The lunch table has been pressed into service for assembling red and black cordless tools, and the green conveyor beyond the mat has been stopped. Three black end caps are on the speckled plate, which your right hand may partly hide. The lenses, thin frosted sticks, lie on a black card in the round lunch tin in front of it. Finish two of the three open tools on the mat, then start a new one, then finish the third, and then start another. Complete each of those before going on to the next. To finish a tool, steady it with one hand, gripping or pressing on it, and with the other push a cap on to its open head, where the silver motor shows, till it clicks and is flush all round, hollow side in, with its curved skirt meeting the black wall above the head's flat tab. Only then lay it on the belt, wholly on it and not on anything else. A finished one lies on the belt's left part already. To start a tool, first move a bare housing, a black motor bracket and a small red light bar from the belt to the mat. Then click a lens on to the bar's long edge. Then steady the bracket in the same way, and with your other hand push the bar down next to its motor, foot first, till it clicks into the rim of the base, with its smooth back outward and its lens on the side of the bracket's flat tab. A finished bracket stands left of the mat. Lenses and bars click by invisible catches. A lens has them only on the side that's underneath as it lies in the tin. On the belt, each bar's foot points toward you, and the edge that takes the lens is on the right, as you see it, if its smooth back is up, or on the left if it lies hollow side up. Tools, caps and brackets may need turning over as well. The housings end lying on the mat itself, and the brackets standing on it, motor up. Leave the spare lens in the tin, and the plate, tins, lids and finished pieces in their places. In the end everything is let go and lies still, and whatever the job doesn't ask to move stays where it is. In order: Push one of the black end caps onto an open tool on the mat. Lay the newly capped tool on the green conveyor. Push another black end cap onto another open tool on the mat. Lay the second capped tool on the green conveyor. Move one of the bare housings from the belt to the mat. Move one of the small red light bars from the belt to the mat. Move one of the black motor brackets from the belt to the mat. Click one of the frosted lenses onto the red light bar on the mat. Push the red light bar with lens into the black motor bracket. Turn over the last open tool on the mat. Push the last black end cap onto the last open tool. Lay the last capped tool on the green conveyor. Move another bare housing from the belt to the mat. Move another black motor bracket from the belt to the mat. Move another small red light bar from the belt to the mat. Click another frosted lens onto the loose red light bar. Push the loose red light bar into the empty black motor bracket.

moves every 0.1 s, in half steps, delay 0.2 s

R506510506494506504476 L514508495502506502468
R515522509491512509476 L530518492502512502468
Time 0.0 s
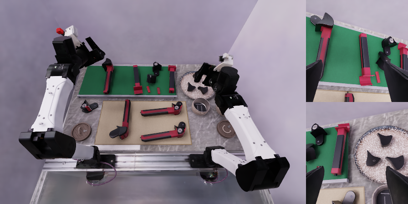C559 R568640377498526597598521497088 L429625392508535593592461507088

R523540516483520515482 L549530483504522506476
R530548522477528522500 L567524479513532507500
R538552525474534526500 L579512476521540509500
R544546527474540530500 L583506476525542508500
R548534529478542530500 L583502480527544510500
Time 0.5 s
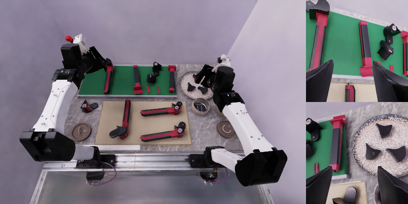C559 R569649379502536593596525488065 L435636388514541590592462503057

R546526529480542529500 L583504480527544510500
R546530529480542529500 L583506482525544508500
R546534529478542530500 L583508480525544508500
R546536527478542530500 L585508480525544508500
R544538527476542528500 L585510478527546508500
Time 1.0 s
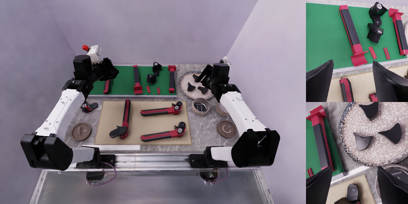C559 R575661384513555582586535463065 L449645383533538587592466480057

R544538527476542528500 L585508478527546508500
R544538525476542528500 L583508476526544506500
R544542523476542528500 L583508476526544506500
R544544521474542528500 L583512478525544506500
R542544521474542528500 L583516478525544506500
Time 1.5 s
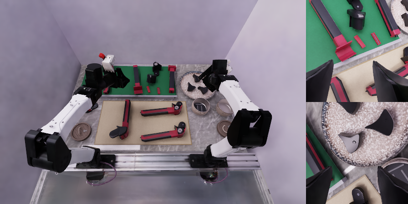C559 R581673389520572567569538438065 L464654378551536578586472457057

R538544521474540528500 L583522480522546504500
R535546520474540528500 L585530478520546505500
R533548518472540530500 L585532476520546505500
R531544514474536528500 L585528476520544505500
R529540510474534528500 L584528474520544505500
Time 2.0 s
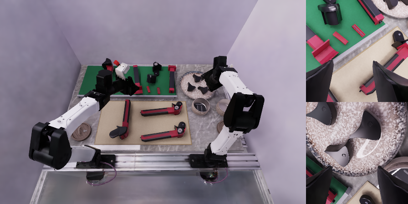C559 R588684394521585548546534418065 L478662373567534566574478437057

R524534504476530524500 L583526476520544505500
R522526504479528521500 L582530474520544505500
R518522503481524517500 L582532472520546505500
R516518499483522515500 L582532472520546503500
R514512499485518513500 L582532470520546503500
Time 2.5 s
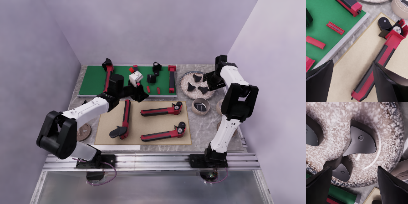C559 R592694397516594531527526407065 L492672368579535551558484420057

R514508497487516513500 L582530472520544503500
R514504497491514511500 L584524472520544501500
R512502495491512509500 L585518476520546499500
R512500495492510507500 L583506484522544496500
R510496497494508504500 L580496490524540494500
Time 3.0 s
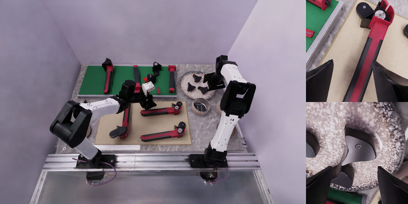C559 R594698398512596524518521404065 L505685360586540532539489409057

R510494497496508504500 L560480496522530492500
R510492495496506502500 L554480496520528493500
R510492497496506502500 L548480497518526493500
R510492497498506502500 L544480501516524493500
R510492497 L540486497512522493500
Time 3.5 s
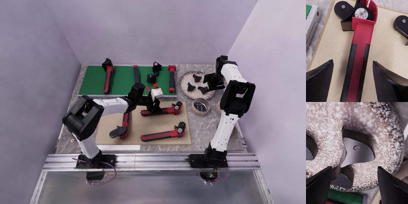C559 R594698398511597521515520403065 L515691356589541519523494403057

R508494495 L540486495512522493500
R506494498 L538484495510520493500
L536482495510520493500
L532482496508518493500
L528482496508516493500
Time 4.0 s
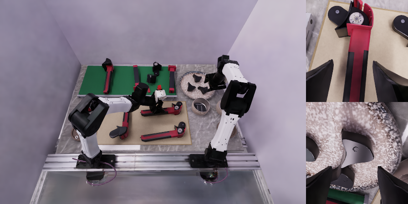C559 R595697398511597521512519403065 L519693356590541513516497401057

R498504498 L528486494506516494500
L526488494506516496500
L526486496506516494500
L524482496506514494500
L520480497506512494500
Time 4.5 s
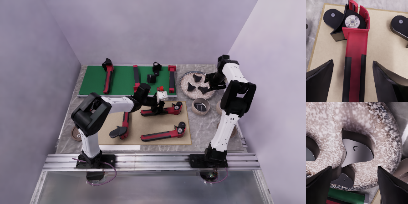C559 R595697398511597520512519403065 L522694355590541510512499401057

L518478497504512494500
L518478499504510494500
L518478501504510494500
L516480499504510494500
L514482499504510494500
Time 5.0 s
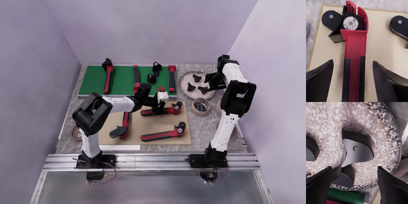C559 R595697398511597520512519403065 L523694355591541509510499401057

L508490495502506496500
L504498496
hold
hold
hold
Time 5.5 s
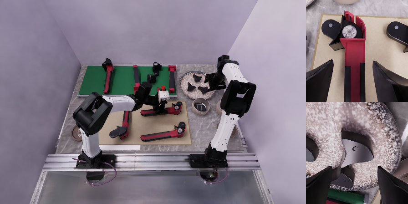C559 R595697398511597520512519403065 L525692355592538506506501400057

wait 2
R500510504 L500514502
R500522506 L500528500502500500500
R500536506 L500542500
R500544506 L500548498
R500540504 L498540494
R498536506 L495536492
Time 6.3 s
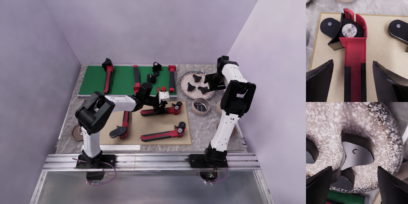C559 R595699398511597521512519403065 L525695355592538506506501400057

R496530506500498498500 L494530494
R494524506 L494526494
R494526504 L494530494
R498528504 L491532493
R498524502 L491526493
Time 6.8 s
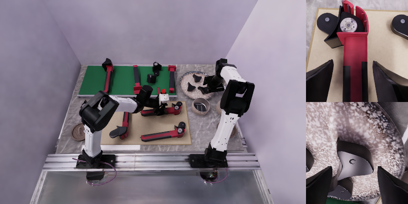C559 R595704398511597521512520403065 L526699355592538506506501400057

R498524502 L491526493
R498522500 L491524493
R498520500 L494522494
R498520500 L491522493
R498516502 L491518493
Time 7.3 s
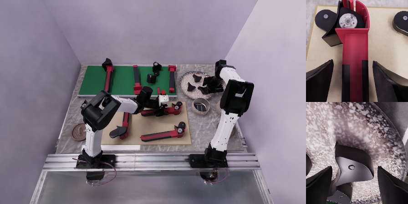C559 R596707399511597521512520403065 L526702355592538506506501400057

R498514500 L491516493
R498512500 L491514493
R498512500 L491516493
R498512500 L491514493
R498510500 L494508496
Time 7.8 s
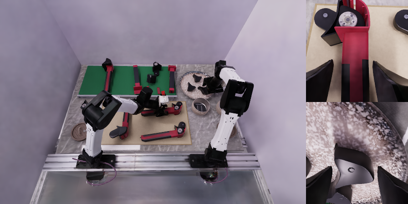C559 R596707399511597521512520403065 L526703355592538506506502400057

R498506500
hold
hold
R502496502
R504496502
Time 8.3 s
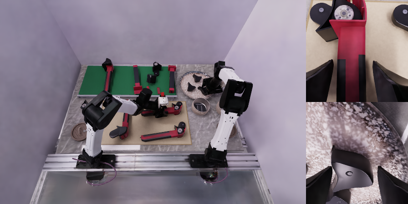C559 R595709399511597520513519403065 L525705354592538505505501400057

R502496502
R502496502
hold
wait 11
R500498500500500500460 L500500500500500500460
R500498500500500500460 L500500500500500500460
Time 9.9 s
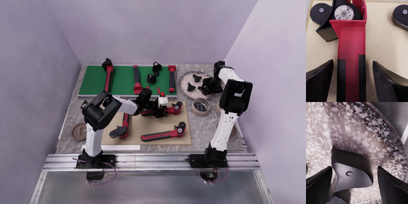C559 R595709399511597520513519403065 L525705354592538505505501400057

R500500498500500502460 L500500500500500500460
R500500498500500502460 L500500500500500500466
R500500498500500500460 L500500500500500500466
L500500500500500500466
hold
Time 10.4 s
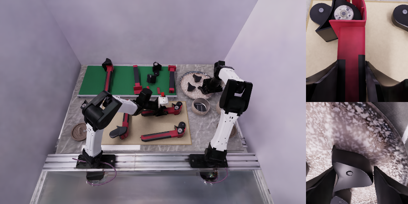C559 R595709399511597520513519403054 L525705354592538505505501400035

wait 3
R500484498 L500484500
R500470498 L500470500
R494444494 L502444500
R489418491 L502418500
R479404481500498498490 L516400495502488498490
R466394472500498496490 L532386496506476494490
R455394463500498494490 L550394495509462489490
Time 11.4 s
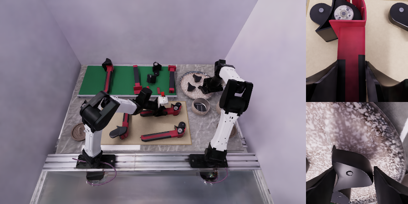C559 R595705398511598518513517402054 L523703353591542505506498400035

R451400457499500492490 L558414492507454487490
R452410451497500492490 L550444497505448488490
R454418447495502490490 L542464505505446488490
R454430441493504490490 L533472518507450485490
R449438437493504490490 L534470528511456481490
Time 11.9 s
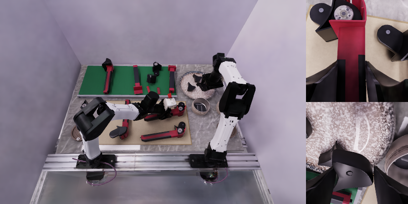C559 R586690392513597518517516403054 L530697345586546520522500403035

R445448434495504490490 L529470536512466477490
R445460428493504490490 L525480536510476477490
R444478422491504491490 L522484533509484479490
R444490422491504491490 L522482529509488479490
R445500424491504491490 L526470526511492479490
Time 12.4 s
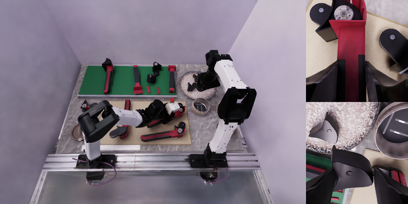C559 R575679383517597517519514403054 L532701344580548535539501408035

R445502424491506491490 L526466524511494479490
R447502428493506488490 L523468520509496481490
R449502427493506488490 L523468518509496481490
R449506427493506488490 L521468519509496481490
R455508431493508488490 L521468519509496483490
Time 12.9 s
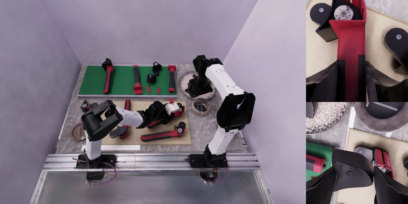C559 R562679371520597514521509403054 L532704345580547537541502409035

R472506444495508490490 L521468517507496483490
R481506451495508490490 L521468517507496483490
R487506457495508492490 L521468517507496483490
R487506459495506490490 L519468517507496485490
R487506459495504492490 L517468515507498487490
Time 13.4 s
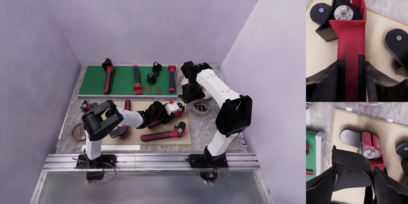C559 R551680363523596512522507403054 L532704346581546538542502409035

R491504463495504492490 L515468511507498487490
R498504466495504492490 L513472509505500490490
R502502470495506492490 L511478507504500494490
R504504470495504492490 L506486504
R504508470495504492490 L504492502
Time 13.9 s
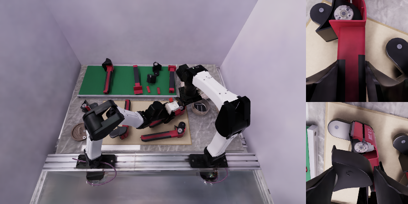C559 R547681359525596511521506402054 L534701347582540540543501410035

R506508472495502492490 L504492502
R508508475495502492490 L504492502
R511506481497502492490 L504492502
R513506483497502492490 L504494502
R513504483498502494490
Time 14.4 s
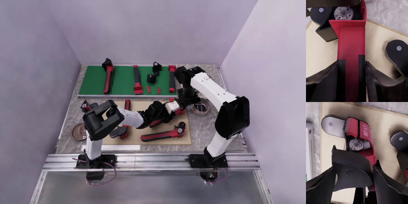C559 R545682357526596510521505402054 L534701347582540540543501410035

R511502485498502494490
R511502485 L498502498
R511500487 L496504498
R509500487 L498502498
R507498489
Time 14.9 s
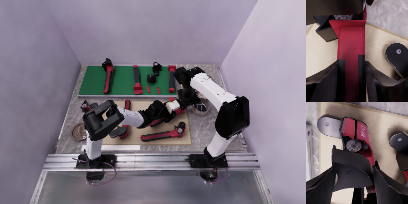C559 R546683356527596510520504402054 L535700348583539541543502410035

R505500492
R504502494
R502502498
L500496500
L500496500
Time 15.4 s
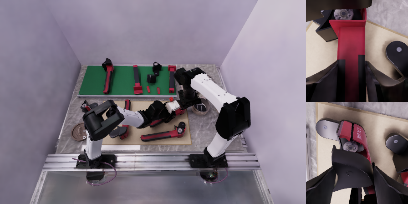C559 R547683355528595509520503402054 L535700348582540540543501410035

hold
hold
hold
L500496500
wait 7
R502508502 L500506500
R504516504 L500514500
R504520504 L500518500
R504524504 L500524500
R502526504 L500532500
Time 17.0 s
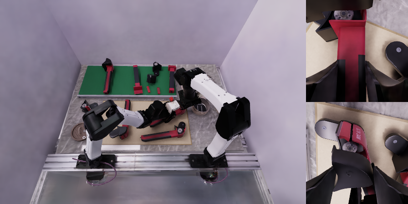C559 R547683355529595509519503402054 L535700348582540540543501410035

R502522504 L500534498
R502520504 L498542498
R502518504 L496544496
R504516502 L496544496
R504514502 L496544496
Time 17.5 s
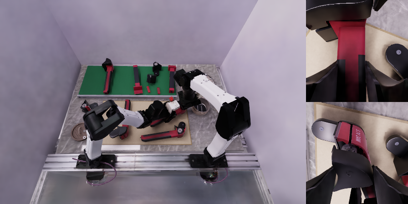C559 R547685355529595509520504402054 L535700348583538541543502410035

R504514500 L494544494
R504514500 L494542494
R504514500 L494540494
R504512500 L494540494
R504508500 L494536494
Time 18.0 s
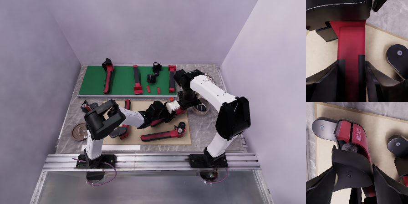C559 R547686355528595510520504402054 L536701348583538541543502410035

R504504502 L494532494
L492528495
L492522495
L496512496
L498504498
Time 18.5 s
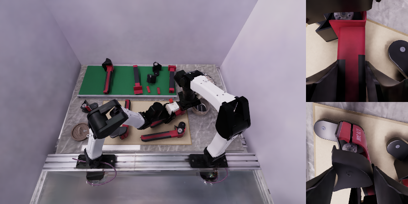C559 R548687355529595509520503402054 L535704348583538541543502410035

L498504498
L498504498
L498504498
L498504498
L498504498
L498504498
L498504498
L498504498
L498504498
L498504498
L498504498
L498504498
L498504498
hold
L498504498
R498502500502502500490 L498504498
R498504500
R498508502
R498510502 L498504498
R498512502502504500490
R500514502
R500516500
R502518498
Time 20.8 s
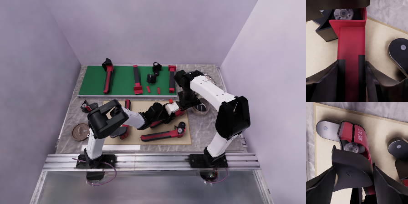C559 R548687356528595509520504402054 L535705348583539541543502410035

R502518498
R502518500
R502516500
R502518500
R504518498
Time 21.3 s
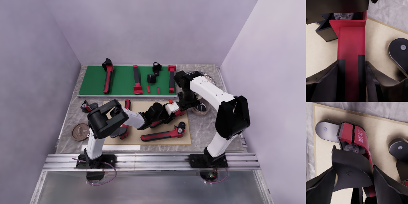C559 R547689356528595509520504402054 L535705348583539541543502410035

R504518498
R504518498
R506520498498502498490
R508522495
R508522493496504496490
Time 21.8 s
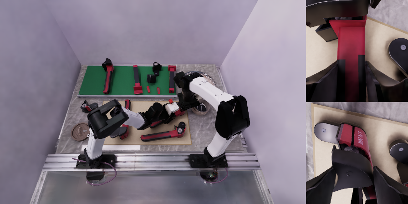C559 R548690356528595509520504402054 L535705348583539541543502410035

R507524491496502496490
R507524489494502496490
R509524487494502496490
R509524485494502494490
R511526485492502495490
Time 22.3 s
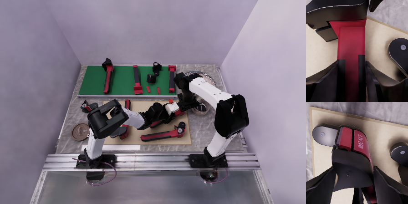C559 R548693356529595508519503402054 L535705348583539541543502410035

R513530483492502495490
R515534481489502493490
R515534479489502493490
R515528479489502493490
R515528479489502493490
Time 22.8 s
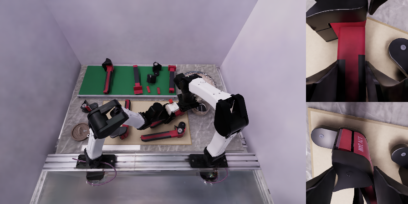C559 R548694356529595508518503402054 L535705348583539541543502410035

R513528479489502493490
R515528479489502493490
R509524481492500495490
R505518484494500496490
R501514488496500496490
R499510490498498498490
R498504494500498500490
R494500496502498502490
R496500496
R496500496
R496500496
R496500496
R494500496
R496500496
R496500498
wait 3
R498500498500500500519
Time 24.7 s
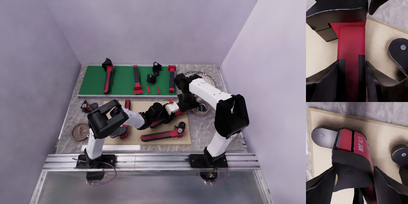C559 R548694356529595509519504402054 L535705348583539541543502410035

R498500498500500500519
R498500498500500500519
hold
hold
R500496502
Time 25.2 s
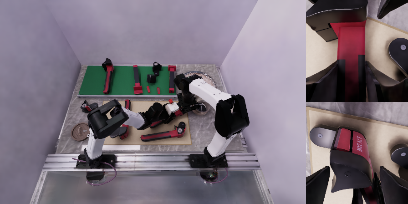C559 R548694356528596508519503402072 L535705348583539541543502410035

R502496502
R502496502
R502496502
R508482503
R513466507502502498500
R519440513502504500500
R523416520
R537426540506512504500
R550448553505518508500
R554482560505522510500
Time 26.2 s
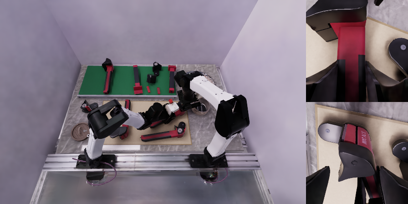C559 R548688358527596510518505402072 L535705348583539541543502410035

R549508569503522512500
R539530575503522514500 L494486502
R534538586505522516500 L490470507500498500490
R533534594509524517500 L484442505
R533528600513526519500 L483414509
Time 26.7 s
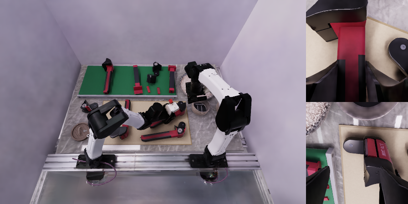C559 R558685368524597509502509400072 L535705347583539540543501410035

R531528600515526519500 L477390520504494494490
R533530600516528521500 L476370532509490487490
R533532600516528521500 L471356550515484479490
R535530602516530521500 L468350560518480475490
R533528596515528519500 L459358567520474475490
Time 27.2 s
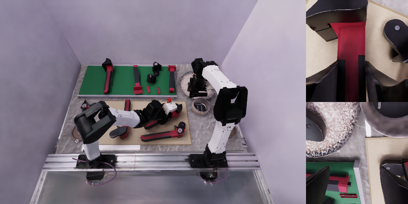C559 R564691383517598511486513402072 L526700344577551537544499410035

R530524588513526517500 L453368571520470475490
R525520574511522515500 L445374574520466477490
R523518565511518513500 L443378578522464476490
R520516553509516511500 L441376580522462476490
R517514545509514509500 L439374580524462476490
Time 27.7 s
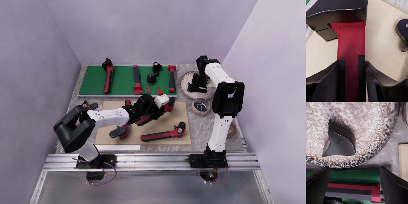C559 R569695396511598514471517406072 L514689348572552546554499416035

R515510539507510508500 L437374581524462476490
R514508535507508508500 L435376581526462476490
R514508529504506506500 L433382581527462478490
R514508523504506506500 L431388581527462480490
R513508519504506504500 L428396581525462480490
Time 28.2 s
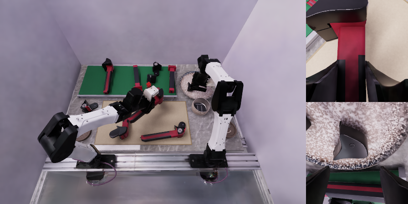C559 R570697401509598516465518408072 L499681355563552558568500426035

R511508519504504504500 L424400582527462480490
R511508517502504504500 L422404582527462480490
R511508515502504504500 L421408580529462482490
R511508515 L422412582531464482490
R507504512 L420414582531464484490
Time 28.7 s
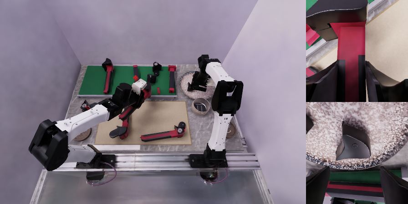C559 R571697402508598517464519408072 L483677362551553568580500440035

R503500508 L418414582531464484490
R498496504 L418412584533464486490
R498496502 L418410584535464486490
L416410584535464488490
L414410584535466488490
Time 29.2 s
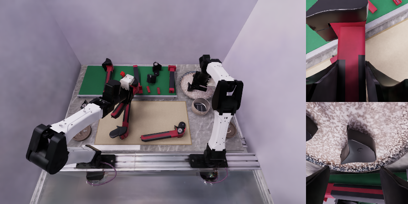C559 R572698403507598517463519409072 L467678368537554576590501456035

L412408584537466489490
R500502496 L410408587537466491490
R498502496 L410408587537466491490
R498502496 L410406591538466493490
R500502496 L408404595538466495490
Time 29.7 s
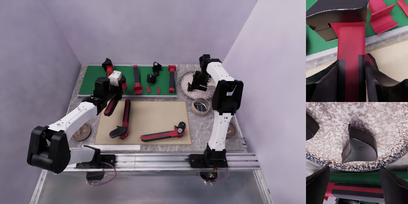C559 R572697404507598518463519409072 L450678374523554581596501473035

R500502496 L436400587540474495490
L432388593544472497490
L454380587546480497490
L464378585546482497490
L475380578546486497490
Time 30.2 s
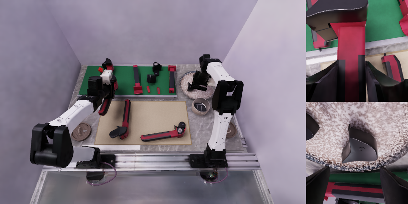C559 R572697404507598518463519409072 L437681378511557581599501486035

R500502496 L456380585546482497490
L458382585546482497490
L460382583546482497490
L446380588546478499490
L456380585546482499490
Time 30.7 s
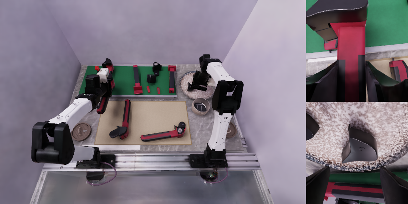C559 R572697404507598518463519409072 L433681380507557582600501491035

L458380585546482499490
L469380576546486499490
L452380584546482501490
L452380584546482501490
L456380583546482501490
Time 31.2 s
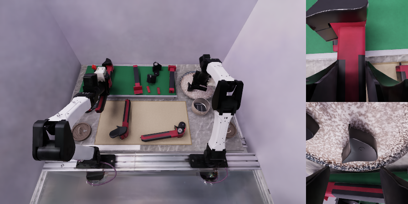C559 R572697404507598518463519409072 L429680382503557582600501495035

L467382576546486501490
L450382584546480503490
L452380584546482503490
L454380583546482503490
L465380577546486501490
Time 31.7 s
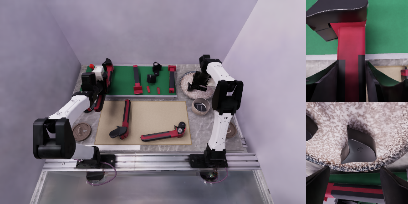C559 R572698403507598517463519409072 L425680383500557582600501500035

L450380582546482503490
L452380582546482503490
L453382579546484503490
L459382575546486503490
L449380580546482503490
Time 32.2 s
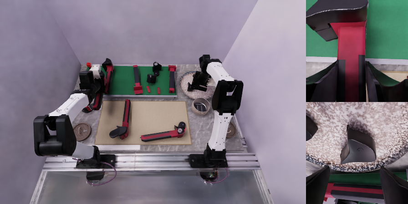C559 R572698403507598517463519409072 L421680385496557582600502504035

L451380580546482503490
L455380579546484505490
L451382578546484505490
L457382575546486505490
L459382575546486505490
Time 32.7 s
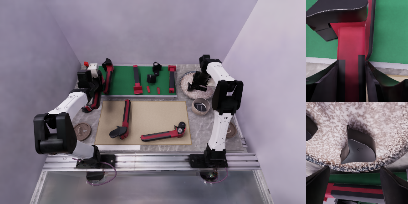C559 R572698403507598517463519409072 L418680387493557582600501508035

L465380573546488505490
L469380572546488505490
L469378572546488505490
L461380577546486505490
L453384575544484505490
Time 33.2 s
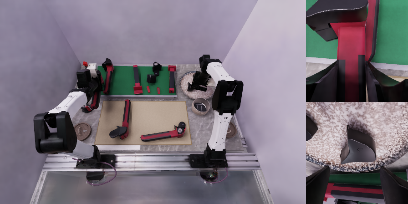C559 R572698403507598517463519409072 L416680387492557582600501509035

L453400567540484505490
L460418557534486506490
L467426550532490506490
L471424550532492504490
L469420550534492504490
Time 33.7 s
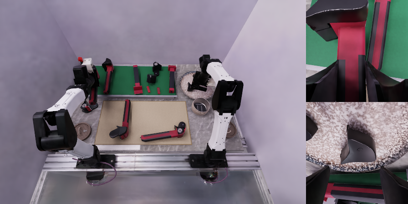C559 R572698403507598517463519409072 L411675392486552584599502516035

L470416552534492506490
L474418552534492506490
L476418552534494506490
L479418550534494506490
L481418547534494506490
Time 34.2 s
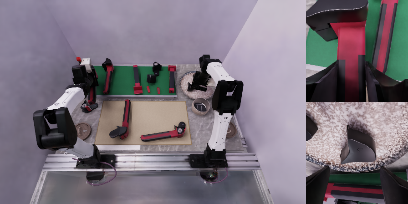C559 R572698403507598517463519409072 L408675393484553583598502518035

L483416547534496506490
L483416547534496506490
L485418547534496506490
L485422545534496506490
L489436537528498504490
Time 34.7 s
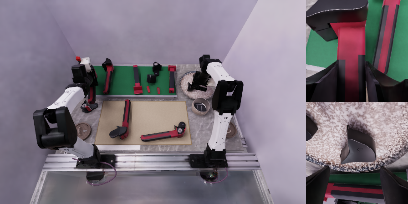C559 R572698403507598517463519409072 L407674394483552584598502519035

L492456525520498503490
L495470516514498501490
L499482512510500501490
L501490508506500500490
L502496504
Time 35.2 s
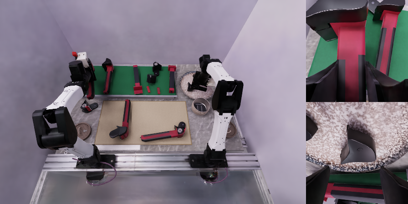C559 R572698403507598517463519409072 L405666399480541589598502521035

hold
L504504498
L504504498
L502504498
L502504498
L502504498
L502504498
L502504498
L502504498
L502504498
L502504498
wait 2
L499508512
L496514524
L491522549
L489524567
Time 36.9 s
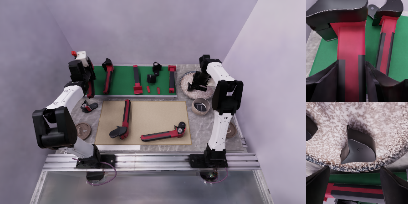C559 R572698403507598517463519409072 L405665400480539590598501521035

L486518579
L484512583508500503490
L484504583510500503490
L482502583512500503490
L480506582510500503490
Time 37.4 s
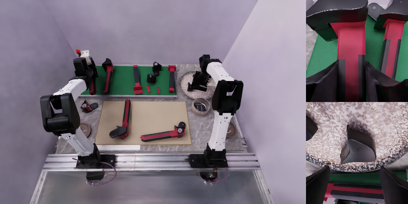C559 R572698403507598517463519409072 L404675412480544587598501521035

L480512580510500505490
L481526570508500503490
L482538559508500503490
L485542541508500503490
L486542529508500503490
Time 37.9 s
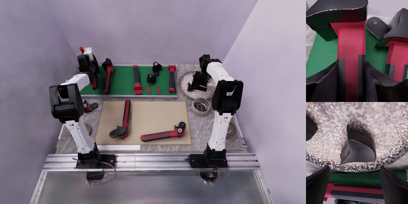C559 R572698403507598517463519409072 L402682426480543588598501521035

L487516519510500503490
L489508515512500505490
L489508511512500505490
L490510507510500503490
L490526499
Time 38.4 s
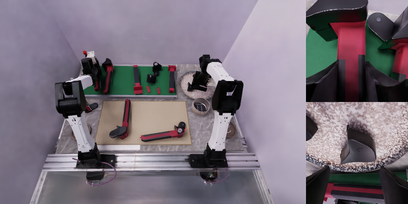C559 R572698403507598517463519409072 L401691430480543588598501522035

L491536493
L491536491
L491536491
L493534490
L491530491
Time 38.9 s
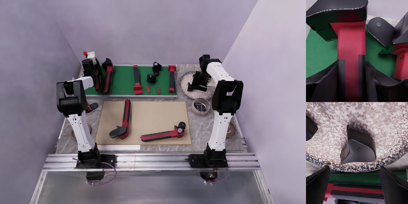C559 R572698403507598517463519409072 L401693432480539590598501522035

L491528489
L493528488
L493526488
L493524488
L493522488
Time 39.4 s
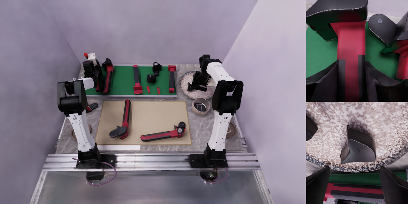C559 R572698403507598517463519409072 L401695432480539590598501522035

L493520488
L493520488
L493520488
L493518488
L496512494
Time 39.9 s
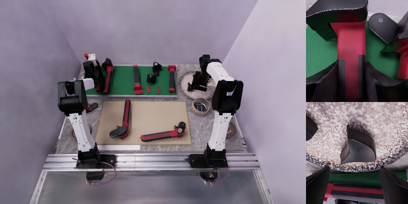C559 R572698403507598517463519409072 L401696432480539590598501522035

L498506496
L498508496
L498508496
L498506496
L498506496
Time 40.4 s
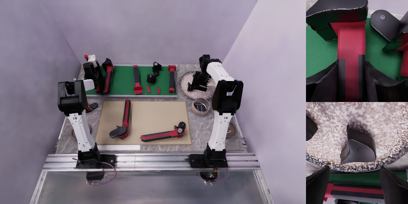C559 R572698403507598517463519409072 L400697431479538590598501522035

L498506496
L500504498
L504504498
L504504498
L504504498
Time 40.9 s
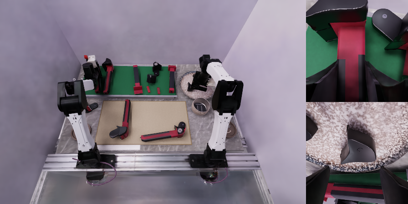C559 R572698403507598517463519409072 L399697431479538590598502521035

L504504498
L504504498
L502504498
L502504498
L502504498
L504504500
L502504498
L502504498
L502504500
R498500500500500500492 L502504498498500500523
R498500500500500500492 L502504500498500500523
R500500500500500500494 L502504498498500500522
L502504498
L502504500
L502504500
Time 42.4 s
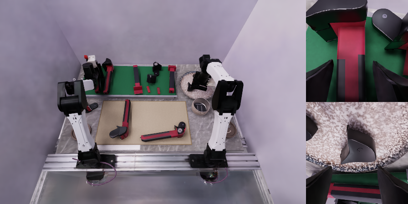C559 R572698403507598517463519409065 L399697431479538590598502521057

L502504500
L502504500
L504502500
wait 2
L502484500
L500468500
L500438502
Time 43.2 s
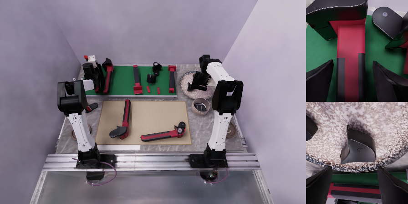C559 R572698403507598517463519409065 L400698430480539590598502521057

L500406504
L516376499508506501500
L530356492512510501500
L548374475512516501500
L563402461508522501500
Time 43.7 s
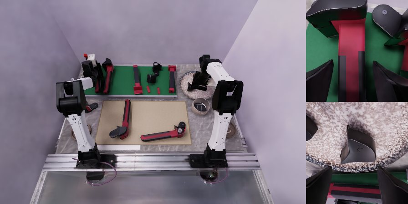C559 R572698403507598517463519409065 L400694429480543588598502521057

L576444447504528500500
L581482432498532500500
L579500428496532500500
L579496432500534500500
L580482438504534500500
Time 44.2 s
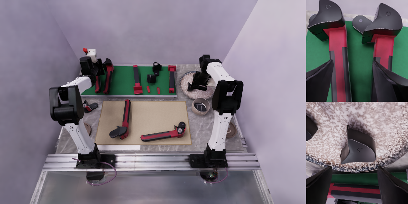C559 R572698403507598517463519409065 L410680421489540591599502511057

L582472440508534501500
L580466442510534501500
L582468442512534501500
L580470442512534499500
L580472442510534499500
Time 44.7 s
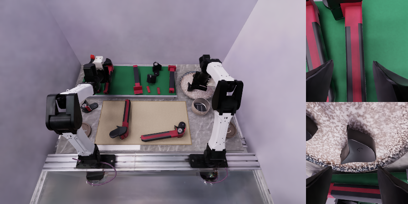C559 R572698403507598517463519409065 L423681408504544590600501495057

L580474442510534499500
L580476440510534499500
L580482436508534499500
L580486436508534499500
L578486436508534499500
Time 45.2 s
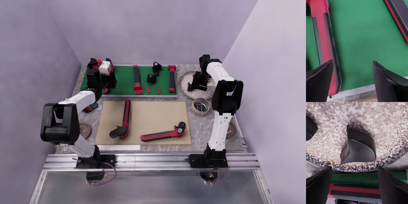C559 R572698403507598517463519409065 L437679397520542588598501478057

L578488436508534499500
L578490434506532500500
L578490434506532500500
L577492432504532498500
L575498431504532498500
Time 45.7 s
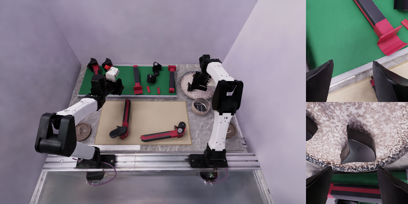C559 R572698403507598517463519409065 L451678385535541584592501462057

L573502429502532500500
L573506427500532500500
L573504427500532500500
L571504427500532500500
L571508425498532500500
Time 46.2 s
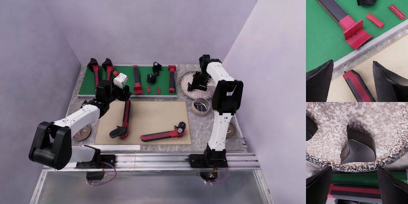C559 R572698403507598517463519409065 L465676374549539578584501446057

L569510425498532500500
L569510425498532500500
L567510425498530500500
L569510425498530500500
L567510425498530500500
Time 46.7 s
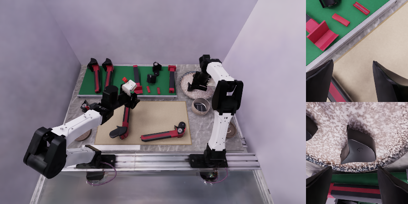C559 R572698403507598517463519409065 L478676362562538568574501432057

L565510427498528500500
L561512428498526500500
L561510430498526500500
L559510432498524500500
L558508436498522500500
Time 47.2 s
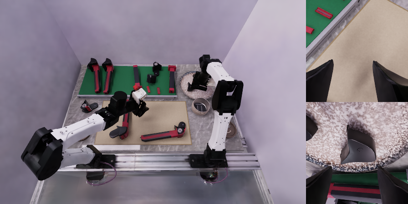C559 R572698403507598517463519409065 L493676349574538555559501419057

L560506438498522500500
L562506440498522500500
L564504441498522498500
L566496445500522496500
L570486447502522494500
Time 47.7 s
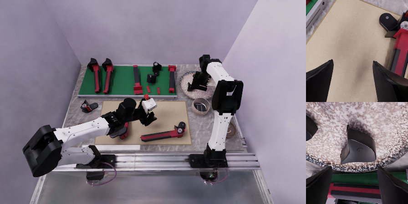C559 R572698403507598517463519409065 L505678335582540540543501410057

L575484451503522492500
L579486452505524488500
L569498461503522488500
L562506470503520488500
L547494483505516486500
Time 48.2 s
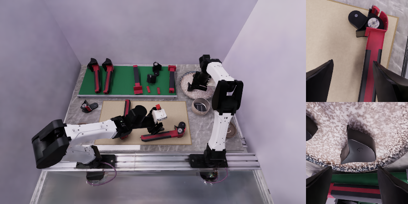C559 R572698403507598517463519409065 L516683322586544525528501404057

L541492485505516486500
L537492485505516484500
L533494486505516486500
L527502484503516488500
L523504482503516490500
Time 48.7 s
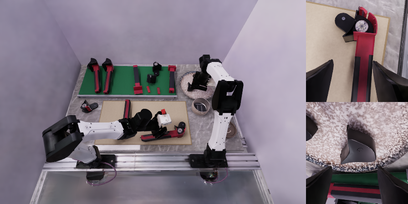C559 R572698403507598517463519409065 L522688319588543520522500402057

L521504482503516490500
L517508481503514492500
L515510481504514494500
L511508481504514494500
L509510481504512496500
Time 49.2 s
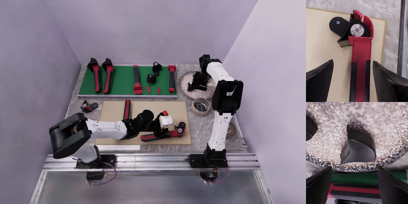C559 R572698403507598517463519409065 L525690319590541516518499402057

L507510483502512496500
L507510483502512496500
L505510484502512496500
L503508486502510496500
L503504486502510496500
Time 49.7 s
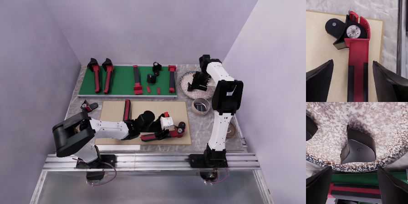C559 R572698403507598517463519409065 L526691318591540514515500401057

L501504488502508496500
L501504488502508496500
L501504488502508496500
L499504488502506498500
L501500492
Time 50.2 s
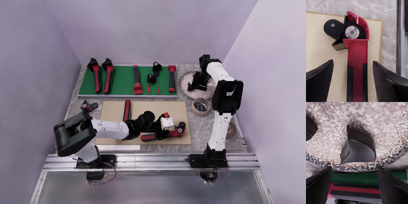C559 R572698403507598517463519409065 L526692317591539513514500401057

L502498496
hold
hold
hold
hold
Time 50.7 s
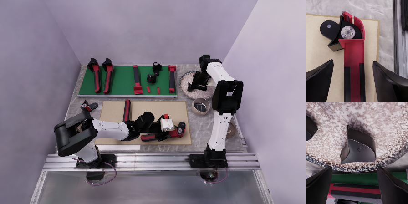C559 R572698403507598517463519409065 L527692316592538510511501401057

hold
R494512500502500498500 L500514498
R488524501504502498500 L500528498
R488534503 L502542498
R491530511508502497500 L502544500
R493512519510502499500 L504526502
R497510520510502499500 L506514504502496496500
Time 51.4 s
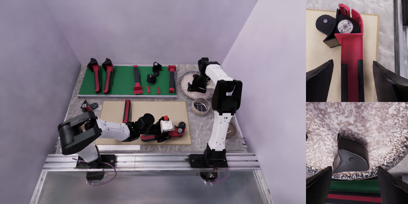C559 R572703401508599515462517409065 L526697315591540510510500401057

R497510518508502499500 L508506505504496494500
R499512514506502500500 L507508508502496496500
R499516510 L503514508502494498500
R499518510 L503512508502494498500
R499516510 L503508508502494498500
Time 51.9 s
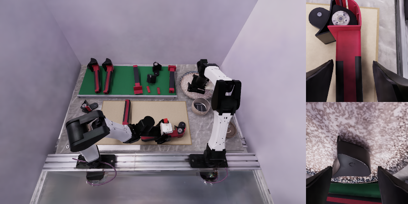C559 R571705402508598517462519409065 L526702314591540509510500400057

R499516510 L503508510502494498500
R499516510 L503506510502494498500
R498518506 L501506510502494498500
R498520506 L501506510
R498518506 L501502510
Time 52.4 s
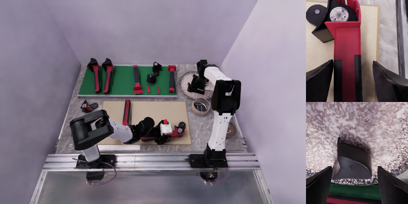C559 R571706403508598519462520410065 L526704314592539509509500400057

R498516506 L501500510
R498514506 L501500510
R498514506 L501500510
R498514504 L501500510
R498514504 L499500508
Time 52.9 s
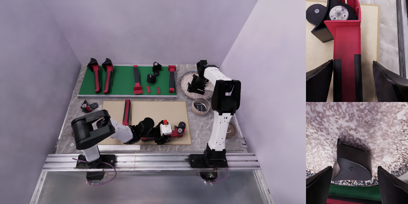C559 R571707403508598519462521410065 L527704314592538509510501400057

R498514504 L500500506
R498514502 L500500504
R498514500
R500514498
R500512498
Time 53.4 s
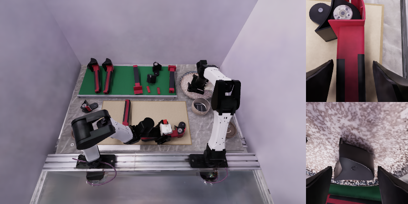C559 R571707404509598520462522410065 L526705315592539511512502401057

R500506498
hold
hold
R500498500500500500460 L500500500498500500460
R500498500500500500460 L502498500498500500460
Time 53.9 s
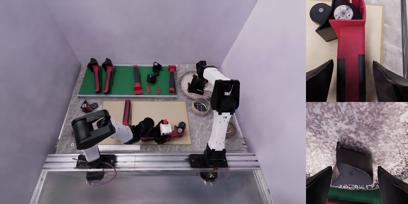C559 R571709403509598519462521410065 L526705315592538512512502401057

R500498500500500500460 L502498500498500500460
R500498500500500500460 L502498498498502500466
R500498500500500500460 L502498498498502500466
L502498498498502500466
L502498496
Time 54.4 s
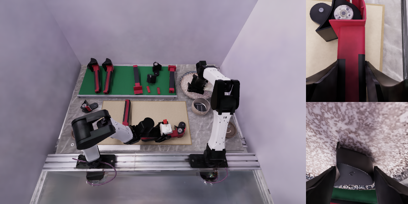C559 R571709403509598519462521410055 L526705315592538512512501401035

hold
L502500496
hold
hold
hold
hold
L502500496
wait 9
L500484498
L500468498
L500440498
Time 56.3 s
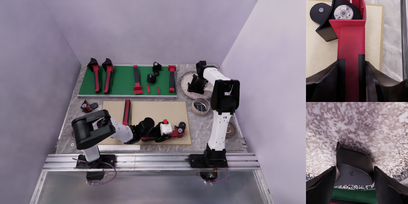C559 R571709403509598519462521410055 L527704315592539511512501401035

L500414500
L509394519506484494490
L525378540513470489490
L536392560517454487490
L537414574517442489490
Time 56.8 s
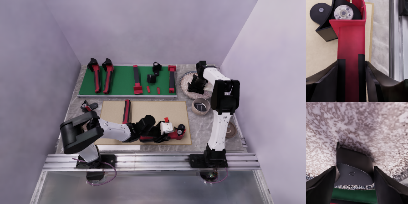C559 R571709403509598519462521410055 L525699312589545507510494401035

R500484500 L532440586517432491490
R500468500 L529452594517424491490
R495442492500492498490 L531456598517422491490
R491418487502486498490 L531458598517420489490
R484412469502470496490 L531452600519420487490
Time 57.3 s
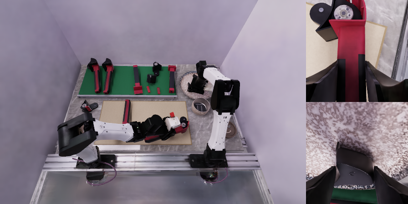C559 R571708403509598517462519410055 L531692317584547528533496406035

R477406454502458494490 L529446600521418484490
R472408442501446492490 L525446600521418484490
R467422434499442492490 L521448597521418486490
R467444426495438490490 L514458591521422486490
R466462418491438491490 L508468586521424488490
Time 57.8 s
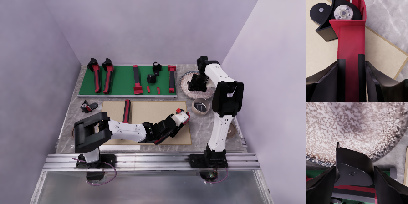C559 R568696398508598518478520405055 L538693326568548555563499422035

R466472416489438491490 L499484574519436491490
R466472416491438491490 L493494565519446491490
R466472418493438492490 L488494551519460491490
R466472418493438492490 L487490545521468488490
R468474418493438492490 L491478539521474486490
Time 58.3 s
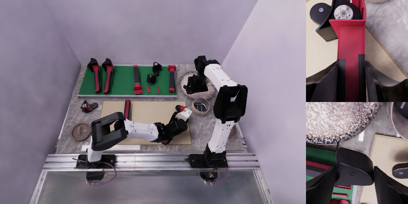C559 R561689385508598516512515402055 L542699334550549571581501442035

R466478418493438492490 L495472538523476484490
R466482416493438492490 L495468536523478484490
R466482416493438492490 L493468537523478486490
R468482418493438492490 L490470535521478488490
R472482422495442492490 L488470533521478488490
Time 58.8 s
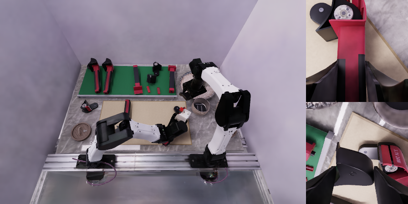C559 R554686371507599514545510411055 L542703335548549573583501444035

R482486439496456494490 L486470533521478490490
R488490447496462496490 L486470533521480490490
R491492457496468496490 L484470533519480491490
R491494457496470496490 L484470533520480493490
R491492459498472496490 L484470531520480493490
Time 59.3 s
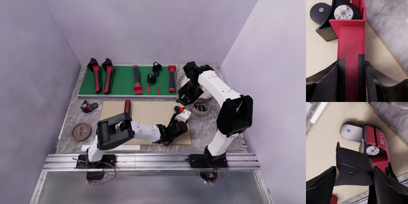C559 R548683360506599513568506427055 L543703335548548574584501445035

R493490464500476498490 L484470529520480493490
R498492468500480498490 L486472527518482493490
R500492474500484498490 L488474525516486495490
R498496476498484498490 L491478519512488495490
R498498476498484496490 L495484512508492497490
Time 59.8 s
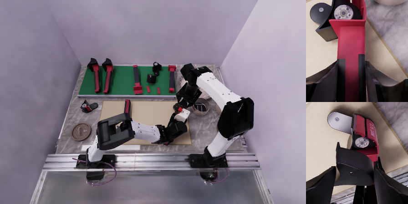C559 R546682355505599512577503437055 L542702337546543578586501449035

R500502478500486498490 L494490506504496500490
R503504484500490498490 L496496502
R505504488500492500490
R504500494502494500490
R504500494
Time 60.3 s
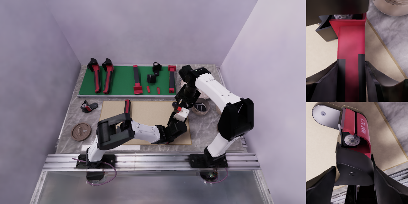C559 R545683352506599510581501441055 L541700339543539582588502453035

R504500496
R504500494
R504500496
R502498496
R500496502
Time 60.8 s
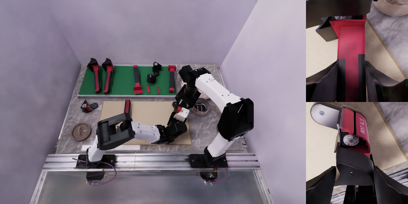C559 R545683352506599510582501442055 L541700339543539582588502453035

R500498504
hold
hold
R502510504 L502508498
R504514504 L502512498
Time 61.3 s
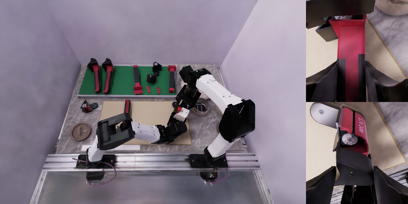C559 R546682351506599512583502444055 L541700339543539582588502453035

R504518504500504500490 L502516500
R504518506 L504520500
R503518508 L506522500
R502512506 L508520499
R502512506 L508524501
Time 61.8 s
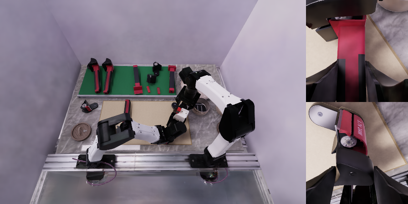C559 R546685351506599512583502444055 L540701339542540581588503453035

R502510506 L508526501
R502508504 L508526501
R504508504 L506526502
R504506502 L506522502
R504506502 L508518501
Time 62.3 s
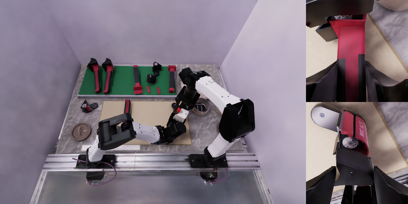C559 R546686352505599513583503444055 L540703339543540581588503453035

R504506502 L508516501
R504506502 L508516501
R504504502 L506514502
R504504502 L506508500
R504504502 L504504500
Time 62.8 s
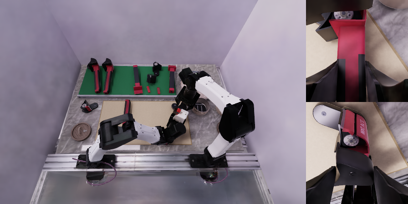C559 R546686352505599513583503444055 L540704339543539581588502452035

R502504500 L502504498
R500504500 L500504500
R500504500 L500504500
hold
hold
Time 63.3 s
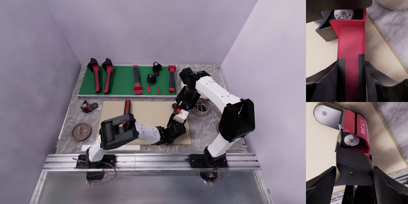C559 R546686352506599512582502443055 L541705339543539581588501452035

L500504498
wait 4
R500500502
R500502504500502502490
R500502506
R501504508502504502490
R499506508
R496508506
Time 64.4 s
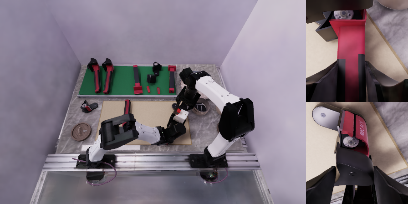C559 R547687352506599512582502442055 L541705339543539581588501452035

R496510506
R498514504
R498510502
R498508502
R498506502
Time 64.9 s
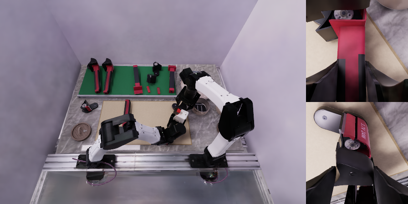C559 R546688353506599512581503441055 L541705339543539581588501452035

R498504502
R498504502
hold
hold
hold
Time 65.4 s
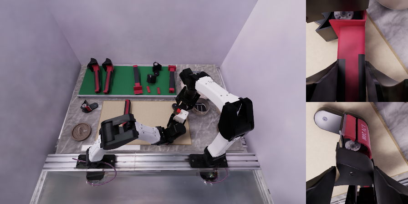C559 R546689354506599513581503441055 L541705339543539581588501452035

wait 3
R500500498
R500502496
R500504496
R500504498
R498504502
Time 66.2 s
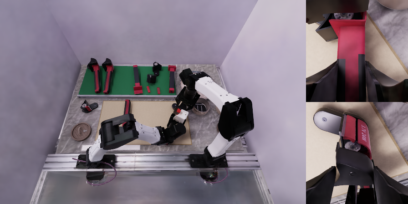C559 R546689353506599512581503441055 L541705339543539581588501452035

R498504502
R498506502
R500506502
R498506504
R500508504
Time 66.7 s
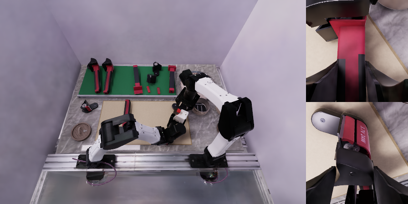C559 R547690353506599512581503441055 L541705339543539581588501452035

R500510502
R504514500
R506516498498498498490
R506516498
R508518495496498494490
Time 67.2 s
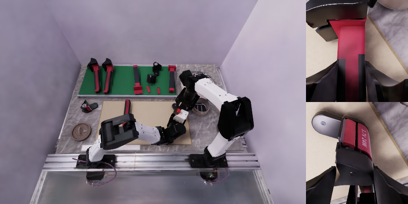C559 R547692354505599513581504441054 L541705339543539581588501452035

R510520495496500494490
R512524495495500492490
R514528495495500492490
R516526493495500490490
R518530493493500490490
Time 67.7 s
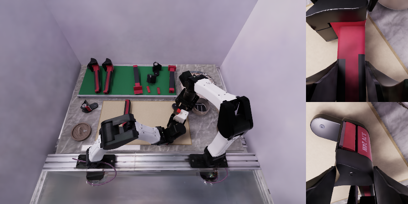C559 R547694354505599513580503441054 L541705339543539581588501452035

R518530493493500490490
R518530493493500490490
R516530493493500490490
R516530493493500490490
R510522493495498492490
R504516494498496496490
R500508496500496498490
R496500496500496502490
R496500496
R496502496
R496502496
R496502496
R496502496
R496502496
R496502496
R496502496
R496502496500496502519
R496502496500496500519
R496502496500496500518
R494498498
R494496498
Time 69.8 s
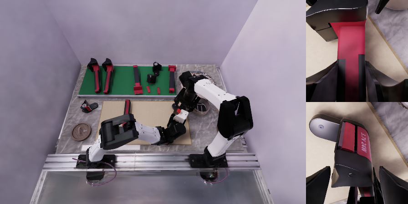C559 R547694354505599513580503441071 L541705339543539581588501452035

R494496498
R496498498
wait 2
R502482504
R505468508
R507442514
R508418522504498502500
R504414534512486499500
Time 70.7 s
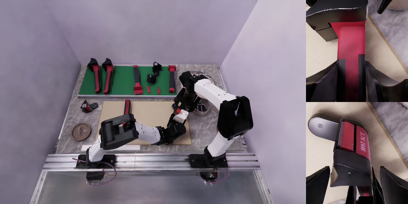C559 R547693354506599512581503442072 L541705339543539581588501452035

R505426538516476497500
R507446540520466493500
R507458546525462490500
R506468552529458490500 L494488502
R502468564535456491500 L490472507500498500490
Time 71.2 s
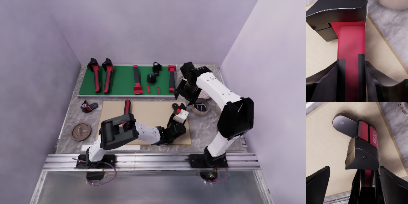C559 R546682360503598521588508452072 L541705339543539581588501452035

R501466572540456493500 L484446505
R501464574544458493500 L478418506
R501464574544458493500 L467396510500496500490
R501464570544458493500 L459376519502494498490
R503464570544456493500 L450366536505488492490
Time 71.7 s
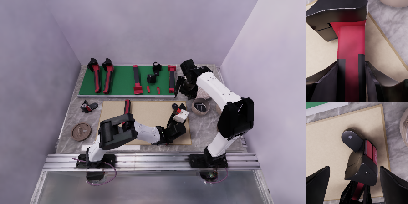C559 R545680368498594535597510478072 L540704338543541580587503451035

R501464568544456493500 L441368550507484487490
R499462570544456495500 L430384563507480489490
R497458570544456497500 L420400566507478491490
R497458568542458499500 L414416564508478493490
R496458562542462499500 L410426562508478493490
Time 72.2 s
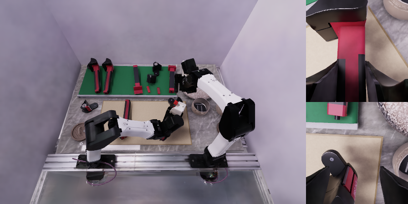C559 R545679377492586550600506506072 L533690343539543581589503455035

R496458554538468499500 L410428560508480493490
R495458548534472502500 L412426562508480493490
R495456542530476502500 L412424560510480493490
R499458538526482504500 L412424560510480493490
R500464530522488504500 L410430558510480493490
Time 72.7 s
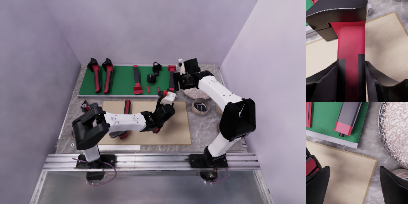C559 R544679384482579559596502527072 L519685353530543585594504465035

R500466526518490505500 L410434558510480493490
R501470520516494505500 L410436558510480493490
R501470518514496505500 L410438556510482495490
R503470518514500505500 L410438556512482495490
R503470516512500505500 L410438556512482495490
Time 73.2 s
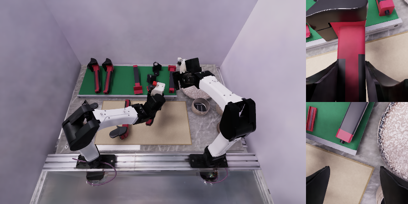C559 R543677387477576561594500535072 L505681364520543588597504476035

R503472514512500505500 L412438554512482493490
R503478510508500503500 L414436554512482493490
R500488506 L414436554512482493490
L412434554514482495490
L414432554514482495490
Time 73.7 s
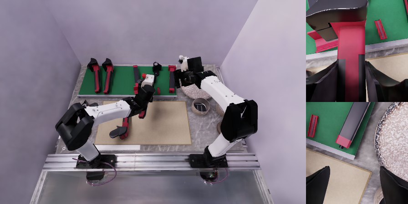C559 R544674389476572565594500535072 L491679374511544589599504486035

L414426556516482495490
L416422556516482493490
L418414560518482493490
L420408562520482493490
L428404563522484492490
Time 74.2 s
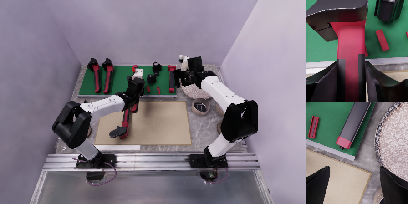C559 R544673389475571566594500535072 L476679383500546589600506497035

L447408552522488492490
L455416543520490493490
L461424539518492495490
L462428537516492495490
L462430537518490495490
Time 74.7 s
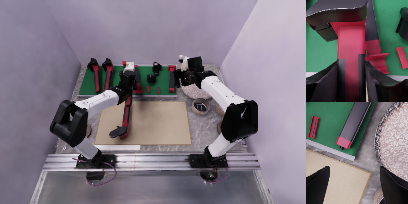C559 R544673389475571566594500535072 L465675391494545589600505505035

L466432534518490497490
L470434530518492497490
L476432528518494497490
L474430528518492495490
L474428530518492495490
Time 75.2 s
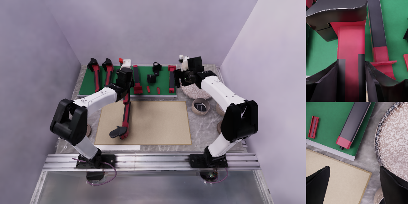C559 R544673389475571566594500535072 L461674394491545589600505508035

L476430528518492495490
L476432526518492497490
L477434522518494497490
L481434519518494497490
L483434519518494497490
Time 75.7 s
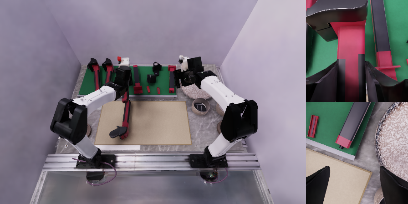C559 R544674389475572565594500535072 L459673396489545589599505509035

L485434519518494497490
L485434519518494497490
L485432519520494495490
L485436517518494495490
L487448511516496497490
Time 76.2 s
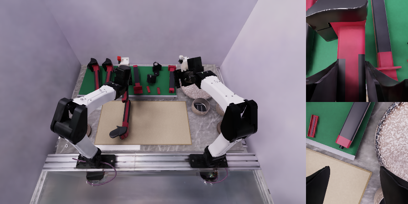C559 R544674389475572565594500535072 L458672397489545589599505510035

L492456507514498497490
L496464502512498497490
L498472502510498497490
L500488502
hold
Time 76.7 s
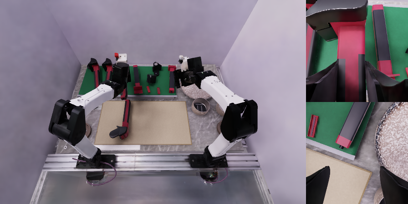C559 R544674389475572565594500535072 L457666399489539591599503511035

L502508500
L502510498
L502510498
L502510498
L502510498
L502510498
L502510498
L502510498
L502510498
L502510498
L502510498
L502510498
L502510498
L501516512
L500520526
L498528550
L495526571
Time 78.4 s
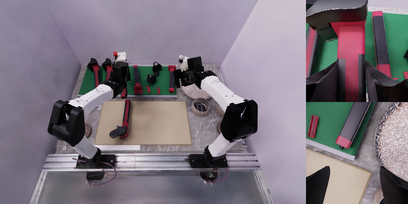C559 R544674389475572565594500535072 L456665399488538592599502512035

L490512589
L491500595510502495490
L495496595510504495490
L499498594510504495490
L498506590510504495490
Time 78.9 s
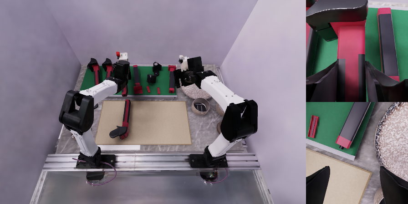C559 R544674389475572565594500535072 L455675410485542590599505514035

L498514586508504495490
L497526574508504495490
L495536569508504495490
L498538552510504497490
L499536540510504497490
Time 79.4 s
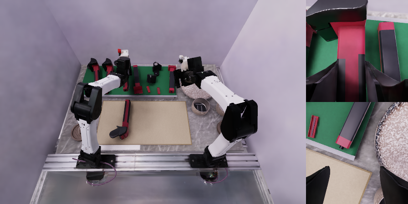C559 R544674389475572565594500535072 L454683424486542590599504514035

L500510530512504497490
L502504524512504495490
L499502518512504495490
L497506516510504495490
L495522510506504498490
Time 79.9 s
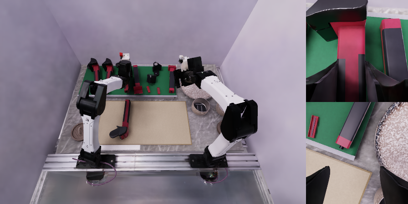C559 R544674389475572565594500535072 L454691428486541590599504513035

L492530505
L492534501
L492532501
L492528503
L494522502
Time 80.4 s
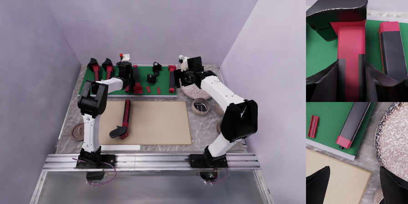C559 R544674389475572565594500535072 L454694430487539591599503513035

L492520503
L492520501
L492520501
L492520501
L492516501
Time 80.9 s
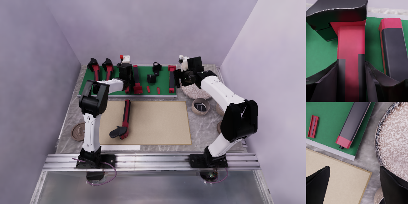C559 R544674389475572565594500535072 L455696430487538592599503513035

L492514501
L492512501
L492512501
L492512499
L492512499
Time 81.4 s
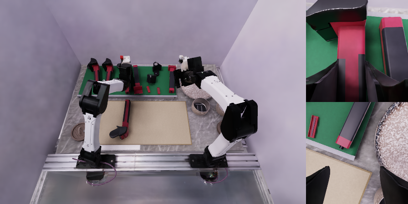C559 R544674389475572565594500535072 L455697430487538592599503513035

L492512499
L490510499
L490510499
L494510498
L498508496
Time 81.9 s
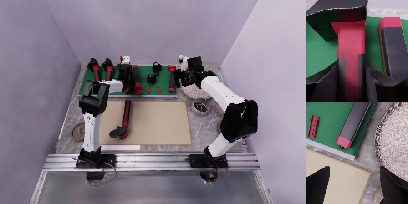C559 R544674389475572565594500535072 L454697430489537592599501511035

L502508496
L502508496
L502508496
L502508496
L502508496
L500508496
L500508496
L500508496
L500508496
L500508496
L500508496
L500508496
L500508496
L500508496
L500506496496498500521
L500508496496498500521
L500506496496498500520
L504504498
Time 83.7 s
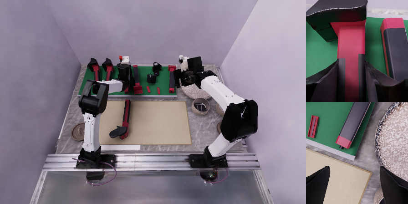C559 R544674389475572565594500535072 L453698430488537592599502512044

L508498499
L508494501
L508492503
L508492503
L508492503
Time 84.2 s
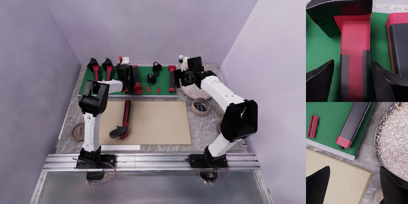C559 R544674389475572565594500535072 L452699430487539591599504513055

L508490503
L506490504
L506476504
L504460504
L504432504
L504402506
L522380502498502496500
L538368497491502493500
L557396488477500492500
L566440473465500490500
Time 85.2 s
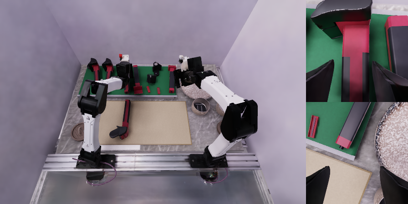C559 R544674389475572565594500535072 L453693430486543589599504513055

L548484465464498495500
L535528461460496497500
L523562462456496501500
L518568469458496501500
L518550471464496501500
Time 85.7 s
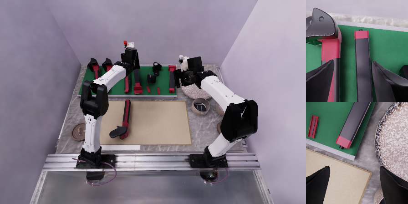C559 R544674389475572565594500535072 L466678430491552585599499511055

L516530473472496498500
L519516479478498498500
L517512481482500499500
L515518483482500499500
L513522483482500499500
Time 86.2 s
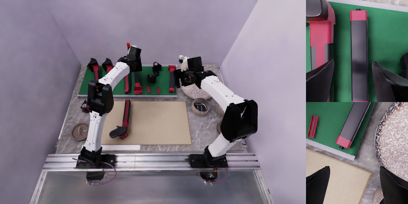C559 R544674389475572565594500535072 L469684427490566574599500514055

L509518485486500499500
L509516485488500501500
L507512487490500501500
L506508494492500501500
L504506494
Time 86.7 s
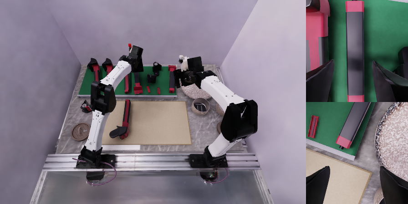C559 R544674389475572565594500535072 L471686425490571570599500514055

L502506494
L500506494
L502504496
L502504498
hold
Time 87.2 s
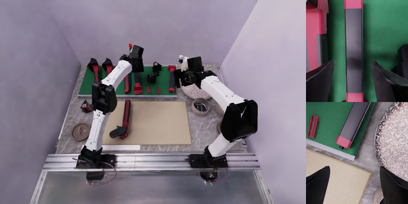C559 R544674389475572565594500535072 L472686425490573568599501514055

hold
hold
hold
hold
L500510502
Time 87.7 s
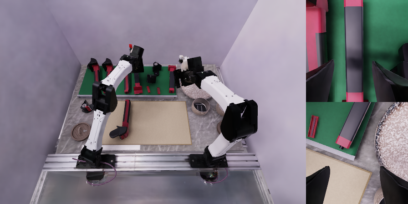C559 R544674389475572565594500535072 L472687424490574567599501514055

L500522502498498500500
L500538504
L500554504
L500548504
L500548502
L500542504
L500536504
L500534504
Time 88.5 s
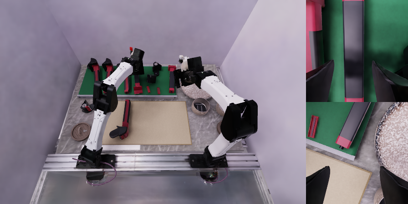C559 R544674389475572565594500535072 L472693424489575566599501514055

L500530504
L500528504
L500532502
L498532500
L498532500
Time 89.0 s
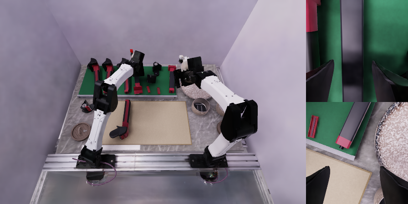C559 R544674389475572565594500535072 L472697424490574566599501515055

L498532500
L498526500
L498524500
L498524498
L498524496
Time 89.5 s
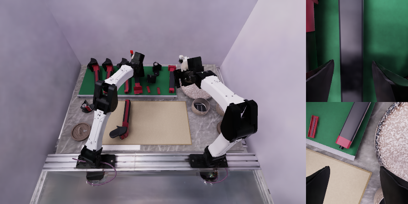C559 R544674389475572565594500535072 L472699425490574567599501515055

L498522496
L498520496
L498516496
L498508500
hold
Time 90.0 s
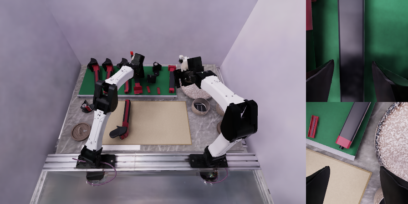C559 R544674389475572565594500535072 L472701424490574566599501515055

L500496502
L498498500
hold
L498500498498500502460
L498500498498500502460
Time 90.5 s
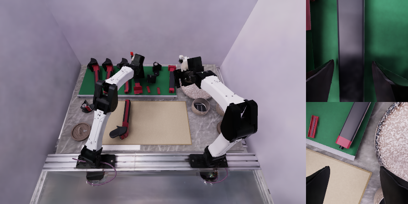C559 R544674389475572565594500535072 L472702425490574567599501515055

L498500498498500502460
L498498500498500502468
L498500500498500502468
L498498500498500502468
hold
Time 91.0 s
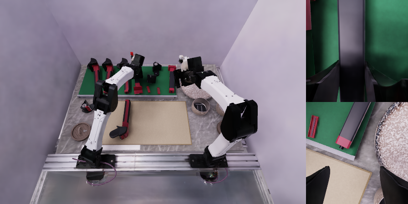C559 R544674389475572565594500535072 L472702425489574566599501515033

hold
hold
hold
hold
R482506501500500500465 L500484494
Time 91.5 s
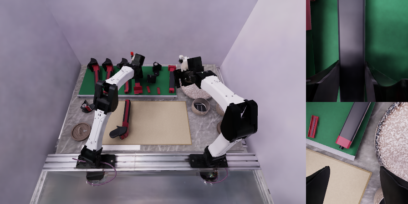C559 R544674389475572565594500535072 L472702425489574566599501515033

R466512504498500500465 L499468492
R441522510496502498474 L499442484
R421530516494504498500 L498414478
R411532518494506500500 L500390476
R415532518494508500500 L500368476508500497490
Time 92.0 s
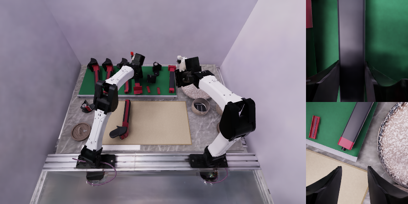C559 R540676390476573564594500535037 L472701423488576564599503515033

R421532520494512500500 L498346478514500495490
R447520514496512500500 L499354490518498493490
R445524512494510498500 L497336492521498490490
R468516502494508498500 L500354502523498488490
R452520507494508498500 L492352495523498490490
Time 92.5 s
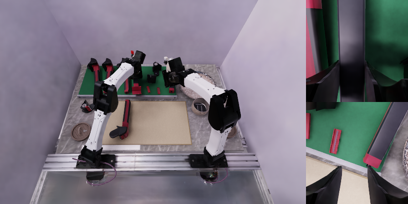C559 R525682393477575562594501534037 L471695417486580558599508513033

R440530504492508497500 L483348487521498490490
R424538507490510497500 L478336477521498490490
R442532500490508497500 L485348485523498490490
R448536498490508497500 L483344481523500488490
R450534500490510495500 L478346475523500490490
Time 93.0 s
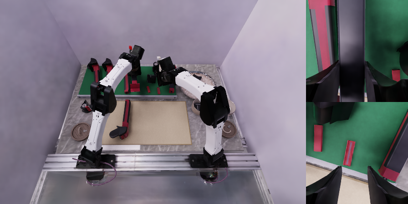C559 R514686397479577561595501531037 L469683413486580558599508513033

R434534509490512495500 L474346470521502490490
R432538507490510495500 L469340464519502491490
R453534491490508495500 L474360476521502490490
R463532485487508493500 L470360474521502490490
R473524490489508493500 L464366468517502491490
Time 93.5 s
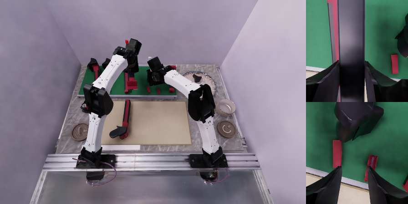C559 R501691401481579559596502528037 L467669408487580559599506513033

R468520500494508494500 L459362461516502493490
R478526496492508495500 L455358455518502493490
R479528485491506493500 L452362447518502493490
R483524483491504493500 L445380432514504493490
R489516485494504494500 L443388426516504493490
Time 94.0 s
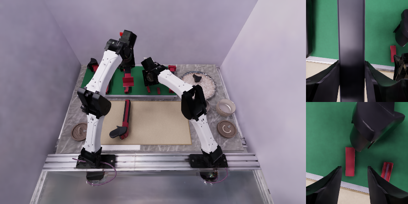C559 R495694402484580557597502525037 L463655402489579561599505512033

R495512486496502494500 L438404422516504493490
R499510488496502494500 L438424420516504495490
R499510488496502494500 L443440430518504493490
R499510488496502496500 L447454438520504493490
R499512488498502496500 L452458445522506492490
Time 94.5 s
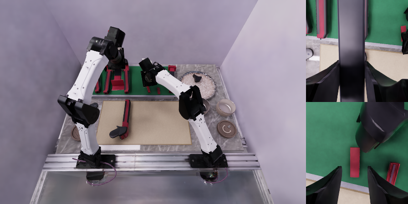C559 R493695401484582556597502525037 L453644386489580559599505511033

R499512488 L452458447522506492490
R499512490 L454456447524506492490
R501512492 L452458447524506492490
R506512494 L452462443522506492490
R508512495 L454466443520506493490
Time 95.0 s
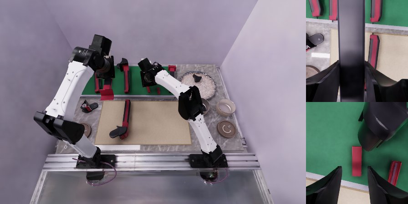C559 R493695401485582556597501524037 L443643371491580559599505509033

R506508498 L454472445520506493490
L456482443518506495490
R500494504 L460502447518508495490
R500494504 L465518452518508495490
R500496502 L476540472518508495490
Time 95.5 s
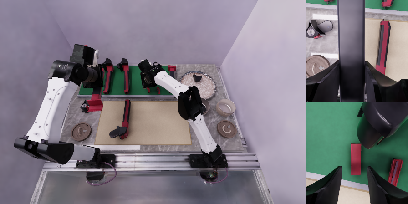C559 R493697400487583555597500524037 L433641356492579560600504509033

R498496502 L485552491518510495490
R498496502 L495560512520510495490
R498496502 L500562524522510494490
R498496502 L500560530524508496490
R498496502 L502558532528508496490
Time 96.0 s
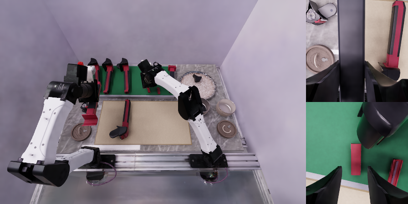C559 R493697400487583555597500524037 L427655345493582557600504507033

R498496502 L500556534528506496490
R498496502 L500558534528506494490
R498496500 L498556534528506494490
R498496502 L501558536528506494490
R498496502 L500558534528506496490
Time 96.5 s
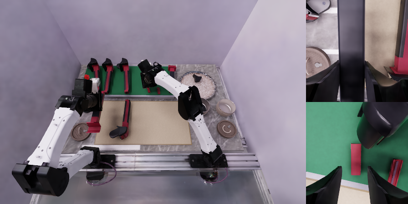C559 R493697400487583555597500524037 L427673343495582557600503504033

R498496502 L503558536528506496490
R498496500 L501552536528506496490
R498496500 L501544538528504496490
R498496502 L501516540528504496490
R498496502 L503510542528504496490
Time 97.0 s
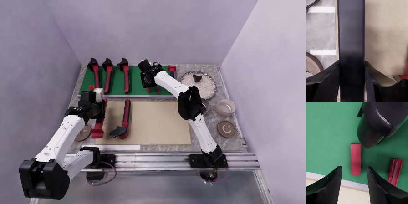C559 R493697400487583555597500524037 L426690342496582556600503503033

R498496502 L503508542526504494490
R498496502 L501510536524504494490
R498496502 L500514530520504495490
R498496502 L502510528520504497490
R498496500 L504506530520504497490
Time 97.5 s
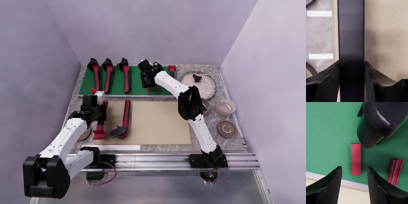C559 R493697400487583555597500524037 L426697343497581559600502502033

R498496502 L504506530520504497490
L504504530520504497490
R500496502 L504502528520504497490
L504500528520504497490
L504498528520504497490
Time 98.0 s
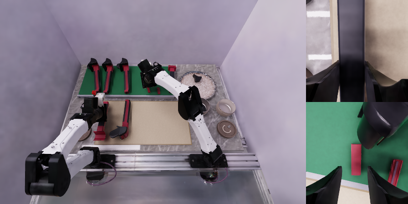C559 R493697400486582555597500524037 L426701343497580560600502502033

L504496528518504497490
L504496526518504497490
L504492524518502497490
L504490524518502497490
L504488524518502497490
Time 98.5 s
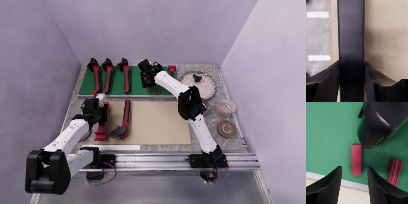C559 R493697400486582555597500524037 L426703343497580560600503502033

L504488524518502497490
L504488524518502497490
L504488522516502497490
L504484522514502497490
L501482520514502497490
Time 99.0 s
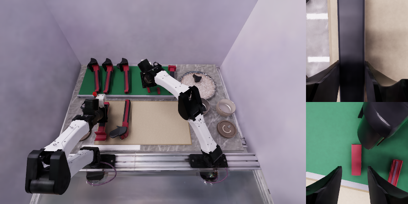C559 R493697400486582555597500524037 L426704344497579561600502502033

L499486516510502499490
L499492508
hold
L500504498
L500504496
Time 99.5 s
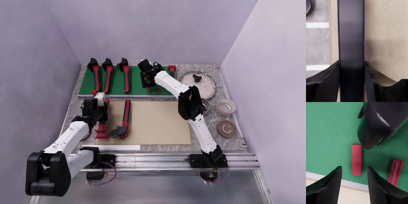C559 R493696400486582555597500524037 L426701347499574567600501501033

L500504496
L500504496
L500504496
L500504496
L500504496
L500504496
L500504496
L500504498
hold
R502512504498502500500 L500514498
R507522510 L500522498
R507524510498504500500 L500522498
R507532510 L500516504
R507538508 L501508512506500498490
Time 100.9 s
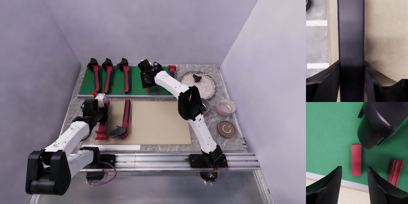C559 R493697400486582555597500524037 L426704345499576565600501500033

R509540507 L501504518508500499490
R509540507 L501506516508500499490
R507540508 L501506514506498500490
R507536508 L501502512506498500490
R509536507 L501500512506498500490
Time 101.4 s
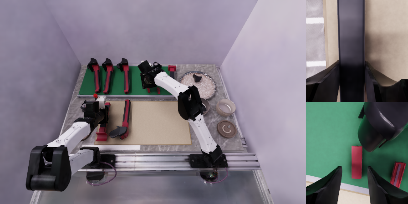C559 R493699400486582555597500524037 L426708345499577564600501500033

R509534507 L501502510
R508536505 L501502508
R508536505 L501502508
R509530507 L500502506
R509528507 L500500504
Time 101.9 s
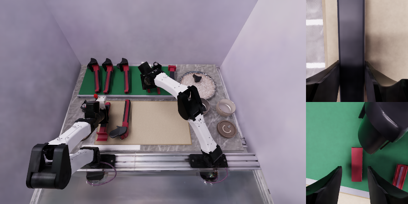C559 R493701400486582555597501524037 L426709346499576565600501500033

R508528505496504498500
R510528505496504498500
R510530505496504498500
R508528505496504498500
R510524503
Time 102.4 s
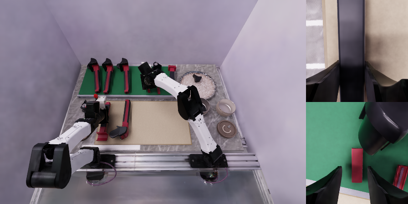C559 R493702400486582556597501524037 L426709346499576565600501500033

R506514502
hold
hold
R502498500500500500463
R502498500500500500463
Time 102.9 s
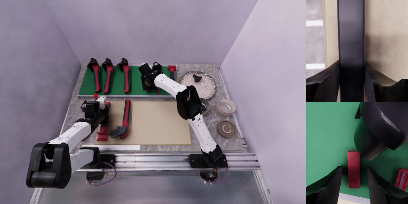C559 R494705401487583554597500523037 L426709346499576565600501501033

R500498500500500500476
R498498498500500500486
R498498498500500500485
R498498498500500500485
hold
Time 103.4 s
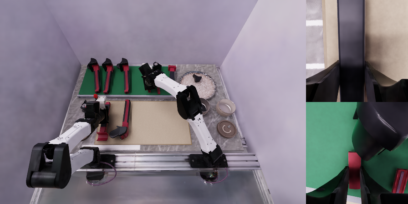C559 R494705401487583555597500522016 L426709346499576566600500501033

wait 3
R500484498 L500500502500502500540
R500468498 L500500502500502500540
R500442498 L500500500500502500538
R500416498 L501506492496502500505
R493400492502498502490 L499508490
R494402478500496502490 L499508488
R500430448496496498490 L499494488
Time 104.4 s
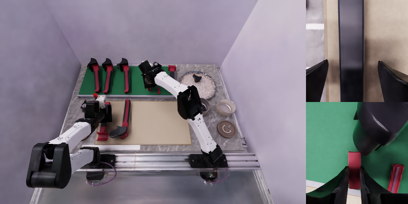C559 R494698401487583555598501522016 L426708348499573568600500501072

R505446423494494498490 L499480488
R505450405 L506454494496504500500
R499442398502494504490 L510428503
R490434409511496509490 L527418514502514498500
R486438421513496513490 L539426515500522498500
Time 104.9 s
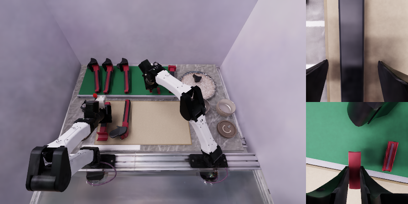C559 R497695391490587549597498523016 L426705346499575567600500501072

R489448427513498513490 L553444512496530498500
R493454428513500511490 L565456513494538496500
R495460426513500509490 L572460519496542496500
R495462424513500509490 L574462523498544496500
R495472426513500509490 L576460527500546496500
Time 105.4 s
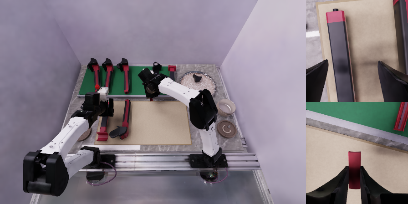C559 R497692373487587548597500526016 L434692352508572569599500488072

R497484432513500509490 L578456529502546496500
R497510454513500509490 L578454529504546494500
R494530474511502507490 L578454529504546494500
R494538498511502507490 L574458525504544494500
R493538511513502507490 L568462521502542494500
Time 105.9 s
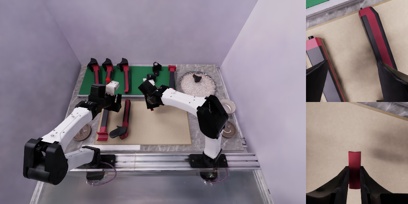C559 R498695358485587548596501528016 L446686358525572565594499465072

R491522515513502507490 L549472511500532496500
R491524515510502505490 L540476505500526496500
R491526513508502503490 L536478503500524496500
R493524511506500502490 L532480502500520496500
R498528504 L530480504500518496500
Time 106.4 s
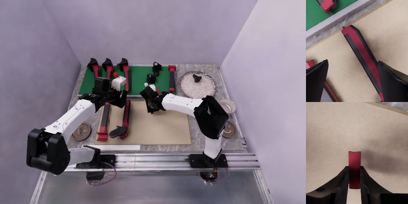C559 R498703358482585550596504527016 L455681362538570561586498449072

R498524504 L526482500500516496500
R496520504 L524482500500514496500
R496520504 L520484501500514496500
R498520502 L520484501500512496500
R500514502 L518486499500512496500
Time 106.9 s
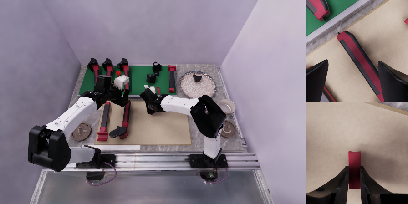C559 R498708358482585550596505527016 L458680363541570558583498444072

R500514502 L516486497500510496500
R498512502 L514488497500510496500
R498512502 L514488497500508496500
R500512500 L512488497500508496500
R502508500 L512488497500508496500
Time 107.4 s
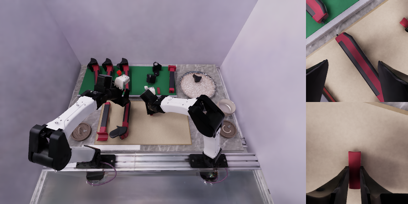C559 R497710358482584551596505527016 L459680363543570558582498442072

R502504500 L512488499500506498500
L508492499
L504498498
L500502498
L498504498
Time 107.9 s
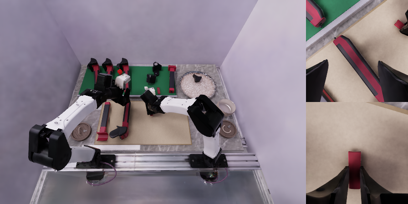C559 R497711359481584551596505527016 L461678363546569557580497440072

hold
hold
hold
hold
hold
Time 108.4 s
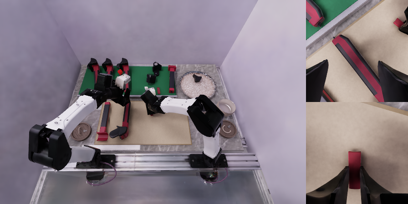C559 R498711359482584552596504526016 L461678363546569556580496439072

hold
R500500498500500500516 L500502500500500500494
R500500498500500500516 L498502500500500500494
R500500498500500500514 L500502500500500500495
hold
hold
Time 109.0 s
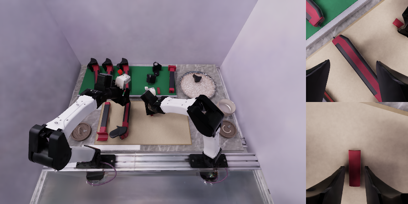C559 R498711359483584552596504526030 L461678363546569556580496439066

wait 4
L509504513504498496500
L518506527507496491500
R500484500 L534510550515492483500
R500468500 L545512565520488477500
R514446501 L553512574526486470500
R528424502498502500500 L556506582530482468500
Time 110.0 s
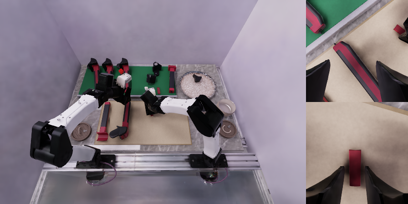C559 R498712359483584552596504526030 L463679367547566558580496440066

R547408509498504502500 L556496590534480466500
R561404512498506502500 L555488594536478465500
R575412517496508502500 L553484597536478465500
R581424512492508501500 L549484597536478463500
R582436504490506499500 L549482595538478463500
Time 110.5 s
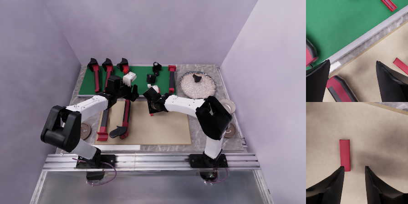C559 R504703358485584551597502524030 L474686379552551568582491443066

R584444498488504499500 L549480593538476463500
R586450498488504499500 L549472593540476463500
R590456496488504501500 L551462597541476461500
R594466495488504501500 L547448597541478461500
R596476491486504499500 L541436593541478461500
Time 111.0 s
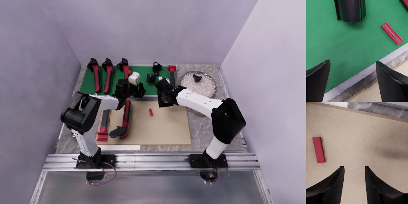C559 R519693362489586550598502518030 L484694392552534578585486449066

R595486489486502499500 L532432578538482465500
R593492487486502499500 L527434566534482470500
R593496487486502499500 L520442555528486474500
R591494488486502501500 L515448545522486476500
R590492492488500501500 L509454535519488481500
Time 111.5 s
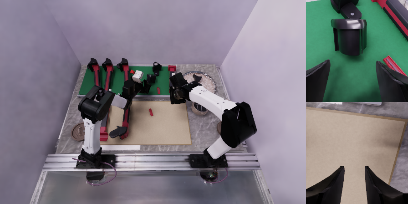C559 R537690363494588546599501511030 L491694405550515585586482452066

R589492490488500501500 L504458528515490483500
R589492490488500503500 L502460522513492485500
R587494488488500503500 L501462518511492487500
R587494488488500503500 L499464516509492489500
R585494488488500503500 L499464516509494489500
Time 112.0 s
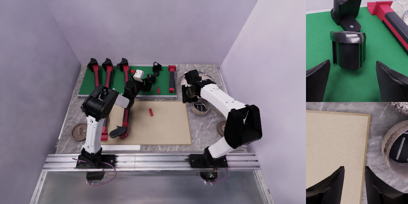C559 R555690365498591542600500506030 L493692408549507587586480453066

R577494489488500503500 L499466516507494491500
R569492489490498503500 L499470514507494491500
R541492491492496505500 L499482508504496494500
R534494496494496504500 L498492502
R528496500494498506500
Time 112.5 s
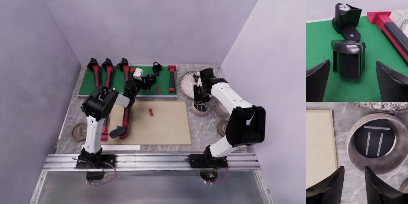C559 R572690364502593537600498501030 L494688410547502588586478455066

R524496500496498506500
R524502502494500506500
R518504503496500506500
R514506503496500506500
R514506503496500506500
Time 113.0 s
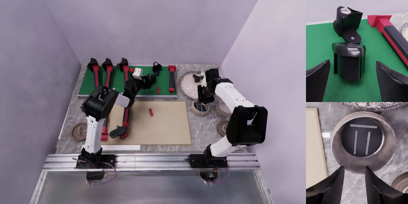C559 R577691364502593536600497501030 L493688410546501589587477455066

R512508503496500506500
R508508503498500506500
R506508506499500508500
R506508506499500508500
R506510504499500508500
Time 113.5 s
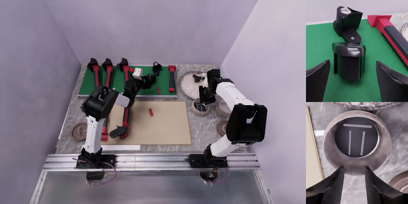C559 R580693364503594534600497500030 L493688410546501589587477455066

R506510502498500506500
R502506502498500506500
R500506500498500506500
R500506498498500506500
R500506498498500506500
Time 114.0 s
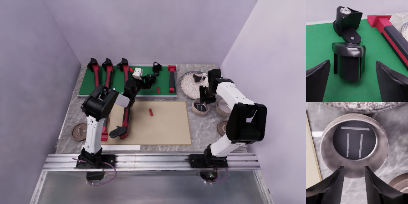C559 R581693364503594534600497500030 L493688410546501589587477455066

R500506498496500506500
R500506498496500506500
R500504498498500506500
hold
R498496498
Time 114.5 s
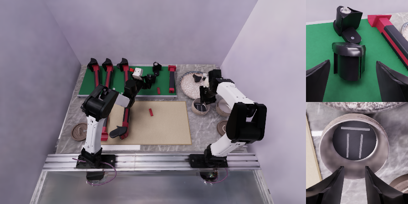C559 R581694364502594533600499500030 L493688410546502589587477456066

R498496498
hold
hold
hold
hold
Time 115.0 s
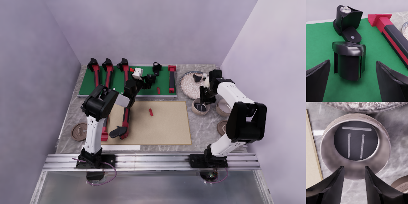C559 R581695364500594533600500500030 L493688410546502589587477456066

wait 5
L499512510504504500500
L497522520506506500500
L497524520506506500500
L504526524506506500500
L502520526506506500500
L502504528510504497500
L500504528510504497500
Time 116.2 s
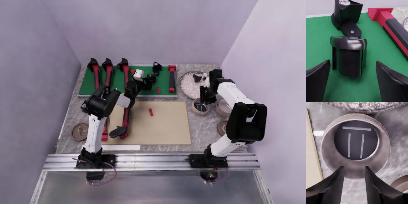C559 R581694364500594534600500500030 L495693411548504588586477454066

L500506524508502497500
L498508522508502497500
L501508520506502500500
L505506516506504500500
L505504516506504500500
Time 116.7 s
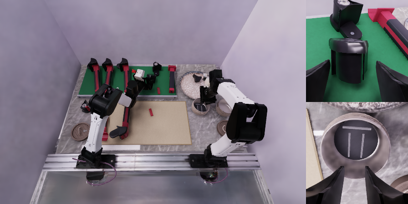C559 R581694364500594534600500500030 L496695413548502587585477453066

L503506514506504500500
L503508512506504500500
L501508510506504500500
L501502510506502500500
L501498510506502500500
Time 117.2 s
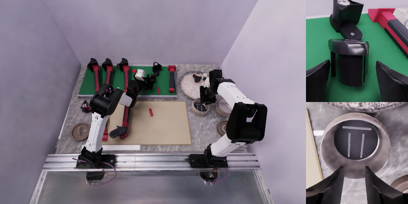C559 R581694364500594534600500500030 L496696414549502587585477453066

L501496510506502498500
L501498508506502500500
L498500506
L494502504
L494498504
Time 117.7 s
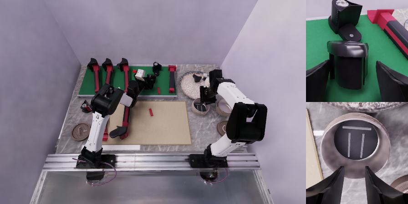C559 R581694364500594534600500500030 L497696415549500587585477452066

L494498504
hold
hold
L500502498500500500460
L500502498500500500460
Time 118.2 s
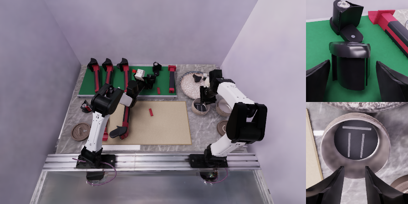C559 R581694364500594534600500500030 L497695416549499587585478452066

L500502498500500500460
L502502498498500500465
L502502498498500500465
L500502498498500500465
hold
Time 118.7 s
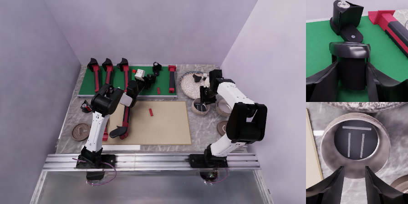C559 R581694364500594534600500500030 L496695416549499587585478452036

hold
hold
hold
L500502498498500500531
L500502498498500500531
L502502498498500500529
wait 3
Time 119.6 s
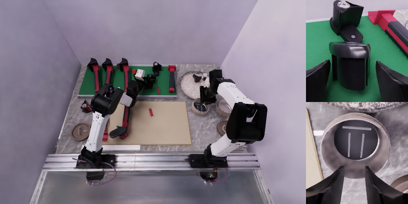C559 R581694364500594534600500500030 L496695416549499587585478452066

hold
hold
hold
hold
hold
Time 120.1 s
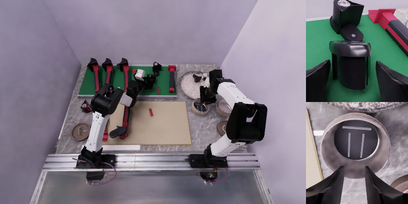C559 R581694364500594534600500500030 L496696416549500587585478452066

L494490494
L485482491
L481470481
L478458475
L479450479
L481452483
L481468487
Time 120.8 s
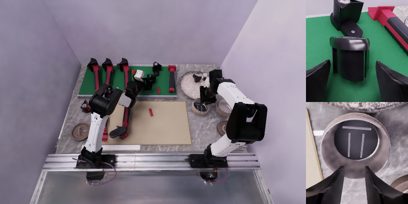C559 R581694364500594534600500500030 L495694413549501587585478452066

L483482487
L483490489
L485492493
L488490495
L490490499
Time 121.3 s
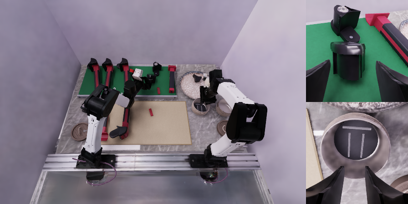C559 R581694364500594534600500500030 L494689410549500587585478452066

L490492499
L490492499
L490490499
L490490499
L494492500
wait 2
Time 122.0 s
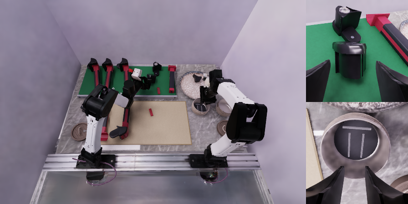C559 R581694364500594534600500500030 L492688410549500587585478452066

L502504498
L502504500
L502504500
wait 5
L504512506498504498500
L509522513496510496500
L514530521496512494500
L514538529496510494500
L512530525498508496500
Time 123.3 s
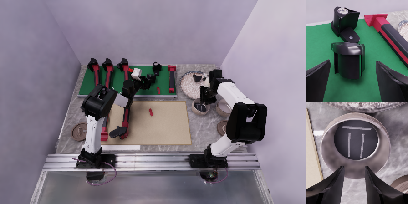C559 R581694364500594534600500500030 L493688410551500586584477450066

L512520521
L512510521
L510506523
L510510521
L511514517
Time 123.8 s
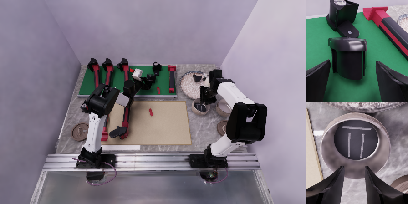C559 R581694364500594534600500500030 L495693413555501584581475447066

L513510515
L513508515
L511506515
L511504515
L511504513
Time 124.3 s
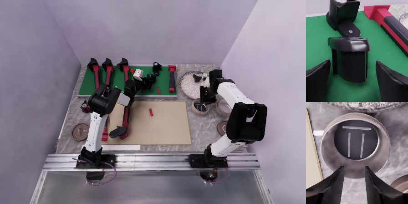C559 R581694364500594534600500500030 L495696414555502584581475447066

L511502511
L511500511
L511500511
L511500509
L509502507
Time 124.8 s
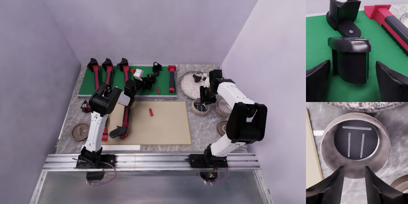C559 R581694364500594534600500500030 L496696415555502584581475447066

L506500502
L504494502
L502490502
L500490502
L500494502
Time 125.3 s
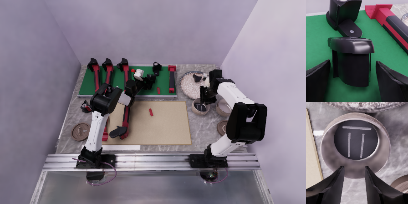C559 R581694364500594534600500500030 L496697416555502584581475447066

hold
hold
hold
L498500500498500500460
L500500500498500500460
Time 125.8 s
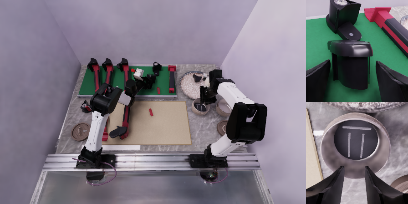C559 R581694364500594534600500500030 L496696416555500584581475447066

L500500500498500500460
L500502500498500500465
L498502500498500500465
L498502500498500500464
hold
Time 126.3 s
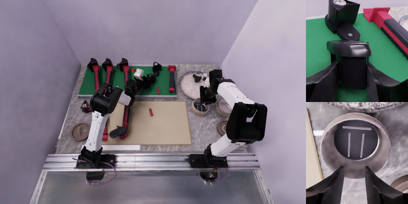C559 R581694364500594534600500500030 L497696416555500583581475446036

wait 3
L498486496
L497472492
L495446482
L494420474494498500490
L501404462484494495490
L509394455475490490490
L521412450463486487490
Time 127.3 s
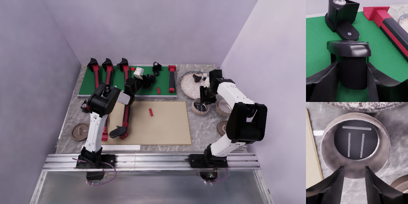C559 R581694364500594534600500500030 L496693415555505583581473448036

L522444448453484487490
L519478451445480488490
L517488457443478488490
L515478463445476488490
L517462463449476486490
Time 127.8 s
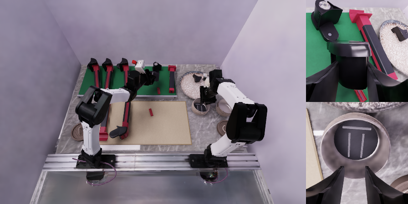C559 R581694364500594534600500500030 L502679406550521584582457462036

L519452463451476483490
L521452458451478483490
L521462454451478483490
L519472451449478484490
L518480447447478484490
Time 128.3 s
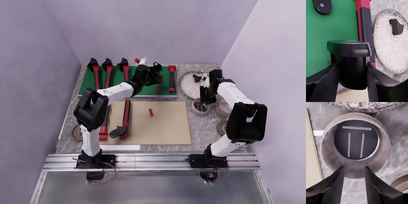C559 R581694364500594534600500500030 L508677399542545579581443489036

L520484446447478486490
L524490446447478486490
L526502446445478486490
L528522444441480488490
L526534440437480490490
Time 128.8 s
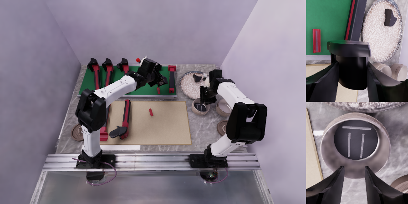C559 R581694364500594534600500500030 L513670391539562568575436516036

L528536438437482490490
L530530436437482488490
L531528434439482486490
L531528434439484486490
L531532434439484486490
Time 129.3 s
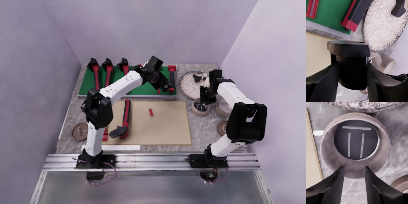C559 R581694364500594534600500500030 L519673383536579550567441545036

L532536436437484486490
L532540436437484484490
L532542436437484484490
L531542434437484484490
L534540435437484482490
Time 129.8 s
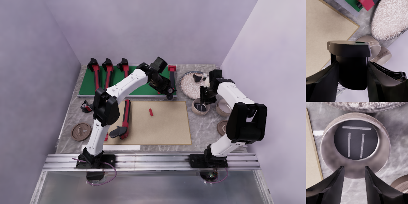C559 R581694364500594534600500500030 L525677375538588528556454569036

L536538437437484482490
L538536437437484482490
L536536439439486482490
L534534439443488482490
L530532444449490484490
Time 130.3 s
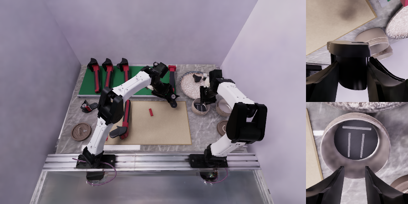C559 R581694364500594534600500500030 L530685367544590504543475587036

L524536448453492485490
L517536457461494491490
L514542465469498492490
L510540469475500494490
L508536471479500493490
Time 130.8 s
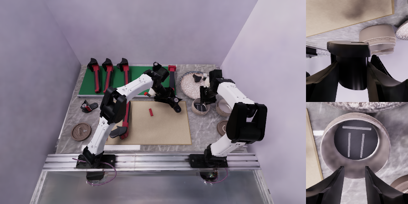C559 R581694364500594534600500500030 L534689361550586489535491593036

L506536474482502495490
L504536476484502495490
L504532478486504495490
L502534476486504495490
L502532476486504497490
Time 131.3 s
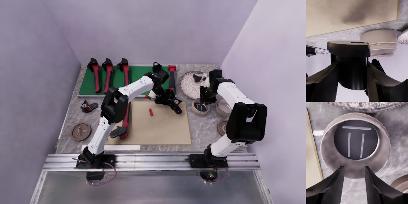C559 R581694364500594534600500500030 L535693361551585487533495594036

L500530476486504497490
L500528476486504497490
L500524476486504497490
L500524476486504497490
L500522476486504497490
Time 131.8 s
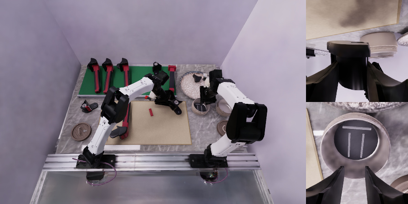C559 R581694364500594534600500500030 L535695361552585487533494594036

L500520474486504497490
L498520474486504497490
L498522474484504497490
L498518476486504499490
L501508486492504499490
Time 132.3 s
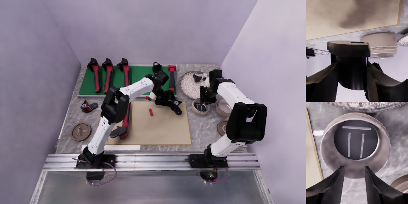C559 R581694364500594534600500500030 L535696360552584486533496594036

L499502490
L500498494
L498498496
L498498496
L496498498
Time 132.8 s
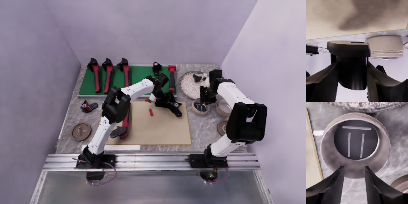C559 R581694364500594534600500500030 L535698358553583481534500594036

L496498498
hold
hold
hold
hold
hold
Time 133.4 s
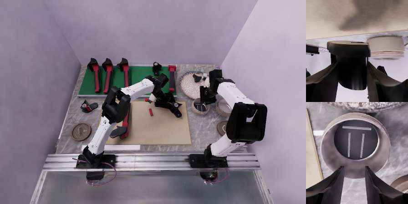C559 R581694364500594534600500500030 L535698357552583480534501594036

L500506502
L500514502
L500518502
L502522504
L505520508
L507518510
L507518510
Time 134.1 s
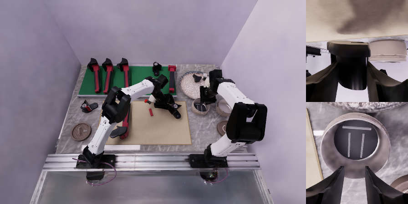C559 R581694364500594534600500500030 L534700356551583479535502594036

L505520510
L505522508
L505522508
L505520508
L505516508
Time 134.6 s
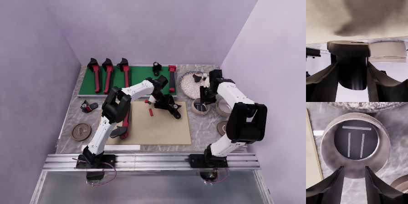C559 R581694364500594534600500500030 L534701356552583480535501594036

L505516508
L505516508
L505516508
L502514506
L502510506
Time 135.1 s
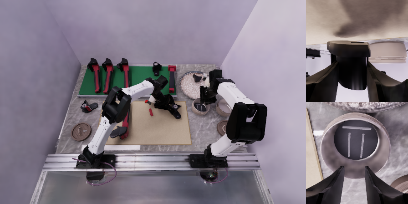C559 R581694364500594534600500500030 L535702357552583480535501594036

L500504504
hold
hold
hold
hold
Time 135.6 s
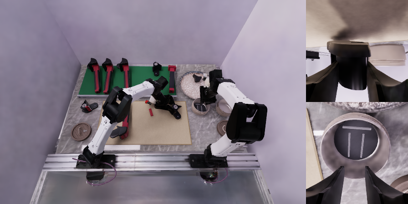C559 R581694364500594534600500500030 L535704357553583480535500594036

R500500500500500500484 L498500500500498500540
R500500500500500500484 L498500500500500500540
R500500500500500500488 L500500500500500500540
L498498498498500502510
hold
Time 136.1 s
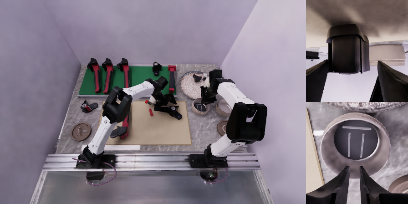C559 R581694364500594533600500500015 L535704358553583481535499594073

hold
hold
hold
hold
hold
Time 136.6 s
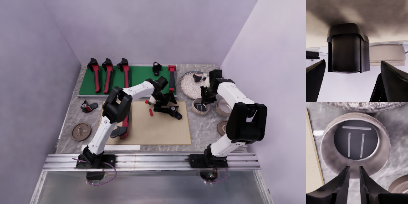C559 R581694364500594533600500500015 L535704357553583481535500594080

L502496502
L502496504
L502498504
L496484506
L491470509502498500500
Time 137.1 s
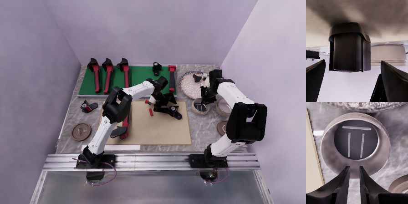C559 R581694364500594533600500500015 L535703357552583480535501594080

L487444509
L483422509
L475412510508510497500
L467410512514518497500
L459432511520532497500
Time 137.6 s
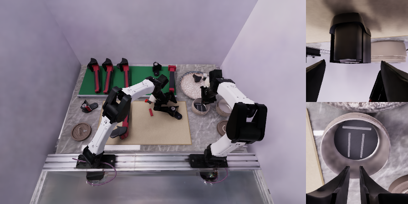C559 R581694364500594533600500500015 L535699357551583479536502593080

L452458507522540498500
L452482503524548500500
L452504501524550502500
L452522501523552506500
L450528502523552506500
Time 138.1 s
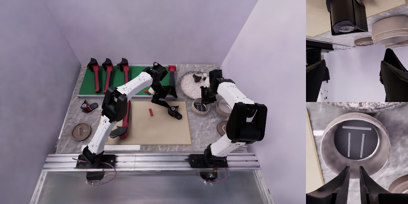C559 R581694364500594533600500500015 L531687359551584480553488584080

L450522503525554506500
L448518504526554504500
L448514504526554504500
L448516504526554504500
L448518506526554506500
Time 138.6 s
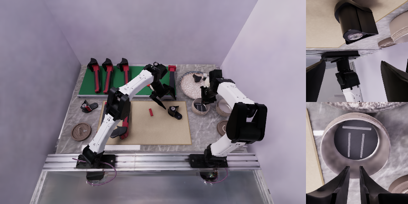C559 R581694364500594533600500500015 L527689359544587477576477560080

L448520508526554506500
L452520505526554506500
L454518501526554504500
L454516501526554504500
L456516503526554504500
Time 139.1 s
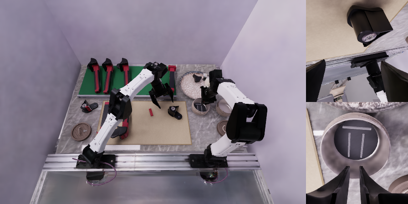C559 R581694364500594533600500500015 L521691359537590479591470529080

L456514503528556504500
L458510503528556504500
L460510501528556504500
L462504499530556502500
L464498501532556500500
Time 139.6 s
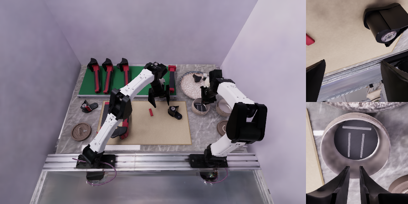C559 R581694364500594533600500500015 L515694359530593481595469495080

L470488506536558495500
L479484512540558493500
L479490514540558493500
L479498514538558493500
L479502516538558493500
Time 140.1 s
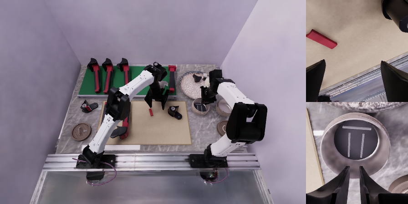C559 R581694364500594533600500500015 L509697357523596483588472462080

L481504517538556493500
L483504517538556493500
L485502517539556491500
L485500517539558491500
L487500519537554491500
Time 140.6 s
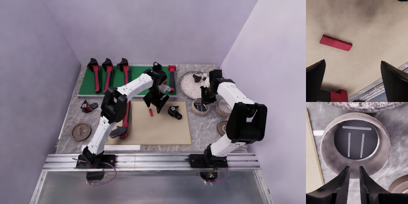C559 R581694364500594533600500500015 L504701355520597489570478432080

L491498521535550491500
L498494522530536492500
L495494518528530494500
L495494516526528494500
L493494513524528494500
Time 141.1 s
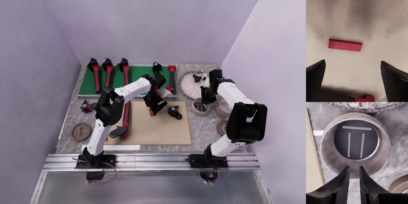C559 R581694364500594533600500500015 L501703355520598496548487413080

L493492513524526494500
L497492512522522494500
L497490512520520495500
L499490512518516495500
L499490512516514495500
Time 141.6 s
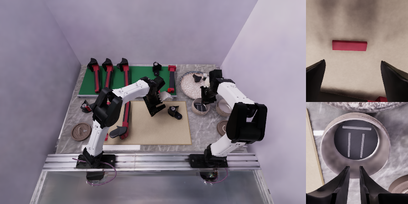C559 R581694364500594533600500500015 L499705355521598501535493406080

L499488510514510495500
L499488508514508495500
L498486506512506495500
L498486506512504495500
L500484506510502495500
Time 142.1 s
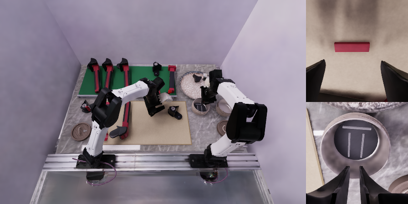C559 R581694364500594533600500500015 L499706356522598502528496404080

L500486506508500495500
L502490506506500498500
hold
L498506500
L498508498
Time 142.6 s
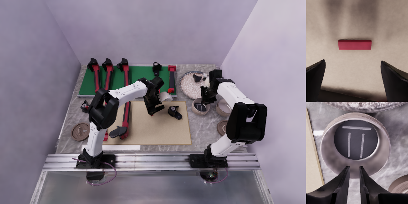C559 R581694364500594533600500500015 L499703357524597507527500404080

L498506498
L500504498
L500504498
L500504498
L500504498
L500504498
L500504498
L500504498
L498504498
L498504498
L498504498
L498504498
hold
L498504498
hold
L498504498
hold
R492510503492502501500 L506516498498500500492
R484520503484506499500 L512530499498502498492
R478538506476510500500 L512540499500502498494
R477550510474512500500 L514542501
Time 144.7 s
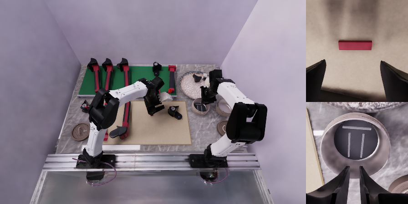C559 R581695364500595532600500500015 L499704357524597507526500404075

R482534507482510501500 L514526503
R490530505490510501500 L517518507504500494500
R494524504496508498500 L515512509504500494500
R497520508 L511512507504500494500
R496528506 L510514505
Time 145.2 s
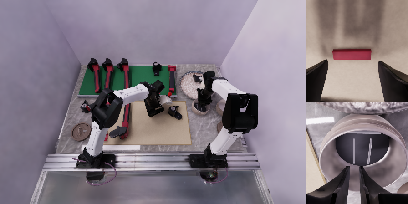C559 R578703364500598520600501495015 L499710356523597505526499403072

R496530504 L508512503
R494530502 L510508505
R494532498 L510508505
R494532498 L508506505
R496528498 L508506503
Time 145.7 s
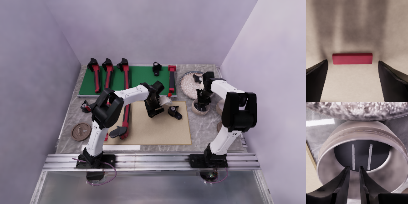C559 R578706365501598520600500493015 L499712356523597506526500403072

R496526498 L508504503
R496524500 L508504503
R496522498 L508502503
R496522496 L508502503
R496518496 L506502502
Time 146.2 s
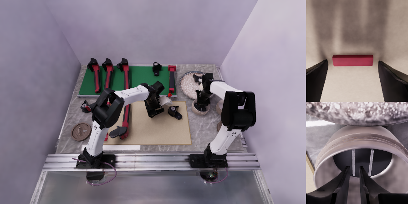C559 R578709365501598521600500493015 L499713357523597506526500403072

R496516496 L504502500
R496514496 L504500500
R496512494
R496512494
R496512494
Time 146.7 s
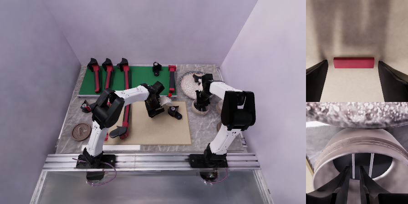C559 R578710366501598521600500493015 L500713357524597507526500403072

R498508496
hold
hold
hold
hold
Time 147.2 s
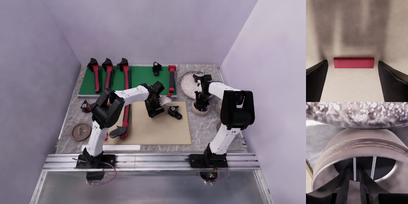C559 R578712365502598519600500493015 L500713357524597507526500403072

hold
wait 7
R500498500500500500486 L500498502500500500460
R500498500500500500486 L502498500500500500460
R500498500500500500492 L498500502500500502460
L496500502502498504460
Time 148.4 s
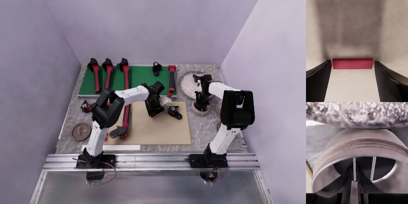C559 R578712365502598519600500493005 L501713357526596506525499403058

L494500502502498504460
L494500502502498504460
L494500502
L494500502
L494500502
L494500502
L494500502
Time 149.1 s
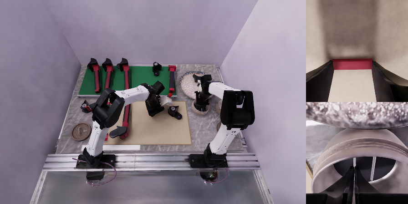C559 R578712365502598519600500493002 L501713356526596505525499403054

L496500502
hold
hold
hold
hold
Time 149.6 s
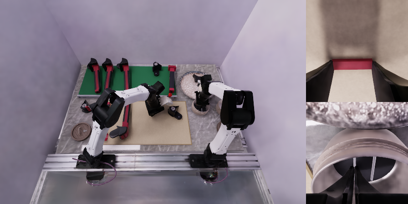C559 R578712365502598519600500493002 L501713357525597507526500403054

R504484502 L500484500
R508468501 L500468500
R508440503 L496458502505500484490
R509414509 L494454502508500467490
R511394513506500502499 L494460498513500453490
R513388511 L498458506516500441490
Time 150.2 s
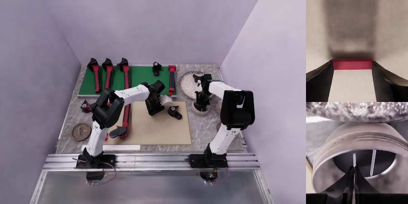C559 R578709364502599517600499493002 L500711357525597507526500403054

R506394502 L511462517521502432490
R500400494498496504499 L519468521523504428490
R467432486497492510499 L525470518525508428490
R441460482495488516499 L527464518525508426490
R414484480495486520499 L528456522529508426490
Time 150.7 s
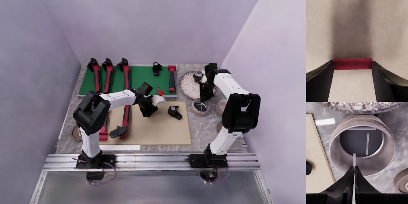C559 R578691367502598520600500492002 L496710354548587512529497404054

R399492485498486524499 L528450522529508424490
R393492489500488526499 L525448520529508428490
R397492491500490528499 L525446518529508432490
R399494491500492528499 L525448514528508438490
R397496493500492530499 L521452511526508444490
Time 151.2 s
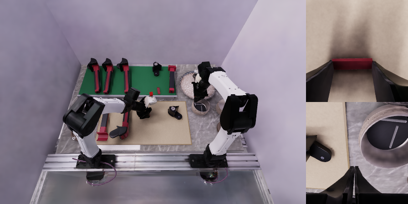C559 R564689365492598517600508501002 L495711355573565519529496404054

R395498495500490530499 L517464511523508450490
R394500497500490530499 L511480507519506459490
R393504495500490530499 L508494503514506469490
R394506497498490530499 L506496498512506477490
R394512497498490530499 L506490500513506483490
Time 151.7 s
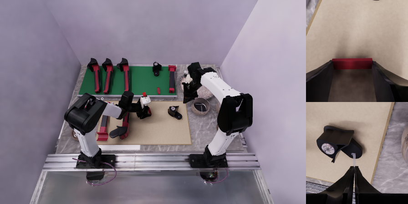C559 R547688362478596515597521508002 L498710357586544524528497404054

R394518497496490530499 L500494496509506487490
R394524499496490530499 L498496494507506489490
R394528497496490530499 L495498492505506492490
R396534497494490530499 L495496490504504494490
R397538495494490530499 L493496490504504494490
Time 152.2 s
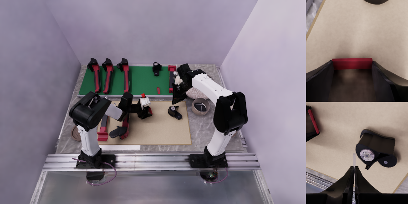C559 R530689361464592513593534514002 L499711358589538525527499404054

R404540497496490530499 L493496490504504494490
R412538496496490528499 L493496490504504494490
R436526498498492522499 L493496490502504494490
R442522502497494520499 L496496494
R448520500497494518499 L498496498
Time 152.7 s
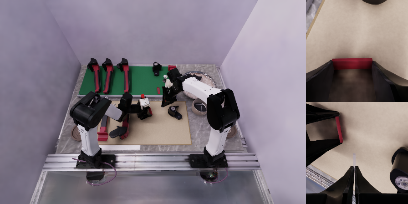C559 R514695360452588508587546518002 L499711357590536525527500404054

R456520499497494516499 L500498500
R458522495497494516499
R462520495497494514499
R466520496499494514499
R468522494497494512499
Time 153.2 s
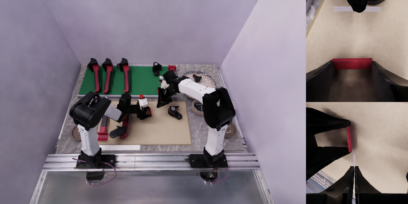C559 R508697360447585507584551520002 L498710356591534523525500403054

R470524494497496510499
R475522494497496508499
R477522492497496508499
R479522491497496508499
R481522491496496506499
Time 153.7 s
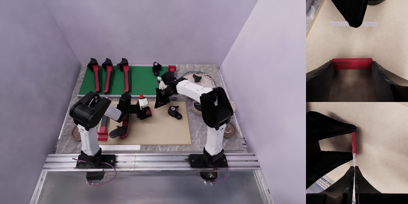C559 R505699360445583507582553521002 L498710357591534524525500403054

R483522491496496506499
R483518493496496506499
R487516493496498506499
R488514495496498506499
R487514493496498506499
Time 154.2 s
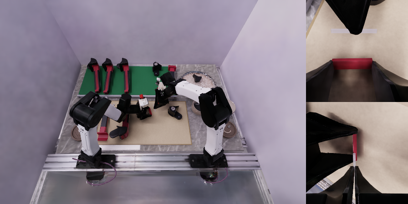C559 R504700360445583507582553521002 L498710357591534524525500403054

R489514493496496506499
R489512493496496506499
R494508494
R496500498
R498496500
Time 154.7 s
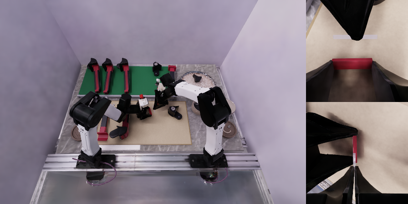C559 R503702359443582505581555521002 L498710357591534524525500403054

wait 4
R500500504
R498504506
R499506508
R497508510502500498499
R495508510
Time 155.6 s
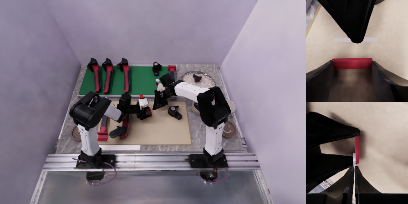C559 R502703359442581504580556521002 L498710356591534523525499403054

R493504511
R493502511
R491502511
R491504511
R491506509
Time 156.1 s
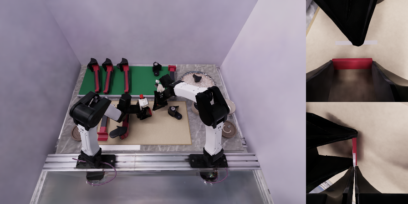C559 R502704358442581503580556521002 L498710356591535523525499403054

R493504509
R497502508
R499502510
R499502510
R499502508
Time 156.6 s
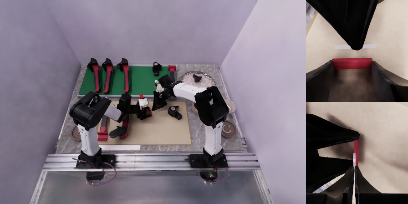C559 R501705359442581503580556522002 L498710356591535523525499403054

R499502508
R499500508
R499498508
R498496506
R498496506
R498494506
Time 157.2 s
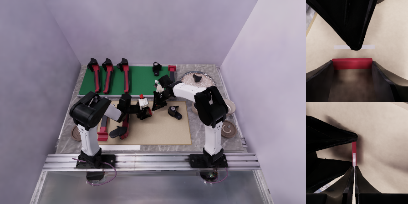C559 R501706359442582504580556521002 L498710357591535524525499403054

R498494504
R498496502
hold
hold
hold
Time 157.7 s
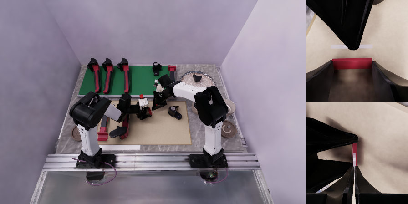C559 R501705360442582505580555522002 L498710357591535524525499403054

R502500502
R502500504498500502499
R500502502
R496504498
R494508494
R494508496
R494510494
R494512494
R495514492
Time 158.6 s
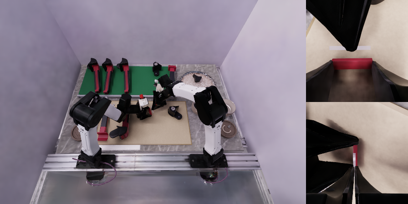C559 R500706360442581505580556521002 L498710357591535524525499403054

R495516490496498500499
R495518488
R495520488
R495520488496498498499 L504498498
R497520486 L504498498
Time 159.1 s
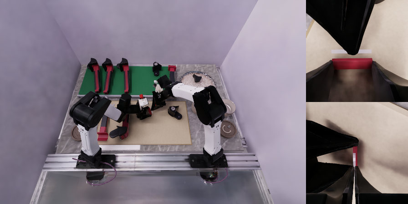C559 R499707360442581504580556521002 L498710357591535524526499403054

R497518486 L504498498
R499514488 L504496498
R501510488 L504498498
R501510490 L504498498
R502508494498502500499 L502498498
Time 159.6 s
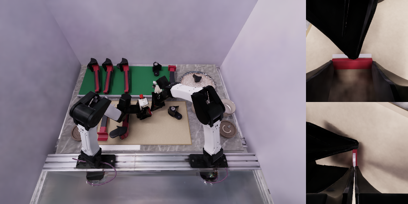C559 R498708359443582504580555522002 L498710357591535524526499403054

R502506500498502502499 L502498498
R502504502 L502498498
R502504500 L502498498
R502504500
R502504500
R502504500
R502504500
R502504500
R500504498
R500504498
R500504496
R502502496
R502502496
R502502496
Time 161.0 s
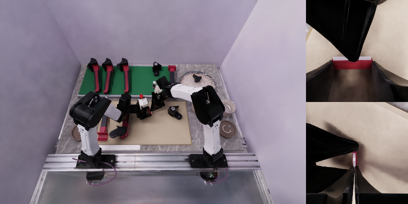C559 R498709360442581504580556522002 L498710357591534524526500403054

hold
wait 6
R502500498500500500540
R502500498500500500540
R502500500500500500540
R500496502502500500520
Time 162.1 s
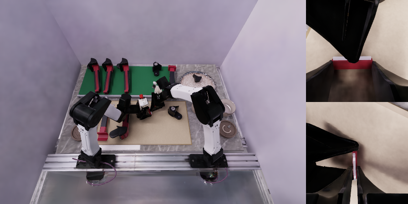C559 R498709359442581504580556521023 L498710357591535524526499403054

R500496504502500500516
R500496504502500500508
R504500506
R504500506
R504500506
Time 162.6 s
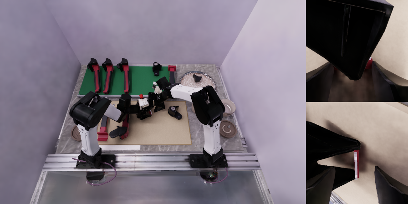C559 R497709358440580503579558520057 L498710357591535524526499403054

R515488507
R523474508
R533448510508500495500
R545422511512498495500
R541394509522496496500
R531376508532494498500
R538382501542492497500 L500484500
R552398496546494495500 L500470500
R573430485544494493500 L502458500497500516490
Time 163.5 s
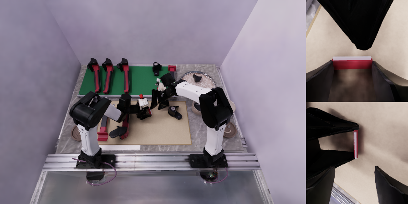C559 R504698358443582508581554524057 L498710357591535524526499403054

R589462476541494491500 L504452500494502528490
R595482479539494491500 L502462506493500543490
R593488485542494493500 L499480514492498551490
R588484490546492495500 L485508509488494559490
R586482494548492495500 L474526502483494565490
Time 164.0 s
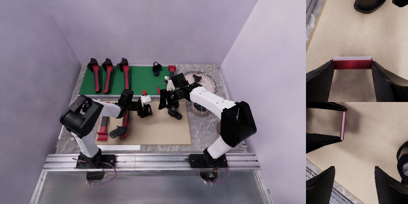C559 R518688352446581523582544537057 L500701356588543521523499403054

R584480494548492495500 L470524500485494567490
R584482494548492495500 L470516504487496567490
R584484492546490495500 L466520504487496567490
R583486488546490495500 L462526501485496569490
R579484486546488495500 L460528497483496569490
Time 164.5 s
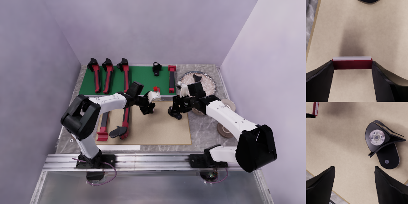C559 R535687347448576539582532547057 L501700357571568517524499403054

R577482481544486495500 L460524497485496569490
R575480479544484495500 L462522499487498565490
R571480479540482495500 L460522499488498559490
R545488481528482496500 L460518497491498547490
R533494478522480496500 L462522499495498540490
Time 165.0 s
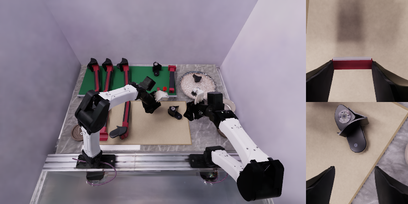C559 R553685343451566557584516552057 L500702357545589509525497403054

R524498476518480497500 L468524500496500534490
R522500476516484499500 L476520506498500530490
R523496478516486499500 L483522509500500522490
R511496481514484501500 L484522507501500518490
R509498483510486501500 L487518509503500512490
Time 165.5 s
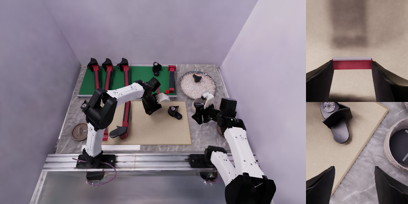C559 R563684341452559564583506556057 L497707356529596504526497403054

R501500486508486501500 L489514511505500512490
R499500486506488502500 L489516511505500510490
R501498488508488503500 L491522509505500510490
R501498488506490504500 L491524509505500508490
R501500490506492504500 L491528509503500508490
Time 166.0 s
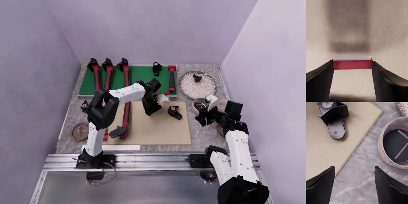C559 R567682339451556567581501559057 L496708356526596504526497403054

R495500490504490504500 L488530507503500510490
R493500492504492504500 L488528507503502510490
R491500493502492506500 L488526505503502510490
R490500495502492506500 L486522505503500510490
R490500495502494506500 L488520505503500510490
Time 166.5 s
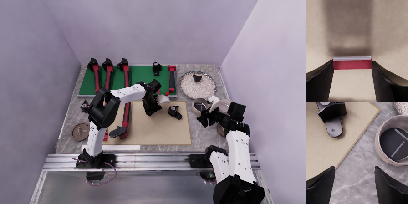C559 R569682338451555567580499560057 L497710356526596504526497403054

R490500495502494506500 L486518505503500510490
R492500497500496504500 L486518505503500510490
R496500498 L486518505503500508490
L488516505503500508490
L492510503
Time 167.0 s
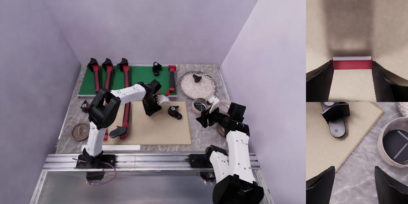C559 R568682338448553567579500562057 L496711356525597505526498403054

L496502504
hold
L502496502
L502496500
L502496500
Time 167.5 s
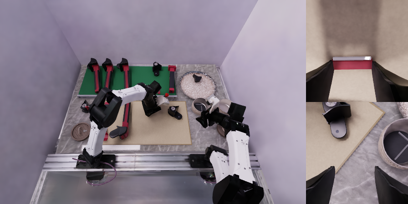C559 R567682338447553566578500562057 L495713357522597506527500404054

L502496500
L502496500
hold
L502496500
hold
L502496500
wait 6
R486508505 L502498500500500498514
R471516510500498500500 L502498500500500498513
R449530522 L502498500500500498512
R436534533
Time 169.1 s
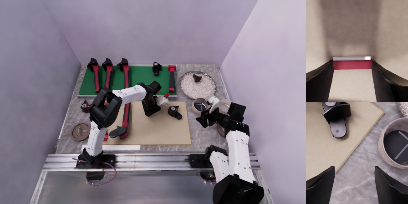C559 R567683338447554566578501562057 L495713357522597506526500403059

R435534545508506499500
R438530556510512499500
R446524560512514501500 L500482500
R450516564512516501500 L500468498
R458506561516516503500 L496452502496488502500
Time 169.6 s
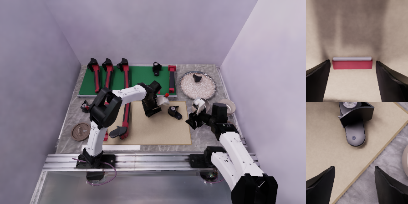C559 R553693339443557559574504568057 L495713357522597506526500403066

R460500557518514503500 L494436506492474505500
R463496549518512505500 L497440512490460505500
R467492544518510505500 L495452512488450507500
R471486540518508505500 L484474505483444511500
R472488536516508505500 L476490504479440516500
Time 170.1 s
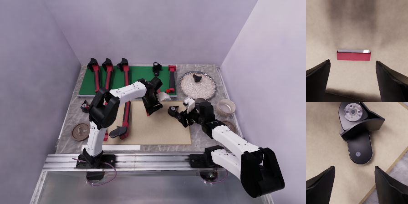C559 R545701344446560560576504565057 L497705358523597507533499406066

R478486530514506505500 L472502508479436518500
R480488525512506505500 L469508510477436520500
R483486521512504505500 L467508510479434519500
R483484517512504503500 L471504512479436519500
R487484515510502503500 L471504512481436519500
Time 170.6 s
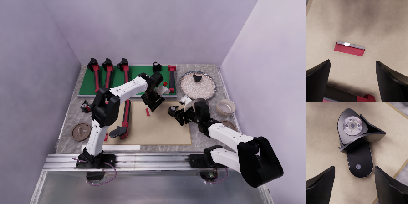C559 R542702348448558562577502563057 L498700359520598504559492420066

R489484513510502503500 L471506514481436519500
R493484513510502503500 L469510514481436519500
R493484513510502503500 L467514514479434519500
R493484511510502503500 L467516514479434519500
R493486509508502503500 L469520514479436519500
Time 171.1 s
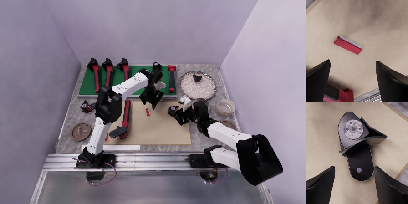C559 R541702348448557563578501563057 L497699361515599501581488443066

R494490504506500504500 L471522510481436519500
R496492504 L473524510481438519500
R498496502 L472524508481436519500
L473524510481436519500
L472524508481440519500
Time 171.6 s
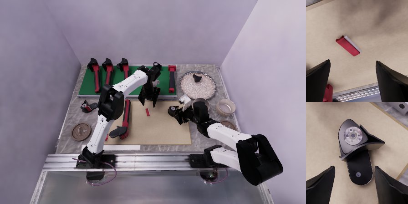C559 R540701350447554566578500562057 L496701363511599496596489473066

L472524506481442517500
L476522506483450517500
L476522504483454515500
L478520504485460513500
L480520501485464513500
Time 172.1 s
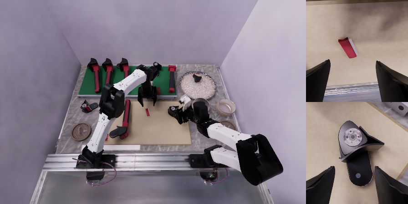C559 R540701350447554566578500562057 L494703364508599491600493502066

L480518501487468513500
L482518501487472511500
L482518501487476511500
L480516501489478511500
L480516501491482509500
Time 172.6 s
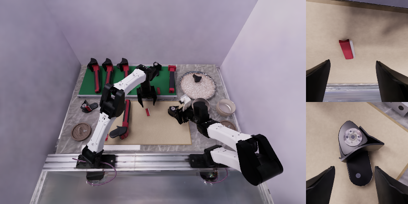C559 R540701350447554566578500562057 L494704365507599489598496517066

L480516499491484509500
L480516499491486509500
L480516499491488509500
L480516497491490509500
L480514497491492509500
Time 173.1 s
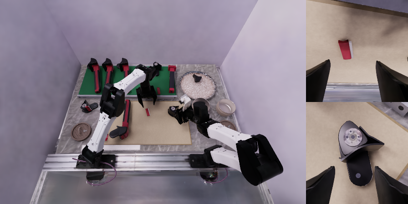C559 R540701350447554566578500562057 L494704365507599488597496523066

L486510497492494507500
L494502498
L500496502
L502494502
L500496502
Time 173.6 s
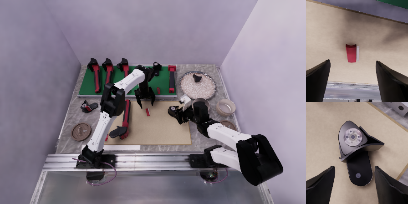C559 R540701350447554566578500562057 L492706365504598483596501527066

hold
hold
R504504502498494498500 L501514492502504502470
R508508503498488498500 L503526486502504502470
R510514505498478500500 L503536484500504502478
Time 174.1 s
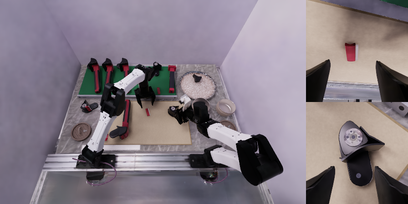C559 R540701350447554566578500563057 L492706365504599484596500527062

R511518509500472500500 L505534488
R507522510502470500500 L510522501508504495500
R497518512506470500500 L510520503508504495500
R491502517510476501500 L510512503508504495500
R491498521512484503500 L510506503508504495500
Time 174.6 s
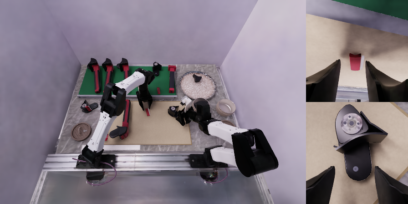C559 R543706348441557557571504570057 L490712363502598480596503527036

R494494523514490503500 L510504501508504497500
R496496522512492503500 L508504499506504498500
R497502520510496501500 L508502497506504498500
R501506516508498501500 L508502499504504498500
R501508514506498502500 L508502497504504498500
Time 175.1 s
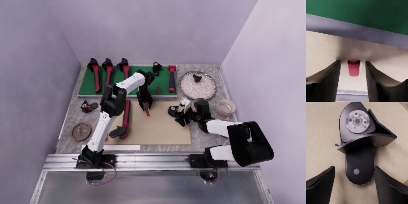C559 R542709349436556552565504576057 L491714363503598482596502527036

R503508510 L508500497504504498500
R503506510 L508500497504504500500
R503504510 L508500497504504500500
R503502510 L508500497504504500500
R503502508 L506500498
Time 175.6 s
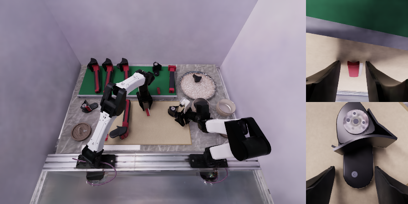C559 R541710349435555552564503576057 L491714363503598482596502527036

R503502508 L506500498
R504502506 L506500496
R504502506 L504500496
R504502504 L504500496
L504500496
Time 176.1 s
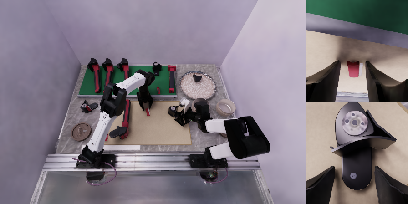C559 R541711350435554553564503577057 L491714363502599483596502527036

L504500496
L504500498
L504500498
L504500498
hold
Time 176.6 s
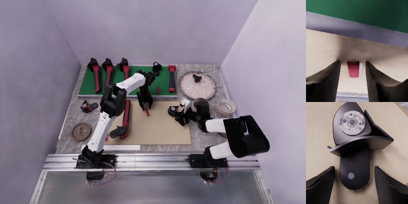C559 R542711351434554553564502577057 L491714363502599484596502526036

L504500500
hold
R500500500500500498460 L504500500500500498464
R500500500500500498460 L500500502500500498464
R500500500500500498460 L492502507500498498476
R500500500500500500460 L487500509500496500482
R500500500500500500460 L487500509500496500482
R500500500500500500460 L486502507500496502482
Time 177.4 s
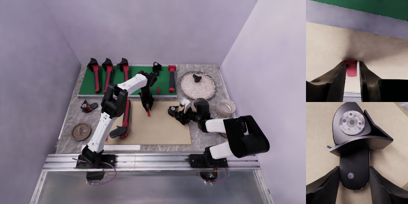C559 R542711351435554553564502577042 L494714362503599484597501524018

L488500505
L492500501
hold
hold
hold
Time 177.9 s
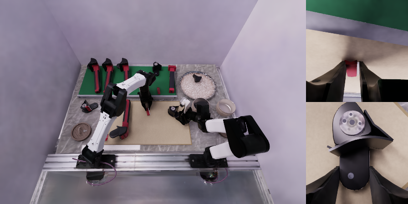C559 R542711351435554553564502577042 L492714363504599484597501526018

L498484498
L498470498
L504444496506504500490
L508418493514508497490
L522408492530514492490
L535410490543522489490
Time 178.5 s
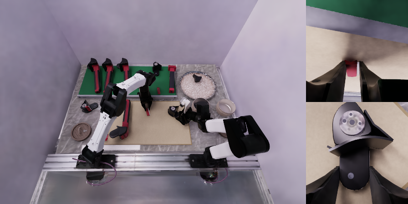C559 R542711351435554553564502577042 L492713362503599483597501526018

L543432485549526487490
L555454490553530486490
L558472502557528484490
L557476512559528484490
L559470516561526482490
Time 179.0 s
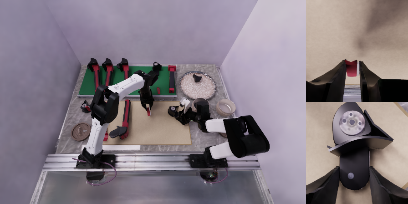C559 R542711351435554553564502577042 L495701356508600501599492514018

L564460522565526477490
L566458523567526477490
L566456521567526477490
L570454521567526477490
L570452521566526475490
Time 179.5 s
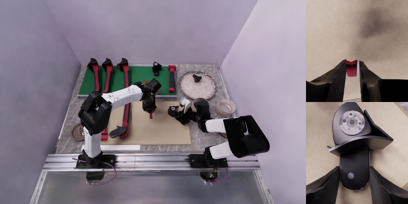C559 R542711351435554553564502577042 L500700352517595526599484495018

L570448521566526475490
L572444521566526475490
L574440521566526473490
L574438519566526473490
L573436515566524473490
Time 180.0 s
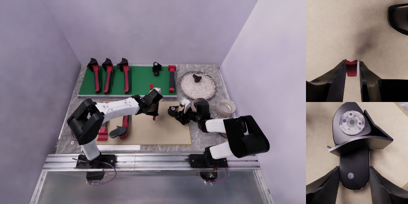C559 R542711351435554553564502577042 L506699349530582548594481473018

L573432513568524471490
L575426513568524469490
L575422511568524469490
L575418511568524467490
L575414507568524465490
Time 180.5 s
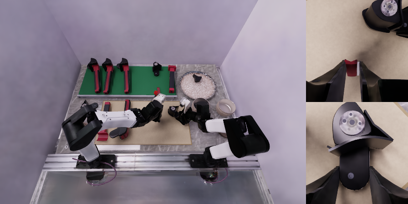C559 R542711351435554553564502577042 L513698346546564562586485452018

L571416505564522465490
L569420505560520468490
L567430509554518470490
L563444510548516475490
L553458514539512477490
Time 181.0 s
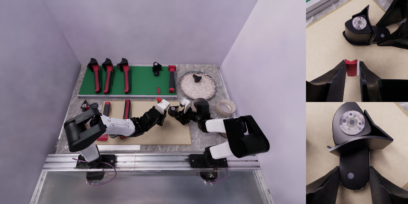C559 R542711351435554553564502577042 L520693344562538569576493436018

L547462517531508480490
L541464517523506480490
L539466513517506483490
L539466513513504483490
L539466511511504483490
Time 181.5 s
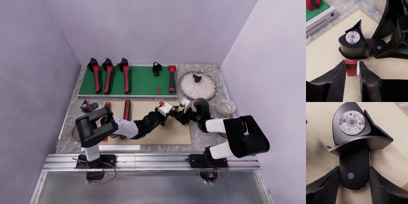C559 R542711351435554553564502577042 L525694346566526570573501431018

L541466513511504483490
L541464515511504483490
L543458517511504481490
L543454517511504481490
L541452515511504481490
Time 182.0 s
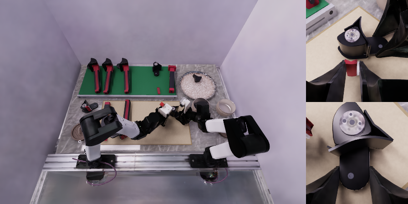C559 R542711351435554553564502577042 L525696347566526570573502431018

L539452515511504481490
L535452514511504481490
L535454514511504481490
L535454514511504483490
L531458512511502483490
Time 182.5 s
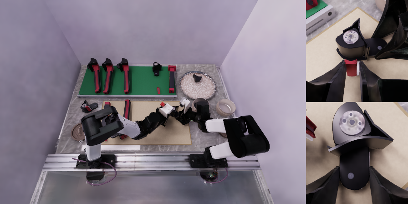C559 R542711351435554553564502577042 L527696347567525570572501431018

L521466509507502487490
L508482503503500492490
L502494500
hold
hold
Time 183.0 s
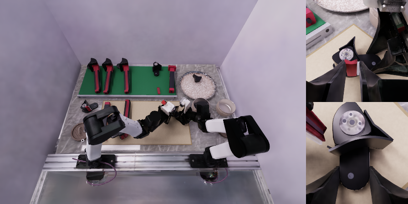C559 R542711351435554553564502577042 L531690349569516570571499430018

L498504500
L498504500
L498504500
L498504500
L498504500
L498504500
L498504500
L498504500
L498504500
L498504500
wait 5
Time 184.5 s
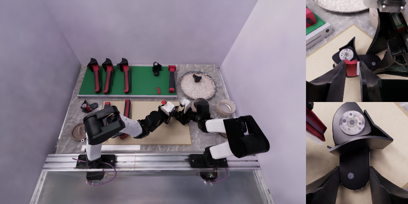C559 R542711351435554553564502577042 L531691349569517570571499430018

hold
L506500498
L512500495
L516500497
L518502497500498502490
L520506495500496502490
L520508493
L514510493
L511508491
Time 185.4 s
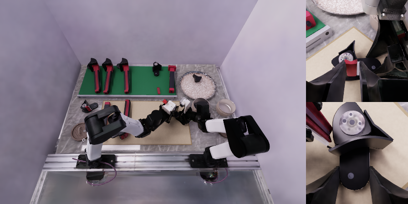C559 R542711351435554553564502577042 L533690350568517571572499431018

L507508491
L507508491
L507506491
L507502491
L509496491
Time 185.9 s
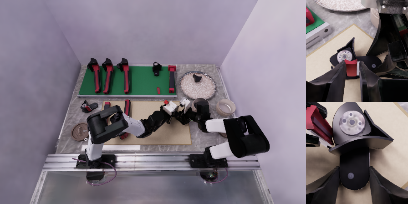C559 R542711351435554554564502577042 L533693350568518571573500431018

L507494491
L509494491
L509494489
L507494491
L508492493
L504492500
L500496502
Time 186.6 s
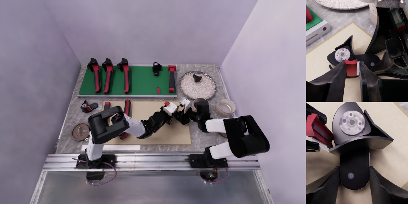C559 R542711351435554554564502577042 L534693349568518571573500431018

hold
hold
hold
hold
L498498504498498500490
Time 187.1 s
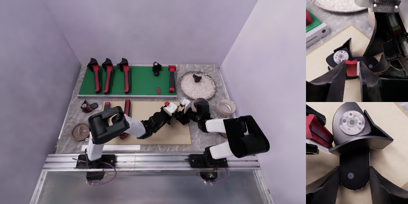C559 R542711351435554554564502577042 L534692349568517572573499431018

L495498510498496502490
L495494510496494502490
L495494510496494502490
L493500509496496504490
L492500507
L494502506
L494506506
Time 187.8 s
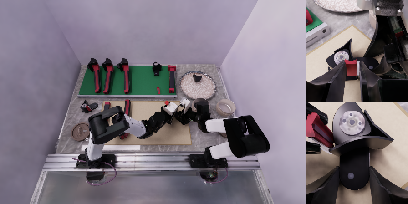C559 R542711351435554554564501577042 L534692350567517572574498432018

L494506506
L494506506
L494506506
L494506506
L494506506
L494504504
L494504504
L494504504
L496504504
L496502502
hold
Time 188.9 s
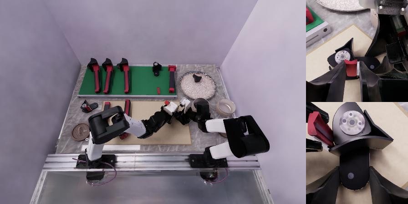C559 R542711351435554554564501577042 L534693350566518573574499433018

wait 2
L500500498500502498490
L500500496500504498490
L500504496
L500506498
L500508498
L500510498
L500512498
L500510498
L498512498
L496516496500502500490
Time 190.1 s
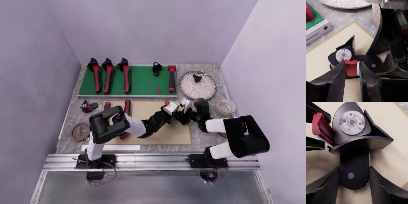C559 R542711351435554554564502577042 L534694350566519573574499433018

L494520496498502502490
L492526497
L490530495496502504490
L490536495496502506490
L487540493497502508490
L487546493495502508490
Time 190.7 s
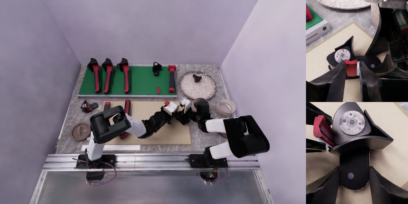C559 R542711351435554554564501577042 L534694350566518572574498433018

L485550493495502510490
L483556491493502513490
L481560489493502515490
L481566489491502517490
L481564489491502517490
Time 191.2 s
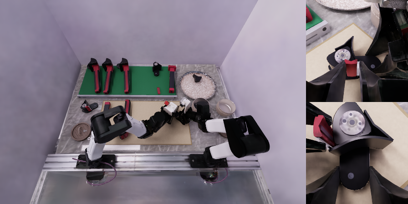C559 R542711351435554554565501576042 L534694350566517573574498433018

L481564489491502517490
L481562489491502515490
L479552489493502515490
L483546491495502512490
L485540493495502510490
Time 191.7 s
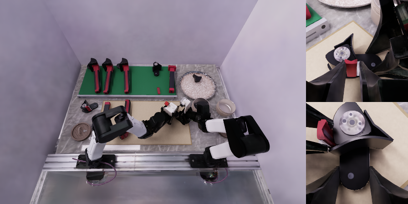C559 R542711351435554554564501576042 L534696350566518572574498433018

L488534495496502506490
L490528495498502504490
L492520497
L494514498500502500490
L494516498
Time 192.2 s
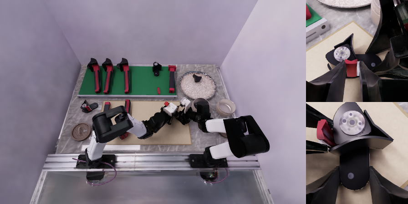C559 R542711351435554554564501576042 L534696350567518572574498433018

L494516498
L494516498
L494514498
L494516498
L494514498
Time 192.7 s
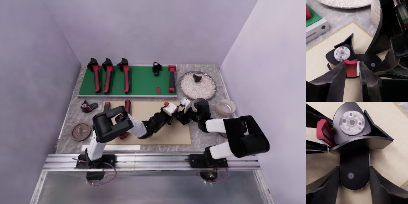C559 R542711351435554554565501576042 L534696350567517573574498433018

L494516498
L494516498
L494520496498502504490
L492524497496502506490
L493530492497502508490
L493534488495502510490
L493538488495502510490
L491542487493502513490
L489548487493502515490
L489552487493502517490
L487556485491502519490
L487562485491502519490
L487562485491502519490
L487562485491502519490
L487562485491502519490
L487562485491502519490
L489554487491502517490
L491544487493502513490
L495538488495502510490
L497530490496502506490
L501522492498502504490
L504514494500502500490
L504514494
L504514494
L502514494
L502514494
L501514492
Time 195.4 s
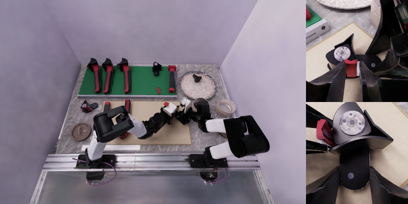C559 R543711351435554554565501576042 L535696350567516573574497433018

L501514492
L501514492
L502514494
L501520492498502504490
L499524492496502506490
L496528494497502508490
L492534497495500508490
L490538497495500510490
L488544495495500512490
L486548495493500515490
L484552495493500517490
L481558493491500517490
L479562493491500519490
L477566494489500521490
L477572492490500523490
L475576492488500523490
L473580492488500525490
L473580492488500525490
L473580492488500525490
L473580492488500525490
L473580492488500525490
L475572492488500523490
L477566494489500521490
L480560495491500519490
L482554497493500515490
L486546497493500513490
L488540499495500510490
L490534501497500508490
L492528503496500506490
L494520502498498504490
L496514504500498500490
L496514504
L496516504
L496514504
L496514502
L496514502
L496516502
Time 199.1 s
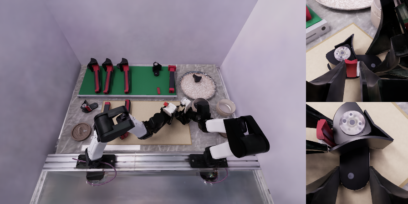C559 R543711351436554555565501576042 L535696351567515573574497433018

L496516502
L496514502
L494520500498500504490
L494524500496500506490
L494528496497500508490
L493534492495502508490
L491538493495502510490
L491544491493502513490
L489548489493502515490
L487552489493502517490
L485558487491502519490
L485562487491502519490
L483566485489502521490
L481570483490502523490
L479576483488502525490
L479580481488502527490
L477584482486502527490
L475590480486502529490
L474594478484502531490
L472598478484502533490
L472598478484502533490
L472598478484502533490
L472598478484502533490
L472598478484502533490
L475592480486502529490
L477584482486502527490
L481576481488502525490
L483570483490502523490
L485562485491502519490
L487556487491502517490
L489548489493502515490
L493542488495502510490
L495536490497502508490
L497528492496502506490
L500522494498500504490
L504514494500502502490
L504514494
L504514494
L504514494
L504514494
L502514494
L502514494
L504514494
L504516494
L500508500500500502516
L496500506500498500516
L496498506500498500515
L496498504
L496490504
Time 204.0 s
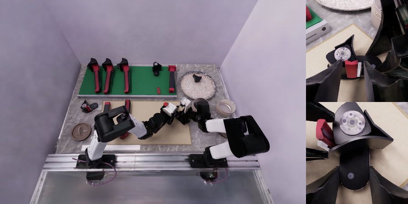C559 R543711351435554554565501576042 L535696351567514573574496433032

L496484504
L498476504
L498470502
L498462502
L500454502
L502454504
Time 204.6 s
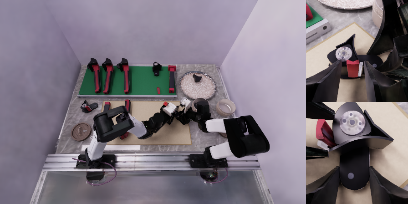C559 R542711351435554554564501576042 L534696351566516573575497433033

R504500502 L504456504504500494500
R506502506500506498490 L506460504504500494500
R511502509502508496490 L508458501503502492500
R511502509502508496490 L508458501503502492500
R511500509502508496490 L508458501503502492500
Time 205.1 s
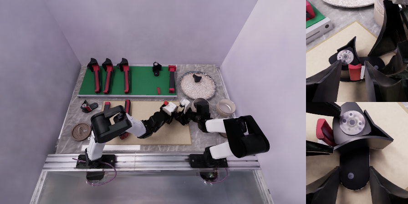C559 R541711350433553552562503578042 L533696351565519573575498434033

R511502507502508496490 L508460501505500492500
R511502507502508496490 L510468501503500492500
R511502507502506496490 L506482502
R509502507502506496490 L504496500
R508500505
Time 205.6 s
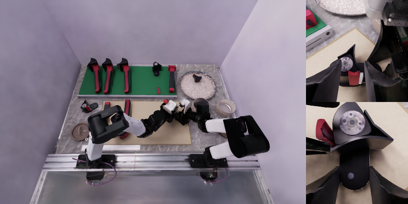C559 R541710350433553552563503578042 L534691352566516574575497434033

R508500505
R508500505
R504500504
hold
hold
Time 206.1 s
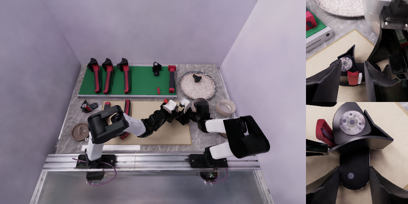C559 R541711350435554553564502577042 L534690352566515574575497434033

hold
L498498494502504502473
L495494490502506506473
L495494490502506506481
L493492488503508508500
L493500488501508508500
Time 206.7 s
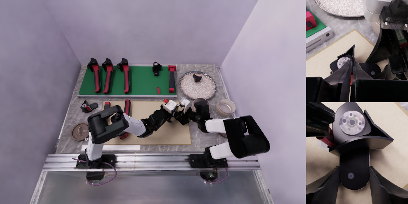C559 R541711350435554553564502577042 L534690352566515574575496434003

L493512488501506510500
L491522489499506512500
L491530491499506512500
L491534491499506512500
L491536491499504512500
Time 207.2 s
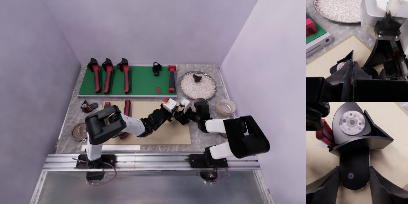C559 R541711350435554553564502577042 L535686351567513573574495433003

L491540491499504512500
L491542491499504512500
L489546491499504514500
L489552489497504514500
L487556489497504516500
L487558489497504518500
L485560487497504518500
L485560487495504518500
L483562487495504518500
L483564487495504520500
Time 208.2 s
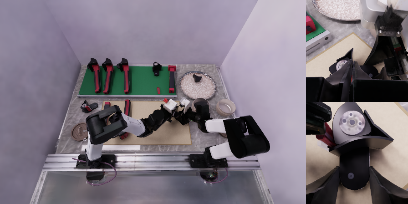C559 R541711350435554553564502577042 L535688351567514573574496433003

L481568485495504520500
L481570485495504520500
L481572485494504523500
L481568485495506520500
L481560485495506520500
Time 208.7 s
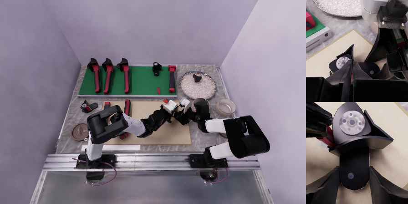C559 R541711350435554553564502577042 L534691351567516573574497433003

L483558485495506518500
L483558485495504518500
L483558485495504518500
L483550487497504516500
L485542487497504514500
L487532489499504512500
L491524491499504512500
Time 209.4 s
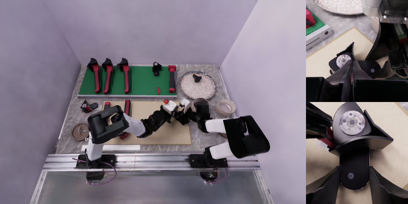C559 R541711350435554553564502577042 L534691351567516573574497433003

L493514492499504510500
L493506492501504508500
L496498494500504506500
L498490494502504504500
L498492494
L498492494
L498494494
L498494494
L498494494
L498494494
L498498496
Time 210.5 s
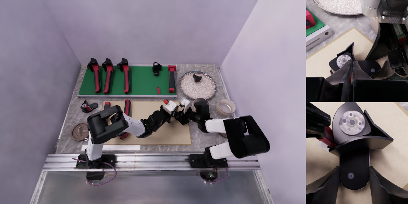C559 R541711350435554553564501577042 L534691351567516572574498432003

L496506496
L496510496
L496510498
L498504500
L500500500
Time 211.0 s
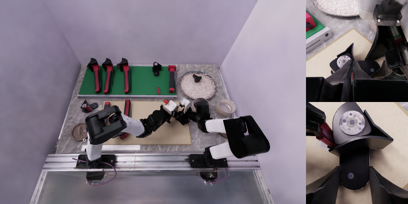C559 R541711350435554553564501577042 L533690350568516572573499431003

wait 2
L500504500
L500506500
L500508500
L502510502
L502512502
L502514502
L498522500498500502500
L496530498496500504500
L494538496495500508500
L492544497495500510500
L490550495493500513500
L487558493491500515500
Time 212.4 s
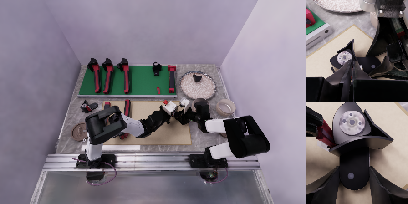C559 R541711350435554553564501577042 L533691350568518571572500431003

L485566491491500517500
L481574491489500521500
L479582489488500523500
L477588488486500525500
L473598486484500529500
L471604484484500531500
L471604486484500531500
L475588488486500527500
L485558493491500517500
L490542495493500513500
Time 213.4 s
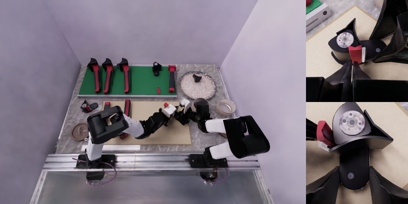C559 R541711350435554553564501577042 L529701348566529570572504431003

L490542495493500513500
L490546495493500513500
L488548495493500513500
L490544497495498510500
L492538497495498508500
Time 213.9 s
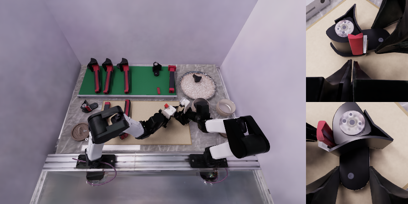C559 R541711350435554553564501577042 L528704347564534569572506430003

L492532497497498508500
L494528498496498506500
L494528498496498506500
L494526498496498506500
L494524498496498506500
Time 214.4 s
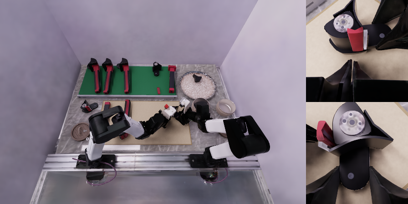C559 R541711350435554553564501577042 L528706347564536568571506430003

L496514500
L500504500
hold
L504496502
L504496502
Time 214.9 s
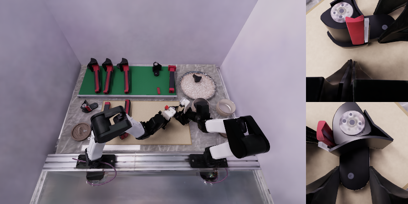C559 R541711350435554553564501577042 L526710346562539568571508430003

L504496502
L504496502
L504496502
L504496502
L504494502
L504494502
L504494502
L504494502
L504494502
L504494502
L502496502
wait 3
L500488500504504494500
L502478500505510490500
L502458500509516483500
L500442502512524477500
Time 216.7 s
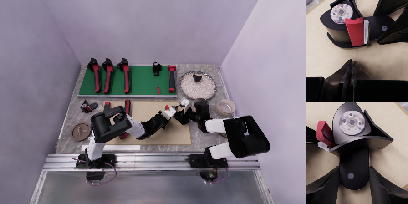C559 R541711350435554553564501577042 L527709346563539568571507430003

L496432502514528475500
L498416504518532471500
L504406502520534467500
L506404496522536466500
L510412497522534468500
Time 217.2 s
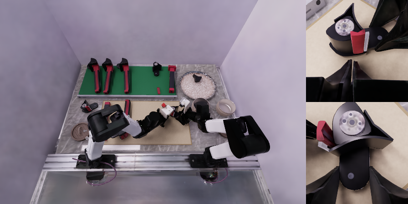C559 R541711350435554553564501577042 L527703347573529562565501424003

L516418499520534473500
L528436500517528479500
L536452501515522485500
L541464507513514489500
L537478509512510493500
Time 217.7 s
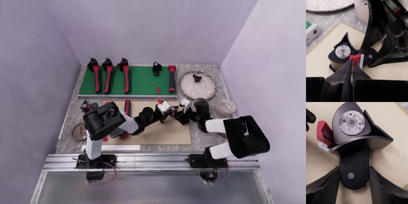C559 R541711350435554553564501577042 L530693349584514552553497415003

L522496504508508497500
L514504499508508499500
L510502495508508499500
L508498495508508497500
L508492495508508497500
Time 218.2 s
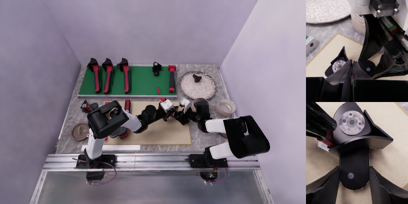C559 R541711350435554553564501577042 L535691351586510551551497414003

L506494496508508497500
L506496496508508499500
L506498496508508499500
L506500496508506499500
L504502496506506500500
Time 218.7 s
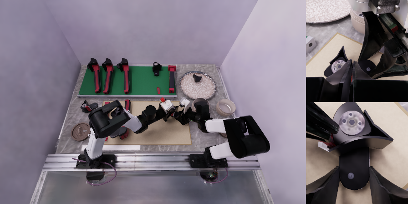C559 R541711350435554553564501577042 L535692351586510550551497414003

L502512494504506502500
L499522492502506506500
L495532490499506510500
L493540488497506514500
L491550487495506516500
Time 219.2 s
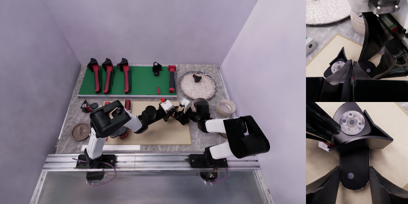C559 R541711350435554553564501577042 L536692351586508550551497414003

L489560485493506519500
L487568483492506523500
L485578481488506525500
L483580481488506527500
L481590479486506529500
L478598477484506531500
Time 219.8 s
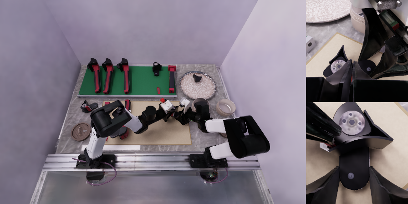C559 R541711350435554553564501577042 L536693351586509550551497414003

L476602478482506533500
L476608476480506535500
L474614476481506537500
L472620474479506538500
L470626472479506540500
L468626470477506542500
L468626470477506542500
L468624470479506540500
L468624470479506540500
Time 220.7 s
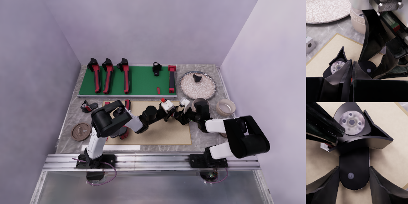C559 R541711350435554553564501577042 L536693351586509550551497414003

L466624470479506540500
L466624470479506540500
L466624470479506540500
L466624470479506540500
L466624470479506540500
L466624470479506540500
L466624470479506540500
L470610472480506535500
L474596474484506531500
L476582478488506527500
L479572479490506525500
L483558481491506521500
L485546483495506516500
L489532485497506512500
L491520487501506508500
L495506488502506504500
L497494490506506500500
L495482488506506500500
L491468485506506502500
L478454471504506504500
L465442458502506506500
L450448443501506510500
L446470440497506516500
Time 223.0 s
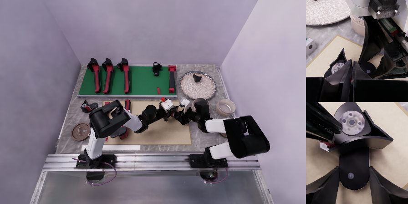C559 R541711350435554553564501577042 L535690351586509550551497414003

L454500449495504518500
L457518457495502520500
L459526465495502520500
L457526465495502518500
L462514469497502516500
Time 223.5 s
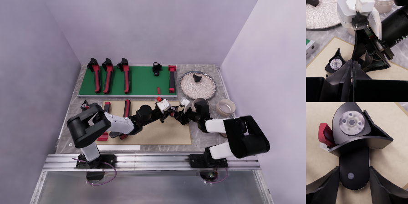C559 R541711350435554553564501577042 L529680343587511548549498413003

L466508472499502512500
L470510474499502512500
L472516478499502512500
L472518478499502512500
L472518478499502512500
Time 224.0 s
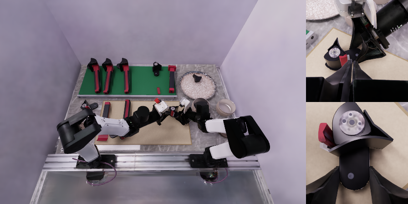C559 R541711350435554553564501577042 L525679339586516548549497413003

L477516480501502510500
L479514481501502510500
L479514483501502508500
L479516485501502508500
L481516487503502508500
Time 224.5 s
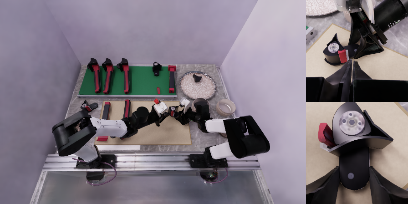C559 R541711350435554553564501577042 L524679337586519547549498413003

L483516489502502506500
L485516489502502506500
L485514489502502506500
L485512489502502506500
L487510491
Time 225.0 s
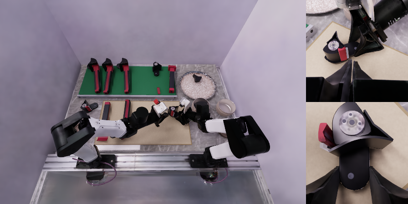C559 R541711350435554553564501577042 L523680337586520547549498413003

L494504494
hold
hold
hold
hold
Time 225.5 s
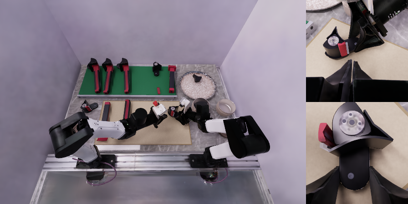C559 R541711350435554553564501577042 L521681335586521547548500412003

R500500500500500500532 L486504505494494502540
R500500500500500500532 L472506508488486507540
R500500500500500500531 L451508509477478512540
L436510508469470516515
R498500496 L426518509461464519510
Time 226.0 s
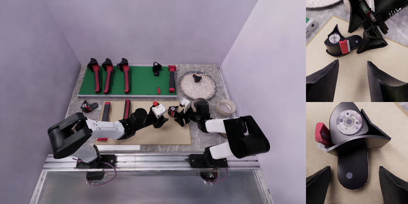C559 R542711351436554554565501576071 L520681335584524548550500413043

R496498496 L419526514457460521500
R502484494 L417530516454456523500
R505470490 L417522520453456521500
R513444485 L421510520455456519500
R517424483 L419504518457456519500
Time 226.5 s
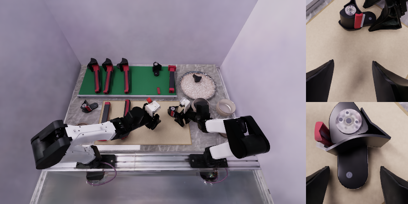C559 R542711350436555554565501576072 L507684335571543556565492424055

R521418486498496502500 L419506514457456521500
R525426486492496499500 L416506510457456521500
R530448502486502497500 L414506510457456521500
R533464516482504495500 L412508508457454521500
R535480536481508493500 L414510506457454521500
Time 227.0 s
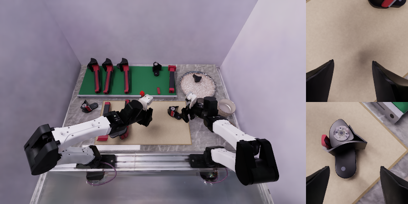C559 R547694352438551559568498573072 L493685337551564558581486443055

R534488550481510493500 L416512504457456521500
R534496558483512493500 L418520502457456521500
R537496566485516491500 L418528502458456523500
R541496569487518491500 L420532498458456523500
R541494573489520491500 L422532499457456521500
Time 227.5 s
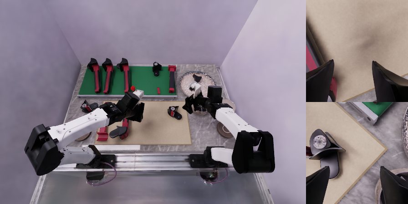C559 R554689362444558559574503568072 L479687338529581551594487467055

R543496575489522491500 L430530499461460519500
R543500575487524493500 L436526500465462516500
R545502575487524493500 L450520498471468514500
R545504575487524493500 L460516499475472512500
R545504575487524493500 L470508500479476510500
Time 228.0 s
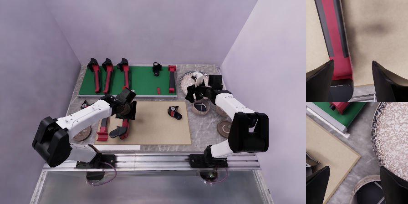C559 R560687378454564561581503558072 L465694338508593536599496490055

R545506575487524491500 L474506502482480507500
R545506575487524491500 L480502503486482505500
R547508573485524491500 L484500503490484503500
R547512571485524493500 L490496503492488503500
R547514569485524493500 L494494504494488500500
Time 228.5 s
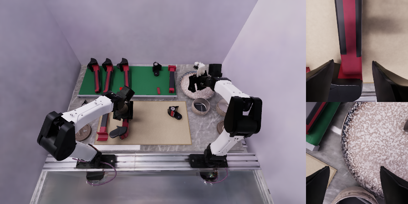C559 R568687394465569563588502547072 L461696337500596527600500499055

R547520567485526493500 L494494506494490500500
R545524567485526493500 L494494506494490500500
R545528567485526493500 L494494506494490500500
R547532565483526491500 L496496504496492500500
R547536563483526491500 L498498500496494500500
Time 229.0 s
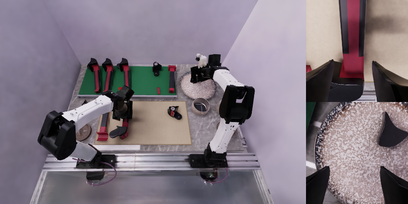C559 R575688410476574563594501535072 L460696338499597526600501501055

R546536557483524491500 L500500496
R535532536488518495500
R532528526488516495500
R527524520488514495500
R526518526492514495500
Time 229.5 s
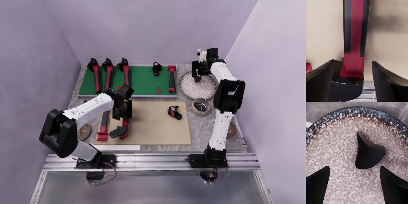C559 R581693423487578561597499523072 L459696338497597524600502505055

R522518523492512497500
R519522511490510497500
R519520509492510497500
R517518507492508497500
R516516505494508496500
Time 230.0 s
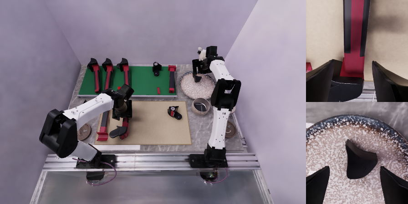C559 R584695429492580560598497517072 L459696338497597524600502505055

R517514509494508496500
R514514505494506498500
R514514505494506498500
R512514501494506498500
R510512497494504498500
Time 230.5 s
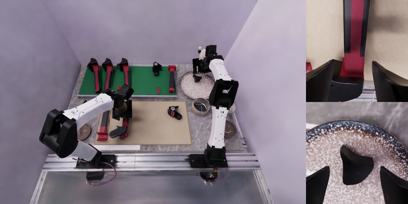C559 R586696432494581559599497514072 L459696338497597524600502505055

R510510497496504498500
R508510495
R508508497
R508508497
R508508497
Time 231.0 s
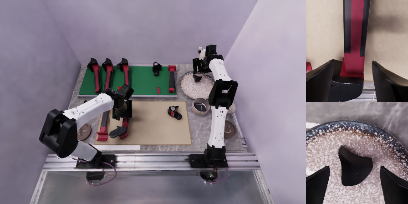C559 R586697432495582558599497513072 L459696338497597524600502505055

R506508498
R504506500
hold
hold
hold
R498496500
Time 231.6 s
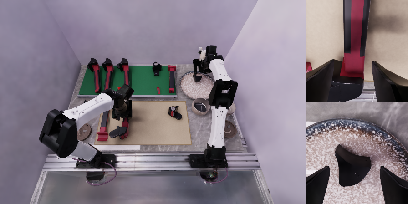C559 R587698431496582557599497512072 L459696338497597524600502505055

R498496502
R498496502
R498496502
R498496502
R498496500
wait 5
R500512500 L502512500500502500500
R502526500502500498500 L506524500502504500500
R502538500 L504538500
R502538498 L502548494
R502514504 L497548484494504502500
R503502510508500497500 L495544482494504502500
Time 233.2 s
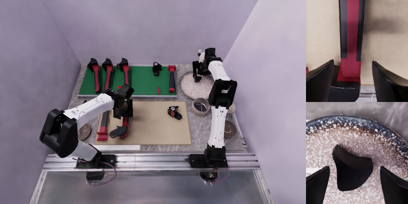C559 R587704430496584555599497512072 L461697340499596527600500505055

R503500510508500497500 L497538484496504502500
R502500506 L495536484496504502500
R500502504 L493538482494504504500
R500502502 L493538482494504504500
R500502502 L493536480494504504500
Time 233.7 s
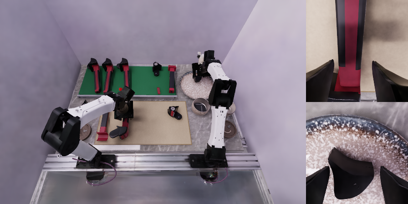C559 R588707431497583556599496512072 L461701340499596527600499505055

R500502502 L491534481494504504500
L491530481494504504500
L493528480494504504500
L490526479492504505500
L490524479492504505500
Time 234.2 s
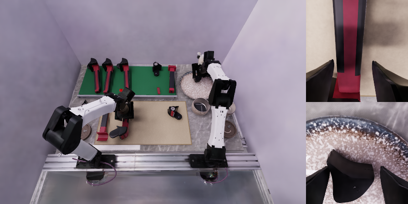C559 R588708432497582557599496512072 L461704341500596527600499505055

L490522477492504505500
R500494498 L488522477492504505500
R500488502 L488522477492504505500
R500486502 L490518479494504504500
R500484504 L495510488
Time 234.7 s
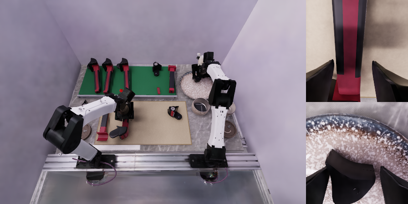C559 R588710431497583556599496512072 L461705340499596527600500504055

R500484504 L500504496
R500484502
R500488502
R500492502
hold
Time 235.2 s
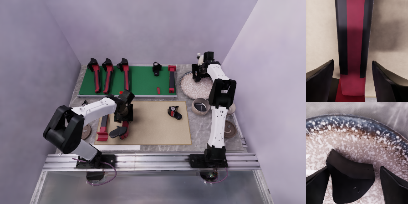C559 R588709431497582557599496512072 L459707338498597525600501503055

R500504500
R500506498
R500506498
R500506500
R500506498
R500506498
R500506498
R500504500
R500504500
R500504500
R500504500
R500504500
R500504500
R500504500498500500460 L500500498500500500460
R500504500498500500460 L500500500500500500460
R500504500498500500460 L500500500500500500460
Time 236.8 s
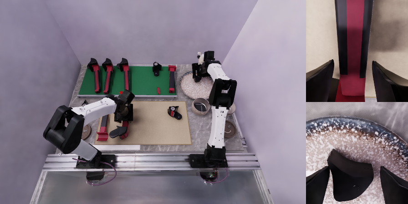C559 R588707432497582558599495512067 L459707338498597525600501503050

R500504500498500502460 L498500500500500502466
R500504500498500502460 L500500498500500500465
R500508498498500500460 L500500500500500500465
R500510498 L498500500
R502514496
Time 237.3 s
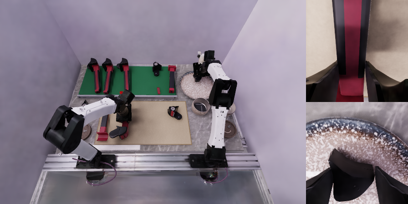C559 R588706432497581558599495512058 L460707338499597525600500503035

R500512496 L500500500
R500510498 L500498500
R500506498
L500500498
L500500500
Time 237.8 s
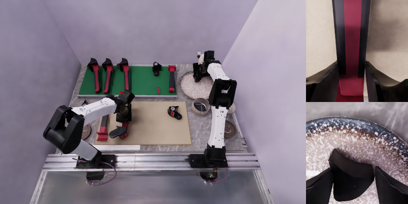C559 R588707432497582557599495512058 L460707338499597525600500503035

hold
R500486498 L500482500
R500472498 L500466500
R498446496500496500490 L500438498
R498420494502492500490 L500408500
R495422480502476500490 L509388507508510501490
R490432465500462502490 L517380517518520503490
R484446449500452502490 L521402517525534506490
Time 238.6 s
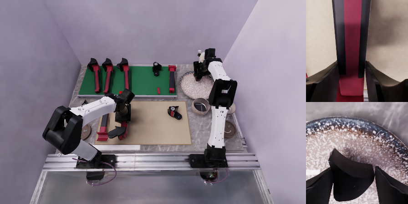C559 R588702431497582557599495513058 L459703336497598521600503503035

R484444445502446504490 L515426513529542512490
R482444445506442504490 L511450515531546514490
R479446451508440505490 L512458521533548516490
R476456448508438505490 L514466527537548513490
R476462446506438506490 L516472529539548513490
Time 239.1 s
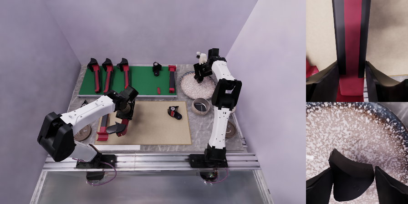C559 R587700424483584551592496538058 L463692336500595531598507481035

R474464442506436506490 L516474531541548511490
R474462442506438506490 L521470537543548511490
R474460442507440508490 L525466540545548509490
R474460444507444508490 L527464542545550507490
R476462448507450508490 L529464542545550507490
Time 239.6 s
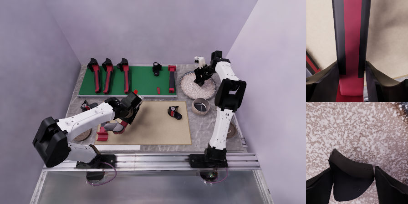C559 R585700415466584542575497566058 L465692335503591542586519453035

R476466450505456508490 L529462542547548507490
R479472453503462508490 L531460542546548505490
R479478457503468510490 L535460544546550505490
R482482465503476510490 L535456544546550503490
R484488473503484510490 L537454544548550503490
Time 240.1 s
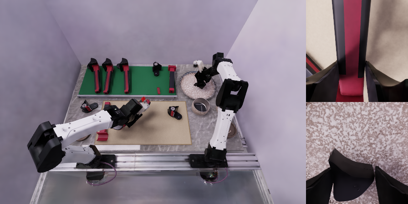C559 R583699410456584532555497583058 L468693336512584552566533432035

R486486479503490510490 L541452543548550501490
R487484483503494510490 L543450541548550501490
R489482487505496510490 L545450541548550499490
R489480491505498510490 L549448539548552497490
R489476493507498510490 L549448539546552497490
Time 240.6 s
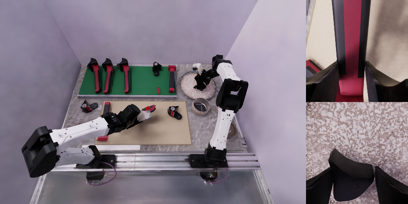C559 R582702407453584528549499587058 L469694337523577559539548421035

R490470495507498510490 L551444539546552495490
R490470495507498510490 L553442538546554495490
R489468493507498510490 L555440536546556493490
R490468495507498508490 L553438538546556493490
R492470495507498508490 L551436541548554493490
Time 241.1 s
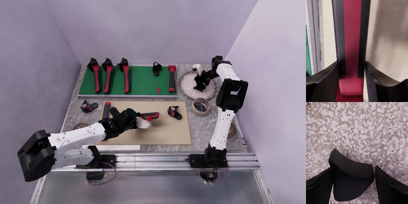C559 R582703406453584527549499587058 L472696338537572560509561421035

R494472500506498506490 L551434541545552491490
R496484498 L551434537545550489490
L549432535541544487490
R500508498 L549432535541540485490
R500510498 L546436533537534485490
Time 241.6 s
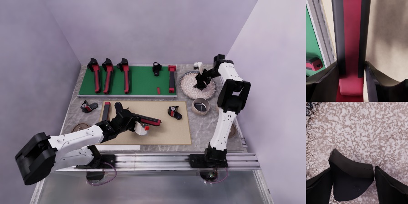C559 R581698406449581530548497588058 L475697339550568554482569430035

R500508498 L544440533537530483490
R500508498 L538446531531522482490
R500508498 L534454532527516482490
R500506500 L532452532525510480490
R500506500 L532452532523508480490
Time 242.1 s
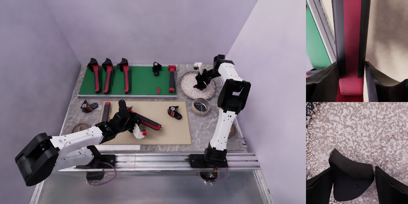C559 R581699406449581530548498588058 L477698340557565550469574440035

R500506500 L530450532523504478490
R500506500 L530448532521504479490
R502506500 L528446532521502479490
R502506500 L528444532521502479490
R500504500 L528442532521502479490
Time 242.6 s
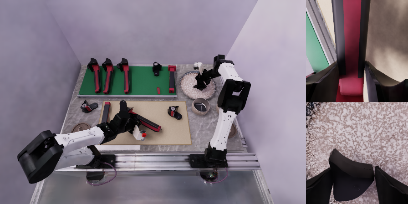C559 R581699406449581530548498588058 L477700339558565549467574442035

R500504500 L526442532521502479490
R500504500 L526442530521502479490
R500504500 L526442530519502479490
R500504500 L524446528519502481490
R500504500 L522452525515502483490
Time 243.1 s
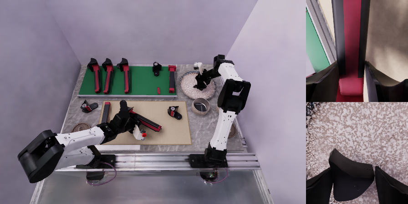C559 R581699406449581530548498588058 L478700340560563550468576443035

R502504500 L519458519513502487490
R500504500 L517466515511500489490
R500504500 L513474511508500493490
R500504500 L509478507506500496490
L506486506
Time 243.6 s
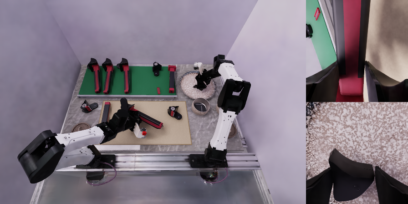C559 R581699406449581530548498588058 L480696343564556553472580447035

L504488504
L504492504
L504494502
hold
hold
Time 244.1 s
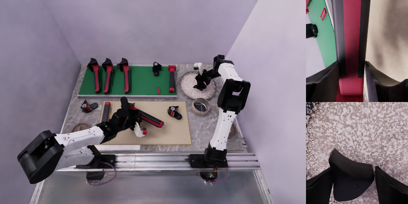C559 R581699406449581529548498588058 L481693344565554554474582449035

L498504498
L498504498
L498504498
L498504498
L496504500
L496504500
L496504500
L498504498
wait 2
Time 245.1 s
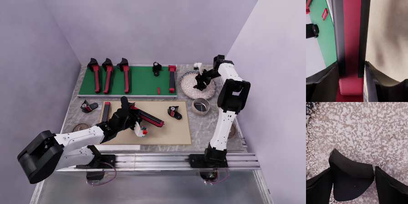C559 R581699406449581529548498588058 L481693344565554554474582449035

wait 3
R500510502 L502516498
R500522502 L504530498502500498490
R500530502 L504546498
R500536500 L500556496
R500534494 L493550492502500498490
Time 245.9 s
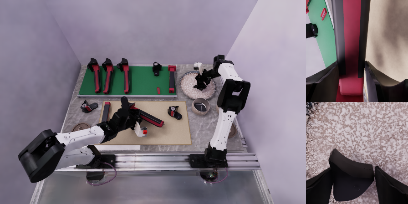C559 R581700406450581530548497588058 L481694344564554554474582449035

R500530494 L493540492
R500526496 L496528496506500494490
R500524496 L496526496506500494490
R500524496 L493530492
R500524494 L493530490
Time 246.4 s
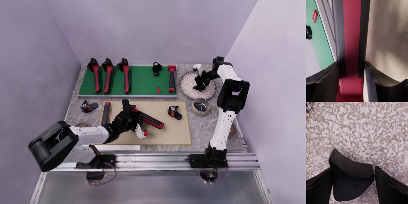C559 R581703407450581530548497588058 L482701344564554554474582450035

R499522492 L493524490
R497520492 L491524491504500498490
R497520492 L489524489
R497518492 L489524489
R499518492 L489522489
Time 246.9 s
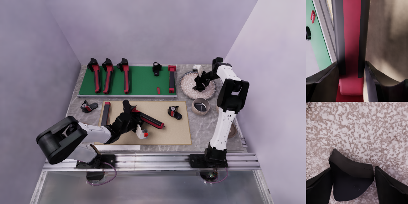C559 R581704407450581531548497588058 L482704345565552555475583451035

R499518492 L489518489
R499516492 L489516487
R497514492 L487516485
R497514492 L487518485
R497514492 L485520485
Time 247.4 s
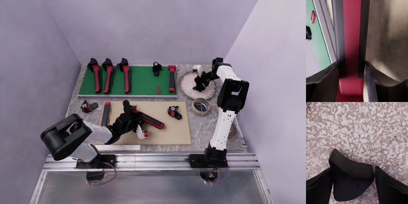C559 R581705407450581531548497588058 L483705345566551556476584452035

R500510494 L487518487
R500504498 L493510492
L496506496
L498506496
L498506496
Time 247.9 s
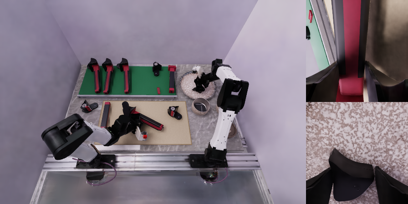C559 R581707406449581529548498588058 L481706344566551556475584452035

L498506496
L498506498
L498506498
L498506498
L498506498
L498506498
L498506498
L498506498
L498506498
L500504496
L500504496
L500504496
L498504498
L498504498
L498504498
R500498500500500500514 L498504498498500502521
R500498500500500500511 L498504498498500502521
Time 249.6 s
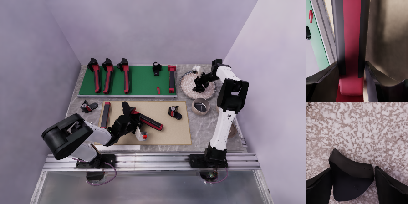C559 R581707406449581529548498588058 L481706344566551556475585453035

R500498500500500500511 L498504498498500502521
L498504498
hold
hold
hold
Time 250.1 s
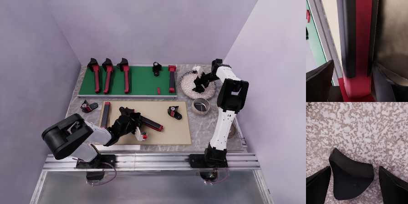C559 R581707406449581529548498588069 L481707343565552555474584452055

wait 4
R500482500 L491490491
R500468500 L483482481
R502440498500504500500 L469466464500494496500
R502420498500508500500 L461452455500490494500
R502424494498524502500 L465456464493474488500
R503428492496538504500 L466482474483462489500
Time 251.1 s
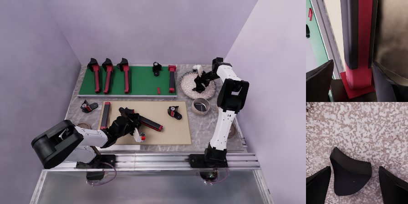C559 R581704406449581529548499588069 L479703340566550556476585453056

R503440492496550506500 L471520486471450492500
R501456492496554506500 L472530498467444492500
R504472496499558508500 L481504511475438484500
R508484501498560506500 L489478521482436475500
R509484507500562506500 L492472523486436473500
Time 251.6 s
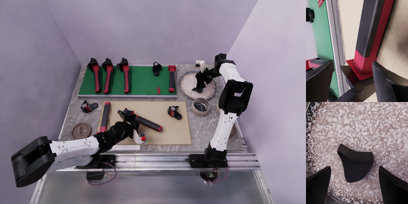C559 R582696404454582536566504575069 L477697335560548564493583445056

R509478513504562506500 L491472521486436471500
R509474513506562506500 L487478521486436473500
R509472513506562506500 L489480519486436475500
R511472513506562506500 L489480517486438475500
R511474513506562504500 L489482515486438475500
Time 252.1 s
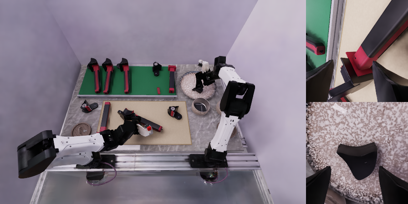C559 R583698402465583544587510549069 L477693337543547577523577440056

R511476511506562504500 L487484513486438475500
R511476509506564504500 L487488511486438475500
R513476509506564506500 L485492511486438477500
R515476509506564506500 L485494509486438477500
R515476509506564506500 L483494509488438479500
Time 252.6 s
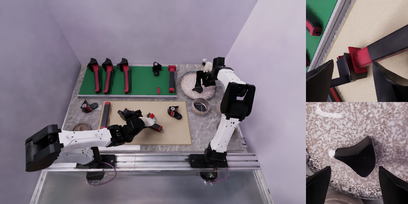C559 R584698402480584550598514517069 L478689339525549584553566446056

R515476507506564504500 L481494509488438479500
R512478505506564504500 L479496510489438481500
R514476503506564504500 L476498508489438481500
R516476503506564504500 L476500508489438481500
R518478501506564504500 L470502508489438483500
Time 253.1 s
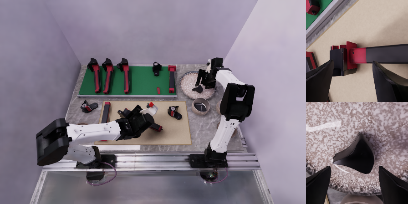C559 R585698401495586551597516482069 L479688340506554584577551461056

R516478497504566504500 L469504510489436483500
R516480495504566504500 L468504508489436485500
R514480493502560502500 L468506508489438485500
R516480493504556502500 L470506506489438485500
R516478495504548500500 L470510504487440485500
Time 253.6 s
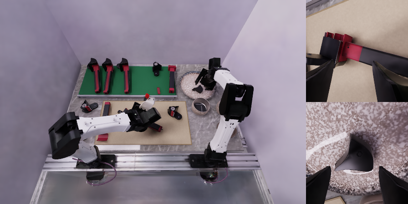C559 R586699401509587548585518450069 L480688342488562577592536485056

R514476499506542500500 L474512502485442483500
R514474503506534498500 L474516498485442483500
R511472507508528497500 L476518496483442483500
R511472509508522495500 L478520496483442483500
R511474509508518495500 L478522496481442483500
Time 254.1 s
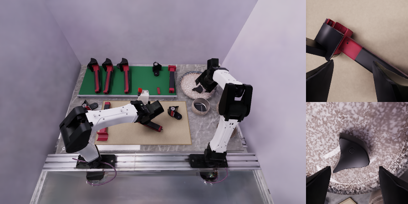C559 R587699399518589542571518432069 L478688343473569567596523515056

R511478507506514494500 L478522496481442483500
R509478509508510493500 L477522494481444483500
R509478509508508493500 L479522491481444483500
R509480509508506493500 L479524491481444483500
R507480510508504493500 L481524491481444483500
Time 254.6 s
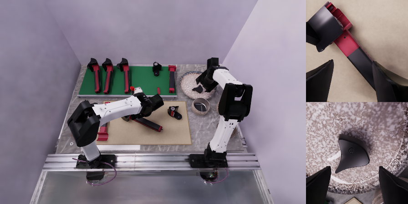C559 R587698399520589541566519427069 L478691344466579551589510543056

R507482510506504496500 L481526491481444481500
R505482510506502498500 L483524489481446483500
R503484508506500500500 L483524489481450485500
R500490504 L487520489481456489500
R500494500 L487520491481460491500
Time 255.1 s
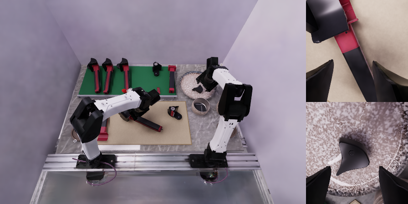C559 R588697400524588542564518426069 L478695344466588534573502568056

L485516489483466493500
L483514491484470495500
R500504498 L483512489486474497500
R500506498 L481512489486478499500
R498508496 L481512489486482503500
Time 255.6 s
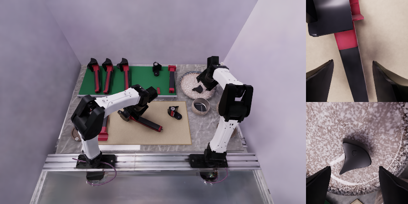C559 R588695400524587543564519426069 L478697344470592523558499581056

R498508496 L481512489486484505500
R498506496 L479512489488488505500
R498508496 L479510489488488507500
R498508496 L477508492490492507500
R498508496 L477508492491492509500
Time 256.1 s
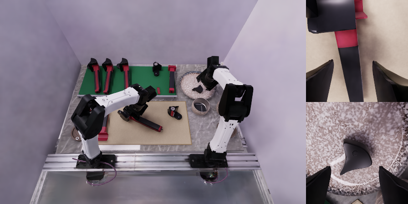C559 R588695401524587544564520426069 L479698344472594518552499585056

R498506496 L477508492491494509500
R498506496 L477508492491494509500
R500506496 L479506491491496509500
R500506496 L485504493492498507500
R500504498 L494500494
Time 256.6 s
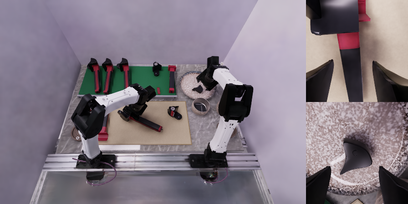C559 R588695400523587544565520426069 L478699344470594516550501587056

L498496500
L500496502
hold
hold
hold
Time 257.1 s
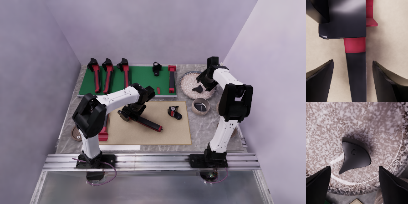C559 R588696400523587543565519426069 L476699343468594513549505587056

L500512504500494498500
L496524506502488498500
L497536508502488498500
L496546506502488500500
L498544500500492500500
L496544496
L498538498
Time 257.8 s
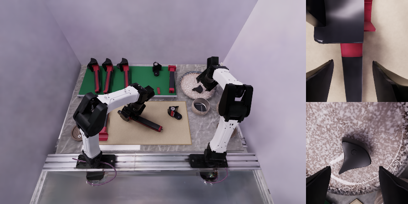C559 R588696400523587543565519426069 L476702344468594512545504589056

L496536498
L496536496
L496538494
L496532494
L496530494
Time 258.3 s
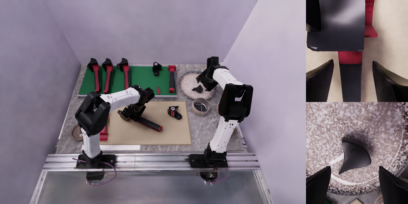C559 R588696400523587543565519426069 L476706344468594511544504590056

L496528496
L496526494
L496526494
L493524492
L493522492
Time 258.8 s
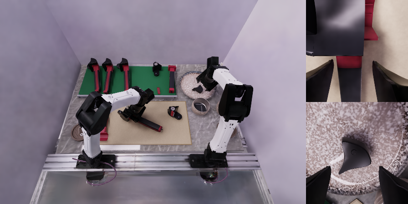C559 R588696400523587543565519426069 L476708345468594512544504590056

L493520492
L493518492
L493518492
L494516494
L498510496
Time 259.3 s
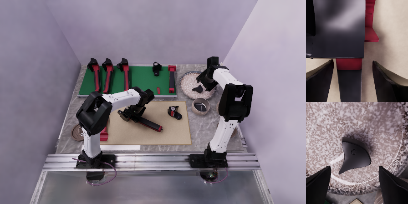C559 R588696400523587543565519426069 L476709344468594511543504590056

hold
hold
hold
L500498500500500500460
L500498498500500500460
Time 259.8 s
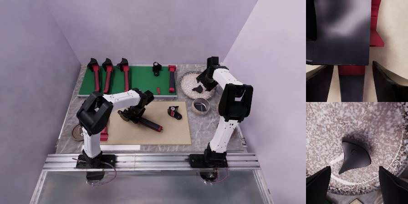C559 R588696400523587543565519426069 L475711344468594511543504590056

L500498498500500500460
L498498498500500500468
L498498498500500500468
L498498498500500500468
hold
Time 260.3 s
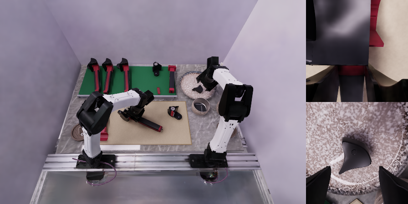C559 R588696400523587543565519426069 L475711344468594511543504590033

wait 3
L498484498
L498466498
L498438498
L500410498
L506386506507510491490
L517374515517516479490
L521392515522526470490
L523416514524536466490
L523448514524540466490
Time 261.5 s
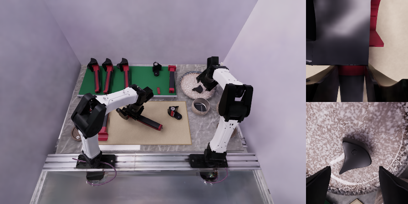C559 R588696400523587543565519426069 L475700343471595514545501589033

L527472518526544464490
L538476525529546460490
L549472535535546455490
L555462542539546451490
L559458546541546449490
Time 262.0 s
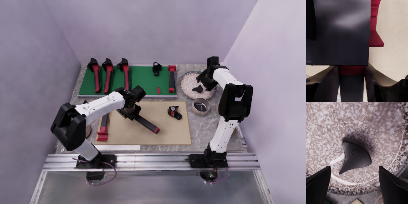C559 R588696400523587543565519426069 L474695340491597524559486579033

L562454550543548449490
L564452550544548447490
L568446549544550447490
L570440549546550445490
L570434549548550444490
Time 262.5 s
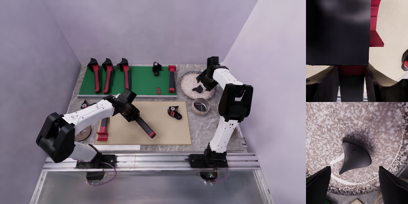C559 R588696400523587543565519426069 L476696341517592534569464563033

L570432549552550442490
L569428547552550442490
L569424547554552440490
L569416547556552440490
L569416545558552440490
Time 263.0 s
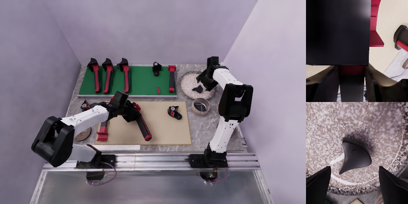C559 R588696400523587543565519426069 L480698342545581537569442544033

L567422541556552440490
L563424536556554442490
L559422534554552444490
L554416530556550446490
L552416526554546448490
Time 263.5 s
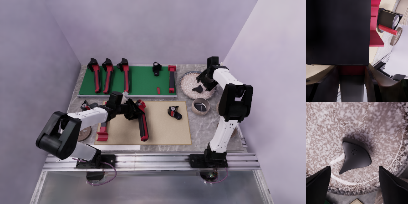C559 R588696400523587543565519426069 L485696345571562535558421522033

L546420523553542452490
L539430519549538456490
L533438516547534461490
L527448514542528469490
L523452512538524473490
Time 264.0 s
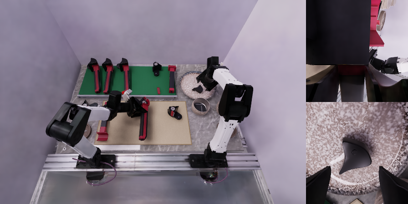C559 R588696400523587543565519426069 L490694348586542528543410505033

L519454513537520477490
L517456513535516480490
L515460511531514484490
L515462511529514484490
L515460513529514484490
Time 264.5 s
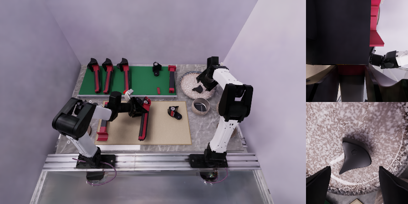C559 R588696400523587543565519426069 L491695348590535526537407498033

L515460513529514486490
L515458511527512486490
L513454511527512486490
L513454511527512486490
L515454511527512486490
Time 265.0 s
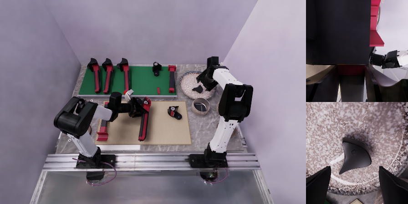C559 R588696400523587543565519426069 L492696348590535525536407497033

L513456513527512486490
L511460513523508488490
L509468515519506491490
L507476516516502495490
L505482516510500497490
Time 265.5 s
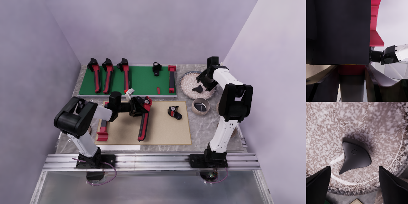C559 R588696400523587543565519426069 L493693347593529523532406490033

L503490512
L501498508
L498502502
L498504502
L498504502
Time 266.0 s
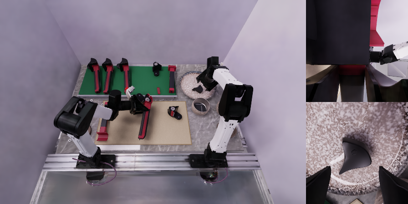C559 R588696400523587543565519426069 L494690349594525523529406483033

L498504502
L500504500
L500504500
L500504500
L500504500
L500504500
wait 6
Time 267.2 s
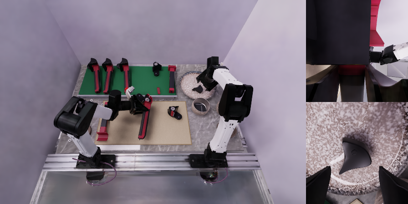C559 R588696400523587543565519426069 L493690349594526524530406484033

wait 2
L500514500
L500530500
L500546500
L500550500
L500532498506500498490
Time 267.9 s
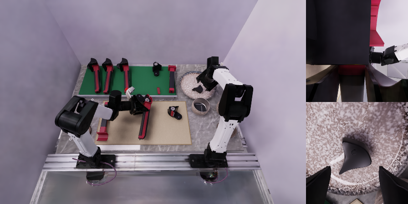C559 R588696400523587543565519426069 L493693349593527524531406486033

L500524498508500495490
L500518496510500495490
L498520494506500498490
L497522490
L495520488
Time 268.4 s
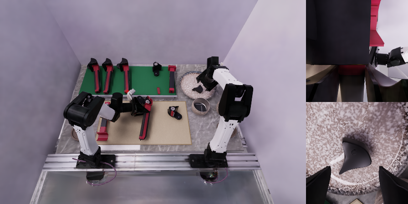C559 R588696400523587543565519426069 L494699351593526524530406485033

L495520488
L495522486
L495520486
L495518486
L495516486
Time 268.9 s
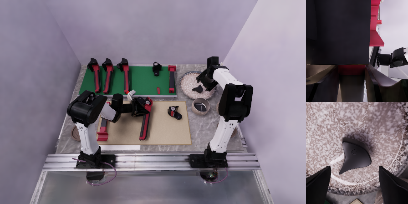C559 R588696400523587543565519426069 L494702351593526524530406485033

L495512486
L495510486
L495508486
L495508486
L495510484
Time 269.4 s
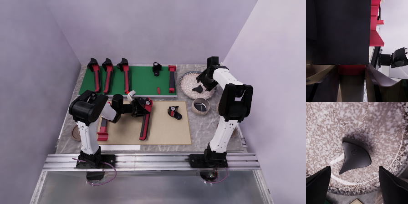C559 R588696400523587543565519426069 L494703351593526524530406484033

L495508486
L497506490
hold
hold
hold
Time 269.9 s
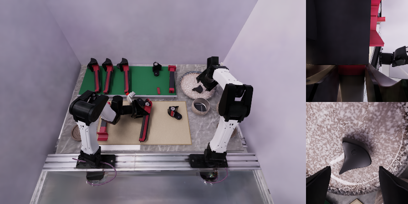C559 R588696400523587543565519426069 L493704349593526524530406484033

hold
L500502498500500498525
L500502500500500498525
L500500500500500500523
L500504496
L498506496
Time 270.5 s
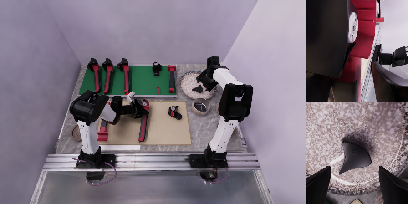C559 R588696400523587543565519426069 L493704350594524525529406483055

L498506496
L498506496
L500504496
L500504496
L500504496
hold
L486496499
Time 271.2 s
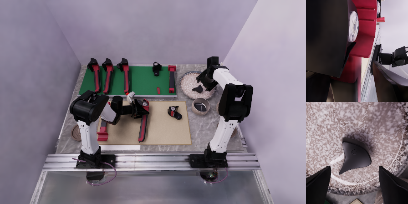C559 R588696400523587543565519426069 L493704350594525525530406484057

L472490498
L446482496
L427474495
L429468493509496509500
L441468488511494517500
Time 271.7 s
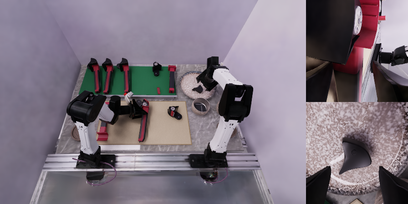C559 R588696400523587543565519426069 L489703350593526526530406485057

L473474480516492529500
L493484480517488537500
L501502488517480543500
L505512490515476547500
L502516496517472549500
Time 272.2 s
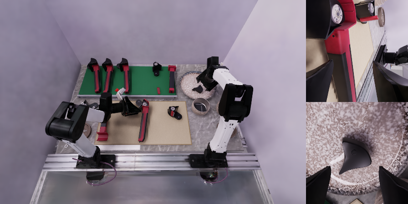C559 R588696400523587543565519426069 L481693349589531534540412475057

L496516504519468549500
L493516509521466549500
L491516511523464548500
L489516513527464546500
L487512515529464546500
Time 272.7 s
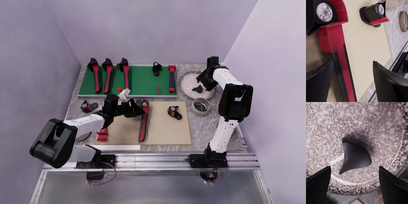C559 R588696400523587543565519426069 L485690346576544547562428468057

L485510517533462544500
L483508519533462544500
L483504519537460542500
L481502521539460541500
L482496523541458539500
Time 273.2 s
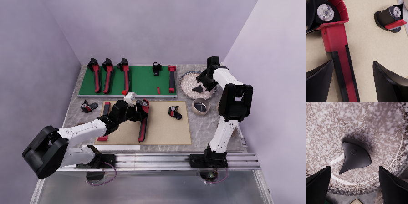C559 R588696400523587543565519426069 L488691343558551564580451466057

L482494525543458537500
L484494527545456535500
L490486529548456531500
L492476529548458525500
L494468530547460519500
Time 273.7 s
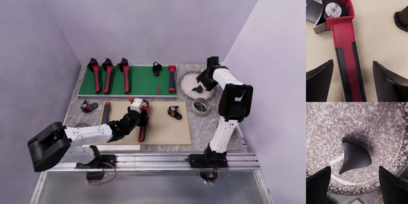C559 R588696400523587543565519426069 L488695342537549579593479470057

L496460530543464511500
L498458530538466505500
L502456526534470500500
L506456524530474498500
L507460520524480496500
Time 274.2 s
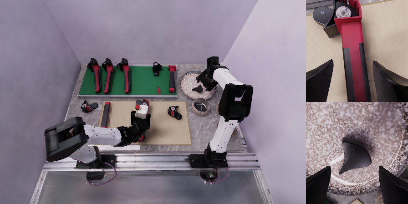C559 R588696400523587543565519426069 L488697342519537591598501479057

L507464516520482495500
L505466516516486493500
L507470514514488493500
L507474512512488493500
L507476512510490493500
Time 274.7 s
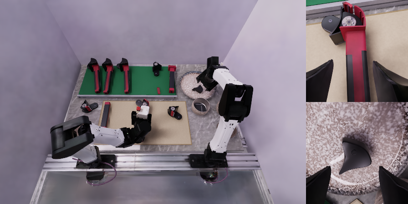C559 R588696400523587543565519426069 L488695344513530595599504485057

L507480510508490495500
L502486506506494496500
L498492502
L498500500
L498504498
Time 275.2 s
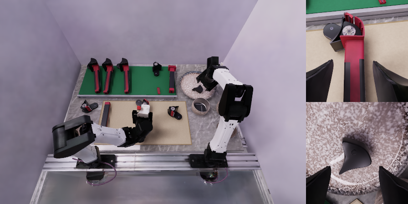C559 R588696400523587543565519426069 L489691345510525596599502489057

L498506498
L498506498
L498506498
L498506498
L498506498
L498506498
L498506498
L500506498
L500506496
L500506496
L498506498
L498506498
L498504498
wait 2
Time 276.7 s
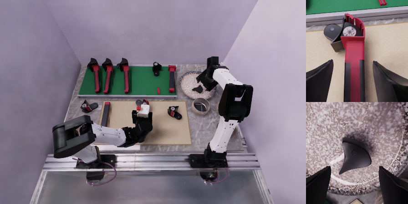C559 R588696400523587543565519426069 L489691345510524596599501490057

hold
R506512502500502500500 L500514498
R510526503500504500500 L502528498
R510540505 L504540498
R507548508 L504540500500502496500
R508544505 L506522502501500492500
R506542504 L508512503503500490500
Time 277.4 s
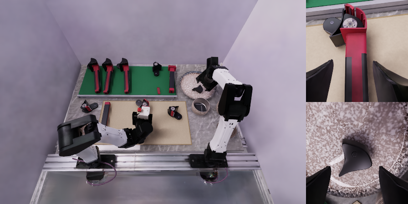C559 R588698401523587543565519426069 L488697345509527596599505489057

R506536504 L512506503503500490500
R506532504 L510508503503500490500
R506532502 L508510501503500492500
R508532501 L508510503503500492500
R506528500 L508504503503498492500
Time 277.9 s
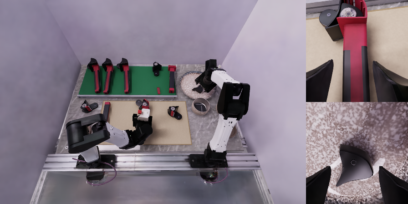C559 R588703402523587543565519426069 L488701344510527596599504488057

R506528500 L506502504504498494500
R506526498 L506500504504498494500
R506526498 L504500504502498494500
R506524496 L504502502
R506522496 L504498502502498494500
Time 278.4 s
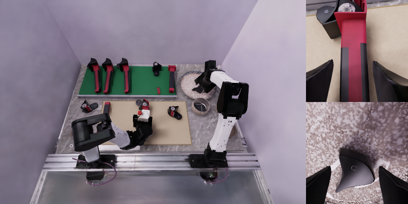C559 R588705403523587543565520426069 L488704344510526596599504488057

R506520494 L504496502502500494500
R506518494 L504496502502500494500
R506518494 L504496502502498494500
R506518494 L504494502502498494500
R506514494 L504494502
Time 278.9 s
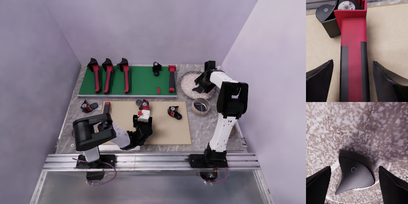C559 R588706403523587544565520426069 L488704344511526596599503488057

R506508498 L504496502
R506502500 L502496502
R506500502 L502496502
R504500500 L502496502
R502500500
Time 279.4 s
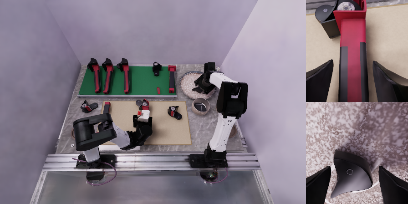C559 R588708402524587543565519426069 L489704344511526596599502488057

hold
hold
L500496502
hold
hold
hold
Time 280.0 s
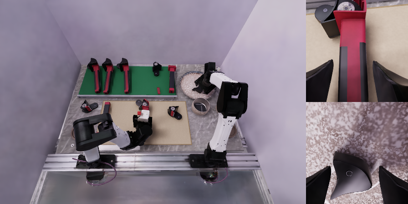C559 R589708402524587543564519426069 L489704344511526596599501489057

hold
hold
R500500500500500500460 L502498502500502500460
R500500498500500500460 L500500500500502502460
R500500498500500500460 L500500500500502502460
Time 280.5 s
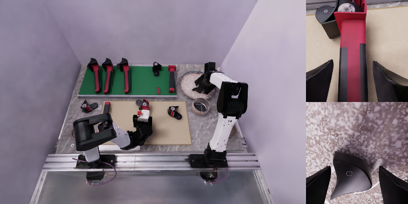C559 R589708402524587543564519426064 L489704345510525596599501489052

R500500498500500500460 L500500500500500502466
R500500498500500500460 L500500500500500502466
R500500498500500500460 L498500500500500502466
hold
hold
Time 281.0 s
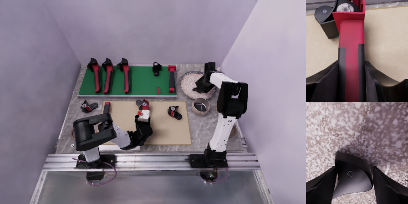C559 R589708403524587543564520425052 L489704345511525596599501489035

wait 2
R500484498 L500502500
R500470498 L500504500
R488446495500498498490 L500506500
R473422492500496498490 L500506500
R453406483500492496490 L500506500
R437394486506490496490 L500506500
R419392490512486495490 L500506500
R413398488512486495490 L500506500
R417410484512486495490 L500506500
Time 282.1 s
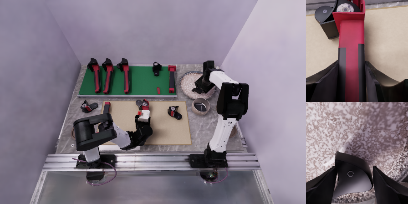C559 R584703398524589539566515426052 L489704345511525596599501489035

R418420478510488493490 L500506500
R420426476508488493490 L500506500
R418430472508490493490 L500506500
R418438470506490496490 L500506500
R418440470508490495490 L500506500
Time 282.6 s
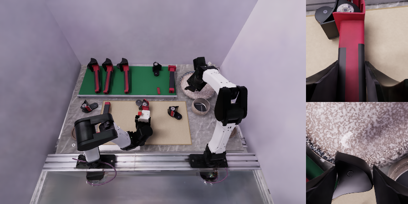C559 R569692394523587544573515433052 L489704345510524596599502489035

R418444470508490495490 L500506500
R416446470510490495490 L500506500
R416452470510490495490 L500506500
R416456470510490495490 L500506500
R416460468510490495490 L500506500
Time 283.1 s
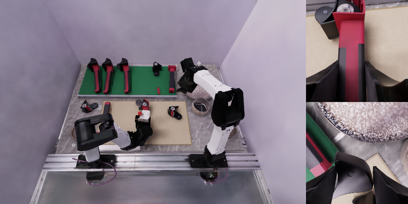C559 R553688388523586546579512439052 L489704345510524596599502489035

R418462468510490495490 L500506500
R418462470510492495490 L500506500
R418462470510492497490 L500506500
R416460472510492497490 L500506500
R414460476510492497490 L500506500
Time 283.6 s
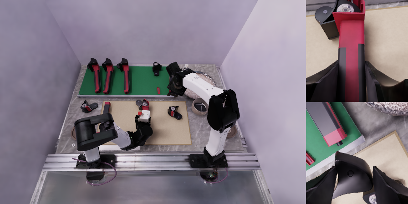C559 R537688381522585548584509447052 L489704345510524596599502489035

R412464478510492495490 L500506500
R414476476508492495490 L500506500
R416486472504492494490 L500506500
R418490470501490492490 L500506500
R416484472504490494490 L500506500
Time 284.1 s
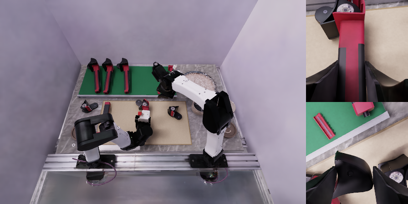C559 R521685376519582553588510453052 L489704345510524596599502489035

R416484470506490494490 L500506500
R418484468506490494490 L500506500
R424484469503492492490 L500506500
R444484478504496494490 L500506500
R455486481504496494490 L500506500
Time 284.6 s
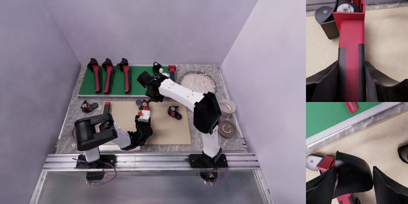C559 R505685370517582555592507461052 L489704345510524596599502489035

R467486482504496494490 L500506500
R465484484504496494490 L500506500
R465486486504496496490 L500506500
R467488484504496496490 L500506500
R473488486504496496490 L500506500
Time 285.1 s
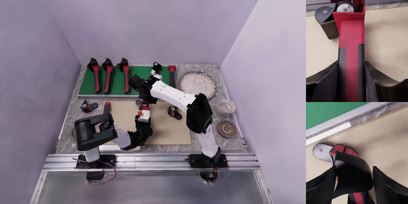C559 R496685367517581556593505464052 L489704345510524596599502489035

R477486490 L500506500
R481490493 L500506500
R484496495 L500506500
R488496495 L500506500
R490498497 L500506500
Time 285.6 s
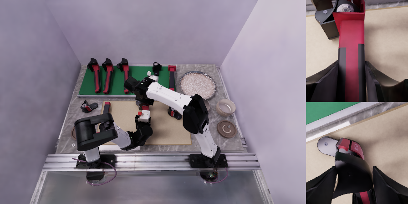C559 R493686365517581556594504465052 L489704345510524596599502489035

R490498497 L500506500
R490496497 L500506500
R490496497 L500506500
R490496497 L500506500
R490496497 L500506500
R490496497 L500506500
R492496497 L500506500
R494494498 L500506500
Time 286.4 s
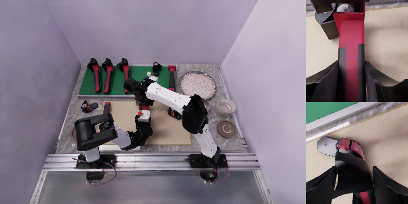C559 R492686365518580557594504465052 L489704345510524596599502489035

R496494502 L500506500
R498492504 L500506500
R498494504 L500506500
R500494502 L500506500
L500506500
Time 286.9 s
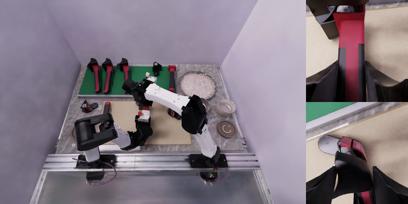C559 R491686364518580558594503466052 L489704345510524596599502489035

L500506500
L500506500
R504500504 L500506500
R507500510 L500506500
R505502510498500502490 L500506500
R503502510 L500506500
R503504510 L500506500
R503508510 L500506500
R501510512 L500506500
R501514512 L500506500
R501514510 L500506500
R503512508 L500506500
R503512508 L500506500
R504512506 L500506500
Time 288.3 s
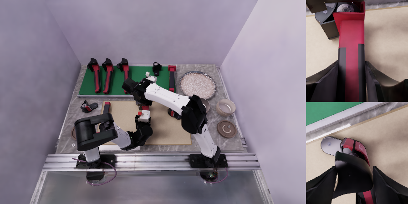C559 R491686365517579558594505466052 L489704345510524596599502489035

R504512506 L500506500
R504512506 L500506500
R504512504 L500506500
R504512502 L500506500
R504512496 L500506500
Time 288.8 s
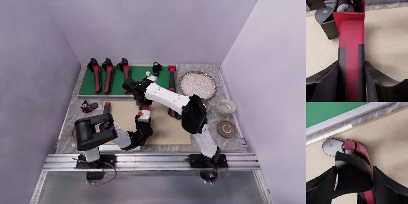C559 R491686366517579559594506465052 L489704345510524596599502489035

R502510494 L500506500
R500508494 L500506500
L500506500
L500506500
L500506500
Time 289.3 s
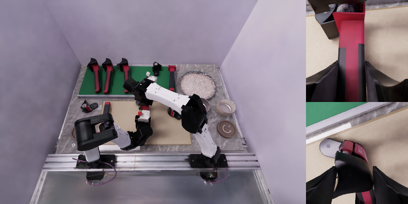C559 R491688366517580558594505466052 L489704345510524596599502489035

L500506500
R500500498502500502490 L500506500
R500502498 L500506500
R500504498 L500506500
R496496500 L500506500
R500494500 L500506500
R500496500 L500506500
R500498498 L500506500
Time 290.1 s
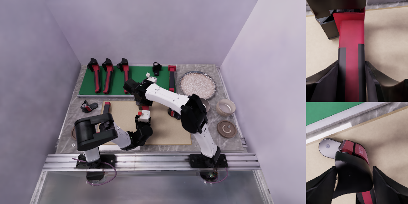C559 R491690366516580558594505466052 L489704345510524596599502489035

R502500498 L500506500
R502502498 L500506500
R502502498 L500506500
R504504496498500498490 L500506500
R504508494 L500506500
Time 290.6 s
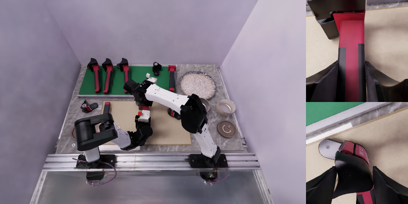C559 R491691366516580558594505466052 L489704345510524596599502489035

R505510492 L500506500
R507514491496500496490 L500506500
R507518491494500496490 L500506500
R509520489494500496490 L500506500
R509524487492500495490 L500506500
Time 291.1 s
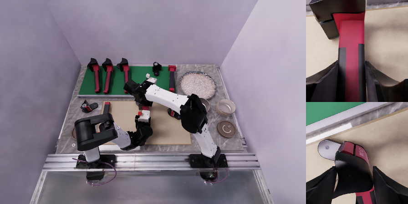C559 R491691367516580558594505467052 L489704345510524596599502489035

R511528487492500495490 L500506500
R511530485489500493490 L500506500
R513532485489500493490 L500506500
R513534483489500493490 L500506500
R513532483489500493490 L500506500
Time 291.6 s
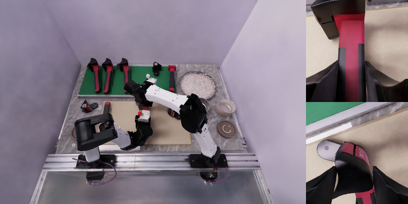C559 R491692367516580558594505467052 L489704345510524596599502489035

R513532483489500493490 L500506500
R513532483489500493490 L500506500
R513532483489500493490 L500506500
R511528485491502493490 L500506500
R509522487494502494490 L500506500
R505516488496500496490 L500506500
R501510488498500498490 L500506500
R497506490 L500506500
R495500492500500500490 L500506500
R495500492 L500506500
R497500492 L500506500
R497500492 L500506500
R498500494 L500506500
R497500492 L500506500
R497500492 L500506500
R498500494 L500506500
R500500496 L500506500
L500506500
R500500496 L500506500
R500500496 L500506500
R500500496 L500506500
L500506500
L500506500
L500506500
L500506500
L500506500
L500506500
L500506500
L500506500
L500506500
L500506500
R500500498500500500518 L500506500
R500500498500500502518 L500506500
R498500498500500502517 L500506500
R498496504 L500506500
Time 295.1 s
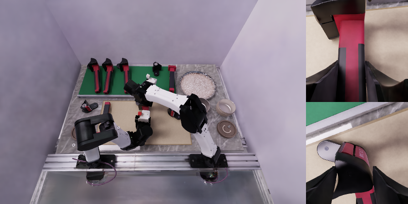C559 R491693366517580558594505466059 L489704345510524596599502489035

R499488512 L500506500
R499488514 L500506500
R497488512 L500506500
R497488510 L500506500
R497488510 L500506500
R501474516 L500506500
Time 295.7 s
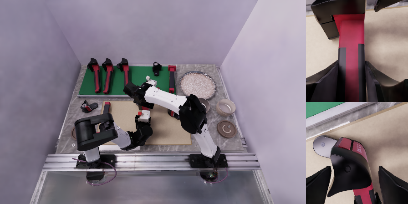C559 R491694364517580557594504466068 L489704345510524596599502489035

R505460520 L500506500
R508432526 L500506500
R510412527 L500506498
R522410533 L500506500
R536422534500498494500 L500506500
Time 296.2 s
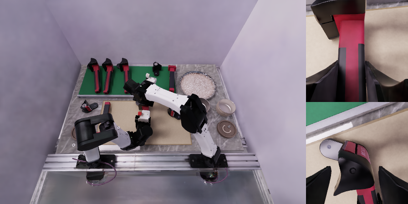C559 R490689368515580559594507467068 L489704345510524596599502489035

R555448536495496488500 L500506500
R563462542495494484500 L500506500
R563468548495492486500 L496492500
R560468552497490488500 L490476503
R558476556497488490500 L486450503
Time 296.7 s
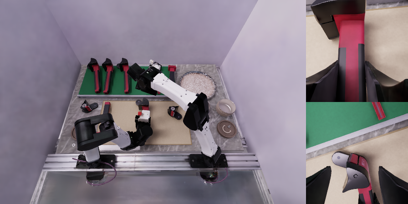C559 R495673376513578561594509468068 L489704345510524596599502489035

R558480558497488490500 L482426503
R556486562499486492500 L481404511502496496490
R553488566500486494500 L481394519504494494490
R549496571502486496500 L489400537504490496490
R547496575504486498500 L495406548502488496490
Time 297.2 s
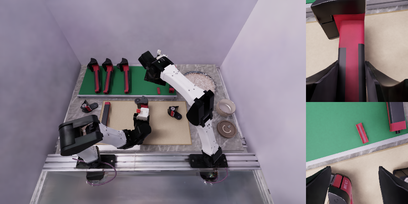C559 R508667387514578561596504473068 L487696344511526596599503488035

R544502579504486498500 L502414562504486498490
R544506579504486498500 L507420570504484498490
R542508583504486498500 L509426576504484496490
R542512581504486498500 L512432581504482496490
R542512581504486498500 L512442583504482498490
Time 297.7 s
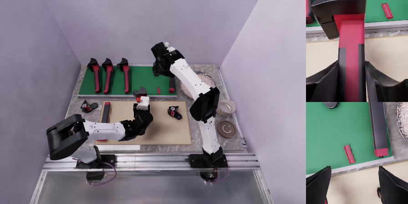C559 R520665400512577563598502478068 L487683353503526596600503495035

R542514581504486498500 L510444584506482498490
R542524579506486498500 L512442585506482496490
R542534577506484500500 L510440586508482493490
R533558566506484498500 L510436588508482493490
R524580558504484498500 L508436588510482493490
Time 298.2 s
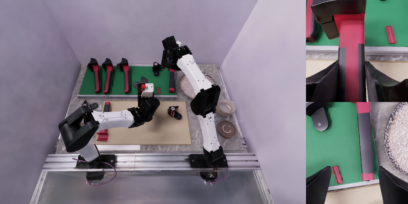C559 R531666413510575565599501484068 L491678368493527596600505506035

R509594543502486498500 L508436588508480495490
R496572534506486502500 L504438584510480495490
R490538533512490503500 L498444562508484495490
R490520529514492505500 L492444553510484495490
R494506526514496505500 L487446545510484495490
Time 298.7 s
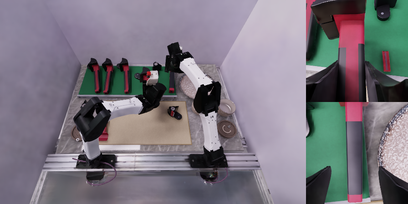C559 R536682419508577563600497491068 L495674384484527595599505515035

R498502524512496505500 L491442545512484493490
R499496520512498505500 L489442543512484493490
R501494518510498505500 L485442537512484493490
R501496514508498505500 L484442533512484493490
R499490512508498505500 L482442527514486493490
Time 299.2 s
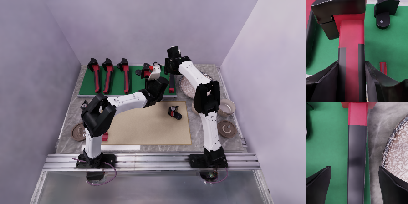C559 R536687421506575565600497494068 L497673391481528594598507518035

R499488512508500505500 L482444527513486491490
R499490510508500505500 L482442527513484491490
R499488510508500505500 L482442527513486491490
R501486508508500505500 L482440525513486491490
R501482508508500505500 L479444519513486491490
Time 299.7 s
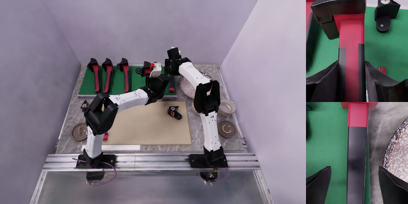C559 R536689421505575566600497495068 L497672394479528594598508520035

R501478510508500505500 L481444517513486491490
R501474510508500505500 L481446515513488491490
R501474508508500503500 L481446513513488491490
R500480506506500504500 L481446513515488489490
R498492502 L481446513515488489490
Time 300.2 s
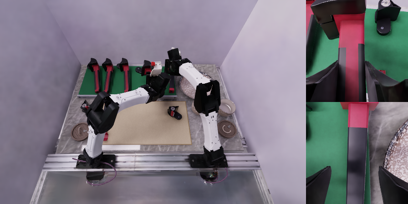C559 R536689422505574567600498495068 L498672395478528593597509520035

R498504500 L483448513513488489490
R500512498 L489452511513492489490
R500512498 L496460506511496491490
R500512498 L500472500508498493490
R500512498 L502480496504502496490
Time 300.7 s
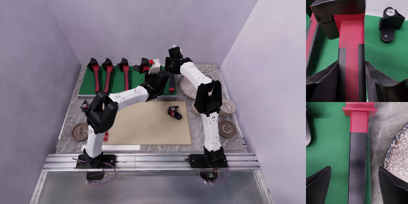C559 R536686423503572570600500495068 L495668397473525593596506526035

R500512498 L502484496
R500510498 L504488496
R500510498 L504498498
R500510498 L506508498
R500510498 L506514498
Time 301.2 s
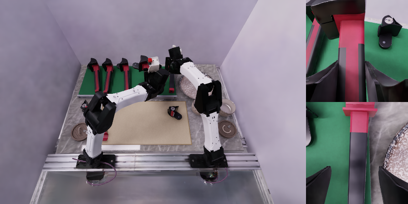C559 R536686423503572570600500495068 L495664397473523594596502527035

R500510498 L504516498
R500510498 L504514498
R500510498 L504514498
R500510498 L504514498
R500508498 L504514498
R500508500 L504514498
R500508500 L504514498
R500506500 L502514498
L502512498
L502512498
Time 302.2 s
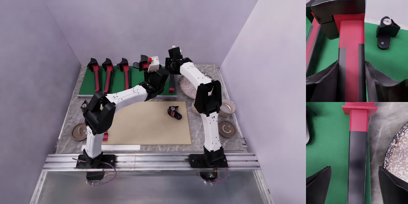C559 R536687423503573569600500495068 L495663397474523594596502526035

L502508498
L500508500
L500508500
L495514512
L494518526
L489528549
L483532571
L476526590
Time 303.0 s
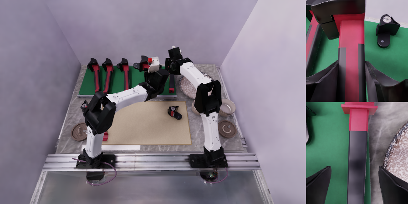C559 R536687423504573568600500495068 L495665398475524594597503525035

L475508600508498493490
L483488601511498489490
L489478599515500489490
L493484597515502489490
L490494593513502491490
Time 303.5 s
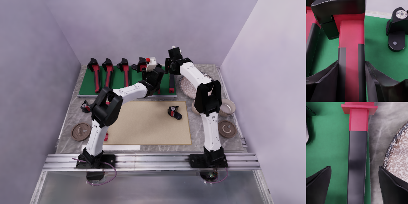C559 R536687423504573568600500495068 L490678410472528592596508526035

L490512585512502493490
L489522577512502493490
L492524561512502493490
L497520548513502491490
L503494538515500491490
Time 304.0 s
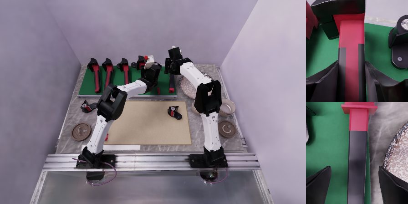C559 R536687423504573568600500495068 L488687422473528592596507526035

L504486534517500489490
L502486530517498491490
L500484528515498491490
L498492524514498493490
L495496520512498495490
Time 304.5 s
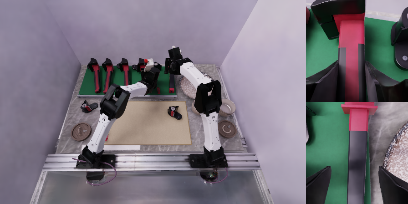C559 R536687423504573568600500495068 L488694425474528593597506525035

L495494520512498495490
L493496519510498495490
L493502517508498495490
L491500517508498495490
L491502515508498495490
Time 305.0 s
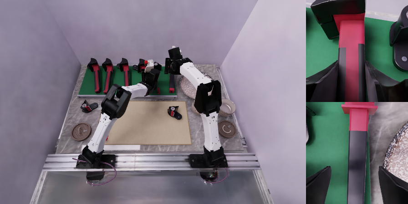C559 R536687423504573568600500495068 L489696426475526593597504525035

L491506515506498498490
L491508513506498498490
L489508513
L489508513
L489508511
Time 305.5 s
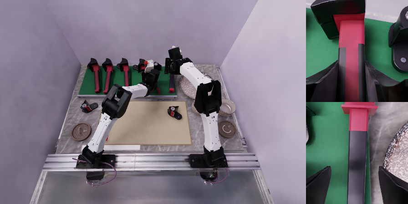C559 R536687423504573568600500495068 L489696426475525594597503525035

L489508511
L489506511
L489506511
L489506509
L489506509
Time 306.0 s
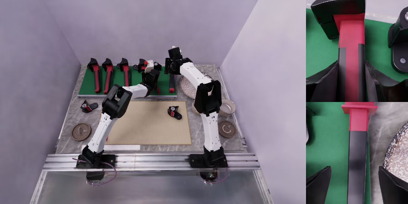C559 R536687423504573568600500495068 L489697427475524594597502526035

L488506507
L490506505
L492506503
L492508501
L494508500
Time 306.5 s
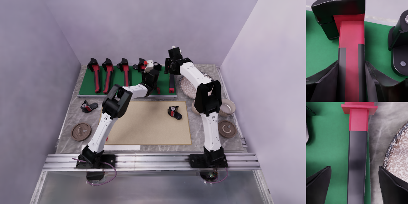C559 R536687423504573568600500495068 L489696428475522594597501526035

L494508498
L496506498
L496506498
L496506498
L496506498
L496506498
L496506498
L496506498
L496506498
L496506498
L496506498
L496506498
L496506498
R498510498500502500487 L498506498496500502523
R496522494502504500487 L498506498498500502523
R498538494502506500490 L498506498498500502522
R498546494502506502500 L510500497
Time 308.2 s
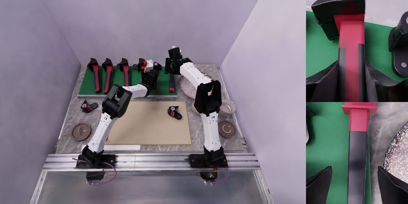C559 R536688423504573569600500495061 L488697428474523594596501526045

R498530502506506504500 L521496490
R495522508508506503500 L522498492
R493514511508504503500 L522484492
R493512511508504503500 L520470493
R494516506506502502500 L514446495
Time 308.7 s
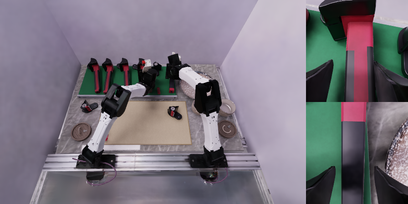C559 R537698421506574567600499493056 L485698429473524593596502527057

R496520502 L512426495
R496514502 L512420497
R496510504 L512406499504502498500
R494508504 L512394501508502495500
R496512500 L514386505510502493500
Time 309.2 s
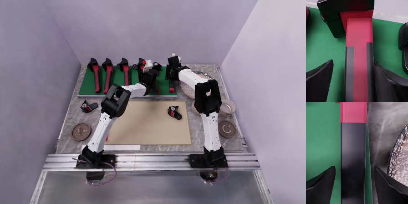C559 R537700422505572569600500492056 L486698427473526593596505527057

R496514498 L515382507513502491500
R498516498 L515382509515500491500
R498514498 L515386507515500491500
R496514498 L515396507513500491500
R496514498 L512398505513500491500
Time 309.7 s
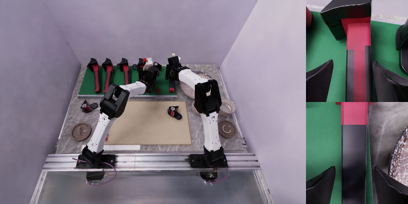C559 R537700422505571570600501492056 L486693427473528592596507526057

R498514498 L512398505513500491500
R498514498 L512400505515500491500
R496514496 L515398507515500489500
R496514496 L515400507517500489500
R496514496 L515402507515502489500
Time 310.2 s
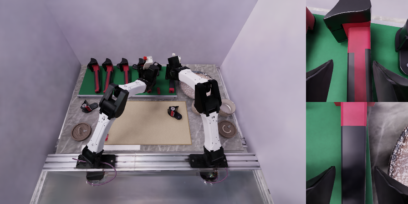C559 R537700422506571570600500492056 L486691427473529592596508526057

R498512498 L514406505515502489500
R500508498 L514408505515502489500
L515408507517502489500
L515410507517502489500
L515416507515502489500
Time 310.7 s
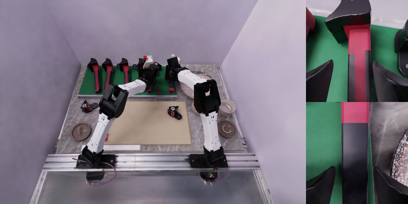C559 R536702422506572569600500492056 L486690427473529592596508526057

L510436505511500491500
R500496502 L506470504506500496500
L502508500
L500530498494500504500
L500532498494500504500
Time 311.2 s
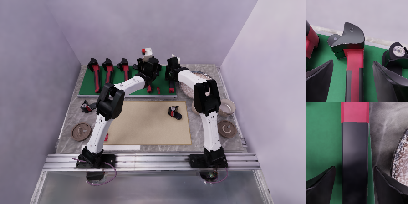C559 R536702422506572569600500492056 L487675429474522594596500526057

L500532498494500504500
L500532498494500504500
L500532498494500504500
L498530498494500504500
L498528498
L498520498
L498512498
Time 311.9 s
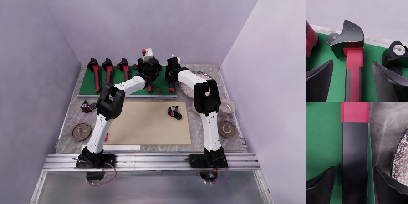C559 R536702422506572569600500492056 L487677429474523594596500526057

L498506498
L498504498
hold
hold
hold
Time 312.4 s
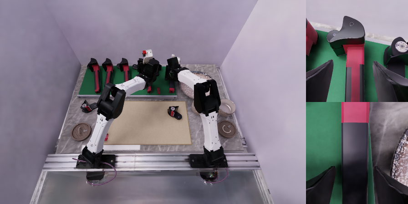C559 R536702422506572569600500492056 L487679428474524594596502526057

hold
hold
R500496500500500500460
R500498500500500500460
R500498500500500500460
R498500500500500502468
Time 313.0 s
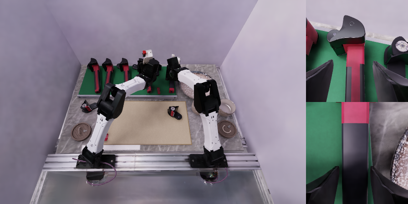C559 R537702422506572569600500492039 L487679428474524594596502526057

R498498500500500502468
R498500500500500502468
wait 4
R500484496 L493498486500506500500
R499468492 L486496473500514500500
R499440484 L477488452500526500500
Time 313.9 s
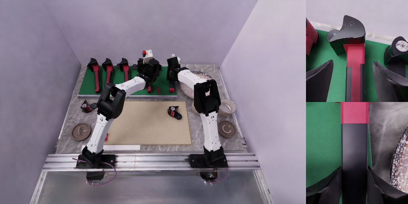C559 R537702422506572569600500491033 L487679428474524594596502526057

R498414476 L480448443508538493500
R500388470 L480410447515544485500
R499364464504496500490 L479394453521546482500
R493350458508490501490 L477404458519548483500
R487342457514486503490 L477426454515550487500
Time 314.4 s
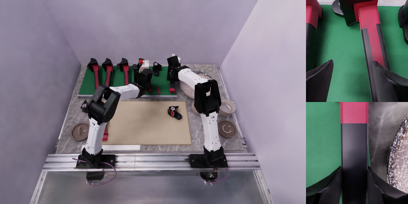C559 R537700418507576565600498491033 L481687413486533593599509511057

R482352443518476505490 L480440447513552489500
R481372431518468503490 L482444445511554491500
R482408415514460501490 L484440443513554491500
R480434413512454499490 L486436443513554491500
R476450415514450499490 L486438439513556491500
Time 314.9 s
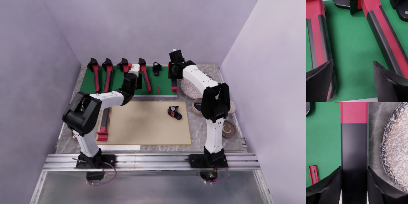C559 R536682407500576565600500501033 L472683400510535593599505488057

R472452420516448501490 L486442437513556491500
R470446422520448503490 L485448433512558493500
R467440426522448504490 L487454429510558495500
R467442428522448504490 L487460425508560495500
R467450426520446505490 L486470419504560498500
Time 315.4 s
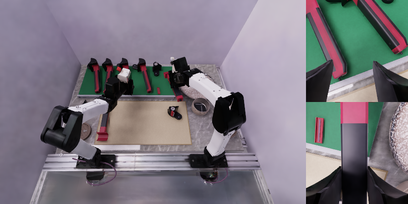C559 R534680388484578560596499526033 L464678387534533588593501463057

R468458422518446505490 L488478421502556498500
R468466418518446505490 L493484422500554500500
R470470416516446505490 L499488432500548500500
R468472416516446505490 L502490438500544500500
R468474414516446505490 L504492450500538498500
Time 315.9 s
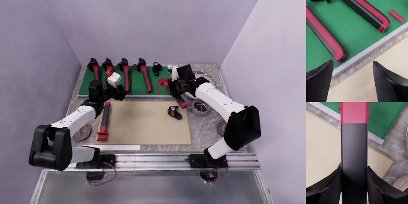C559 R531677371467577555586499552033 L458673375555532577581500442057

R472480410514446503490 L503494456502532498500
R473490404510446503490 L504492466502526498500
R475496403508444503490 L506492472502522498500
R475508403508444503490 L507488479504518496500
R475518403508444501490 L507486487504514496500
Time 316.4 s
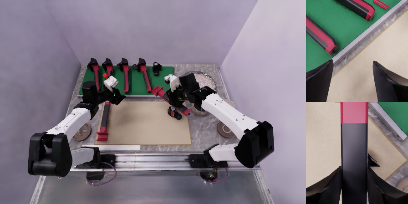C559 R527675355452575546568498574033 L456674368565534568573499431057

R475528405508444501490 L505484492506510496500
R476532409506444504490 L505484492506510498500
R478538413506444506490 L504484494506510498500
R478540415506446506490 L504486494506508498500
R476542413506446506490 L504490496504506498500
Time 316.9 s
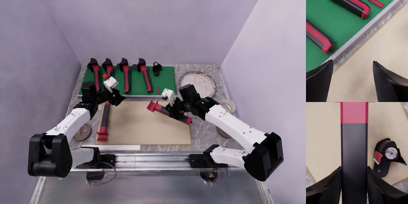C559 R525680338442576530544498590033 L457673367568533566570499428057

R472540416509444507490 L504494498
R471538426509448509490 L502496500
R474536438509454511490
R475520462509466513490 L498498504
R476518472509472513490 L498500504
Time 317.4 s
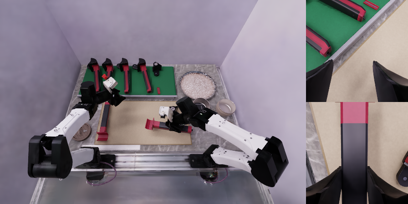C559 R524690322438578511517499599033 L457672366571531564567499426057

R476516478509476513490 L498500504
R477514480509478513490 L498500504
R481518481507482514490 L498500504
R483516489507486514490 L498500504
R481514493507488514490 L498500504
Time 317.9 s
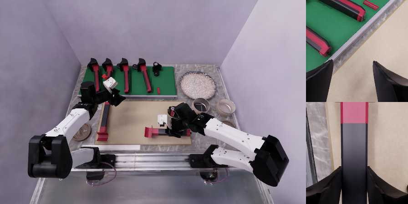C559 R523696316437578505506498600033 L457672366571531563567499426057

R481512493505488514490
R482510495505488512490 L498500504
R482510495505488512490
R485514493503490510490
R485516493503490510490
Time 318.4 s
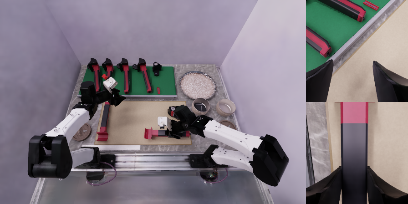C559 R522699316436577505504497600033 L457672366571531564567499426057

R487514493503490510490
R485510493503490510490
R485506493503490510490
R485502493503490510490
R487502491501490510490
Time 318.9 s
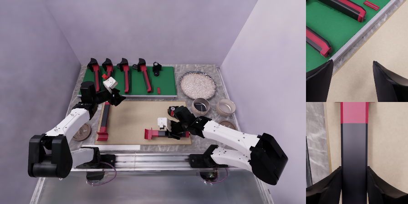C559 R522701316436577505504497600033 L457672366571531564567499426057

R487502491501490508490
R487502491501490508490
R489502493501492508490
R492500495500494506490
R494500496
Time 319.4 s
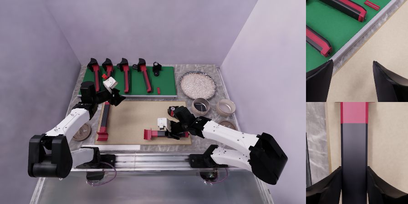C559 R521701316434575504502496600033 L457672366570531564567500426057

R496498500
hold
hold
hold
hold
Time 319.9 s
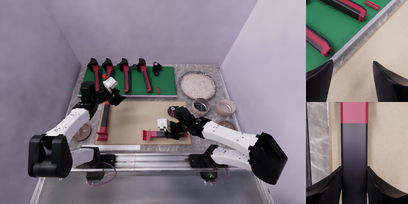C559 R520701315432573503499496600033 L457672366570531564567500426057

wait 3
R504512502
R506522502
R504522502
R502520504498502500490
R498514506
R497510508
R498512506
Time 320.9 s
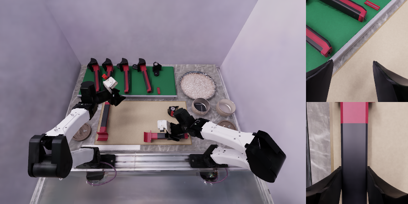C559 R521705314434575501499498600033 L457672366570531564567500426057

R498512506
R499510508
R499508508498502502490
R498504506
R500506506
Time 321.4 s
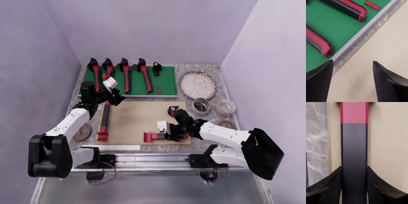C559 R521708314433575501499498600033 L457672366570531564567500426057

R502504506
R504502506
R504502506
R504502506
R504502504
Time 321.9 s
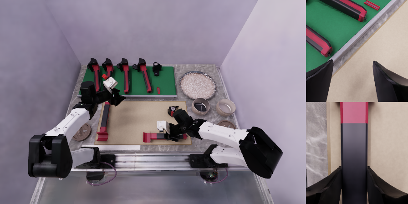C559 R520708315433574500499499600033 L457672366570531564567500426057

R504502504
R504502504
R504502504
R504502502
hold
hold
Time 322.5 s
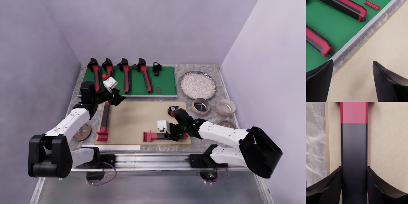C559 R520708315433574501500499600033 L457672366570531564567500426057

R502502500500500500526
R502502500500500500526
R502502500502500500525
R504502498
R506504494
R506504494
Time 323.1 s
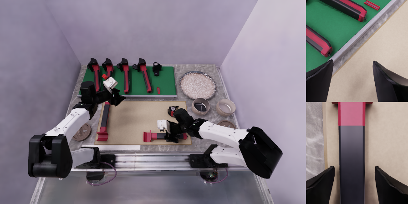C559 R520708316432573502500498600058 L457672366570531564567500426057

R504504496
R504502496
hold
hold
hold
R502486498
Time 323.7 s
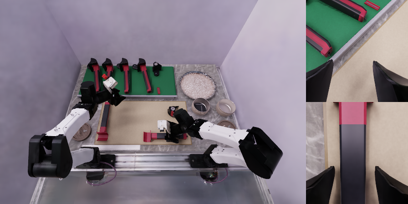C559 R520708316432573502500498600058 L457672366570531564568500426057

R502470498
R499444508500502500500
R493418521502506502500
R485412549504514504500
R489422567502522504500
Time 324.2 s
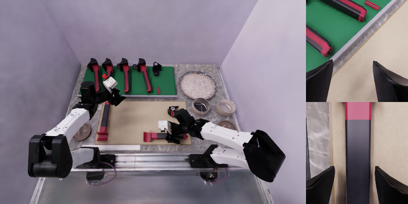C559 R522705314433574501500499600058 L457672366570531564568500426057

R494446583500530502500
R496460588498534502500
R493466595500536502500
R489464601502538506500
R483458607505540508500
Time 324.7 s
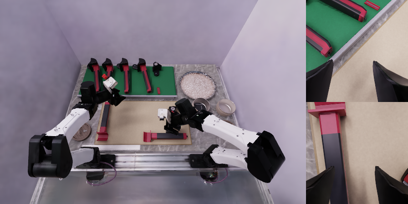C559 R520694326432572510511497599058 L457672366570531564568500426057

R482456614507540510500
R480454620509540511500
R480456622511540511500
R481460624511542511500
R481462624513542511500
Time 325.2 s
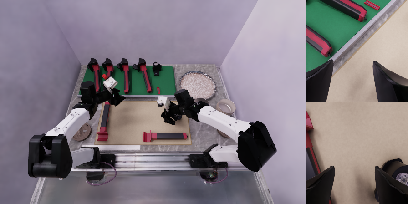C559 R519691341435572523531497595058 L457672366570531564568500426057

R481464626513542513500
R483464628513544513500
R483466630513544513500
R483466632515544513500
R485468631515544513500
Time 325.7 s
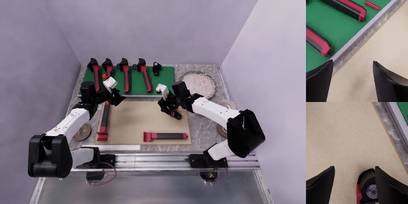C559 R516690358440571538550496587058 L457672366570531564568500426057

R487468631515544515500
R487468631515544515500
R489466631515544515500
R489466631515544513500
R489466631515544513500
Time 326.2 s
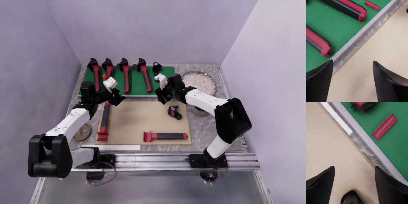C559 R514690376448568552567495574058 L457672366570531564568500426057

R491468631515544513500
R493470627515544513500
R497470627515546513500
R499470626515546513500
R499470624515546513500
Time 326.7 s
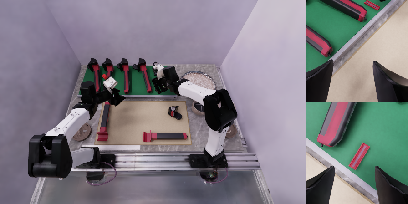C559 R511689394458565563580494559058 L457672366570531564568500426057

R503474622513546513500
R504480618511546511500
R506486614509546511500
R509492606507546510500
R513498593507544510500
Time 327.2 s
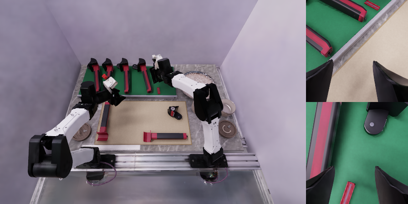C559 R508687414470559575591495541058 L457672366570531564568500426057

R517498567505534508500
R518502557504532506500
R518504551504530506500
R515498549506526506500
R511504541506522506500
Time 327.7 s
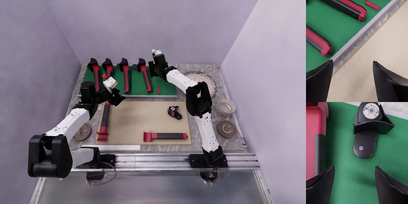C559 R507689427481557580597497525058 L457672366570531564568500426057

R508508533504520506500
R506504532506518506500
R504502532508518505500
R506504530508518505500
R504498530508516505500
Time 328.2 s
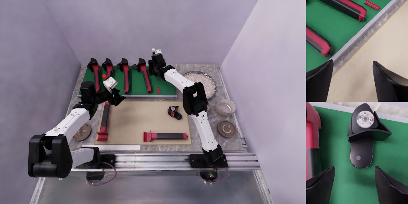C559 R507692431487557581598498518058 L457672366570531564568500426057

R504498528508516505500
R502496526508514505500
R502494524508514505500
R502494524508512505500
R501490520508512505500
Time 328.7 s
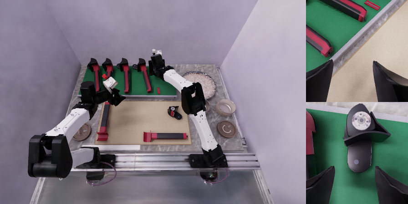C559 R507694433490557582599498513058 L457672366570531564568500426057

R501490518506510506500
R501488518506510506500
R499486518508508505500
R501490514506508504500
R503496508504506502500
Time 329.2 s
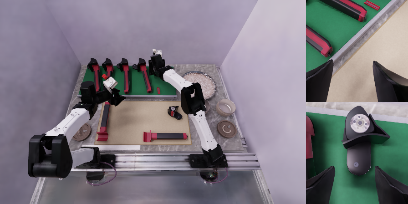C559 R507694434492556583599499511058 L457672366570531564568500426057

R501496508
R498496506
R496494504
R496494502
R496494502
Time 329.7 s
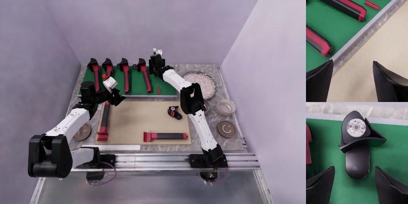C559 R508694436494555584600499507058 L457672366570531564568500426057

R498496500
R498496500
hold
hold
hold
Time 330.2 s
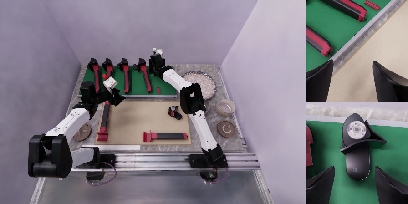C559 R508694436494554584600500507058 L457672366570531564568500426057

R506510504
R515520509
R515532511
R517544513
R519552509496498496500
R519558507494498496500
R518556505492496497500
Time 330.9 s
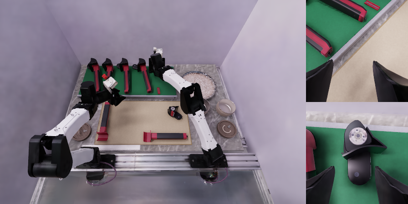C559 R507693438493551586600501507058 L457672366570531564568500426057

R514548503494496496500
R514548503494496496500
R514548503494498494500
R514546501494498494500
R516546501492498495500
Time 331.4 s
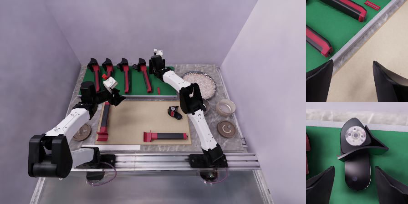C559 R507697439493551586600502507058 L457672366570531564568500426057

R516538501494498496500
R516530503496498496500
R514522503
R514522501496498496500
R516526499494498496500
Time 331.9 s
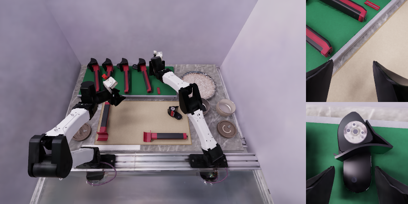C559 R508700439493552585600501507058 L457672366570531564568500426057

R516526501494498496500
R514524499494498496500
R510522497496498496500
R504514496
R498508494
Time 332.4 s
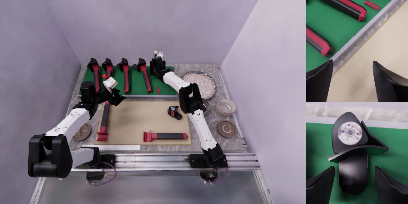C559 R509702440493552585600501507058 L457672366570531564568500426057

R496500496
R496498498
R496498498
R496496498
R496496498
R496496498
R496496498
R496494500
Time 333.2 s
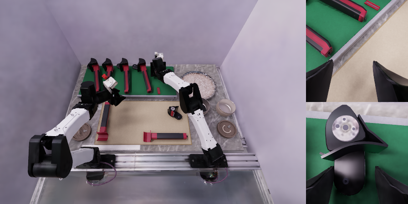C559 R510704440493554584600499508058 L457672366570531564568500426057

R498494500500500500460
R498494500500500500460
R500494500500500500460
R500494500500500500461
R500494500500500500461
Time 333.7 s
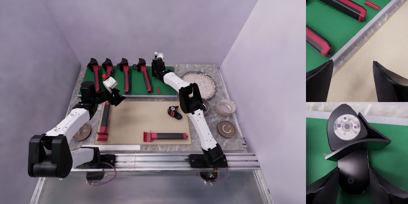C559 R510704440493554584600500508040 L457672366570531564568500426057

R500494500500500500461
R500494500
R500496500
R500496500
R500494500
R500496500
R500494500
R500496500
R500494500
R500496500
R500496500
R500496502
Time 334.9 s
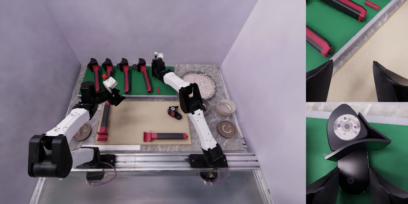C559 R510704439493554584600499508041 L457672366570531564568500426057

R500496502
R500496502
hold
R498496502
hold
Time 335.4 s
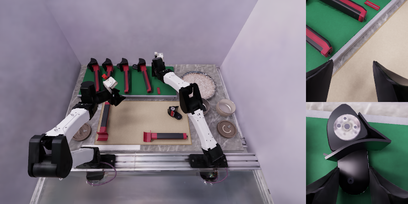C559 R510704439493554584600499508041 L457672366570531564568500426057

hold
hold
hold
R498496502
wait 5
R502482498
R506468496
R511442487
R515418479
R509400457
R504390442
R499402426
R496422418
R490444411502500502490
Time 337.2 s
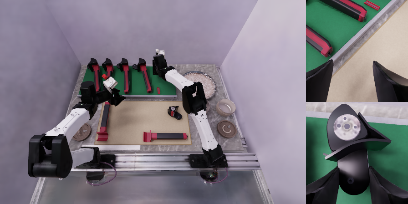C559 R512693435493555583600499509041 L457672366570531564568500426057

R488458411
R492460414504504504490
R494456418506506506490
R496456418508508505490
R496458416509508507490
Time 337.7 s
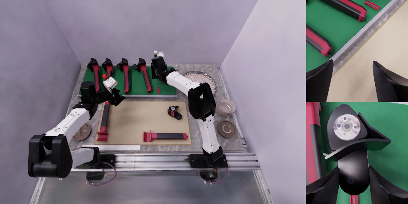C559 R509686417491558581599497513041 L457672366570531564568500426057

R496466416509508507490
R496476414508508505490
R498482414506508506490
R498488414506508506490
R500494414506508506490
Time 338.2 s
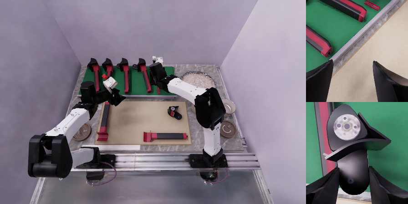C559 R507681400490557582599498513041 L457672366570531564568500426057

R500498416506510506490
R502510416506510506490
R502518418506510504490
R505532421506510504490
R505538427506510504490
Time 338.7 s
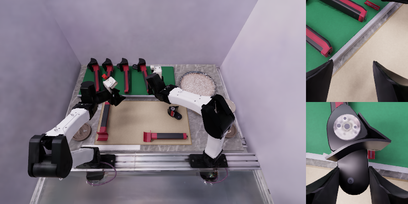C559 R504682383489557582599498515041 L457672366570531564568500426057

R507544431506512506490
R507548435506512506490
R508550437506512506490
R508550439508512505490
R510550447508512505490
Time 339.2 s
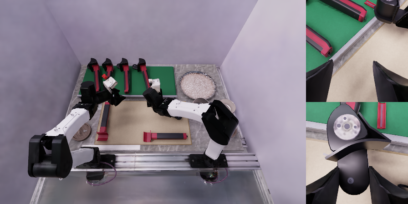C559 R502691368489557581599498516041 L457672366570531564568500426057

R511548455508512505490
R514532475508512505490
R515534487506512504490
R517540491506512502490
R522542492504510500490
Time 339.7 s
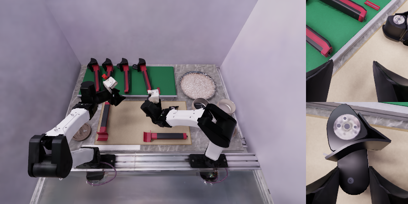C559 R500699358487556582599500516041 L457672366570531564568500426057

R523554490502510496490
R526556492502508494490
R524550494502508494490
R524548492502508494490
R524546494502508494490
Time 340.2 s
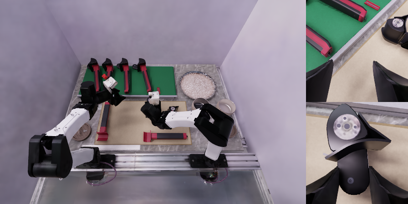C559 R500702358487554583599502514041 L457672366570531564568500426057

R524542494502508494490
R528542492502508494490
R528542492500508494490
R528540492502508494490
R528538492500508494490
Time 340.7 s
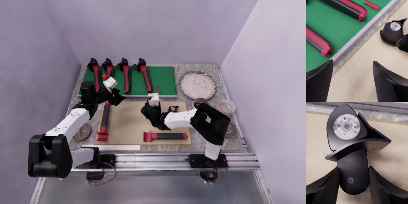C559 R499705358487554583599503514041 L457672366570531564568500426057

R528536492499508492490
R528532492499508492490
R528530492499508492490
R528530492499508492490
R528528492501508492490
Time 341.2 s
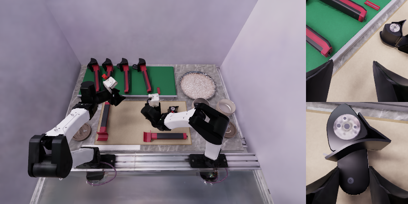C559 R499707358487554583599503514041 L457672366570531564568500426057

R526526492499506492490
R520518495500504494490
R508506499
hold
hold
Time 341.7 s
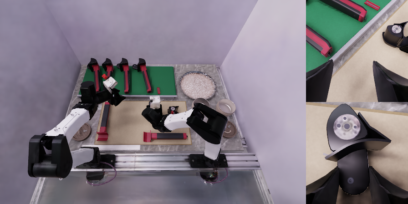C559 R503711357491555583599499511041 L457672366570531564568500426057

hold
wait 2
R500500500500500500515
R500500498500500500515
R500500500500500500514
hold
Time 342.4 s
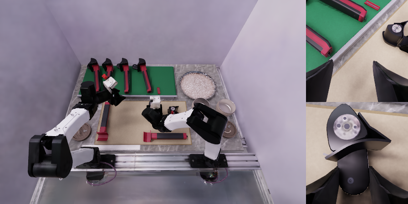C559 R503710357491554584599500511047 L457672366570531564568500426057

R502504496
R502504496
R502504496
R502504496
R502504496
R502504496
R502504496
R502490494
R503476492
R503448488
R499418488
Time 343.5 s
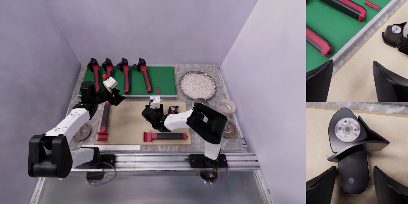C559 R503710357492554584599499510054 L457672366570531564568500426057

R500394500
R499386514502502506500
R503394538498502504500
R508408552494502502500
R517426569490500501500
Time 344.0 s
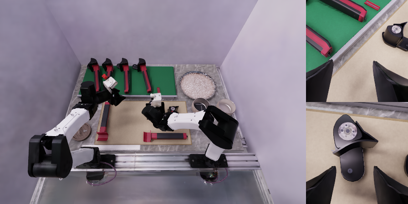C559 R504699355491555583599499511054 L457672366570531564568500426057

R519440577488498499500
R516450579488494497500
R510460582488492497500
R510480584486490497500
R512496583484490495500
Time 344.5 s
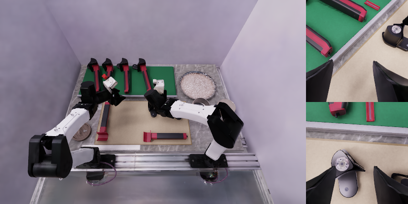C559 R507687368494558581600501507054 L457672366570531564568500426057

R514506583484490495500
R510508586486490497500
R507512578488490499500
R505516570488490501500
R501508548492490501500
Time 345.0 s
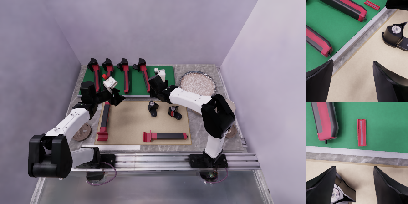C559 R510688383495565576600499507054 L457672366570531564568500426057

R499504544494490502500
R499502540496492502500
R497496540498494504500
R501498540
R503498538
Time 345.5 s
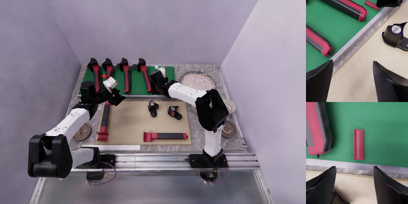C559 R511693390494570571600499509054 L457672366570531564568500426057

R501494536500494502500
R499492538502494502500
R499490538502494504500
R498488534502496504500
R500488532
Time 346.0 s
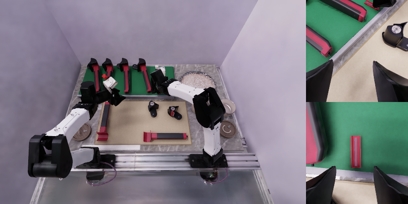C559 R512696393494572569600498510054 L457672366570531564568500426057

R500488532
R500488530
R500486530
R498484528502496504500
R498482528502496504500
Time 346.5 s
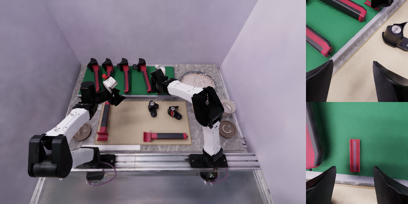C559 R512698394495573569599498510054 L457672366570531564568500426057

R498480526502496504500
R500482522504496504500
R502484522
R501486518
R497488516
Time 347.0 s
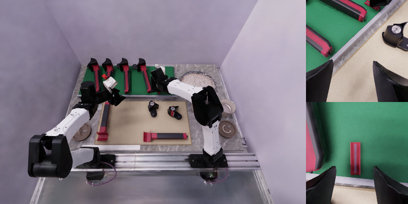C559 R512697395494573568599499511054 L457672366570531564568500426057

R495492508
R494496504
R496500502
hold
hold
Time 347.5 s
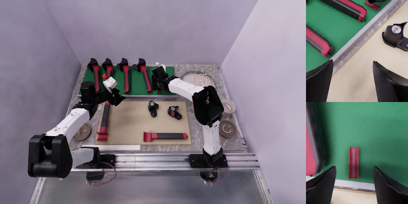C559 R512696397492572569599499512054 L457672366570531564568500426057

hold
hold
hold
R500502496
R500502496
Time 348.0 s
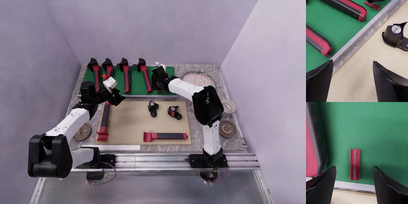C559 R512695398492571570599500512054 L457672366570531564568500426057

R496518496498500498482
R492528497498500500482
R490530497498500500487
R492532497
R496528494
R498526494
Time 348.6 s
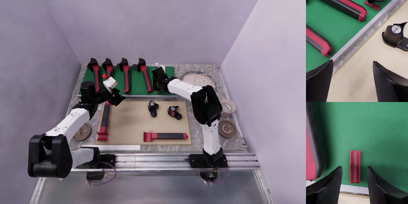C559 R511698399492571570599500512037 L457672366570531564568500426057

R499530490
R499534490
R501530490
R501528490
R501526488
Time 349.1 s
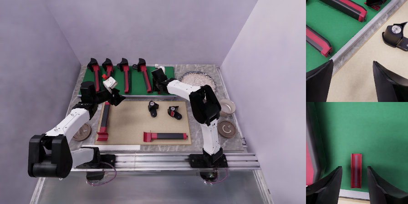C559 R511701399491571570599500512037 L457672366570531564568500426057

R499524488
R501524488
R501522488
R501518488
R501516488
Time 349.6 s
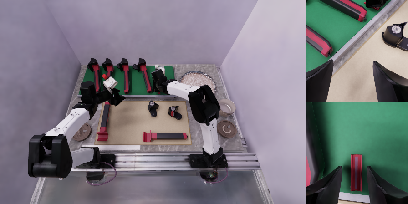C559 R511703400491571570599501512037 L457672366570531564568500426057

R501516488
R501516488
R501510492
R498504494
R498502496
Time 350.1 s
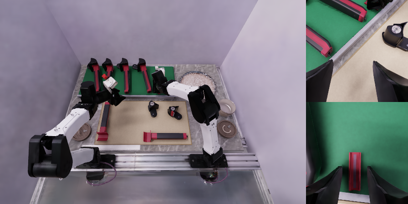C559 R512705399492571569599500512037 L457672366570531564568500426057

R498502496500500500464
R498502496500500500464
R500502496498500500476
R498502496498500500486
R498502496498500500486
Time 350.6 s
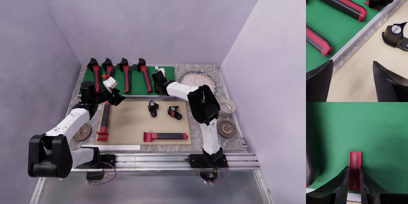C559 R512705399492571570599500511016 L457672366570531564568500426057

R498502498498500500486
hold
hold
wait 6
R498486498 L518500499498506494519
R500470498 L536502497493512488519
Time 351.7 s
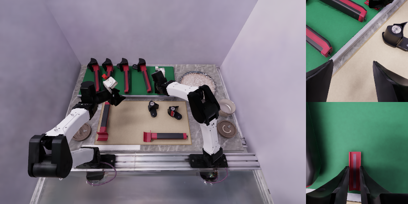C559 R512705399493571570599500511016 L457672366570531564568500426057

R502450494495500510490 L562504498488522479514
R506430494493502521490 L584498498488530469500
R506424494490504535490 L600488499489534463500
R503418488489504547490 L604478503491536459500
R505416492490506555490 L604470503493536458500
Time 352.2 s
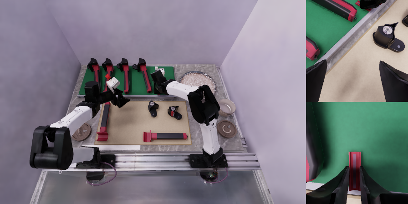C559 R510705396490575565599503511016 L463677366577531556562488422076

R506416494492506559490 L605466505493536458500
R505428488492506557490 L594466503495532462500
R501438486490506557490 L586464502498528466500
R497438488492506559490 L570466503502520474500
R496432494494506561490 L560468504505514482500
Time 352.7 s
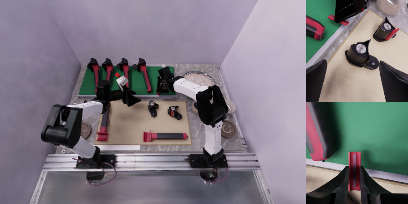C559 R510699391472579555595531505016 L480679367590519539543467416076

R496426496496506562490 L548470505507510487500
R494420498498506562490 L540474505507506491500
R492420499500504562490 L530480506506504494500
R492420497500504562490 L522486504504502496500
R492420497500504562490 L516490505
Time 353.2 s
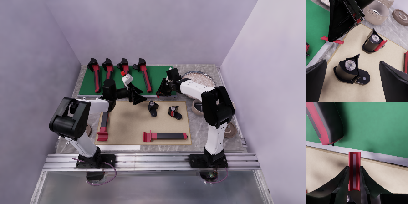C559 R509698385452575545582557492016 L489676368594511532534464413076

R494418496500504562490 L512490505
R494416496500506564490 L510490505
R494414496502506564490 L510492505
R494412496502506564490 L510492505
R494410496504504564490 L508492505
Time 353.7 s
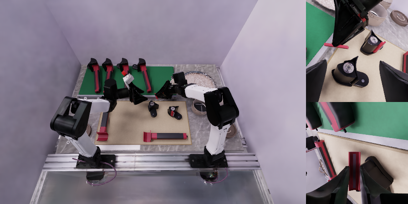C559 R507696380433563539560577478016 L490676368594510531533464413076

R496408496504504564490 L504494504
R498410494504504562490 L500496504
R500414494504506562490
R501418492502506562490
R499426490504504558490
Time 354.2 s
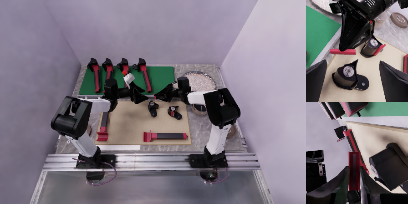C559 R505691376418544537531588465016 L492675368594509532533465412076

R497436488504502552490
R502442496509502537490
R498442496512502529490
R494444494516502523490
R491454493513502519490
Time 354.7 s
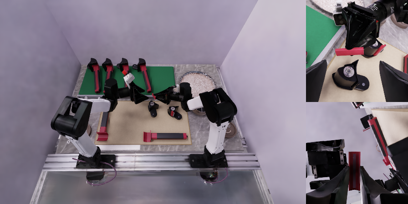C559 R503687373411524538506590456016 L492675368594509532533465412076

R493466490513500515490
R496472494513502509490
R496472498515504507490
R498474498514504505490
R498474498514504505490
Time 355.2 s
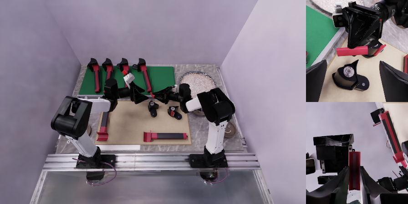C559 R501683372409517537498590456016 L492675368594509532533465412076

R500476500516504503490
R504476504516506503490
R506478504516506503490
R508478505516506503490
R510478505516504503490
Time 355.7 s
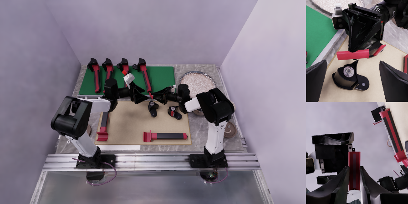C559 R499682371408516537498589455016 L492675368594509532533465412076

R510478505516504503490
R510478505514504503490
R508478503514504503490
R506482504512504501490
R504482502510502501490
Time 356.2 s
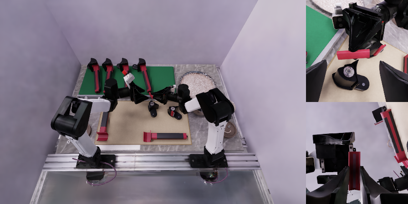C559 R499682371409515537497590457016 L492675368594509532533465412076

R504484502508502501490
R504486502506500502490
R502488502
R502490502
R502492502
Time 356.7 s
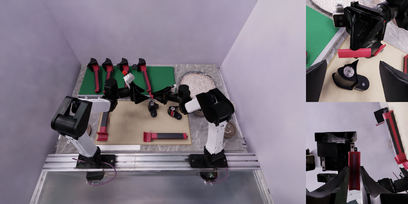C559 R499681371409513539496592460016 L492675368594509532533465412076

R502496502
hold
hold
hold
hold
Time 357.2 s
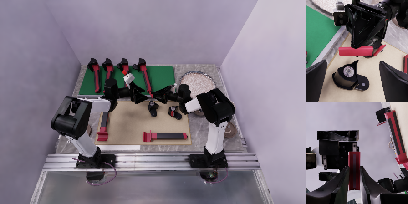C559 R499680371409512539496592462016 L492675368594509532533465412076

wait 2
L510504501
L518506503
L526508504
L526508506500496500500
L521506511500494500500
L517502513502492500500
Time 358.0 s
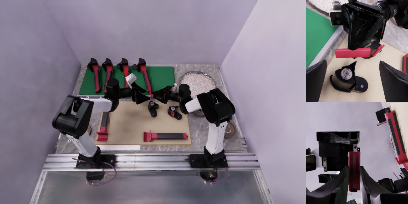C559 R499680372409512539496592462016 L494676368595509530531464412076

L515500515502492500500
L513500513502492500500
L513500513502494500500
L511502511502494498500
L509502511502494498500
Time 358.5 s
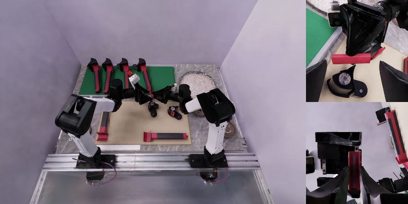C559 R499680371409512539496592462016 L498677368595510531533464412076

L507500510
L505496510504496498500
L503492510504496498500
L501492510506496498500
L501492508504496498500
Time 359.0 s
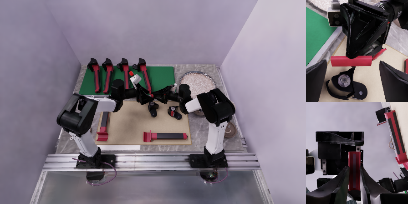C559 R499680371409512539496592462016 L499678368594511531533463413076

L501494508504496498500
L501494508
L500496504
hold
hold
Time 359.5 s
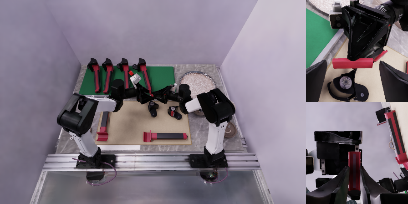C559 R499680372409512539496592461016 L499677369594510533534464413076

hold
hold
hold
L500502498500500500460
L500502498500500500460
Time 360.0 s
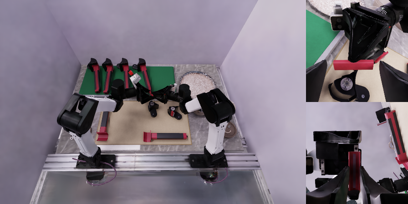C559 R499680372409512539496592461016 L500677370594509534535465413076

L500502498500500500460
L498504500500500502460
L498504500500500502460
L498504500500500502460
hold
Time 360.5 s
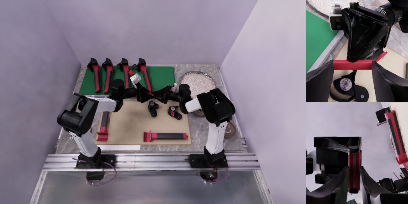C559 R499680372409512539496592461016 L500677370594509533534464413054

hold
hold
hold
R500500500500500500516
R500500500500500500516
R500500500500500500515
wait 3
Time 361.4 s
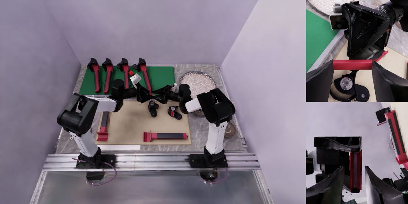C559 R499680372409512539496592461030 L500677369594510533534465413054

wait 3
R517504507
R535506514500502500500
R561506516499500492500 L484496497
R579504514501498484500 L466494494
R586498502502492472500 L466502478499504514490
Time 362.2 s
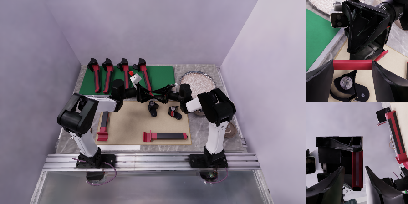C559 R502680373409512539496592461030 L500677369594510533534465413054

R586480490505486464500 L465512462496508530490
R583464478509482455500 L476522448495514544490
R582472470504478450500 L484532443494516551490
R583494460496478446500 L490540449492518557490
R587512450490478445500 L490548449490516559490
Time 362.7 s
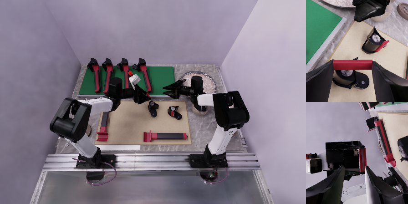C559 R519676378412526540511593465030 L495677366592521532537469413054

R590524442486478443500 L484550447490514561490
R594522437486478443500 L478548447492514561490
R596518439490478441500 L476544448492514561490
R598518441490480441500 L476538450494514561490
R598526441490480439500 L477538452494512561490
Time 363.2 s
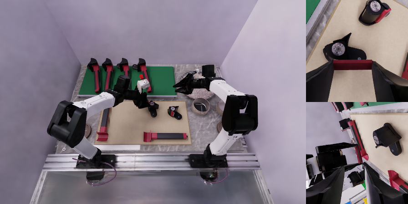C559 R535672377421551534542585469030 L495684358583552521537477410054

R600532443488480439500 L475544452492512561490
R601540447486480439500 L473552452490512563490
R601546451486480439500 L471556454490510563490
R597554453486482439500 L469554456490510563490
R595558453488482439500 L469550458490510563490
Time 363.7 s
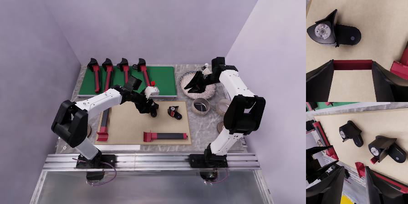C559 R552672373439574529570567475030 L495689350563577513535488407054

R593562459490482439500 L469548462492510563490
R594566465492482438500 L469548462492510563490
R586568468492482440500 L467550464492510559490
R578572466490484445500 L468548466492510555490
R568572467491486451500 L468548474493506547490
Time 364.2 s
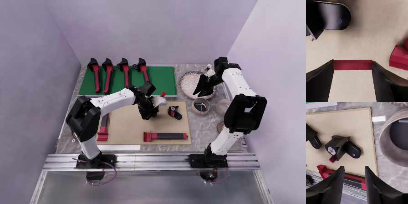C559 R567679370465590524590540482030 L494698343534594506530496405054

R558562472491488457500 L472546478495506538490
R543544479494490468500 L475532486498502526490
R535536482496490472500 L481526491497500518490
R531534482496492476500 L486522495499498510490
R525534478494492478500 L488524495497498508490
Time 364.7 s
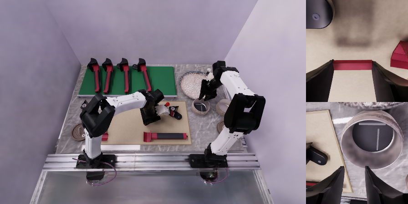C559 R578688368486597522598517487030 L491707338512599503524500403054

R523528478495494480500 L489528493497498508490
R521524481495494482500 L489530493496498506490
R517522479495494484500 L489528493496498506490
R514522477493494486500 L487528491496498504490
R512522477493494486500 L487530489496498506490
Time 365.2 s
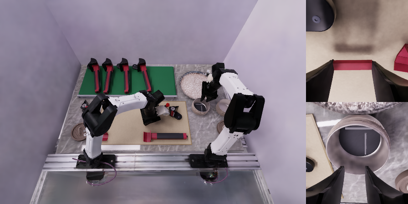C559 R582691368494597522599508489030 L491709339510599503524501403054

R510518477493494488500 L485530487494498506490
R508518477493494488500 L485528487494498506490
R506516477493494490500 L485524489494498506490
R504514478493496492500 L485522487494500506490
R500514476494496494500 L485520487494500506490
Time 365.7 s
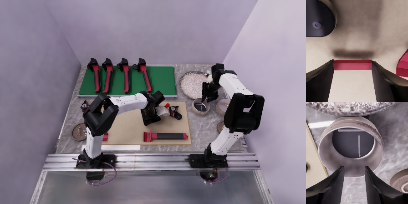C559 R584693368498598522599504490030 L491711340510599504524501403054

R500512476494496494500 L485518485494498506490
R500512476492496495500 L485518485494498506490
R499508480494496494500 L485516487494498506490
R499500488 L489512493
R499498490 L496504496
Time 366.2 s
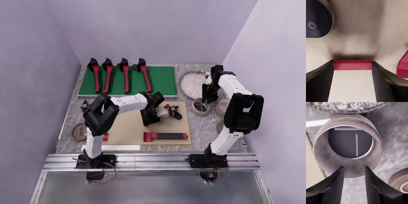C559 R584695366500598520600502491030 L490712339509600503524501403054

R499496492
R500494496
R500496496
R500500496
hold
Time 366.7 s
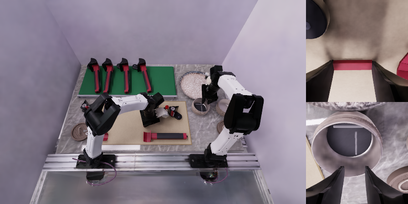C559 R584694365501598520600500492030 L490714338508600502525500403054

hold
hold
hold
hold
R502514500500502502484 L498498498500500500515
R506528500500502502484 L498498500500500500515
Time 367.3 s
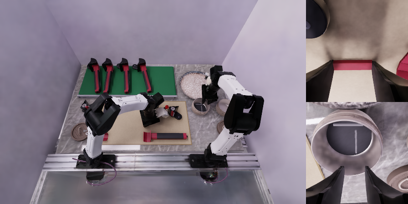C559 R584694365501598519600500492030 L489714338508600502525500403054

R506548502500502502488 L500498500500500500514
R505558508
R505546516
R505548518
R505548520
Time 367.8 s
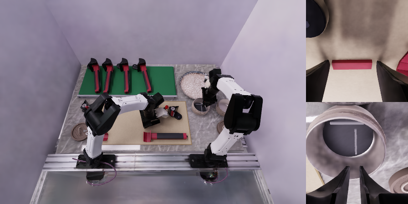C559 R584699362501598517600500492015 L489714338507600501525500403067

R505544516
R505544514 L500498504503500492500
R505538514 L498498504505498486500
R505536514 L498498506505498484500
R505536512 L500496506507498479500
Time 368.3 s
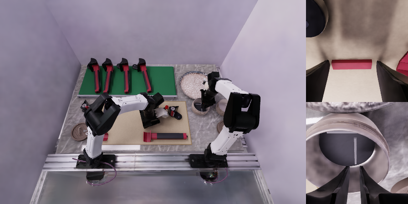C559 R584705363501598519600500492015 L489714338507600502525500403067

R505536510 L503496510504498476500
R505532510 L507496512504498478500
R505530508 L507496512505498480500
R505530510 L509496511505500480500
R505528508 L509496511505500480500
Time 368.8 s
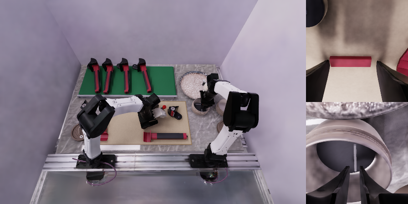C559 R584708363501598519600500492015 L488714337514599505527500404067

R505528508 L511498511503500482500
R504524506 L511498511503502486500
R504520506 L511498511503502488500
R504520506 L511498511503502488500
R504518506 L511498511503502490500
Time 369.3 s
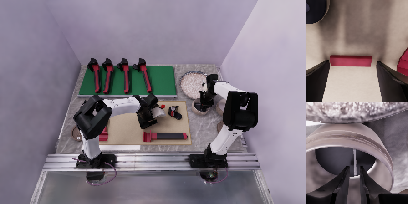C559 R584709364501598520600500492015 L487714337519598506528500404067

R504518506 L511498511503502490500
R504516504 L511498511503502492500
R504510504 L511498511504502494500
R504504502 L511498511504502496500
L511500511504502496500
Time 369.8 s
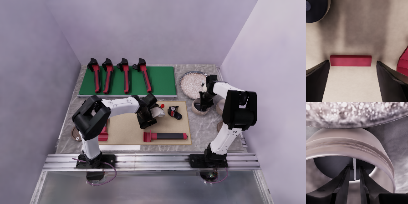C559 R584712364501598519600500492015 L487713337522597505528499404067

L511500511504502496500
L511500511
L511500511504502496500
L511500509504502496500
R498500498500500500486 L511494507504504496500
R498500500500500500486 L512488505504506496500
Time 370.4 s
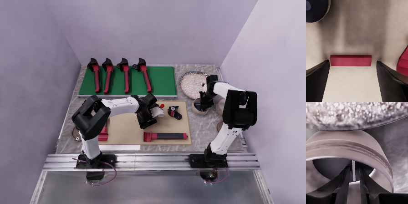C559 R585712365501598519600500492015 L487713337522597505528499404067

R498500498500500500491 L512486503504506496500
R496500498 L504488498
R496500498 L500490494
R496500498 L500492494
R496500498 L499494492
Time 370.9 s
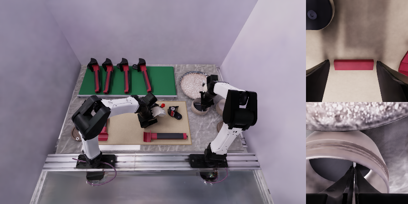C559 R585712365501598520600500492002 L489713339525597507526500403067

R496500498 L497496492
L497498492
L495500490
L495500488
L493500488496500506500
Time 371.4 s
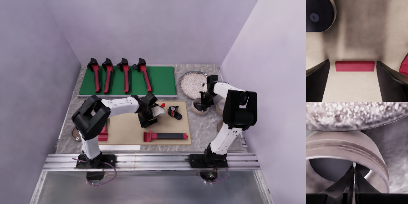C559 R585712365502598520600500492002 L490713339526596508526501403067

L493498488496500506500
L493498488496500506500
L493498488496500506500
L493498488496500506500
L493498488496500504500
L495498490
L498498496
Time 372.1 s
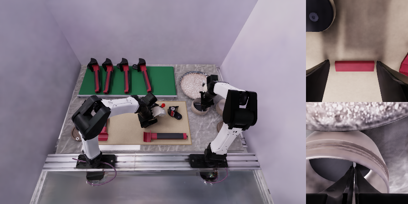C559 R585712365502598520600500492002 L490713339526596507526500403067

hold
hold
hold
L502496502
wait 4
L502496502
L502496502
L502498504
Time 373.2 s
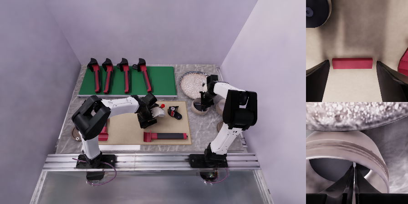C559 R585712365502598520600500492002 L489713338524597506525499403067

L504496504
L504498504
L504498504
L504498504
R494484498 L504498504502500500460
R490470501500498500499 L502498504502500500460
R488442501 L502498504502500500460
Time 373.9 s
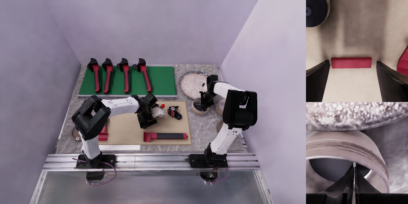C559 R585712365501598520600500492002 L489713338524597505526499403062

R488414503 L500500502502500500460
R484388507 L500500502500500500460
R481370515 L500500502500500500460
R466372506506498504499
R453382493502498506499
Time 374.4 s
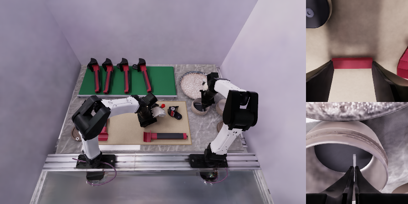C559 R584705365501598517600500493002 L489713338524597506525500403054

R434406479499496512499 L498486502500500498490
R420422474497494514499 L496470504502498496490
R410438470499494518499 L496462502505498482490
R404446473501494520499 L496460498508500467490
R402450477503496520499 L492472497509500455490
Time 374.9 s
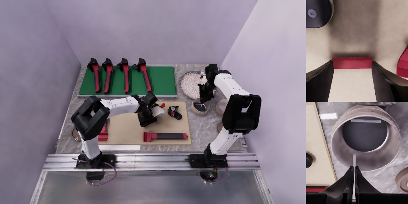C559 R575692364496599517600504497002 L489711338525596508525501403054

R402456477503496520499 L489492493506502449490
R402464473502496522499 L498504494508504445490
R404468471500496522499 L508506497510508441490
R403472467500496522499 L514502499514508439490
R404472469502496522499 L516496503516510437490
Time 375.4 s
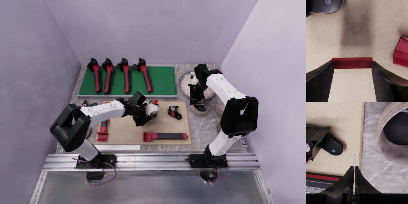C559 R558688360485598516599514503002 L487705338547587516530501405054

R402474471502496522499 L518494505519510434490
R402474477504496524499 L518492505519510434490
R402474479504496524499 L518492503520510436490
R402474479504496524499 L520488503518510441490
R400476479504496524499 L520484503518510445490
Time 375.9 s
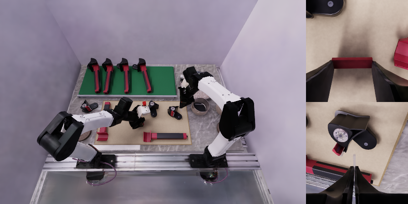C559 R541688354475596512597524508002 L485707337572566522530499405054

R398478481504494526499 L518490501515508451490
R400486481504494526499 L512500495511508459490
R400494481504494526499 L508506493509508463490
R403504483502496526499 L506508494510508471490
R403512483502496526499 L504510494509506479490
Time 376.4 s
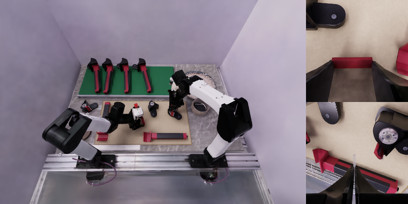C559 R524689349464593509593535513002 L487708338586544526529499404054

R403518487502494526499 L503506492507506485490
R403526489500494524499 L501504490505506490490
R407526490500494524499 L497510486501506492490
R413520494502496524499 L495514482498506494490
R438506498503498520499 L493516480496504496490
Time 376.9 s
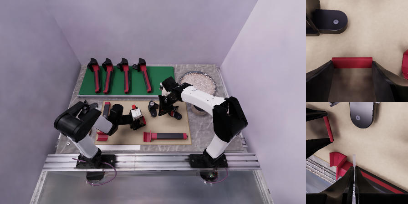C559 R509695344454588506588545518002 L489709340590535527528501404054

R444502502503498518499 L490514479496504498490
R448500502503498516499 L490514479
R454500499501498514499 L490514479494504498490
R458504495501496512499 L490514479496504498490
R462502495501498510499 L491514483
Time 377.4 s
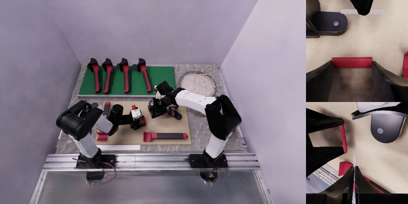C559 R500699342447585506584551520002 L489709340590533527528502404054

R464500499501498510499 L493508490
R468502496501498508499 L498502496
R470502498501498508499
R474502498500498506499
R476500498500498506499
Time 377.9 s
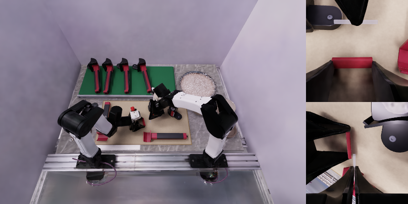C559 R496702341445583505582553521002 L488710338591533525526500404054

R478500498500498506499
R480498499
R480498499
R482496499
R482494497
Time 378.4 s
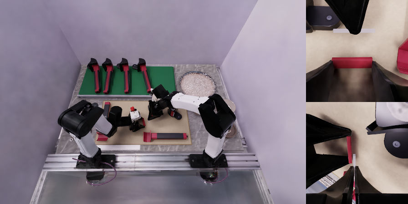C559 R494703341444583505582554521002 L488710337591533525526500403054

R484492497
R486492497
R486492499
R486492499
R488492499
R490492501
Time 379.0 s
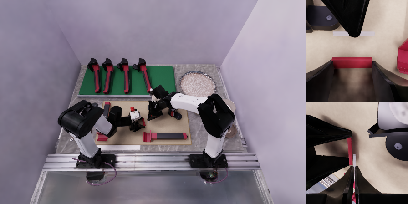C559 R494704341444583505581554521002 L488710337591533525526500403054

R492492503
R494494504
R496494504
R496494504
R496494504
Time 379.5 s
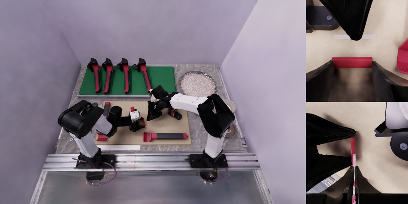C559 R492703340443582504581555521002 L488710337591533525526500403054

R496494504
R496494504
R496496504
R498496504
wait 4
R500502500
R498504500
R496506502
R494506502
R494506502
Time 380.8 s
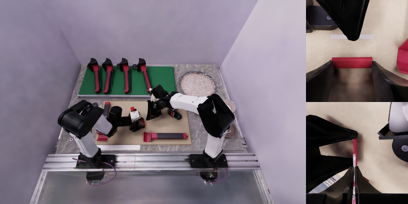C559 R492703341442582505580556521002 L488710337591533525526500403054

R492506501
R492506501
R492506501
R492506501
R492508501
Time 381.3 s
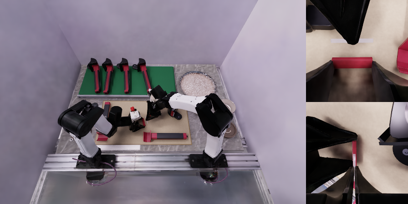C559 R491704341443582504580555521002 L488711337591533524526499403054

R494506502
R496504502
hold
hold
hold
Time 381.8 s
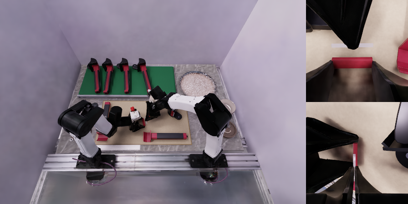C559 R490705341442582504580556522002 L488711337591533525526499404054

R502502506
R505504508500502500499
R502506502
R498508500
R496510496
R498512498
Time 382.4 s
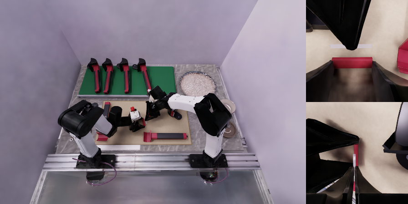C559 R490705341442581504580556522002 L488711337591533525526499404054

R498512496
R498514496
R500516496
R500518494
R497520492498500498499
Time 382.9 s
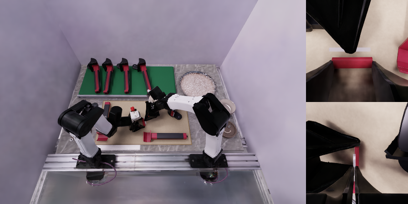C559 R489706341442581504580556521002 L488711337591533525526499404054

R497522490
R495524490
R495522490500498498499
R499516492
R501512492
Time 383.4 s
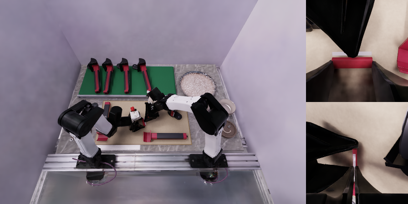C559 R488708340442582503580556521002 L488711337591533525526499404054

R504510494
R504508494
R504506498500502500499
R502504504
R502502506502504502499
R502502506
R502502506
R502502506
R502500506
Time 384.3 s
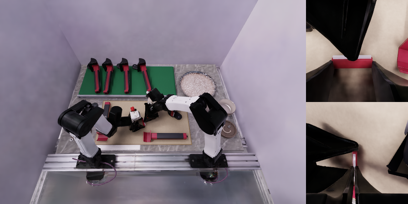C559 R488709340442582504580556521002 L488711337591533525526499404054

R504500506
R502500504
R502500504
hold
R502500504500502500529
R502500504500502500529
R502500502500502500525
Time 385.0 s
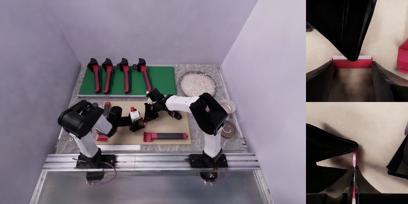C559 R487709340442581504580556521004 L488711337591533525527499404054

R506504496
R510504493
R508504495
R506502496
R514488499
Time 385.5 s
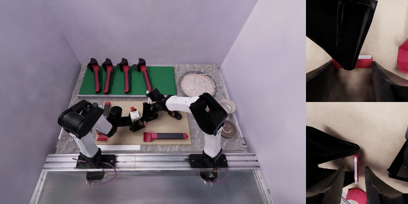C559 R487709341441581505579557521030 L488711337591533525527499404054

R522476500
R537456507506502496500
R547434517516504495500
R550428521529506490500
R550436521539508485500
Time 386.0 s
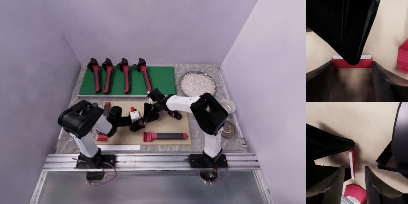C559 R489708340443582505581555519030 L488711337591533525527499404054

R550458521545510479500 L502482500
R552476520544514477500 L502466500
R550486523546514475500 L500446498497504514490
R546484527550514476500 L500432496496508526490
R543480537555514478500 L489448493491512543490
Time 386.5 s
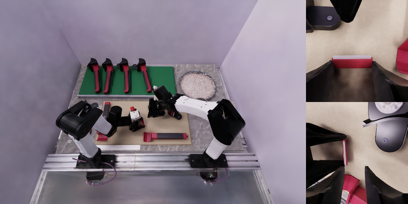C559 R498699344451583526587544524030 L488709337591533525526500404054

R541476543557516480500 L475480486486512555490
R541474547559516482500 L453528465475510568490
R541474547559516482500 L439552454471510572490
R537474546555516484500 L433544453477512572490
R533472544553516484500 L431528459483514569490
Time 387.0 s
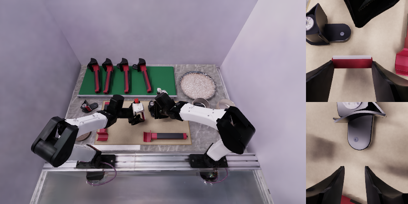C559 R507700346466580550594524526030 L487696340585549521521505402054

R525472542549514489500 L431518463489516567490
R521474539545512489500 L431516463489516567490
R514478533541512491500 L429520463487516567490
R508478530538510493500 L427522463487516569490
R504480524532508496500 L430522467489516565490
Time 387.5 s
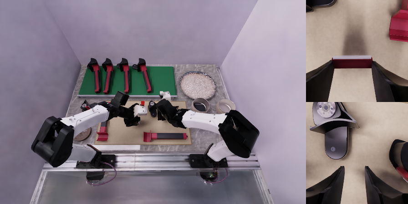C559 R514701350478569569597508523030 L478700336563577511512503401054

R502484522528508496500 L432520471490514561490
R501488520524508496500 L440524474492514553490
R499492516520506497500 L448526480493512545490
R501496514514504497500 L461518487496510532490
R501498512512504495500 L473516492498506522490
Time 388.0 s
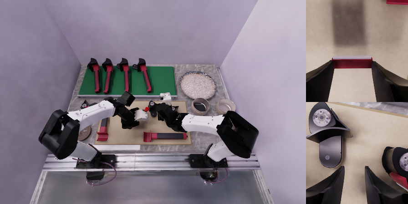C559 R515700352482559579598503521030 L469705331537593501504500400054

R501496510510502497500 L482514495499506516490
R501498508510502495500 L485514493499506512490
R500498506508502495500 L489516493499506510490
R498498506508502495500 L491518493501504508490
R498498506506502498500 L491518491499504508490
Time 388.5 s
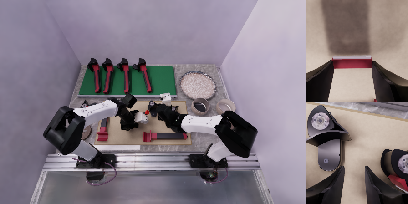C559 R515700353483556581598501519030 L466709331528596499503498400054

R500496506 L489520489499504508490
R500496504 L489518489499504508490
L489516489499504508490
L489514487499504508490
L489512489497504508490
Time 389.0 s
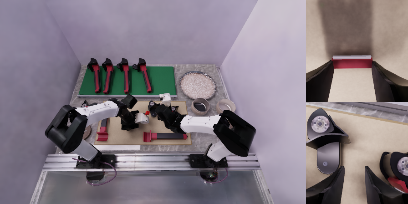C559 R515700354485554583598499519030 L466711331528596500502499400054

L489508487497504508490
L487508487497504508490
L489504487499504508490
L489504487499504508490
L489504487499504508490
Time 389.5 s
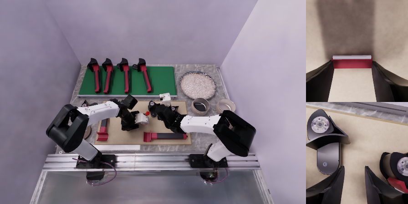C559 R515699354485554583598499519030 L466712331528596500502499400054

L489502491496502506490
L489502493
L491500493
L496500494
L498500496
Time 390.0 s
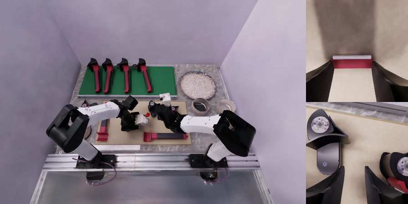C559 R515699354485554583598499519030 L465713330525597499500499400054

hold
hold
hold
hold
R500500498498500500528 L502500502502500498514
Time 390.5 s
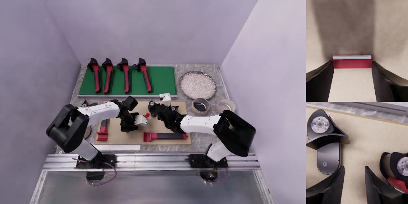C559 R515699354485554583598499519030 L464713329524597498500498400054

R500500498498498500528 L502500502502500498513
R500500498498498500521 L502500502502500498512
hold
hold
hold
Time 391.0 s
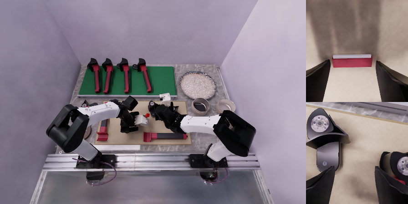C559 R515700354485554583598499519058 L464713329524597498500498400066

L504498502
L504498504
R498496502 L504496504
R498496502 L502498504
R498496502 L502498502
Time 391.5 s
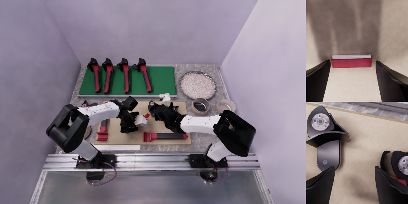C559 R515700353484555582598499520058 L464713329524597498500498400066

R498496502 L502482502
R498496502 L502466500
L500454502494486502500
R498496502 L499448508488472507500
L501458514485458509500
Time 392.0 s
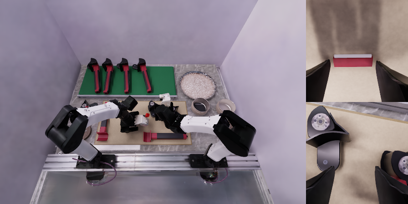C559 R515700353484555582598499520058 L465712330525597499500499400066

L497474512481448511500
L488494505475442516500
L482500503473438518500
L485498509477436518500
L487494513479434518500
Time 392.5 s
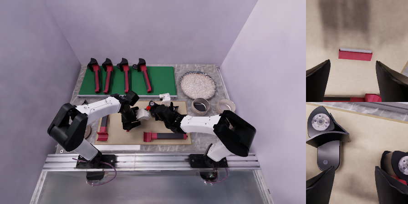C559 R515700353484555582598499520058 L466706331522597497520492402066

R486500503 L489494513479434518500
R472500506 L489494513479434519500
R455502509 L487494513481434519500
R447506512502500500500 L487494511481438519500
R460514507 L487494509485450517500
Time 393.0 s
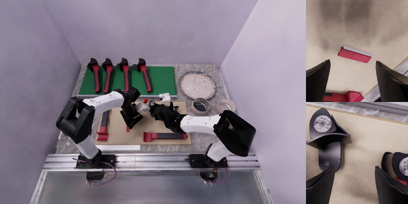C559 R514699354483554582598500520058 L466707334517598493551485415066

R472518506 L487494509485450517500
R477512510500504500500 L489494509485452517500
R477510510 L487494509487456517500
R478510508 L487496511487452519500
R480512505 L487496509487448519500
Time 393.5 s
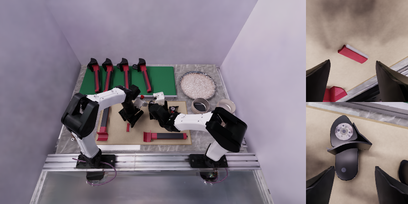C559 R506699355481554582597500522058 L466707335513599489572483433066

R484512503 L487494509489456517500
R488512505 L487494511487452519500
R492512503 L487494511485450521500
R494512504 L487496513486442523500
R496512502 L485496511484438525500
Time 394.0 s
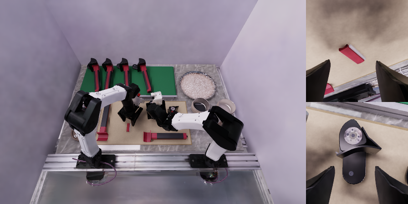C559 R503699356480554582597501523058 L466707336509599486586485451066

R498512502 L482494507486440525500
R500512502 L482494507486444523500
R500514502 L484494505487452521500
R500512500 L484494505487458521500
R500508500 L486494505489466519500
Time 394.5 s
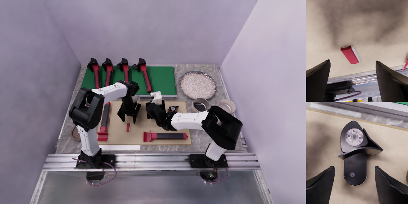C559 R503700356481554582597501522058 L465707338505598482597491479066

L486494505491472517500
L484494503493476515500
L484494503493480513500
L484494503495484510500
L486496505495488510500
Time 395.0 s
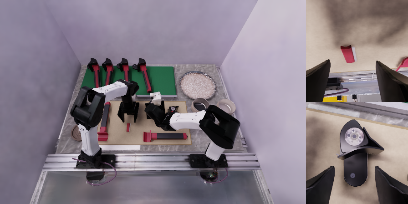C559 R502701356482554583598500521058 L465707338503598479600496493066

L486496505495490510500
L486496503495492510500
L488496503497492508500
L490496499496496506500
L494498498
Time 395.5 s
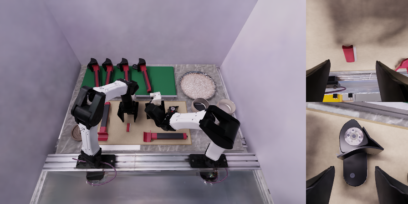C559 R502701356483554583598500520058 L465707338501598478600499498066

hold
hold
hold
hold
hold
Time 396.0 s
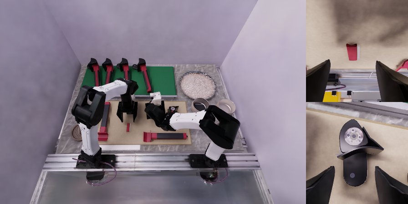C559 R502701356483554583598500520058 L464706338499597477600501499066

R500516498 L502512496500500498470
R500528498500500498500 L501520492502500498470
R500530498 L501522492502502498478
R500530498 L501528490
R500524498 L501530490
R500522498 L501530492
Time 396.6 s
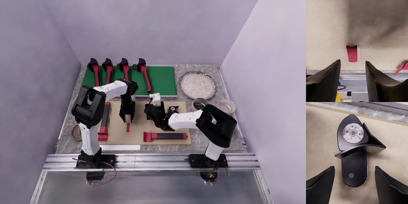C559 R503704356484555582598498520058 L463707338499597477600501499036

R504524496 L501530492
R506526494 L503528492
R506522494 L501526492
R506522494 L501526492
R508522493 L501524492
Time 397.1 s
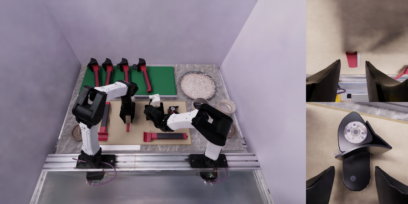C559 R502707357483555582598499520058 L464710338499597478600501499036

R508520493 L501524490
R510518493 L501522490
R508514493 L501518490
R508510493 L501516490
R510510493 L501514490
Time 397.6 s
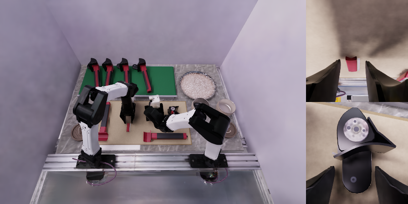C559 R501709357483554582598499521058 L464712338499598478600501499036

R510510493 L501514490
R509510491 L501514488
R508508493 L501512490
R504504496 L502506494
L504502498
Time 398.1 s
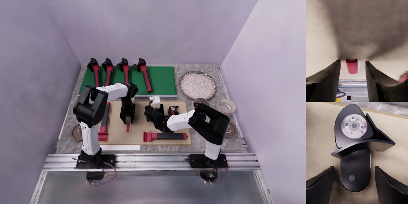C559 R502711356483554582598499521058 L463713337499597478600501499036

hold
hold
hold
hold
R500500500498500498460 L502498496498500500464
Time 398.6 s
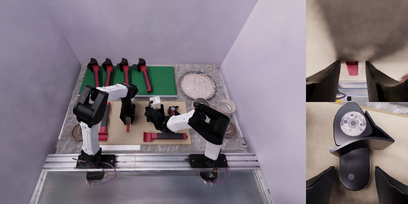C559 R502711356483554583598499520058 L463714337499598478600501499036

R500500500498500498460 L502498496498500500464
R500500500498500498460 L502498496498500500476
R500500500498500498460 L500498496498498500482
R500500500498500498460 L500498496498498500482
R500500500498500500460 L500498496498498500482
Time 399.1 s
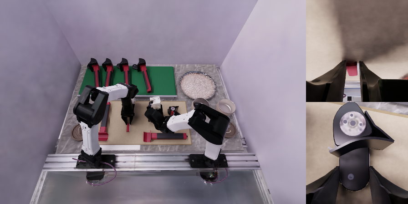C559 R503711356483554583598499520042 L463714337499598478600501499018

hold
hold
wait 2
L500498498500500500514
L500500498500500500508
L500500498500500500507
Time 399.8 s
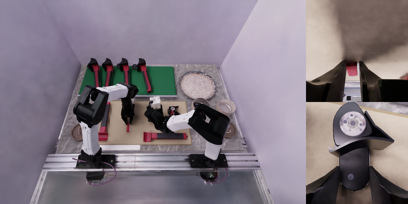C559 R502711356483554583598499520042 L464714337499597477600500500018

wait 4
L500496500
L500496496
L500496496
L500498498
L502496502
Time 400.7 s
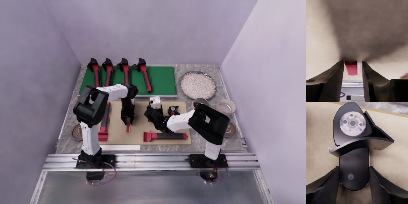C559 R502711356484554583598499520042 L463714336499597477600501500026

L502496502
L502496502
L502496502
L502496502
L502496502
L502496504
L502496504
L502498504
hold
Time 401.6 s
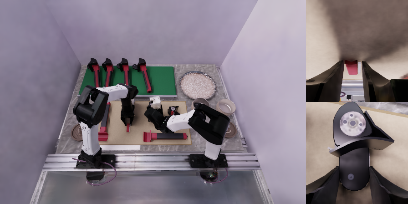C559 R502711356484554583598499520042 L463714336499597476600501500026

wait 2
L498502506
L497502508
L499502508
L501502508
L500502506
L500502506
L501502508
L500502506
L500502506
L500502506
L500502506
L500502506
L500502506
L498502504
L498502502
L498504502
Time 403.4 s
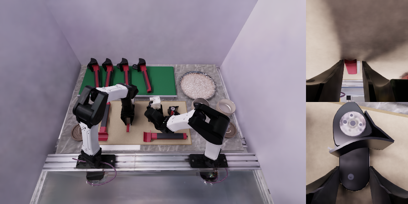C559 R503711356484554583598499520042 L464714336499597477600501500026

L498504500
hold
hold
hold
hold
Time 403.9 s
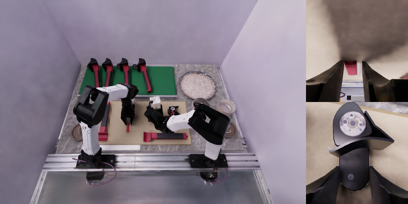C559 R503711356484554582598499520042 L464714336499597477600501499026

L498500500500498500474
L498500500500498500474
L498500500500498500482
L500500500500500500482
L500500500500500500482
hold
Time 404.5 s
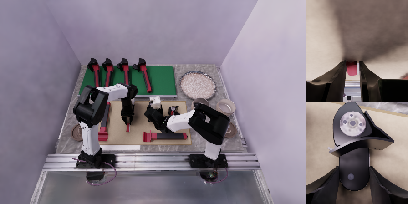C559 R503711356484554582598499520042 L463714337499597477600500500018

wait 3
L500484498
L500468498
L506442502506506496490
L510416505511510491490
L517414511521520482490
L523422512528526476490
L525444512530532472490
L529462512530536470490
L529476512532538468490
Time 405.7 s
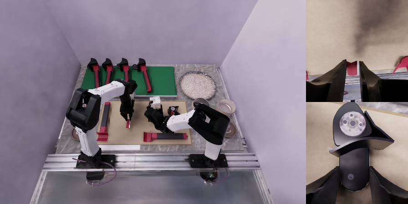C559 R503711356484554582598499520042 L465703340506599488600493493018

L529484514534538468490
L533482518536538465490
L538478523540538463490
L538478527542538463490
L538478529542538463490
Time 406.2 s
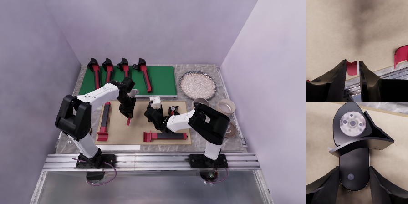C559 R503711356484554582598499520042 L468699342521598503594480472018

L536476532542538463490
L536474534543538461490
L538474533543538461490
L538472531545540461490
L540470533545540459490
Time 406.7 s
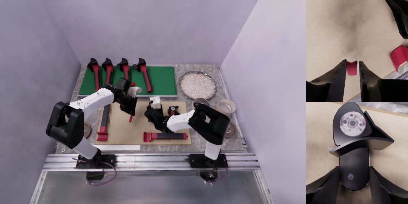C559 R503711356484554582598499520042 L472696346541590516582472450018

L540468531547540459490
L540466531547540459490
L542462531549540458490
L544460531549542458490
L542458529549542456490
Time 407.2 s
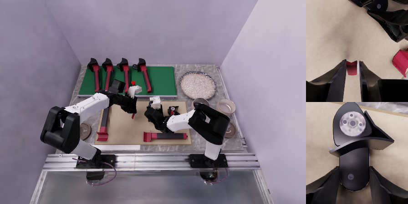C559 R503711356484554582598499520042 L476694350560576523565470430018

L542458527549542456490
L540458525549542456490
L540460523549542458490
L540464521549542458490
L537470515546540463490
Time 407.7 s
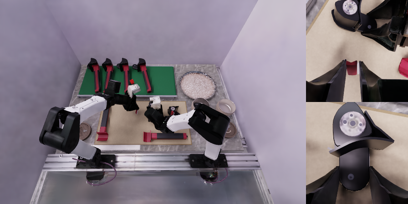C559 R503711356484554582598499520042 L480690355579556525544477413018

L535474512542538465490
L539476509540536467490
L540480505536534469490
L542490501528528476490
L538494497523522480490
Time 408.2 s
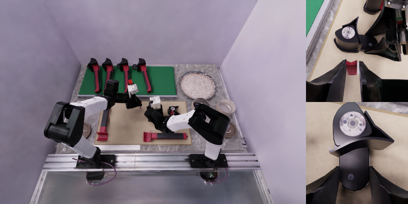C559 R503711356484554582598499520042 L485688360591536519525489404018

L534494494517518485490
L531496488513514489490
L531500484509512491490
L529502482506510494490
L527506482504510494490
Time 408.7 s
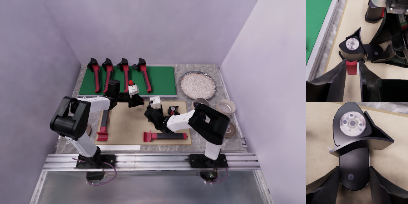C559 R503711356484554582598499520042 L489688363595528516518497402018

L523508484502508494490
L521508484500506494490
L519506485500506496490
L517504483500506496490
L515502483500506496490
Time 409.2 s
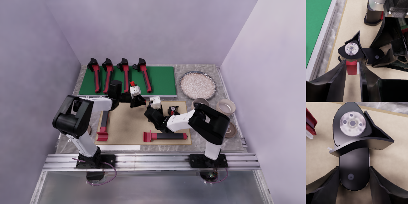C559 R503711356484554582598499520042 L491689363595526515516500401018

L513502485500504496490
L513504485
L513504483
L511504485
L505500492
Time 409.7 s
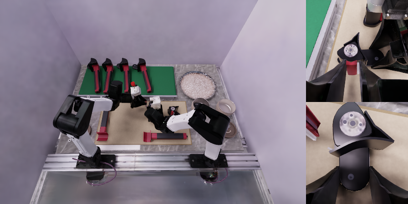C559 R503711356484554582598499520042 L492689362596525515515500401018

L502496498
hold
hold
hold
hold
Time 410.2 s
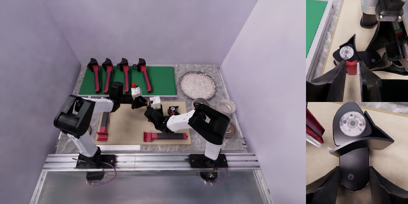C559 R503711356484554582598499520042 L493690361596525514514499401018

L504500496
L508500495498498502490
L512502495498496502490
L514500497498492502490
L514500503500488504490
L511498511502486504490
L505496516504486504490
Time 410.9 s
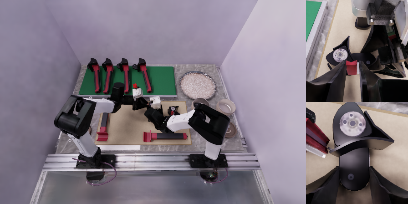C559 R503711356484554582598499520042 L495690358596525512513497401018

L501498518504488504490
L499498516506490502490
L499500514506492502490
L501500514506492502490
L501500514506492502490
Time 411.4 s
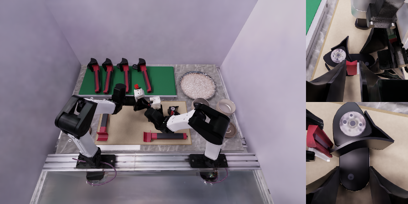C559 R503711356484554582598499520042 L496691358596526514516496401018

L501500514504492502490
L501500514504494502490
L501500514504494504490
L501500514504494504490
L501498514504494502490
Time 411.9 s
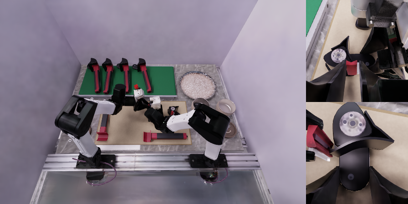C559 R503711356484554582598499520042 L496691358596526515516496401018

L501498512504496502490
L501496510
L500496506
L498496506
L498496504
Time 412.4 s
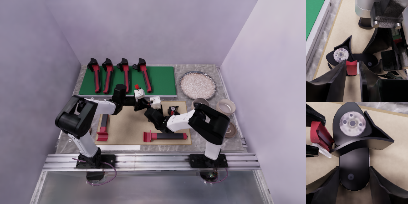C559 R503711356484554582598499520042 L496692359595527517519497402018

L500494504
L500494502
L502494502
L502496502
L502496502
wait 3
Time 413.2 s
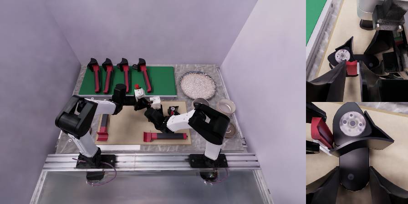C559 R503711356484554582598499520042 L497691360595527518519498402018

hold
L496500500502502498490
L494500502504502496490
L492500503504504494490
L492498501505504492490
L492500501506504494490
L492502499504504494490
L492504499
L492508499
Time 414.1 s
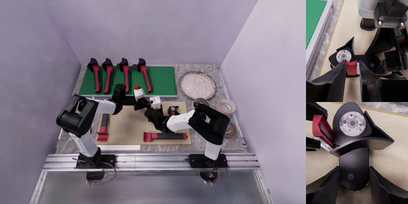C559 R503711356484554582598499520042 L497692360595525517517499402018

L494510498
L494512498
L492514497502498500490
L490518497500496500490
L490522495498496502490
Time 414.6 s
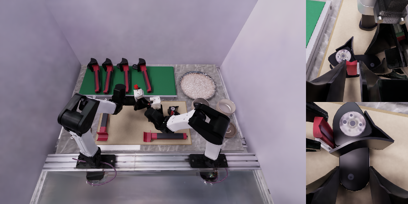C559 R503711356484554582598499520042 L497692360596523515516499401018

L487526493496496502490
L487530491494496504490
L485532489492494505490
L485538489490494505490
L483542487488494507490
L483546485486494507490
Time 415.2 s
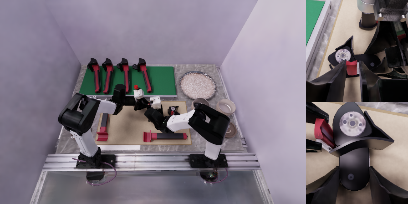C559 R503711356484554582598499520042 L497693360596523515515499401018

L483544485486494507490
L481544483486494507490
L481548481485492509490
L481552479483492509490
L478556477481492509490
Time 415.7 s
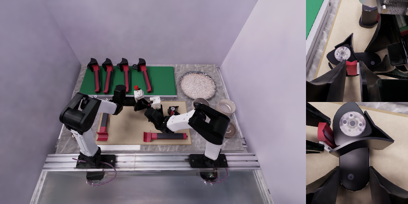C559 R503711356484554582598499520042 L497695360596524515516498401018

L476560476479492512490
L476562476477492512490
L476566474475490514490
L474570472475490514490
L474568472475490514490
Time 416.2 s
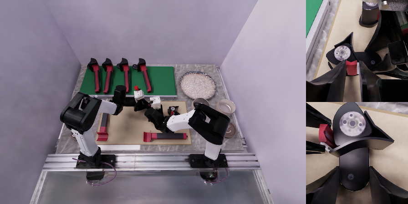C559 R503711356484554582598499520042 L497695360596524515516498401018

L474566472475490514490
L474564472475490514490
L474564472475490514490
L476558474477492512490
L478552477481492511490
L481544479483494509490
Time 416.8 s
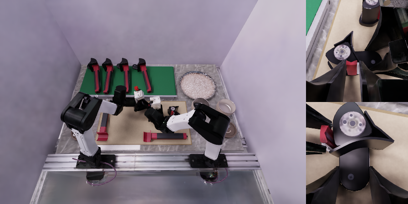C559 R503711356484554582598499520042 L497696360596524515516498401018

L483538483484494507490
L485530485488496505490
L487526489490496505490
L489520491494496502490
L490512495496496502490
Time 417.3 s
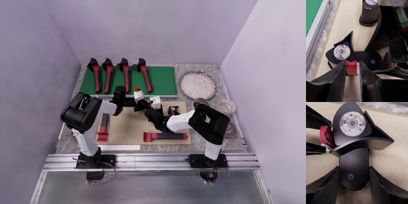C559 R503711356484554582598499520042 L496696360596523515516499401018

L492506497500498500490
L494500500502498498490
L494500500
L494502500
L494502500
L494500500
L494500500
L494502500
L494500500
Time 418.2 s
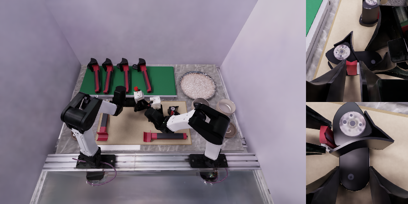C559 R503711356484554582598499520042 L496696360596523515516499401018

L494500500
L496502500
L496502502
L496502502
hold
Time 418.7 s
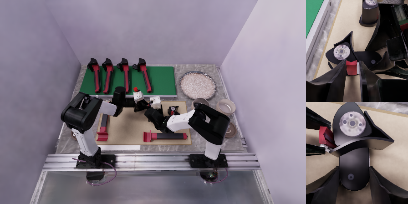C559 R503711356484554582598499520042 L496696360596522516516501401018

hold
hold
R502500500500500498522 L498500500500500502526
R502500500500500498522 L498500500500500502526
R502500500500500498521 L498500502500498502524
R504498502
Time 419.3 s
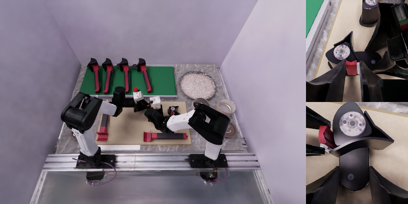C559 R502711356483555582598500521051 L496696360596522516516500401030

R506498504 L506498496
R506498504 L506498494
R506498504 L508496493
R506498504 L508496493
R504498504 L506496496
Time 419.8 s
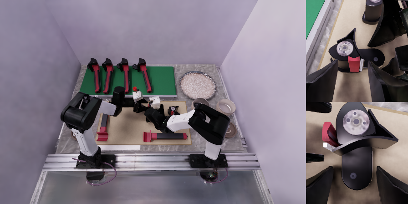C559 R502711355482555581598500522062 L495697361596523518518500402043

R504498504 L496482496
L488470495
R502484496 L474448494
R501472492 L463428493
R503448482 L455426493
R500426476 L455434491
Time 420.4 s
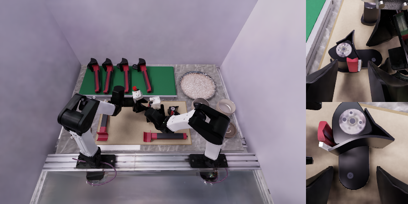C559 R503711355484555582598498521062 L494693360595524518518500402043

R498422472 L465448488496506498500
R498430474 L473454492496508498500
R499448480 L482458497498508496500
R499464486 L488458501500508496500
R499474488 L492462501502506494500
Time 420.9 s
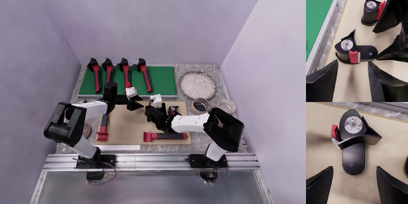C559 R504699351483554582598498522062 L487684358595525519520500402043

R495478492 L494464502504506494500
R491474493500502506500 L494464504506506494500
R490470495501502508500 L494464506506506494500
R488470497503502510500 L497464508506504494500
R486472499503502510500 L499464508506504494500
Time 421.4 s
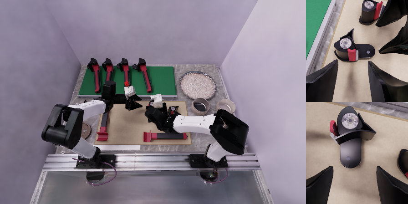C559 R506697349485556582597495522062 L485683358595526518519498402043

R486474499503502510500 L499464510508504493500
R486478499501502508500 L499466510506504494500
R486480501501502508500 L499466510506504494500
R486480501501502510500 L499470510506504494500
R486482501501502510500 L500480504504504496500
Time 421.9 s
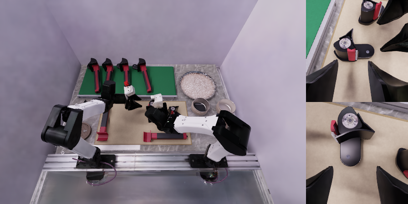C559 R506695349485556582598495522062 L485682358595525517518498402043

R486482501503502510500 L502492498
R486482501503502508500
R488488501502500506500
R494494502
hold
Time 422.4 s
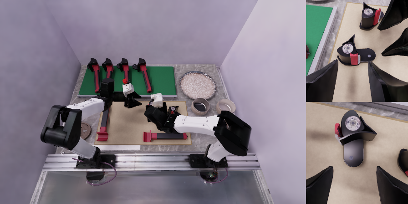C559 R504693349484555582598498521062 L485678359596522516516500401043

hold
hold
hold
hold
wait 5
R502504498
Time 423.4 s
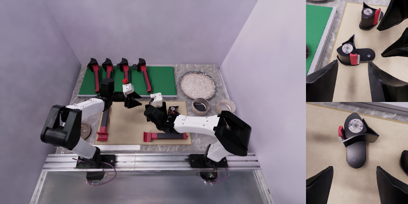C559 R503692349483554583598499521062 L485678358596523516516500401043

R502504498
R502504498
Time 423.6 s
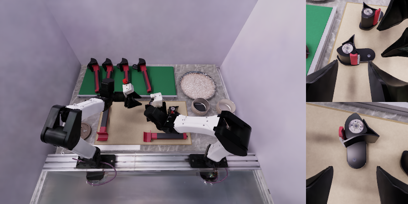C559 R503692349483554583598499521062 L485678358596523516516500401043

done
